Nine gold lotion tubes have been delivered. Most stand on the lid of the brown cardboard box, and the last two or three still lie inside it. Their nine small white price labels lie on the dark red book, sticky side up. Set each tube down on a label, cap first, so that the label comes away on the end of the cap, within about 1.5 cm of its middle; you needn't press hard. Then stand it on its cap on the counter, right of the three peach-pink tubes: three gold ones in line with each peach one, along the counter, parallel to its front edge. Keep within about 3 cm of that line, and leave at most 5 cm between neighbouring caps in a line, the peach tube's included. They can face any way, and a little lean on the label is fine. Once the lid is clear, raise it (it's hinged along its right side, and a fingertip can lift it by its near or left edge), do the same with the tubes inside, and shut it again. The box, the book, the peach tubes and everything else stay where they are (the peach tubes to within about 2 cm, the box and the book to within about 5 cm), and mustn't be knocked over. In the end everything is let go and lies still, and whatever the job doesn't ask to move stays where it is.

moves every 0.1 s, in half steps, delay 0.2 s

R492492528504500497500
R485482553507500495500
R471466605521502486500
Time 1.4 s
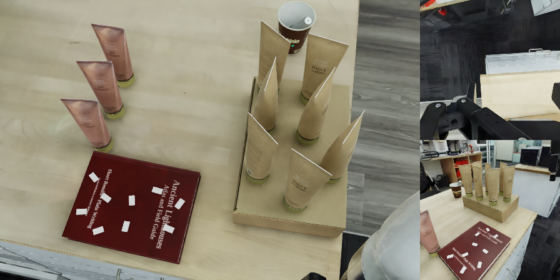C564 R541667259493599485403497526088e550575152

R460452647530504478500
R453442674537504472467
R447438685541504470467
R447438689545504472470
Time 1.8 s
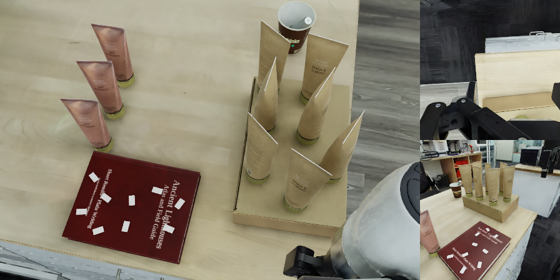C564 R538662272499600496403500526086e549574156

R450438691547506475480
R453440695550506479490
R456440697551506482500
R456442697552504487500
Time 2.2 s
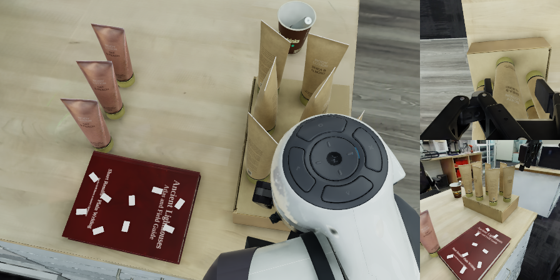C564 R529653297514597520404508527055e546572168

R455444698555502491500
R461456688553500494500
R464468678549498497500
R478494640537498499500
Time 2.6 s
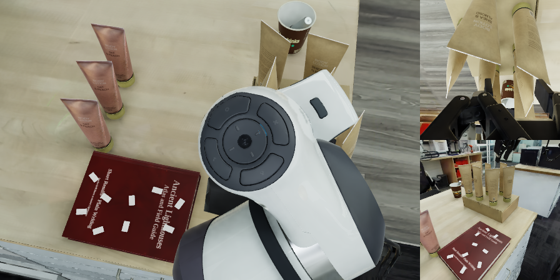C564 R523645324522586546405508530054e545572181

R489514605524500502500
R496514568512500502500
R498504542508500502500
R498490526506500501500
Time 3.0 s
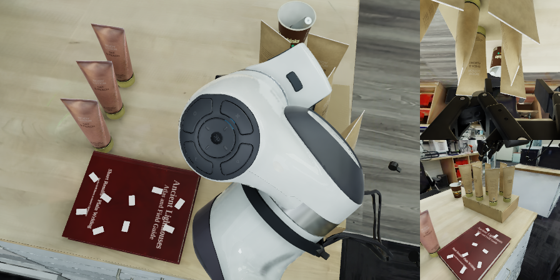C564 R520645342523576561405504530054e545574193

R498484517
R499486515
R500488513
R501492512
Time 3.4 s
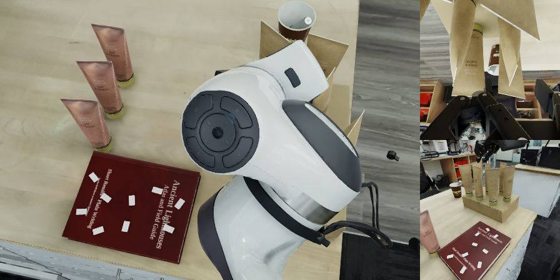C564 R519646345522575562405503530054e546575196

R500496509
R500500504
hold
hold
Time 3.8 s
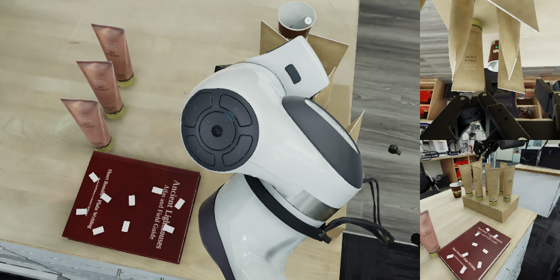C564 R520645346522574563405503531054e546575197

hold
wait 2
R501520512
R501542523
R504566536
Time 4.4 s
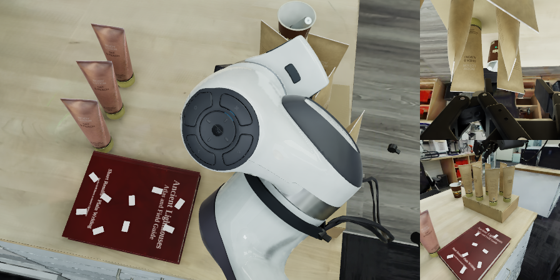C564 R519645346522574563405503531054e546575198

R507582547
R510578549
R511568547
R509540534501502503460
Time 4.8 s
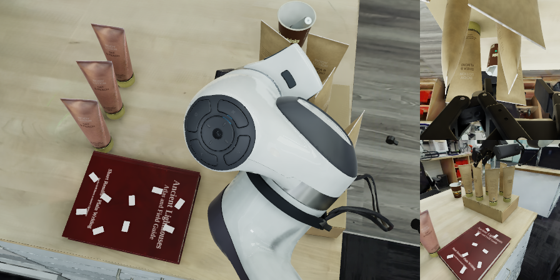C564 R520656351523574563405503530054e547577204

R504518522501502503460
R501502512502500501460
R500494504500500500460
R500494500500500500469
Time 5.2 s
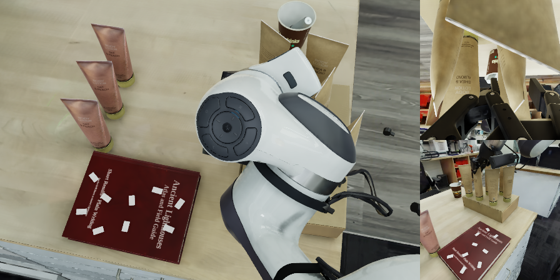C564 R521661355522575563405502531036e548580210

R500498500500500500478
R500472500500500500479
R500446500500500500479
R493432496500496500490
R487424491499494497490
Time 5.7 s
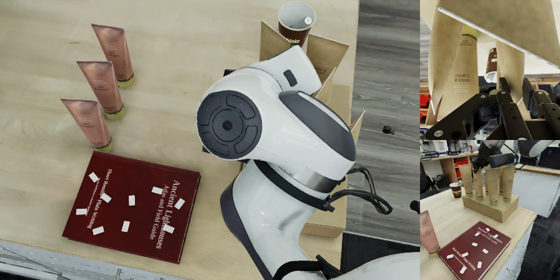C564 R521660356522575563405501531021e548580210

R450440471499484497490
R413460456499478497490
R372484434499470497490
R347504416499464497490
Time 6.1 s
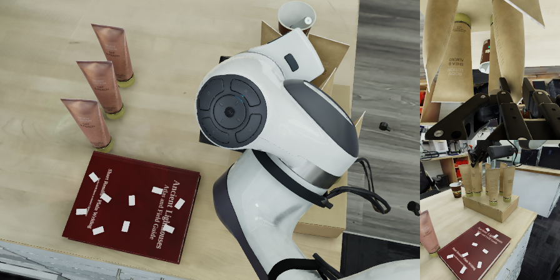C564 R517652356518574565404500527021e547579208

R341514399498458499490
R346516389497456496490
R356512383498456495490
R361510378498458495490
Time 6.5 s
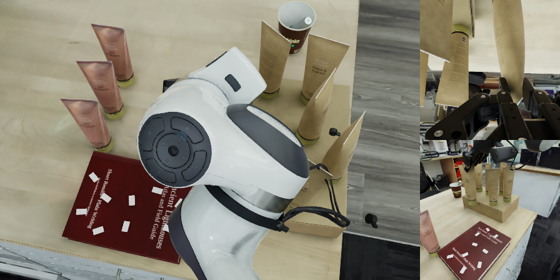C564 R493654347505574567400499509021e544578205

R362510377500458496490
R365512376502458496490
R368514373501456498490
R371518372501452498490
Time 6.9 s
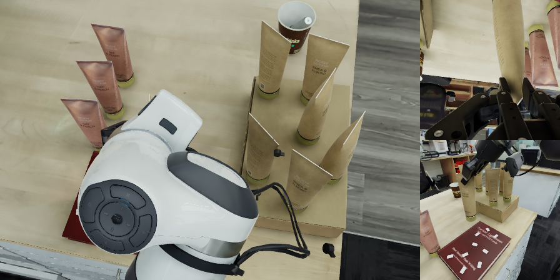C564 R468657332491574566401499487021e541577201

R382520376501456498490
R392522379499458497490
R419516400500470496490
R442510422502480496490
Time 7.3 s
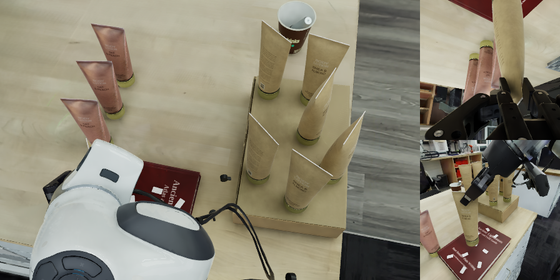C564 R446661314475574562407498464021e538576198

R471502453502488496490
R493496476503494499490
R504492488
R508492493
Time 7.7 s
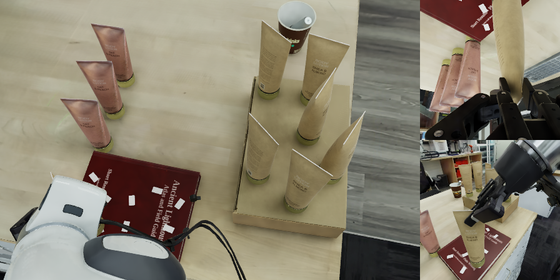C564 R436664303469575558411499455021e537576197

R510492494
R510492494
R510492494
R511492497
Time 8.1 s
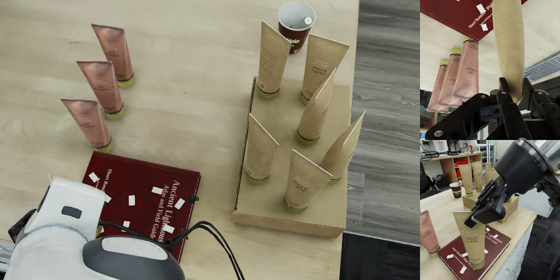C564 R435664303469575558411498454021e537576197

R510494498
R507496499
hold
hold
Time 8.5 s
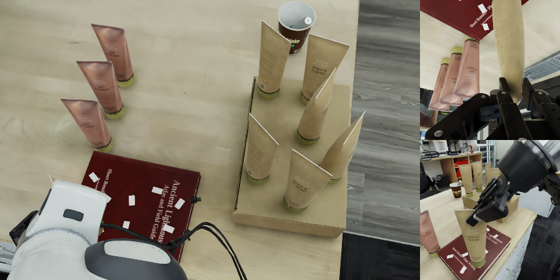C564 R436663302469574559411499454021e537576195

hold
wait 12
R495516504
R492530507
R491542509
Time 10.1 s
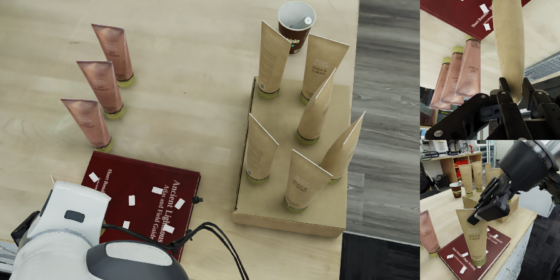C564 R437663302469574559411500454021e537576195

R488548510
R486544509
R485538508
R484522505
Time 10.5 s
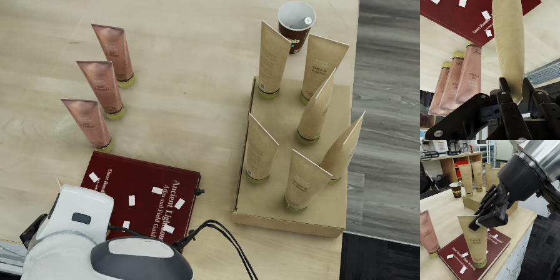C564 R438669303469575559412501453021e537577198

R486512501
R488494498
R488474496
R488452496
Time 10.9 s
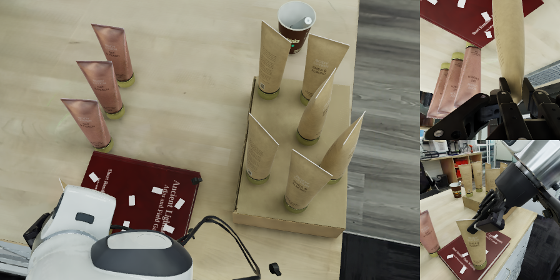C564 R437671304469574559412500453021e537578201

R490432497
R501430512
R514438528501504494490
R535462571499506488490
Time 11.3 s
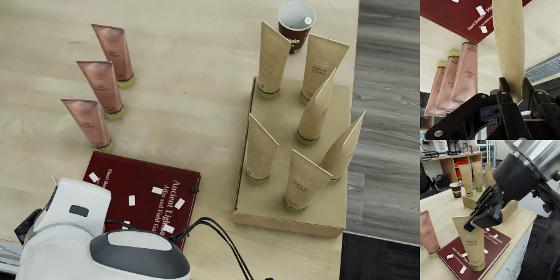C564 R435666304466574558412497453021e537577200

R548480610497506485490
R554496642492506485490
R552510666489504487490
R546520677488502489490
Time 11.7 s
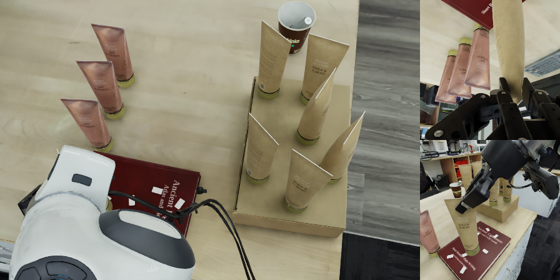C564 R440659314470575559411501454021e538578201

R542526681488500493490
R539530682488500496490
R537530681489498499490
R535530682493498501490
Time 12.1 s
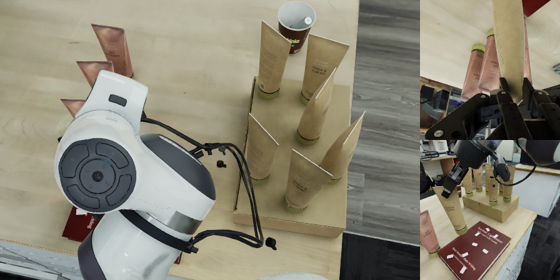C564 R451660339475578558410504456021e539584215

R533532681494500503490
R523536673497498505490
R514540669500498509490
R496546652503496511490
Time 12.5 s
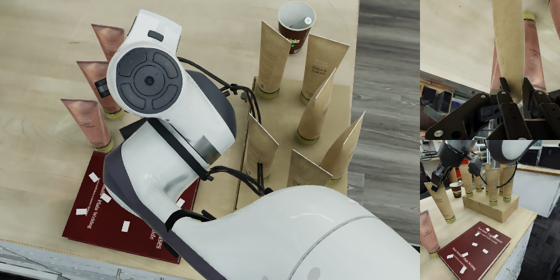C564 R460664365475579557411504455021e540597232

R479550636505494512490
R460548605503492511490
R448542581502494510490
R448530554499496506490
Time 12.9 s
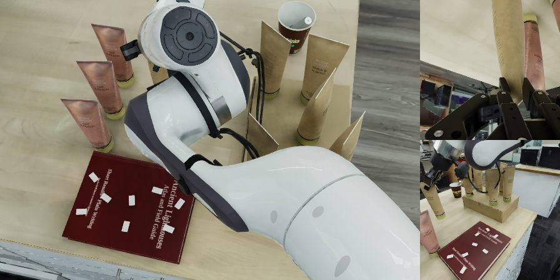C564 R465670387471575559411502454021e539615245

R456518536497498505490
R467508519
R476500507
R481500501
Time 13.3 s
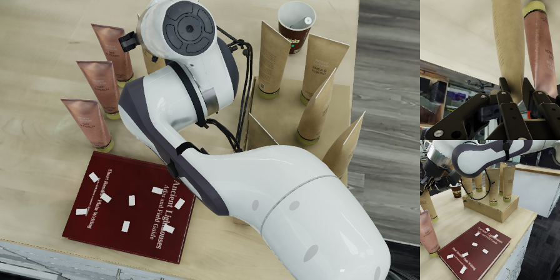C564 R460675395467573560412500452021e532631250

R482500495
R481502492
R481502490
R480502491
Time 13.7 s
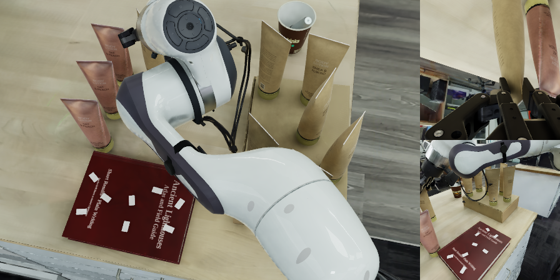C564 R460675397467573560412500452021e530636251

R487500495
R495500497
hold
R506500501
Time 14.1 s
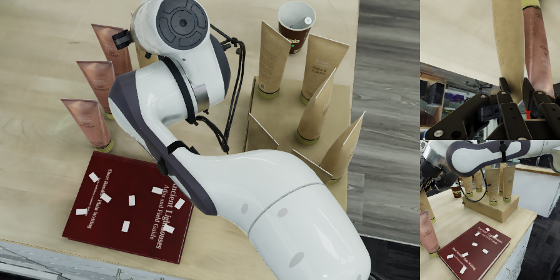C564 R457675396466574558413498451021e528637251

R506500501
R504500500
hold
hold
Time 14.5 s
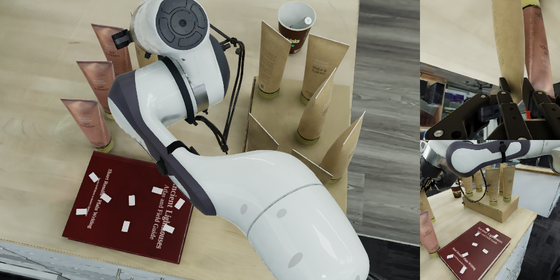C564 R457675396466574558413498452021e528638251

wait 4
R498514499
R496526498
R496536498
R497542501
R499530502
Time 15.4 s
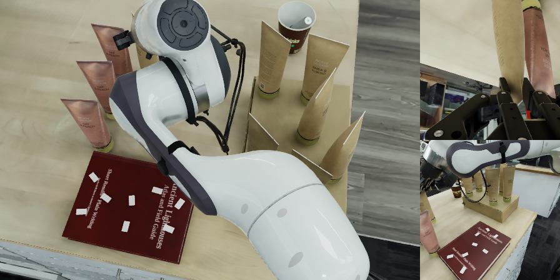C564 R458677396466574558413498452021e528638251

R500516504
R499502506506500501534
R499500506506500501534
R499500506506500501534
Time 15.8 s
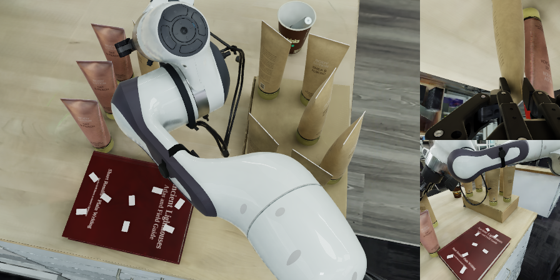C564 R457681395466575556413498451021e528639251

R502506501503500499525
R503510499501500498515
R503508499499500497506
R506490494
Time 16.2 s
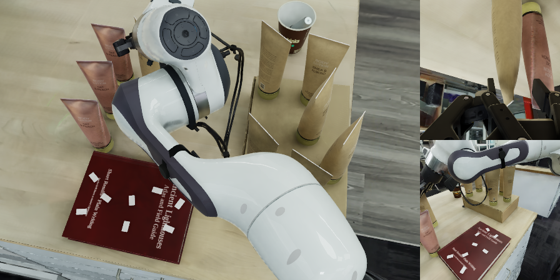C564 R457681396465573558413498451052e528639251

R507474488
R513448475
R521428466498502499500
R537420452495512497500
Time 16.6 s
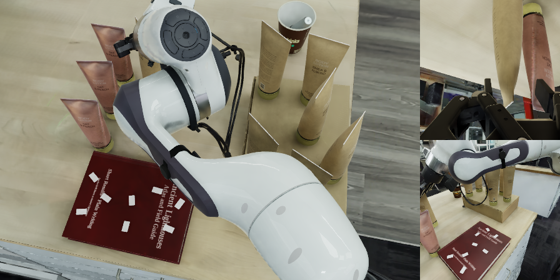C564 R457680396465573559413499451055e530637251

R552422441488520496500
R587434426481534492500
R620444415476546490500
R648452400475556487500
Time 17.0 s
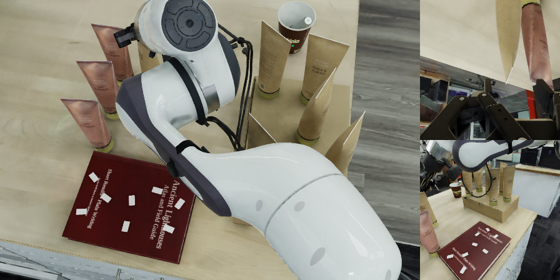C564 R462668393468573560411498455055e535623248

R662454387474560486500
R665454377479562489500
R661454373483562489500
R658456369487562491500
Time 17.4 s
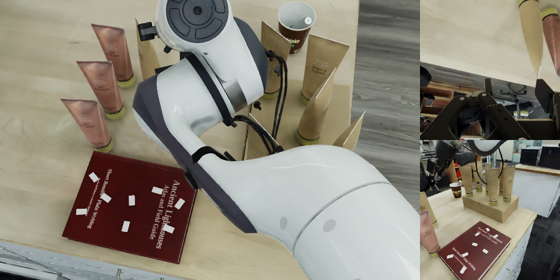C564 R481660384486579559402498478055e540604238

R654460369491562491500
R649460369495562493500
R645460369499562493500
R638458369503560495500
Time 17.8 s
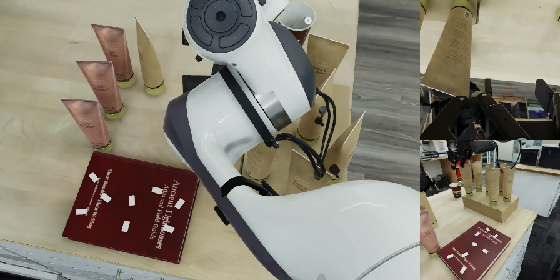C564 R506653370506583556400501509055e544588223

R632456371507558495500
R614466388509550496500
R596476404509544496500
R563496436506534497500
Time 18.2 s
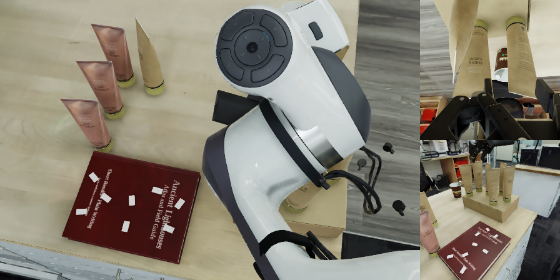C564 R529648354523581553407502538055e546579207

R538510466504524497500
R512510486502514496500
R498504499502508496500
R489494503
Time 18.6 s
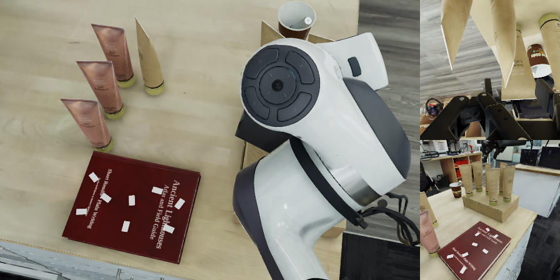C564 R542649344533580550415501553055e548575198

R487488507
R487486507
R486486506
R486488506
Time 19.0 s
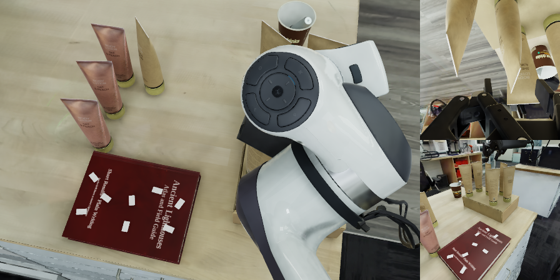C564 R542650344533580550416501554055e548575198

R486488506
R493490505
R497494505
R500500504
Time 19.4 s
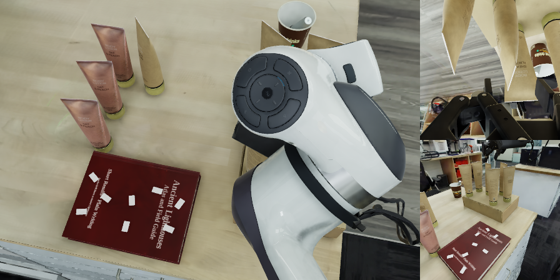C564 R541649344535579551416501555055e547575198

R500504504
R498506504
R498506504
R498504504
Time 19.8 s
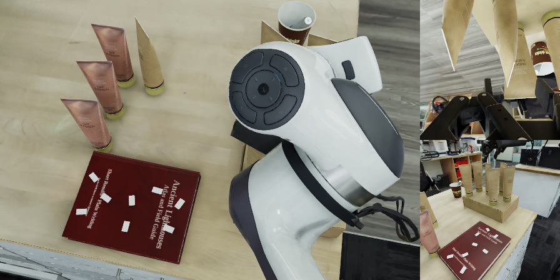C564 R541648344535579551416502555055e547575198

R498502504
hold
hold
hold
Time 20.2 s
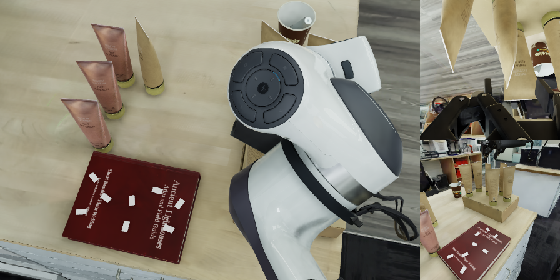C564 R540648345535579550416502555055e547575199

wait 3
R506516506
R510534510
R516552520
R521566529
R522562532
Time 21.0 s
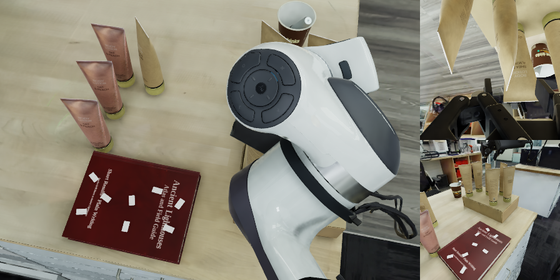C564 R541650345536579550417503555055e547576200

R519554533
R512532524504498505460
R506514519504498505460
R502500513504498505460
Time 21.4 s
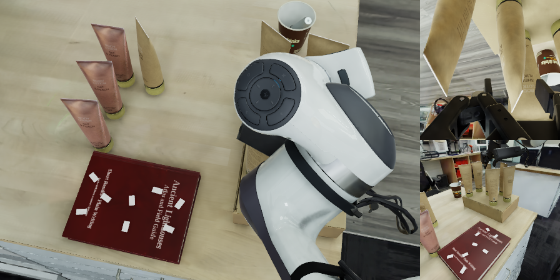C564 R544660348537579549417504556053e548578205

R502496510504498505460
R502496508504498505468
R502498508504498505477
R501474507504498505480
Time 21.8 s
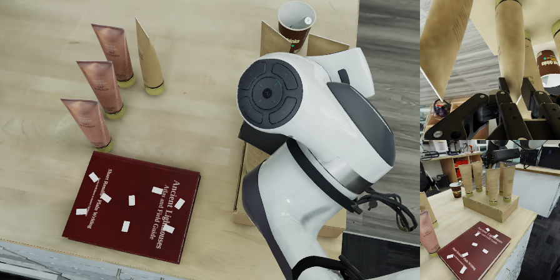C564 R544661349536579549417504556021e548578206

R503448504503500504480
R490432502502496501480
R479420500502490501490
R437430498502478501490
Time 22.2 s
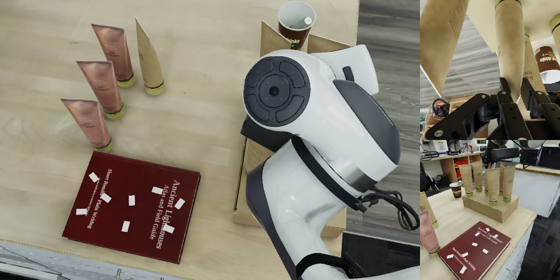C564 R544659351535579550417501556020e548578206

R398446500503470504490
R352468498503458504490
R326484495503452504490
R315498476502448501490
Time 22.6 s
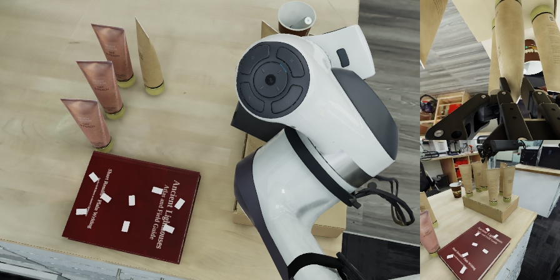C564 R535650353529578556412499547020e547577204

R316510463500446500490
R325520441497446496490
R333526427496446495490
R340530413496448495490
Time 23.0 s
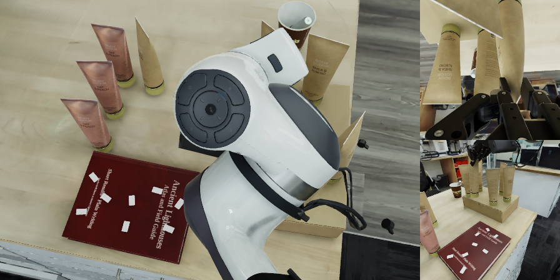C564 R508650351513577562403497524020e544578204

R346530402496448495490
R352530391496448495490
R354530386497448496490
R368526387499452497490
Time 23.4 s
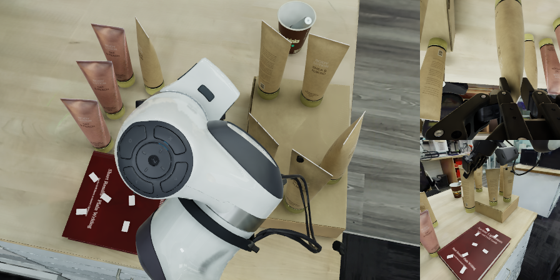C564 R482657340497578562400498497020e541578203

R378522389499456497490
R408514408501466498490
R432506428501476498490
R466498453502486496490
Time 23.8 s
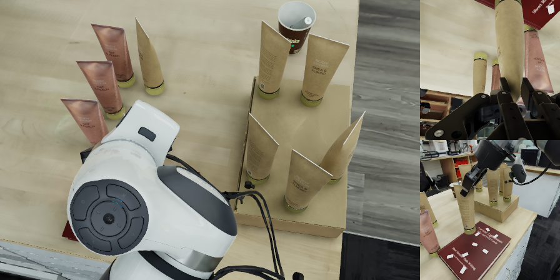C564 R459663326483579558404498474020e539577202

R488492471502492496490
R500488482504496497490
R506486485
R508486486
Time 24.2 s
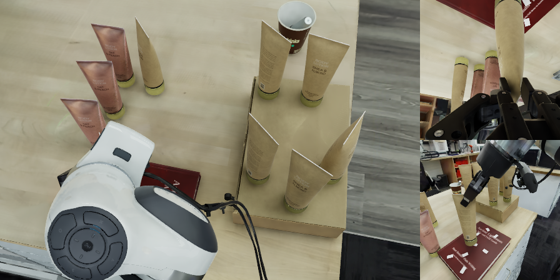C564 R452665320479580557405498468020e538577201

R508486486
R507488488
R506490489
R504494493
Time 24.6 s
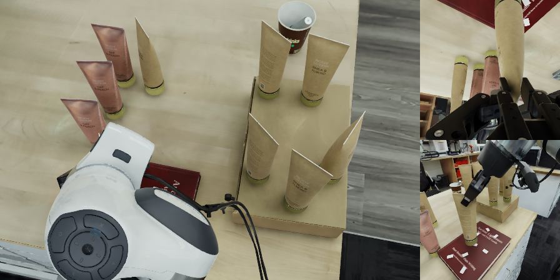C564 R452664319479579557406498467020e538577200

hold
hold
R498502504
R497502505
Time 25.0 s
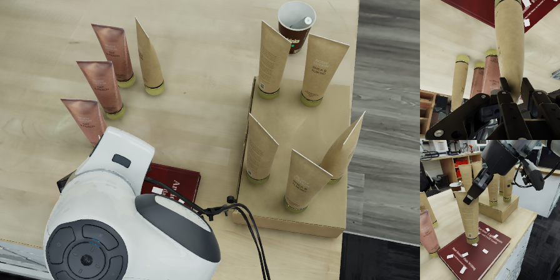C564 R453663318479579558406500466020e538576198

R497502505
R497502505
R497502505
R496502503
R496502503
R496502503
R496502503
R496502503
R498500504
R498500504
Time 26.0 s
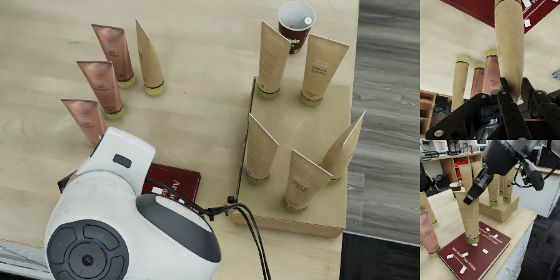C564 R453663318479579558406500466020e538576198

R498498504
R498498504
R503522504
R508546502
R509560500
R506568497
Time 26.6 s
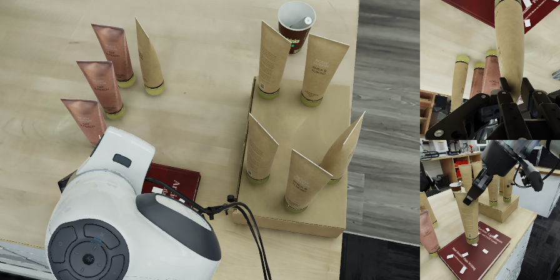C564 R453664318479579558406500466020e538577199

R504550493
R500528491
R502488488
R502464488
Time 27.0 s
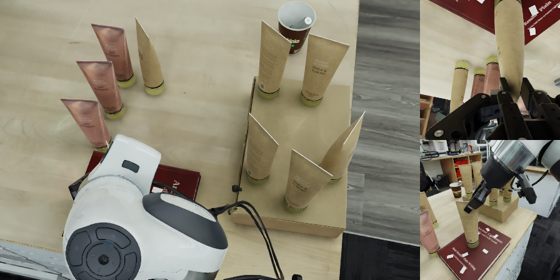C564 R454672320479578558406501465020e537578203

R502444488
R504428488
R511438508
R517452527497502494490
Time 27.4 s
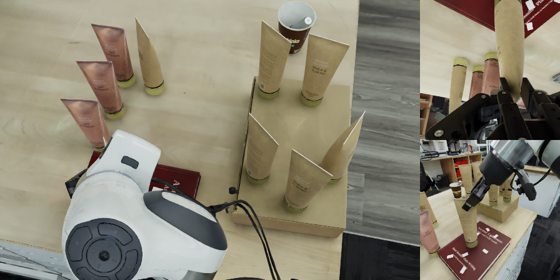C564 R453668320477578558406499465020e538578202

R521478575496502491490
R523496614496500491490
R520516649495500493490
R517530672494500494490
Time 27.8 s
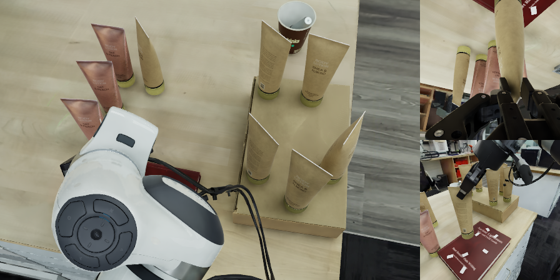C564 R454660326478577559407501464020e538578203

R511550678493500496490
R507564678494500499490
R487570661495498502490
R473570644495498504490
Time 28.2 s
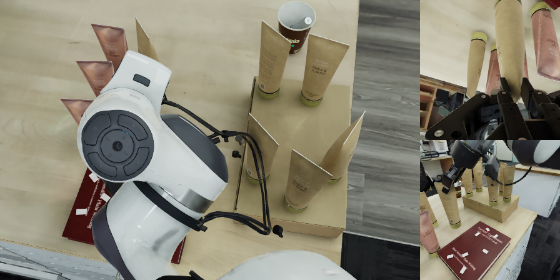C564 R459663349481578559407505464020e536587218

R464554610495498504490
R464538580495500504490
R468516547495502504490
R476500524495502502490
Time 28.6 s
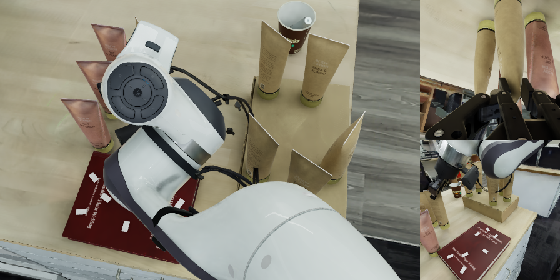C564 R458674368479578559407504462020e533601234

R485492508
R492490502495502502490
R496492498495502502490
R497496496493502501490
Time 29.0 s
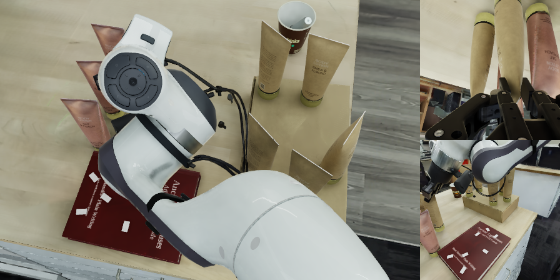C564 R455676373479577560408504462020e531607238

R497498496
R496500495
R495500497
hold
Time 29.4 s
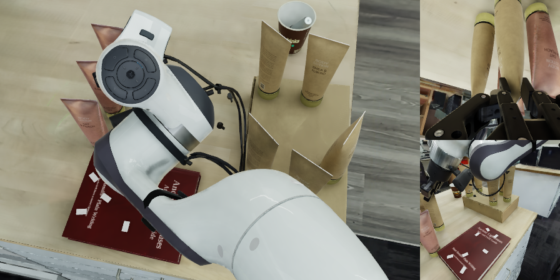C564 R455675373479579558407503463020e531607238

hold
hold
hold
hold
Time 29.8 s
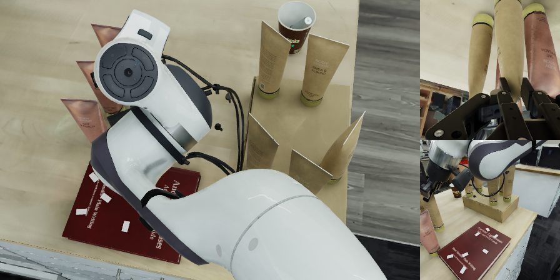C564 R454675373479579557407502463020e531608239

hold
R500512500
R500526500
R500538500
R500544500
R499530502
R498516504
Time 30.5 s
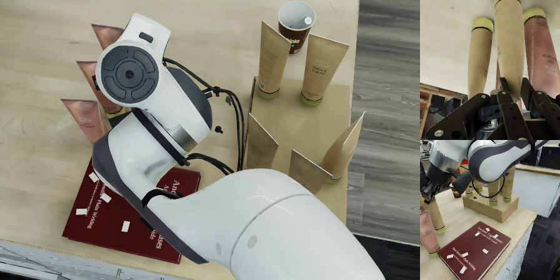C564 R454679373479580556407502463020e530609239

R498502504506500501535
R498500504506500501535
R498500504506500501534
R501504503504500500525
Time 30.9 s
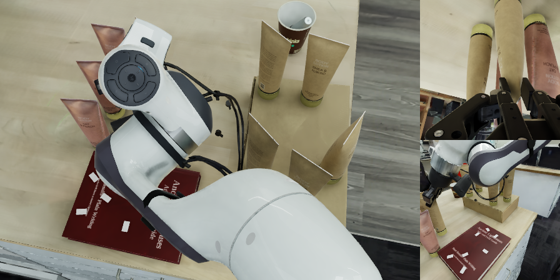C564 R454681373479581555407501463025e530610240

R502508501504500500516
R503510499503500499507
R507486488
R510460476
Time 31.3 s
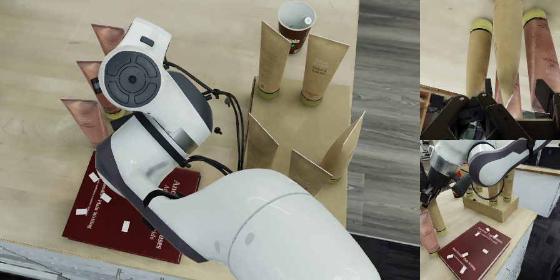C564 R453680373478579557407502462055e530610240

R519430465500504500500
R528410452498508499500
R563406436495520497500
R598414423491530495500
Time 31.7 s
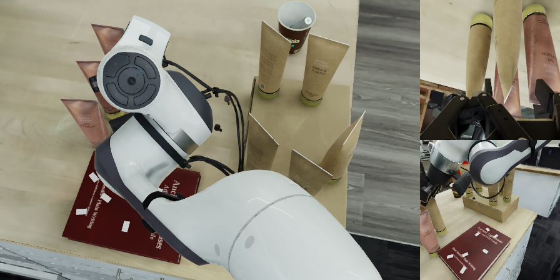C564 R453676373478578559407502462055e531607238

R643428411488540493500
R670440402486548492500
R686446393485552494500
R690450386487552495500
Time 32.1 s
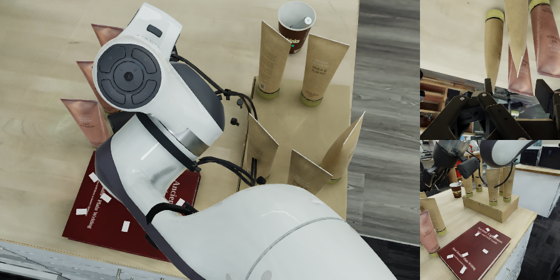C564 R464662368485578561403502475055e534596229

R686452381488552496500
R683454378490552497500
R681458377493554496500
R681460377495554497500
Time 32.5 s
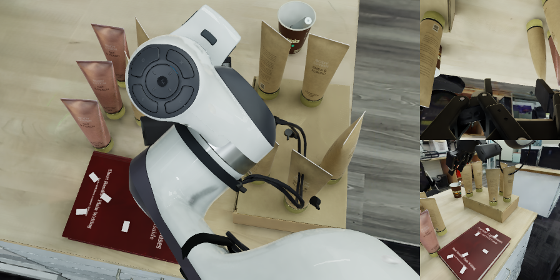C564 R492653356503580560400502503055e540582212

R678466375497552496500
R676472374499552497500
R672478369499550497500
R668482367501548498500
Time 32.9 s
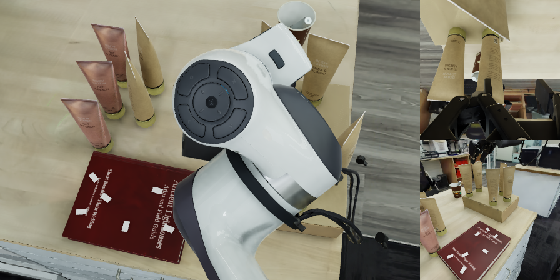C564 R515647345517580558403502525055e545576198

R651494379501544498500
R633506390499540497500
R597524420499530497500
R567536447497522496500
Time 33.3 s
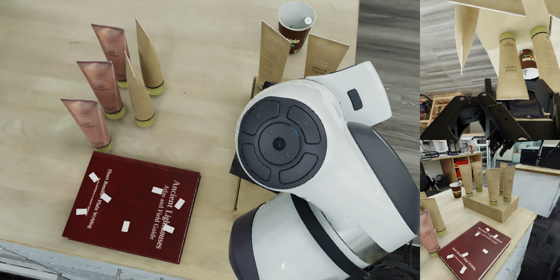C564 R538643332529579554412500547055e549572184

R538530468497514496500
R520520479496508498500
R510508485
R508502489
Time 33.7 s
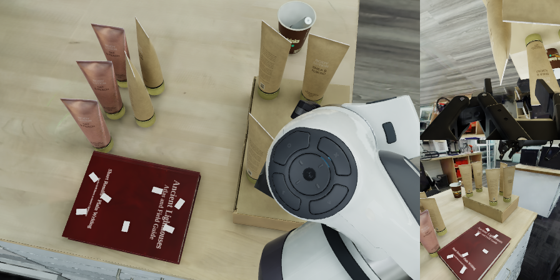C564 R548647325535579551417500556055e550572178

R508502489
R508502489
R507502488
R504500488
R501500489
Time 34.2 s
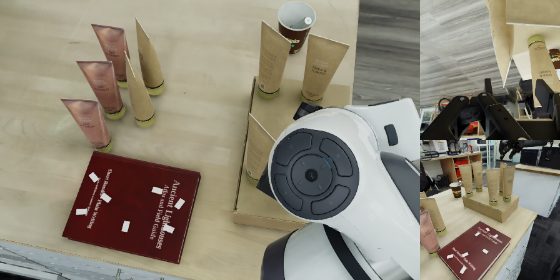C564 R549648325535579551418500557055e550572178

R500498491
R501498494
hold
hold
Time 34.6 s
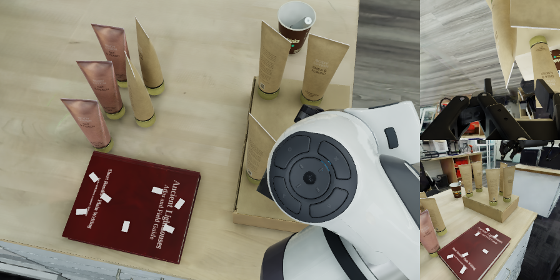C564 R549648324536579550418501557055e549572178

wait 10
R502518508
R508532515
R514552525
R518564534
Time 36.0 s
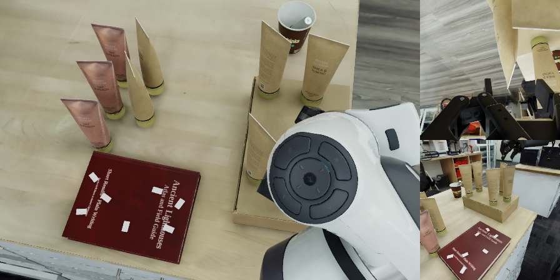C564 R550648323536579549418502558055e549572178

R517562541
R515556540
R507536533505498498460
R502518526507498499460
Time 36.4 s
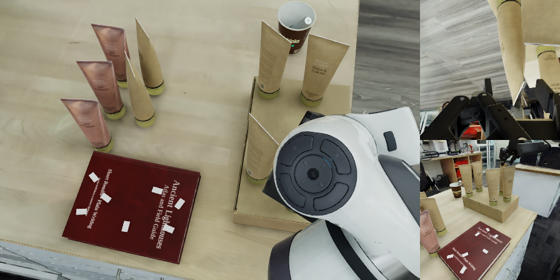C564 R553658326537580547419503558055e549572183

R499504522507498499460
R498496521506498501460
R499496520506498501468
R499496520506498501478
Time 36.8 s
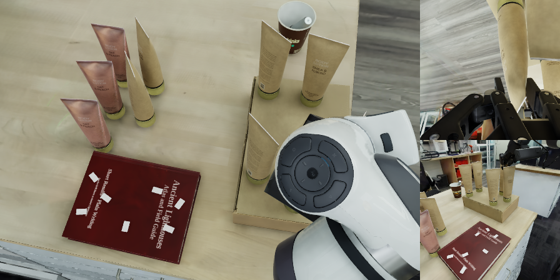C564 R553660326537580547419503558027e549572185

R499472520506498501480
R499446515504498500480
R492430519504494500480
R483422518503490499490
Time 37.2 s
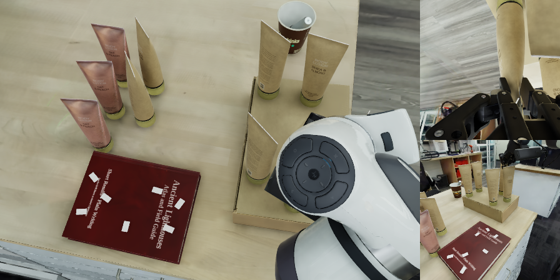C564 R553659328537579549419502558020e549572186

R450430539504480500490
R417440558504472500490
R376460579505464503490
R351480597507458504490
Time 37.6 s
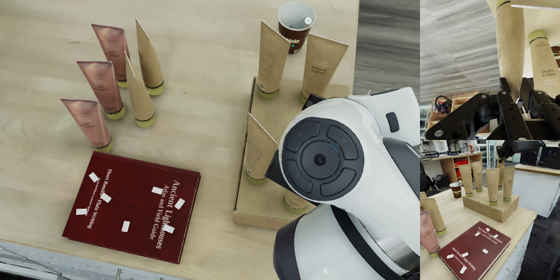C564 R550651333534577553416500554020e549572186

R333496597507454504490
R324504592505452503490
R319508567502452501490
R315506542501452498490
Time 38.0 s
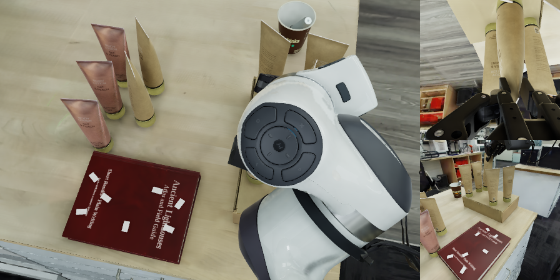C564 R530648344521575563407497536020e547574193

R314506509499452497490
R313506484497454496490
R320510459496456495490
R323512444496458495490
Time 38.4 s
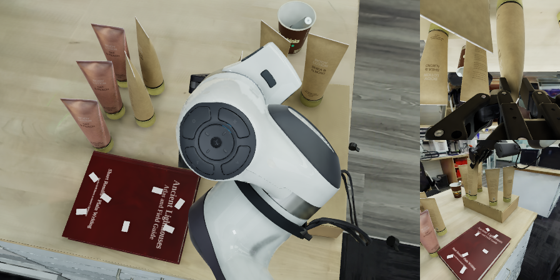C564 R503652348506575566401497513020e544577202

R330516432496456495490
R334520425493456496490
R337524418493454496490
R340528413495454497490
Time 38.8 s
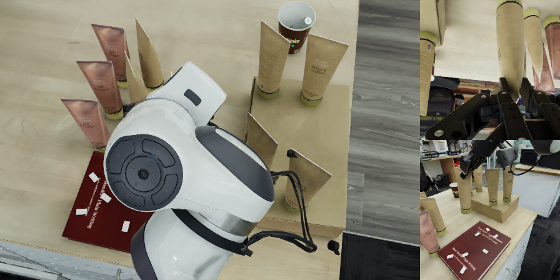C564 R473656339493577564401499489020e540578203

R348528415496458500490
R358528418496462500490
R388522434496472498490
R412514449498480499490
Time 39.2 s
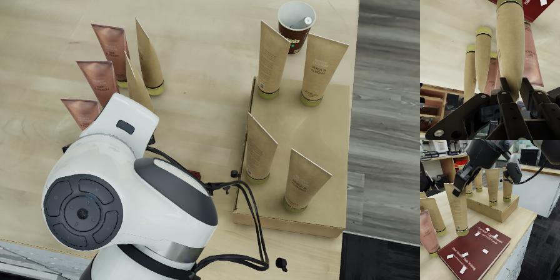C564 R452660328482578560404500471020e537579204

R447502472500486500490
R470492488503492499490
R485486499503494499490
R489486503
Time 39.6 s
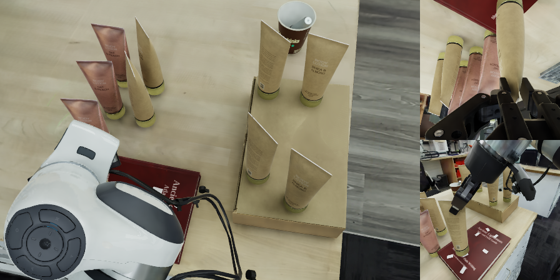C564 R440665319476579556407499463020e534580205

R489486503
R490486502
R490488502
R491492500
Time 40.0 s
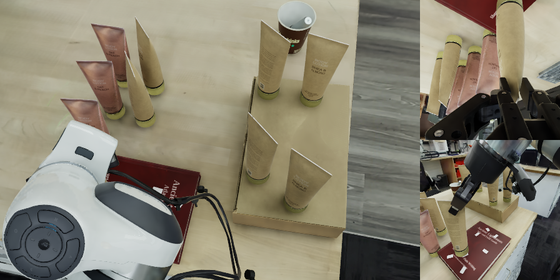C564 R440664320476579556408499462020e534580205

R495496497
hold
hold
hold
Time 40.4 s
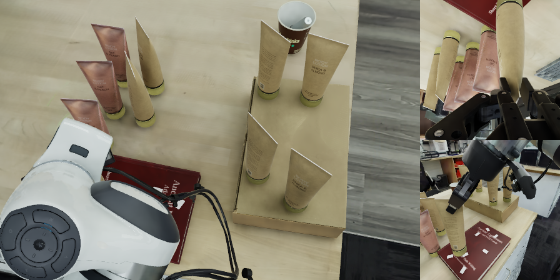C564 R439663320475579557408500460020e534580205

hold
hold
R514512494
R527522487
R526538485
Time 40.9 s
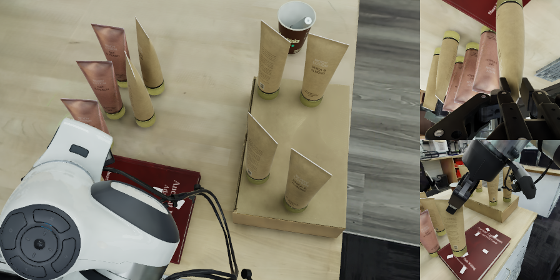C564 R439663320475579556408500460020e534580205

R522550484
R516554486
R508554489
R505538491
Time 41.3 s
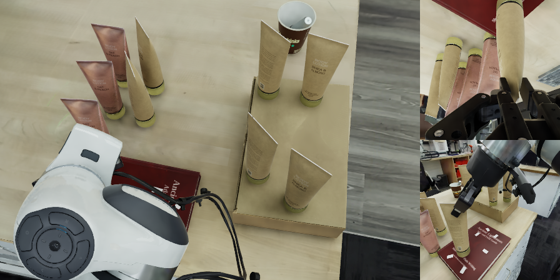C564 R441668319476579556408500460020e534580206

R502520492
R503488490
R503464490
R505446491
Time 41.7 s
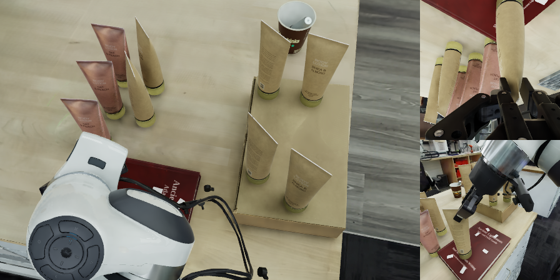C564 R442672319475579556409500460020e533581207

R506430494
R518442517503506495490
R528458540505508491490
R544482587506514489490
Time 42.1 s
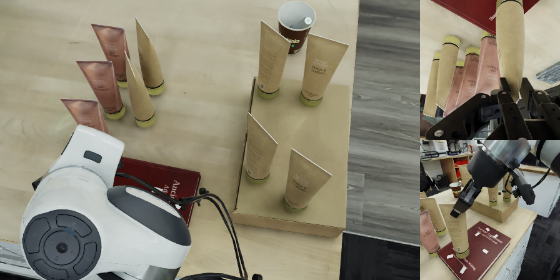C564 R441666320474578556408498460020e534580206

R555498627507518490490
R555516640509518491490
R548530639509518491490
R529538608506516494490
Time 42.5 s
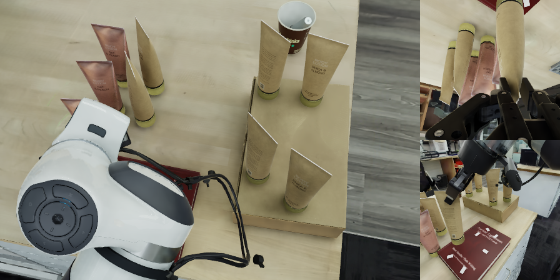C564 R446661330480577560406503465020e534581208

R510538578502514496490
R492540545496514498490
R481540524494514499490
R473542508494514499490
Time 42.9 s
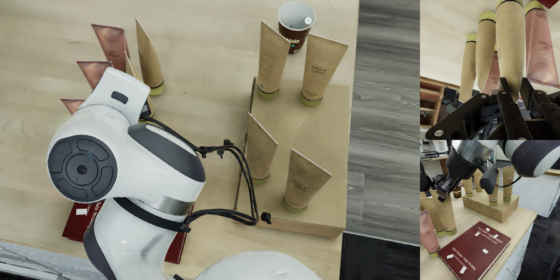C564 R452667345485577562405505470020e531587218

R470544497496512500490
R480530499498510499490
R493520501499508497490
R500520500499508497490
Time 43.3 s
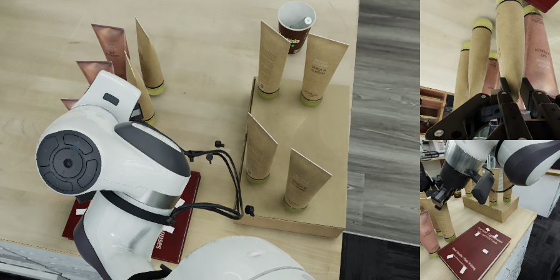C564 R447673346486579560404504473020e528591222

R503520499499508497490
R503520499499506497490
R504520497497506496490
R504520497496506498490
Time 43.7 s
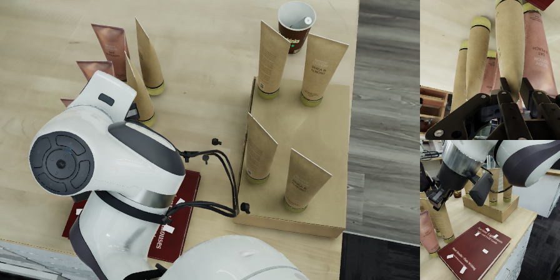C564 R446673347487578561403504474020e528592222

R504520497
R505520496
R505520496
R506518494
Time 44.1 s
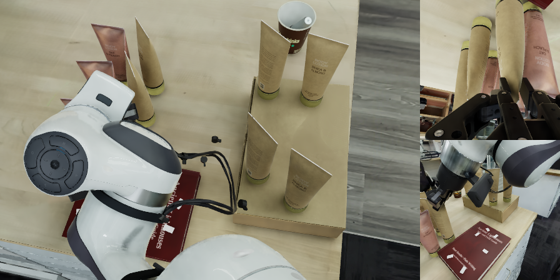C564 R446673347489578561403504477020e527592222

R506518494
R503528495498498499490
R501538498
R501556498
R502572496
R501572494
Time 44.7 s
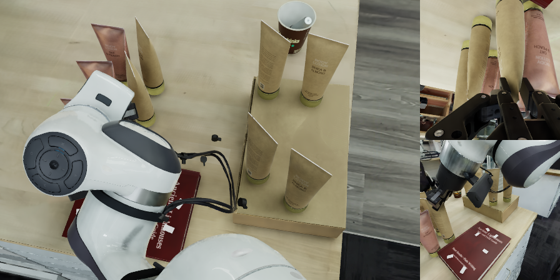C564 R446673347489578562403505477020e527592223

R502570488
R502570483494498499535
R502570479492498498535
R503568477492498498534
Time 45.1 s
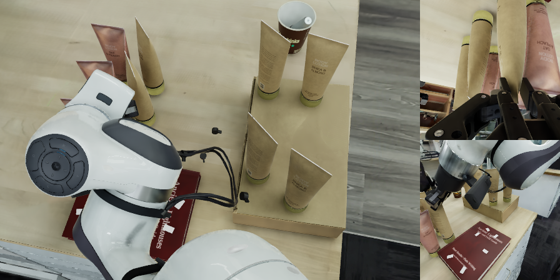C564 R446673350489576564403505477020e526594224

R501540485496498500525
R500500496501498503516
R504474502504498505507
R506448492
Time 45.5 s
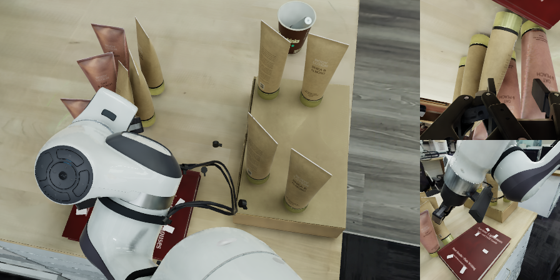C564 R446686347490580560403505477052e525596226

R510434481
R516422466
R519418456
R542424447494498494500
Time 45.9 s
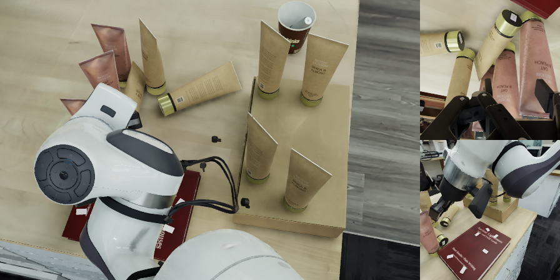C564 R445679347488578562403504476055e526594224

R564430444490498490500
R609438440484496483500
R639442438483494482500
R662444434481492481500
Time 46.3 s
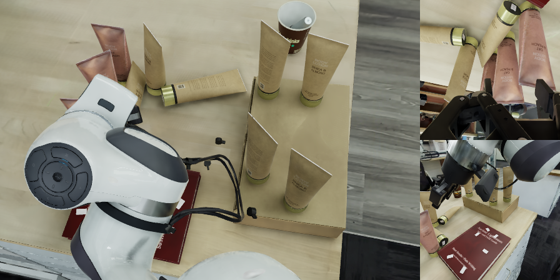C564 R449667343488577562403504476055e530587217

R671444430482490483500
R670446427482486486500
R667450426481484490500
R665454425483480493500
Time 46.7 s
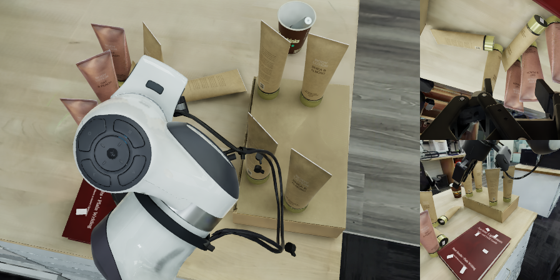C564 R471657339491582557404508473055e538579205

R664458426484478496500
R658462428490476502500
R654466428493476505500
R625480435495476509500
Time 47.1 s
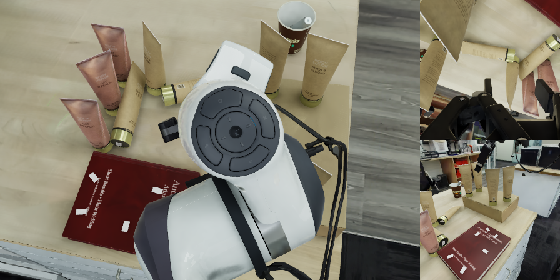C564 R496649332488585551406508466055e545574191

R599492442497478510500
R554512458496482507500
R519528474497484505500
R492526482496488503500
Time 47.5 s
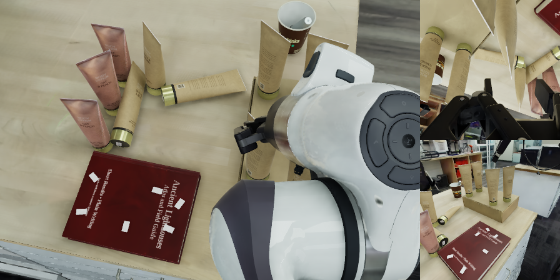C564 R518645327481585550409504458055e549572180

R482518488497490501500
R483508493499492502500
R486502497499492502500
R488502498499492502500
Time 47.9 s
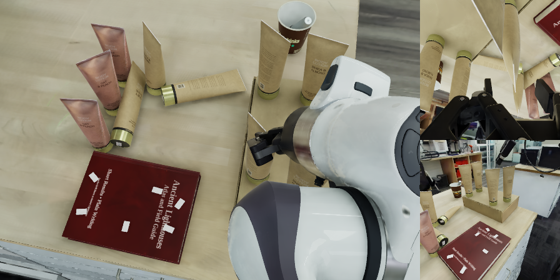C564 R520648324479585548410502456055e550572178

R488500498499494502500
R489502499
R492502498
R494502499
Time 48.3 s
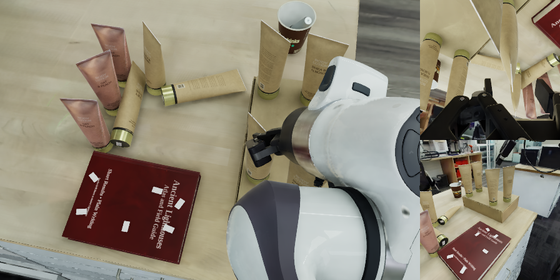C564 R520648324477585548411502454055e550572178

hold
hold
hold
hold
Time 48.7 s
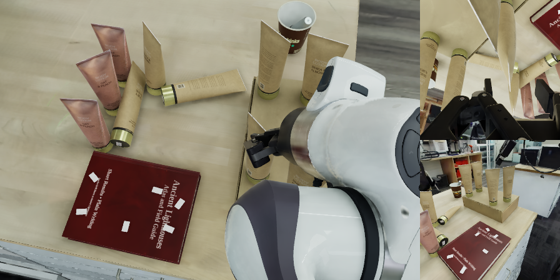C564 R519648324477585548412502453055e550572178

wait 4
R501498503
R477492513499502502500
R452488522495504504500
R409488540487510511500
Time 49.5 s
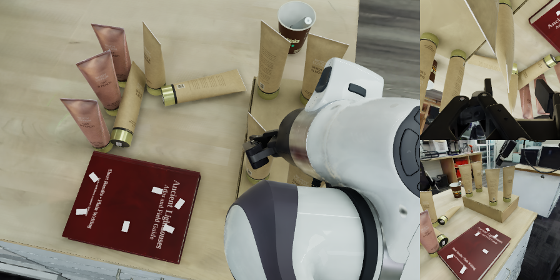C564 R518649324476585547412502453055e549572179

R378490555478516516500
R365512566473520517508
R366534576468524517508
R374572583466528516506
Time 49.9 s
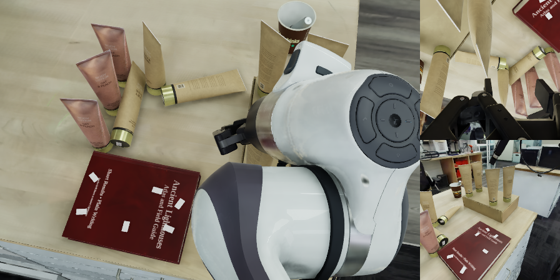C564 R505646327473586542410493456056e547573185

R381600588463532514500
R385620593463536514500
R387626596463538514500
R389628602466538513500
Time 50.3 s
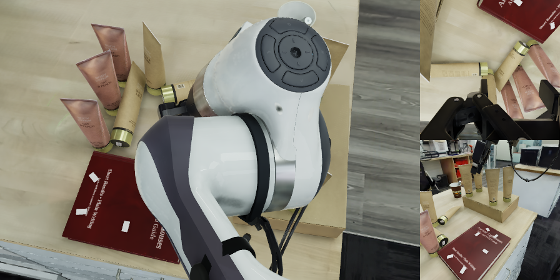C564 R485656335468590530407477470063e543578203

R390626605468538513500
R395626607473536513500
R398628607477534513500
R408630596483530511500
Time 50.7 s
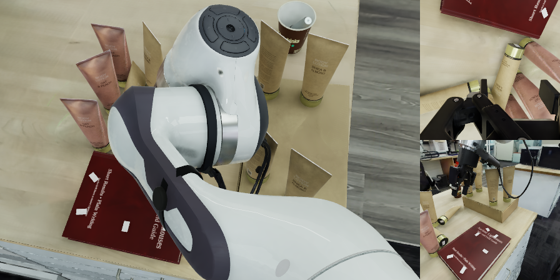C564 R467678348464591518407464495064e535594227

R415630586485526510500
R431608565490518506500
R444584550494512503500
R464544533499508502500
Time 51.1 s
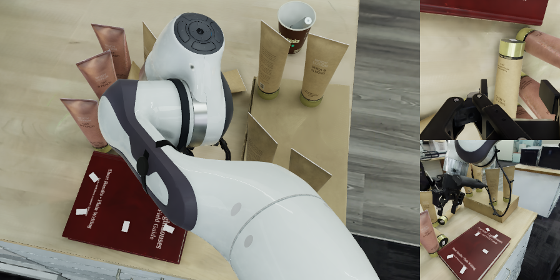C564 R457696357461591514409459509064e529610239

R477514522
R488496514
R491490509
R493492505
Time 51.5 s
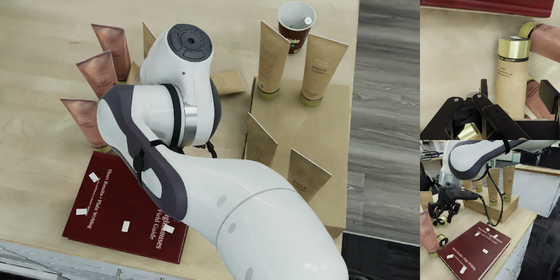C564 R452705361459590514410457512064e526621245

R495500502
R499506502
R502508501
R504506502
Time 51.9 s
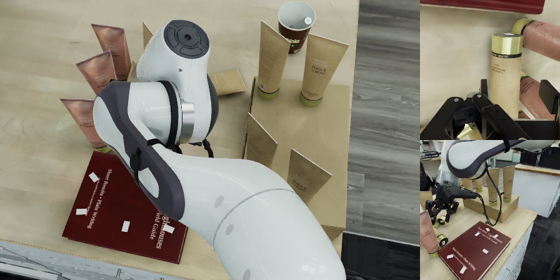C564 R451703362459590515411457513064e525622245

R505502503
R505500503
R504498500
hold
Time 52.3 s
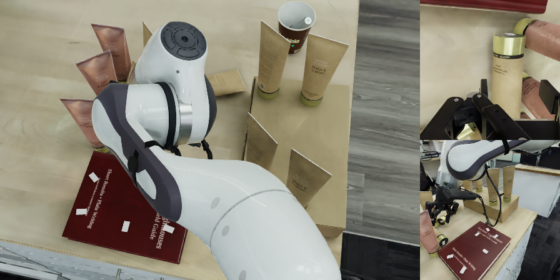C564 R451704362460590515410458513064e525623245

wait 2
R492516502
R484534505
R475548509
R468558513500498500500
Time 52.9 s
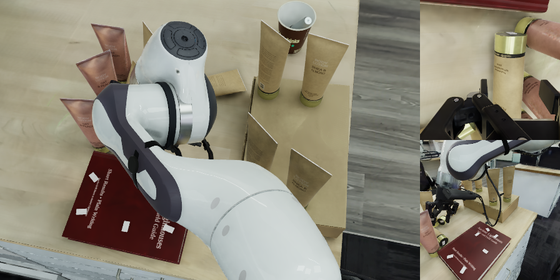C564 R451704363460591515410458513064e524623245

R466560516
R467560519
R472552519
R476546519
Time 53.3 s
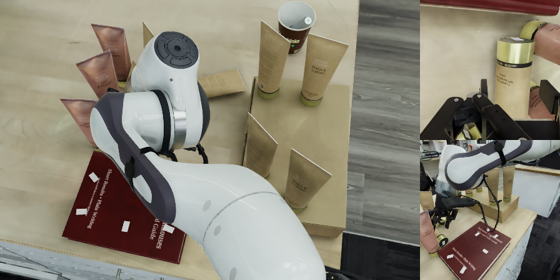C564 R448712363461591514410459513064e522630246

R482536517
R485530515
R489518512
R493510510
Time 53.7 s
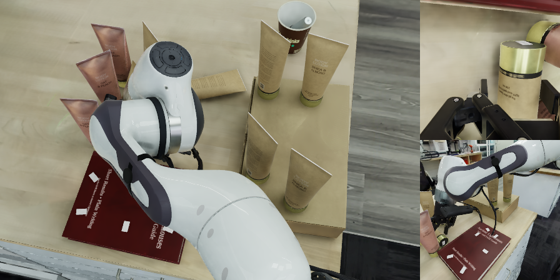C564 R445720364461591514410459513064e520638248

R494500508502502501460
R494496506500502500460
R495496504500502500460
R501504503501500498460
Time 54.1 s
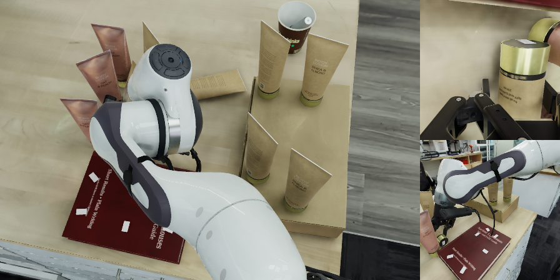C564 R444721365460591514410458513055e520642248

R503506504500500500460
R503504504500500500460
R503504504500500500460
R503504504
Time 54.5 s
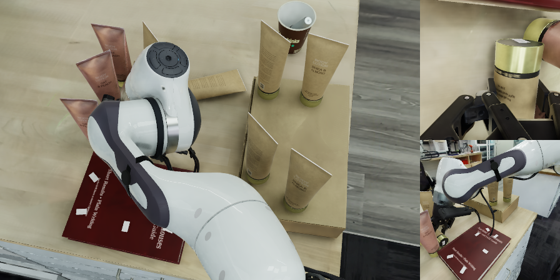C564 R443720365460591514410459513047e519642248

R503504504
R503504504
R503504504
R503504504
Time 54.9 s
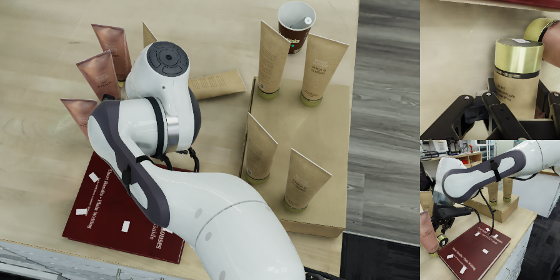C564 R443720365460591514410459513047e519643248

R503504504
R503504504
R503500499502498505490
R502496496502496510490
R506490492503492520490
R508482489505488530490
R511474483506484535490
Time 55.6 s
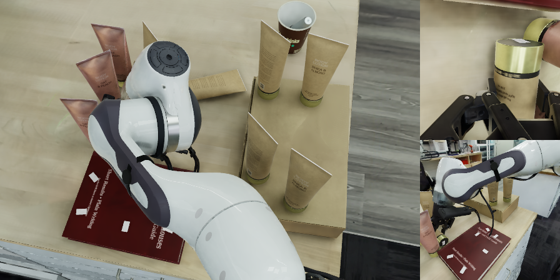C564 R443720365459590514410458513047e520643248

R515466476507482538490
R513458466507480533490
R509448462506480531490
R505438457506478523490
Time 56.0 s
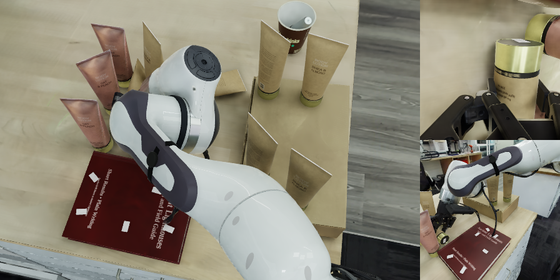C564 R446720367445583513417444506047e526640250

R502428458508478520490
R504420454507480513490
R507416449505480507490
R509416432504480497490
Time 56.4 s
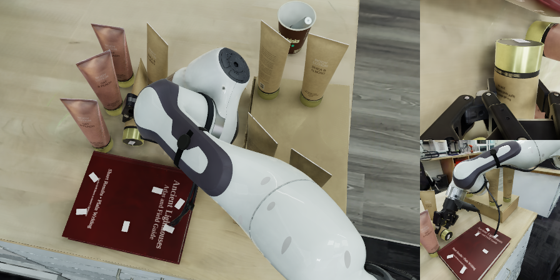C564 R449717365436576510423436498047e533635251

R512416418504480488490
R515416395503480477490
R524420374504478468490
R541422347504476454490
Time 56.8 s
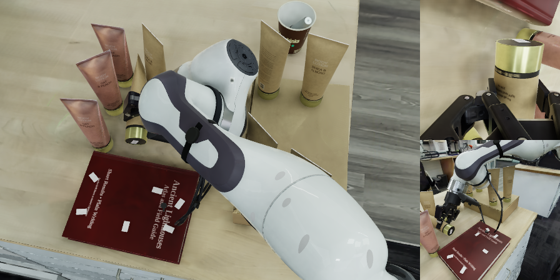C564 R451709361436577507423437491047e536627249

R555424328504476446490
R571424311504474441490
R582426303503472438490
R600438308508470447490
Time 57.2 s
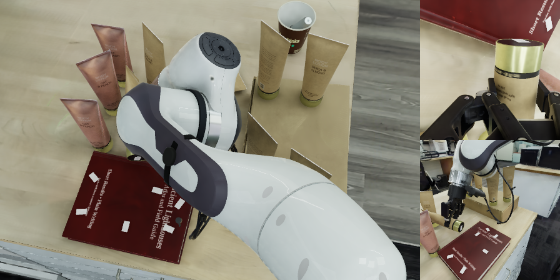C564 R455701347452588502414453480047e536610241

R612450319515468456490
R634474333523458458490
R652494343531446455490
R659504351535436455490
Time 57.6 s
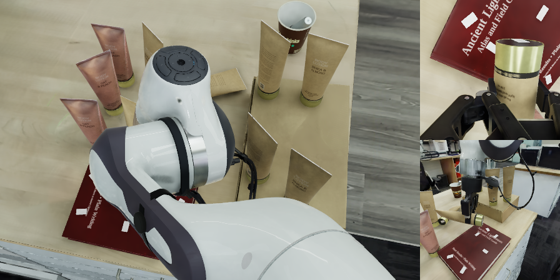C564 R466694326475597500409477466047e535592226

R658508353537428456490
R657508355533428459490
R656506356531430462490
R654508364527434467490
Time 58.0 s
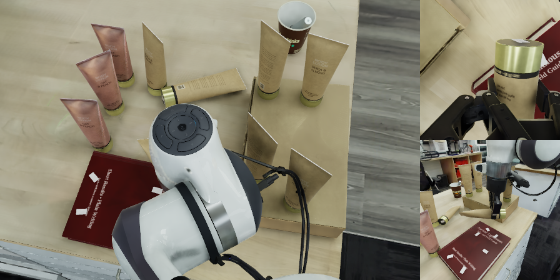C564 R487697310497600509421503439047e539581209

R655512372526436468490
R635516395521440473490
R614520418518440478490
R582530448513438484490
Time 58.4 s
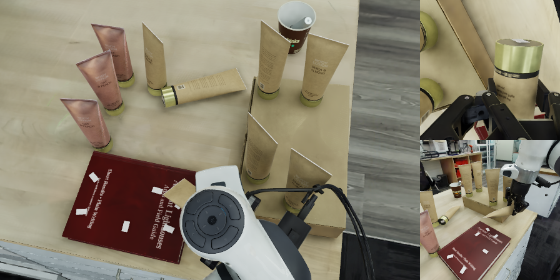C564 R508701296510597521445523420047e543574193

R560540473510434490490
R534546487508442493490
R517550493506452497490
R500544491505466498490
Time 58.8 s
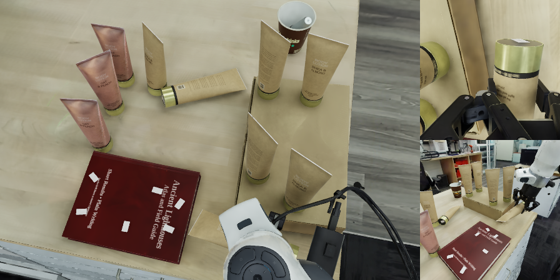C564 R522706292512595529471532410047e546573188

R490538488504476502490
R487522486504484502490
R484508487504490505490
R485498490504492505490
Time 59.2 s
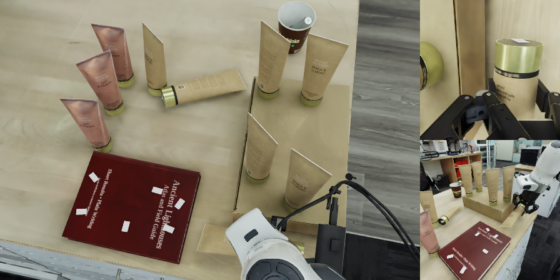C564 R525713292511594532486533407047e547574194

R485492490504494505490
R486492488504494505490
R487492486504494505490
R490494485503494504490
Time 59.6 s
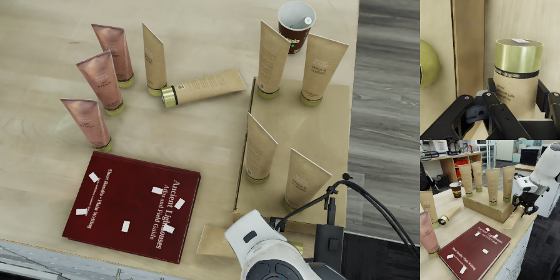C564 R525714292510594532487533406047e547575196

R495496484
R499496486
R501494489
R504492493
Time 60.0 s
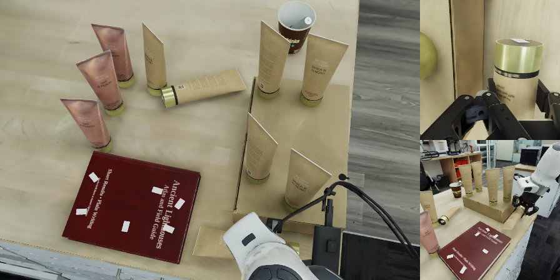C564 R523714292508594533488534407047e547575196

R504494497
R503496499
hold
hold
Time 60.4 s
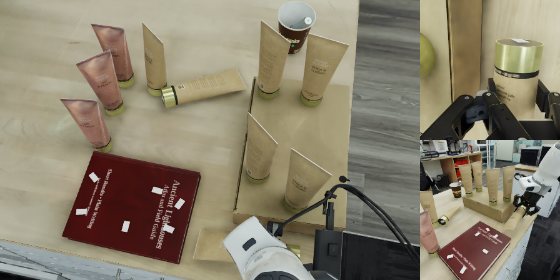C564 R523713291508594534490534407047e547574194

hold
hold
hold
hold
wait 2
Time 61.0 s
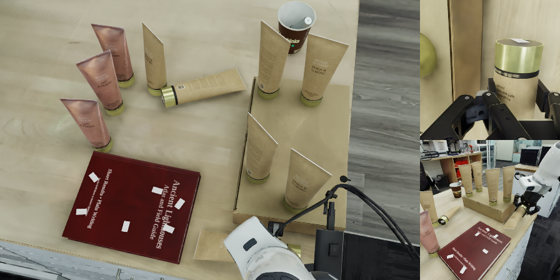C564 R523713291508594534490534407047e547574194

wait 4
R496514500
R494524499
R490534502
R488540505
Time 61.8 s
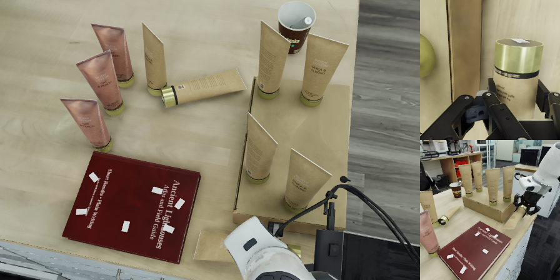C564 R523714290508594533490534406047e547574194

R485540510
R487540516
R491528518
R495518518
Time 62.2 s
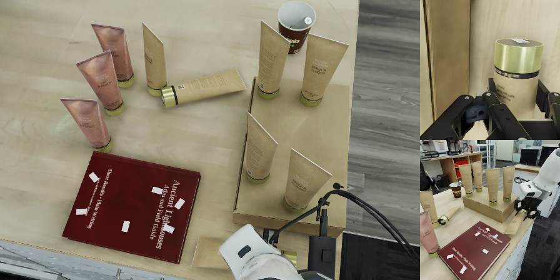C564 R522719288509594532491533406047e547575198

R497510514504502502525
R499508511502502501525
R498508508502502501525
R499508506502502501518
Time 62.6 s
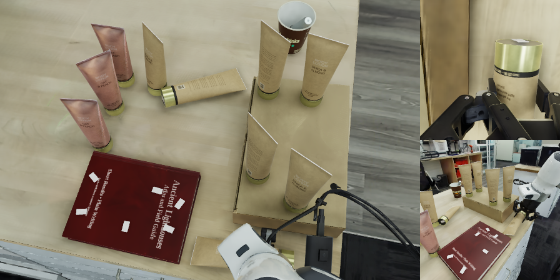C564 R521721289508594533490534406051e547576202

R499508506502502501508
R498506504
R496490495
R495472488
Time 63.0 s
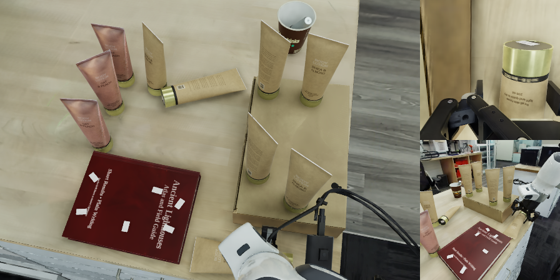C564 R521721290508594534489535407072e547577203

R494452481
R495434470
R498434465498498495500
R501440460495498488500
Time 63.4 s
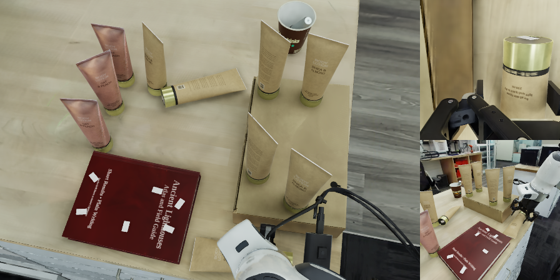C564 R520720291507594534488534407072e547576201

R494458460488502476500
R481474463481504467500
R462486473474506459500
R448494486467508455500
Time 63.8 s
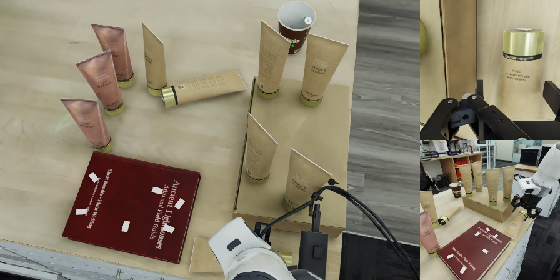C564 R517713289511594532488533406072e545574194

R441498496463508455508
R435504504460510456508
R434510508461512454506
R434510510462512452500
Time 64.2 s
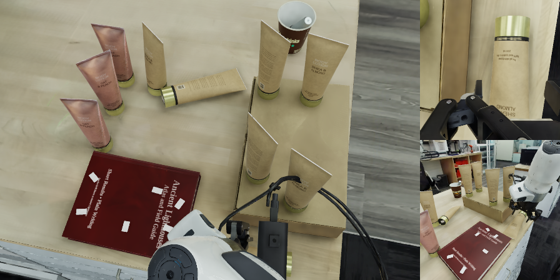C564 R511710287533593519493523403077e540576198

R430508508466514450500
R428504507468514449500
R437502507473514454500
R448500508475514457500
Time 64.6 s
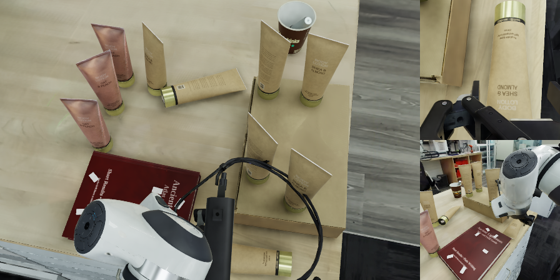C564 R502711289554584504492510401080e532585213

R474504506481512467500
R495508504485510474500
R504502500489506483500
R506492494492504489500
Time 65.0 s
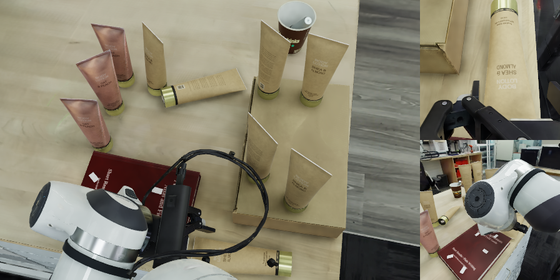C564 R495712290569572494488503401080e521597225

R503484490492504494500
R500478487494502494500
R500476487493502496500
R500478484493502496500
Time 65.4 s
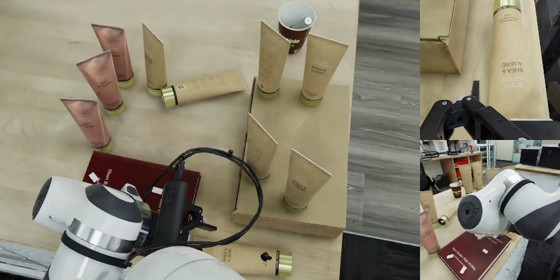C564 R496715292572569491487502401080e519602228

R499484486495500497500
R498490487
R499494488
R500496491
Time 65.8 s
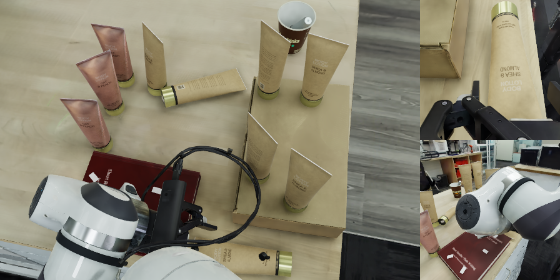C564 R496713291574567491486502401080e518602228

R501498494
R501498498
R501496498
hold
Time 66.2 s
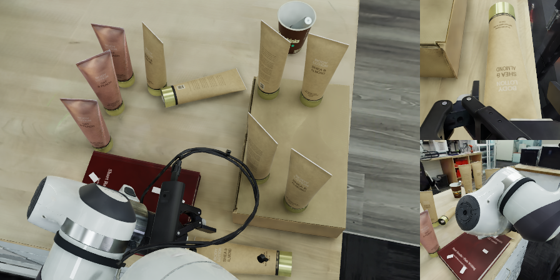C564 R496713290574567490486500401080e518602228

hold
hold
hold
R504502497
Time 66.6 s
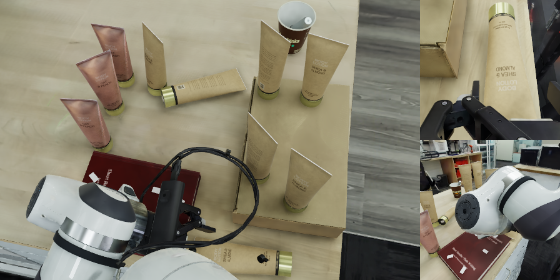C564 R495712290574567490486500401080e518602228

R504502497
R502502496
hold
hold
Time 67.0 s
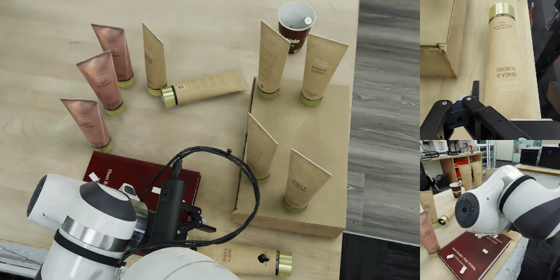C564 R496712290573567489486499401080e518602228

hold
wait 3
R519520503505496503500
R538538502511492506500
R551554502511492506500
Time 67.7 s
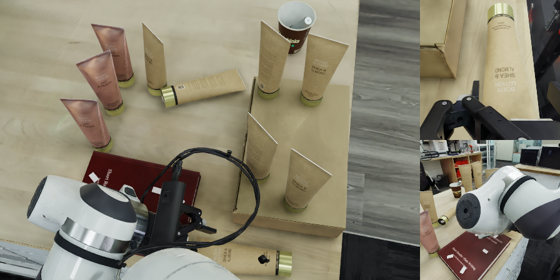C564 R496712289574567489486499401080e519601228

R560558502510494503500
R550550504508496502500
R537542506508496502500
R519526510508496502500
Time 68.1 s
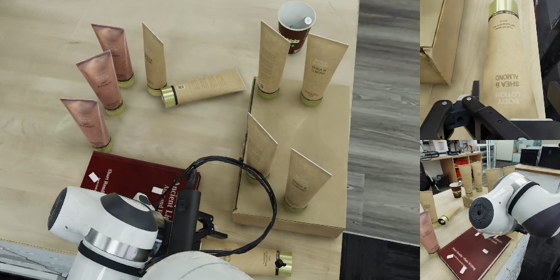C564 R502719288572568491488500401080e521600228

R507514513508496502500
R501502514509496500460
R499496515509498500460
R499498515509498500460
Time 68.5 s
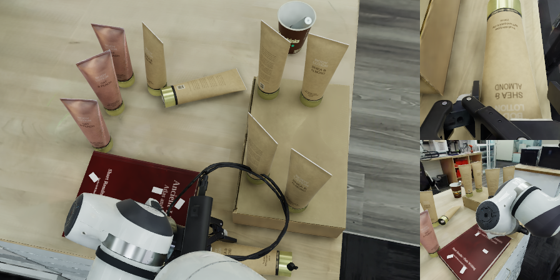C564 R506723287572569491488500401078e523599228

R500500513506498501460
R500502513506498501460
R500502513506498501460
R501482512506498501460
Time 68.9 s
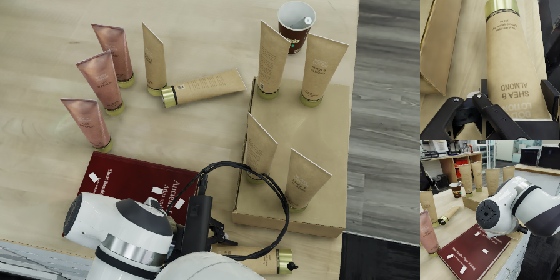C564 R506722288572569492488500401064e523599228

R501462512506498501490
R501436512506498501490
R501414507
R503414504
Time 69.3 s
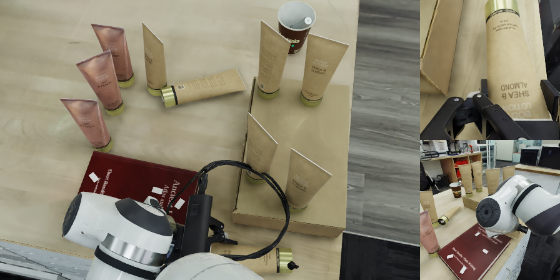C564 R506720288572569493489502401063e523598227

R504422497
R506446494
R505470491
R505484491496500495490
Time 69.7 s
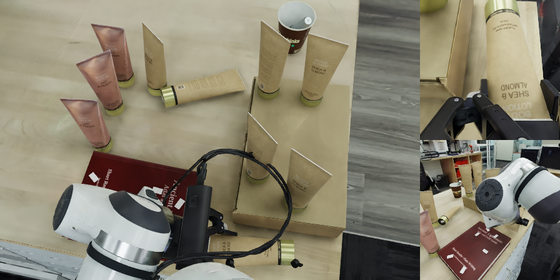C564 R505710290571571496489505401063e525593223

R504490493496500495490
R501490494
R499490497
R498490499
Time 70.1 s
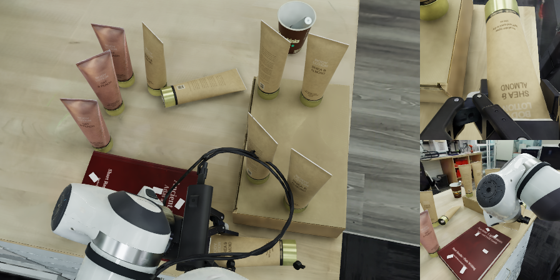C564 R506708289571570496489505401063e526592221

R497492501
R496494503
R495496504
R496498503
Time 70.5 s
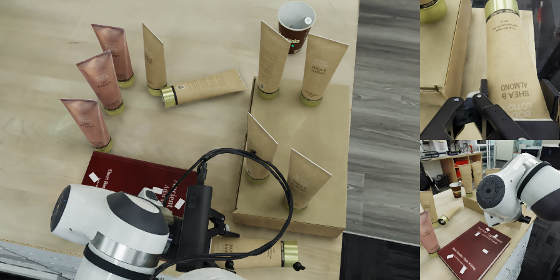C564 R506708289572569495489504401063e526592221

hold
hold
hold
hold
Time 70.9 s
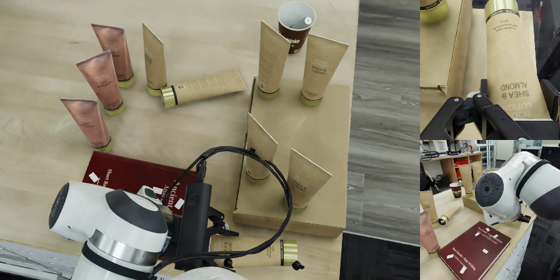C564 R506707289572569495489503401063e526592221

hold
R496478503501502503490
R494452506503502506490
R477416531507508524490
R460386554513512539490
R439376585519518558490
R425380612523520571490
R412402632527522580490
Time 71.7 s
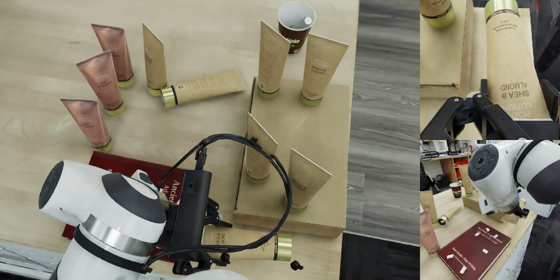C564 R500694294561579493482505402063e529588218

R406420643527524585490
R401444651526524587490
R397460658526524587490
R397480667527524585490
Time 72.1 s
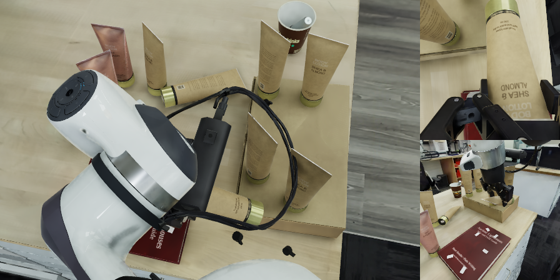C564 R488680310528596498470507405063e534585215

R395496675528526583490
R399516682527528580490
R403530686529530577490
R412542687531534573490
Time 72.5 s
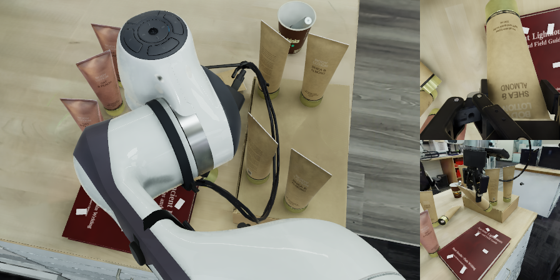C564 R472675331485598510456502410063e538588221

R420550684533540570490
R432554670531544564490
R442556660532546558490
R460546630526536545490
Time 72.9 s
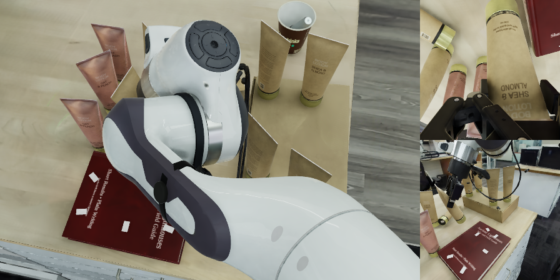C564 R459681355455585528442496419063e539599233

R473534606519526533490
R489514576514516521490
R498494555511510513490
R502486539511508508490
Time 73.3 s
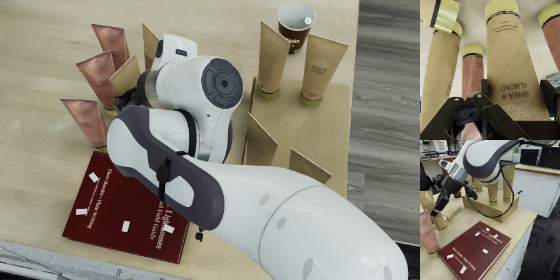C564 R452690369445572543431490428063e537612243

R505484530510506507490
R506488523509506505490
R507492522507506504490
R507498517505504503490
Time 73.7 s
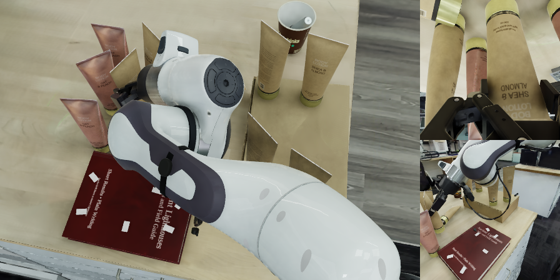C564 R451689373443569545430489429063e537615245

R505500512
R503500506
hold
hold
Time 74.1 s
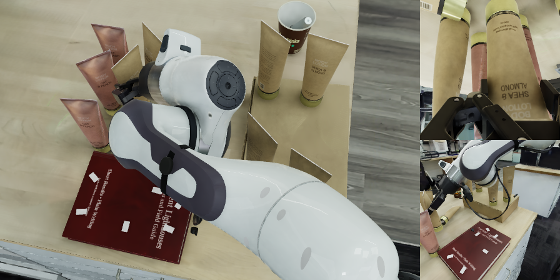C564 R452689375443567548429490430063e537616246

hold
hold
hold
hold
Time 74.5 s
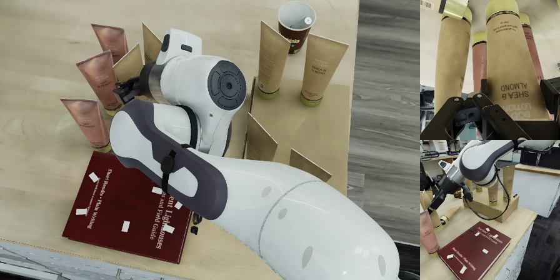C564 R452689376443567548429490430063e537617246

hold
R501516498
R500532500
R500544500
R499550502
R498538504
R498520504
R497506505502502501517
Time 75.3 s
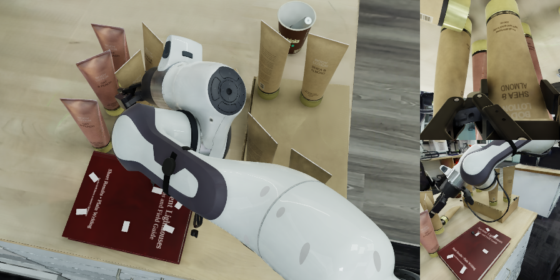C564 R452694375443568547429490430063e537619247

R498504504502500501518
R499504502502500501518
R499506502500500500512
R500512500
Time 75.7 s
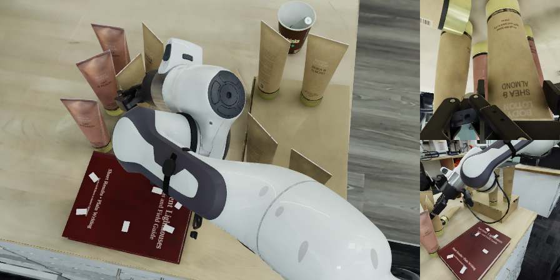C564 R452695376443567548429490430074e537620247

R501512498
R510488490
R520462484
R535424469500498496500
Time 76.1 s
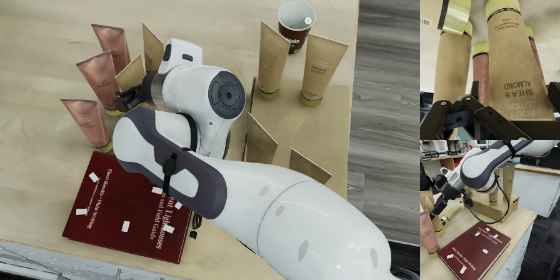C564 R452695376443567548429490430081e537620247

R548396453498498492500
R564370430494492477500
R577356412490486463500
R597366395487488457474
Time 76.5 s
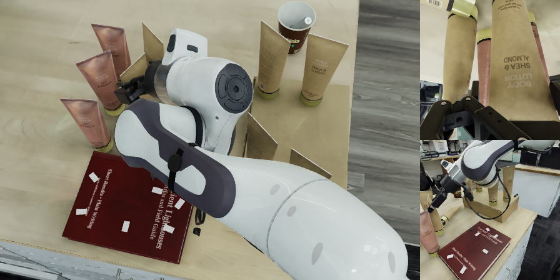C564 R454686376443565550429492430081e539615245

R618384389485496456474
R645414378483508464478
R662436371482516470488
R677454363481520476500
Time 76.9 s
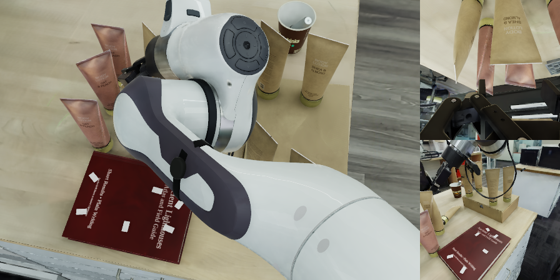C564 R463663368449573546434501425063e542598233

R683460357480524478500
R682462350480522482500
R678462345483520484500
R673464341486518488500
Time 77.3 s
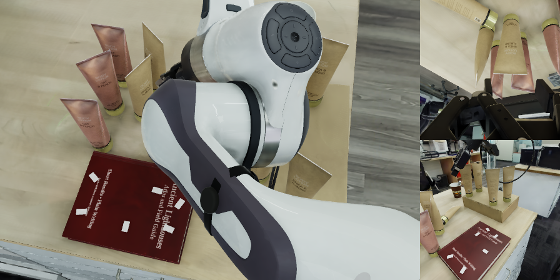C564 R484653355460580545429504429055e546584216

R667466340489516492500
R645478351491516495500
R625490363492514498500
R588512395494510499500
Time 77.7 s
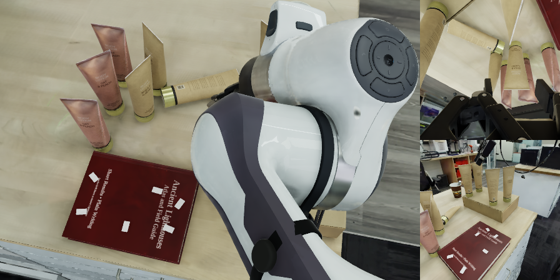C564 R506646340466583544425504434055e547575196

R557530424494508499500
R535530446494506499500
R524522463494506499500
R521512473496506500500
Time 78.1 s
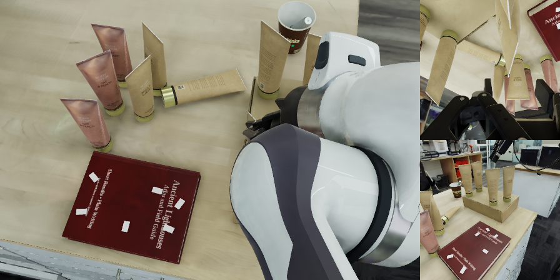C564 R516646328468584544422503437055e546572184

R521504477
R520502479
R520502479
R518500480
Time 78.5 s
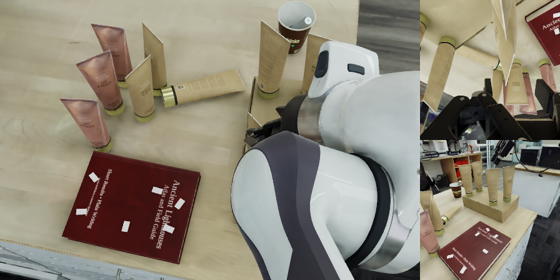C564 R517648327468584543422503437055e546572183

R511500483
R507498488
R501500494
hold
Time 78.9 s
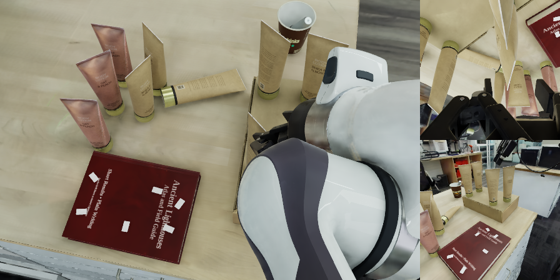C564 R519648325469585544421503439055e545572181

hold
hold
hold
hold
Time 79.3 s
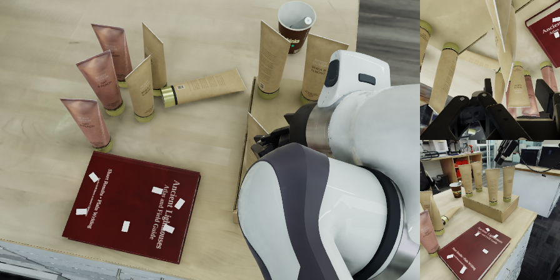C564 R519648324469585544421502439055e545572180

R498500504
R498500504
R500500504
R500498504
R500498504
R500498504
R498498504
R498500504
R498500504
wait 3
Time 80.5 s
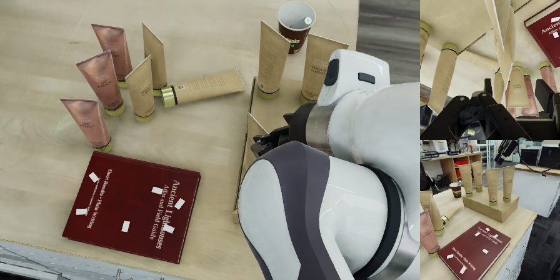C564 R519648324469585543421502439055e545572180

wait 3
R496518507
R492534514
R486554522
R481566531
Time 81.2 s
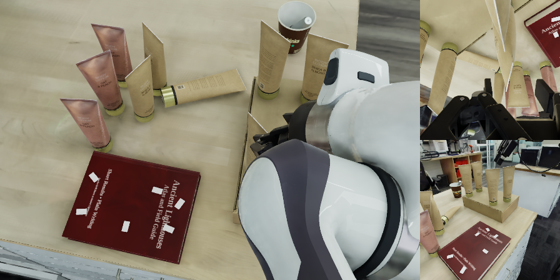C564 R519649325469585543421501439055e545572181

R480564533
R481556531
R486536522507498499460
R492516516507498499460
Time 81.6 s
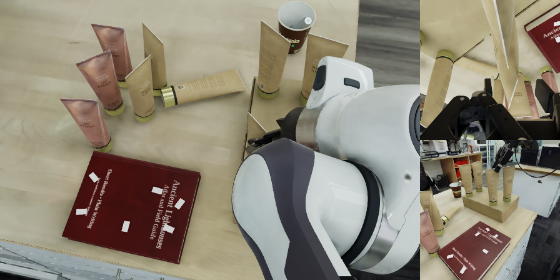C564 R517658327468586541421499439055e546573186

R493502512507498499460
R494496511507498499460
R495496509507498499468
R494498506507498499478
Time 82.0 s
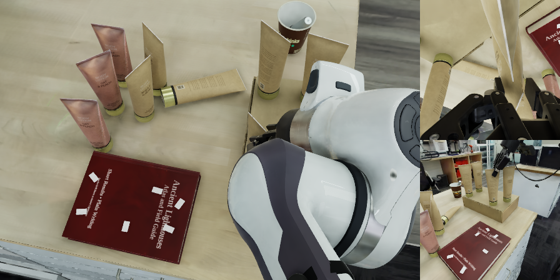C564 R517661328468586540421499439027e547573190

R496472507507500499479
R497448505505500498479
R493436501503500499480
R489430494
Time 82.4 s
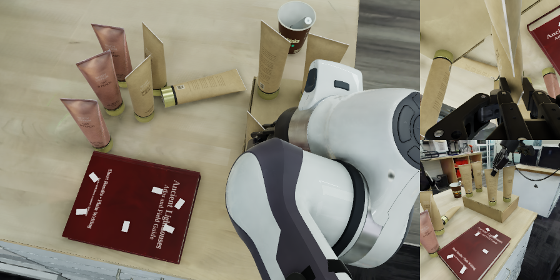C564 R516660329468585542421500438020e547573190

R457448479498496499490
R428468466498494499490
R382494449496488498490
R352512437496486498490
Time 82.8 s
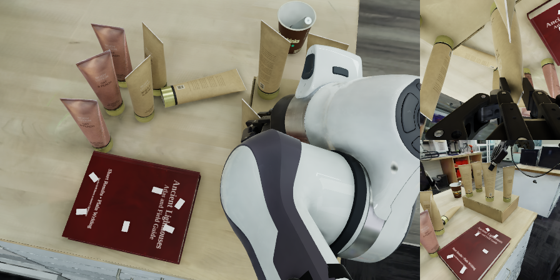C564 R512653331467584544422502437020e546573188

R339520428496484498490
R338526425497484496490
R344528428499484497490
R347532430501484498490
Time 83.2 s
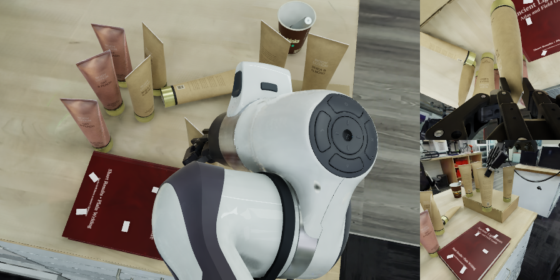C564 R489655322462584538429500429020e544573187

R356532435503486499490
R365534435503486499490
R396528449503490499490
R423522461
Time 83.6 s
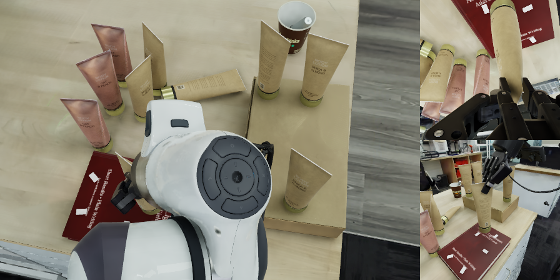C564 R463660310457584533437499422020e541574188

R462510482
R488504496
R503498504
R507496504
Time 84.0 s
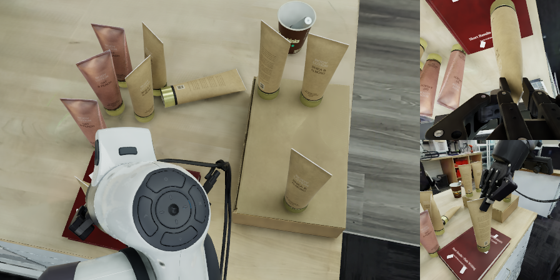C564 R450664304455584531442499419020e539574191

R507494504
R507494504
R506494501
R506496501
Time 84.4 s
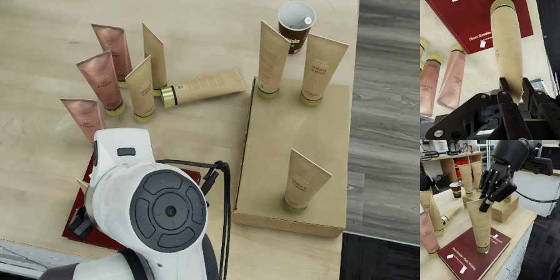C564 R449664304455584532441499419020e539574191

R505496498
R505496498
R505496498
R505498498
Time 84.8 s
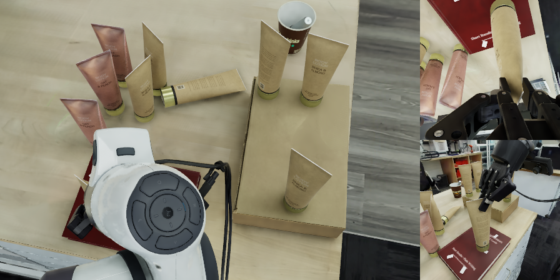C564 R450664304456584533440500420020e539574191

R505498498
R504500497
R504502497
R504502497
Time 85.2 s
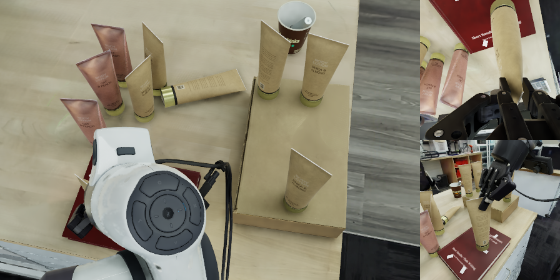C564 R450663305456584533440500420020e539574191

hold
hold
hold
hold
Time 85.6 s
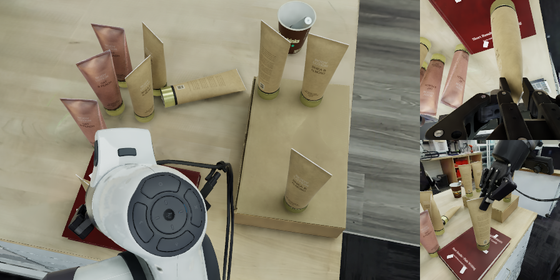C564 R450663304457584533440500420020e539574190

hold
R500516496
R500532491
R500546491
R497552494
R490550497
R487546500
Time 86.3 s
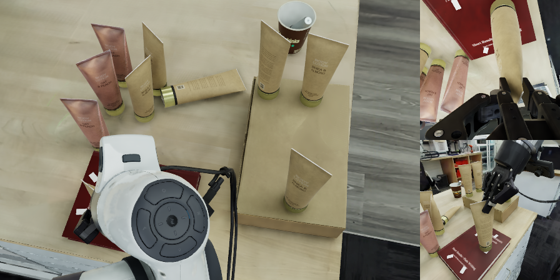C564 R452667303458585533439500421020e539574190

R485532503
R484520505
R485492503
R485468503
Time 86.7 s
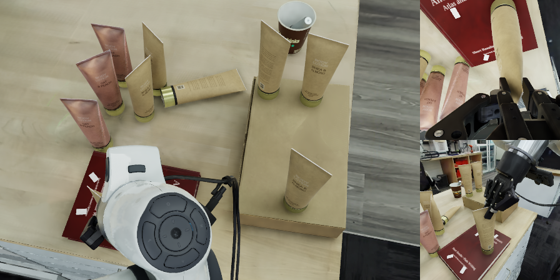C564 R453672302458584533439501421020e539575192

R484450505
R484432505
R488434518498500504490
R494444533
R498466576494508503490
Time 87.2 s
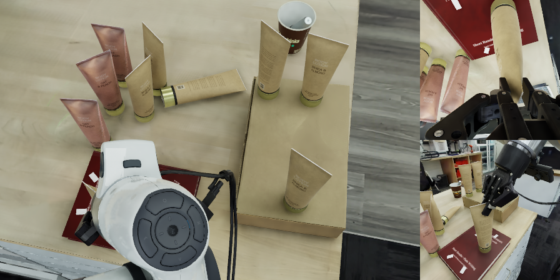C564 R451666304457583535439502420020e539574191

R500484615491510504490
R499498651491516504490
R495510676492518507490
R493516682494520506490
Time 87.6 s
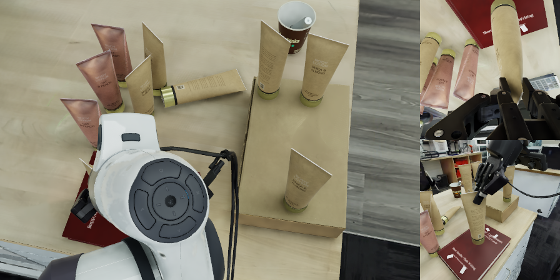C564 R452660315458583537435502424020e539576197

R490518680499520506490
R483522652498518504490
R477524624496516503490
R470530590491514500490
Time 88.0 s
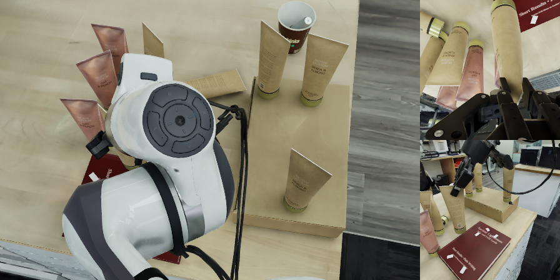C564 R455662337460582542428501430020e539582212

R469534567489514499490
R465538549488512498490
R466542538490510497490
R474532527492506498490
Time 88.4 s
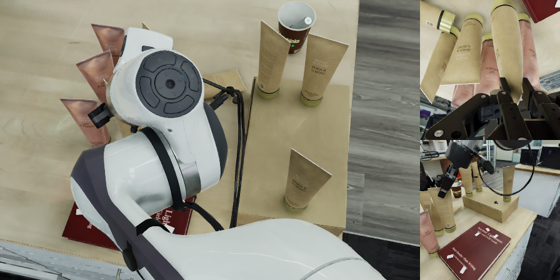C564 R453666349463582543423499436020e536589222

R482522520495504497490
R490512515495504497490
R493506512496502495490
R493504510
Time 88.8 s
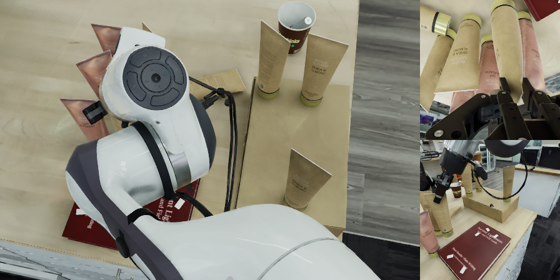C564 R450670352464583542422497438020e534593226

R494504508
R492506507
R494506506
R498504504
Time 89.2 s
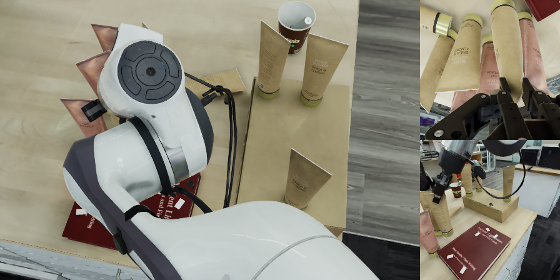C564 R450670352465584541421498438020e533594227

hold
hold
hold
hold
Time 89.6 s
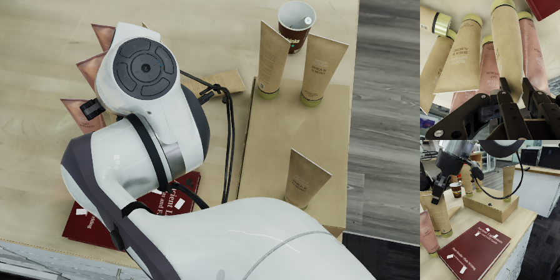C564 R449671353466585541421498439020e532595228

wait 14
R502502496
hold
hold
hold
hold
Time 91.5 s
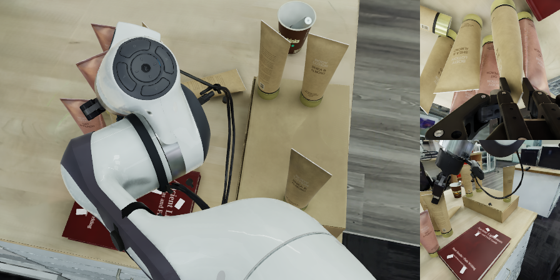C564 R450671353466585541421498439020e532595228

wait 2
R498514504
R496530507
R494544511
R492556514
R491558520
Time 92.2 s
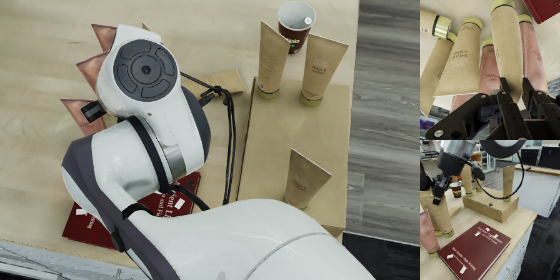C564 R450672352466585540421498439020e532595228

R490558524
R490540524505500503490
R488524523505500503490
R489510521507500504535
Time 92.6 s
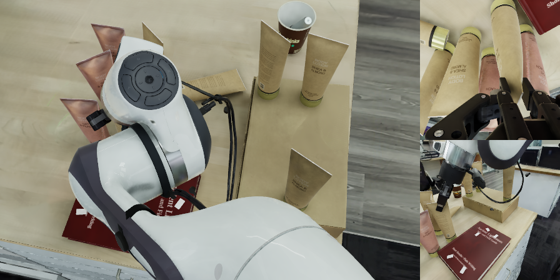C564 R450680352467586538421497438020e532597230

R489504521507500504535
R490504519505500503534
R492508516504500502525
R492510514504500502516
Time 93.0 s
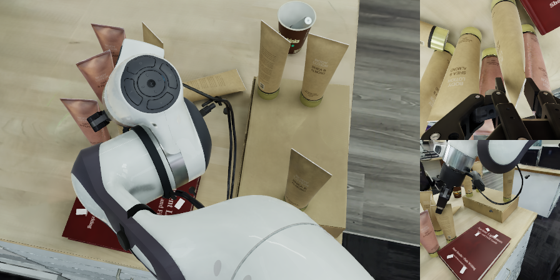C564 R450681353466586539421497438035e532598231

R492512514502500501506
R498488504
R503462495
R509438487500502500500
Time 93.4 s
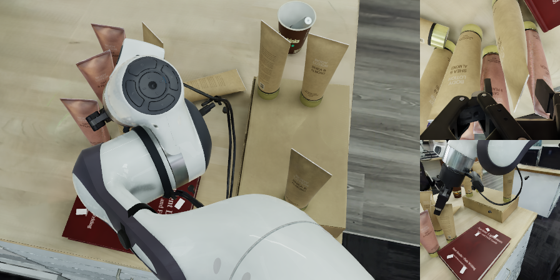C564 R450681354466585540421497439055e532598231

R517426477496506503500
R528432477486520509500
R540446480476534515500
R554468492465550522500
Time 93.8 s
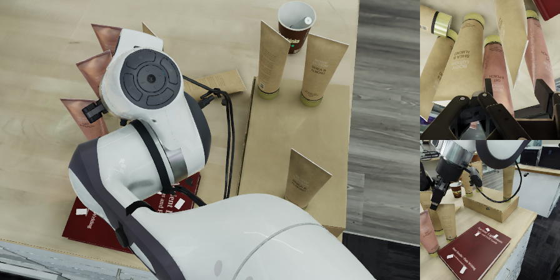C564 R449674355465583543420497440054e532597230

R562486506459560530500
R568506516455568533508
R570520522453572534508
R569538523453574534505
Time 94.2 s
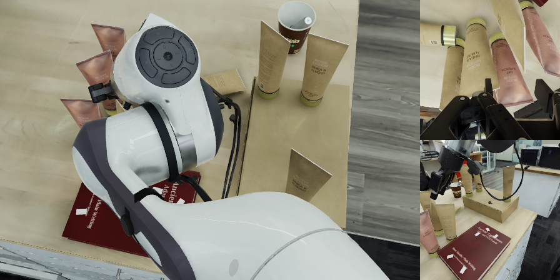C564 R456669357465584541409481462056e533595228

R564552525451574533500
R558564527453574534500
R553568528453574534500
R545568531456576536500
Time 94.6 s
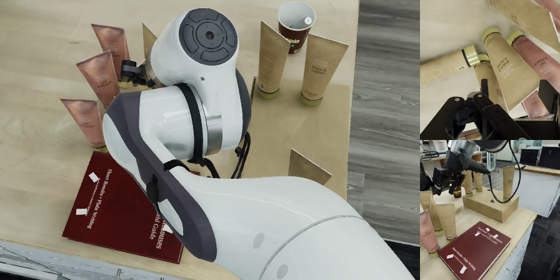C564 R468675362466587537407463503062e535597231

R538566534456576536500
R536564539457578538500
R536564544459578539500
R533566549460574540500
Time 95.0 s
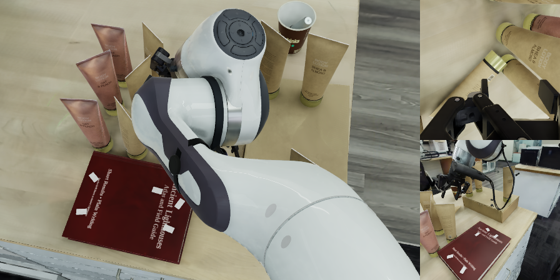C564 R477686368466588533424453544062e535604237

R531568553461572538500
R518564546466560534500
R507558542471550530500
R490548531478532524500
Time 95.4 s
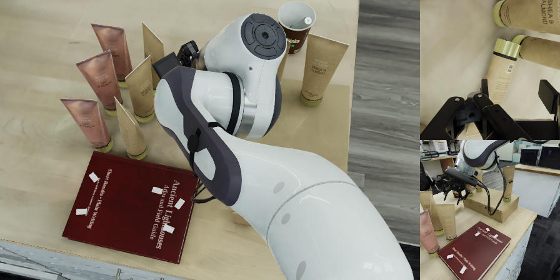C564 R483697376463587533455452575062e535612243

R479542523483520518500
R479524514488512514500
R481510506490506510500
R483496498491504509500
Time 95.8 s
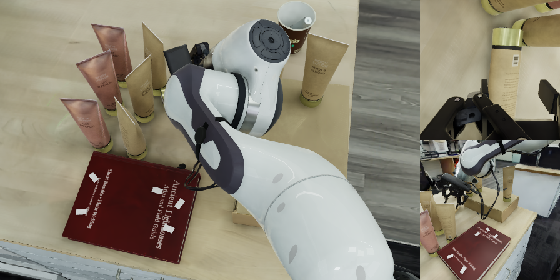C564 R484705381462586533472455585062e535621247

R487490495491502509500
R489490492491502509500
R491492491492502507500
R495496493493502505500
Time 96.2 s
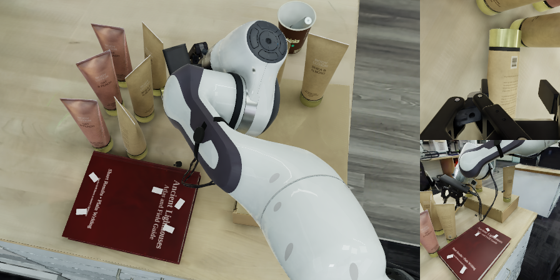C564 R483707382461586533473456586062e534624248

R498498495495502504500
hold
hold
R503502499
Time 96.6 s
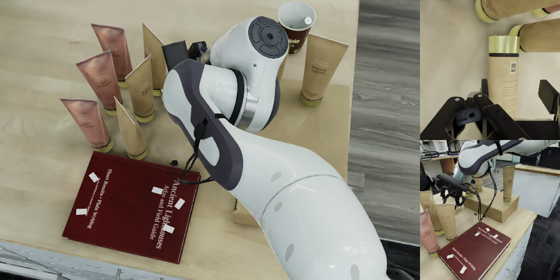C564 R481706381459586530475457587062e534624248

hold
hold
hold
hold
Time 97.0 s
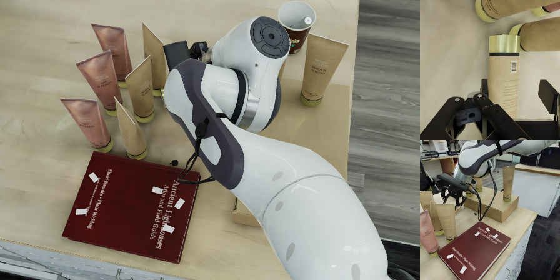C564 R482706381459586530476458587062e534625249

R492514502
R486528506498500499500
R478542511
R473550517
R472552523
R472552528
R476544528
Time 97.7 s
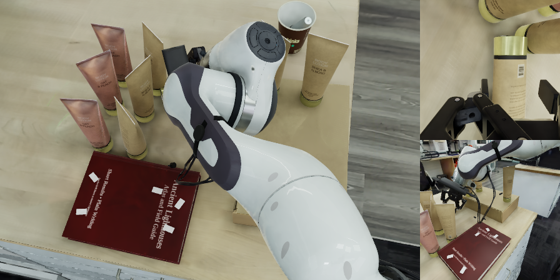C564 R480711382458586529476459588062e533629250

R480536525
R486530522503498495500
R488526518503498495500
R492516516503500495500
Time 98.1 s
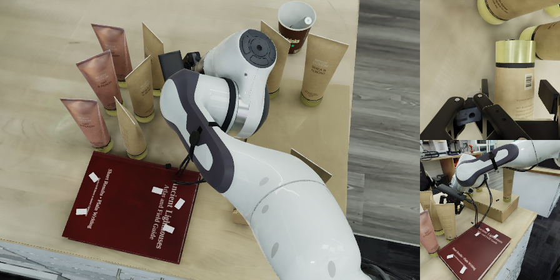C564 R477718384457586528476459588062e532638252

R495508513503500495500
R497504510503500495460
R499502506503500495460
R500502504504500493460
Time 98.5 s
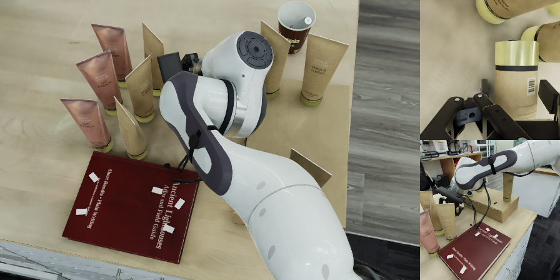C564 R476721385457586528476459588061e531644253

R500502504502500492460
R500502504503500495460
R500502504502500496460
R500502504
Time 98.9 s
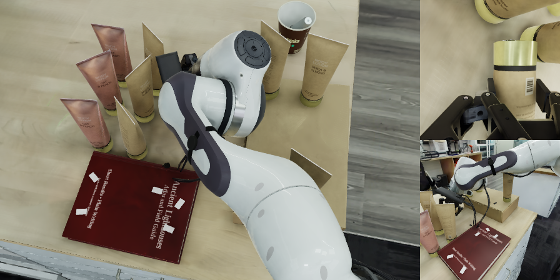C564 R475721386458586528475459588049e531645253

hold
hold
hold
hold
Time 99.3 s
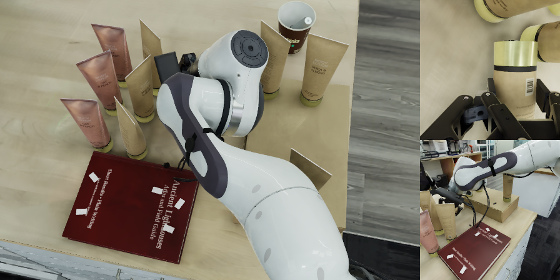C564 R475721386459587529475459588049e531646253

hold
hold
hold
R504496493505492491490
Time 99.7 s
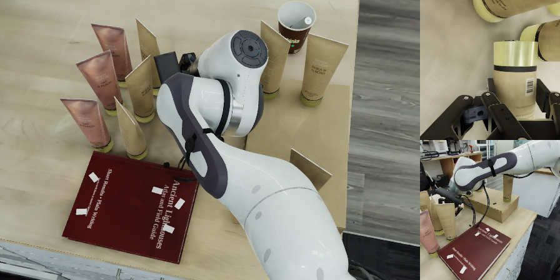C564 R475721386459586529475459587049e530646253

R507490490508482484490
R514480482511470474490
R521472473514462469490
R525460461509458471490
R531450451505458473490
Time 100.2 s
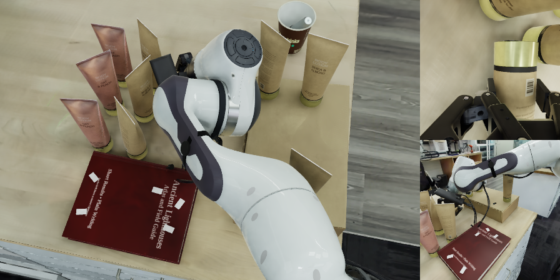C564 R475720386463588530465457583049e530645252

R526436434499458481490
R518426419493458487490
R511414395485462499490
R507406377478466507490
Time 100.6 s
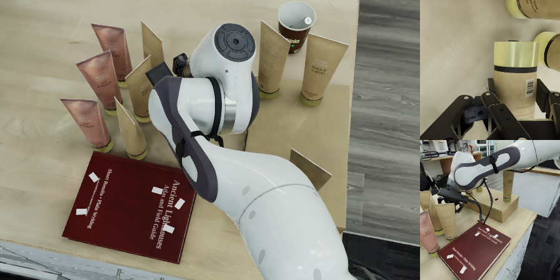C564 R478717383469591527446459574049e530637251

R512398354474474515490
R518390339470480522490
R524400345473486522490
R527412356479488518490
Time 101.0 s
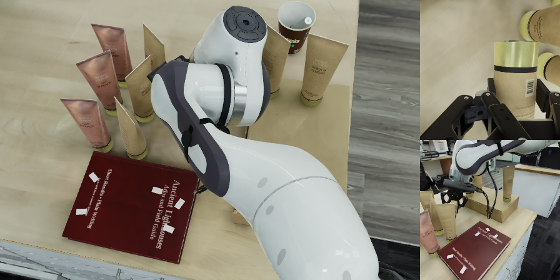C564 R479706371465592515438465570049e533623247

R529430364490478506490
R529444366499466497490
R531458356508448486490
R539466346513432475490
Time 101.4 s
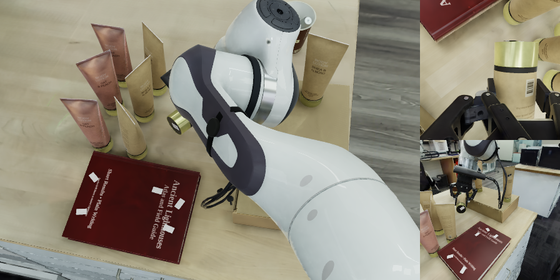C564 R484696358460591505436468569049e539608241

R545472338517420468490
R549476336521414466490
R549476336522412464490
R550478338522410464490
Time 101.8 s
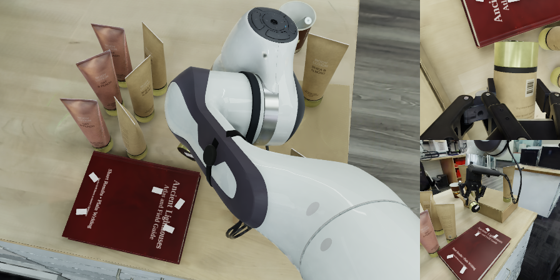C564 R490694343471596500414474544049e540596231

R551480344522408464490
R554482348522408464490
R568486351519408465490
R579490352517406464490
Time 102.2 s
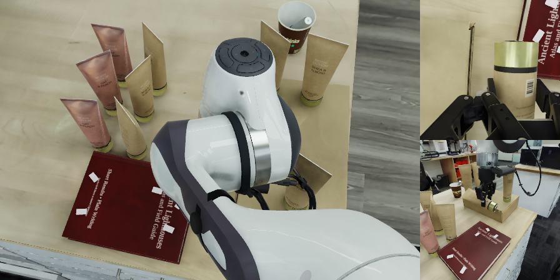C564 R497693325490599499401490502049e541586219

R595498356513406464490
R604506360510404464490
R602516368506404467490
R596524375505404469490
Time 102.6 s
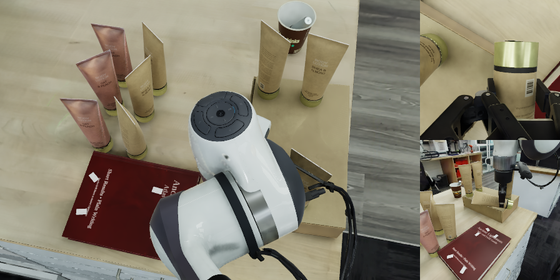C564 R508693308509600504409510459049e542578205

R576536387503402472490
R555546396501400478490
R529560411499406481490
R511570424499412486490
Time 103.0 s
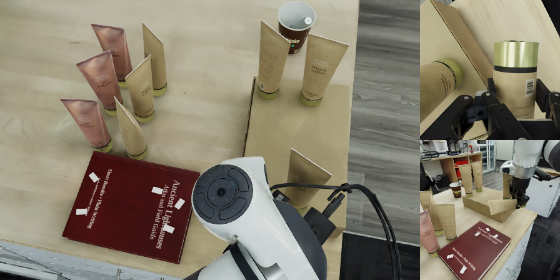C564 R520699295522597511439523424049e544574194

R501566444500432491490
R496560457501450494490
R495538470501468498490
R497522480500478500490
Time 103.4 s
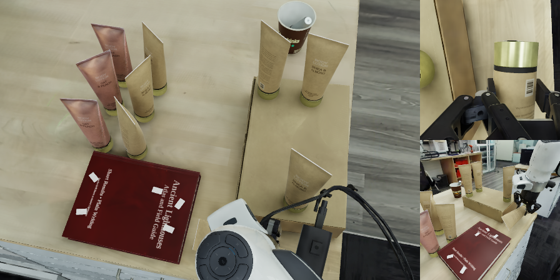C564 R522709287525595519473526407049e545574191

R499508486501486503490
R500500487503488504490
R500498487503490504490
R501498485501490503490
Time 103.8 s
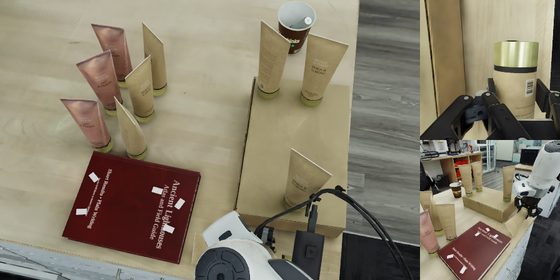C564 R522713286525595520481525405049e544574193

R502496483502492501490
R501494485
R501492489
R501490494
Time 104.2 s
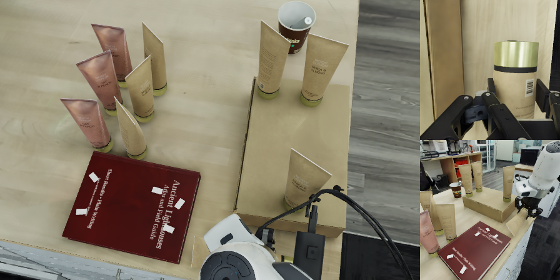C564 R522714285523595521484525405049e545574193

R501494498
R500496500
hold
hold
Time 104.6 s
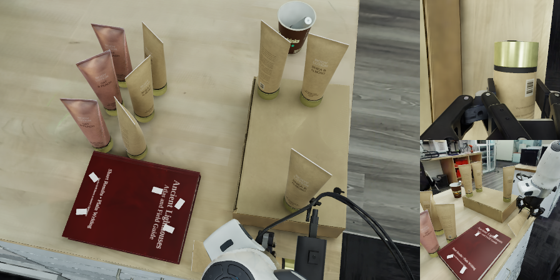C564 R522712284523595523485527405049e545574191

hold
hold
hold
hold
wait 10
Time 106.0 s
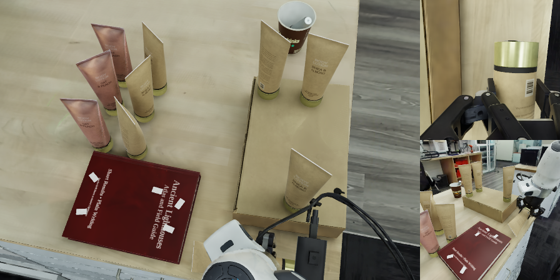C564 R522713283523595523485526405049e545574191

hold
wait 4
R499516502
R497532505
R495546509
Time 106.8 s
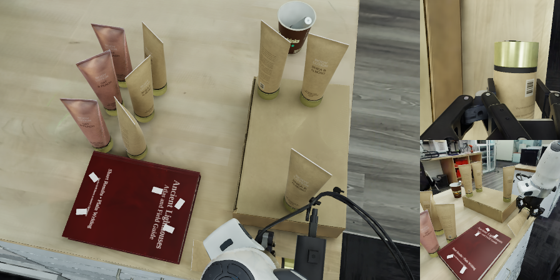C564 R522713284523595523485526405049e545574192

R492554514
R492542514
R493526512
R494512511501498503528
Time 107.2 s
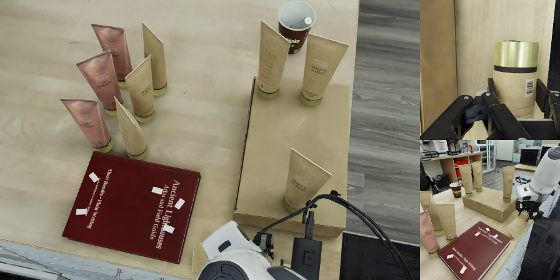C564 R522718284524595522484526405049e544575196

R497506505502498501528
R499504502502498501528
R500504500502498501520
R499506497501498503511
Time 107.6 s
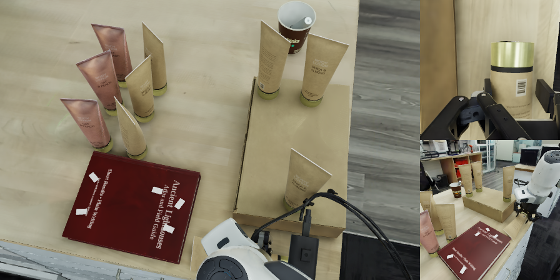C564 R521720286524595522484526405061e544576199

R500506496
R497482489
R492456482
R487438477498500499500
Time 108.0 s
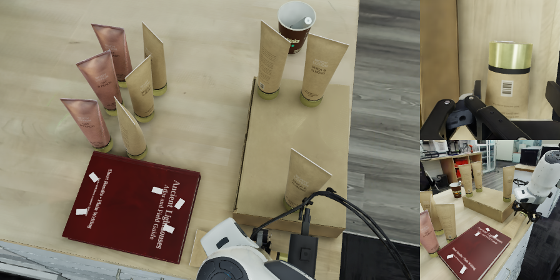C564 R521720286523595523485527405076e544576199

R483426473497498496500
R475438475489498483500
R465456481480500474500
R444476495470500463500
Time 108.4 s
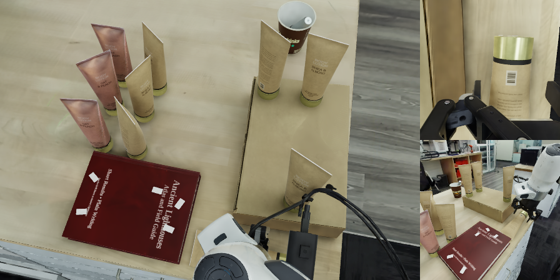C564 R518713286523595523484527405076e543575196

R425490512464502458500
R412502521461502454500
R405512524460504452500
R405516524463508451500
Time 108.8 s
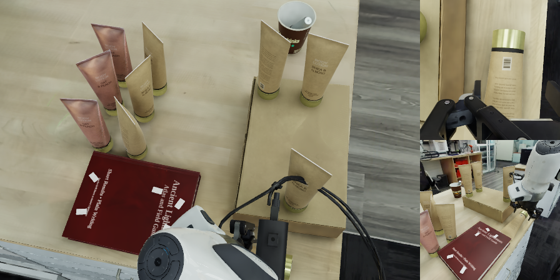C564 R513709286540591514488520403076e540577198

R409516526467508451500
R422512527473508454500
R435508524477510458500
R459510517484508466500
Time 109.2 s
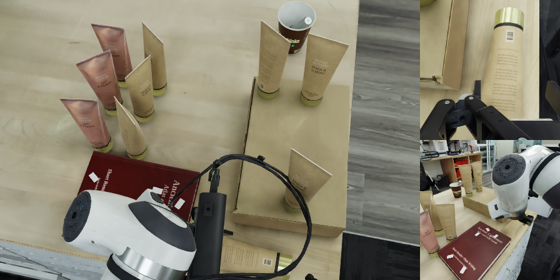C564 R502710289560580500490507401076e529587216

R481510510486508475500
R492504502491506484500
R495494497492504489500
R492484494495502493500
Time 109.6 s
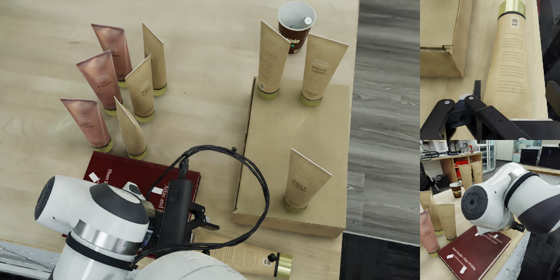C564 R497713292571570493488502401076e521599227

R490480488497502494500
R491478486497500494500
R491480486496500495500
R491484486496500495500
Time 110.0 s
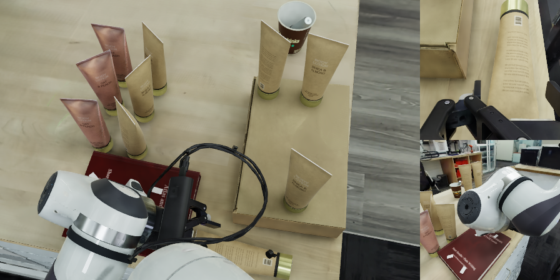C564 R498714293572569491486501401076e519602229

R494490490
R497496494
R500502496
R501504498
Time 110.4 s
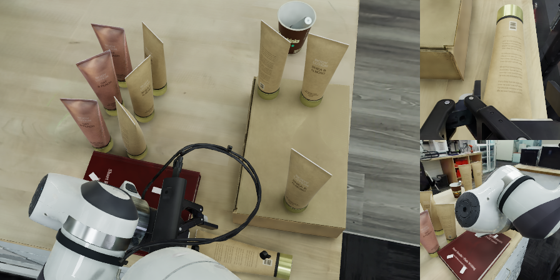C564 R496712292574567491487501401076e518602228

R501504498
hold
hold
hold
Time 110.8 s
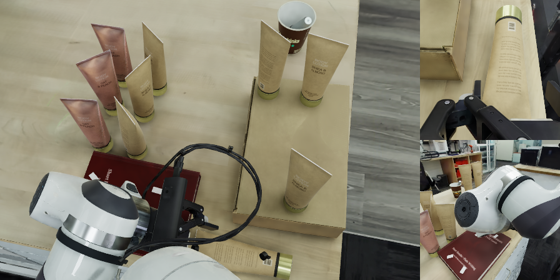C564 R497712292574567490486500401076e518602228

hold
R516522500501506503500
R535542498502514505500
R548556496502514505500
R555566495503510506500
R548560491503506506500
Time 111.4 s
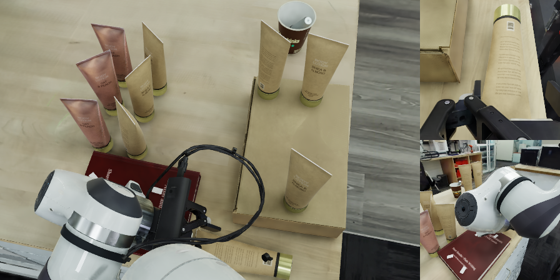C564 R499714291573567487484499401076e518603229

R535550489504504505500
R519532490507502504500
R508518493507500504500
R505508496507500504460
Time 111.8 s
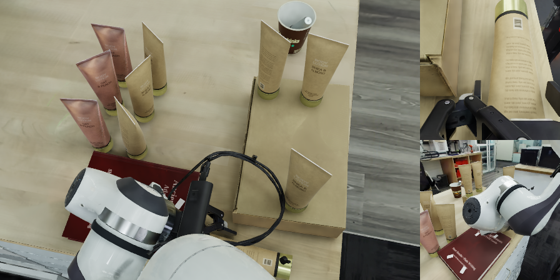C564 R505722291572567483480497402076e521604231

R504502497507500504460
R504500497507500504460
R504500497507500504460
R504500497507500504460
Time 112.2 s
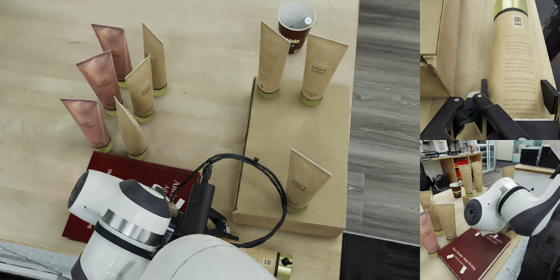C564 R506722290572567483480497402062e521604231

R504500497507500504460
R504482497507500504490
R504462497507500504490
R504434497505500503490
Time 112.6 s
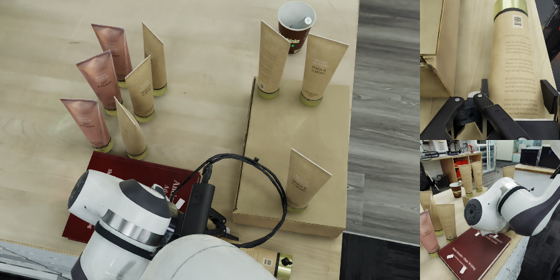C564 R506722290572568483480497402062e521604231

R505410496
R505410491
R509416487
R510440485
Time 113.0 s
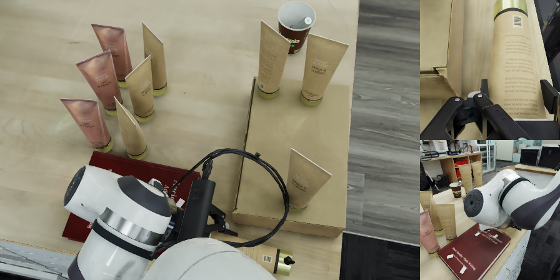C564 R505716292570570485479500402062e522600229

R513462484
R513478484496498495490
R512484486496498495490
R511484488496498495490
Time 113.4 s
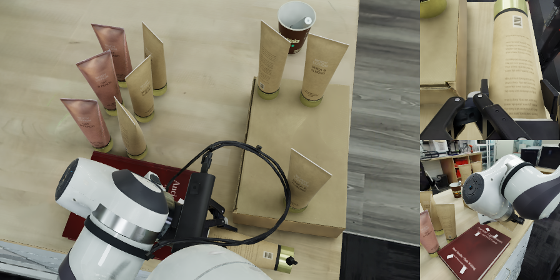C564 R505709292570570486479501402062e524597226

R510482490
R508482493
R506484497
R505490498
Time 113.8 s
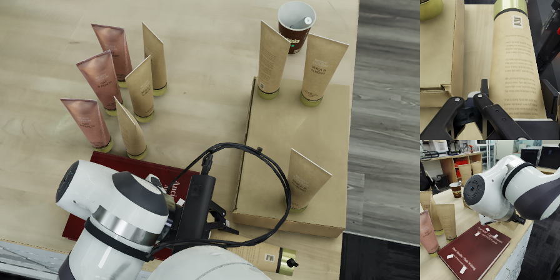C564 R505709291570569485479500402062e524596225

R503496499
hold
hold
hold
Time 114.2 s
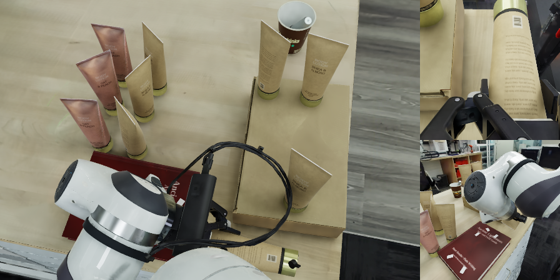C564 R506707290571569485480500402062e524595225

R500502504
R500502504
R500502504
R498502504
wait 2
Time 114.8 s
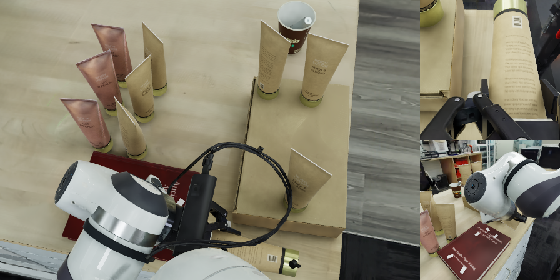C564 R506707290571569486480500402062e525595224

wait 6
R498478504500500504490
R495454504499498506490
R482418525494498524490
R468388542490496540490
R448372572482496563490
R434368594479494577490
R425384612480488589490
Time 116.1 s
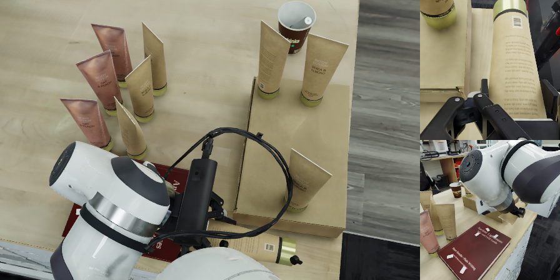C564 R503698294564576485483495402062e527592223

R419402622484484594490
R417430630489480596490
R414448636494478596490
R409474644500478598490
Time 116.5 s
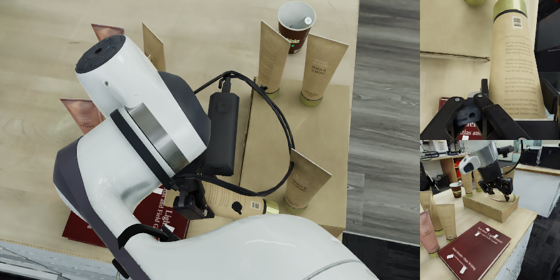C564 R495679309529594480493481402062e535590223

R407492652504478599490
R406512651506478599490
R408524648508480600490
R411538625506482596490
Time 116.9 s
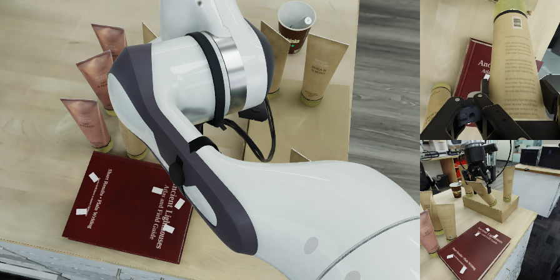C564 R483674330481596480517483403062e542599234

R416546607502484594490
R428542580501490575490
R438536562502494560490
R451516544502498539490
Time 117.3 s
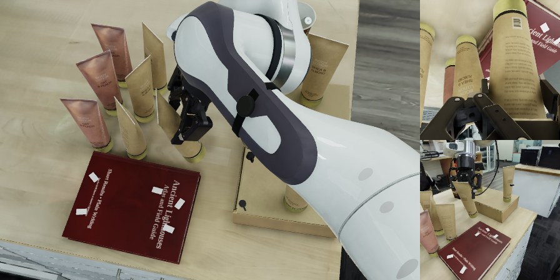C564 R475680342449582476530491405062e547612244

R460496533503500524490
R469484524503502515490
R474480518503502511490
R480482512502502510490
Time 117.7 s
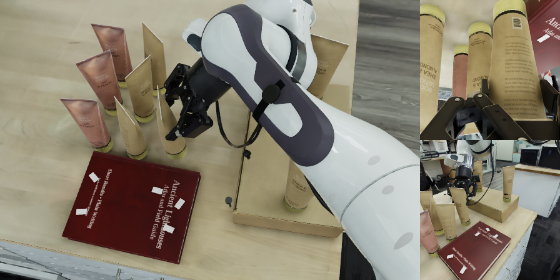C564 R471686347436572474534496406062e549623250

R481488510502502508490
R485494508501502507490
R490500506
R494504506
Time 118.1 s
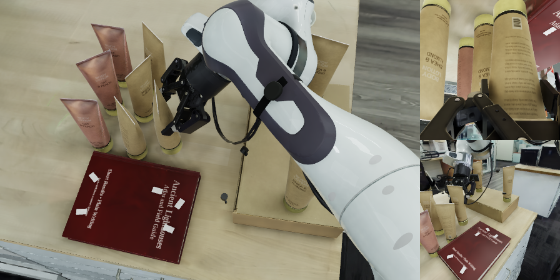C564 R469683348434570475533498406062e549624250

R500504504
R500502504
hold
hold
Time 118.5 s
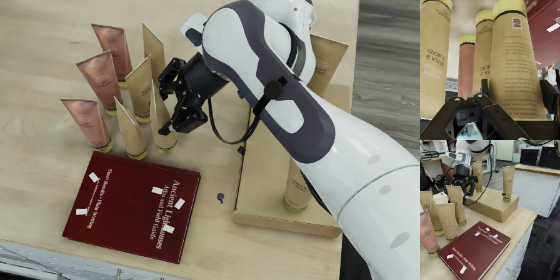C564 R468684348432569475533499406062e548625251

hold
hold
hold
hold
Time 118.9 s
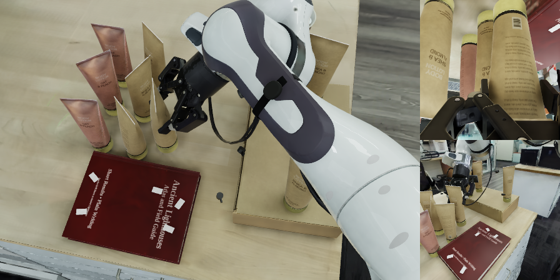C564 R468684349432569476533499405062e548625251

hold
R502516496
R500532496500498500490
R500548496
R498558495
R498562495
R498560495
R498542495
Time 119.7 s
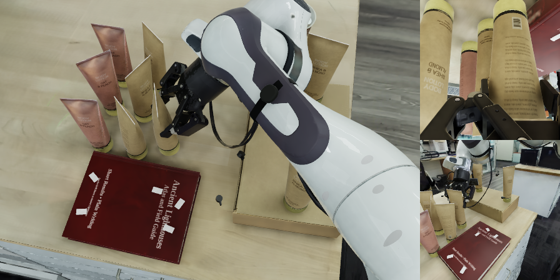C564 R468690349432570476533499406062e548627251

R498524495
R498510495499500502519
R498504495499500502519
R498502495499500502519
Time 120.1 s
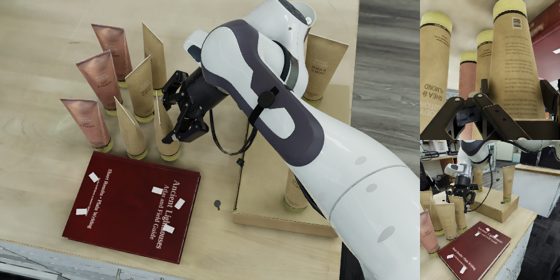C564 R468695349432569476533499406062e548629252

R501504494498500499512
R501504494
R501504494
R513482498
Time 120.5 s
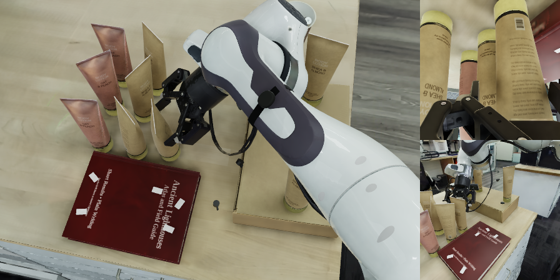C564 R468695349432569476533499406081e548629252

R525460504
R534444509
R539434507499500497500
R532438508505496487500
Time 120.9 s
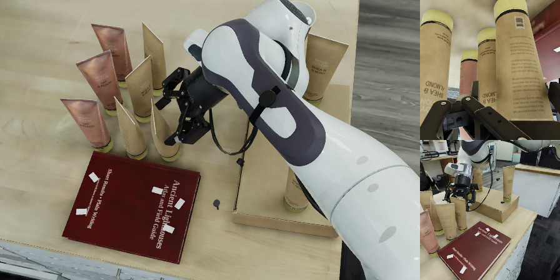C564 R468693349432569476533500405081e549628252

R523446508511494479500
R518448512521492466500
R515450515526490455500
R523448521527494453500
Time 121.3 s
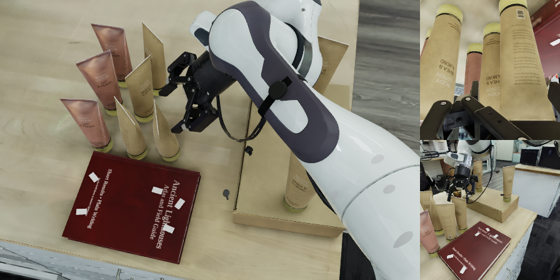C564 R472685352434573480534504406081e549624250

R530446525526498455500
R563436536512520468477
R593428543503540481477
R620426548489560499481
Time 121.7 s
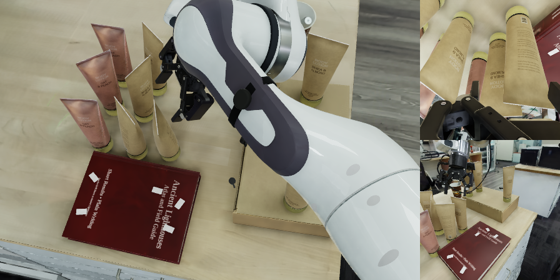C564 R473676354450586489539511408079e545618247

R632428545480570512491
R634426537474578518500
R630422533474582520500
R624414530481582510500
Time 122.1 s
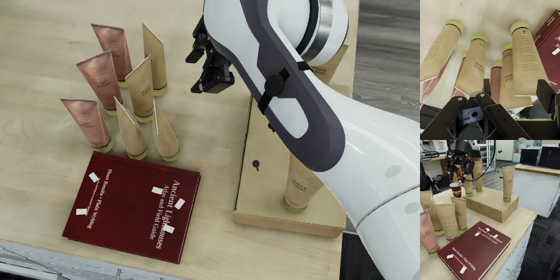C564 R489664362448586500513508401058e549612244

R621406528486580501500
R623418525492574494500
R624432523496570491500
R608464519498560492500
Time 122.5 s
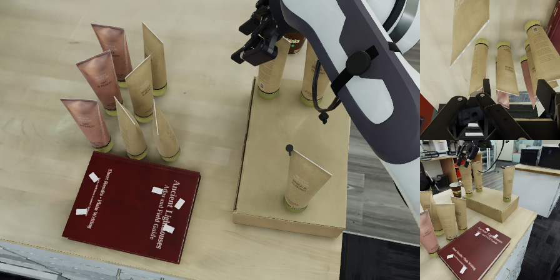C564 R512649370446583518468500405058e557604239

R592492515497552494500
R555520511496536495500
R528534508496526498500
R507530504496516498500
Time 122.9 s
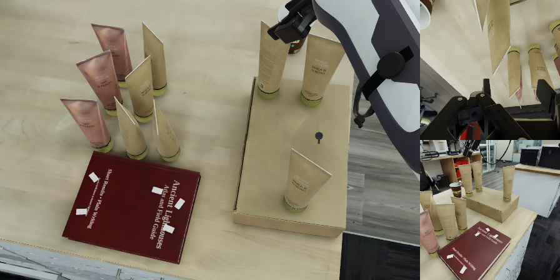C564 R526644374455584530446501416058e559598234

R500518500496510498500
R499504497496506498500
R499496497
R501496498
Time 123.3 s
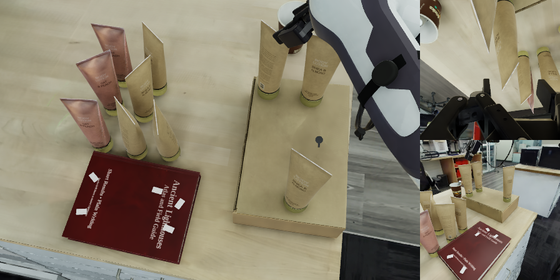C564 R528649375457584532440501420058e559597233

R501496498
hold
hold
hold
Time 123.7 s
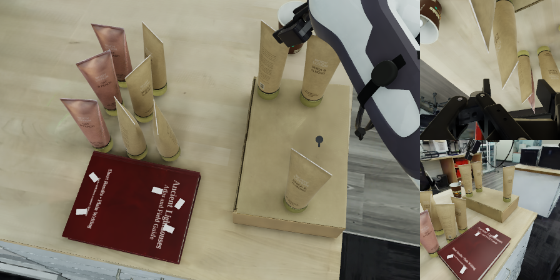C564 R528648375457584533439500421058e559597233

hold
hold
hold
hold
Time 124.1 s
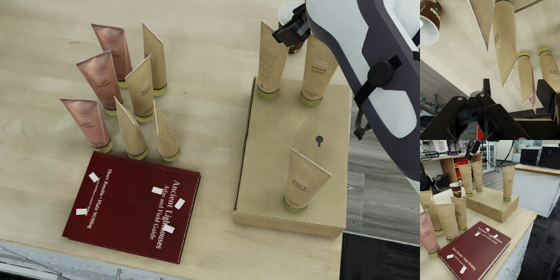C564 R528648374458585533439500421058e558596233

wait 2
R494518503
R489534508
R481556515
R476570524
R477568531
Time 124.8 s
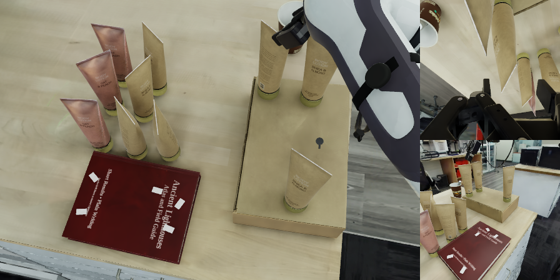C564 R527650374459585532439500421058e558597233

R480560533
R489538528506500501460
R496518525506500501460
R500506521506500501460
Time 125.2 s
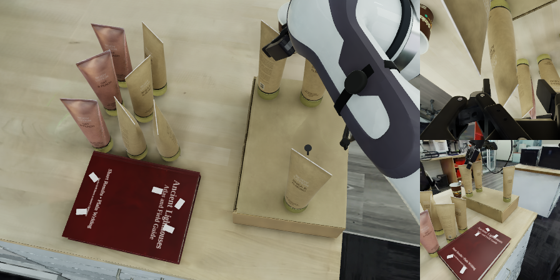C564 R524660375459586530439499420056e557599235

R500500518506500501460
R500500518506500501465
R500500518506500501475
R499476515504500500480
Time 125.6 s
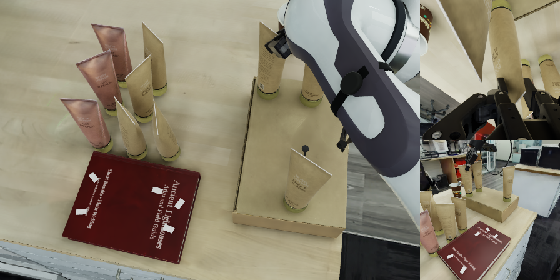C564 R524661376459586530439499421023e557600236

R500452513504500500480
R494438508504500500480
R489430499
R471444473499504502490
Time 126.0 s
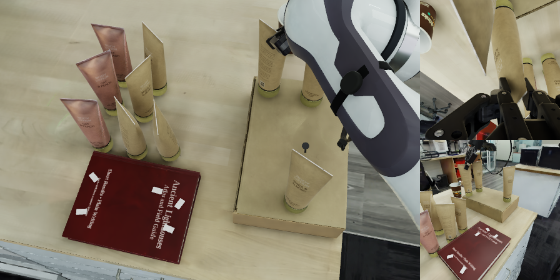C564 R524659377459585532439501421020e557600236

R455456449496506503490
R428476414495508502490
R409492386495510502490
R394504359494512503490
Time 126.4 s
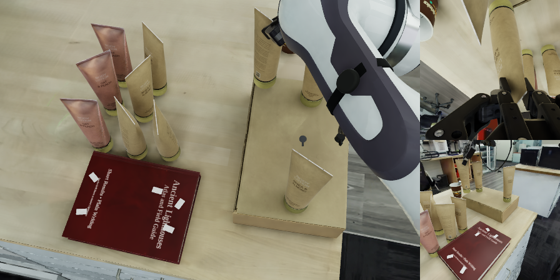C564 R520653376459585534438502421020e556597234

R389512339494512503490
R396518325496514503490
R404522319497516501490
R413528315500518500490
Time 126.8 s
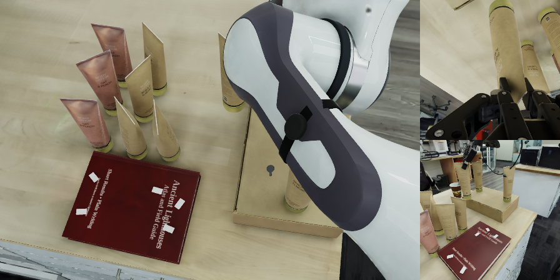C564 R503654362459585534436500423020e551588223

R418530314502518501490
R428530321504518502490
R436526330504516500490
R458518362503514499490
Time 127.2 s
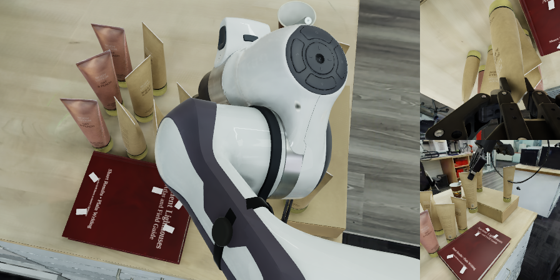C564 R486660339460585535432499427020e545579206

R474510391503512499490
R495500434502510501490
R505494464501508503490
R509490482501506503490
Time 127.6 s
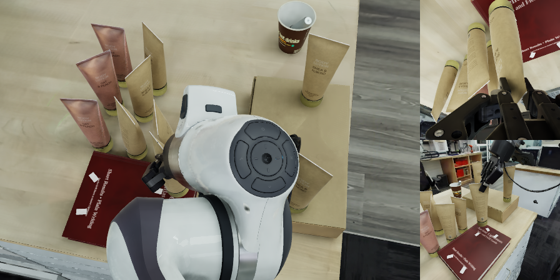C564 R476664320462585538429500429020e542574193

R507490490501506503490
R506488494501506503490
R504488493501506503490
R504490493
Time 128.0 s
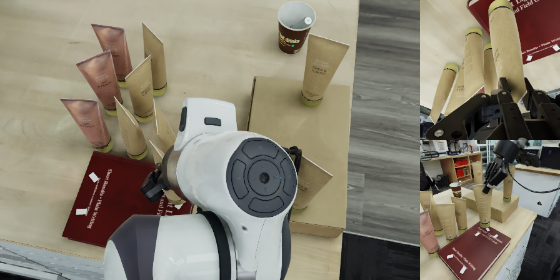C564 R477665317463585538428500430020e542574190

R504492493
R503496495
hold
hold
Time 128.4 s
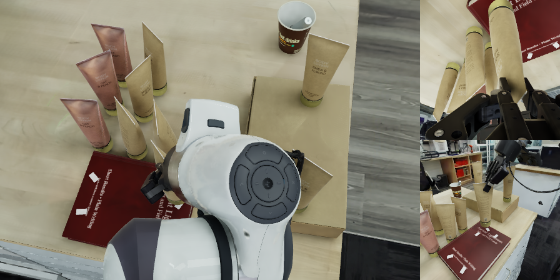C564 R477663317463584539427500432020e542573188

hold
R498502504
R498500504
R498500504
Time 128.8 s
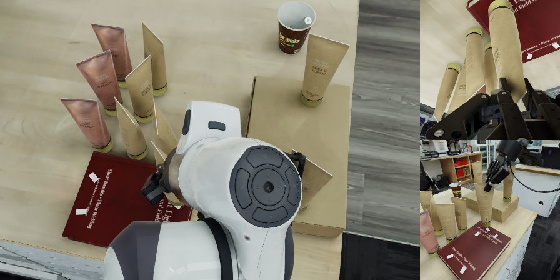C564 R477663316463584540427500432020e542573188

R496500503
R496500503
R496500503
R498500504
R498500504
R498500504
R498500504
R498500504
R498500504
R498500504
R498516495
R500530487
R500544484
R500554479
R500552482
R500548487
R499532488
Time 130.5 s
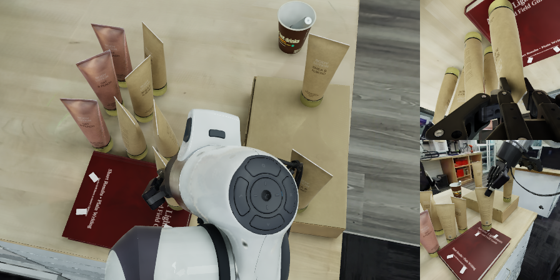C564 R477668315463584540426499433019e542574189

R500518491
R499490488
R501466489
R501448489
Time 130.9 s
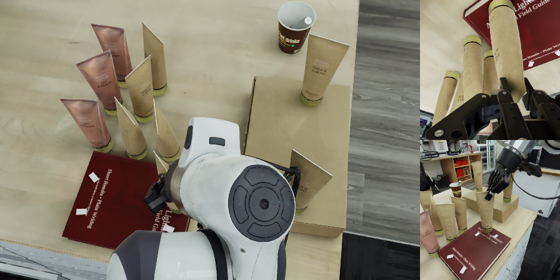C564 R477671315463584540425499433019e542574191

R503432490
R516438504496496495490
R527450521494496494490
R546474563490498493490
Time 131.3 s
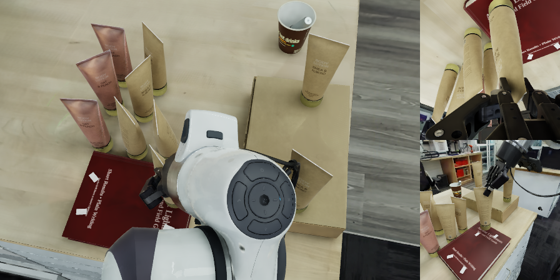C564 R476665316462583541426500433019e542574190

R557494601487498491490
R554512637486498492490
R545526662486500497490
R527536675487502500490
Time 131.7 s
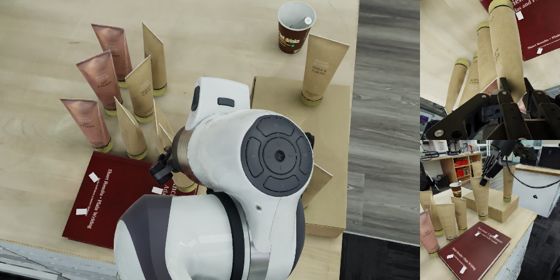C564 R482660325465585540426501433019e543575193

R511540680489502503490
R498540678492504502490
R492538672494504503490
R484538662496504503490
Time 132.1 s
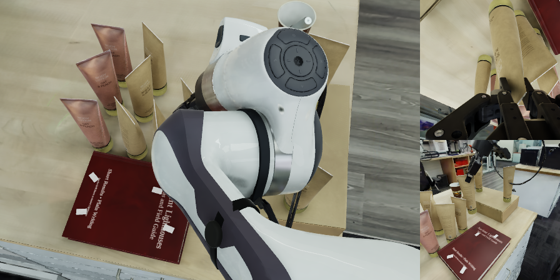C564 R488663349466586538424499435019e546583214

R475538652499506502490
R465540638499506502490
R453542627500506500490
R446538605
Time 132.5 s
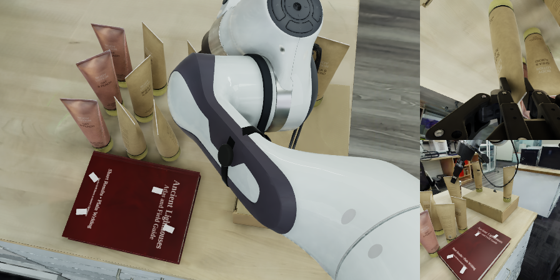C564 R489668372464584540421496438019e545597233

R444536588501502498490
R453526563
R461520543
R473510524498498495490
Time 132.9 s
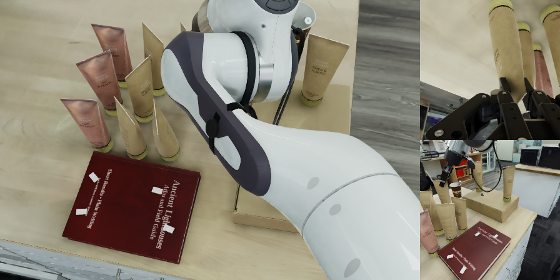C564 R483674388463583542419494441019e540615245

R483504511499498493490
R487500502499498493490
R488500496498498492490
R490502493498498492490
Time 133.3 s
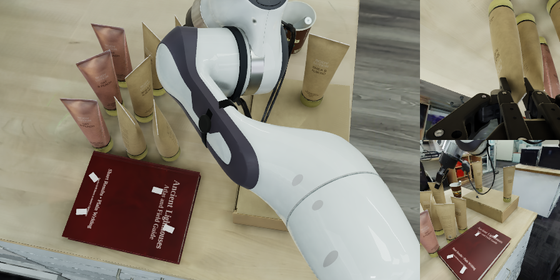C564 R481675391463582543419494441019e538622248

R489504492498496492490
R488504493497498494490
R491504495
R498504499
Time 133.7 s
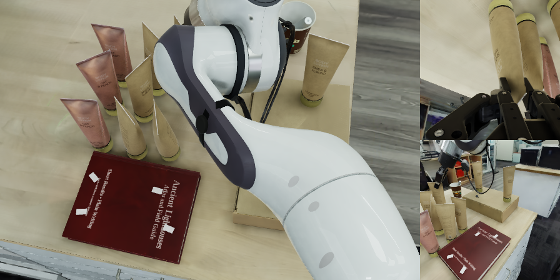C564 R480675391464583542419495441019e537623249

R504502502
R506502501
R504500500
hold
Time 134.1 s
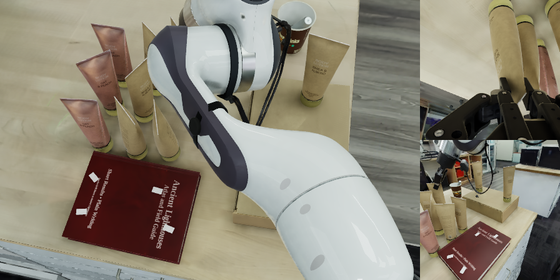C564 R479675391465584541420496441019e535625249

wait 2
R500512500
R500526500
R500536500
R499542502
R499530502
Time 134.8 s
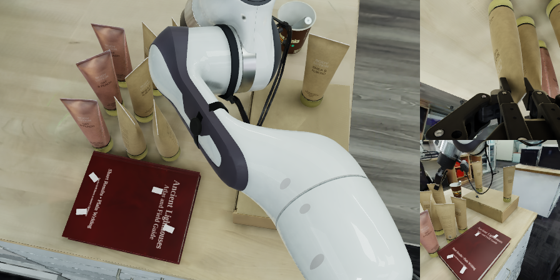C564 R479677391466585541419496441019e535625249

R498516504
R498504504506500501535
R498502504504500500535
R498504504504500500535
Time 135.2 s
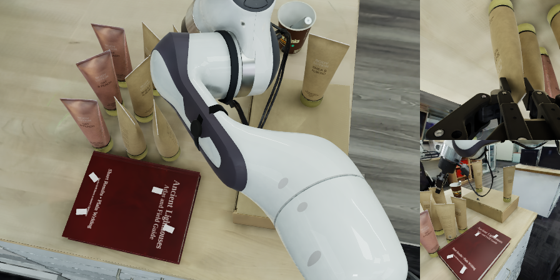C564 R479681390466585540419495441020e535627250

R498506499504498500525
R498508499503498499516
R498508495500498500508
R505482487
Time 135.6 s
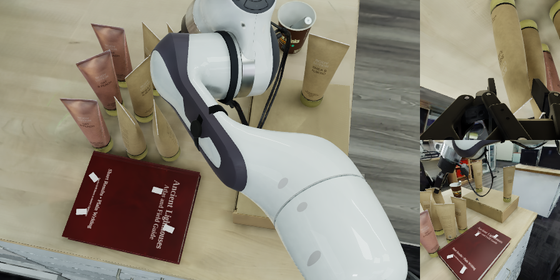C564 R479680392466584542419496441051e535627250

R512452482
R523426474500496500500
R531410467498494499500
R564412461495486497500
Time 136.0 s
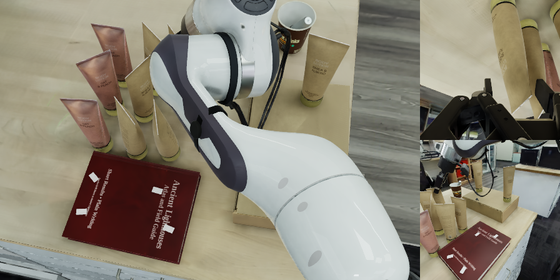C564 R480678391466584542419496441055e536625249

R592422456489478494500
R628432451487470495500
R652438449487464495500
R662438446489462499500
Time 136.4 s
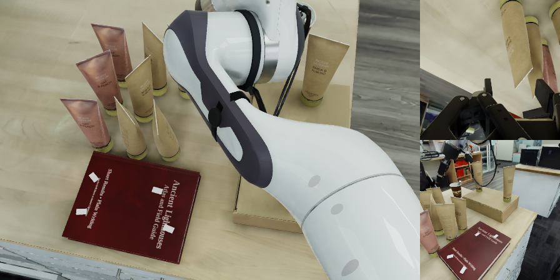C564 R489665389466584541423499437055e541616246

R662438443491460500500
R655440440495460502500
R649442437496458503500
R646444435500458504500
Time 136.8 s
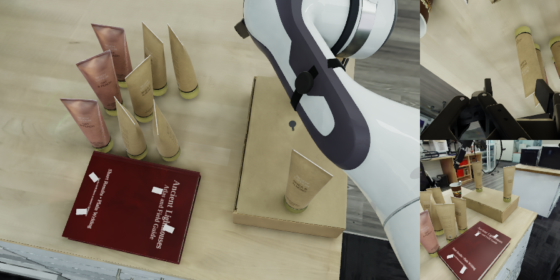C564 R516656384463587532434500425055e553610243

R644446434501460507500
R623454439502464508500
R602462445503468511500
R556484462502474510500
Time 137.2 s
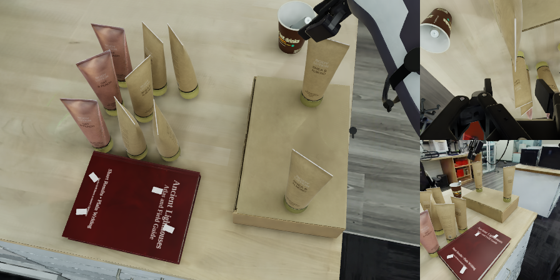C564 R541649376458587526449501414055e564606240

R519504476502480510500
R494506486501486507500
R484504492499490506500
R485500494499494506500
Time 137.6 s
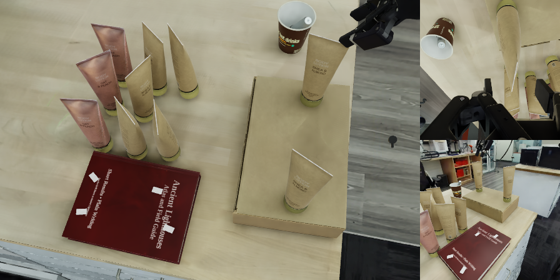C564 R553648371454586523459502409055e570605238

R490494497499496506500
R493494496499496506500
R493494496499496506500
R495494497499496506500
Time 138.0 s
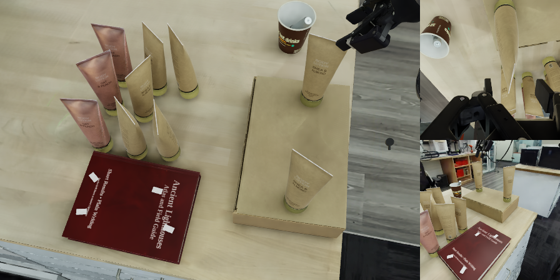C564 R552649371454586522460502408055e570605238

R496496498
R502496501
R504496502
R503498504
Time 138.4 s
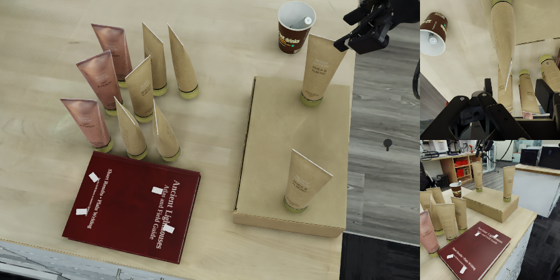C564 R551648370452585520462501408055e570605238

hold
hold
hold
hold
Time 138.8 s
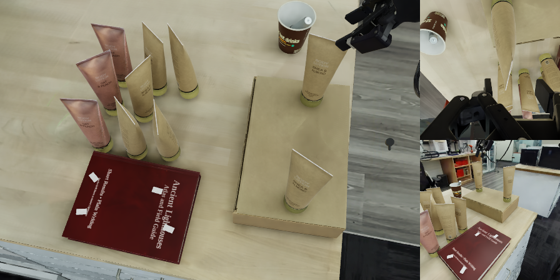C564 R551648370451585520462500407055e571606238

hold
hold
hold
hold
hold
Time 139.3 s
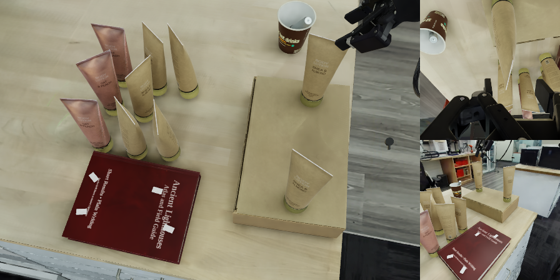C564 R551648370451585520462500407055e571606238

R494518503
R488534505
R479556509
R475570514
R475570516
R479562514
R488540510504502497460
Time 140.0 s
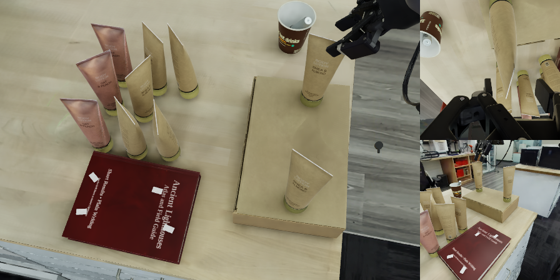C564 R548654371450585519463499407055e570607239

R497520505504502497460
R503508504504502497460
R505502503504504497460
R505502503504504497468
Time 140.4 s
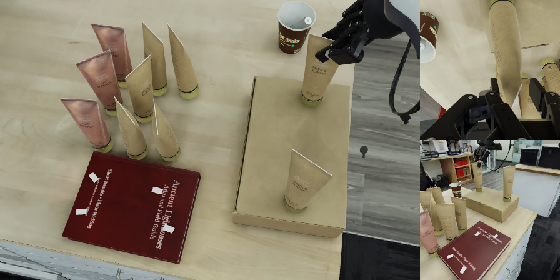C564 R545660372450585518463498407037e570608240

R505504503504502497478
R505478503504502497480
R504454500503502499480
R498440495501502498481
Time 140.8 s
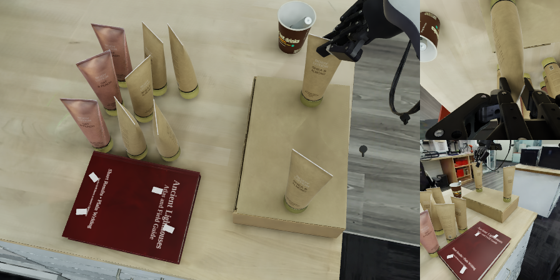C564 R545660373450584519463499407020e570608240

R491426491
R455434469493504496490
R421446449488504493490
R381468425482504491490
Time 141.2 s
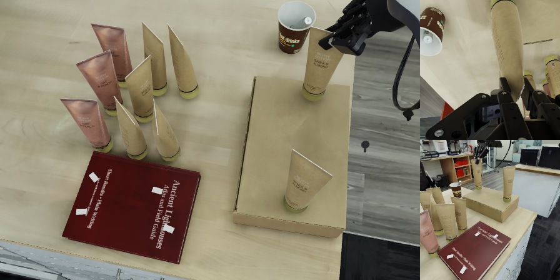C564 R545655373451584521462501407019e569606239

R358486404479504489490
R353500388477506488490
R358506384478508486490
R367508379481508485490
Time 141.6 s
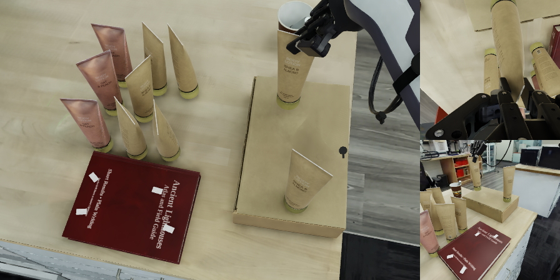C564 R524651363452587514463494407019e562599234

R374508379482510486490
R375508381487512486490
R374506383489512487490
R370506387493514487490
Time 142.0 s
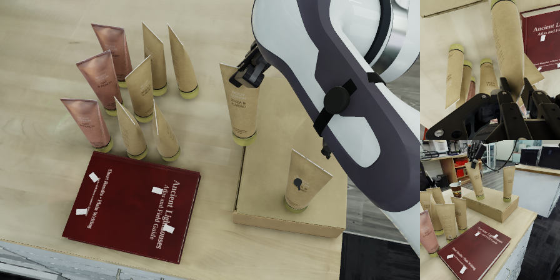C564 R504653350456589507462488408019e555591227

R366504395497514489490
R361504403503516490490
R359506411506516492490
R359508420514516496490
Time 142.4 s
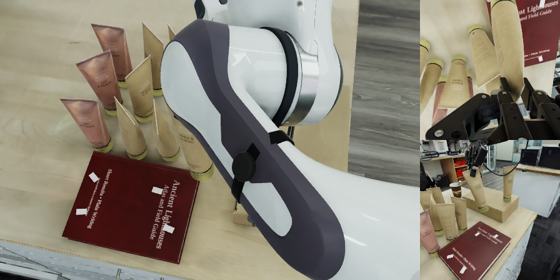C564 R481655334459591504458485411019e548585218

R358512427517516498490
R357514433523516503490
R354516438528516508490
R362518445526514511490
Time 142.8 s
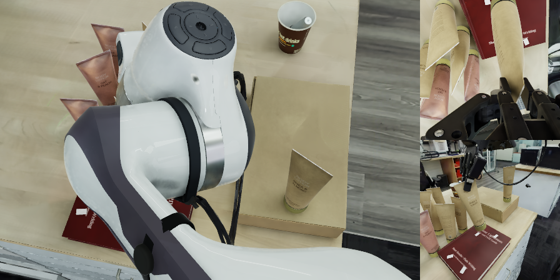C564 R456658323459590512453490412019e541582212

R371518449524512510490
R400512463517508507490
R421506478511506506490
R453498495505506503490
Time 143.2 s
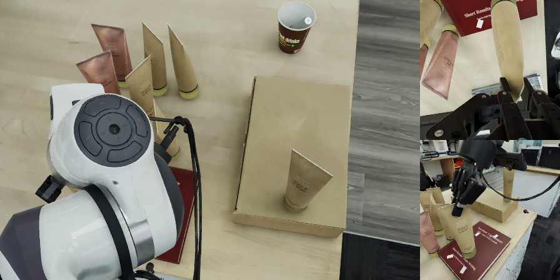C564 R434663313455586525449498414019e536581209

R476492510504504502490
R490490515
R493488517
R491486513
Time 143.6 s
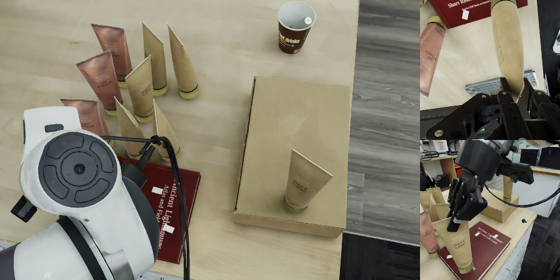C564 R427665310454584527448499415019e534582209

R489486512
R488486510
R489490508
R492496507
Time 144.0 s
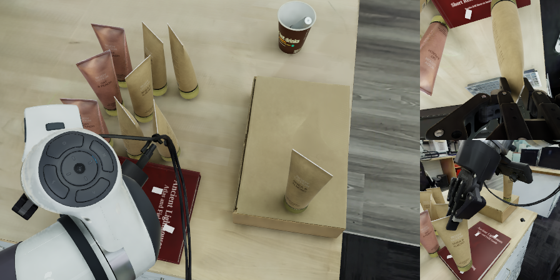C564 R427664311454584529447500415019e534582209

R495500504
hold
hold
hold
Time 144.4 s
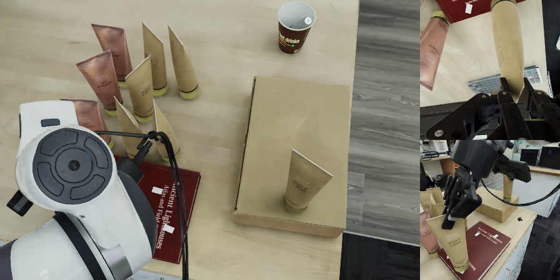C564 R426663312454584529447500415019e534582210

R502500496
R502500496
R502500496
R504500497
R504500497
R504500497
R504500497
R504500497
R504500497
R504500497
R504498497
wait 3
R494520506
R486542513
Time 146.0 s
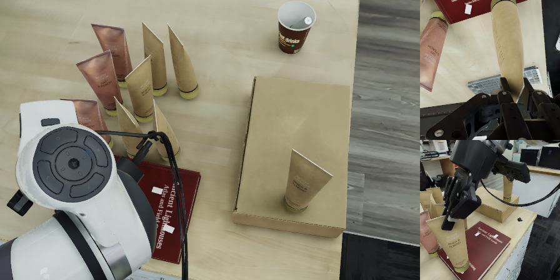C564 R426663312454584529447500415019e534582211

R484560512
R483570511
R480554512
R483532511503502506490
R484492509503502506490
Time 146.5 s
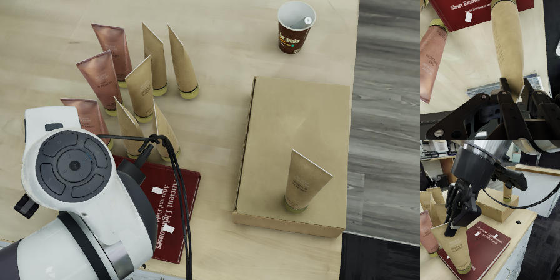C564 R426670312456585527447500415019e533584212

R487468507
R490448506
R493434505
R519436508499506497490
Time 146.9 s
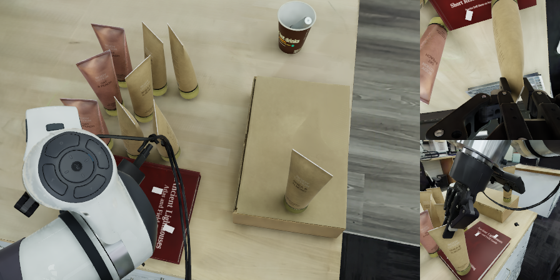C564 R425669313455584529447500415019e532584213

R543444514497512494490
R590458527495518488490
R629470539493524483490
R657480541491526479490
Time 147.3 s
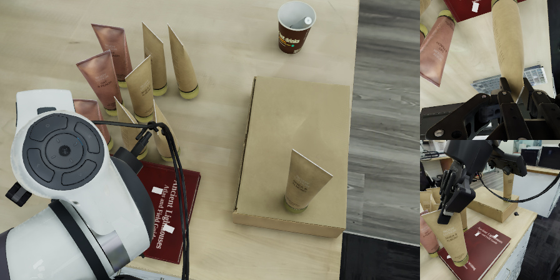C564 R428660315457585530445501417019e534582210

R670484538487528477490
R672488535485528476490
R666490532486528479490
R641496541491526484490
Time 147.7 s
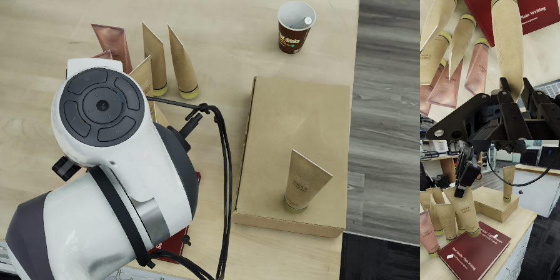C564 R451656322470591530435504424019e537579206

R619500552495522488490
R589512579504518493490
R571522601508514498490
R542538634515514506490
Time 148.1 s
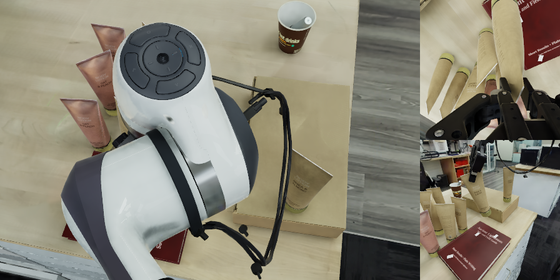C564 R477654330484594530425508435019e541579205

R519552664523514512490
R487568674522516523490
R462580670520518531490
R434586653516518534490
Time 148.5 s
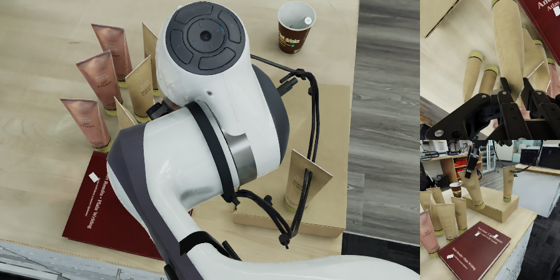C564 R485657344485592537420511441019e542582212

R418588637512518533490
R417574610508514527490
R423558588506510519490
R444534563507506513490
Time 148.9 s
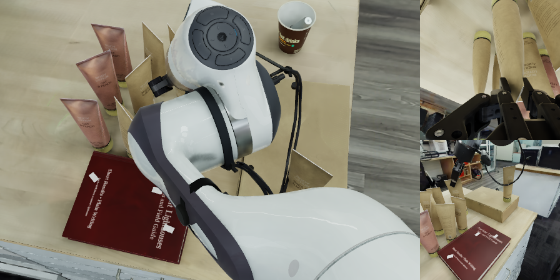C564 R479669363477587544414503449019e540592227

R464516546507504508490
R478506533506502506490
R487504525506502506490
R489506521504502505490
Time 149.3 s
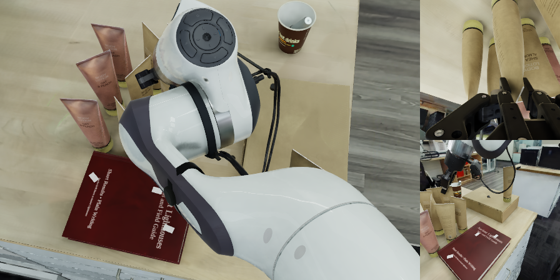C564 R473674369474585545413499451019e537599234

R489510517
R490512515
R492510511
R494506508
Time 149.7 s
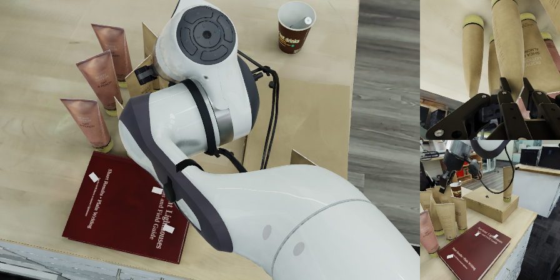C564 R472673371473585546412498452019e537601235

R496500503
R500496500
R501494498
R502496496
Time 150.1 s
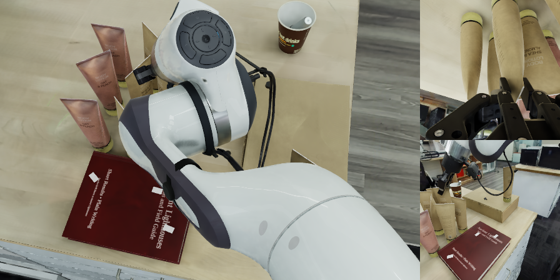C564 R471675372472584547412498452019e537602236

R502498496
R503500495
R503500495
R503500495
R503500495
R503500495
R503500495
R503500495
R503500495
R503500495
R503500495
R503500495
R500514500
R499528506
R497538510
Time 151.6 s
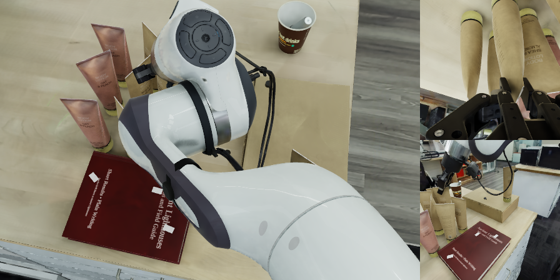C564 R471674372472584547412498452019e536602236

R494544515
R493536517
R491524518
R491514518505500503536
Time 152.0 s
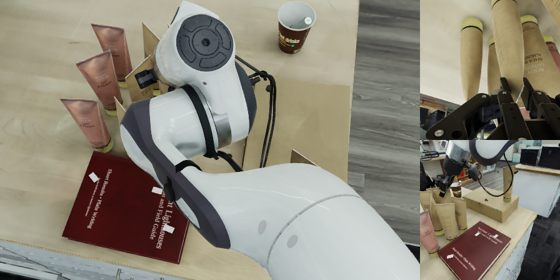C564 R471678372473585546412498452019e536603236

R491506518505500503535
R491504518505500503535
R493510512502500501526
R494514511500500500516
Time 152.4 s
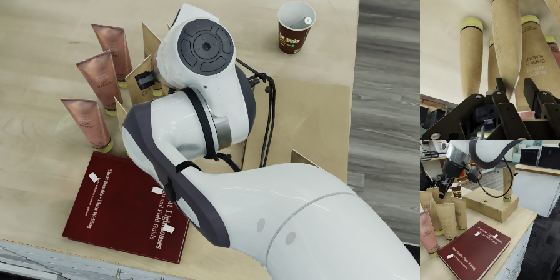C564 R471679373473584547412498452034e536604237

R495512509500500500508
R503484499
R508454489
R519424474
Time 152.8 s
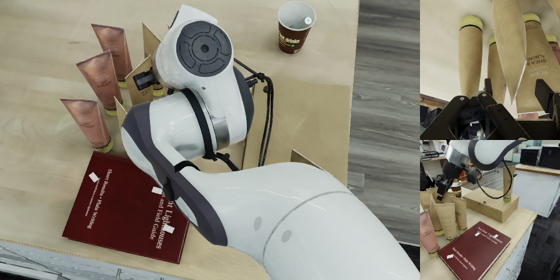C564 R470681373472584547412498452055e536604238

R529404459
R562402422493498492500
R591412388485496485500
R620430355480494482500
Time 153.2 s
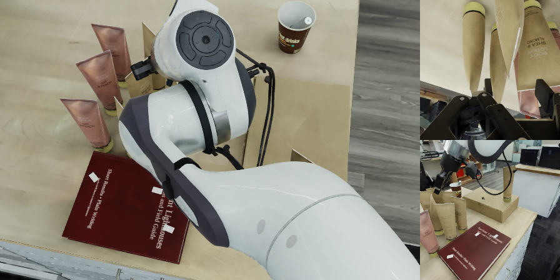C564 R471671375472582551412500452055e537601235

R637442333479490480500
R645454321481488481500
R647460313482486483500
R646466311484482487500
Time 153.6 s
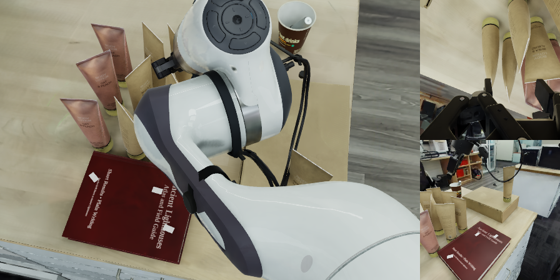C564 R486658364478585547412504452055e542589223

R646468311485480490500
R646472311488478496500
R645476312491478500500
R642478315497478505500
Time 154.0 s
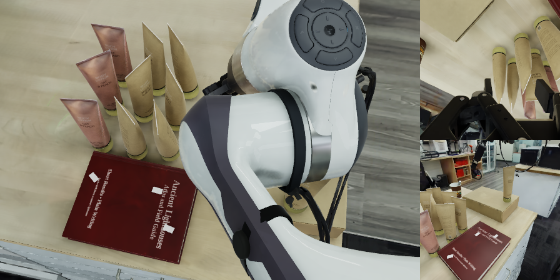C564 R507651346479588542416505446055e547578204

R635478318502476508500
R611488335506478510500
R588496352508480511500
R549516388506484510500
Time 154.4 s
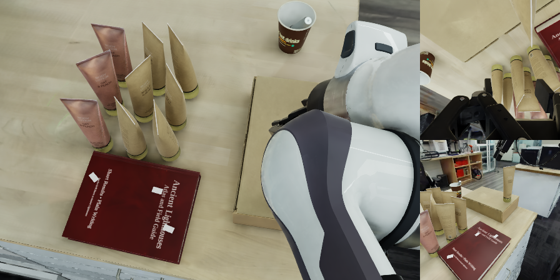C564 R529645327473588540421503438055e548572183

R519534417503486506500
R497534442500488504500
R488528459500490504500
R487516468500492504500
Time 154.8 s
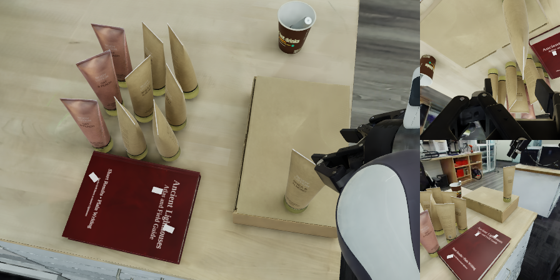C564 R539645315467585541425503434055e549572171

R490510472501494503500
R490508472
R490508472
R493506476
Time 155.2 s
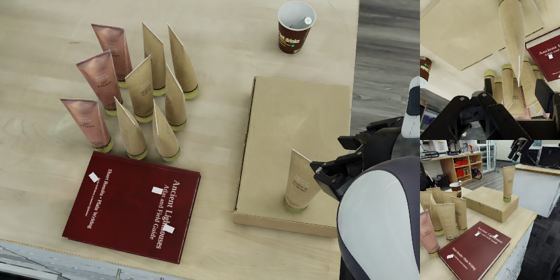C564 R539647313466585541426503433055e549572170

R494504481
R496502486
R497500494
hold
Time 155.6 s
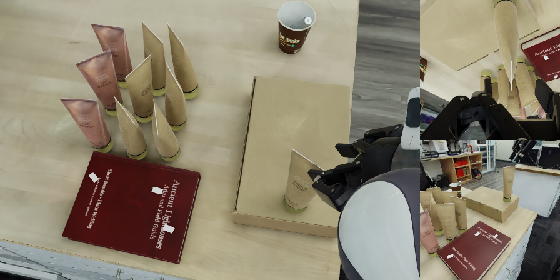C564 R538648311465584540427502432055e548572168

hold
hold
hold
R503500504
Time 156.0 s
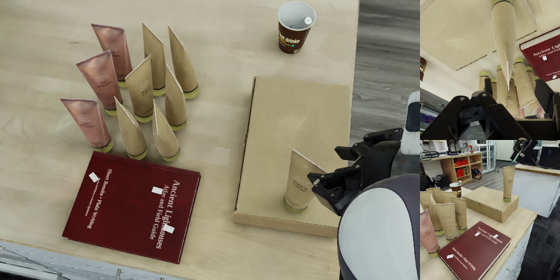C564 R537647310465584541427503431055e548572166

R503500504
R503500504
R503500504
R503500504
R503500504
R502500505
R502500505
R500500504
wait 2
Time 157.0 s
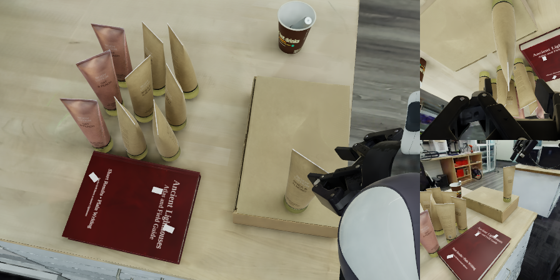C564 R538648310465585540427502432055e548572167

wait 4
R495516504
R490532510
R484552517
R482566525
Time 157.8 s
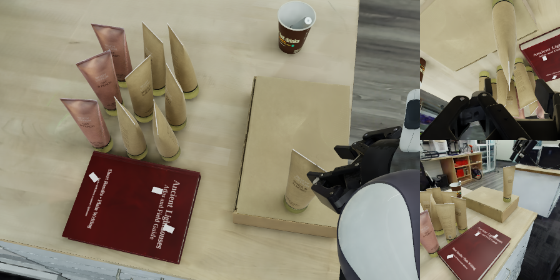C564 R537648310465585540427502431055e548572168

R484566526
R485562524
R492542516505500498460
R495522509505500498460
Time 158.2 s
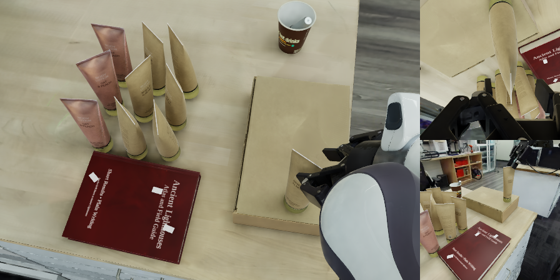C564 R535656313464585538427499432055e548572173

R500510504506500497460
R500502504506500497460
R500500504508500498469
R499502502506500497478
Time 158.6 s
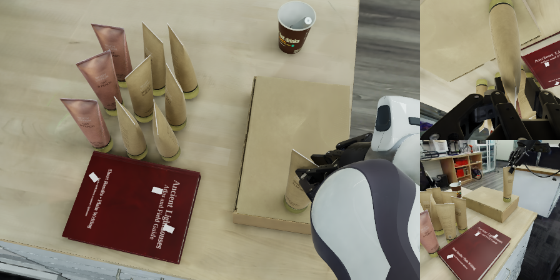C564 R534660314463585537427498432027e549572176

R499478502506500497480
R503454499505500498480
R498440499504500497480
R494426499
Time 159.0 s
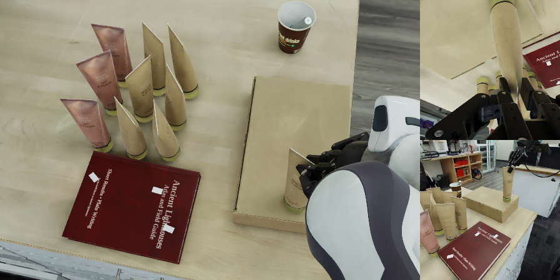C564 R533660315464585539427500431020e549572176

R459436505496498498490
R425452510491498500490
R381476518486496501490
R353496526484496500490
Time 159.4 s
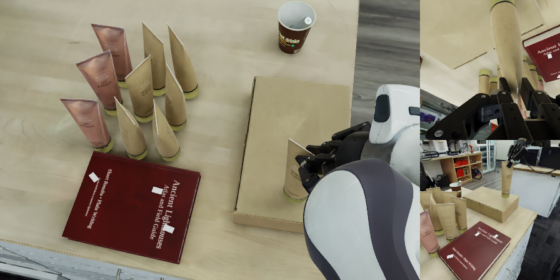C564 R531652316464584541428503431020e548572174

R338512532484496500490
R334518536485496499490
R333516540488500498490
R334512543492502498490
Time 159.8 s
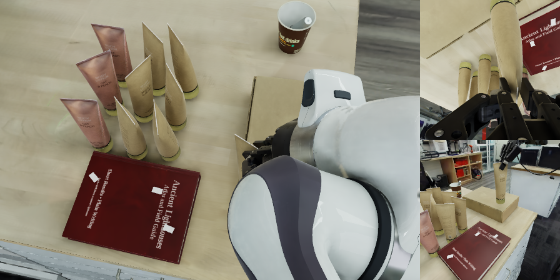C564 R509652317463586535430498428020e546572179

R333510545496504500490
R333508545
R332508547500506500490
R331510548502508501490
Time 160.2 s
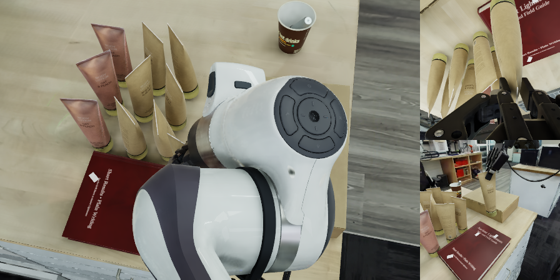C564 R483656320463588531431496427020e544574190

R330512552508510502490
R329516554511510506490
R337520551511510506490
R346522551511508506490
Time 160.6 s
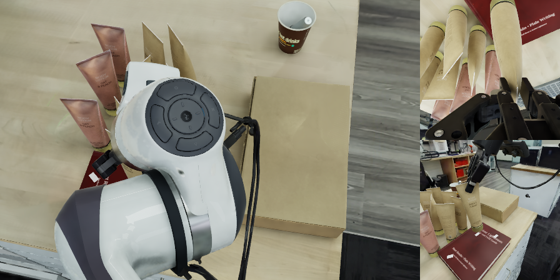C564 R457659323464587533430498429020e539578202

R381516550507508504490
R411508548505508503490
R451498542504506502490
R478490538504506500490
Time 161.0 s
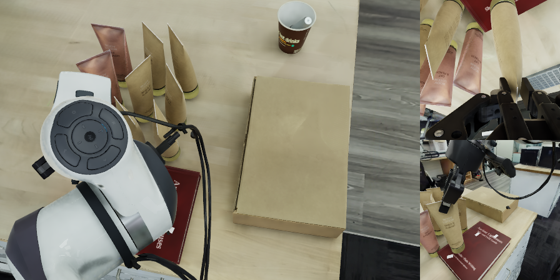C564 R435664326462585537429499430020e532584213

R495486531504506500490
R501484523503506499490
R501484519
R500486516
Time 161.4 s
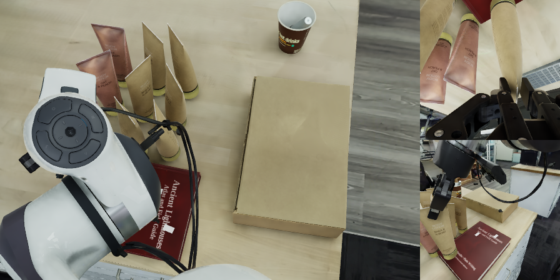C564 R430665329462584538428499430020e529587217

R501490512
R501496507
hold
hold
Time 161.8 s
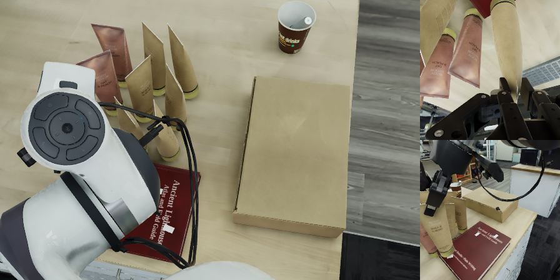C564 R430663331462583540427500432020e529588217

R504502497
R502500496
hold
hold
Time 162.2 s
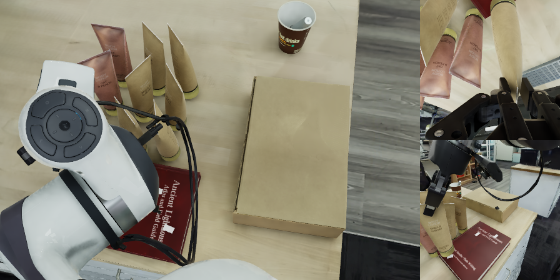C564 R430663331463584540427500432020e529588217

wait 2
R496522503
R491544509
R491560509
R491566509
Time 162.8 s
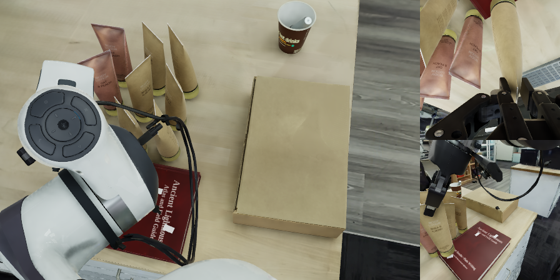C564 R430664331463584539427500432020e529588218

R490544510
R491524509504500505490
R496490503
R496464503
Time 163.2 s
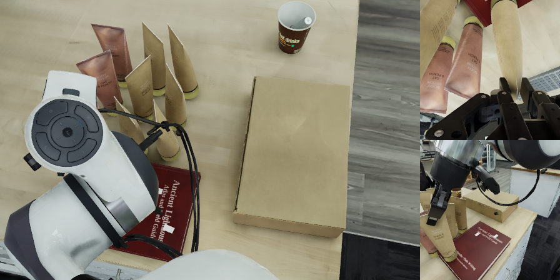C564 R429671332464585538427500432020e527590220

R499444502
R503430499
R534434491498504499490
R565442485495508497490
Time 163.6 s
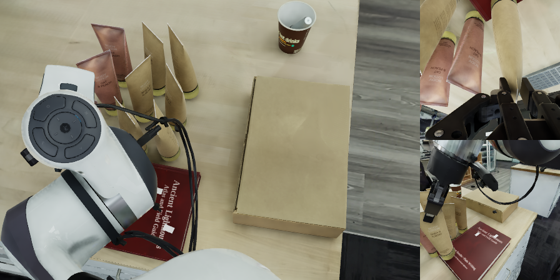C564 R429666333463584540427500432020e528590219

R616460473489512492490
R657474461486516488490
R685484447483516484490
R696488434482514483490
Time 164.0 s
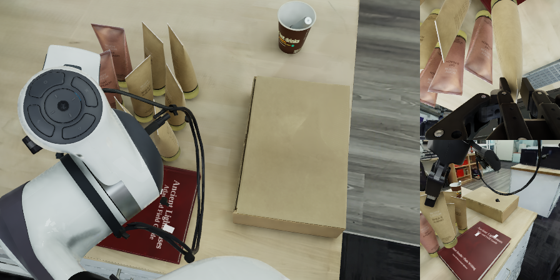C564 R440658334469586539423501436020e532586215

R681490440484512487490
R663492453490510490490
R639498486497508496490
R621502515506508501490
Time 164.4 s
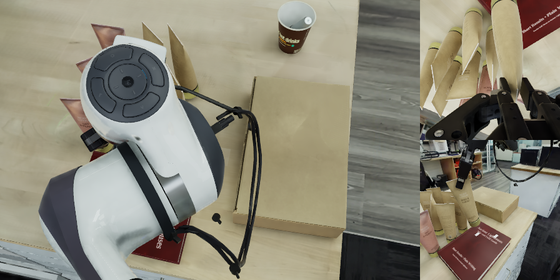C564 R463656330478591535418502443020e538580207

R602516550513508509490
R588526577519508515490
R561550578521508520490
R539574571517508523490
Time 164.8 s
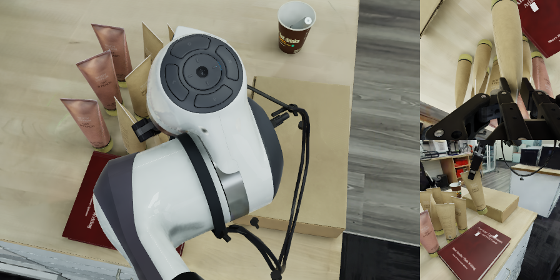C564 R481655335481590538415504448020e541578203

R516584551513506518490
R504582534510504515490
R500552518509502509490
R500526509506500506490
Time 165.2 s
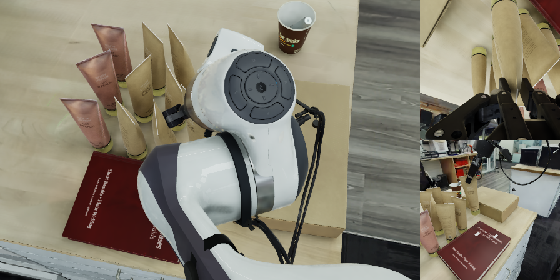C564 R488664345475586545412500453020e542580209

R499504502506500506490
R500496500506500506490
R501494498506500506490
R501496498505498503490
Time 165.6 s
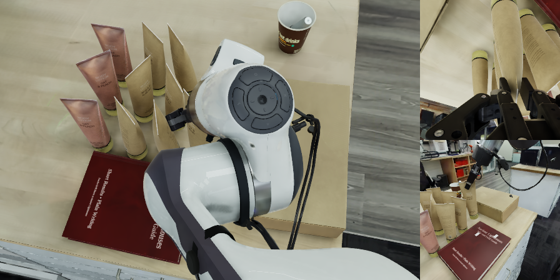C564 R488670347475585546411498454020e542582212

R503498495
R506502494
R506500494
R506498494
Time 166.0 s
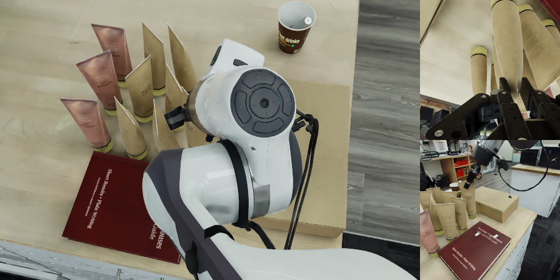C564 R487669347473584547412498453020e542582212

R505496496
R502496496
hold
hold
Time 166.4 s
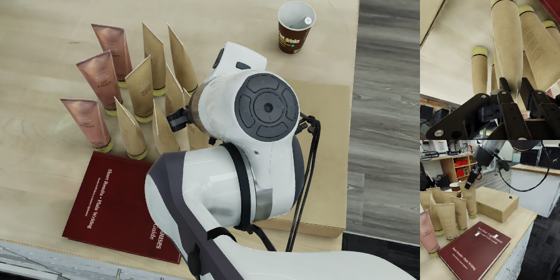C564 R488670347473584548412498453020e542581212

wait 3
R499514502502500501490
R499524502
R498536504505500503490
R496544507505500503490
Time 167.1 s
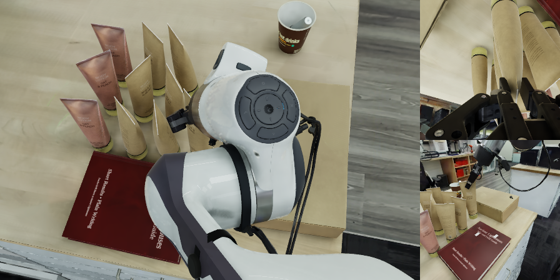C564 R488670346473584548412498453020e542581211

R495550509505500503490
R493550512
R494546515
R494540515
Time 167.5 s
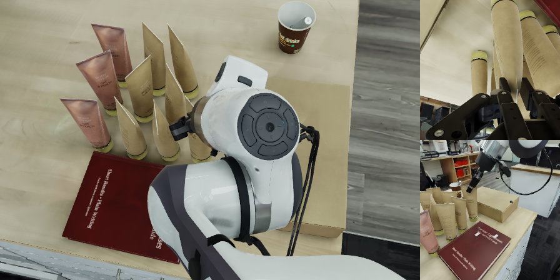C564 R488675345472582549412498453020e542582213

R494528515
R493518512
R493508512504500502535
R494504511504500502535
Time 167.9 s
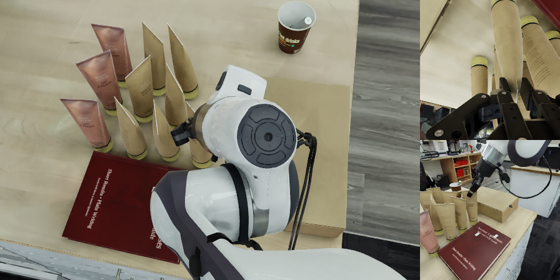C564 R488680346472582550412498453020e542583215

R494504511502500501535
R496510507500498500525
R497512505500498500516
R497510505500498500507
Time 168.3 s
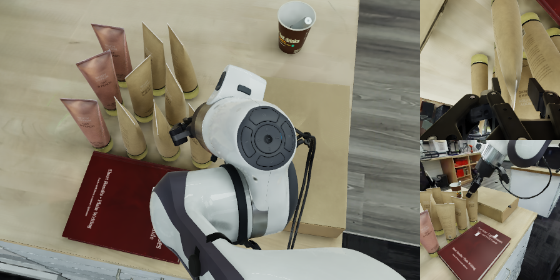C564 R488680347472581551412499453048e542584216

R501486498
R506460489
R510440481499498497500
R516430470498496492500
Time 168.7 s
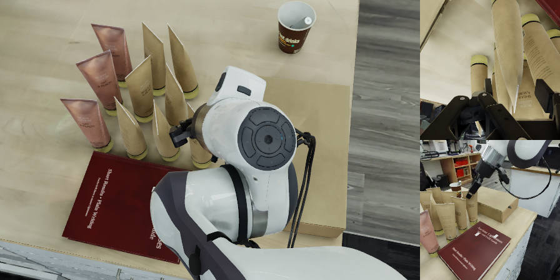C564 R488680347472581551412499453055e542583215

R526446451494486474500
R537468438490478459500
R552498424489470440500
R560522412488466428500
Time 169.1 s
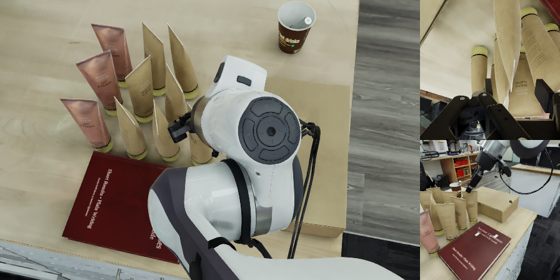C564 R488672345473582550414504449055e543581211

R559540407487462423460
R558546404488462421460
R552546407490460420460
R549544413493460419460
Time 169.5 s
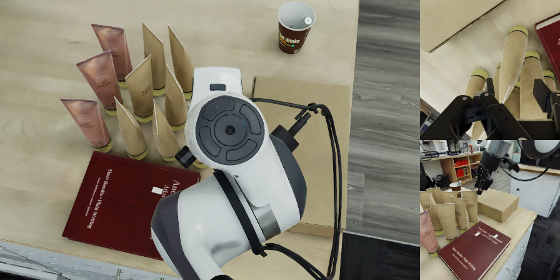C564 R494676335493590543433528431046e542579206

R543540414495460420469
R540538417497460421479
R536534420499458420488
R533532420501458421500
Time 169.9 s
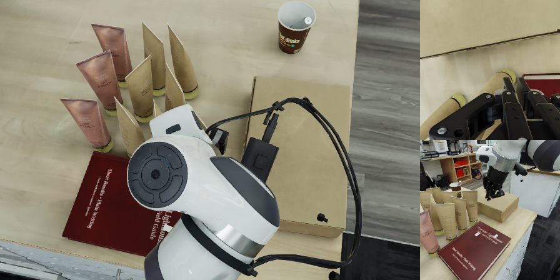C564 R497685324519590540467544417007e540578205

R532532419504456420500
R531532421506456421500
R531534428507454422500
R532534436509454423500
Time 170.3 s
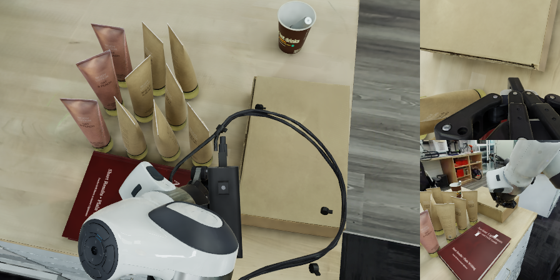C564 R500693312541578547509547412000e536579203

R535532451512452427500
R536532462514450428500
R537530477514448428500
R538532488515448429500
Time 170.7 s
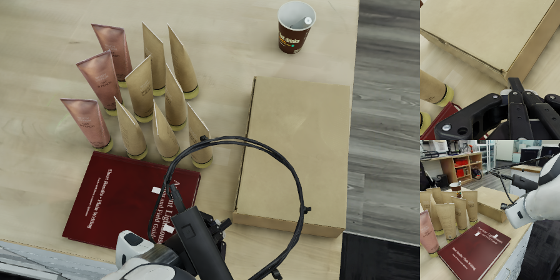C564 R503701302553560560549536421000e532580204

R538532500515448433500
R538534509513450437500
R537530515511460449500
R533524520510470460500
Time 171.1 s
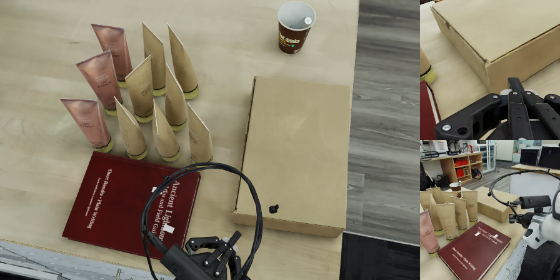C564 R508708298551539577578515440000e527583208

R519506519510482476500
R508492518510488485500
R500480516511492492500
R497474514511494497500
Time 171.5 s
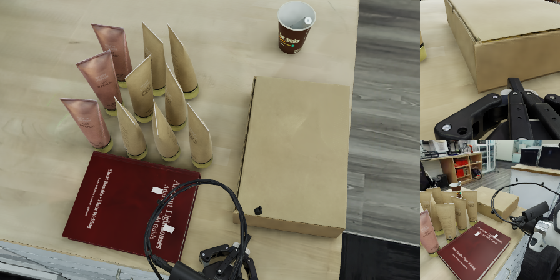C564 R513715299547529583587500451000e524588214

R498474512511496497500
R500474513510496498500
R499478511510496498500
R501484507506498501500
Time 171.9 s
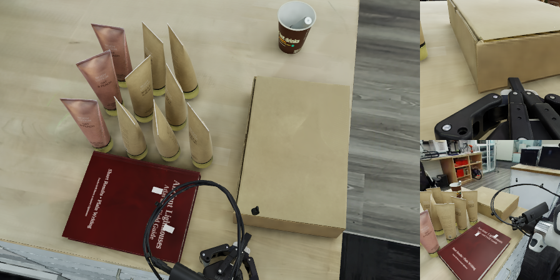C564 R513715300546527585588498453000e524588214

R501488503
R500494500
R501496498
hold
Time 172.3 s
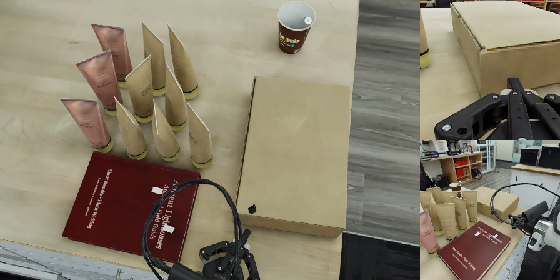C564 R512713301545524586589499454000e523588214

R502500496
R502502496
R502502496
hold
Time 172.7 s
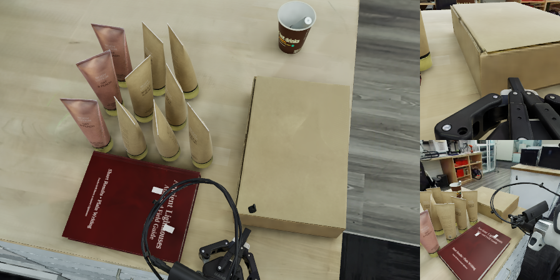C564 R512713301545524586589500454000e523588214

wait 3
R504500514
R508500527
R512500536
R513502543
R509506534
R505510525
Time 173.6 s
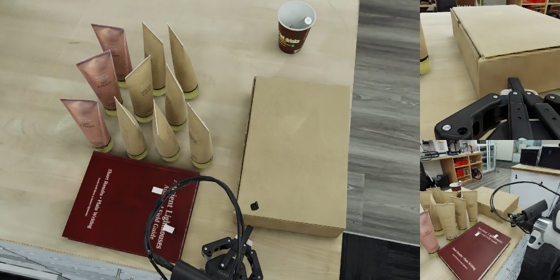C564 R514711304544522587589500454000e524588214

R500500518
R499488515
R499474515
R500464513495500502500
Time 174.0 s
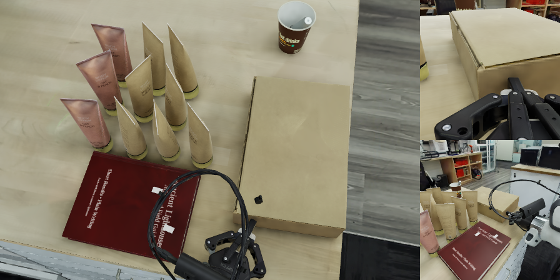C564 R515710305545522587589500454000e525587214

R504458514493500501500
R509456509493502501500
R514450512492502498500
R518444514492502498500
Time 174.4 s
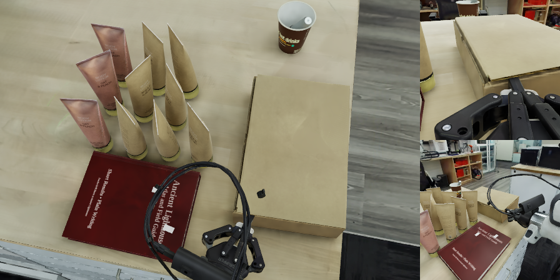C564 R514705307544522587589502455000e527585211

R528434515491504500500
R536424517490506502500
R553408510484512505500
R565394505477518508500
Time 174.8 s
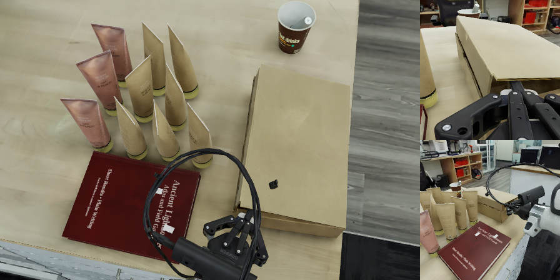C564 R515696310543522587589502455000e531581205

R587386494470524514500
R602382487466526518500
R621394481464528521500
R632408477464528524500
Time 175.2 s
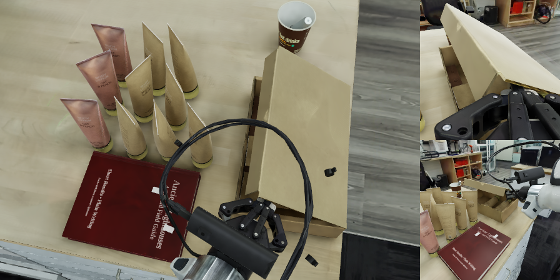C564 R525682312551532580584501446000e540575193

R640434475466528525500
R643456474467528528500
R643486474470526527500
R641506478472522526500
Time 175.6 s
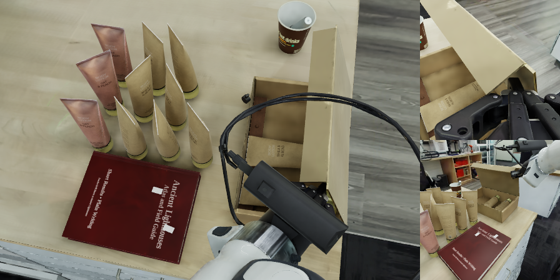C564 R545667309558550564574501433000e550572177

R614518481478516520500
R589522486483510516500
R547518493490504510500
R519512499493500505500
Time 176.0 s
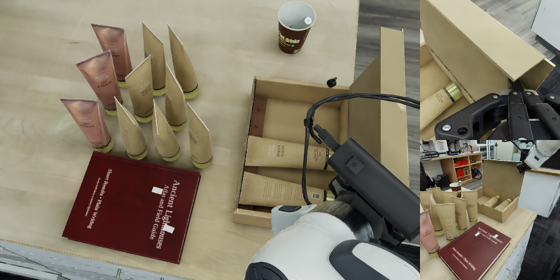C564 R566666305559563550564500423000e555572171

R502508501495498504500
R498504504495496504500
R498502504495496504500
R500502504
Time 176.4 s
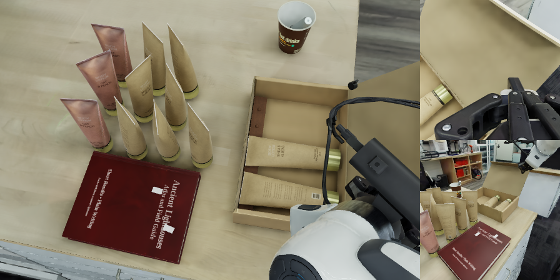C564 R570668304559565548563500422000e556572171

R503500504
R503500504
R502498505
R500498504
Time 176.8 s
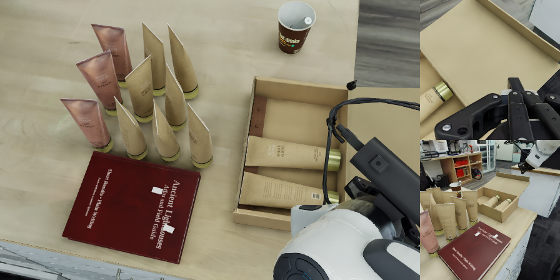C564 R570668304557567547564500423000e556572171

R498498504
R498498504
R498498504
R498498504
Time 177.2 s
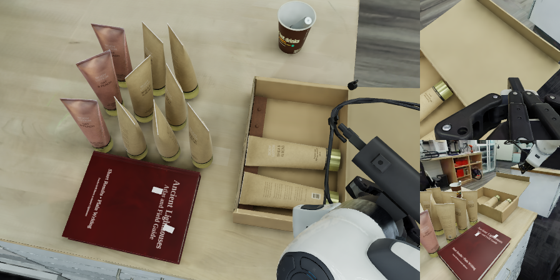C564 R570668304557568547564500423000e556572171

hold
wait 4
R487512516499506502500
R471524532500510504500
R446544559498524512500
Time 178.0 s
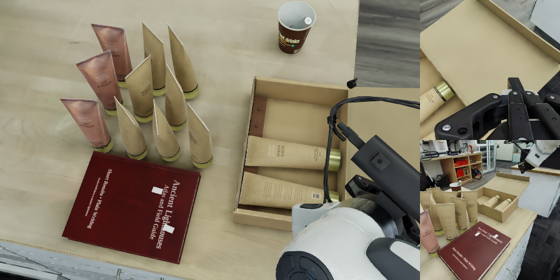C564 R570668305556568547564500423000e555572172

R427560581496536516500
R412576601494548520540
R402584611494554520540
R399592618495560522540
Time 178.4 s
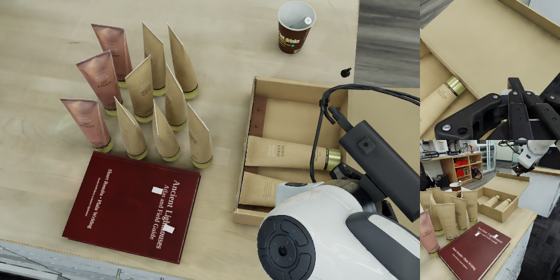C564 R563673310555573541556504417002e552572182

R399596621497562523540
R403594618497562523540
R404592617497562523540
R403584605496558520532
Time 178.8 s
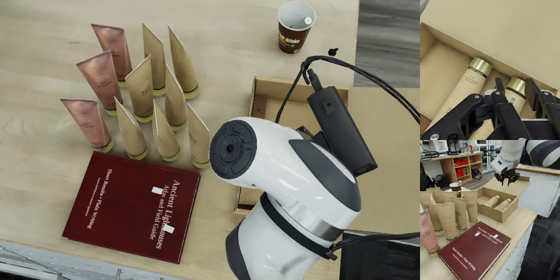C564 R546687327550584522527508404041e543581208

R401578597496554516523
R415570579497546510513
R430564563497538505505
R459554544497528501500
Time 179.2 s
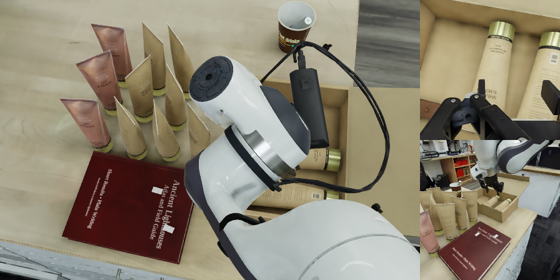C564 R534698338543590509503508400070e537592226

R481546526498522499500
R494526515498514495500
R499508506498510495500
R502496501499508493500
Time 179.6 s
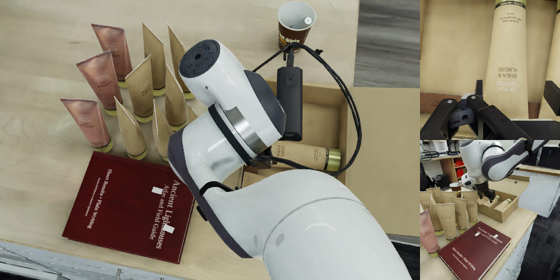C564 R527708345540592503491507401073e534603236

R501490498499508493500
R502490496499506493500
R501494494499506493500
R500496496500504496500
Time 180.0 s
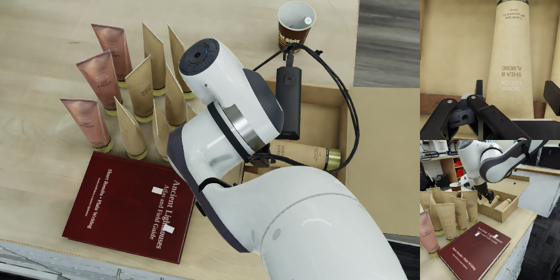C564 R527708346540592502489507401073e533605237

hold
hold
hold
R504498502
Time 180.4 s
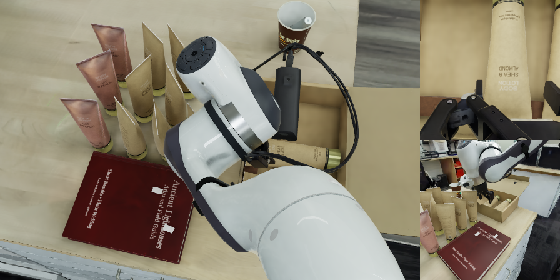C564 R526708345541591501487506401073e533605237

R504498502
hold
hold
hold
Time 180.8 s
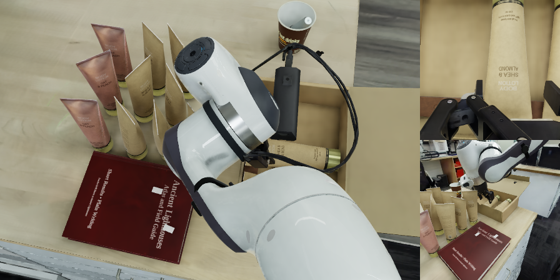C564 R527708345542591501487507401073e532605237

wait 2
R509518500496500500500
R518538500493500501500
R527558501493500501500
R535572503495500502500
R529568504
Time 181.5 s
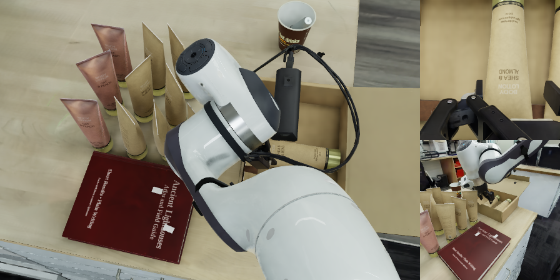C564 R528710345543590499487506401073e532606238

R522558510
R515544510502496505500
R510534510502496505500
R506522510502496505500
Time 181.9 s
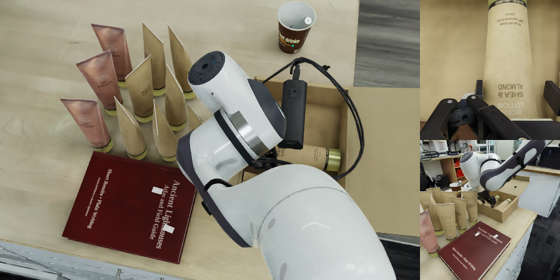C564 R533719344544590496486503401073e533610241

R504514509503496504500
R502506510503496504460
R499500511503496506460
R500500509503496506460
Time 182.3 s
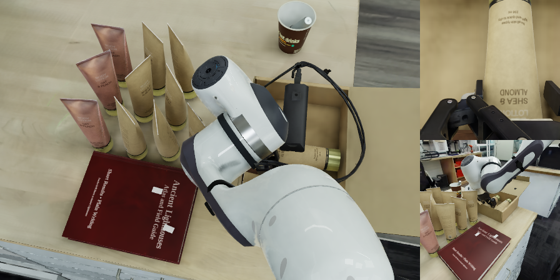C564 R534722344544590496486502401071e533611242

R498502508502496505460
R498502508502496505460
R498502508502496505460
R499472506502496505490
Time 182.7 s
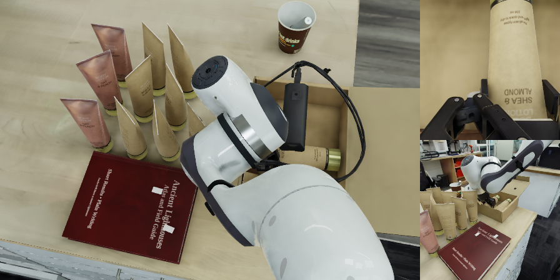C564 R534722344544590496486503401063e533611242

R499444506502496505490
R499404506502496505490
R501372503
R501360494
R500362487498500508490
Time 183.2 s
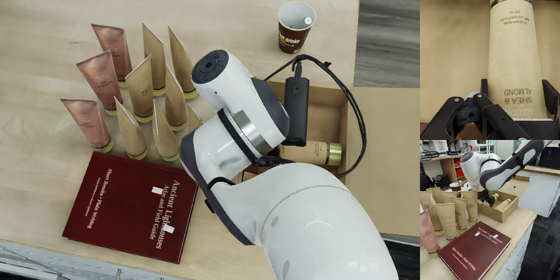C564 R534717346544590498487504401063e534610241

R489386478495500518490
R481410472495498527490
R460422460491496547490
R443424449490496565490
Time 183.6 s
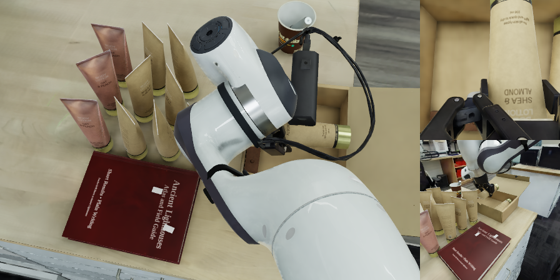C564 R533698347541591499487505401063e536603236

R424420434489494580490
R412412426491494588490
R400404420496492593490
R392402418500492593490
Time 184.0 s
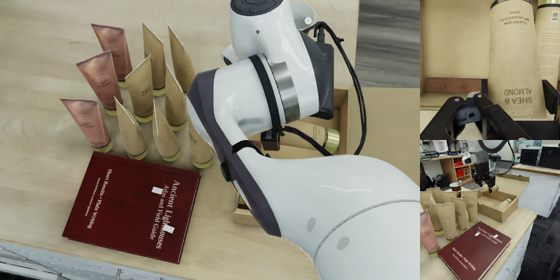C564 R525689343511599495487496401063e542596232

R385406414506492591490
R381410409508492588490
R379430404511492585490
R379448399511492581490
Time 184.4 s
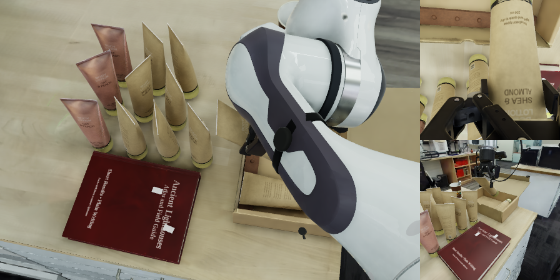C564 R508675334464593491494488401063e549588224

R382476394514496576490
R384498391516500572490
R392518388516504563490
R401532388516508556490
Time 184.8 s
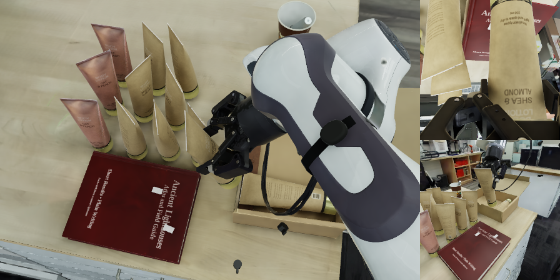C564 R487668321428568490505491401063e551583216

R426532404513508539490
R448526423511508526490
R476508451509508514490
R495494475506508506490
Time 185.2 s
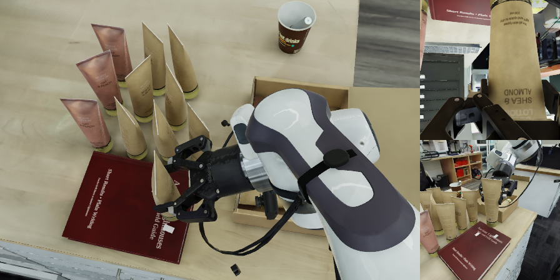C564 R470673307411544492507496400063e550581213

R506486489506508501490
R508484493507506499490
R508486493505506498490
R508490493504506500490
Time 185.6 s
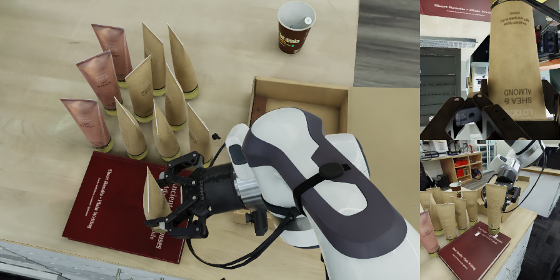C564 R468675303409541493506498400063e550581211

R506492492503506499490
R506494494
R503498495
hold
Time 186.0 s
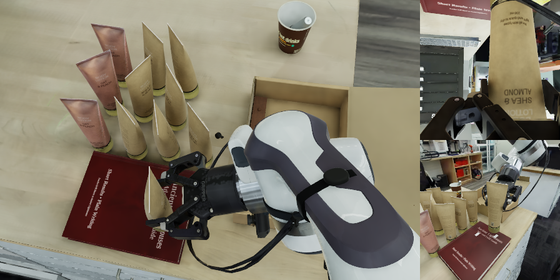C564 R469674303409541496504499400063e549579209

hold
R498502504
R497500505
R497500505
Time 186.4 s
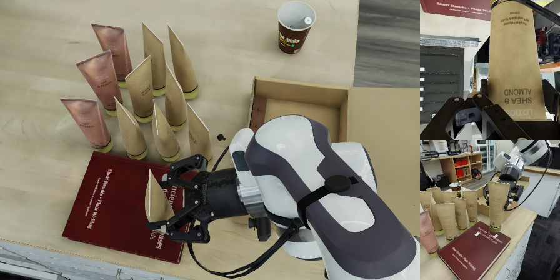C564 R469673302409541497503500400063e549579207

R497500505
R497500505
R497500505
R497500505
R497500505
R497500505
R497500505
R498502504
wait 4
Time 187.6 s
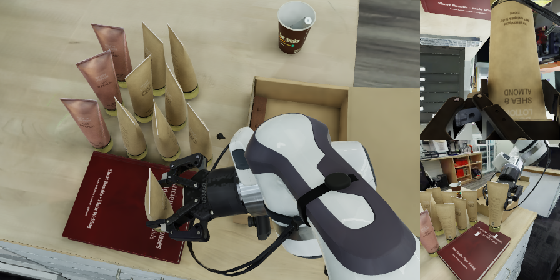C564 R469674302409541497503500400063e549579208

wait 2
R505520496
R506540492
R506558492
R509570491
R506568492
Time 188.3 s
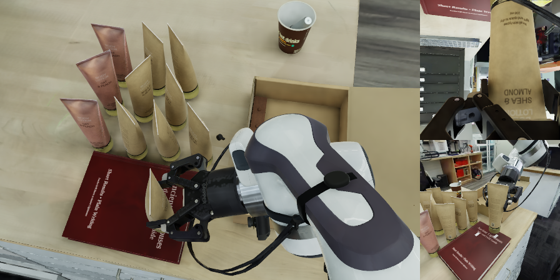C564 R469677302409541497504500400063e550580210

R504564493
R503542495
R503524495
R503486495
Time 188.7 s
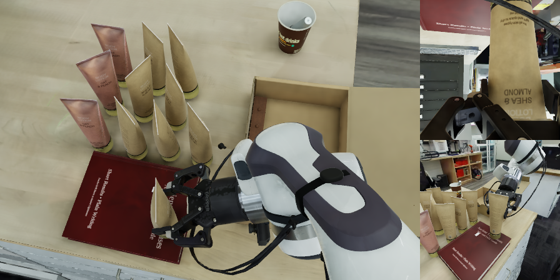C564 R469685302409540496504499400063e551582214

R503460495
R505442496
R507426495
R532424508
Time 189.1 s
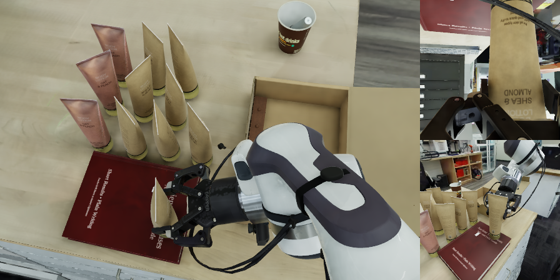C564 R469684303408540497503500400063e551582215

R555428520495496497490
R599442548491494495490
R629454573489494494490
R645464593490498493490
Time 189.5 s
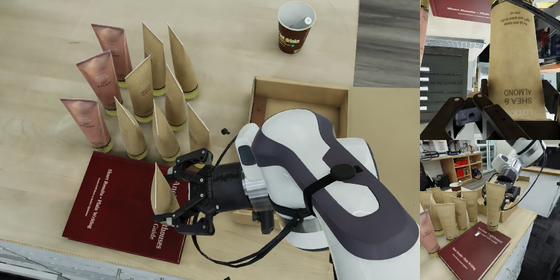C564 R472674307409541498503501400063e551580211

R645472607489498492490
R619482613490500493490
R595486616491500495490
R554494624493500501490
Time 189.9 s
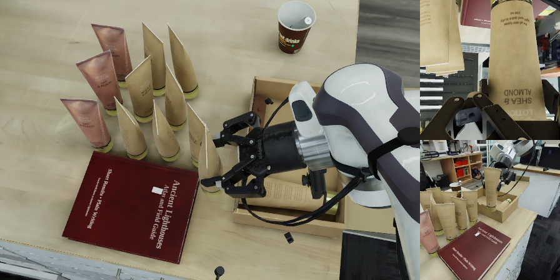C564 R494668321411545499501500400063e556583215

R529500629495502504490
R498516635495502509490
R478530640497502510490
R456554629495498509490
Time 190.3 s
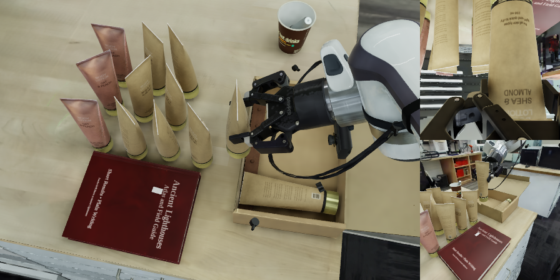C564 R503666339411545503497500400063e561591226

R444572618493498505490
R434596598491496500490
R429614587491496495490
R437604566492498494490
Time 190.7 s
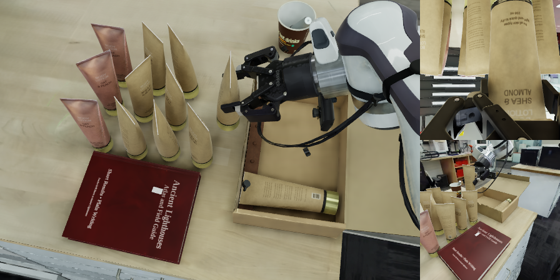C564 R498672356409541503496499400063e561606240

R449588552494498494490
R470554534497500494490
R488524523498500495490
R496506516498500495490
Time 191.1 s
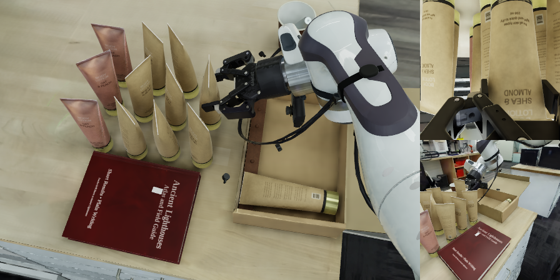C564 R489688365409541501497496400063e558623250

R500500509497500494490
R498502504497498494490
R496506500497498494490
R495508497
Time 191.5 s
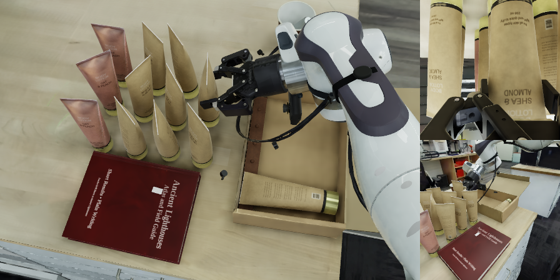C564 R489688367409541502496497400063e557626251

R495508497
R497506496
hold
R504500497
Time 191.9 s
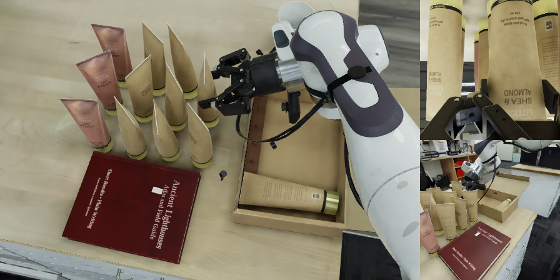C564 R488689367410543501497496400063e556627251

R504496497
R502496496
R500496496
R499498497
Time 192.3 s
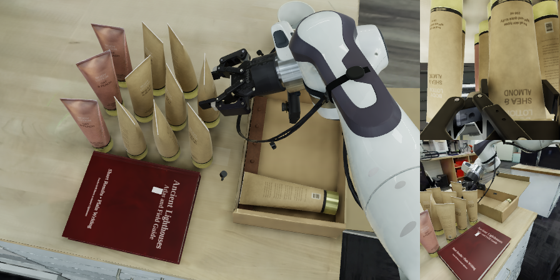C564 R488689367410544501497496400063e556627252

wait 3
R499512502
R500526504
R500538504
R499546506
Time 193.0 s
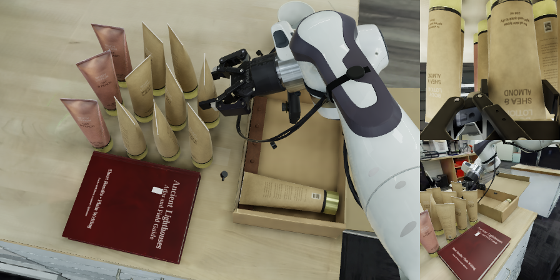C564 R488689367410544500497495400063e556628252

R496536507
R496522507
R497510510504500500521
R498504508505500498521
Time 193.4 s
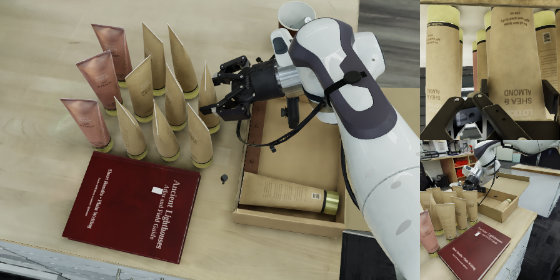C564 R488695366410543500497493400063e556630252

R498502508505500498521
R499506506505500498514
R499512502
R502514501
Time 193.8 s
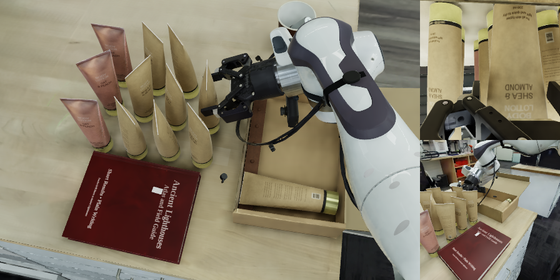C564 R488694367410543500497494400081e556631253

R517496502
R533474502
R545456501499500497500
R554444497498500495500
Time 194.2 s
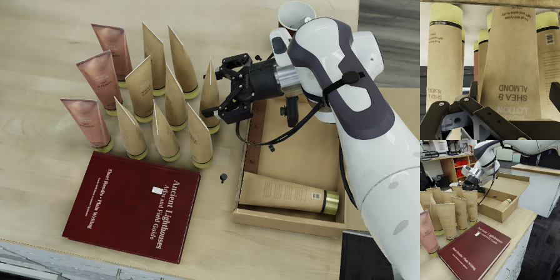C564 R488694367410544500498496400084e556631253

R551450484495498488500
R544460473490500481500
R541478454482498466500
R540494433475498453500
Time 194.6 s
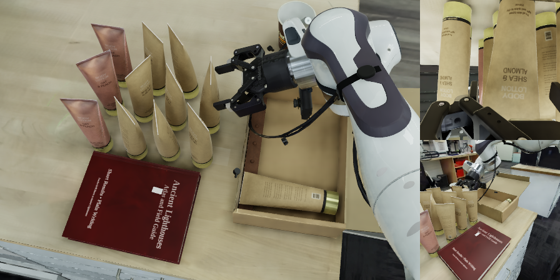C564 R495689369412547501497497400084e557628252

R545510411471498435489
R551516396471498423489
R559520384473498418492
R567520379475500414500
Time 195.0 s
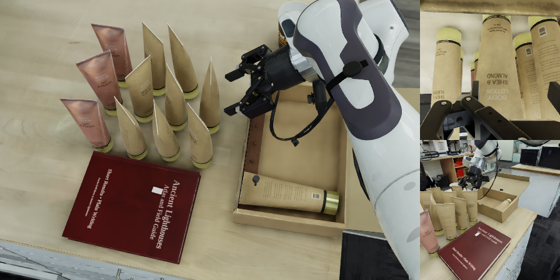C564 R501690363426567495498490401076e555621249

R573524376478502414500
R575528372480502414500
R575530372483502414500
R573530371486504416500
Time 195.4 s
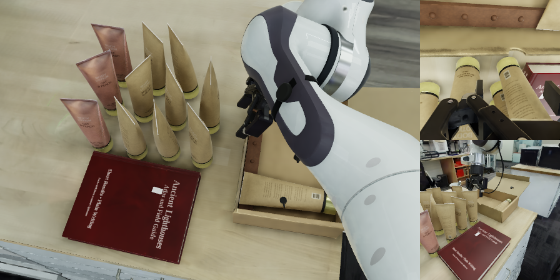C564 R510695350463592486494482402072e545610243

R568532380490504420500
R564534389493502428500
R551538412496502448500
R544542430498504465500
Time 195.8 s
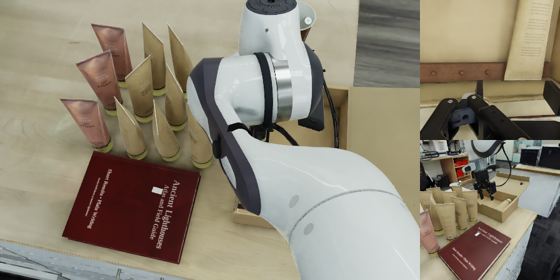C564 R519701336506598480487480403072e536603236

R533528454500504482500
R526514468502506492500
R518502478502506496500
R512494482
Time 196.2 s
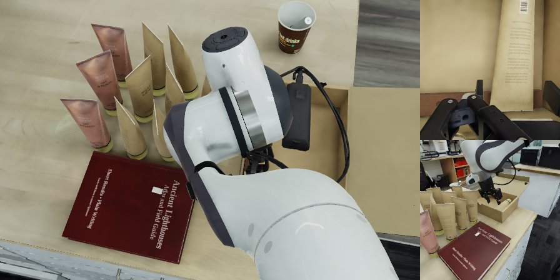C564 R524707328526594478484481403072e531601234

R507494483
R505494482
R503498481
R502502483
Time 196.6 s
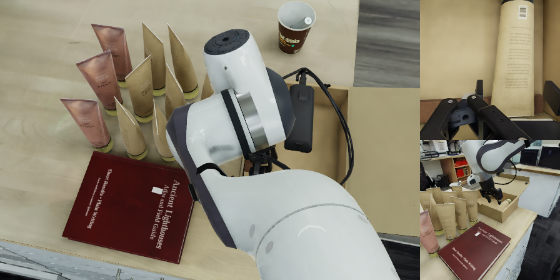C564 R525707328526594478483482403072e531601233

R502504488
R501504494
hold
hold
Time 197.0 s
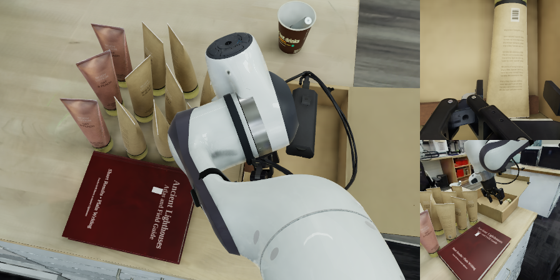C564 R525706326526594478482482403072e532599232

R498502504
R498500504
R498500504
R498500504
R498500504
R498500504
R498500504
R500500504
R500500504
R500500504
R500502504
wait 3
R506524497
R511544492
R518566487
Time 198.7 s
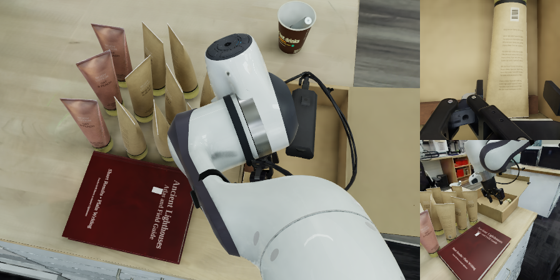C564 R525707326526594478482483403072e532599232

R524580481
R522574480
R518562480
R511548483
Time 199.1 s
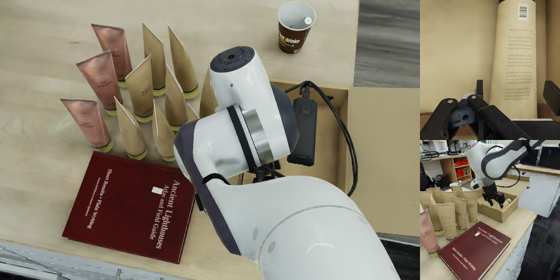C564 R527715325526594478482482403072e532601233

R508538486
R507526490
R506518492
R504502493502500501460
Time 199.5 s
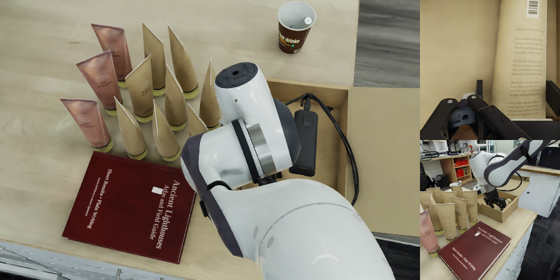C564 R529722324526594477482482403072e532602235

R504494493502500501460
R506496489501500503460
R505496487501500503460
R505496487501500503460
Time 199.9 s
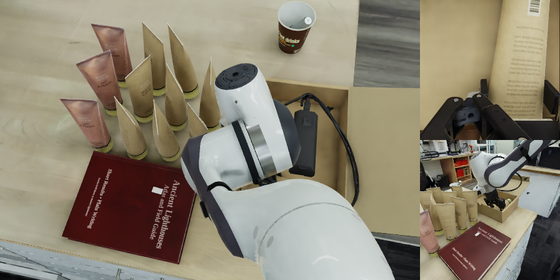C564 R529722324527594478482482403064e532603235

R505498487501500503460
R505466487
R505436487
R505396487
R504364484
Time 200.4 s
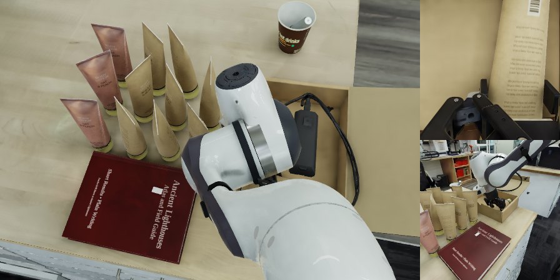C564 R529722324526594478482483403064e532602234

R504354480
R504356480496500503490
R496380482500502513490
R488402484504502522490
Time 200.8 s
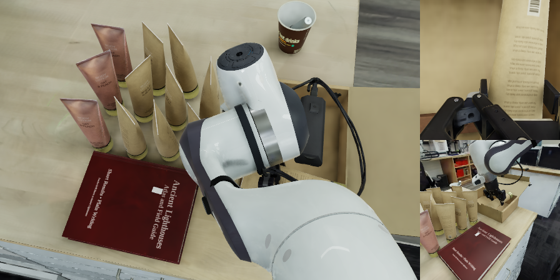C564 R529707325525595480481485403064e534596230

R466414484510506546490
R445416480514510564490
R427414479519512578490
R420408480525512586490
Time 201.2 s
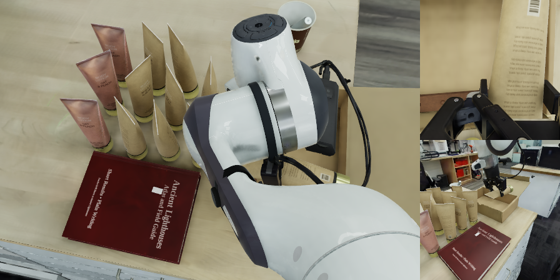C564 R526693325513598483480486403064e538590224

R413406481529514586490
R408406481532516585490
R408412481534518577490
R408418481534518572490
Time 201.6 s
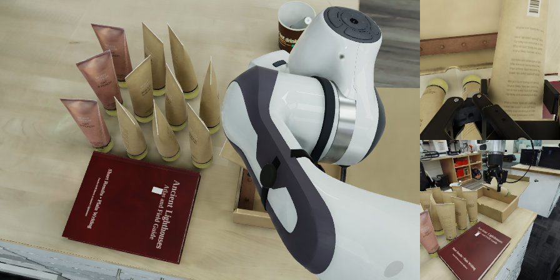C564 R513681326470595495477488403064e545583215

R411432480533520565490
R416442480532520560490
R423460479531522553490
R428472478528522549490
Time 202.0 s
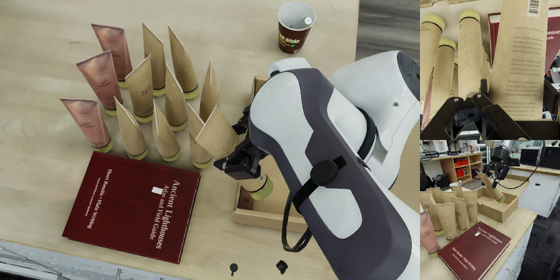C564 R498670327437576514471493405064e547578206

R434486479528524542490
R435492481525524538490
R438498485524526531490
R437500487523528526490
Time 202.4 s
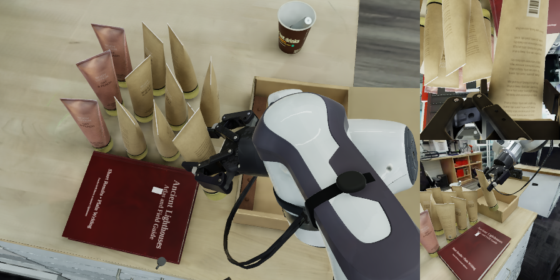C564 R484668325421552532460496408064e546577202

R438502492521532520490
R439504495520532518490
R441506500518530514490
R441510505517528511490
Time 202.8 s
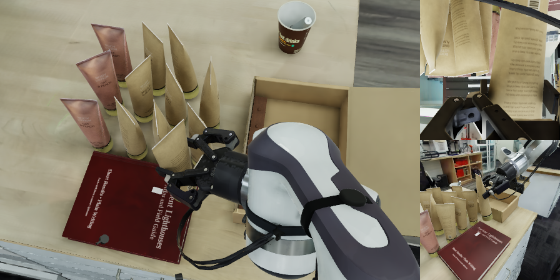C564 R475670324421539546449497414064e544577202

R450512509513522509490
R457512513512516507490
R475504516510512503490
R488496518508508502490
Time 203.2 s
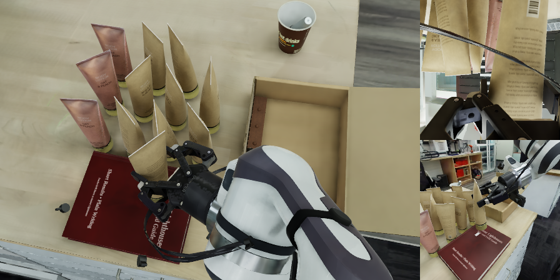C564 R466673323425531558439498421064e541578203

R494488520506506501490
R497484519506504501490
R498484517507504499490
R499484515507504499490
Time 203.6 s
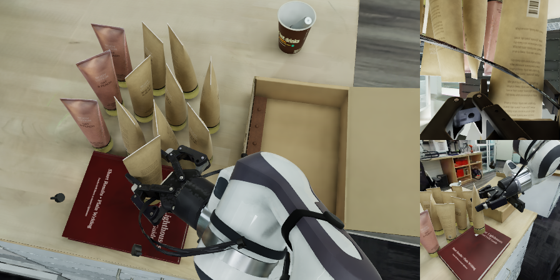C564 R464674323426529560437498423064e540578204

R498488512
R498494508
hold
hold
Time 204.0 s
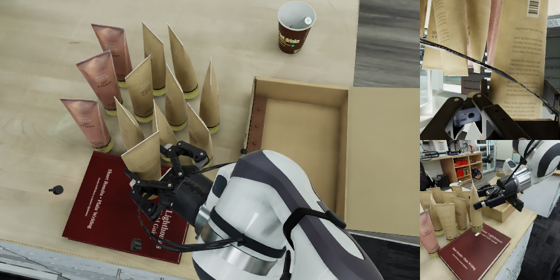C564 R463672324426527562436500424064e540578204

hold
hold
hold
hold
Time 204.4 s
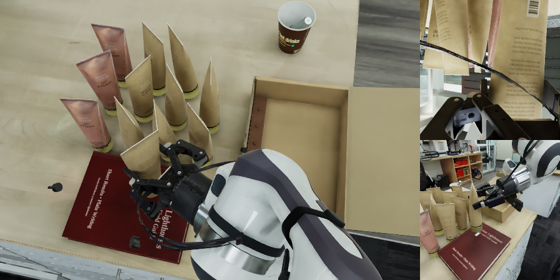C564 R463673325427528562435501424063e539579205

hold
R497518501501500494490
R495536504504500488490
R494550506504500488490
R494556506503498490490
R496554507503498495490
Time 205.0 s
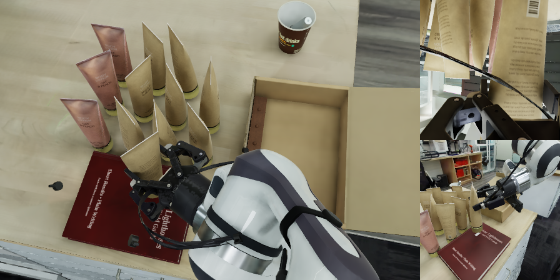C564 R463675325428529563435504424063e539579206

R499550506
R499530506
R497512505
R499504502502500501517
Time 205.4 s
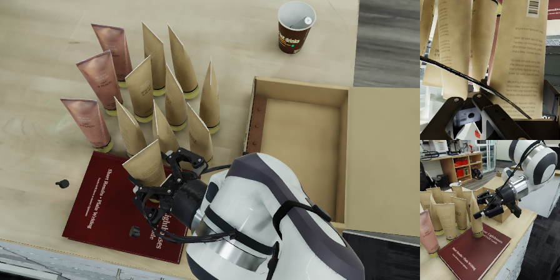C564 R463683325429532563435507424064e537581210

R500502500502500501517
R500502500502500501517
R501504498500498500510e490500497
R500506496e490500497
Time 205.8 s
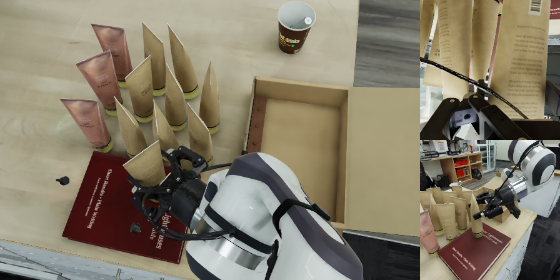C564 R463683326429531563435507424074e537582210

R499508493
R511490479
R529472468
R539460462
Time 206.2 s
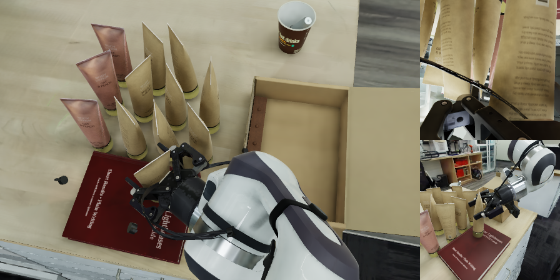C564 R463683327430531564435509424080e536581210

R541452454
R539456457500488500500
R533464463500480496500
R533470477501468494500
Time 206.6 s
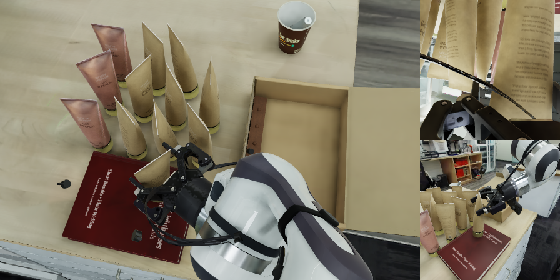C564 R466678325429531564435508424080e538580206

R531474489502460492500
R530476500501454489500
R527476510502450488500
R518474514500446484476
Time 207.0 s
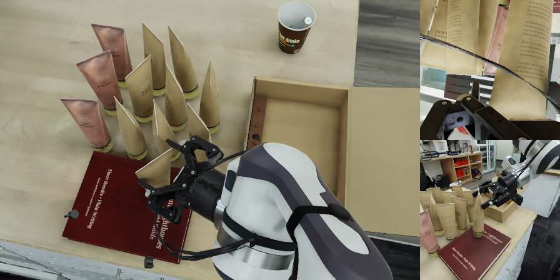C564 R469674323422534553448513415080e541578203

R511476517499444481476
R506480519495442475480
R501482519495442470489
R498480517493440462500
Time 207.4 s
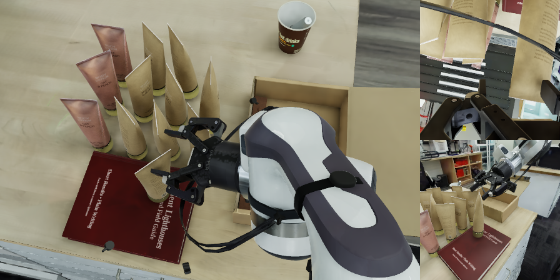C564 R473668325414541531474519405062e543579206

R497480514493438458500
R496478512492436451500
R495480509492436446500
R494482506493440442500
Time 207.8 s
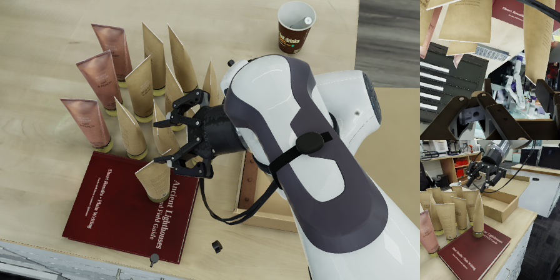C564 R472662326418557505509522403056e542582212

R490484506492444439500
R491492504494452443500
R493498505495460445500
R497514505496470457500
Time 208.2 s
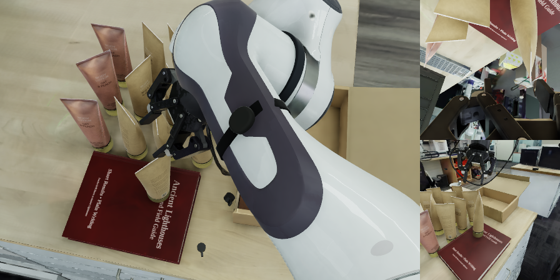C564 R470657325439577482543514411056e538588221

R502526505495478468500
R508526506493488478500
R514520508494496486500
R520512506494500490500
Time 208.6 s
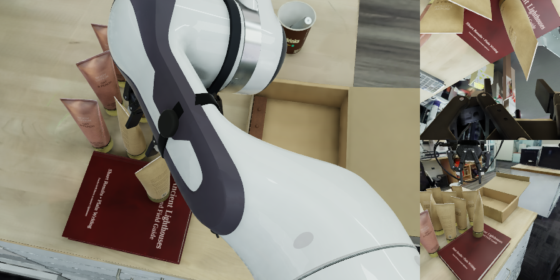C564 R467657324458587474559505420056e533595228

R520504501496500491500
R519502499495500493500
R517502498495500493500
R513504498495502493500
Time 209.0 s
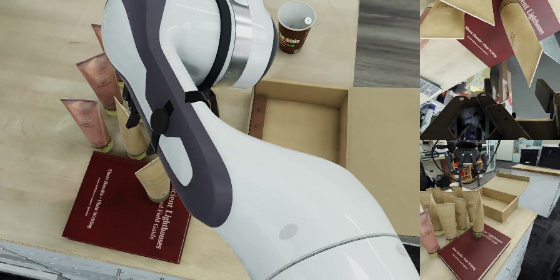C564 R467658325460588473561504421056e531597230

R509506500
R504504500
hold
hold
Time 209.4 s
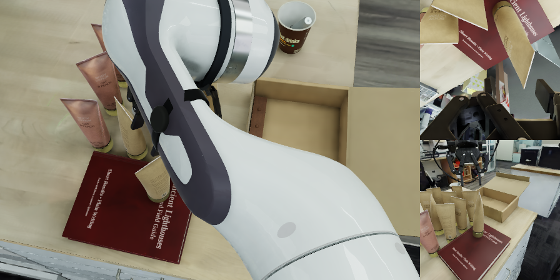C564 R469659325463588472561500420056e531598231

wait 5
R513506489505502507500
R526510480510504515500
R529520470512504520500
R529526459515504524500
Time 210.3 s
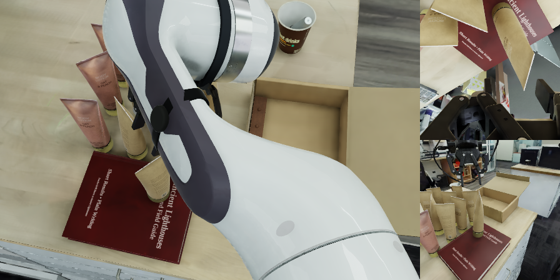C564 R469659325463588472560500420056e532598231

R512540456510504519500
R494554456508502515500
R482558461506502510500
R474556468504500509500
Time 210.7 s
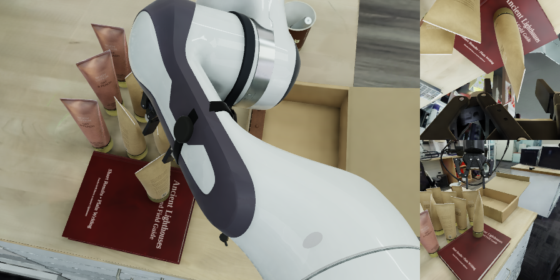C564 R473664324457587476558507419056e534592225

R477538474505500507460
R485518481505500507460
R490504488505500507460
R494496490505502507460
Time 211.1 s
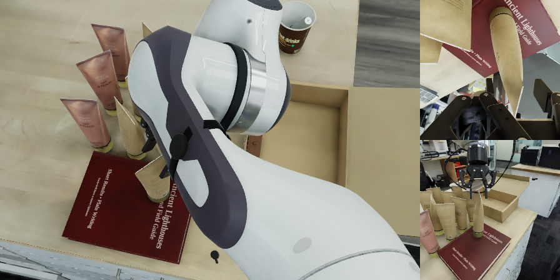C564 R471672320456586476558508419047e534591223

R493496492505502507467
R494496490505502507477
R495472488503500506480
R495446488503500504480
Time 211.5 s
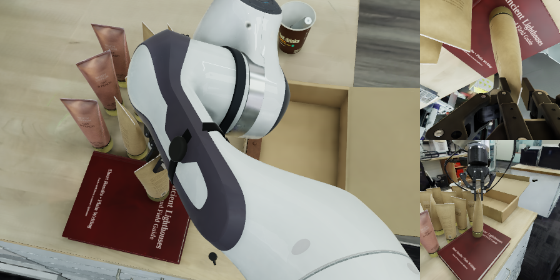C564 R470672320455586477558509419020e534590223

R502428492502504501480
R508420493498510499490
R544430498488528489490
R581444505480544478490
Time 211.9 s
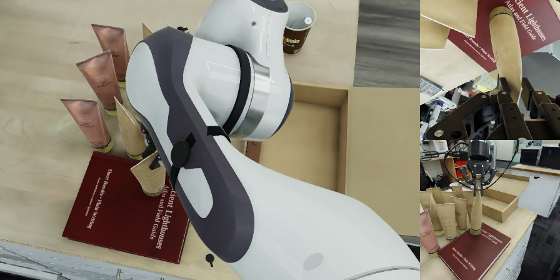C564 R470666320453586480557513419020e535588220

R623462520472560467490
R648474533469570461490
R647482551472576460490
R636486568476580460490
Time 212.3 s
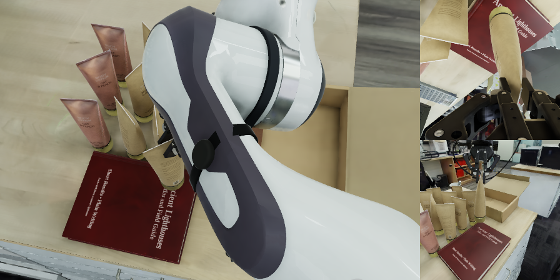C564 R480657322456588485539503408020e538585216

R609488592486584467490
R587492612493588471490
R563494642502590479490
R548498666510592485490e487554570
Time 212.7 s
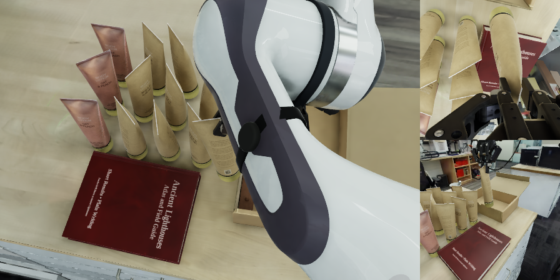C564 R500654331465593492498491400020e540585218

R530498686517592493490e485564578
R520500696521592500490
R510504698524590506490
R503508699526590511490
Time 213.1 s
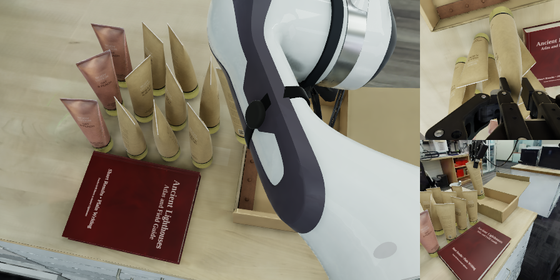C564 R508652355470594516448499414020e539591225

R494522678521586511490
R485532660518584512490
R473552626511580508490
R463566603508576506490
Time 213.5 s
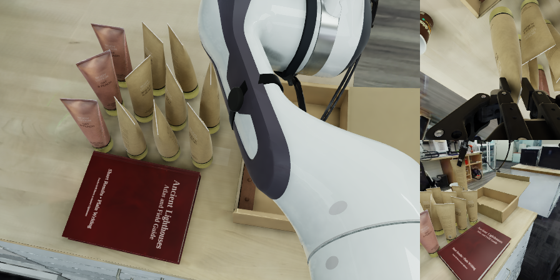C564 R510653377475590537419502441020e536598232

R454586573502572501490
R451600553499568497490
R458594536498554495490
R464582529499540493490
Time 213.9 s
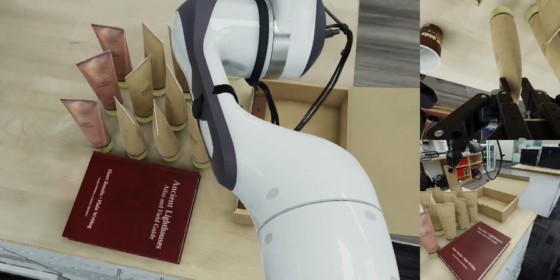C564 R505663388486588545403497475020e530610239

R481550524502524492490
R495524522505514491490
R501506519505508491490
R502498517505504491490
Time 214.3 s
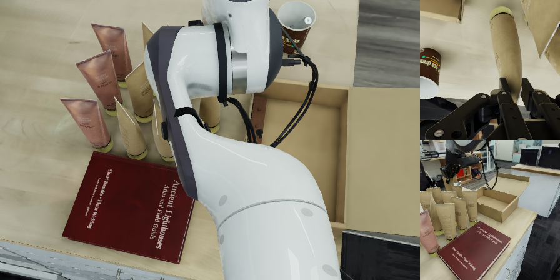C564 R500675390494589545400496494020e524618242

R501500514504504493490
R498504512502502492490
R496506512502502492490
R495504509
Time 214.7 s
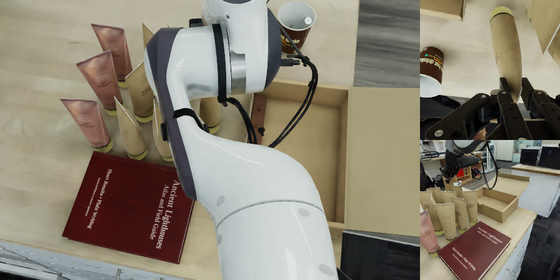C564 R501674391496589546400497496020e524619243

R495502504
hold
R504496497
R505496496
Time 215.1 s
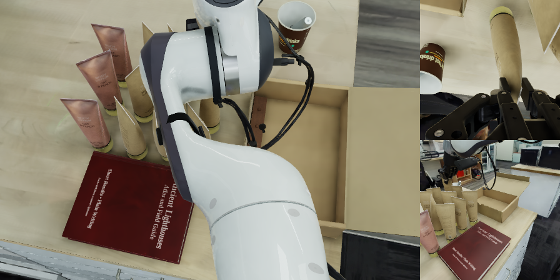C564 R500675392499588548400500497020e523621244

R505498496
R503500495
R502500496
R502500496
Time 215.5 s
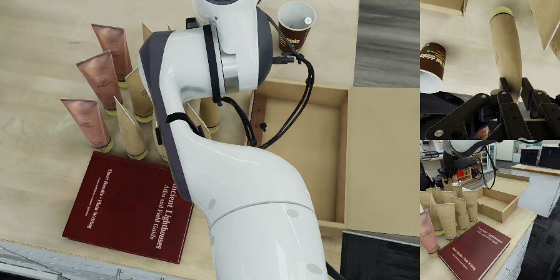C564 R500675392499588547400501497020e523622244

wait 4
R497500496
R497500496
R497500496
R497500496
hold
hold
hold
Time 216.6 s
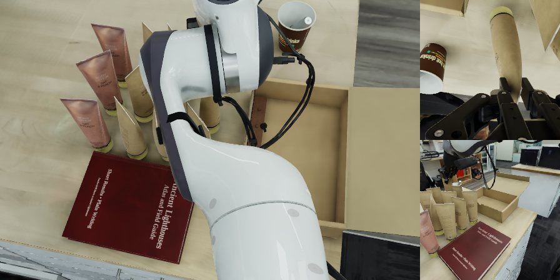C564 R500675392499588547400501497020e523622244

hold
hold
hold
hold
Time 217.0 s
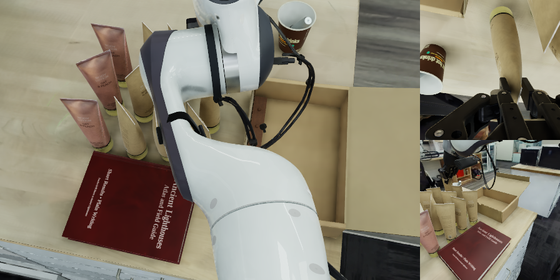C564 R500675392499588547400500497020e524621244

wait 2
R500510496501500503490
R501520489
R500528491502500505490
R498532495
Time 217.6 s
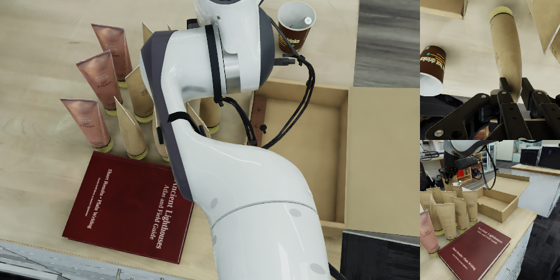C564 R500676391498589546400500497020e523621243

R495530502
R492528507
R491516509
R492508511505498503490
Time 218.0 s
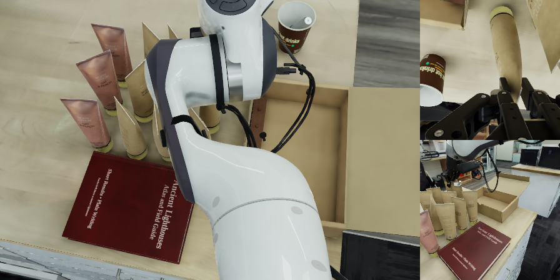C564 R501681390498589545400499498020e523620243

R493504512505498503535
R493504512505498503535
R493504512505498503535
R495506509504498502525
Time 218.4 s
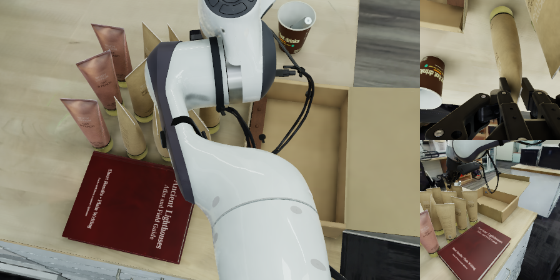C564 R501681390497589545400498497025e523620243

R496510507504500502516
R499510506503500499507
R500488496
R500462487
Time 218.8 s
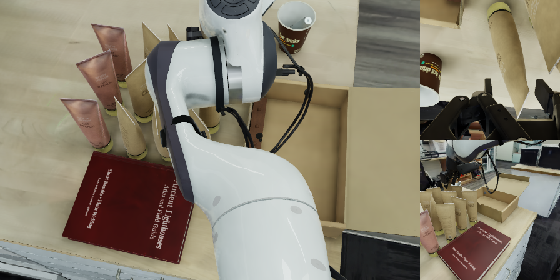C564 R500681391496588546400497497055e523620243

R504438480
R510420469498498499500
R536426458494492499500
R560440448487486500500
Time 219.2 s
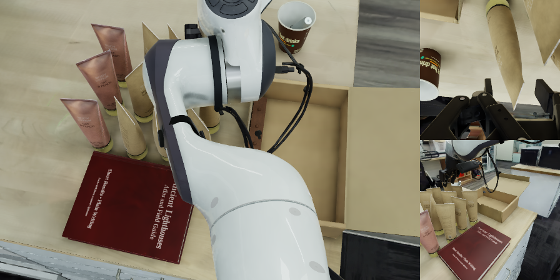C564 R499677391495587548400497496055e523618242

R606462434478476499500
R640478425472470501500
R661492418471466503500
R666498414472462506500
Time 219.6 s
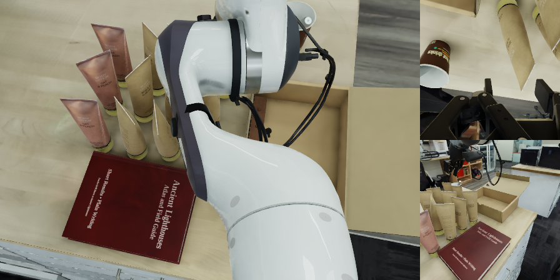C564 R508668387493589546401498488055e527610239

R660502408475460509460
R652504406478460511460
R647506406483460511460
R646506405487462511460
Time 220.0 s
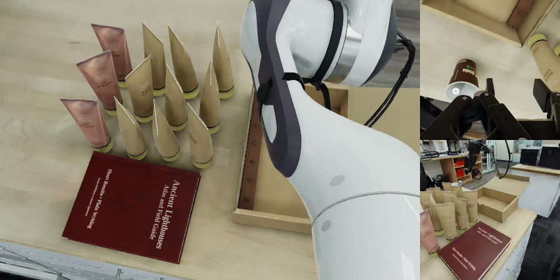C564 R536668379486593533404496471046e539603237

R642504403492462511469e582454462
R641502401495464513478e581456459
R641498401500466513488
R642494399502468513500
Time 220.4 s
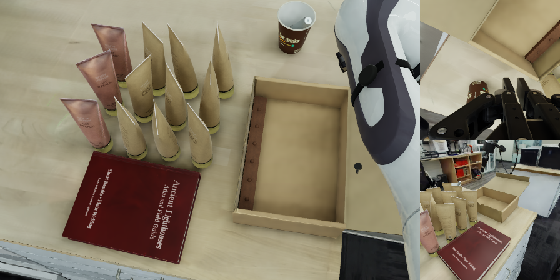C564 R561671368477594526411491454007e550598234

R640494398505468512500
R638494399506470510500
R634498397509470509500
R633502399510470510500
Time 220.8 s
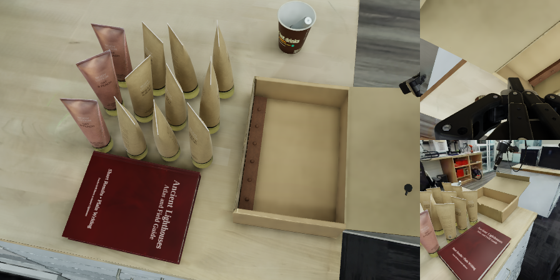C564 R586672356470592524420489441000e561594230

R625514397514468512500
R619524396516466513500
R593540402518466514500
R569552408518466517500
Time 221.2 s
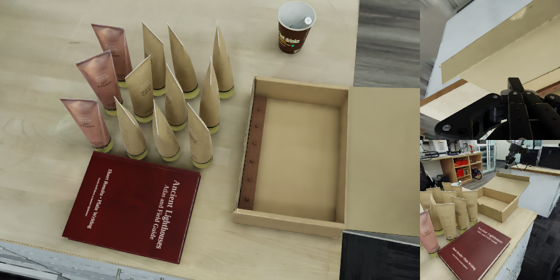C564 R610675343463589526430492429000e570593226

R537580413519464519500
R517604416521460520500
R497620421519464519500
R483626425516468517500
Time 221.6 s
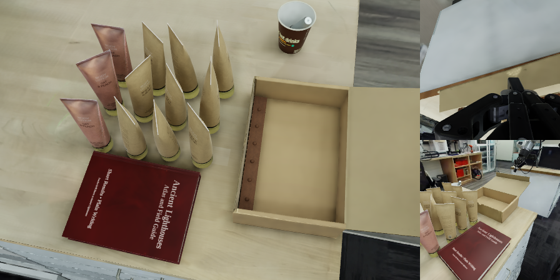C564 R622684329453584528444497417000e578594224

R477602440510476515500
R476574456506484510500
R484536478503490506500
R491508491
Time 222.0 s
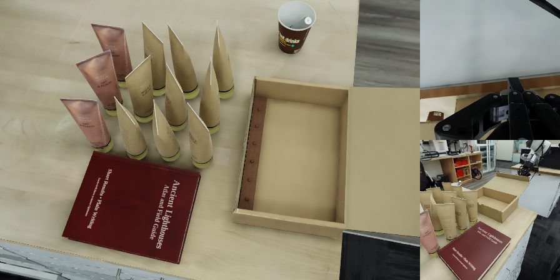C564 R621703318443578526458500409000e583597225

R498494499e510496490
R500490500
R504490497
R507492495
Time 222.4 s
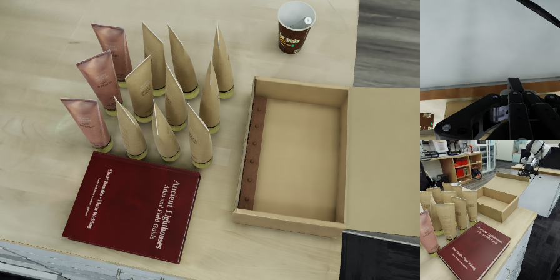C564 R619707317441576525461500408000e584598226

R506492494
R503492495
R499494497
hold
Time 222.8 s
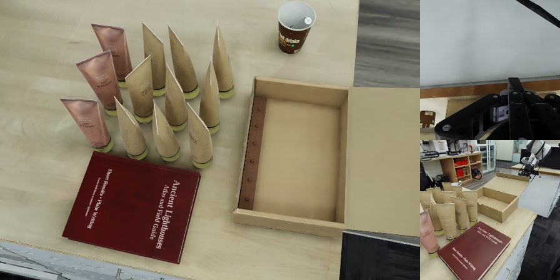C564 R620707316441576526461501408000e585598225

hold
hold
hold
hold
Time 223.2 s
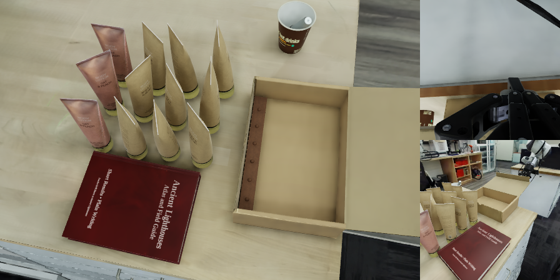C564 R620706316441576525462501408000e585598224

R480496503
R460490503
R444470507499502497500
R436450505
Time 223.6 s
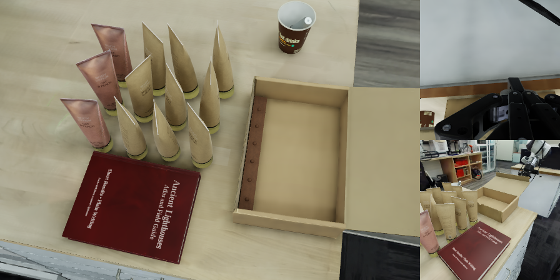C564 R619706316441576525461500408000e585597224

R433414503
R434384501
R425370501
R411368498
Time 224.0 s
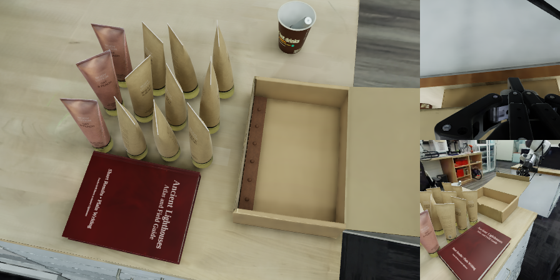C564 R611698319441577525461500408000e580593221

R387380499
R372396498
R358418499
R351436500
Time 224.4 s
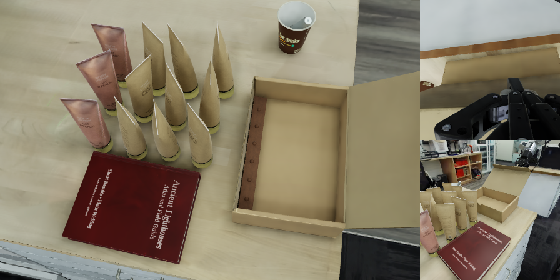C564 R600679322443578526460501408000e572584213

R348462505
R347480507
R358498508
R366508508
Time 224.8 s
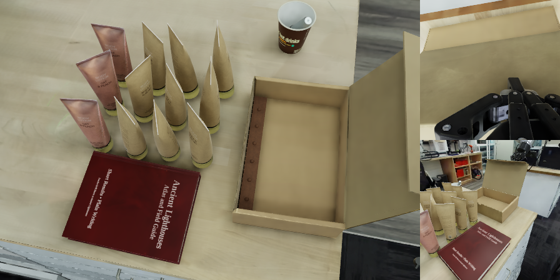C564 R577668324441577525461500408000e565579206

R405492504501504503540
R439474499501504503540
R486434492503504504540
R518402487503504504540
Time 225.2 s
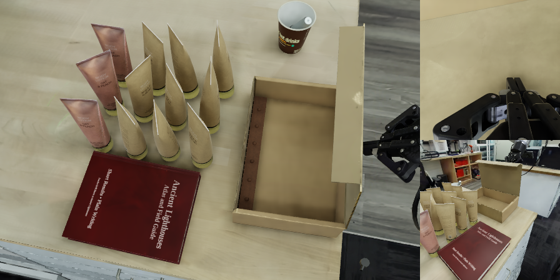C564 R558667325442578523462499407008e559577202

R527398483501504503540
R528406481501500503540
R519440485498500504540
R509472491498498504539
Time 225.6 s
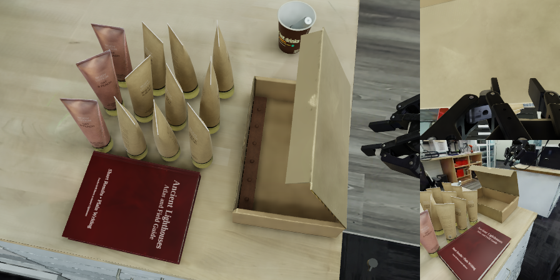C564 R559655325443578526460501408045e558575198

R503494495496498503529
R499502497496498503520
R499502497495498504511
R499502497495496504500
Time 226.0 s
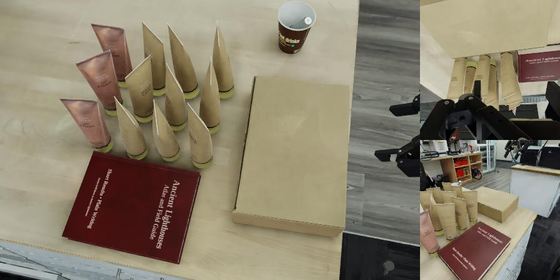C564 R561649324443578527459502409082e558574195

hold
R503500504
R502500508
R499500506
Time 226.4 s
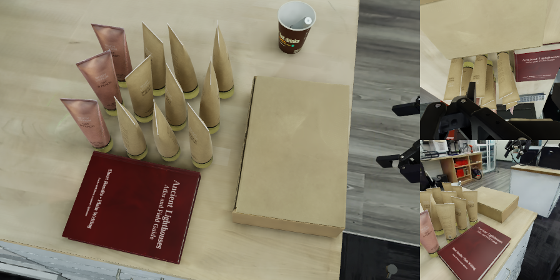C564 R560650322442578525460499408088e558575195

R497500505
R496500503
hold
hold
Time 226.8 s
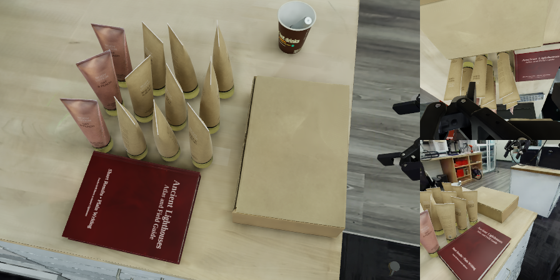C564 R561650323442577524460499408088e559575197

hold
hold
hold
hold
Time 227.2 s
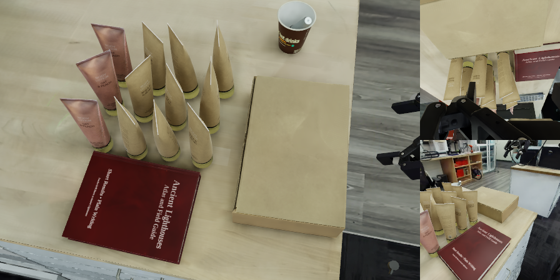C564 R560650323442577524461499408088e559575197

hold
hold
hold
hold
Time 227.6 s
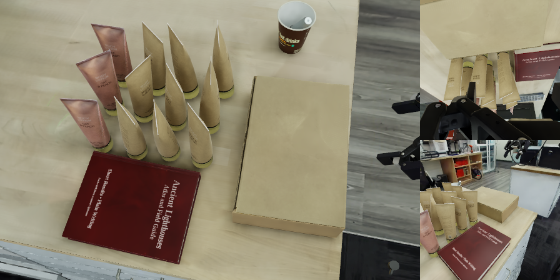C564 R561650323442577524461499408088e559575197

hold
hold
hold
hold
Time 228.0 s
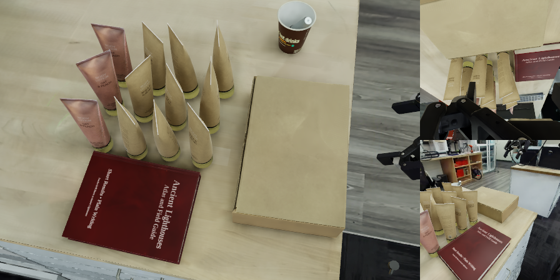C564 R561650323442577524461499408088e559575197

done
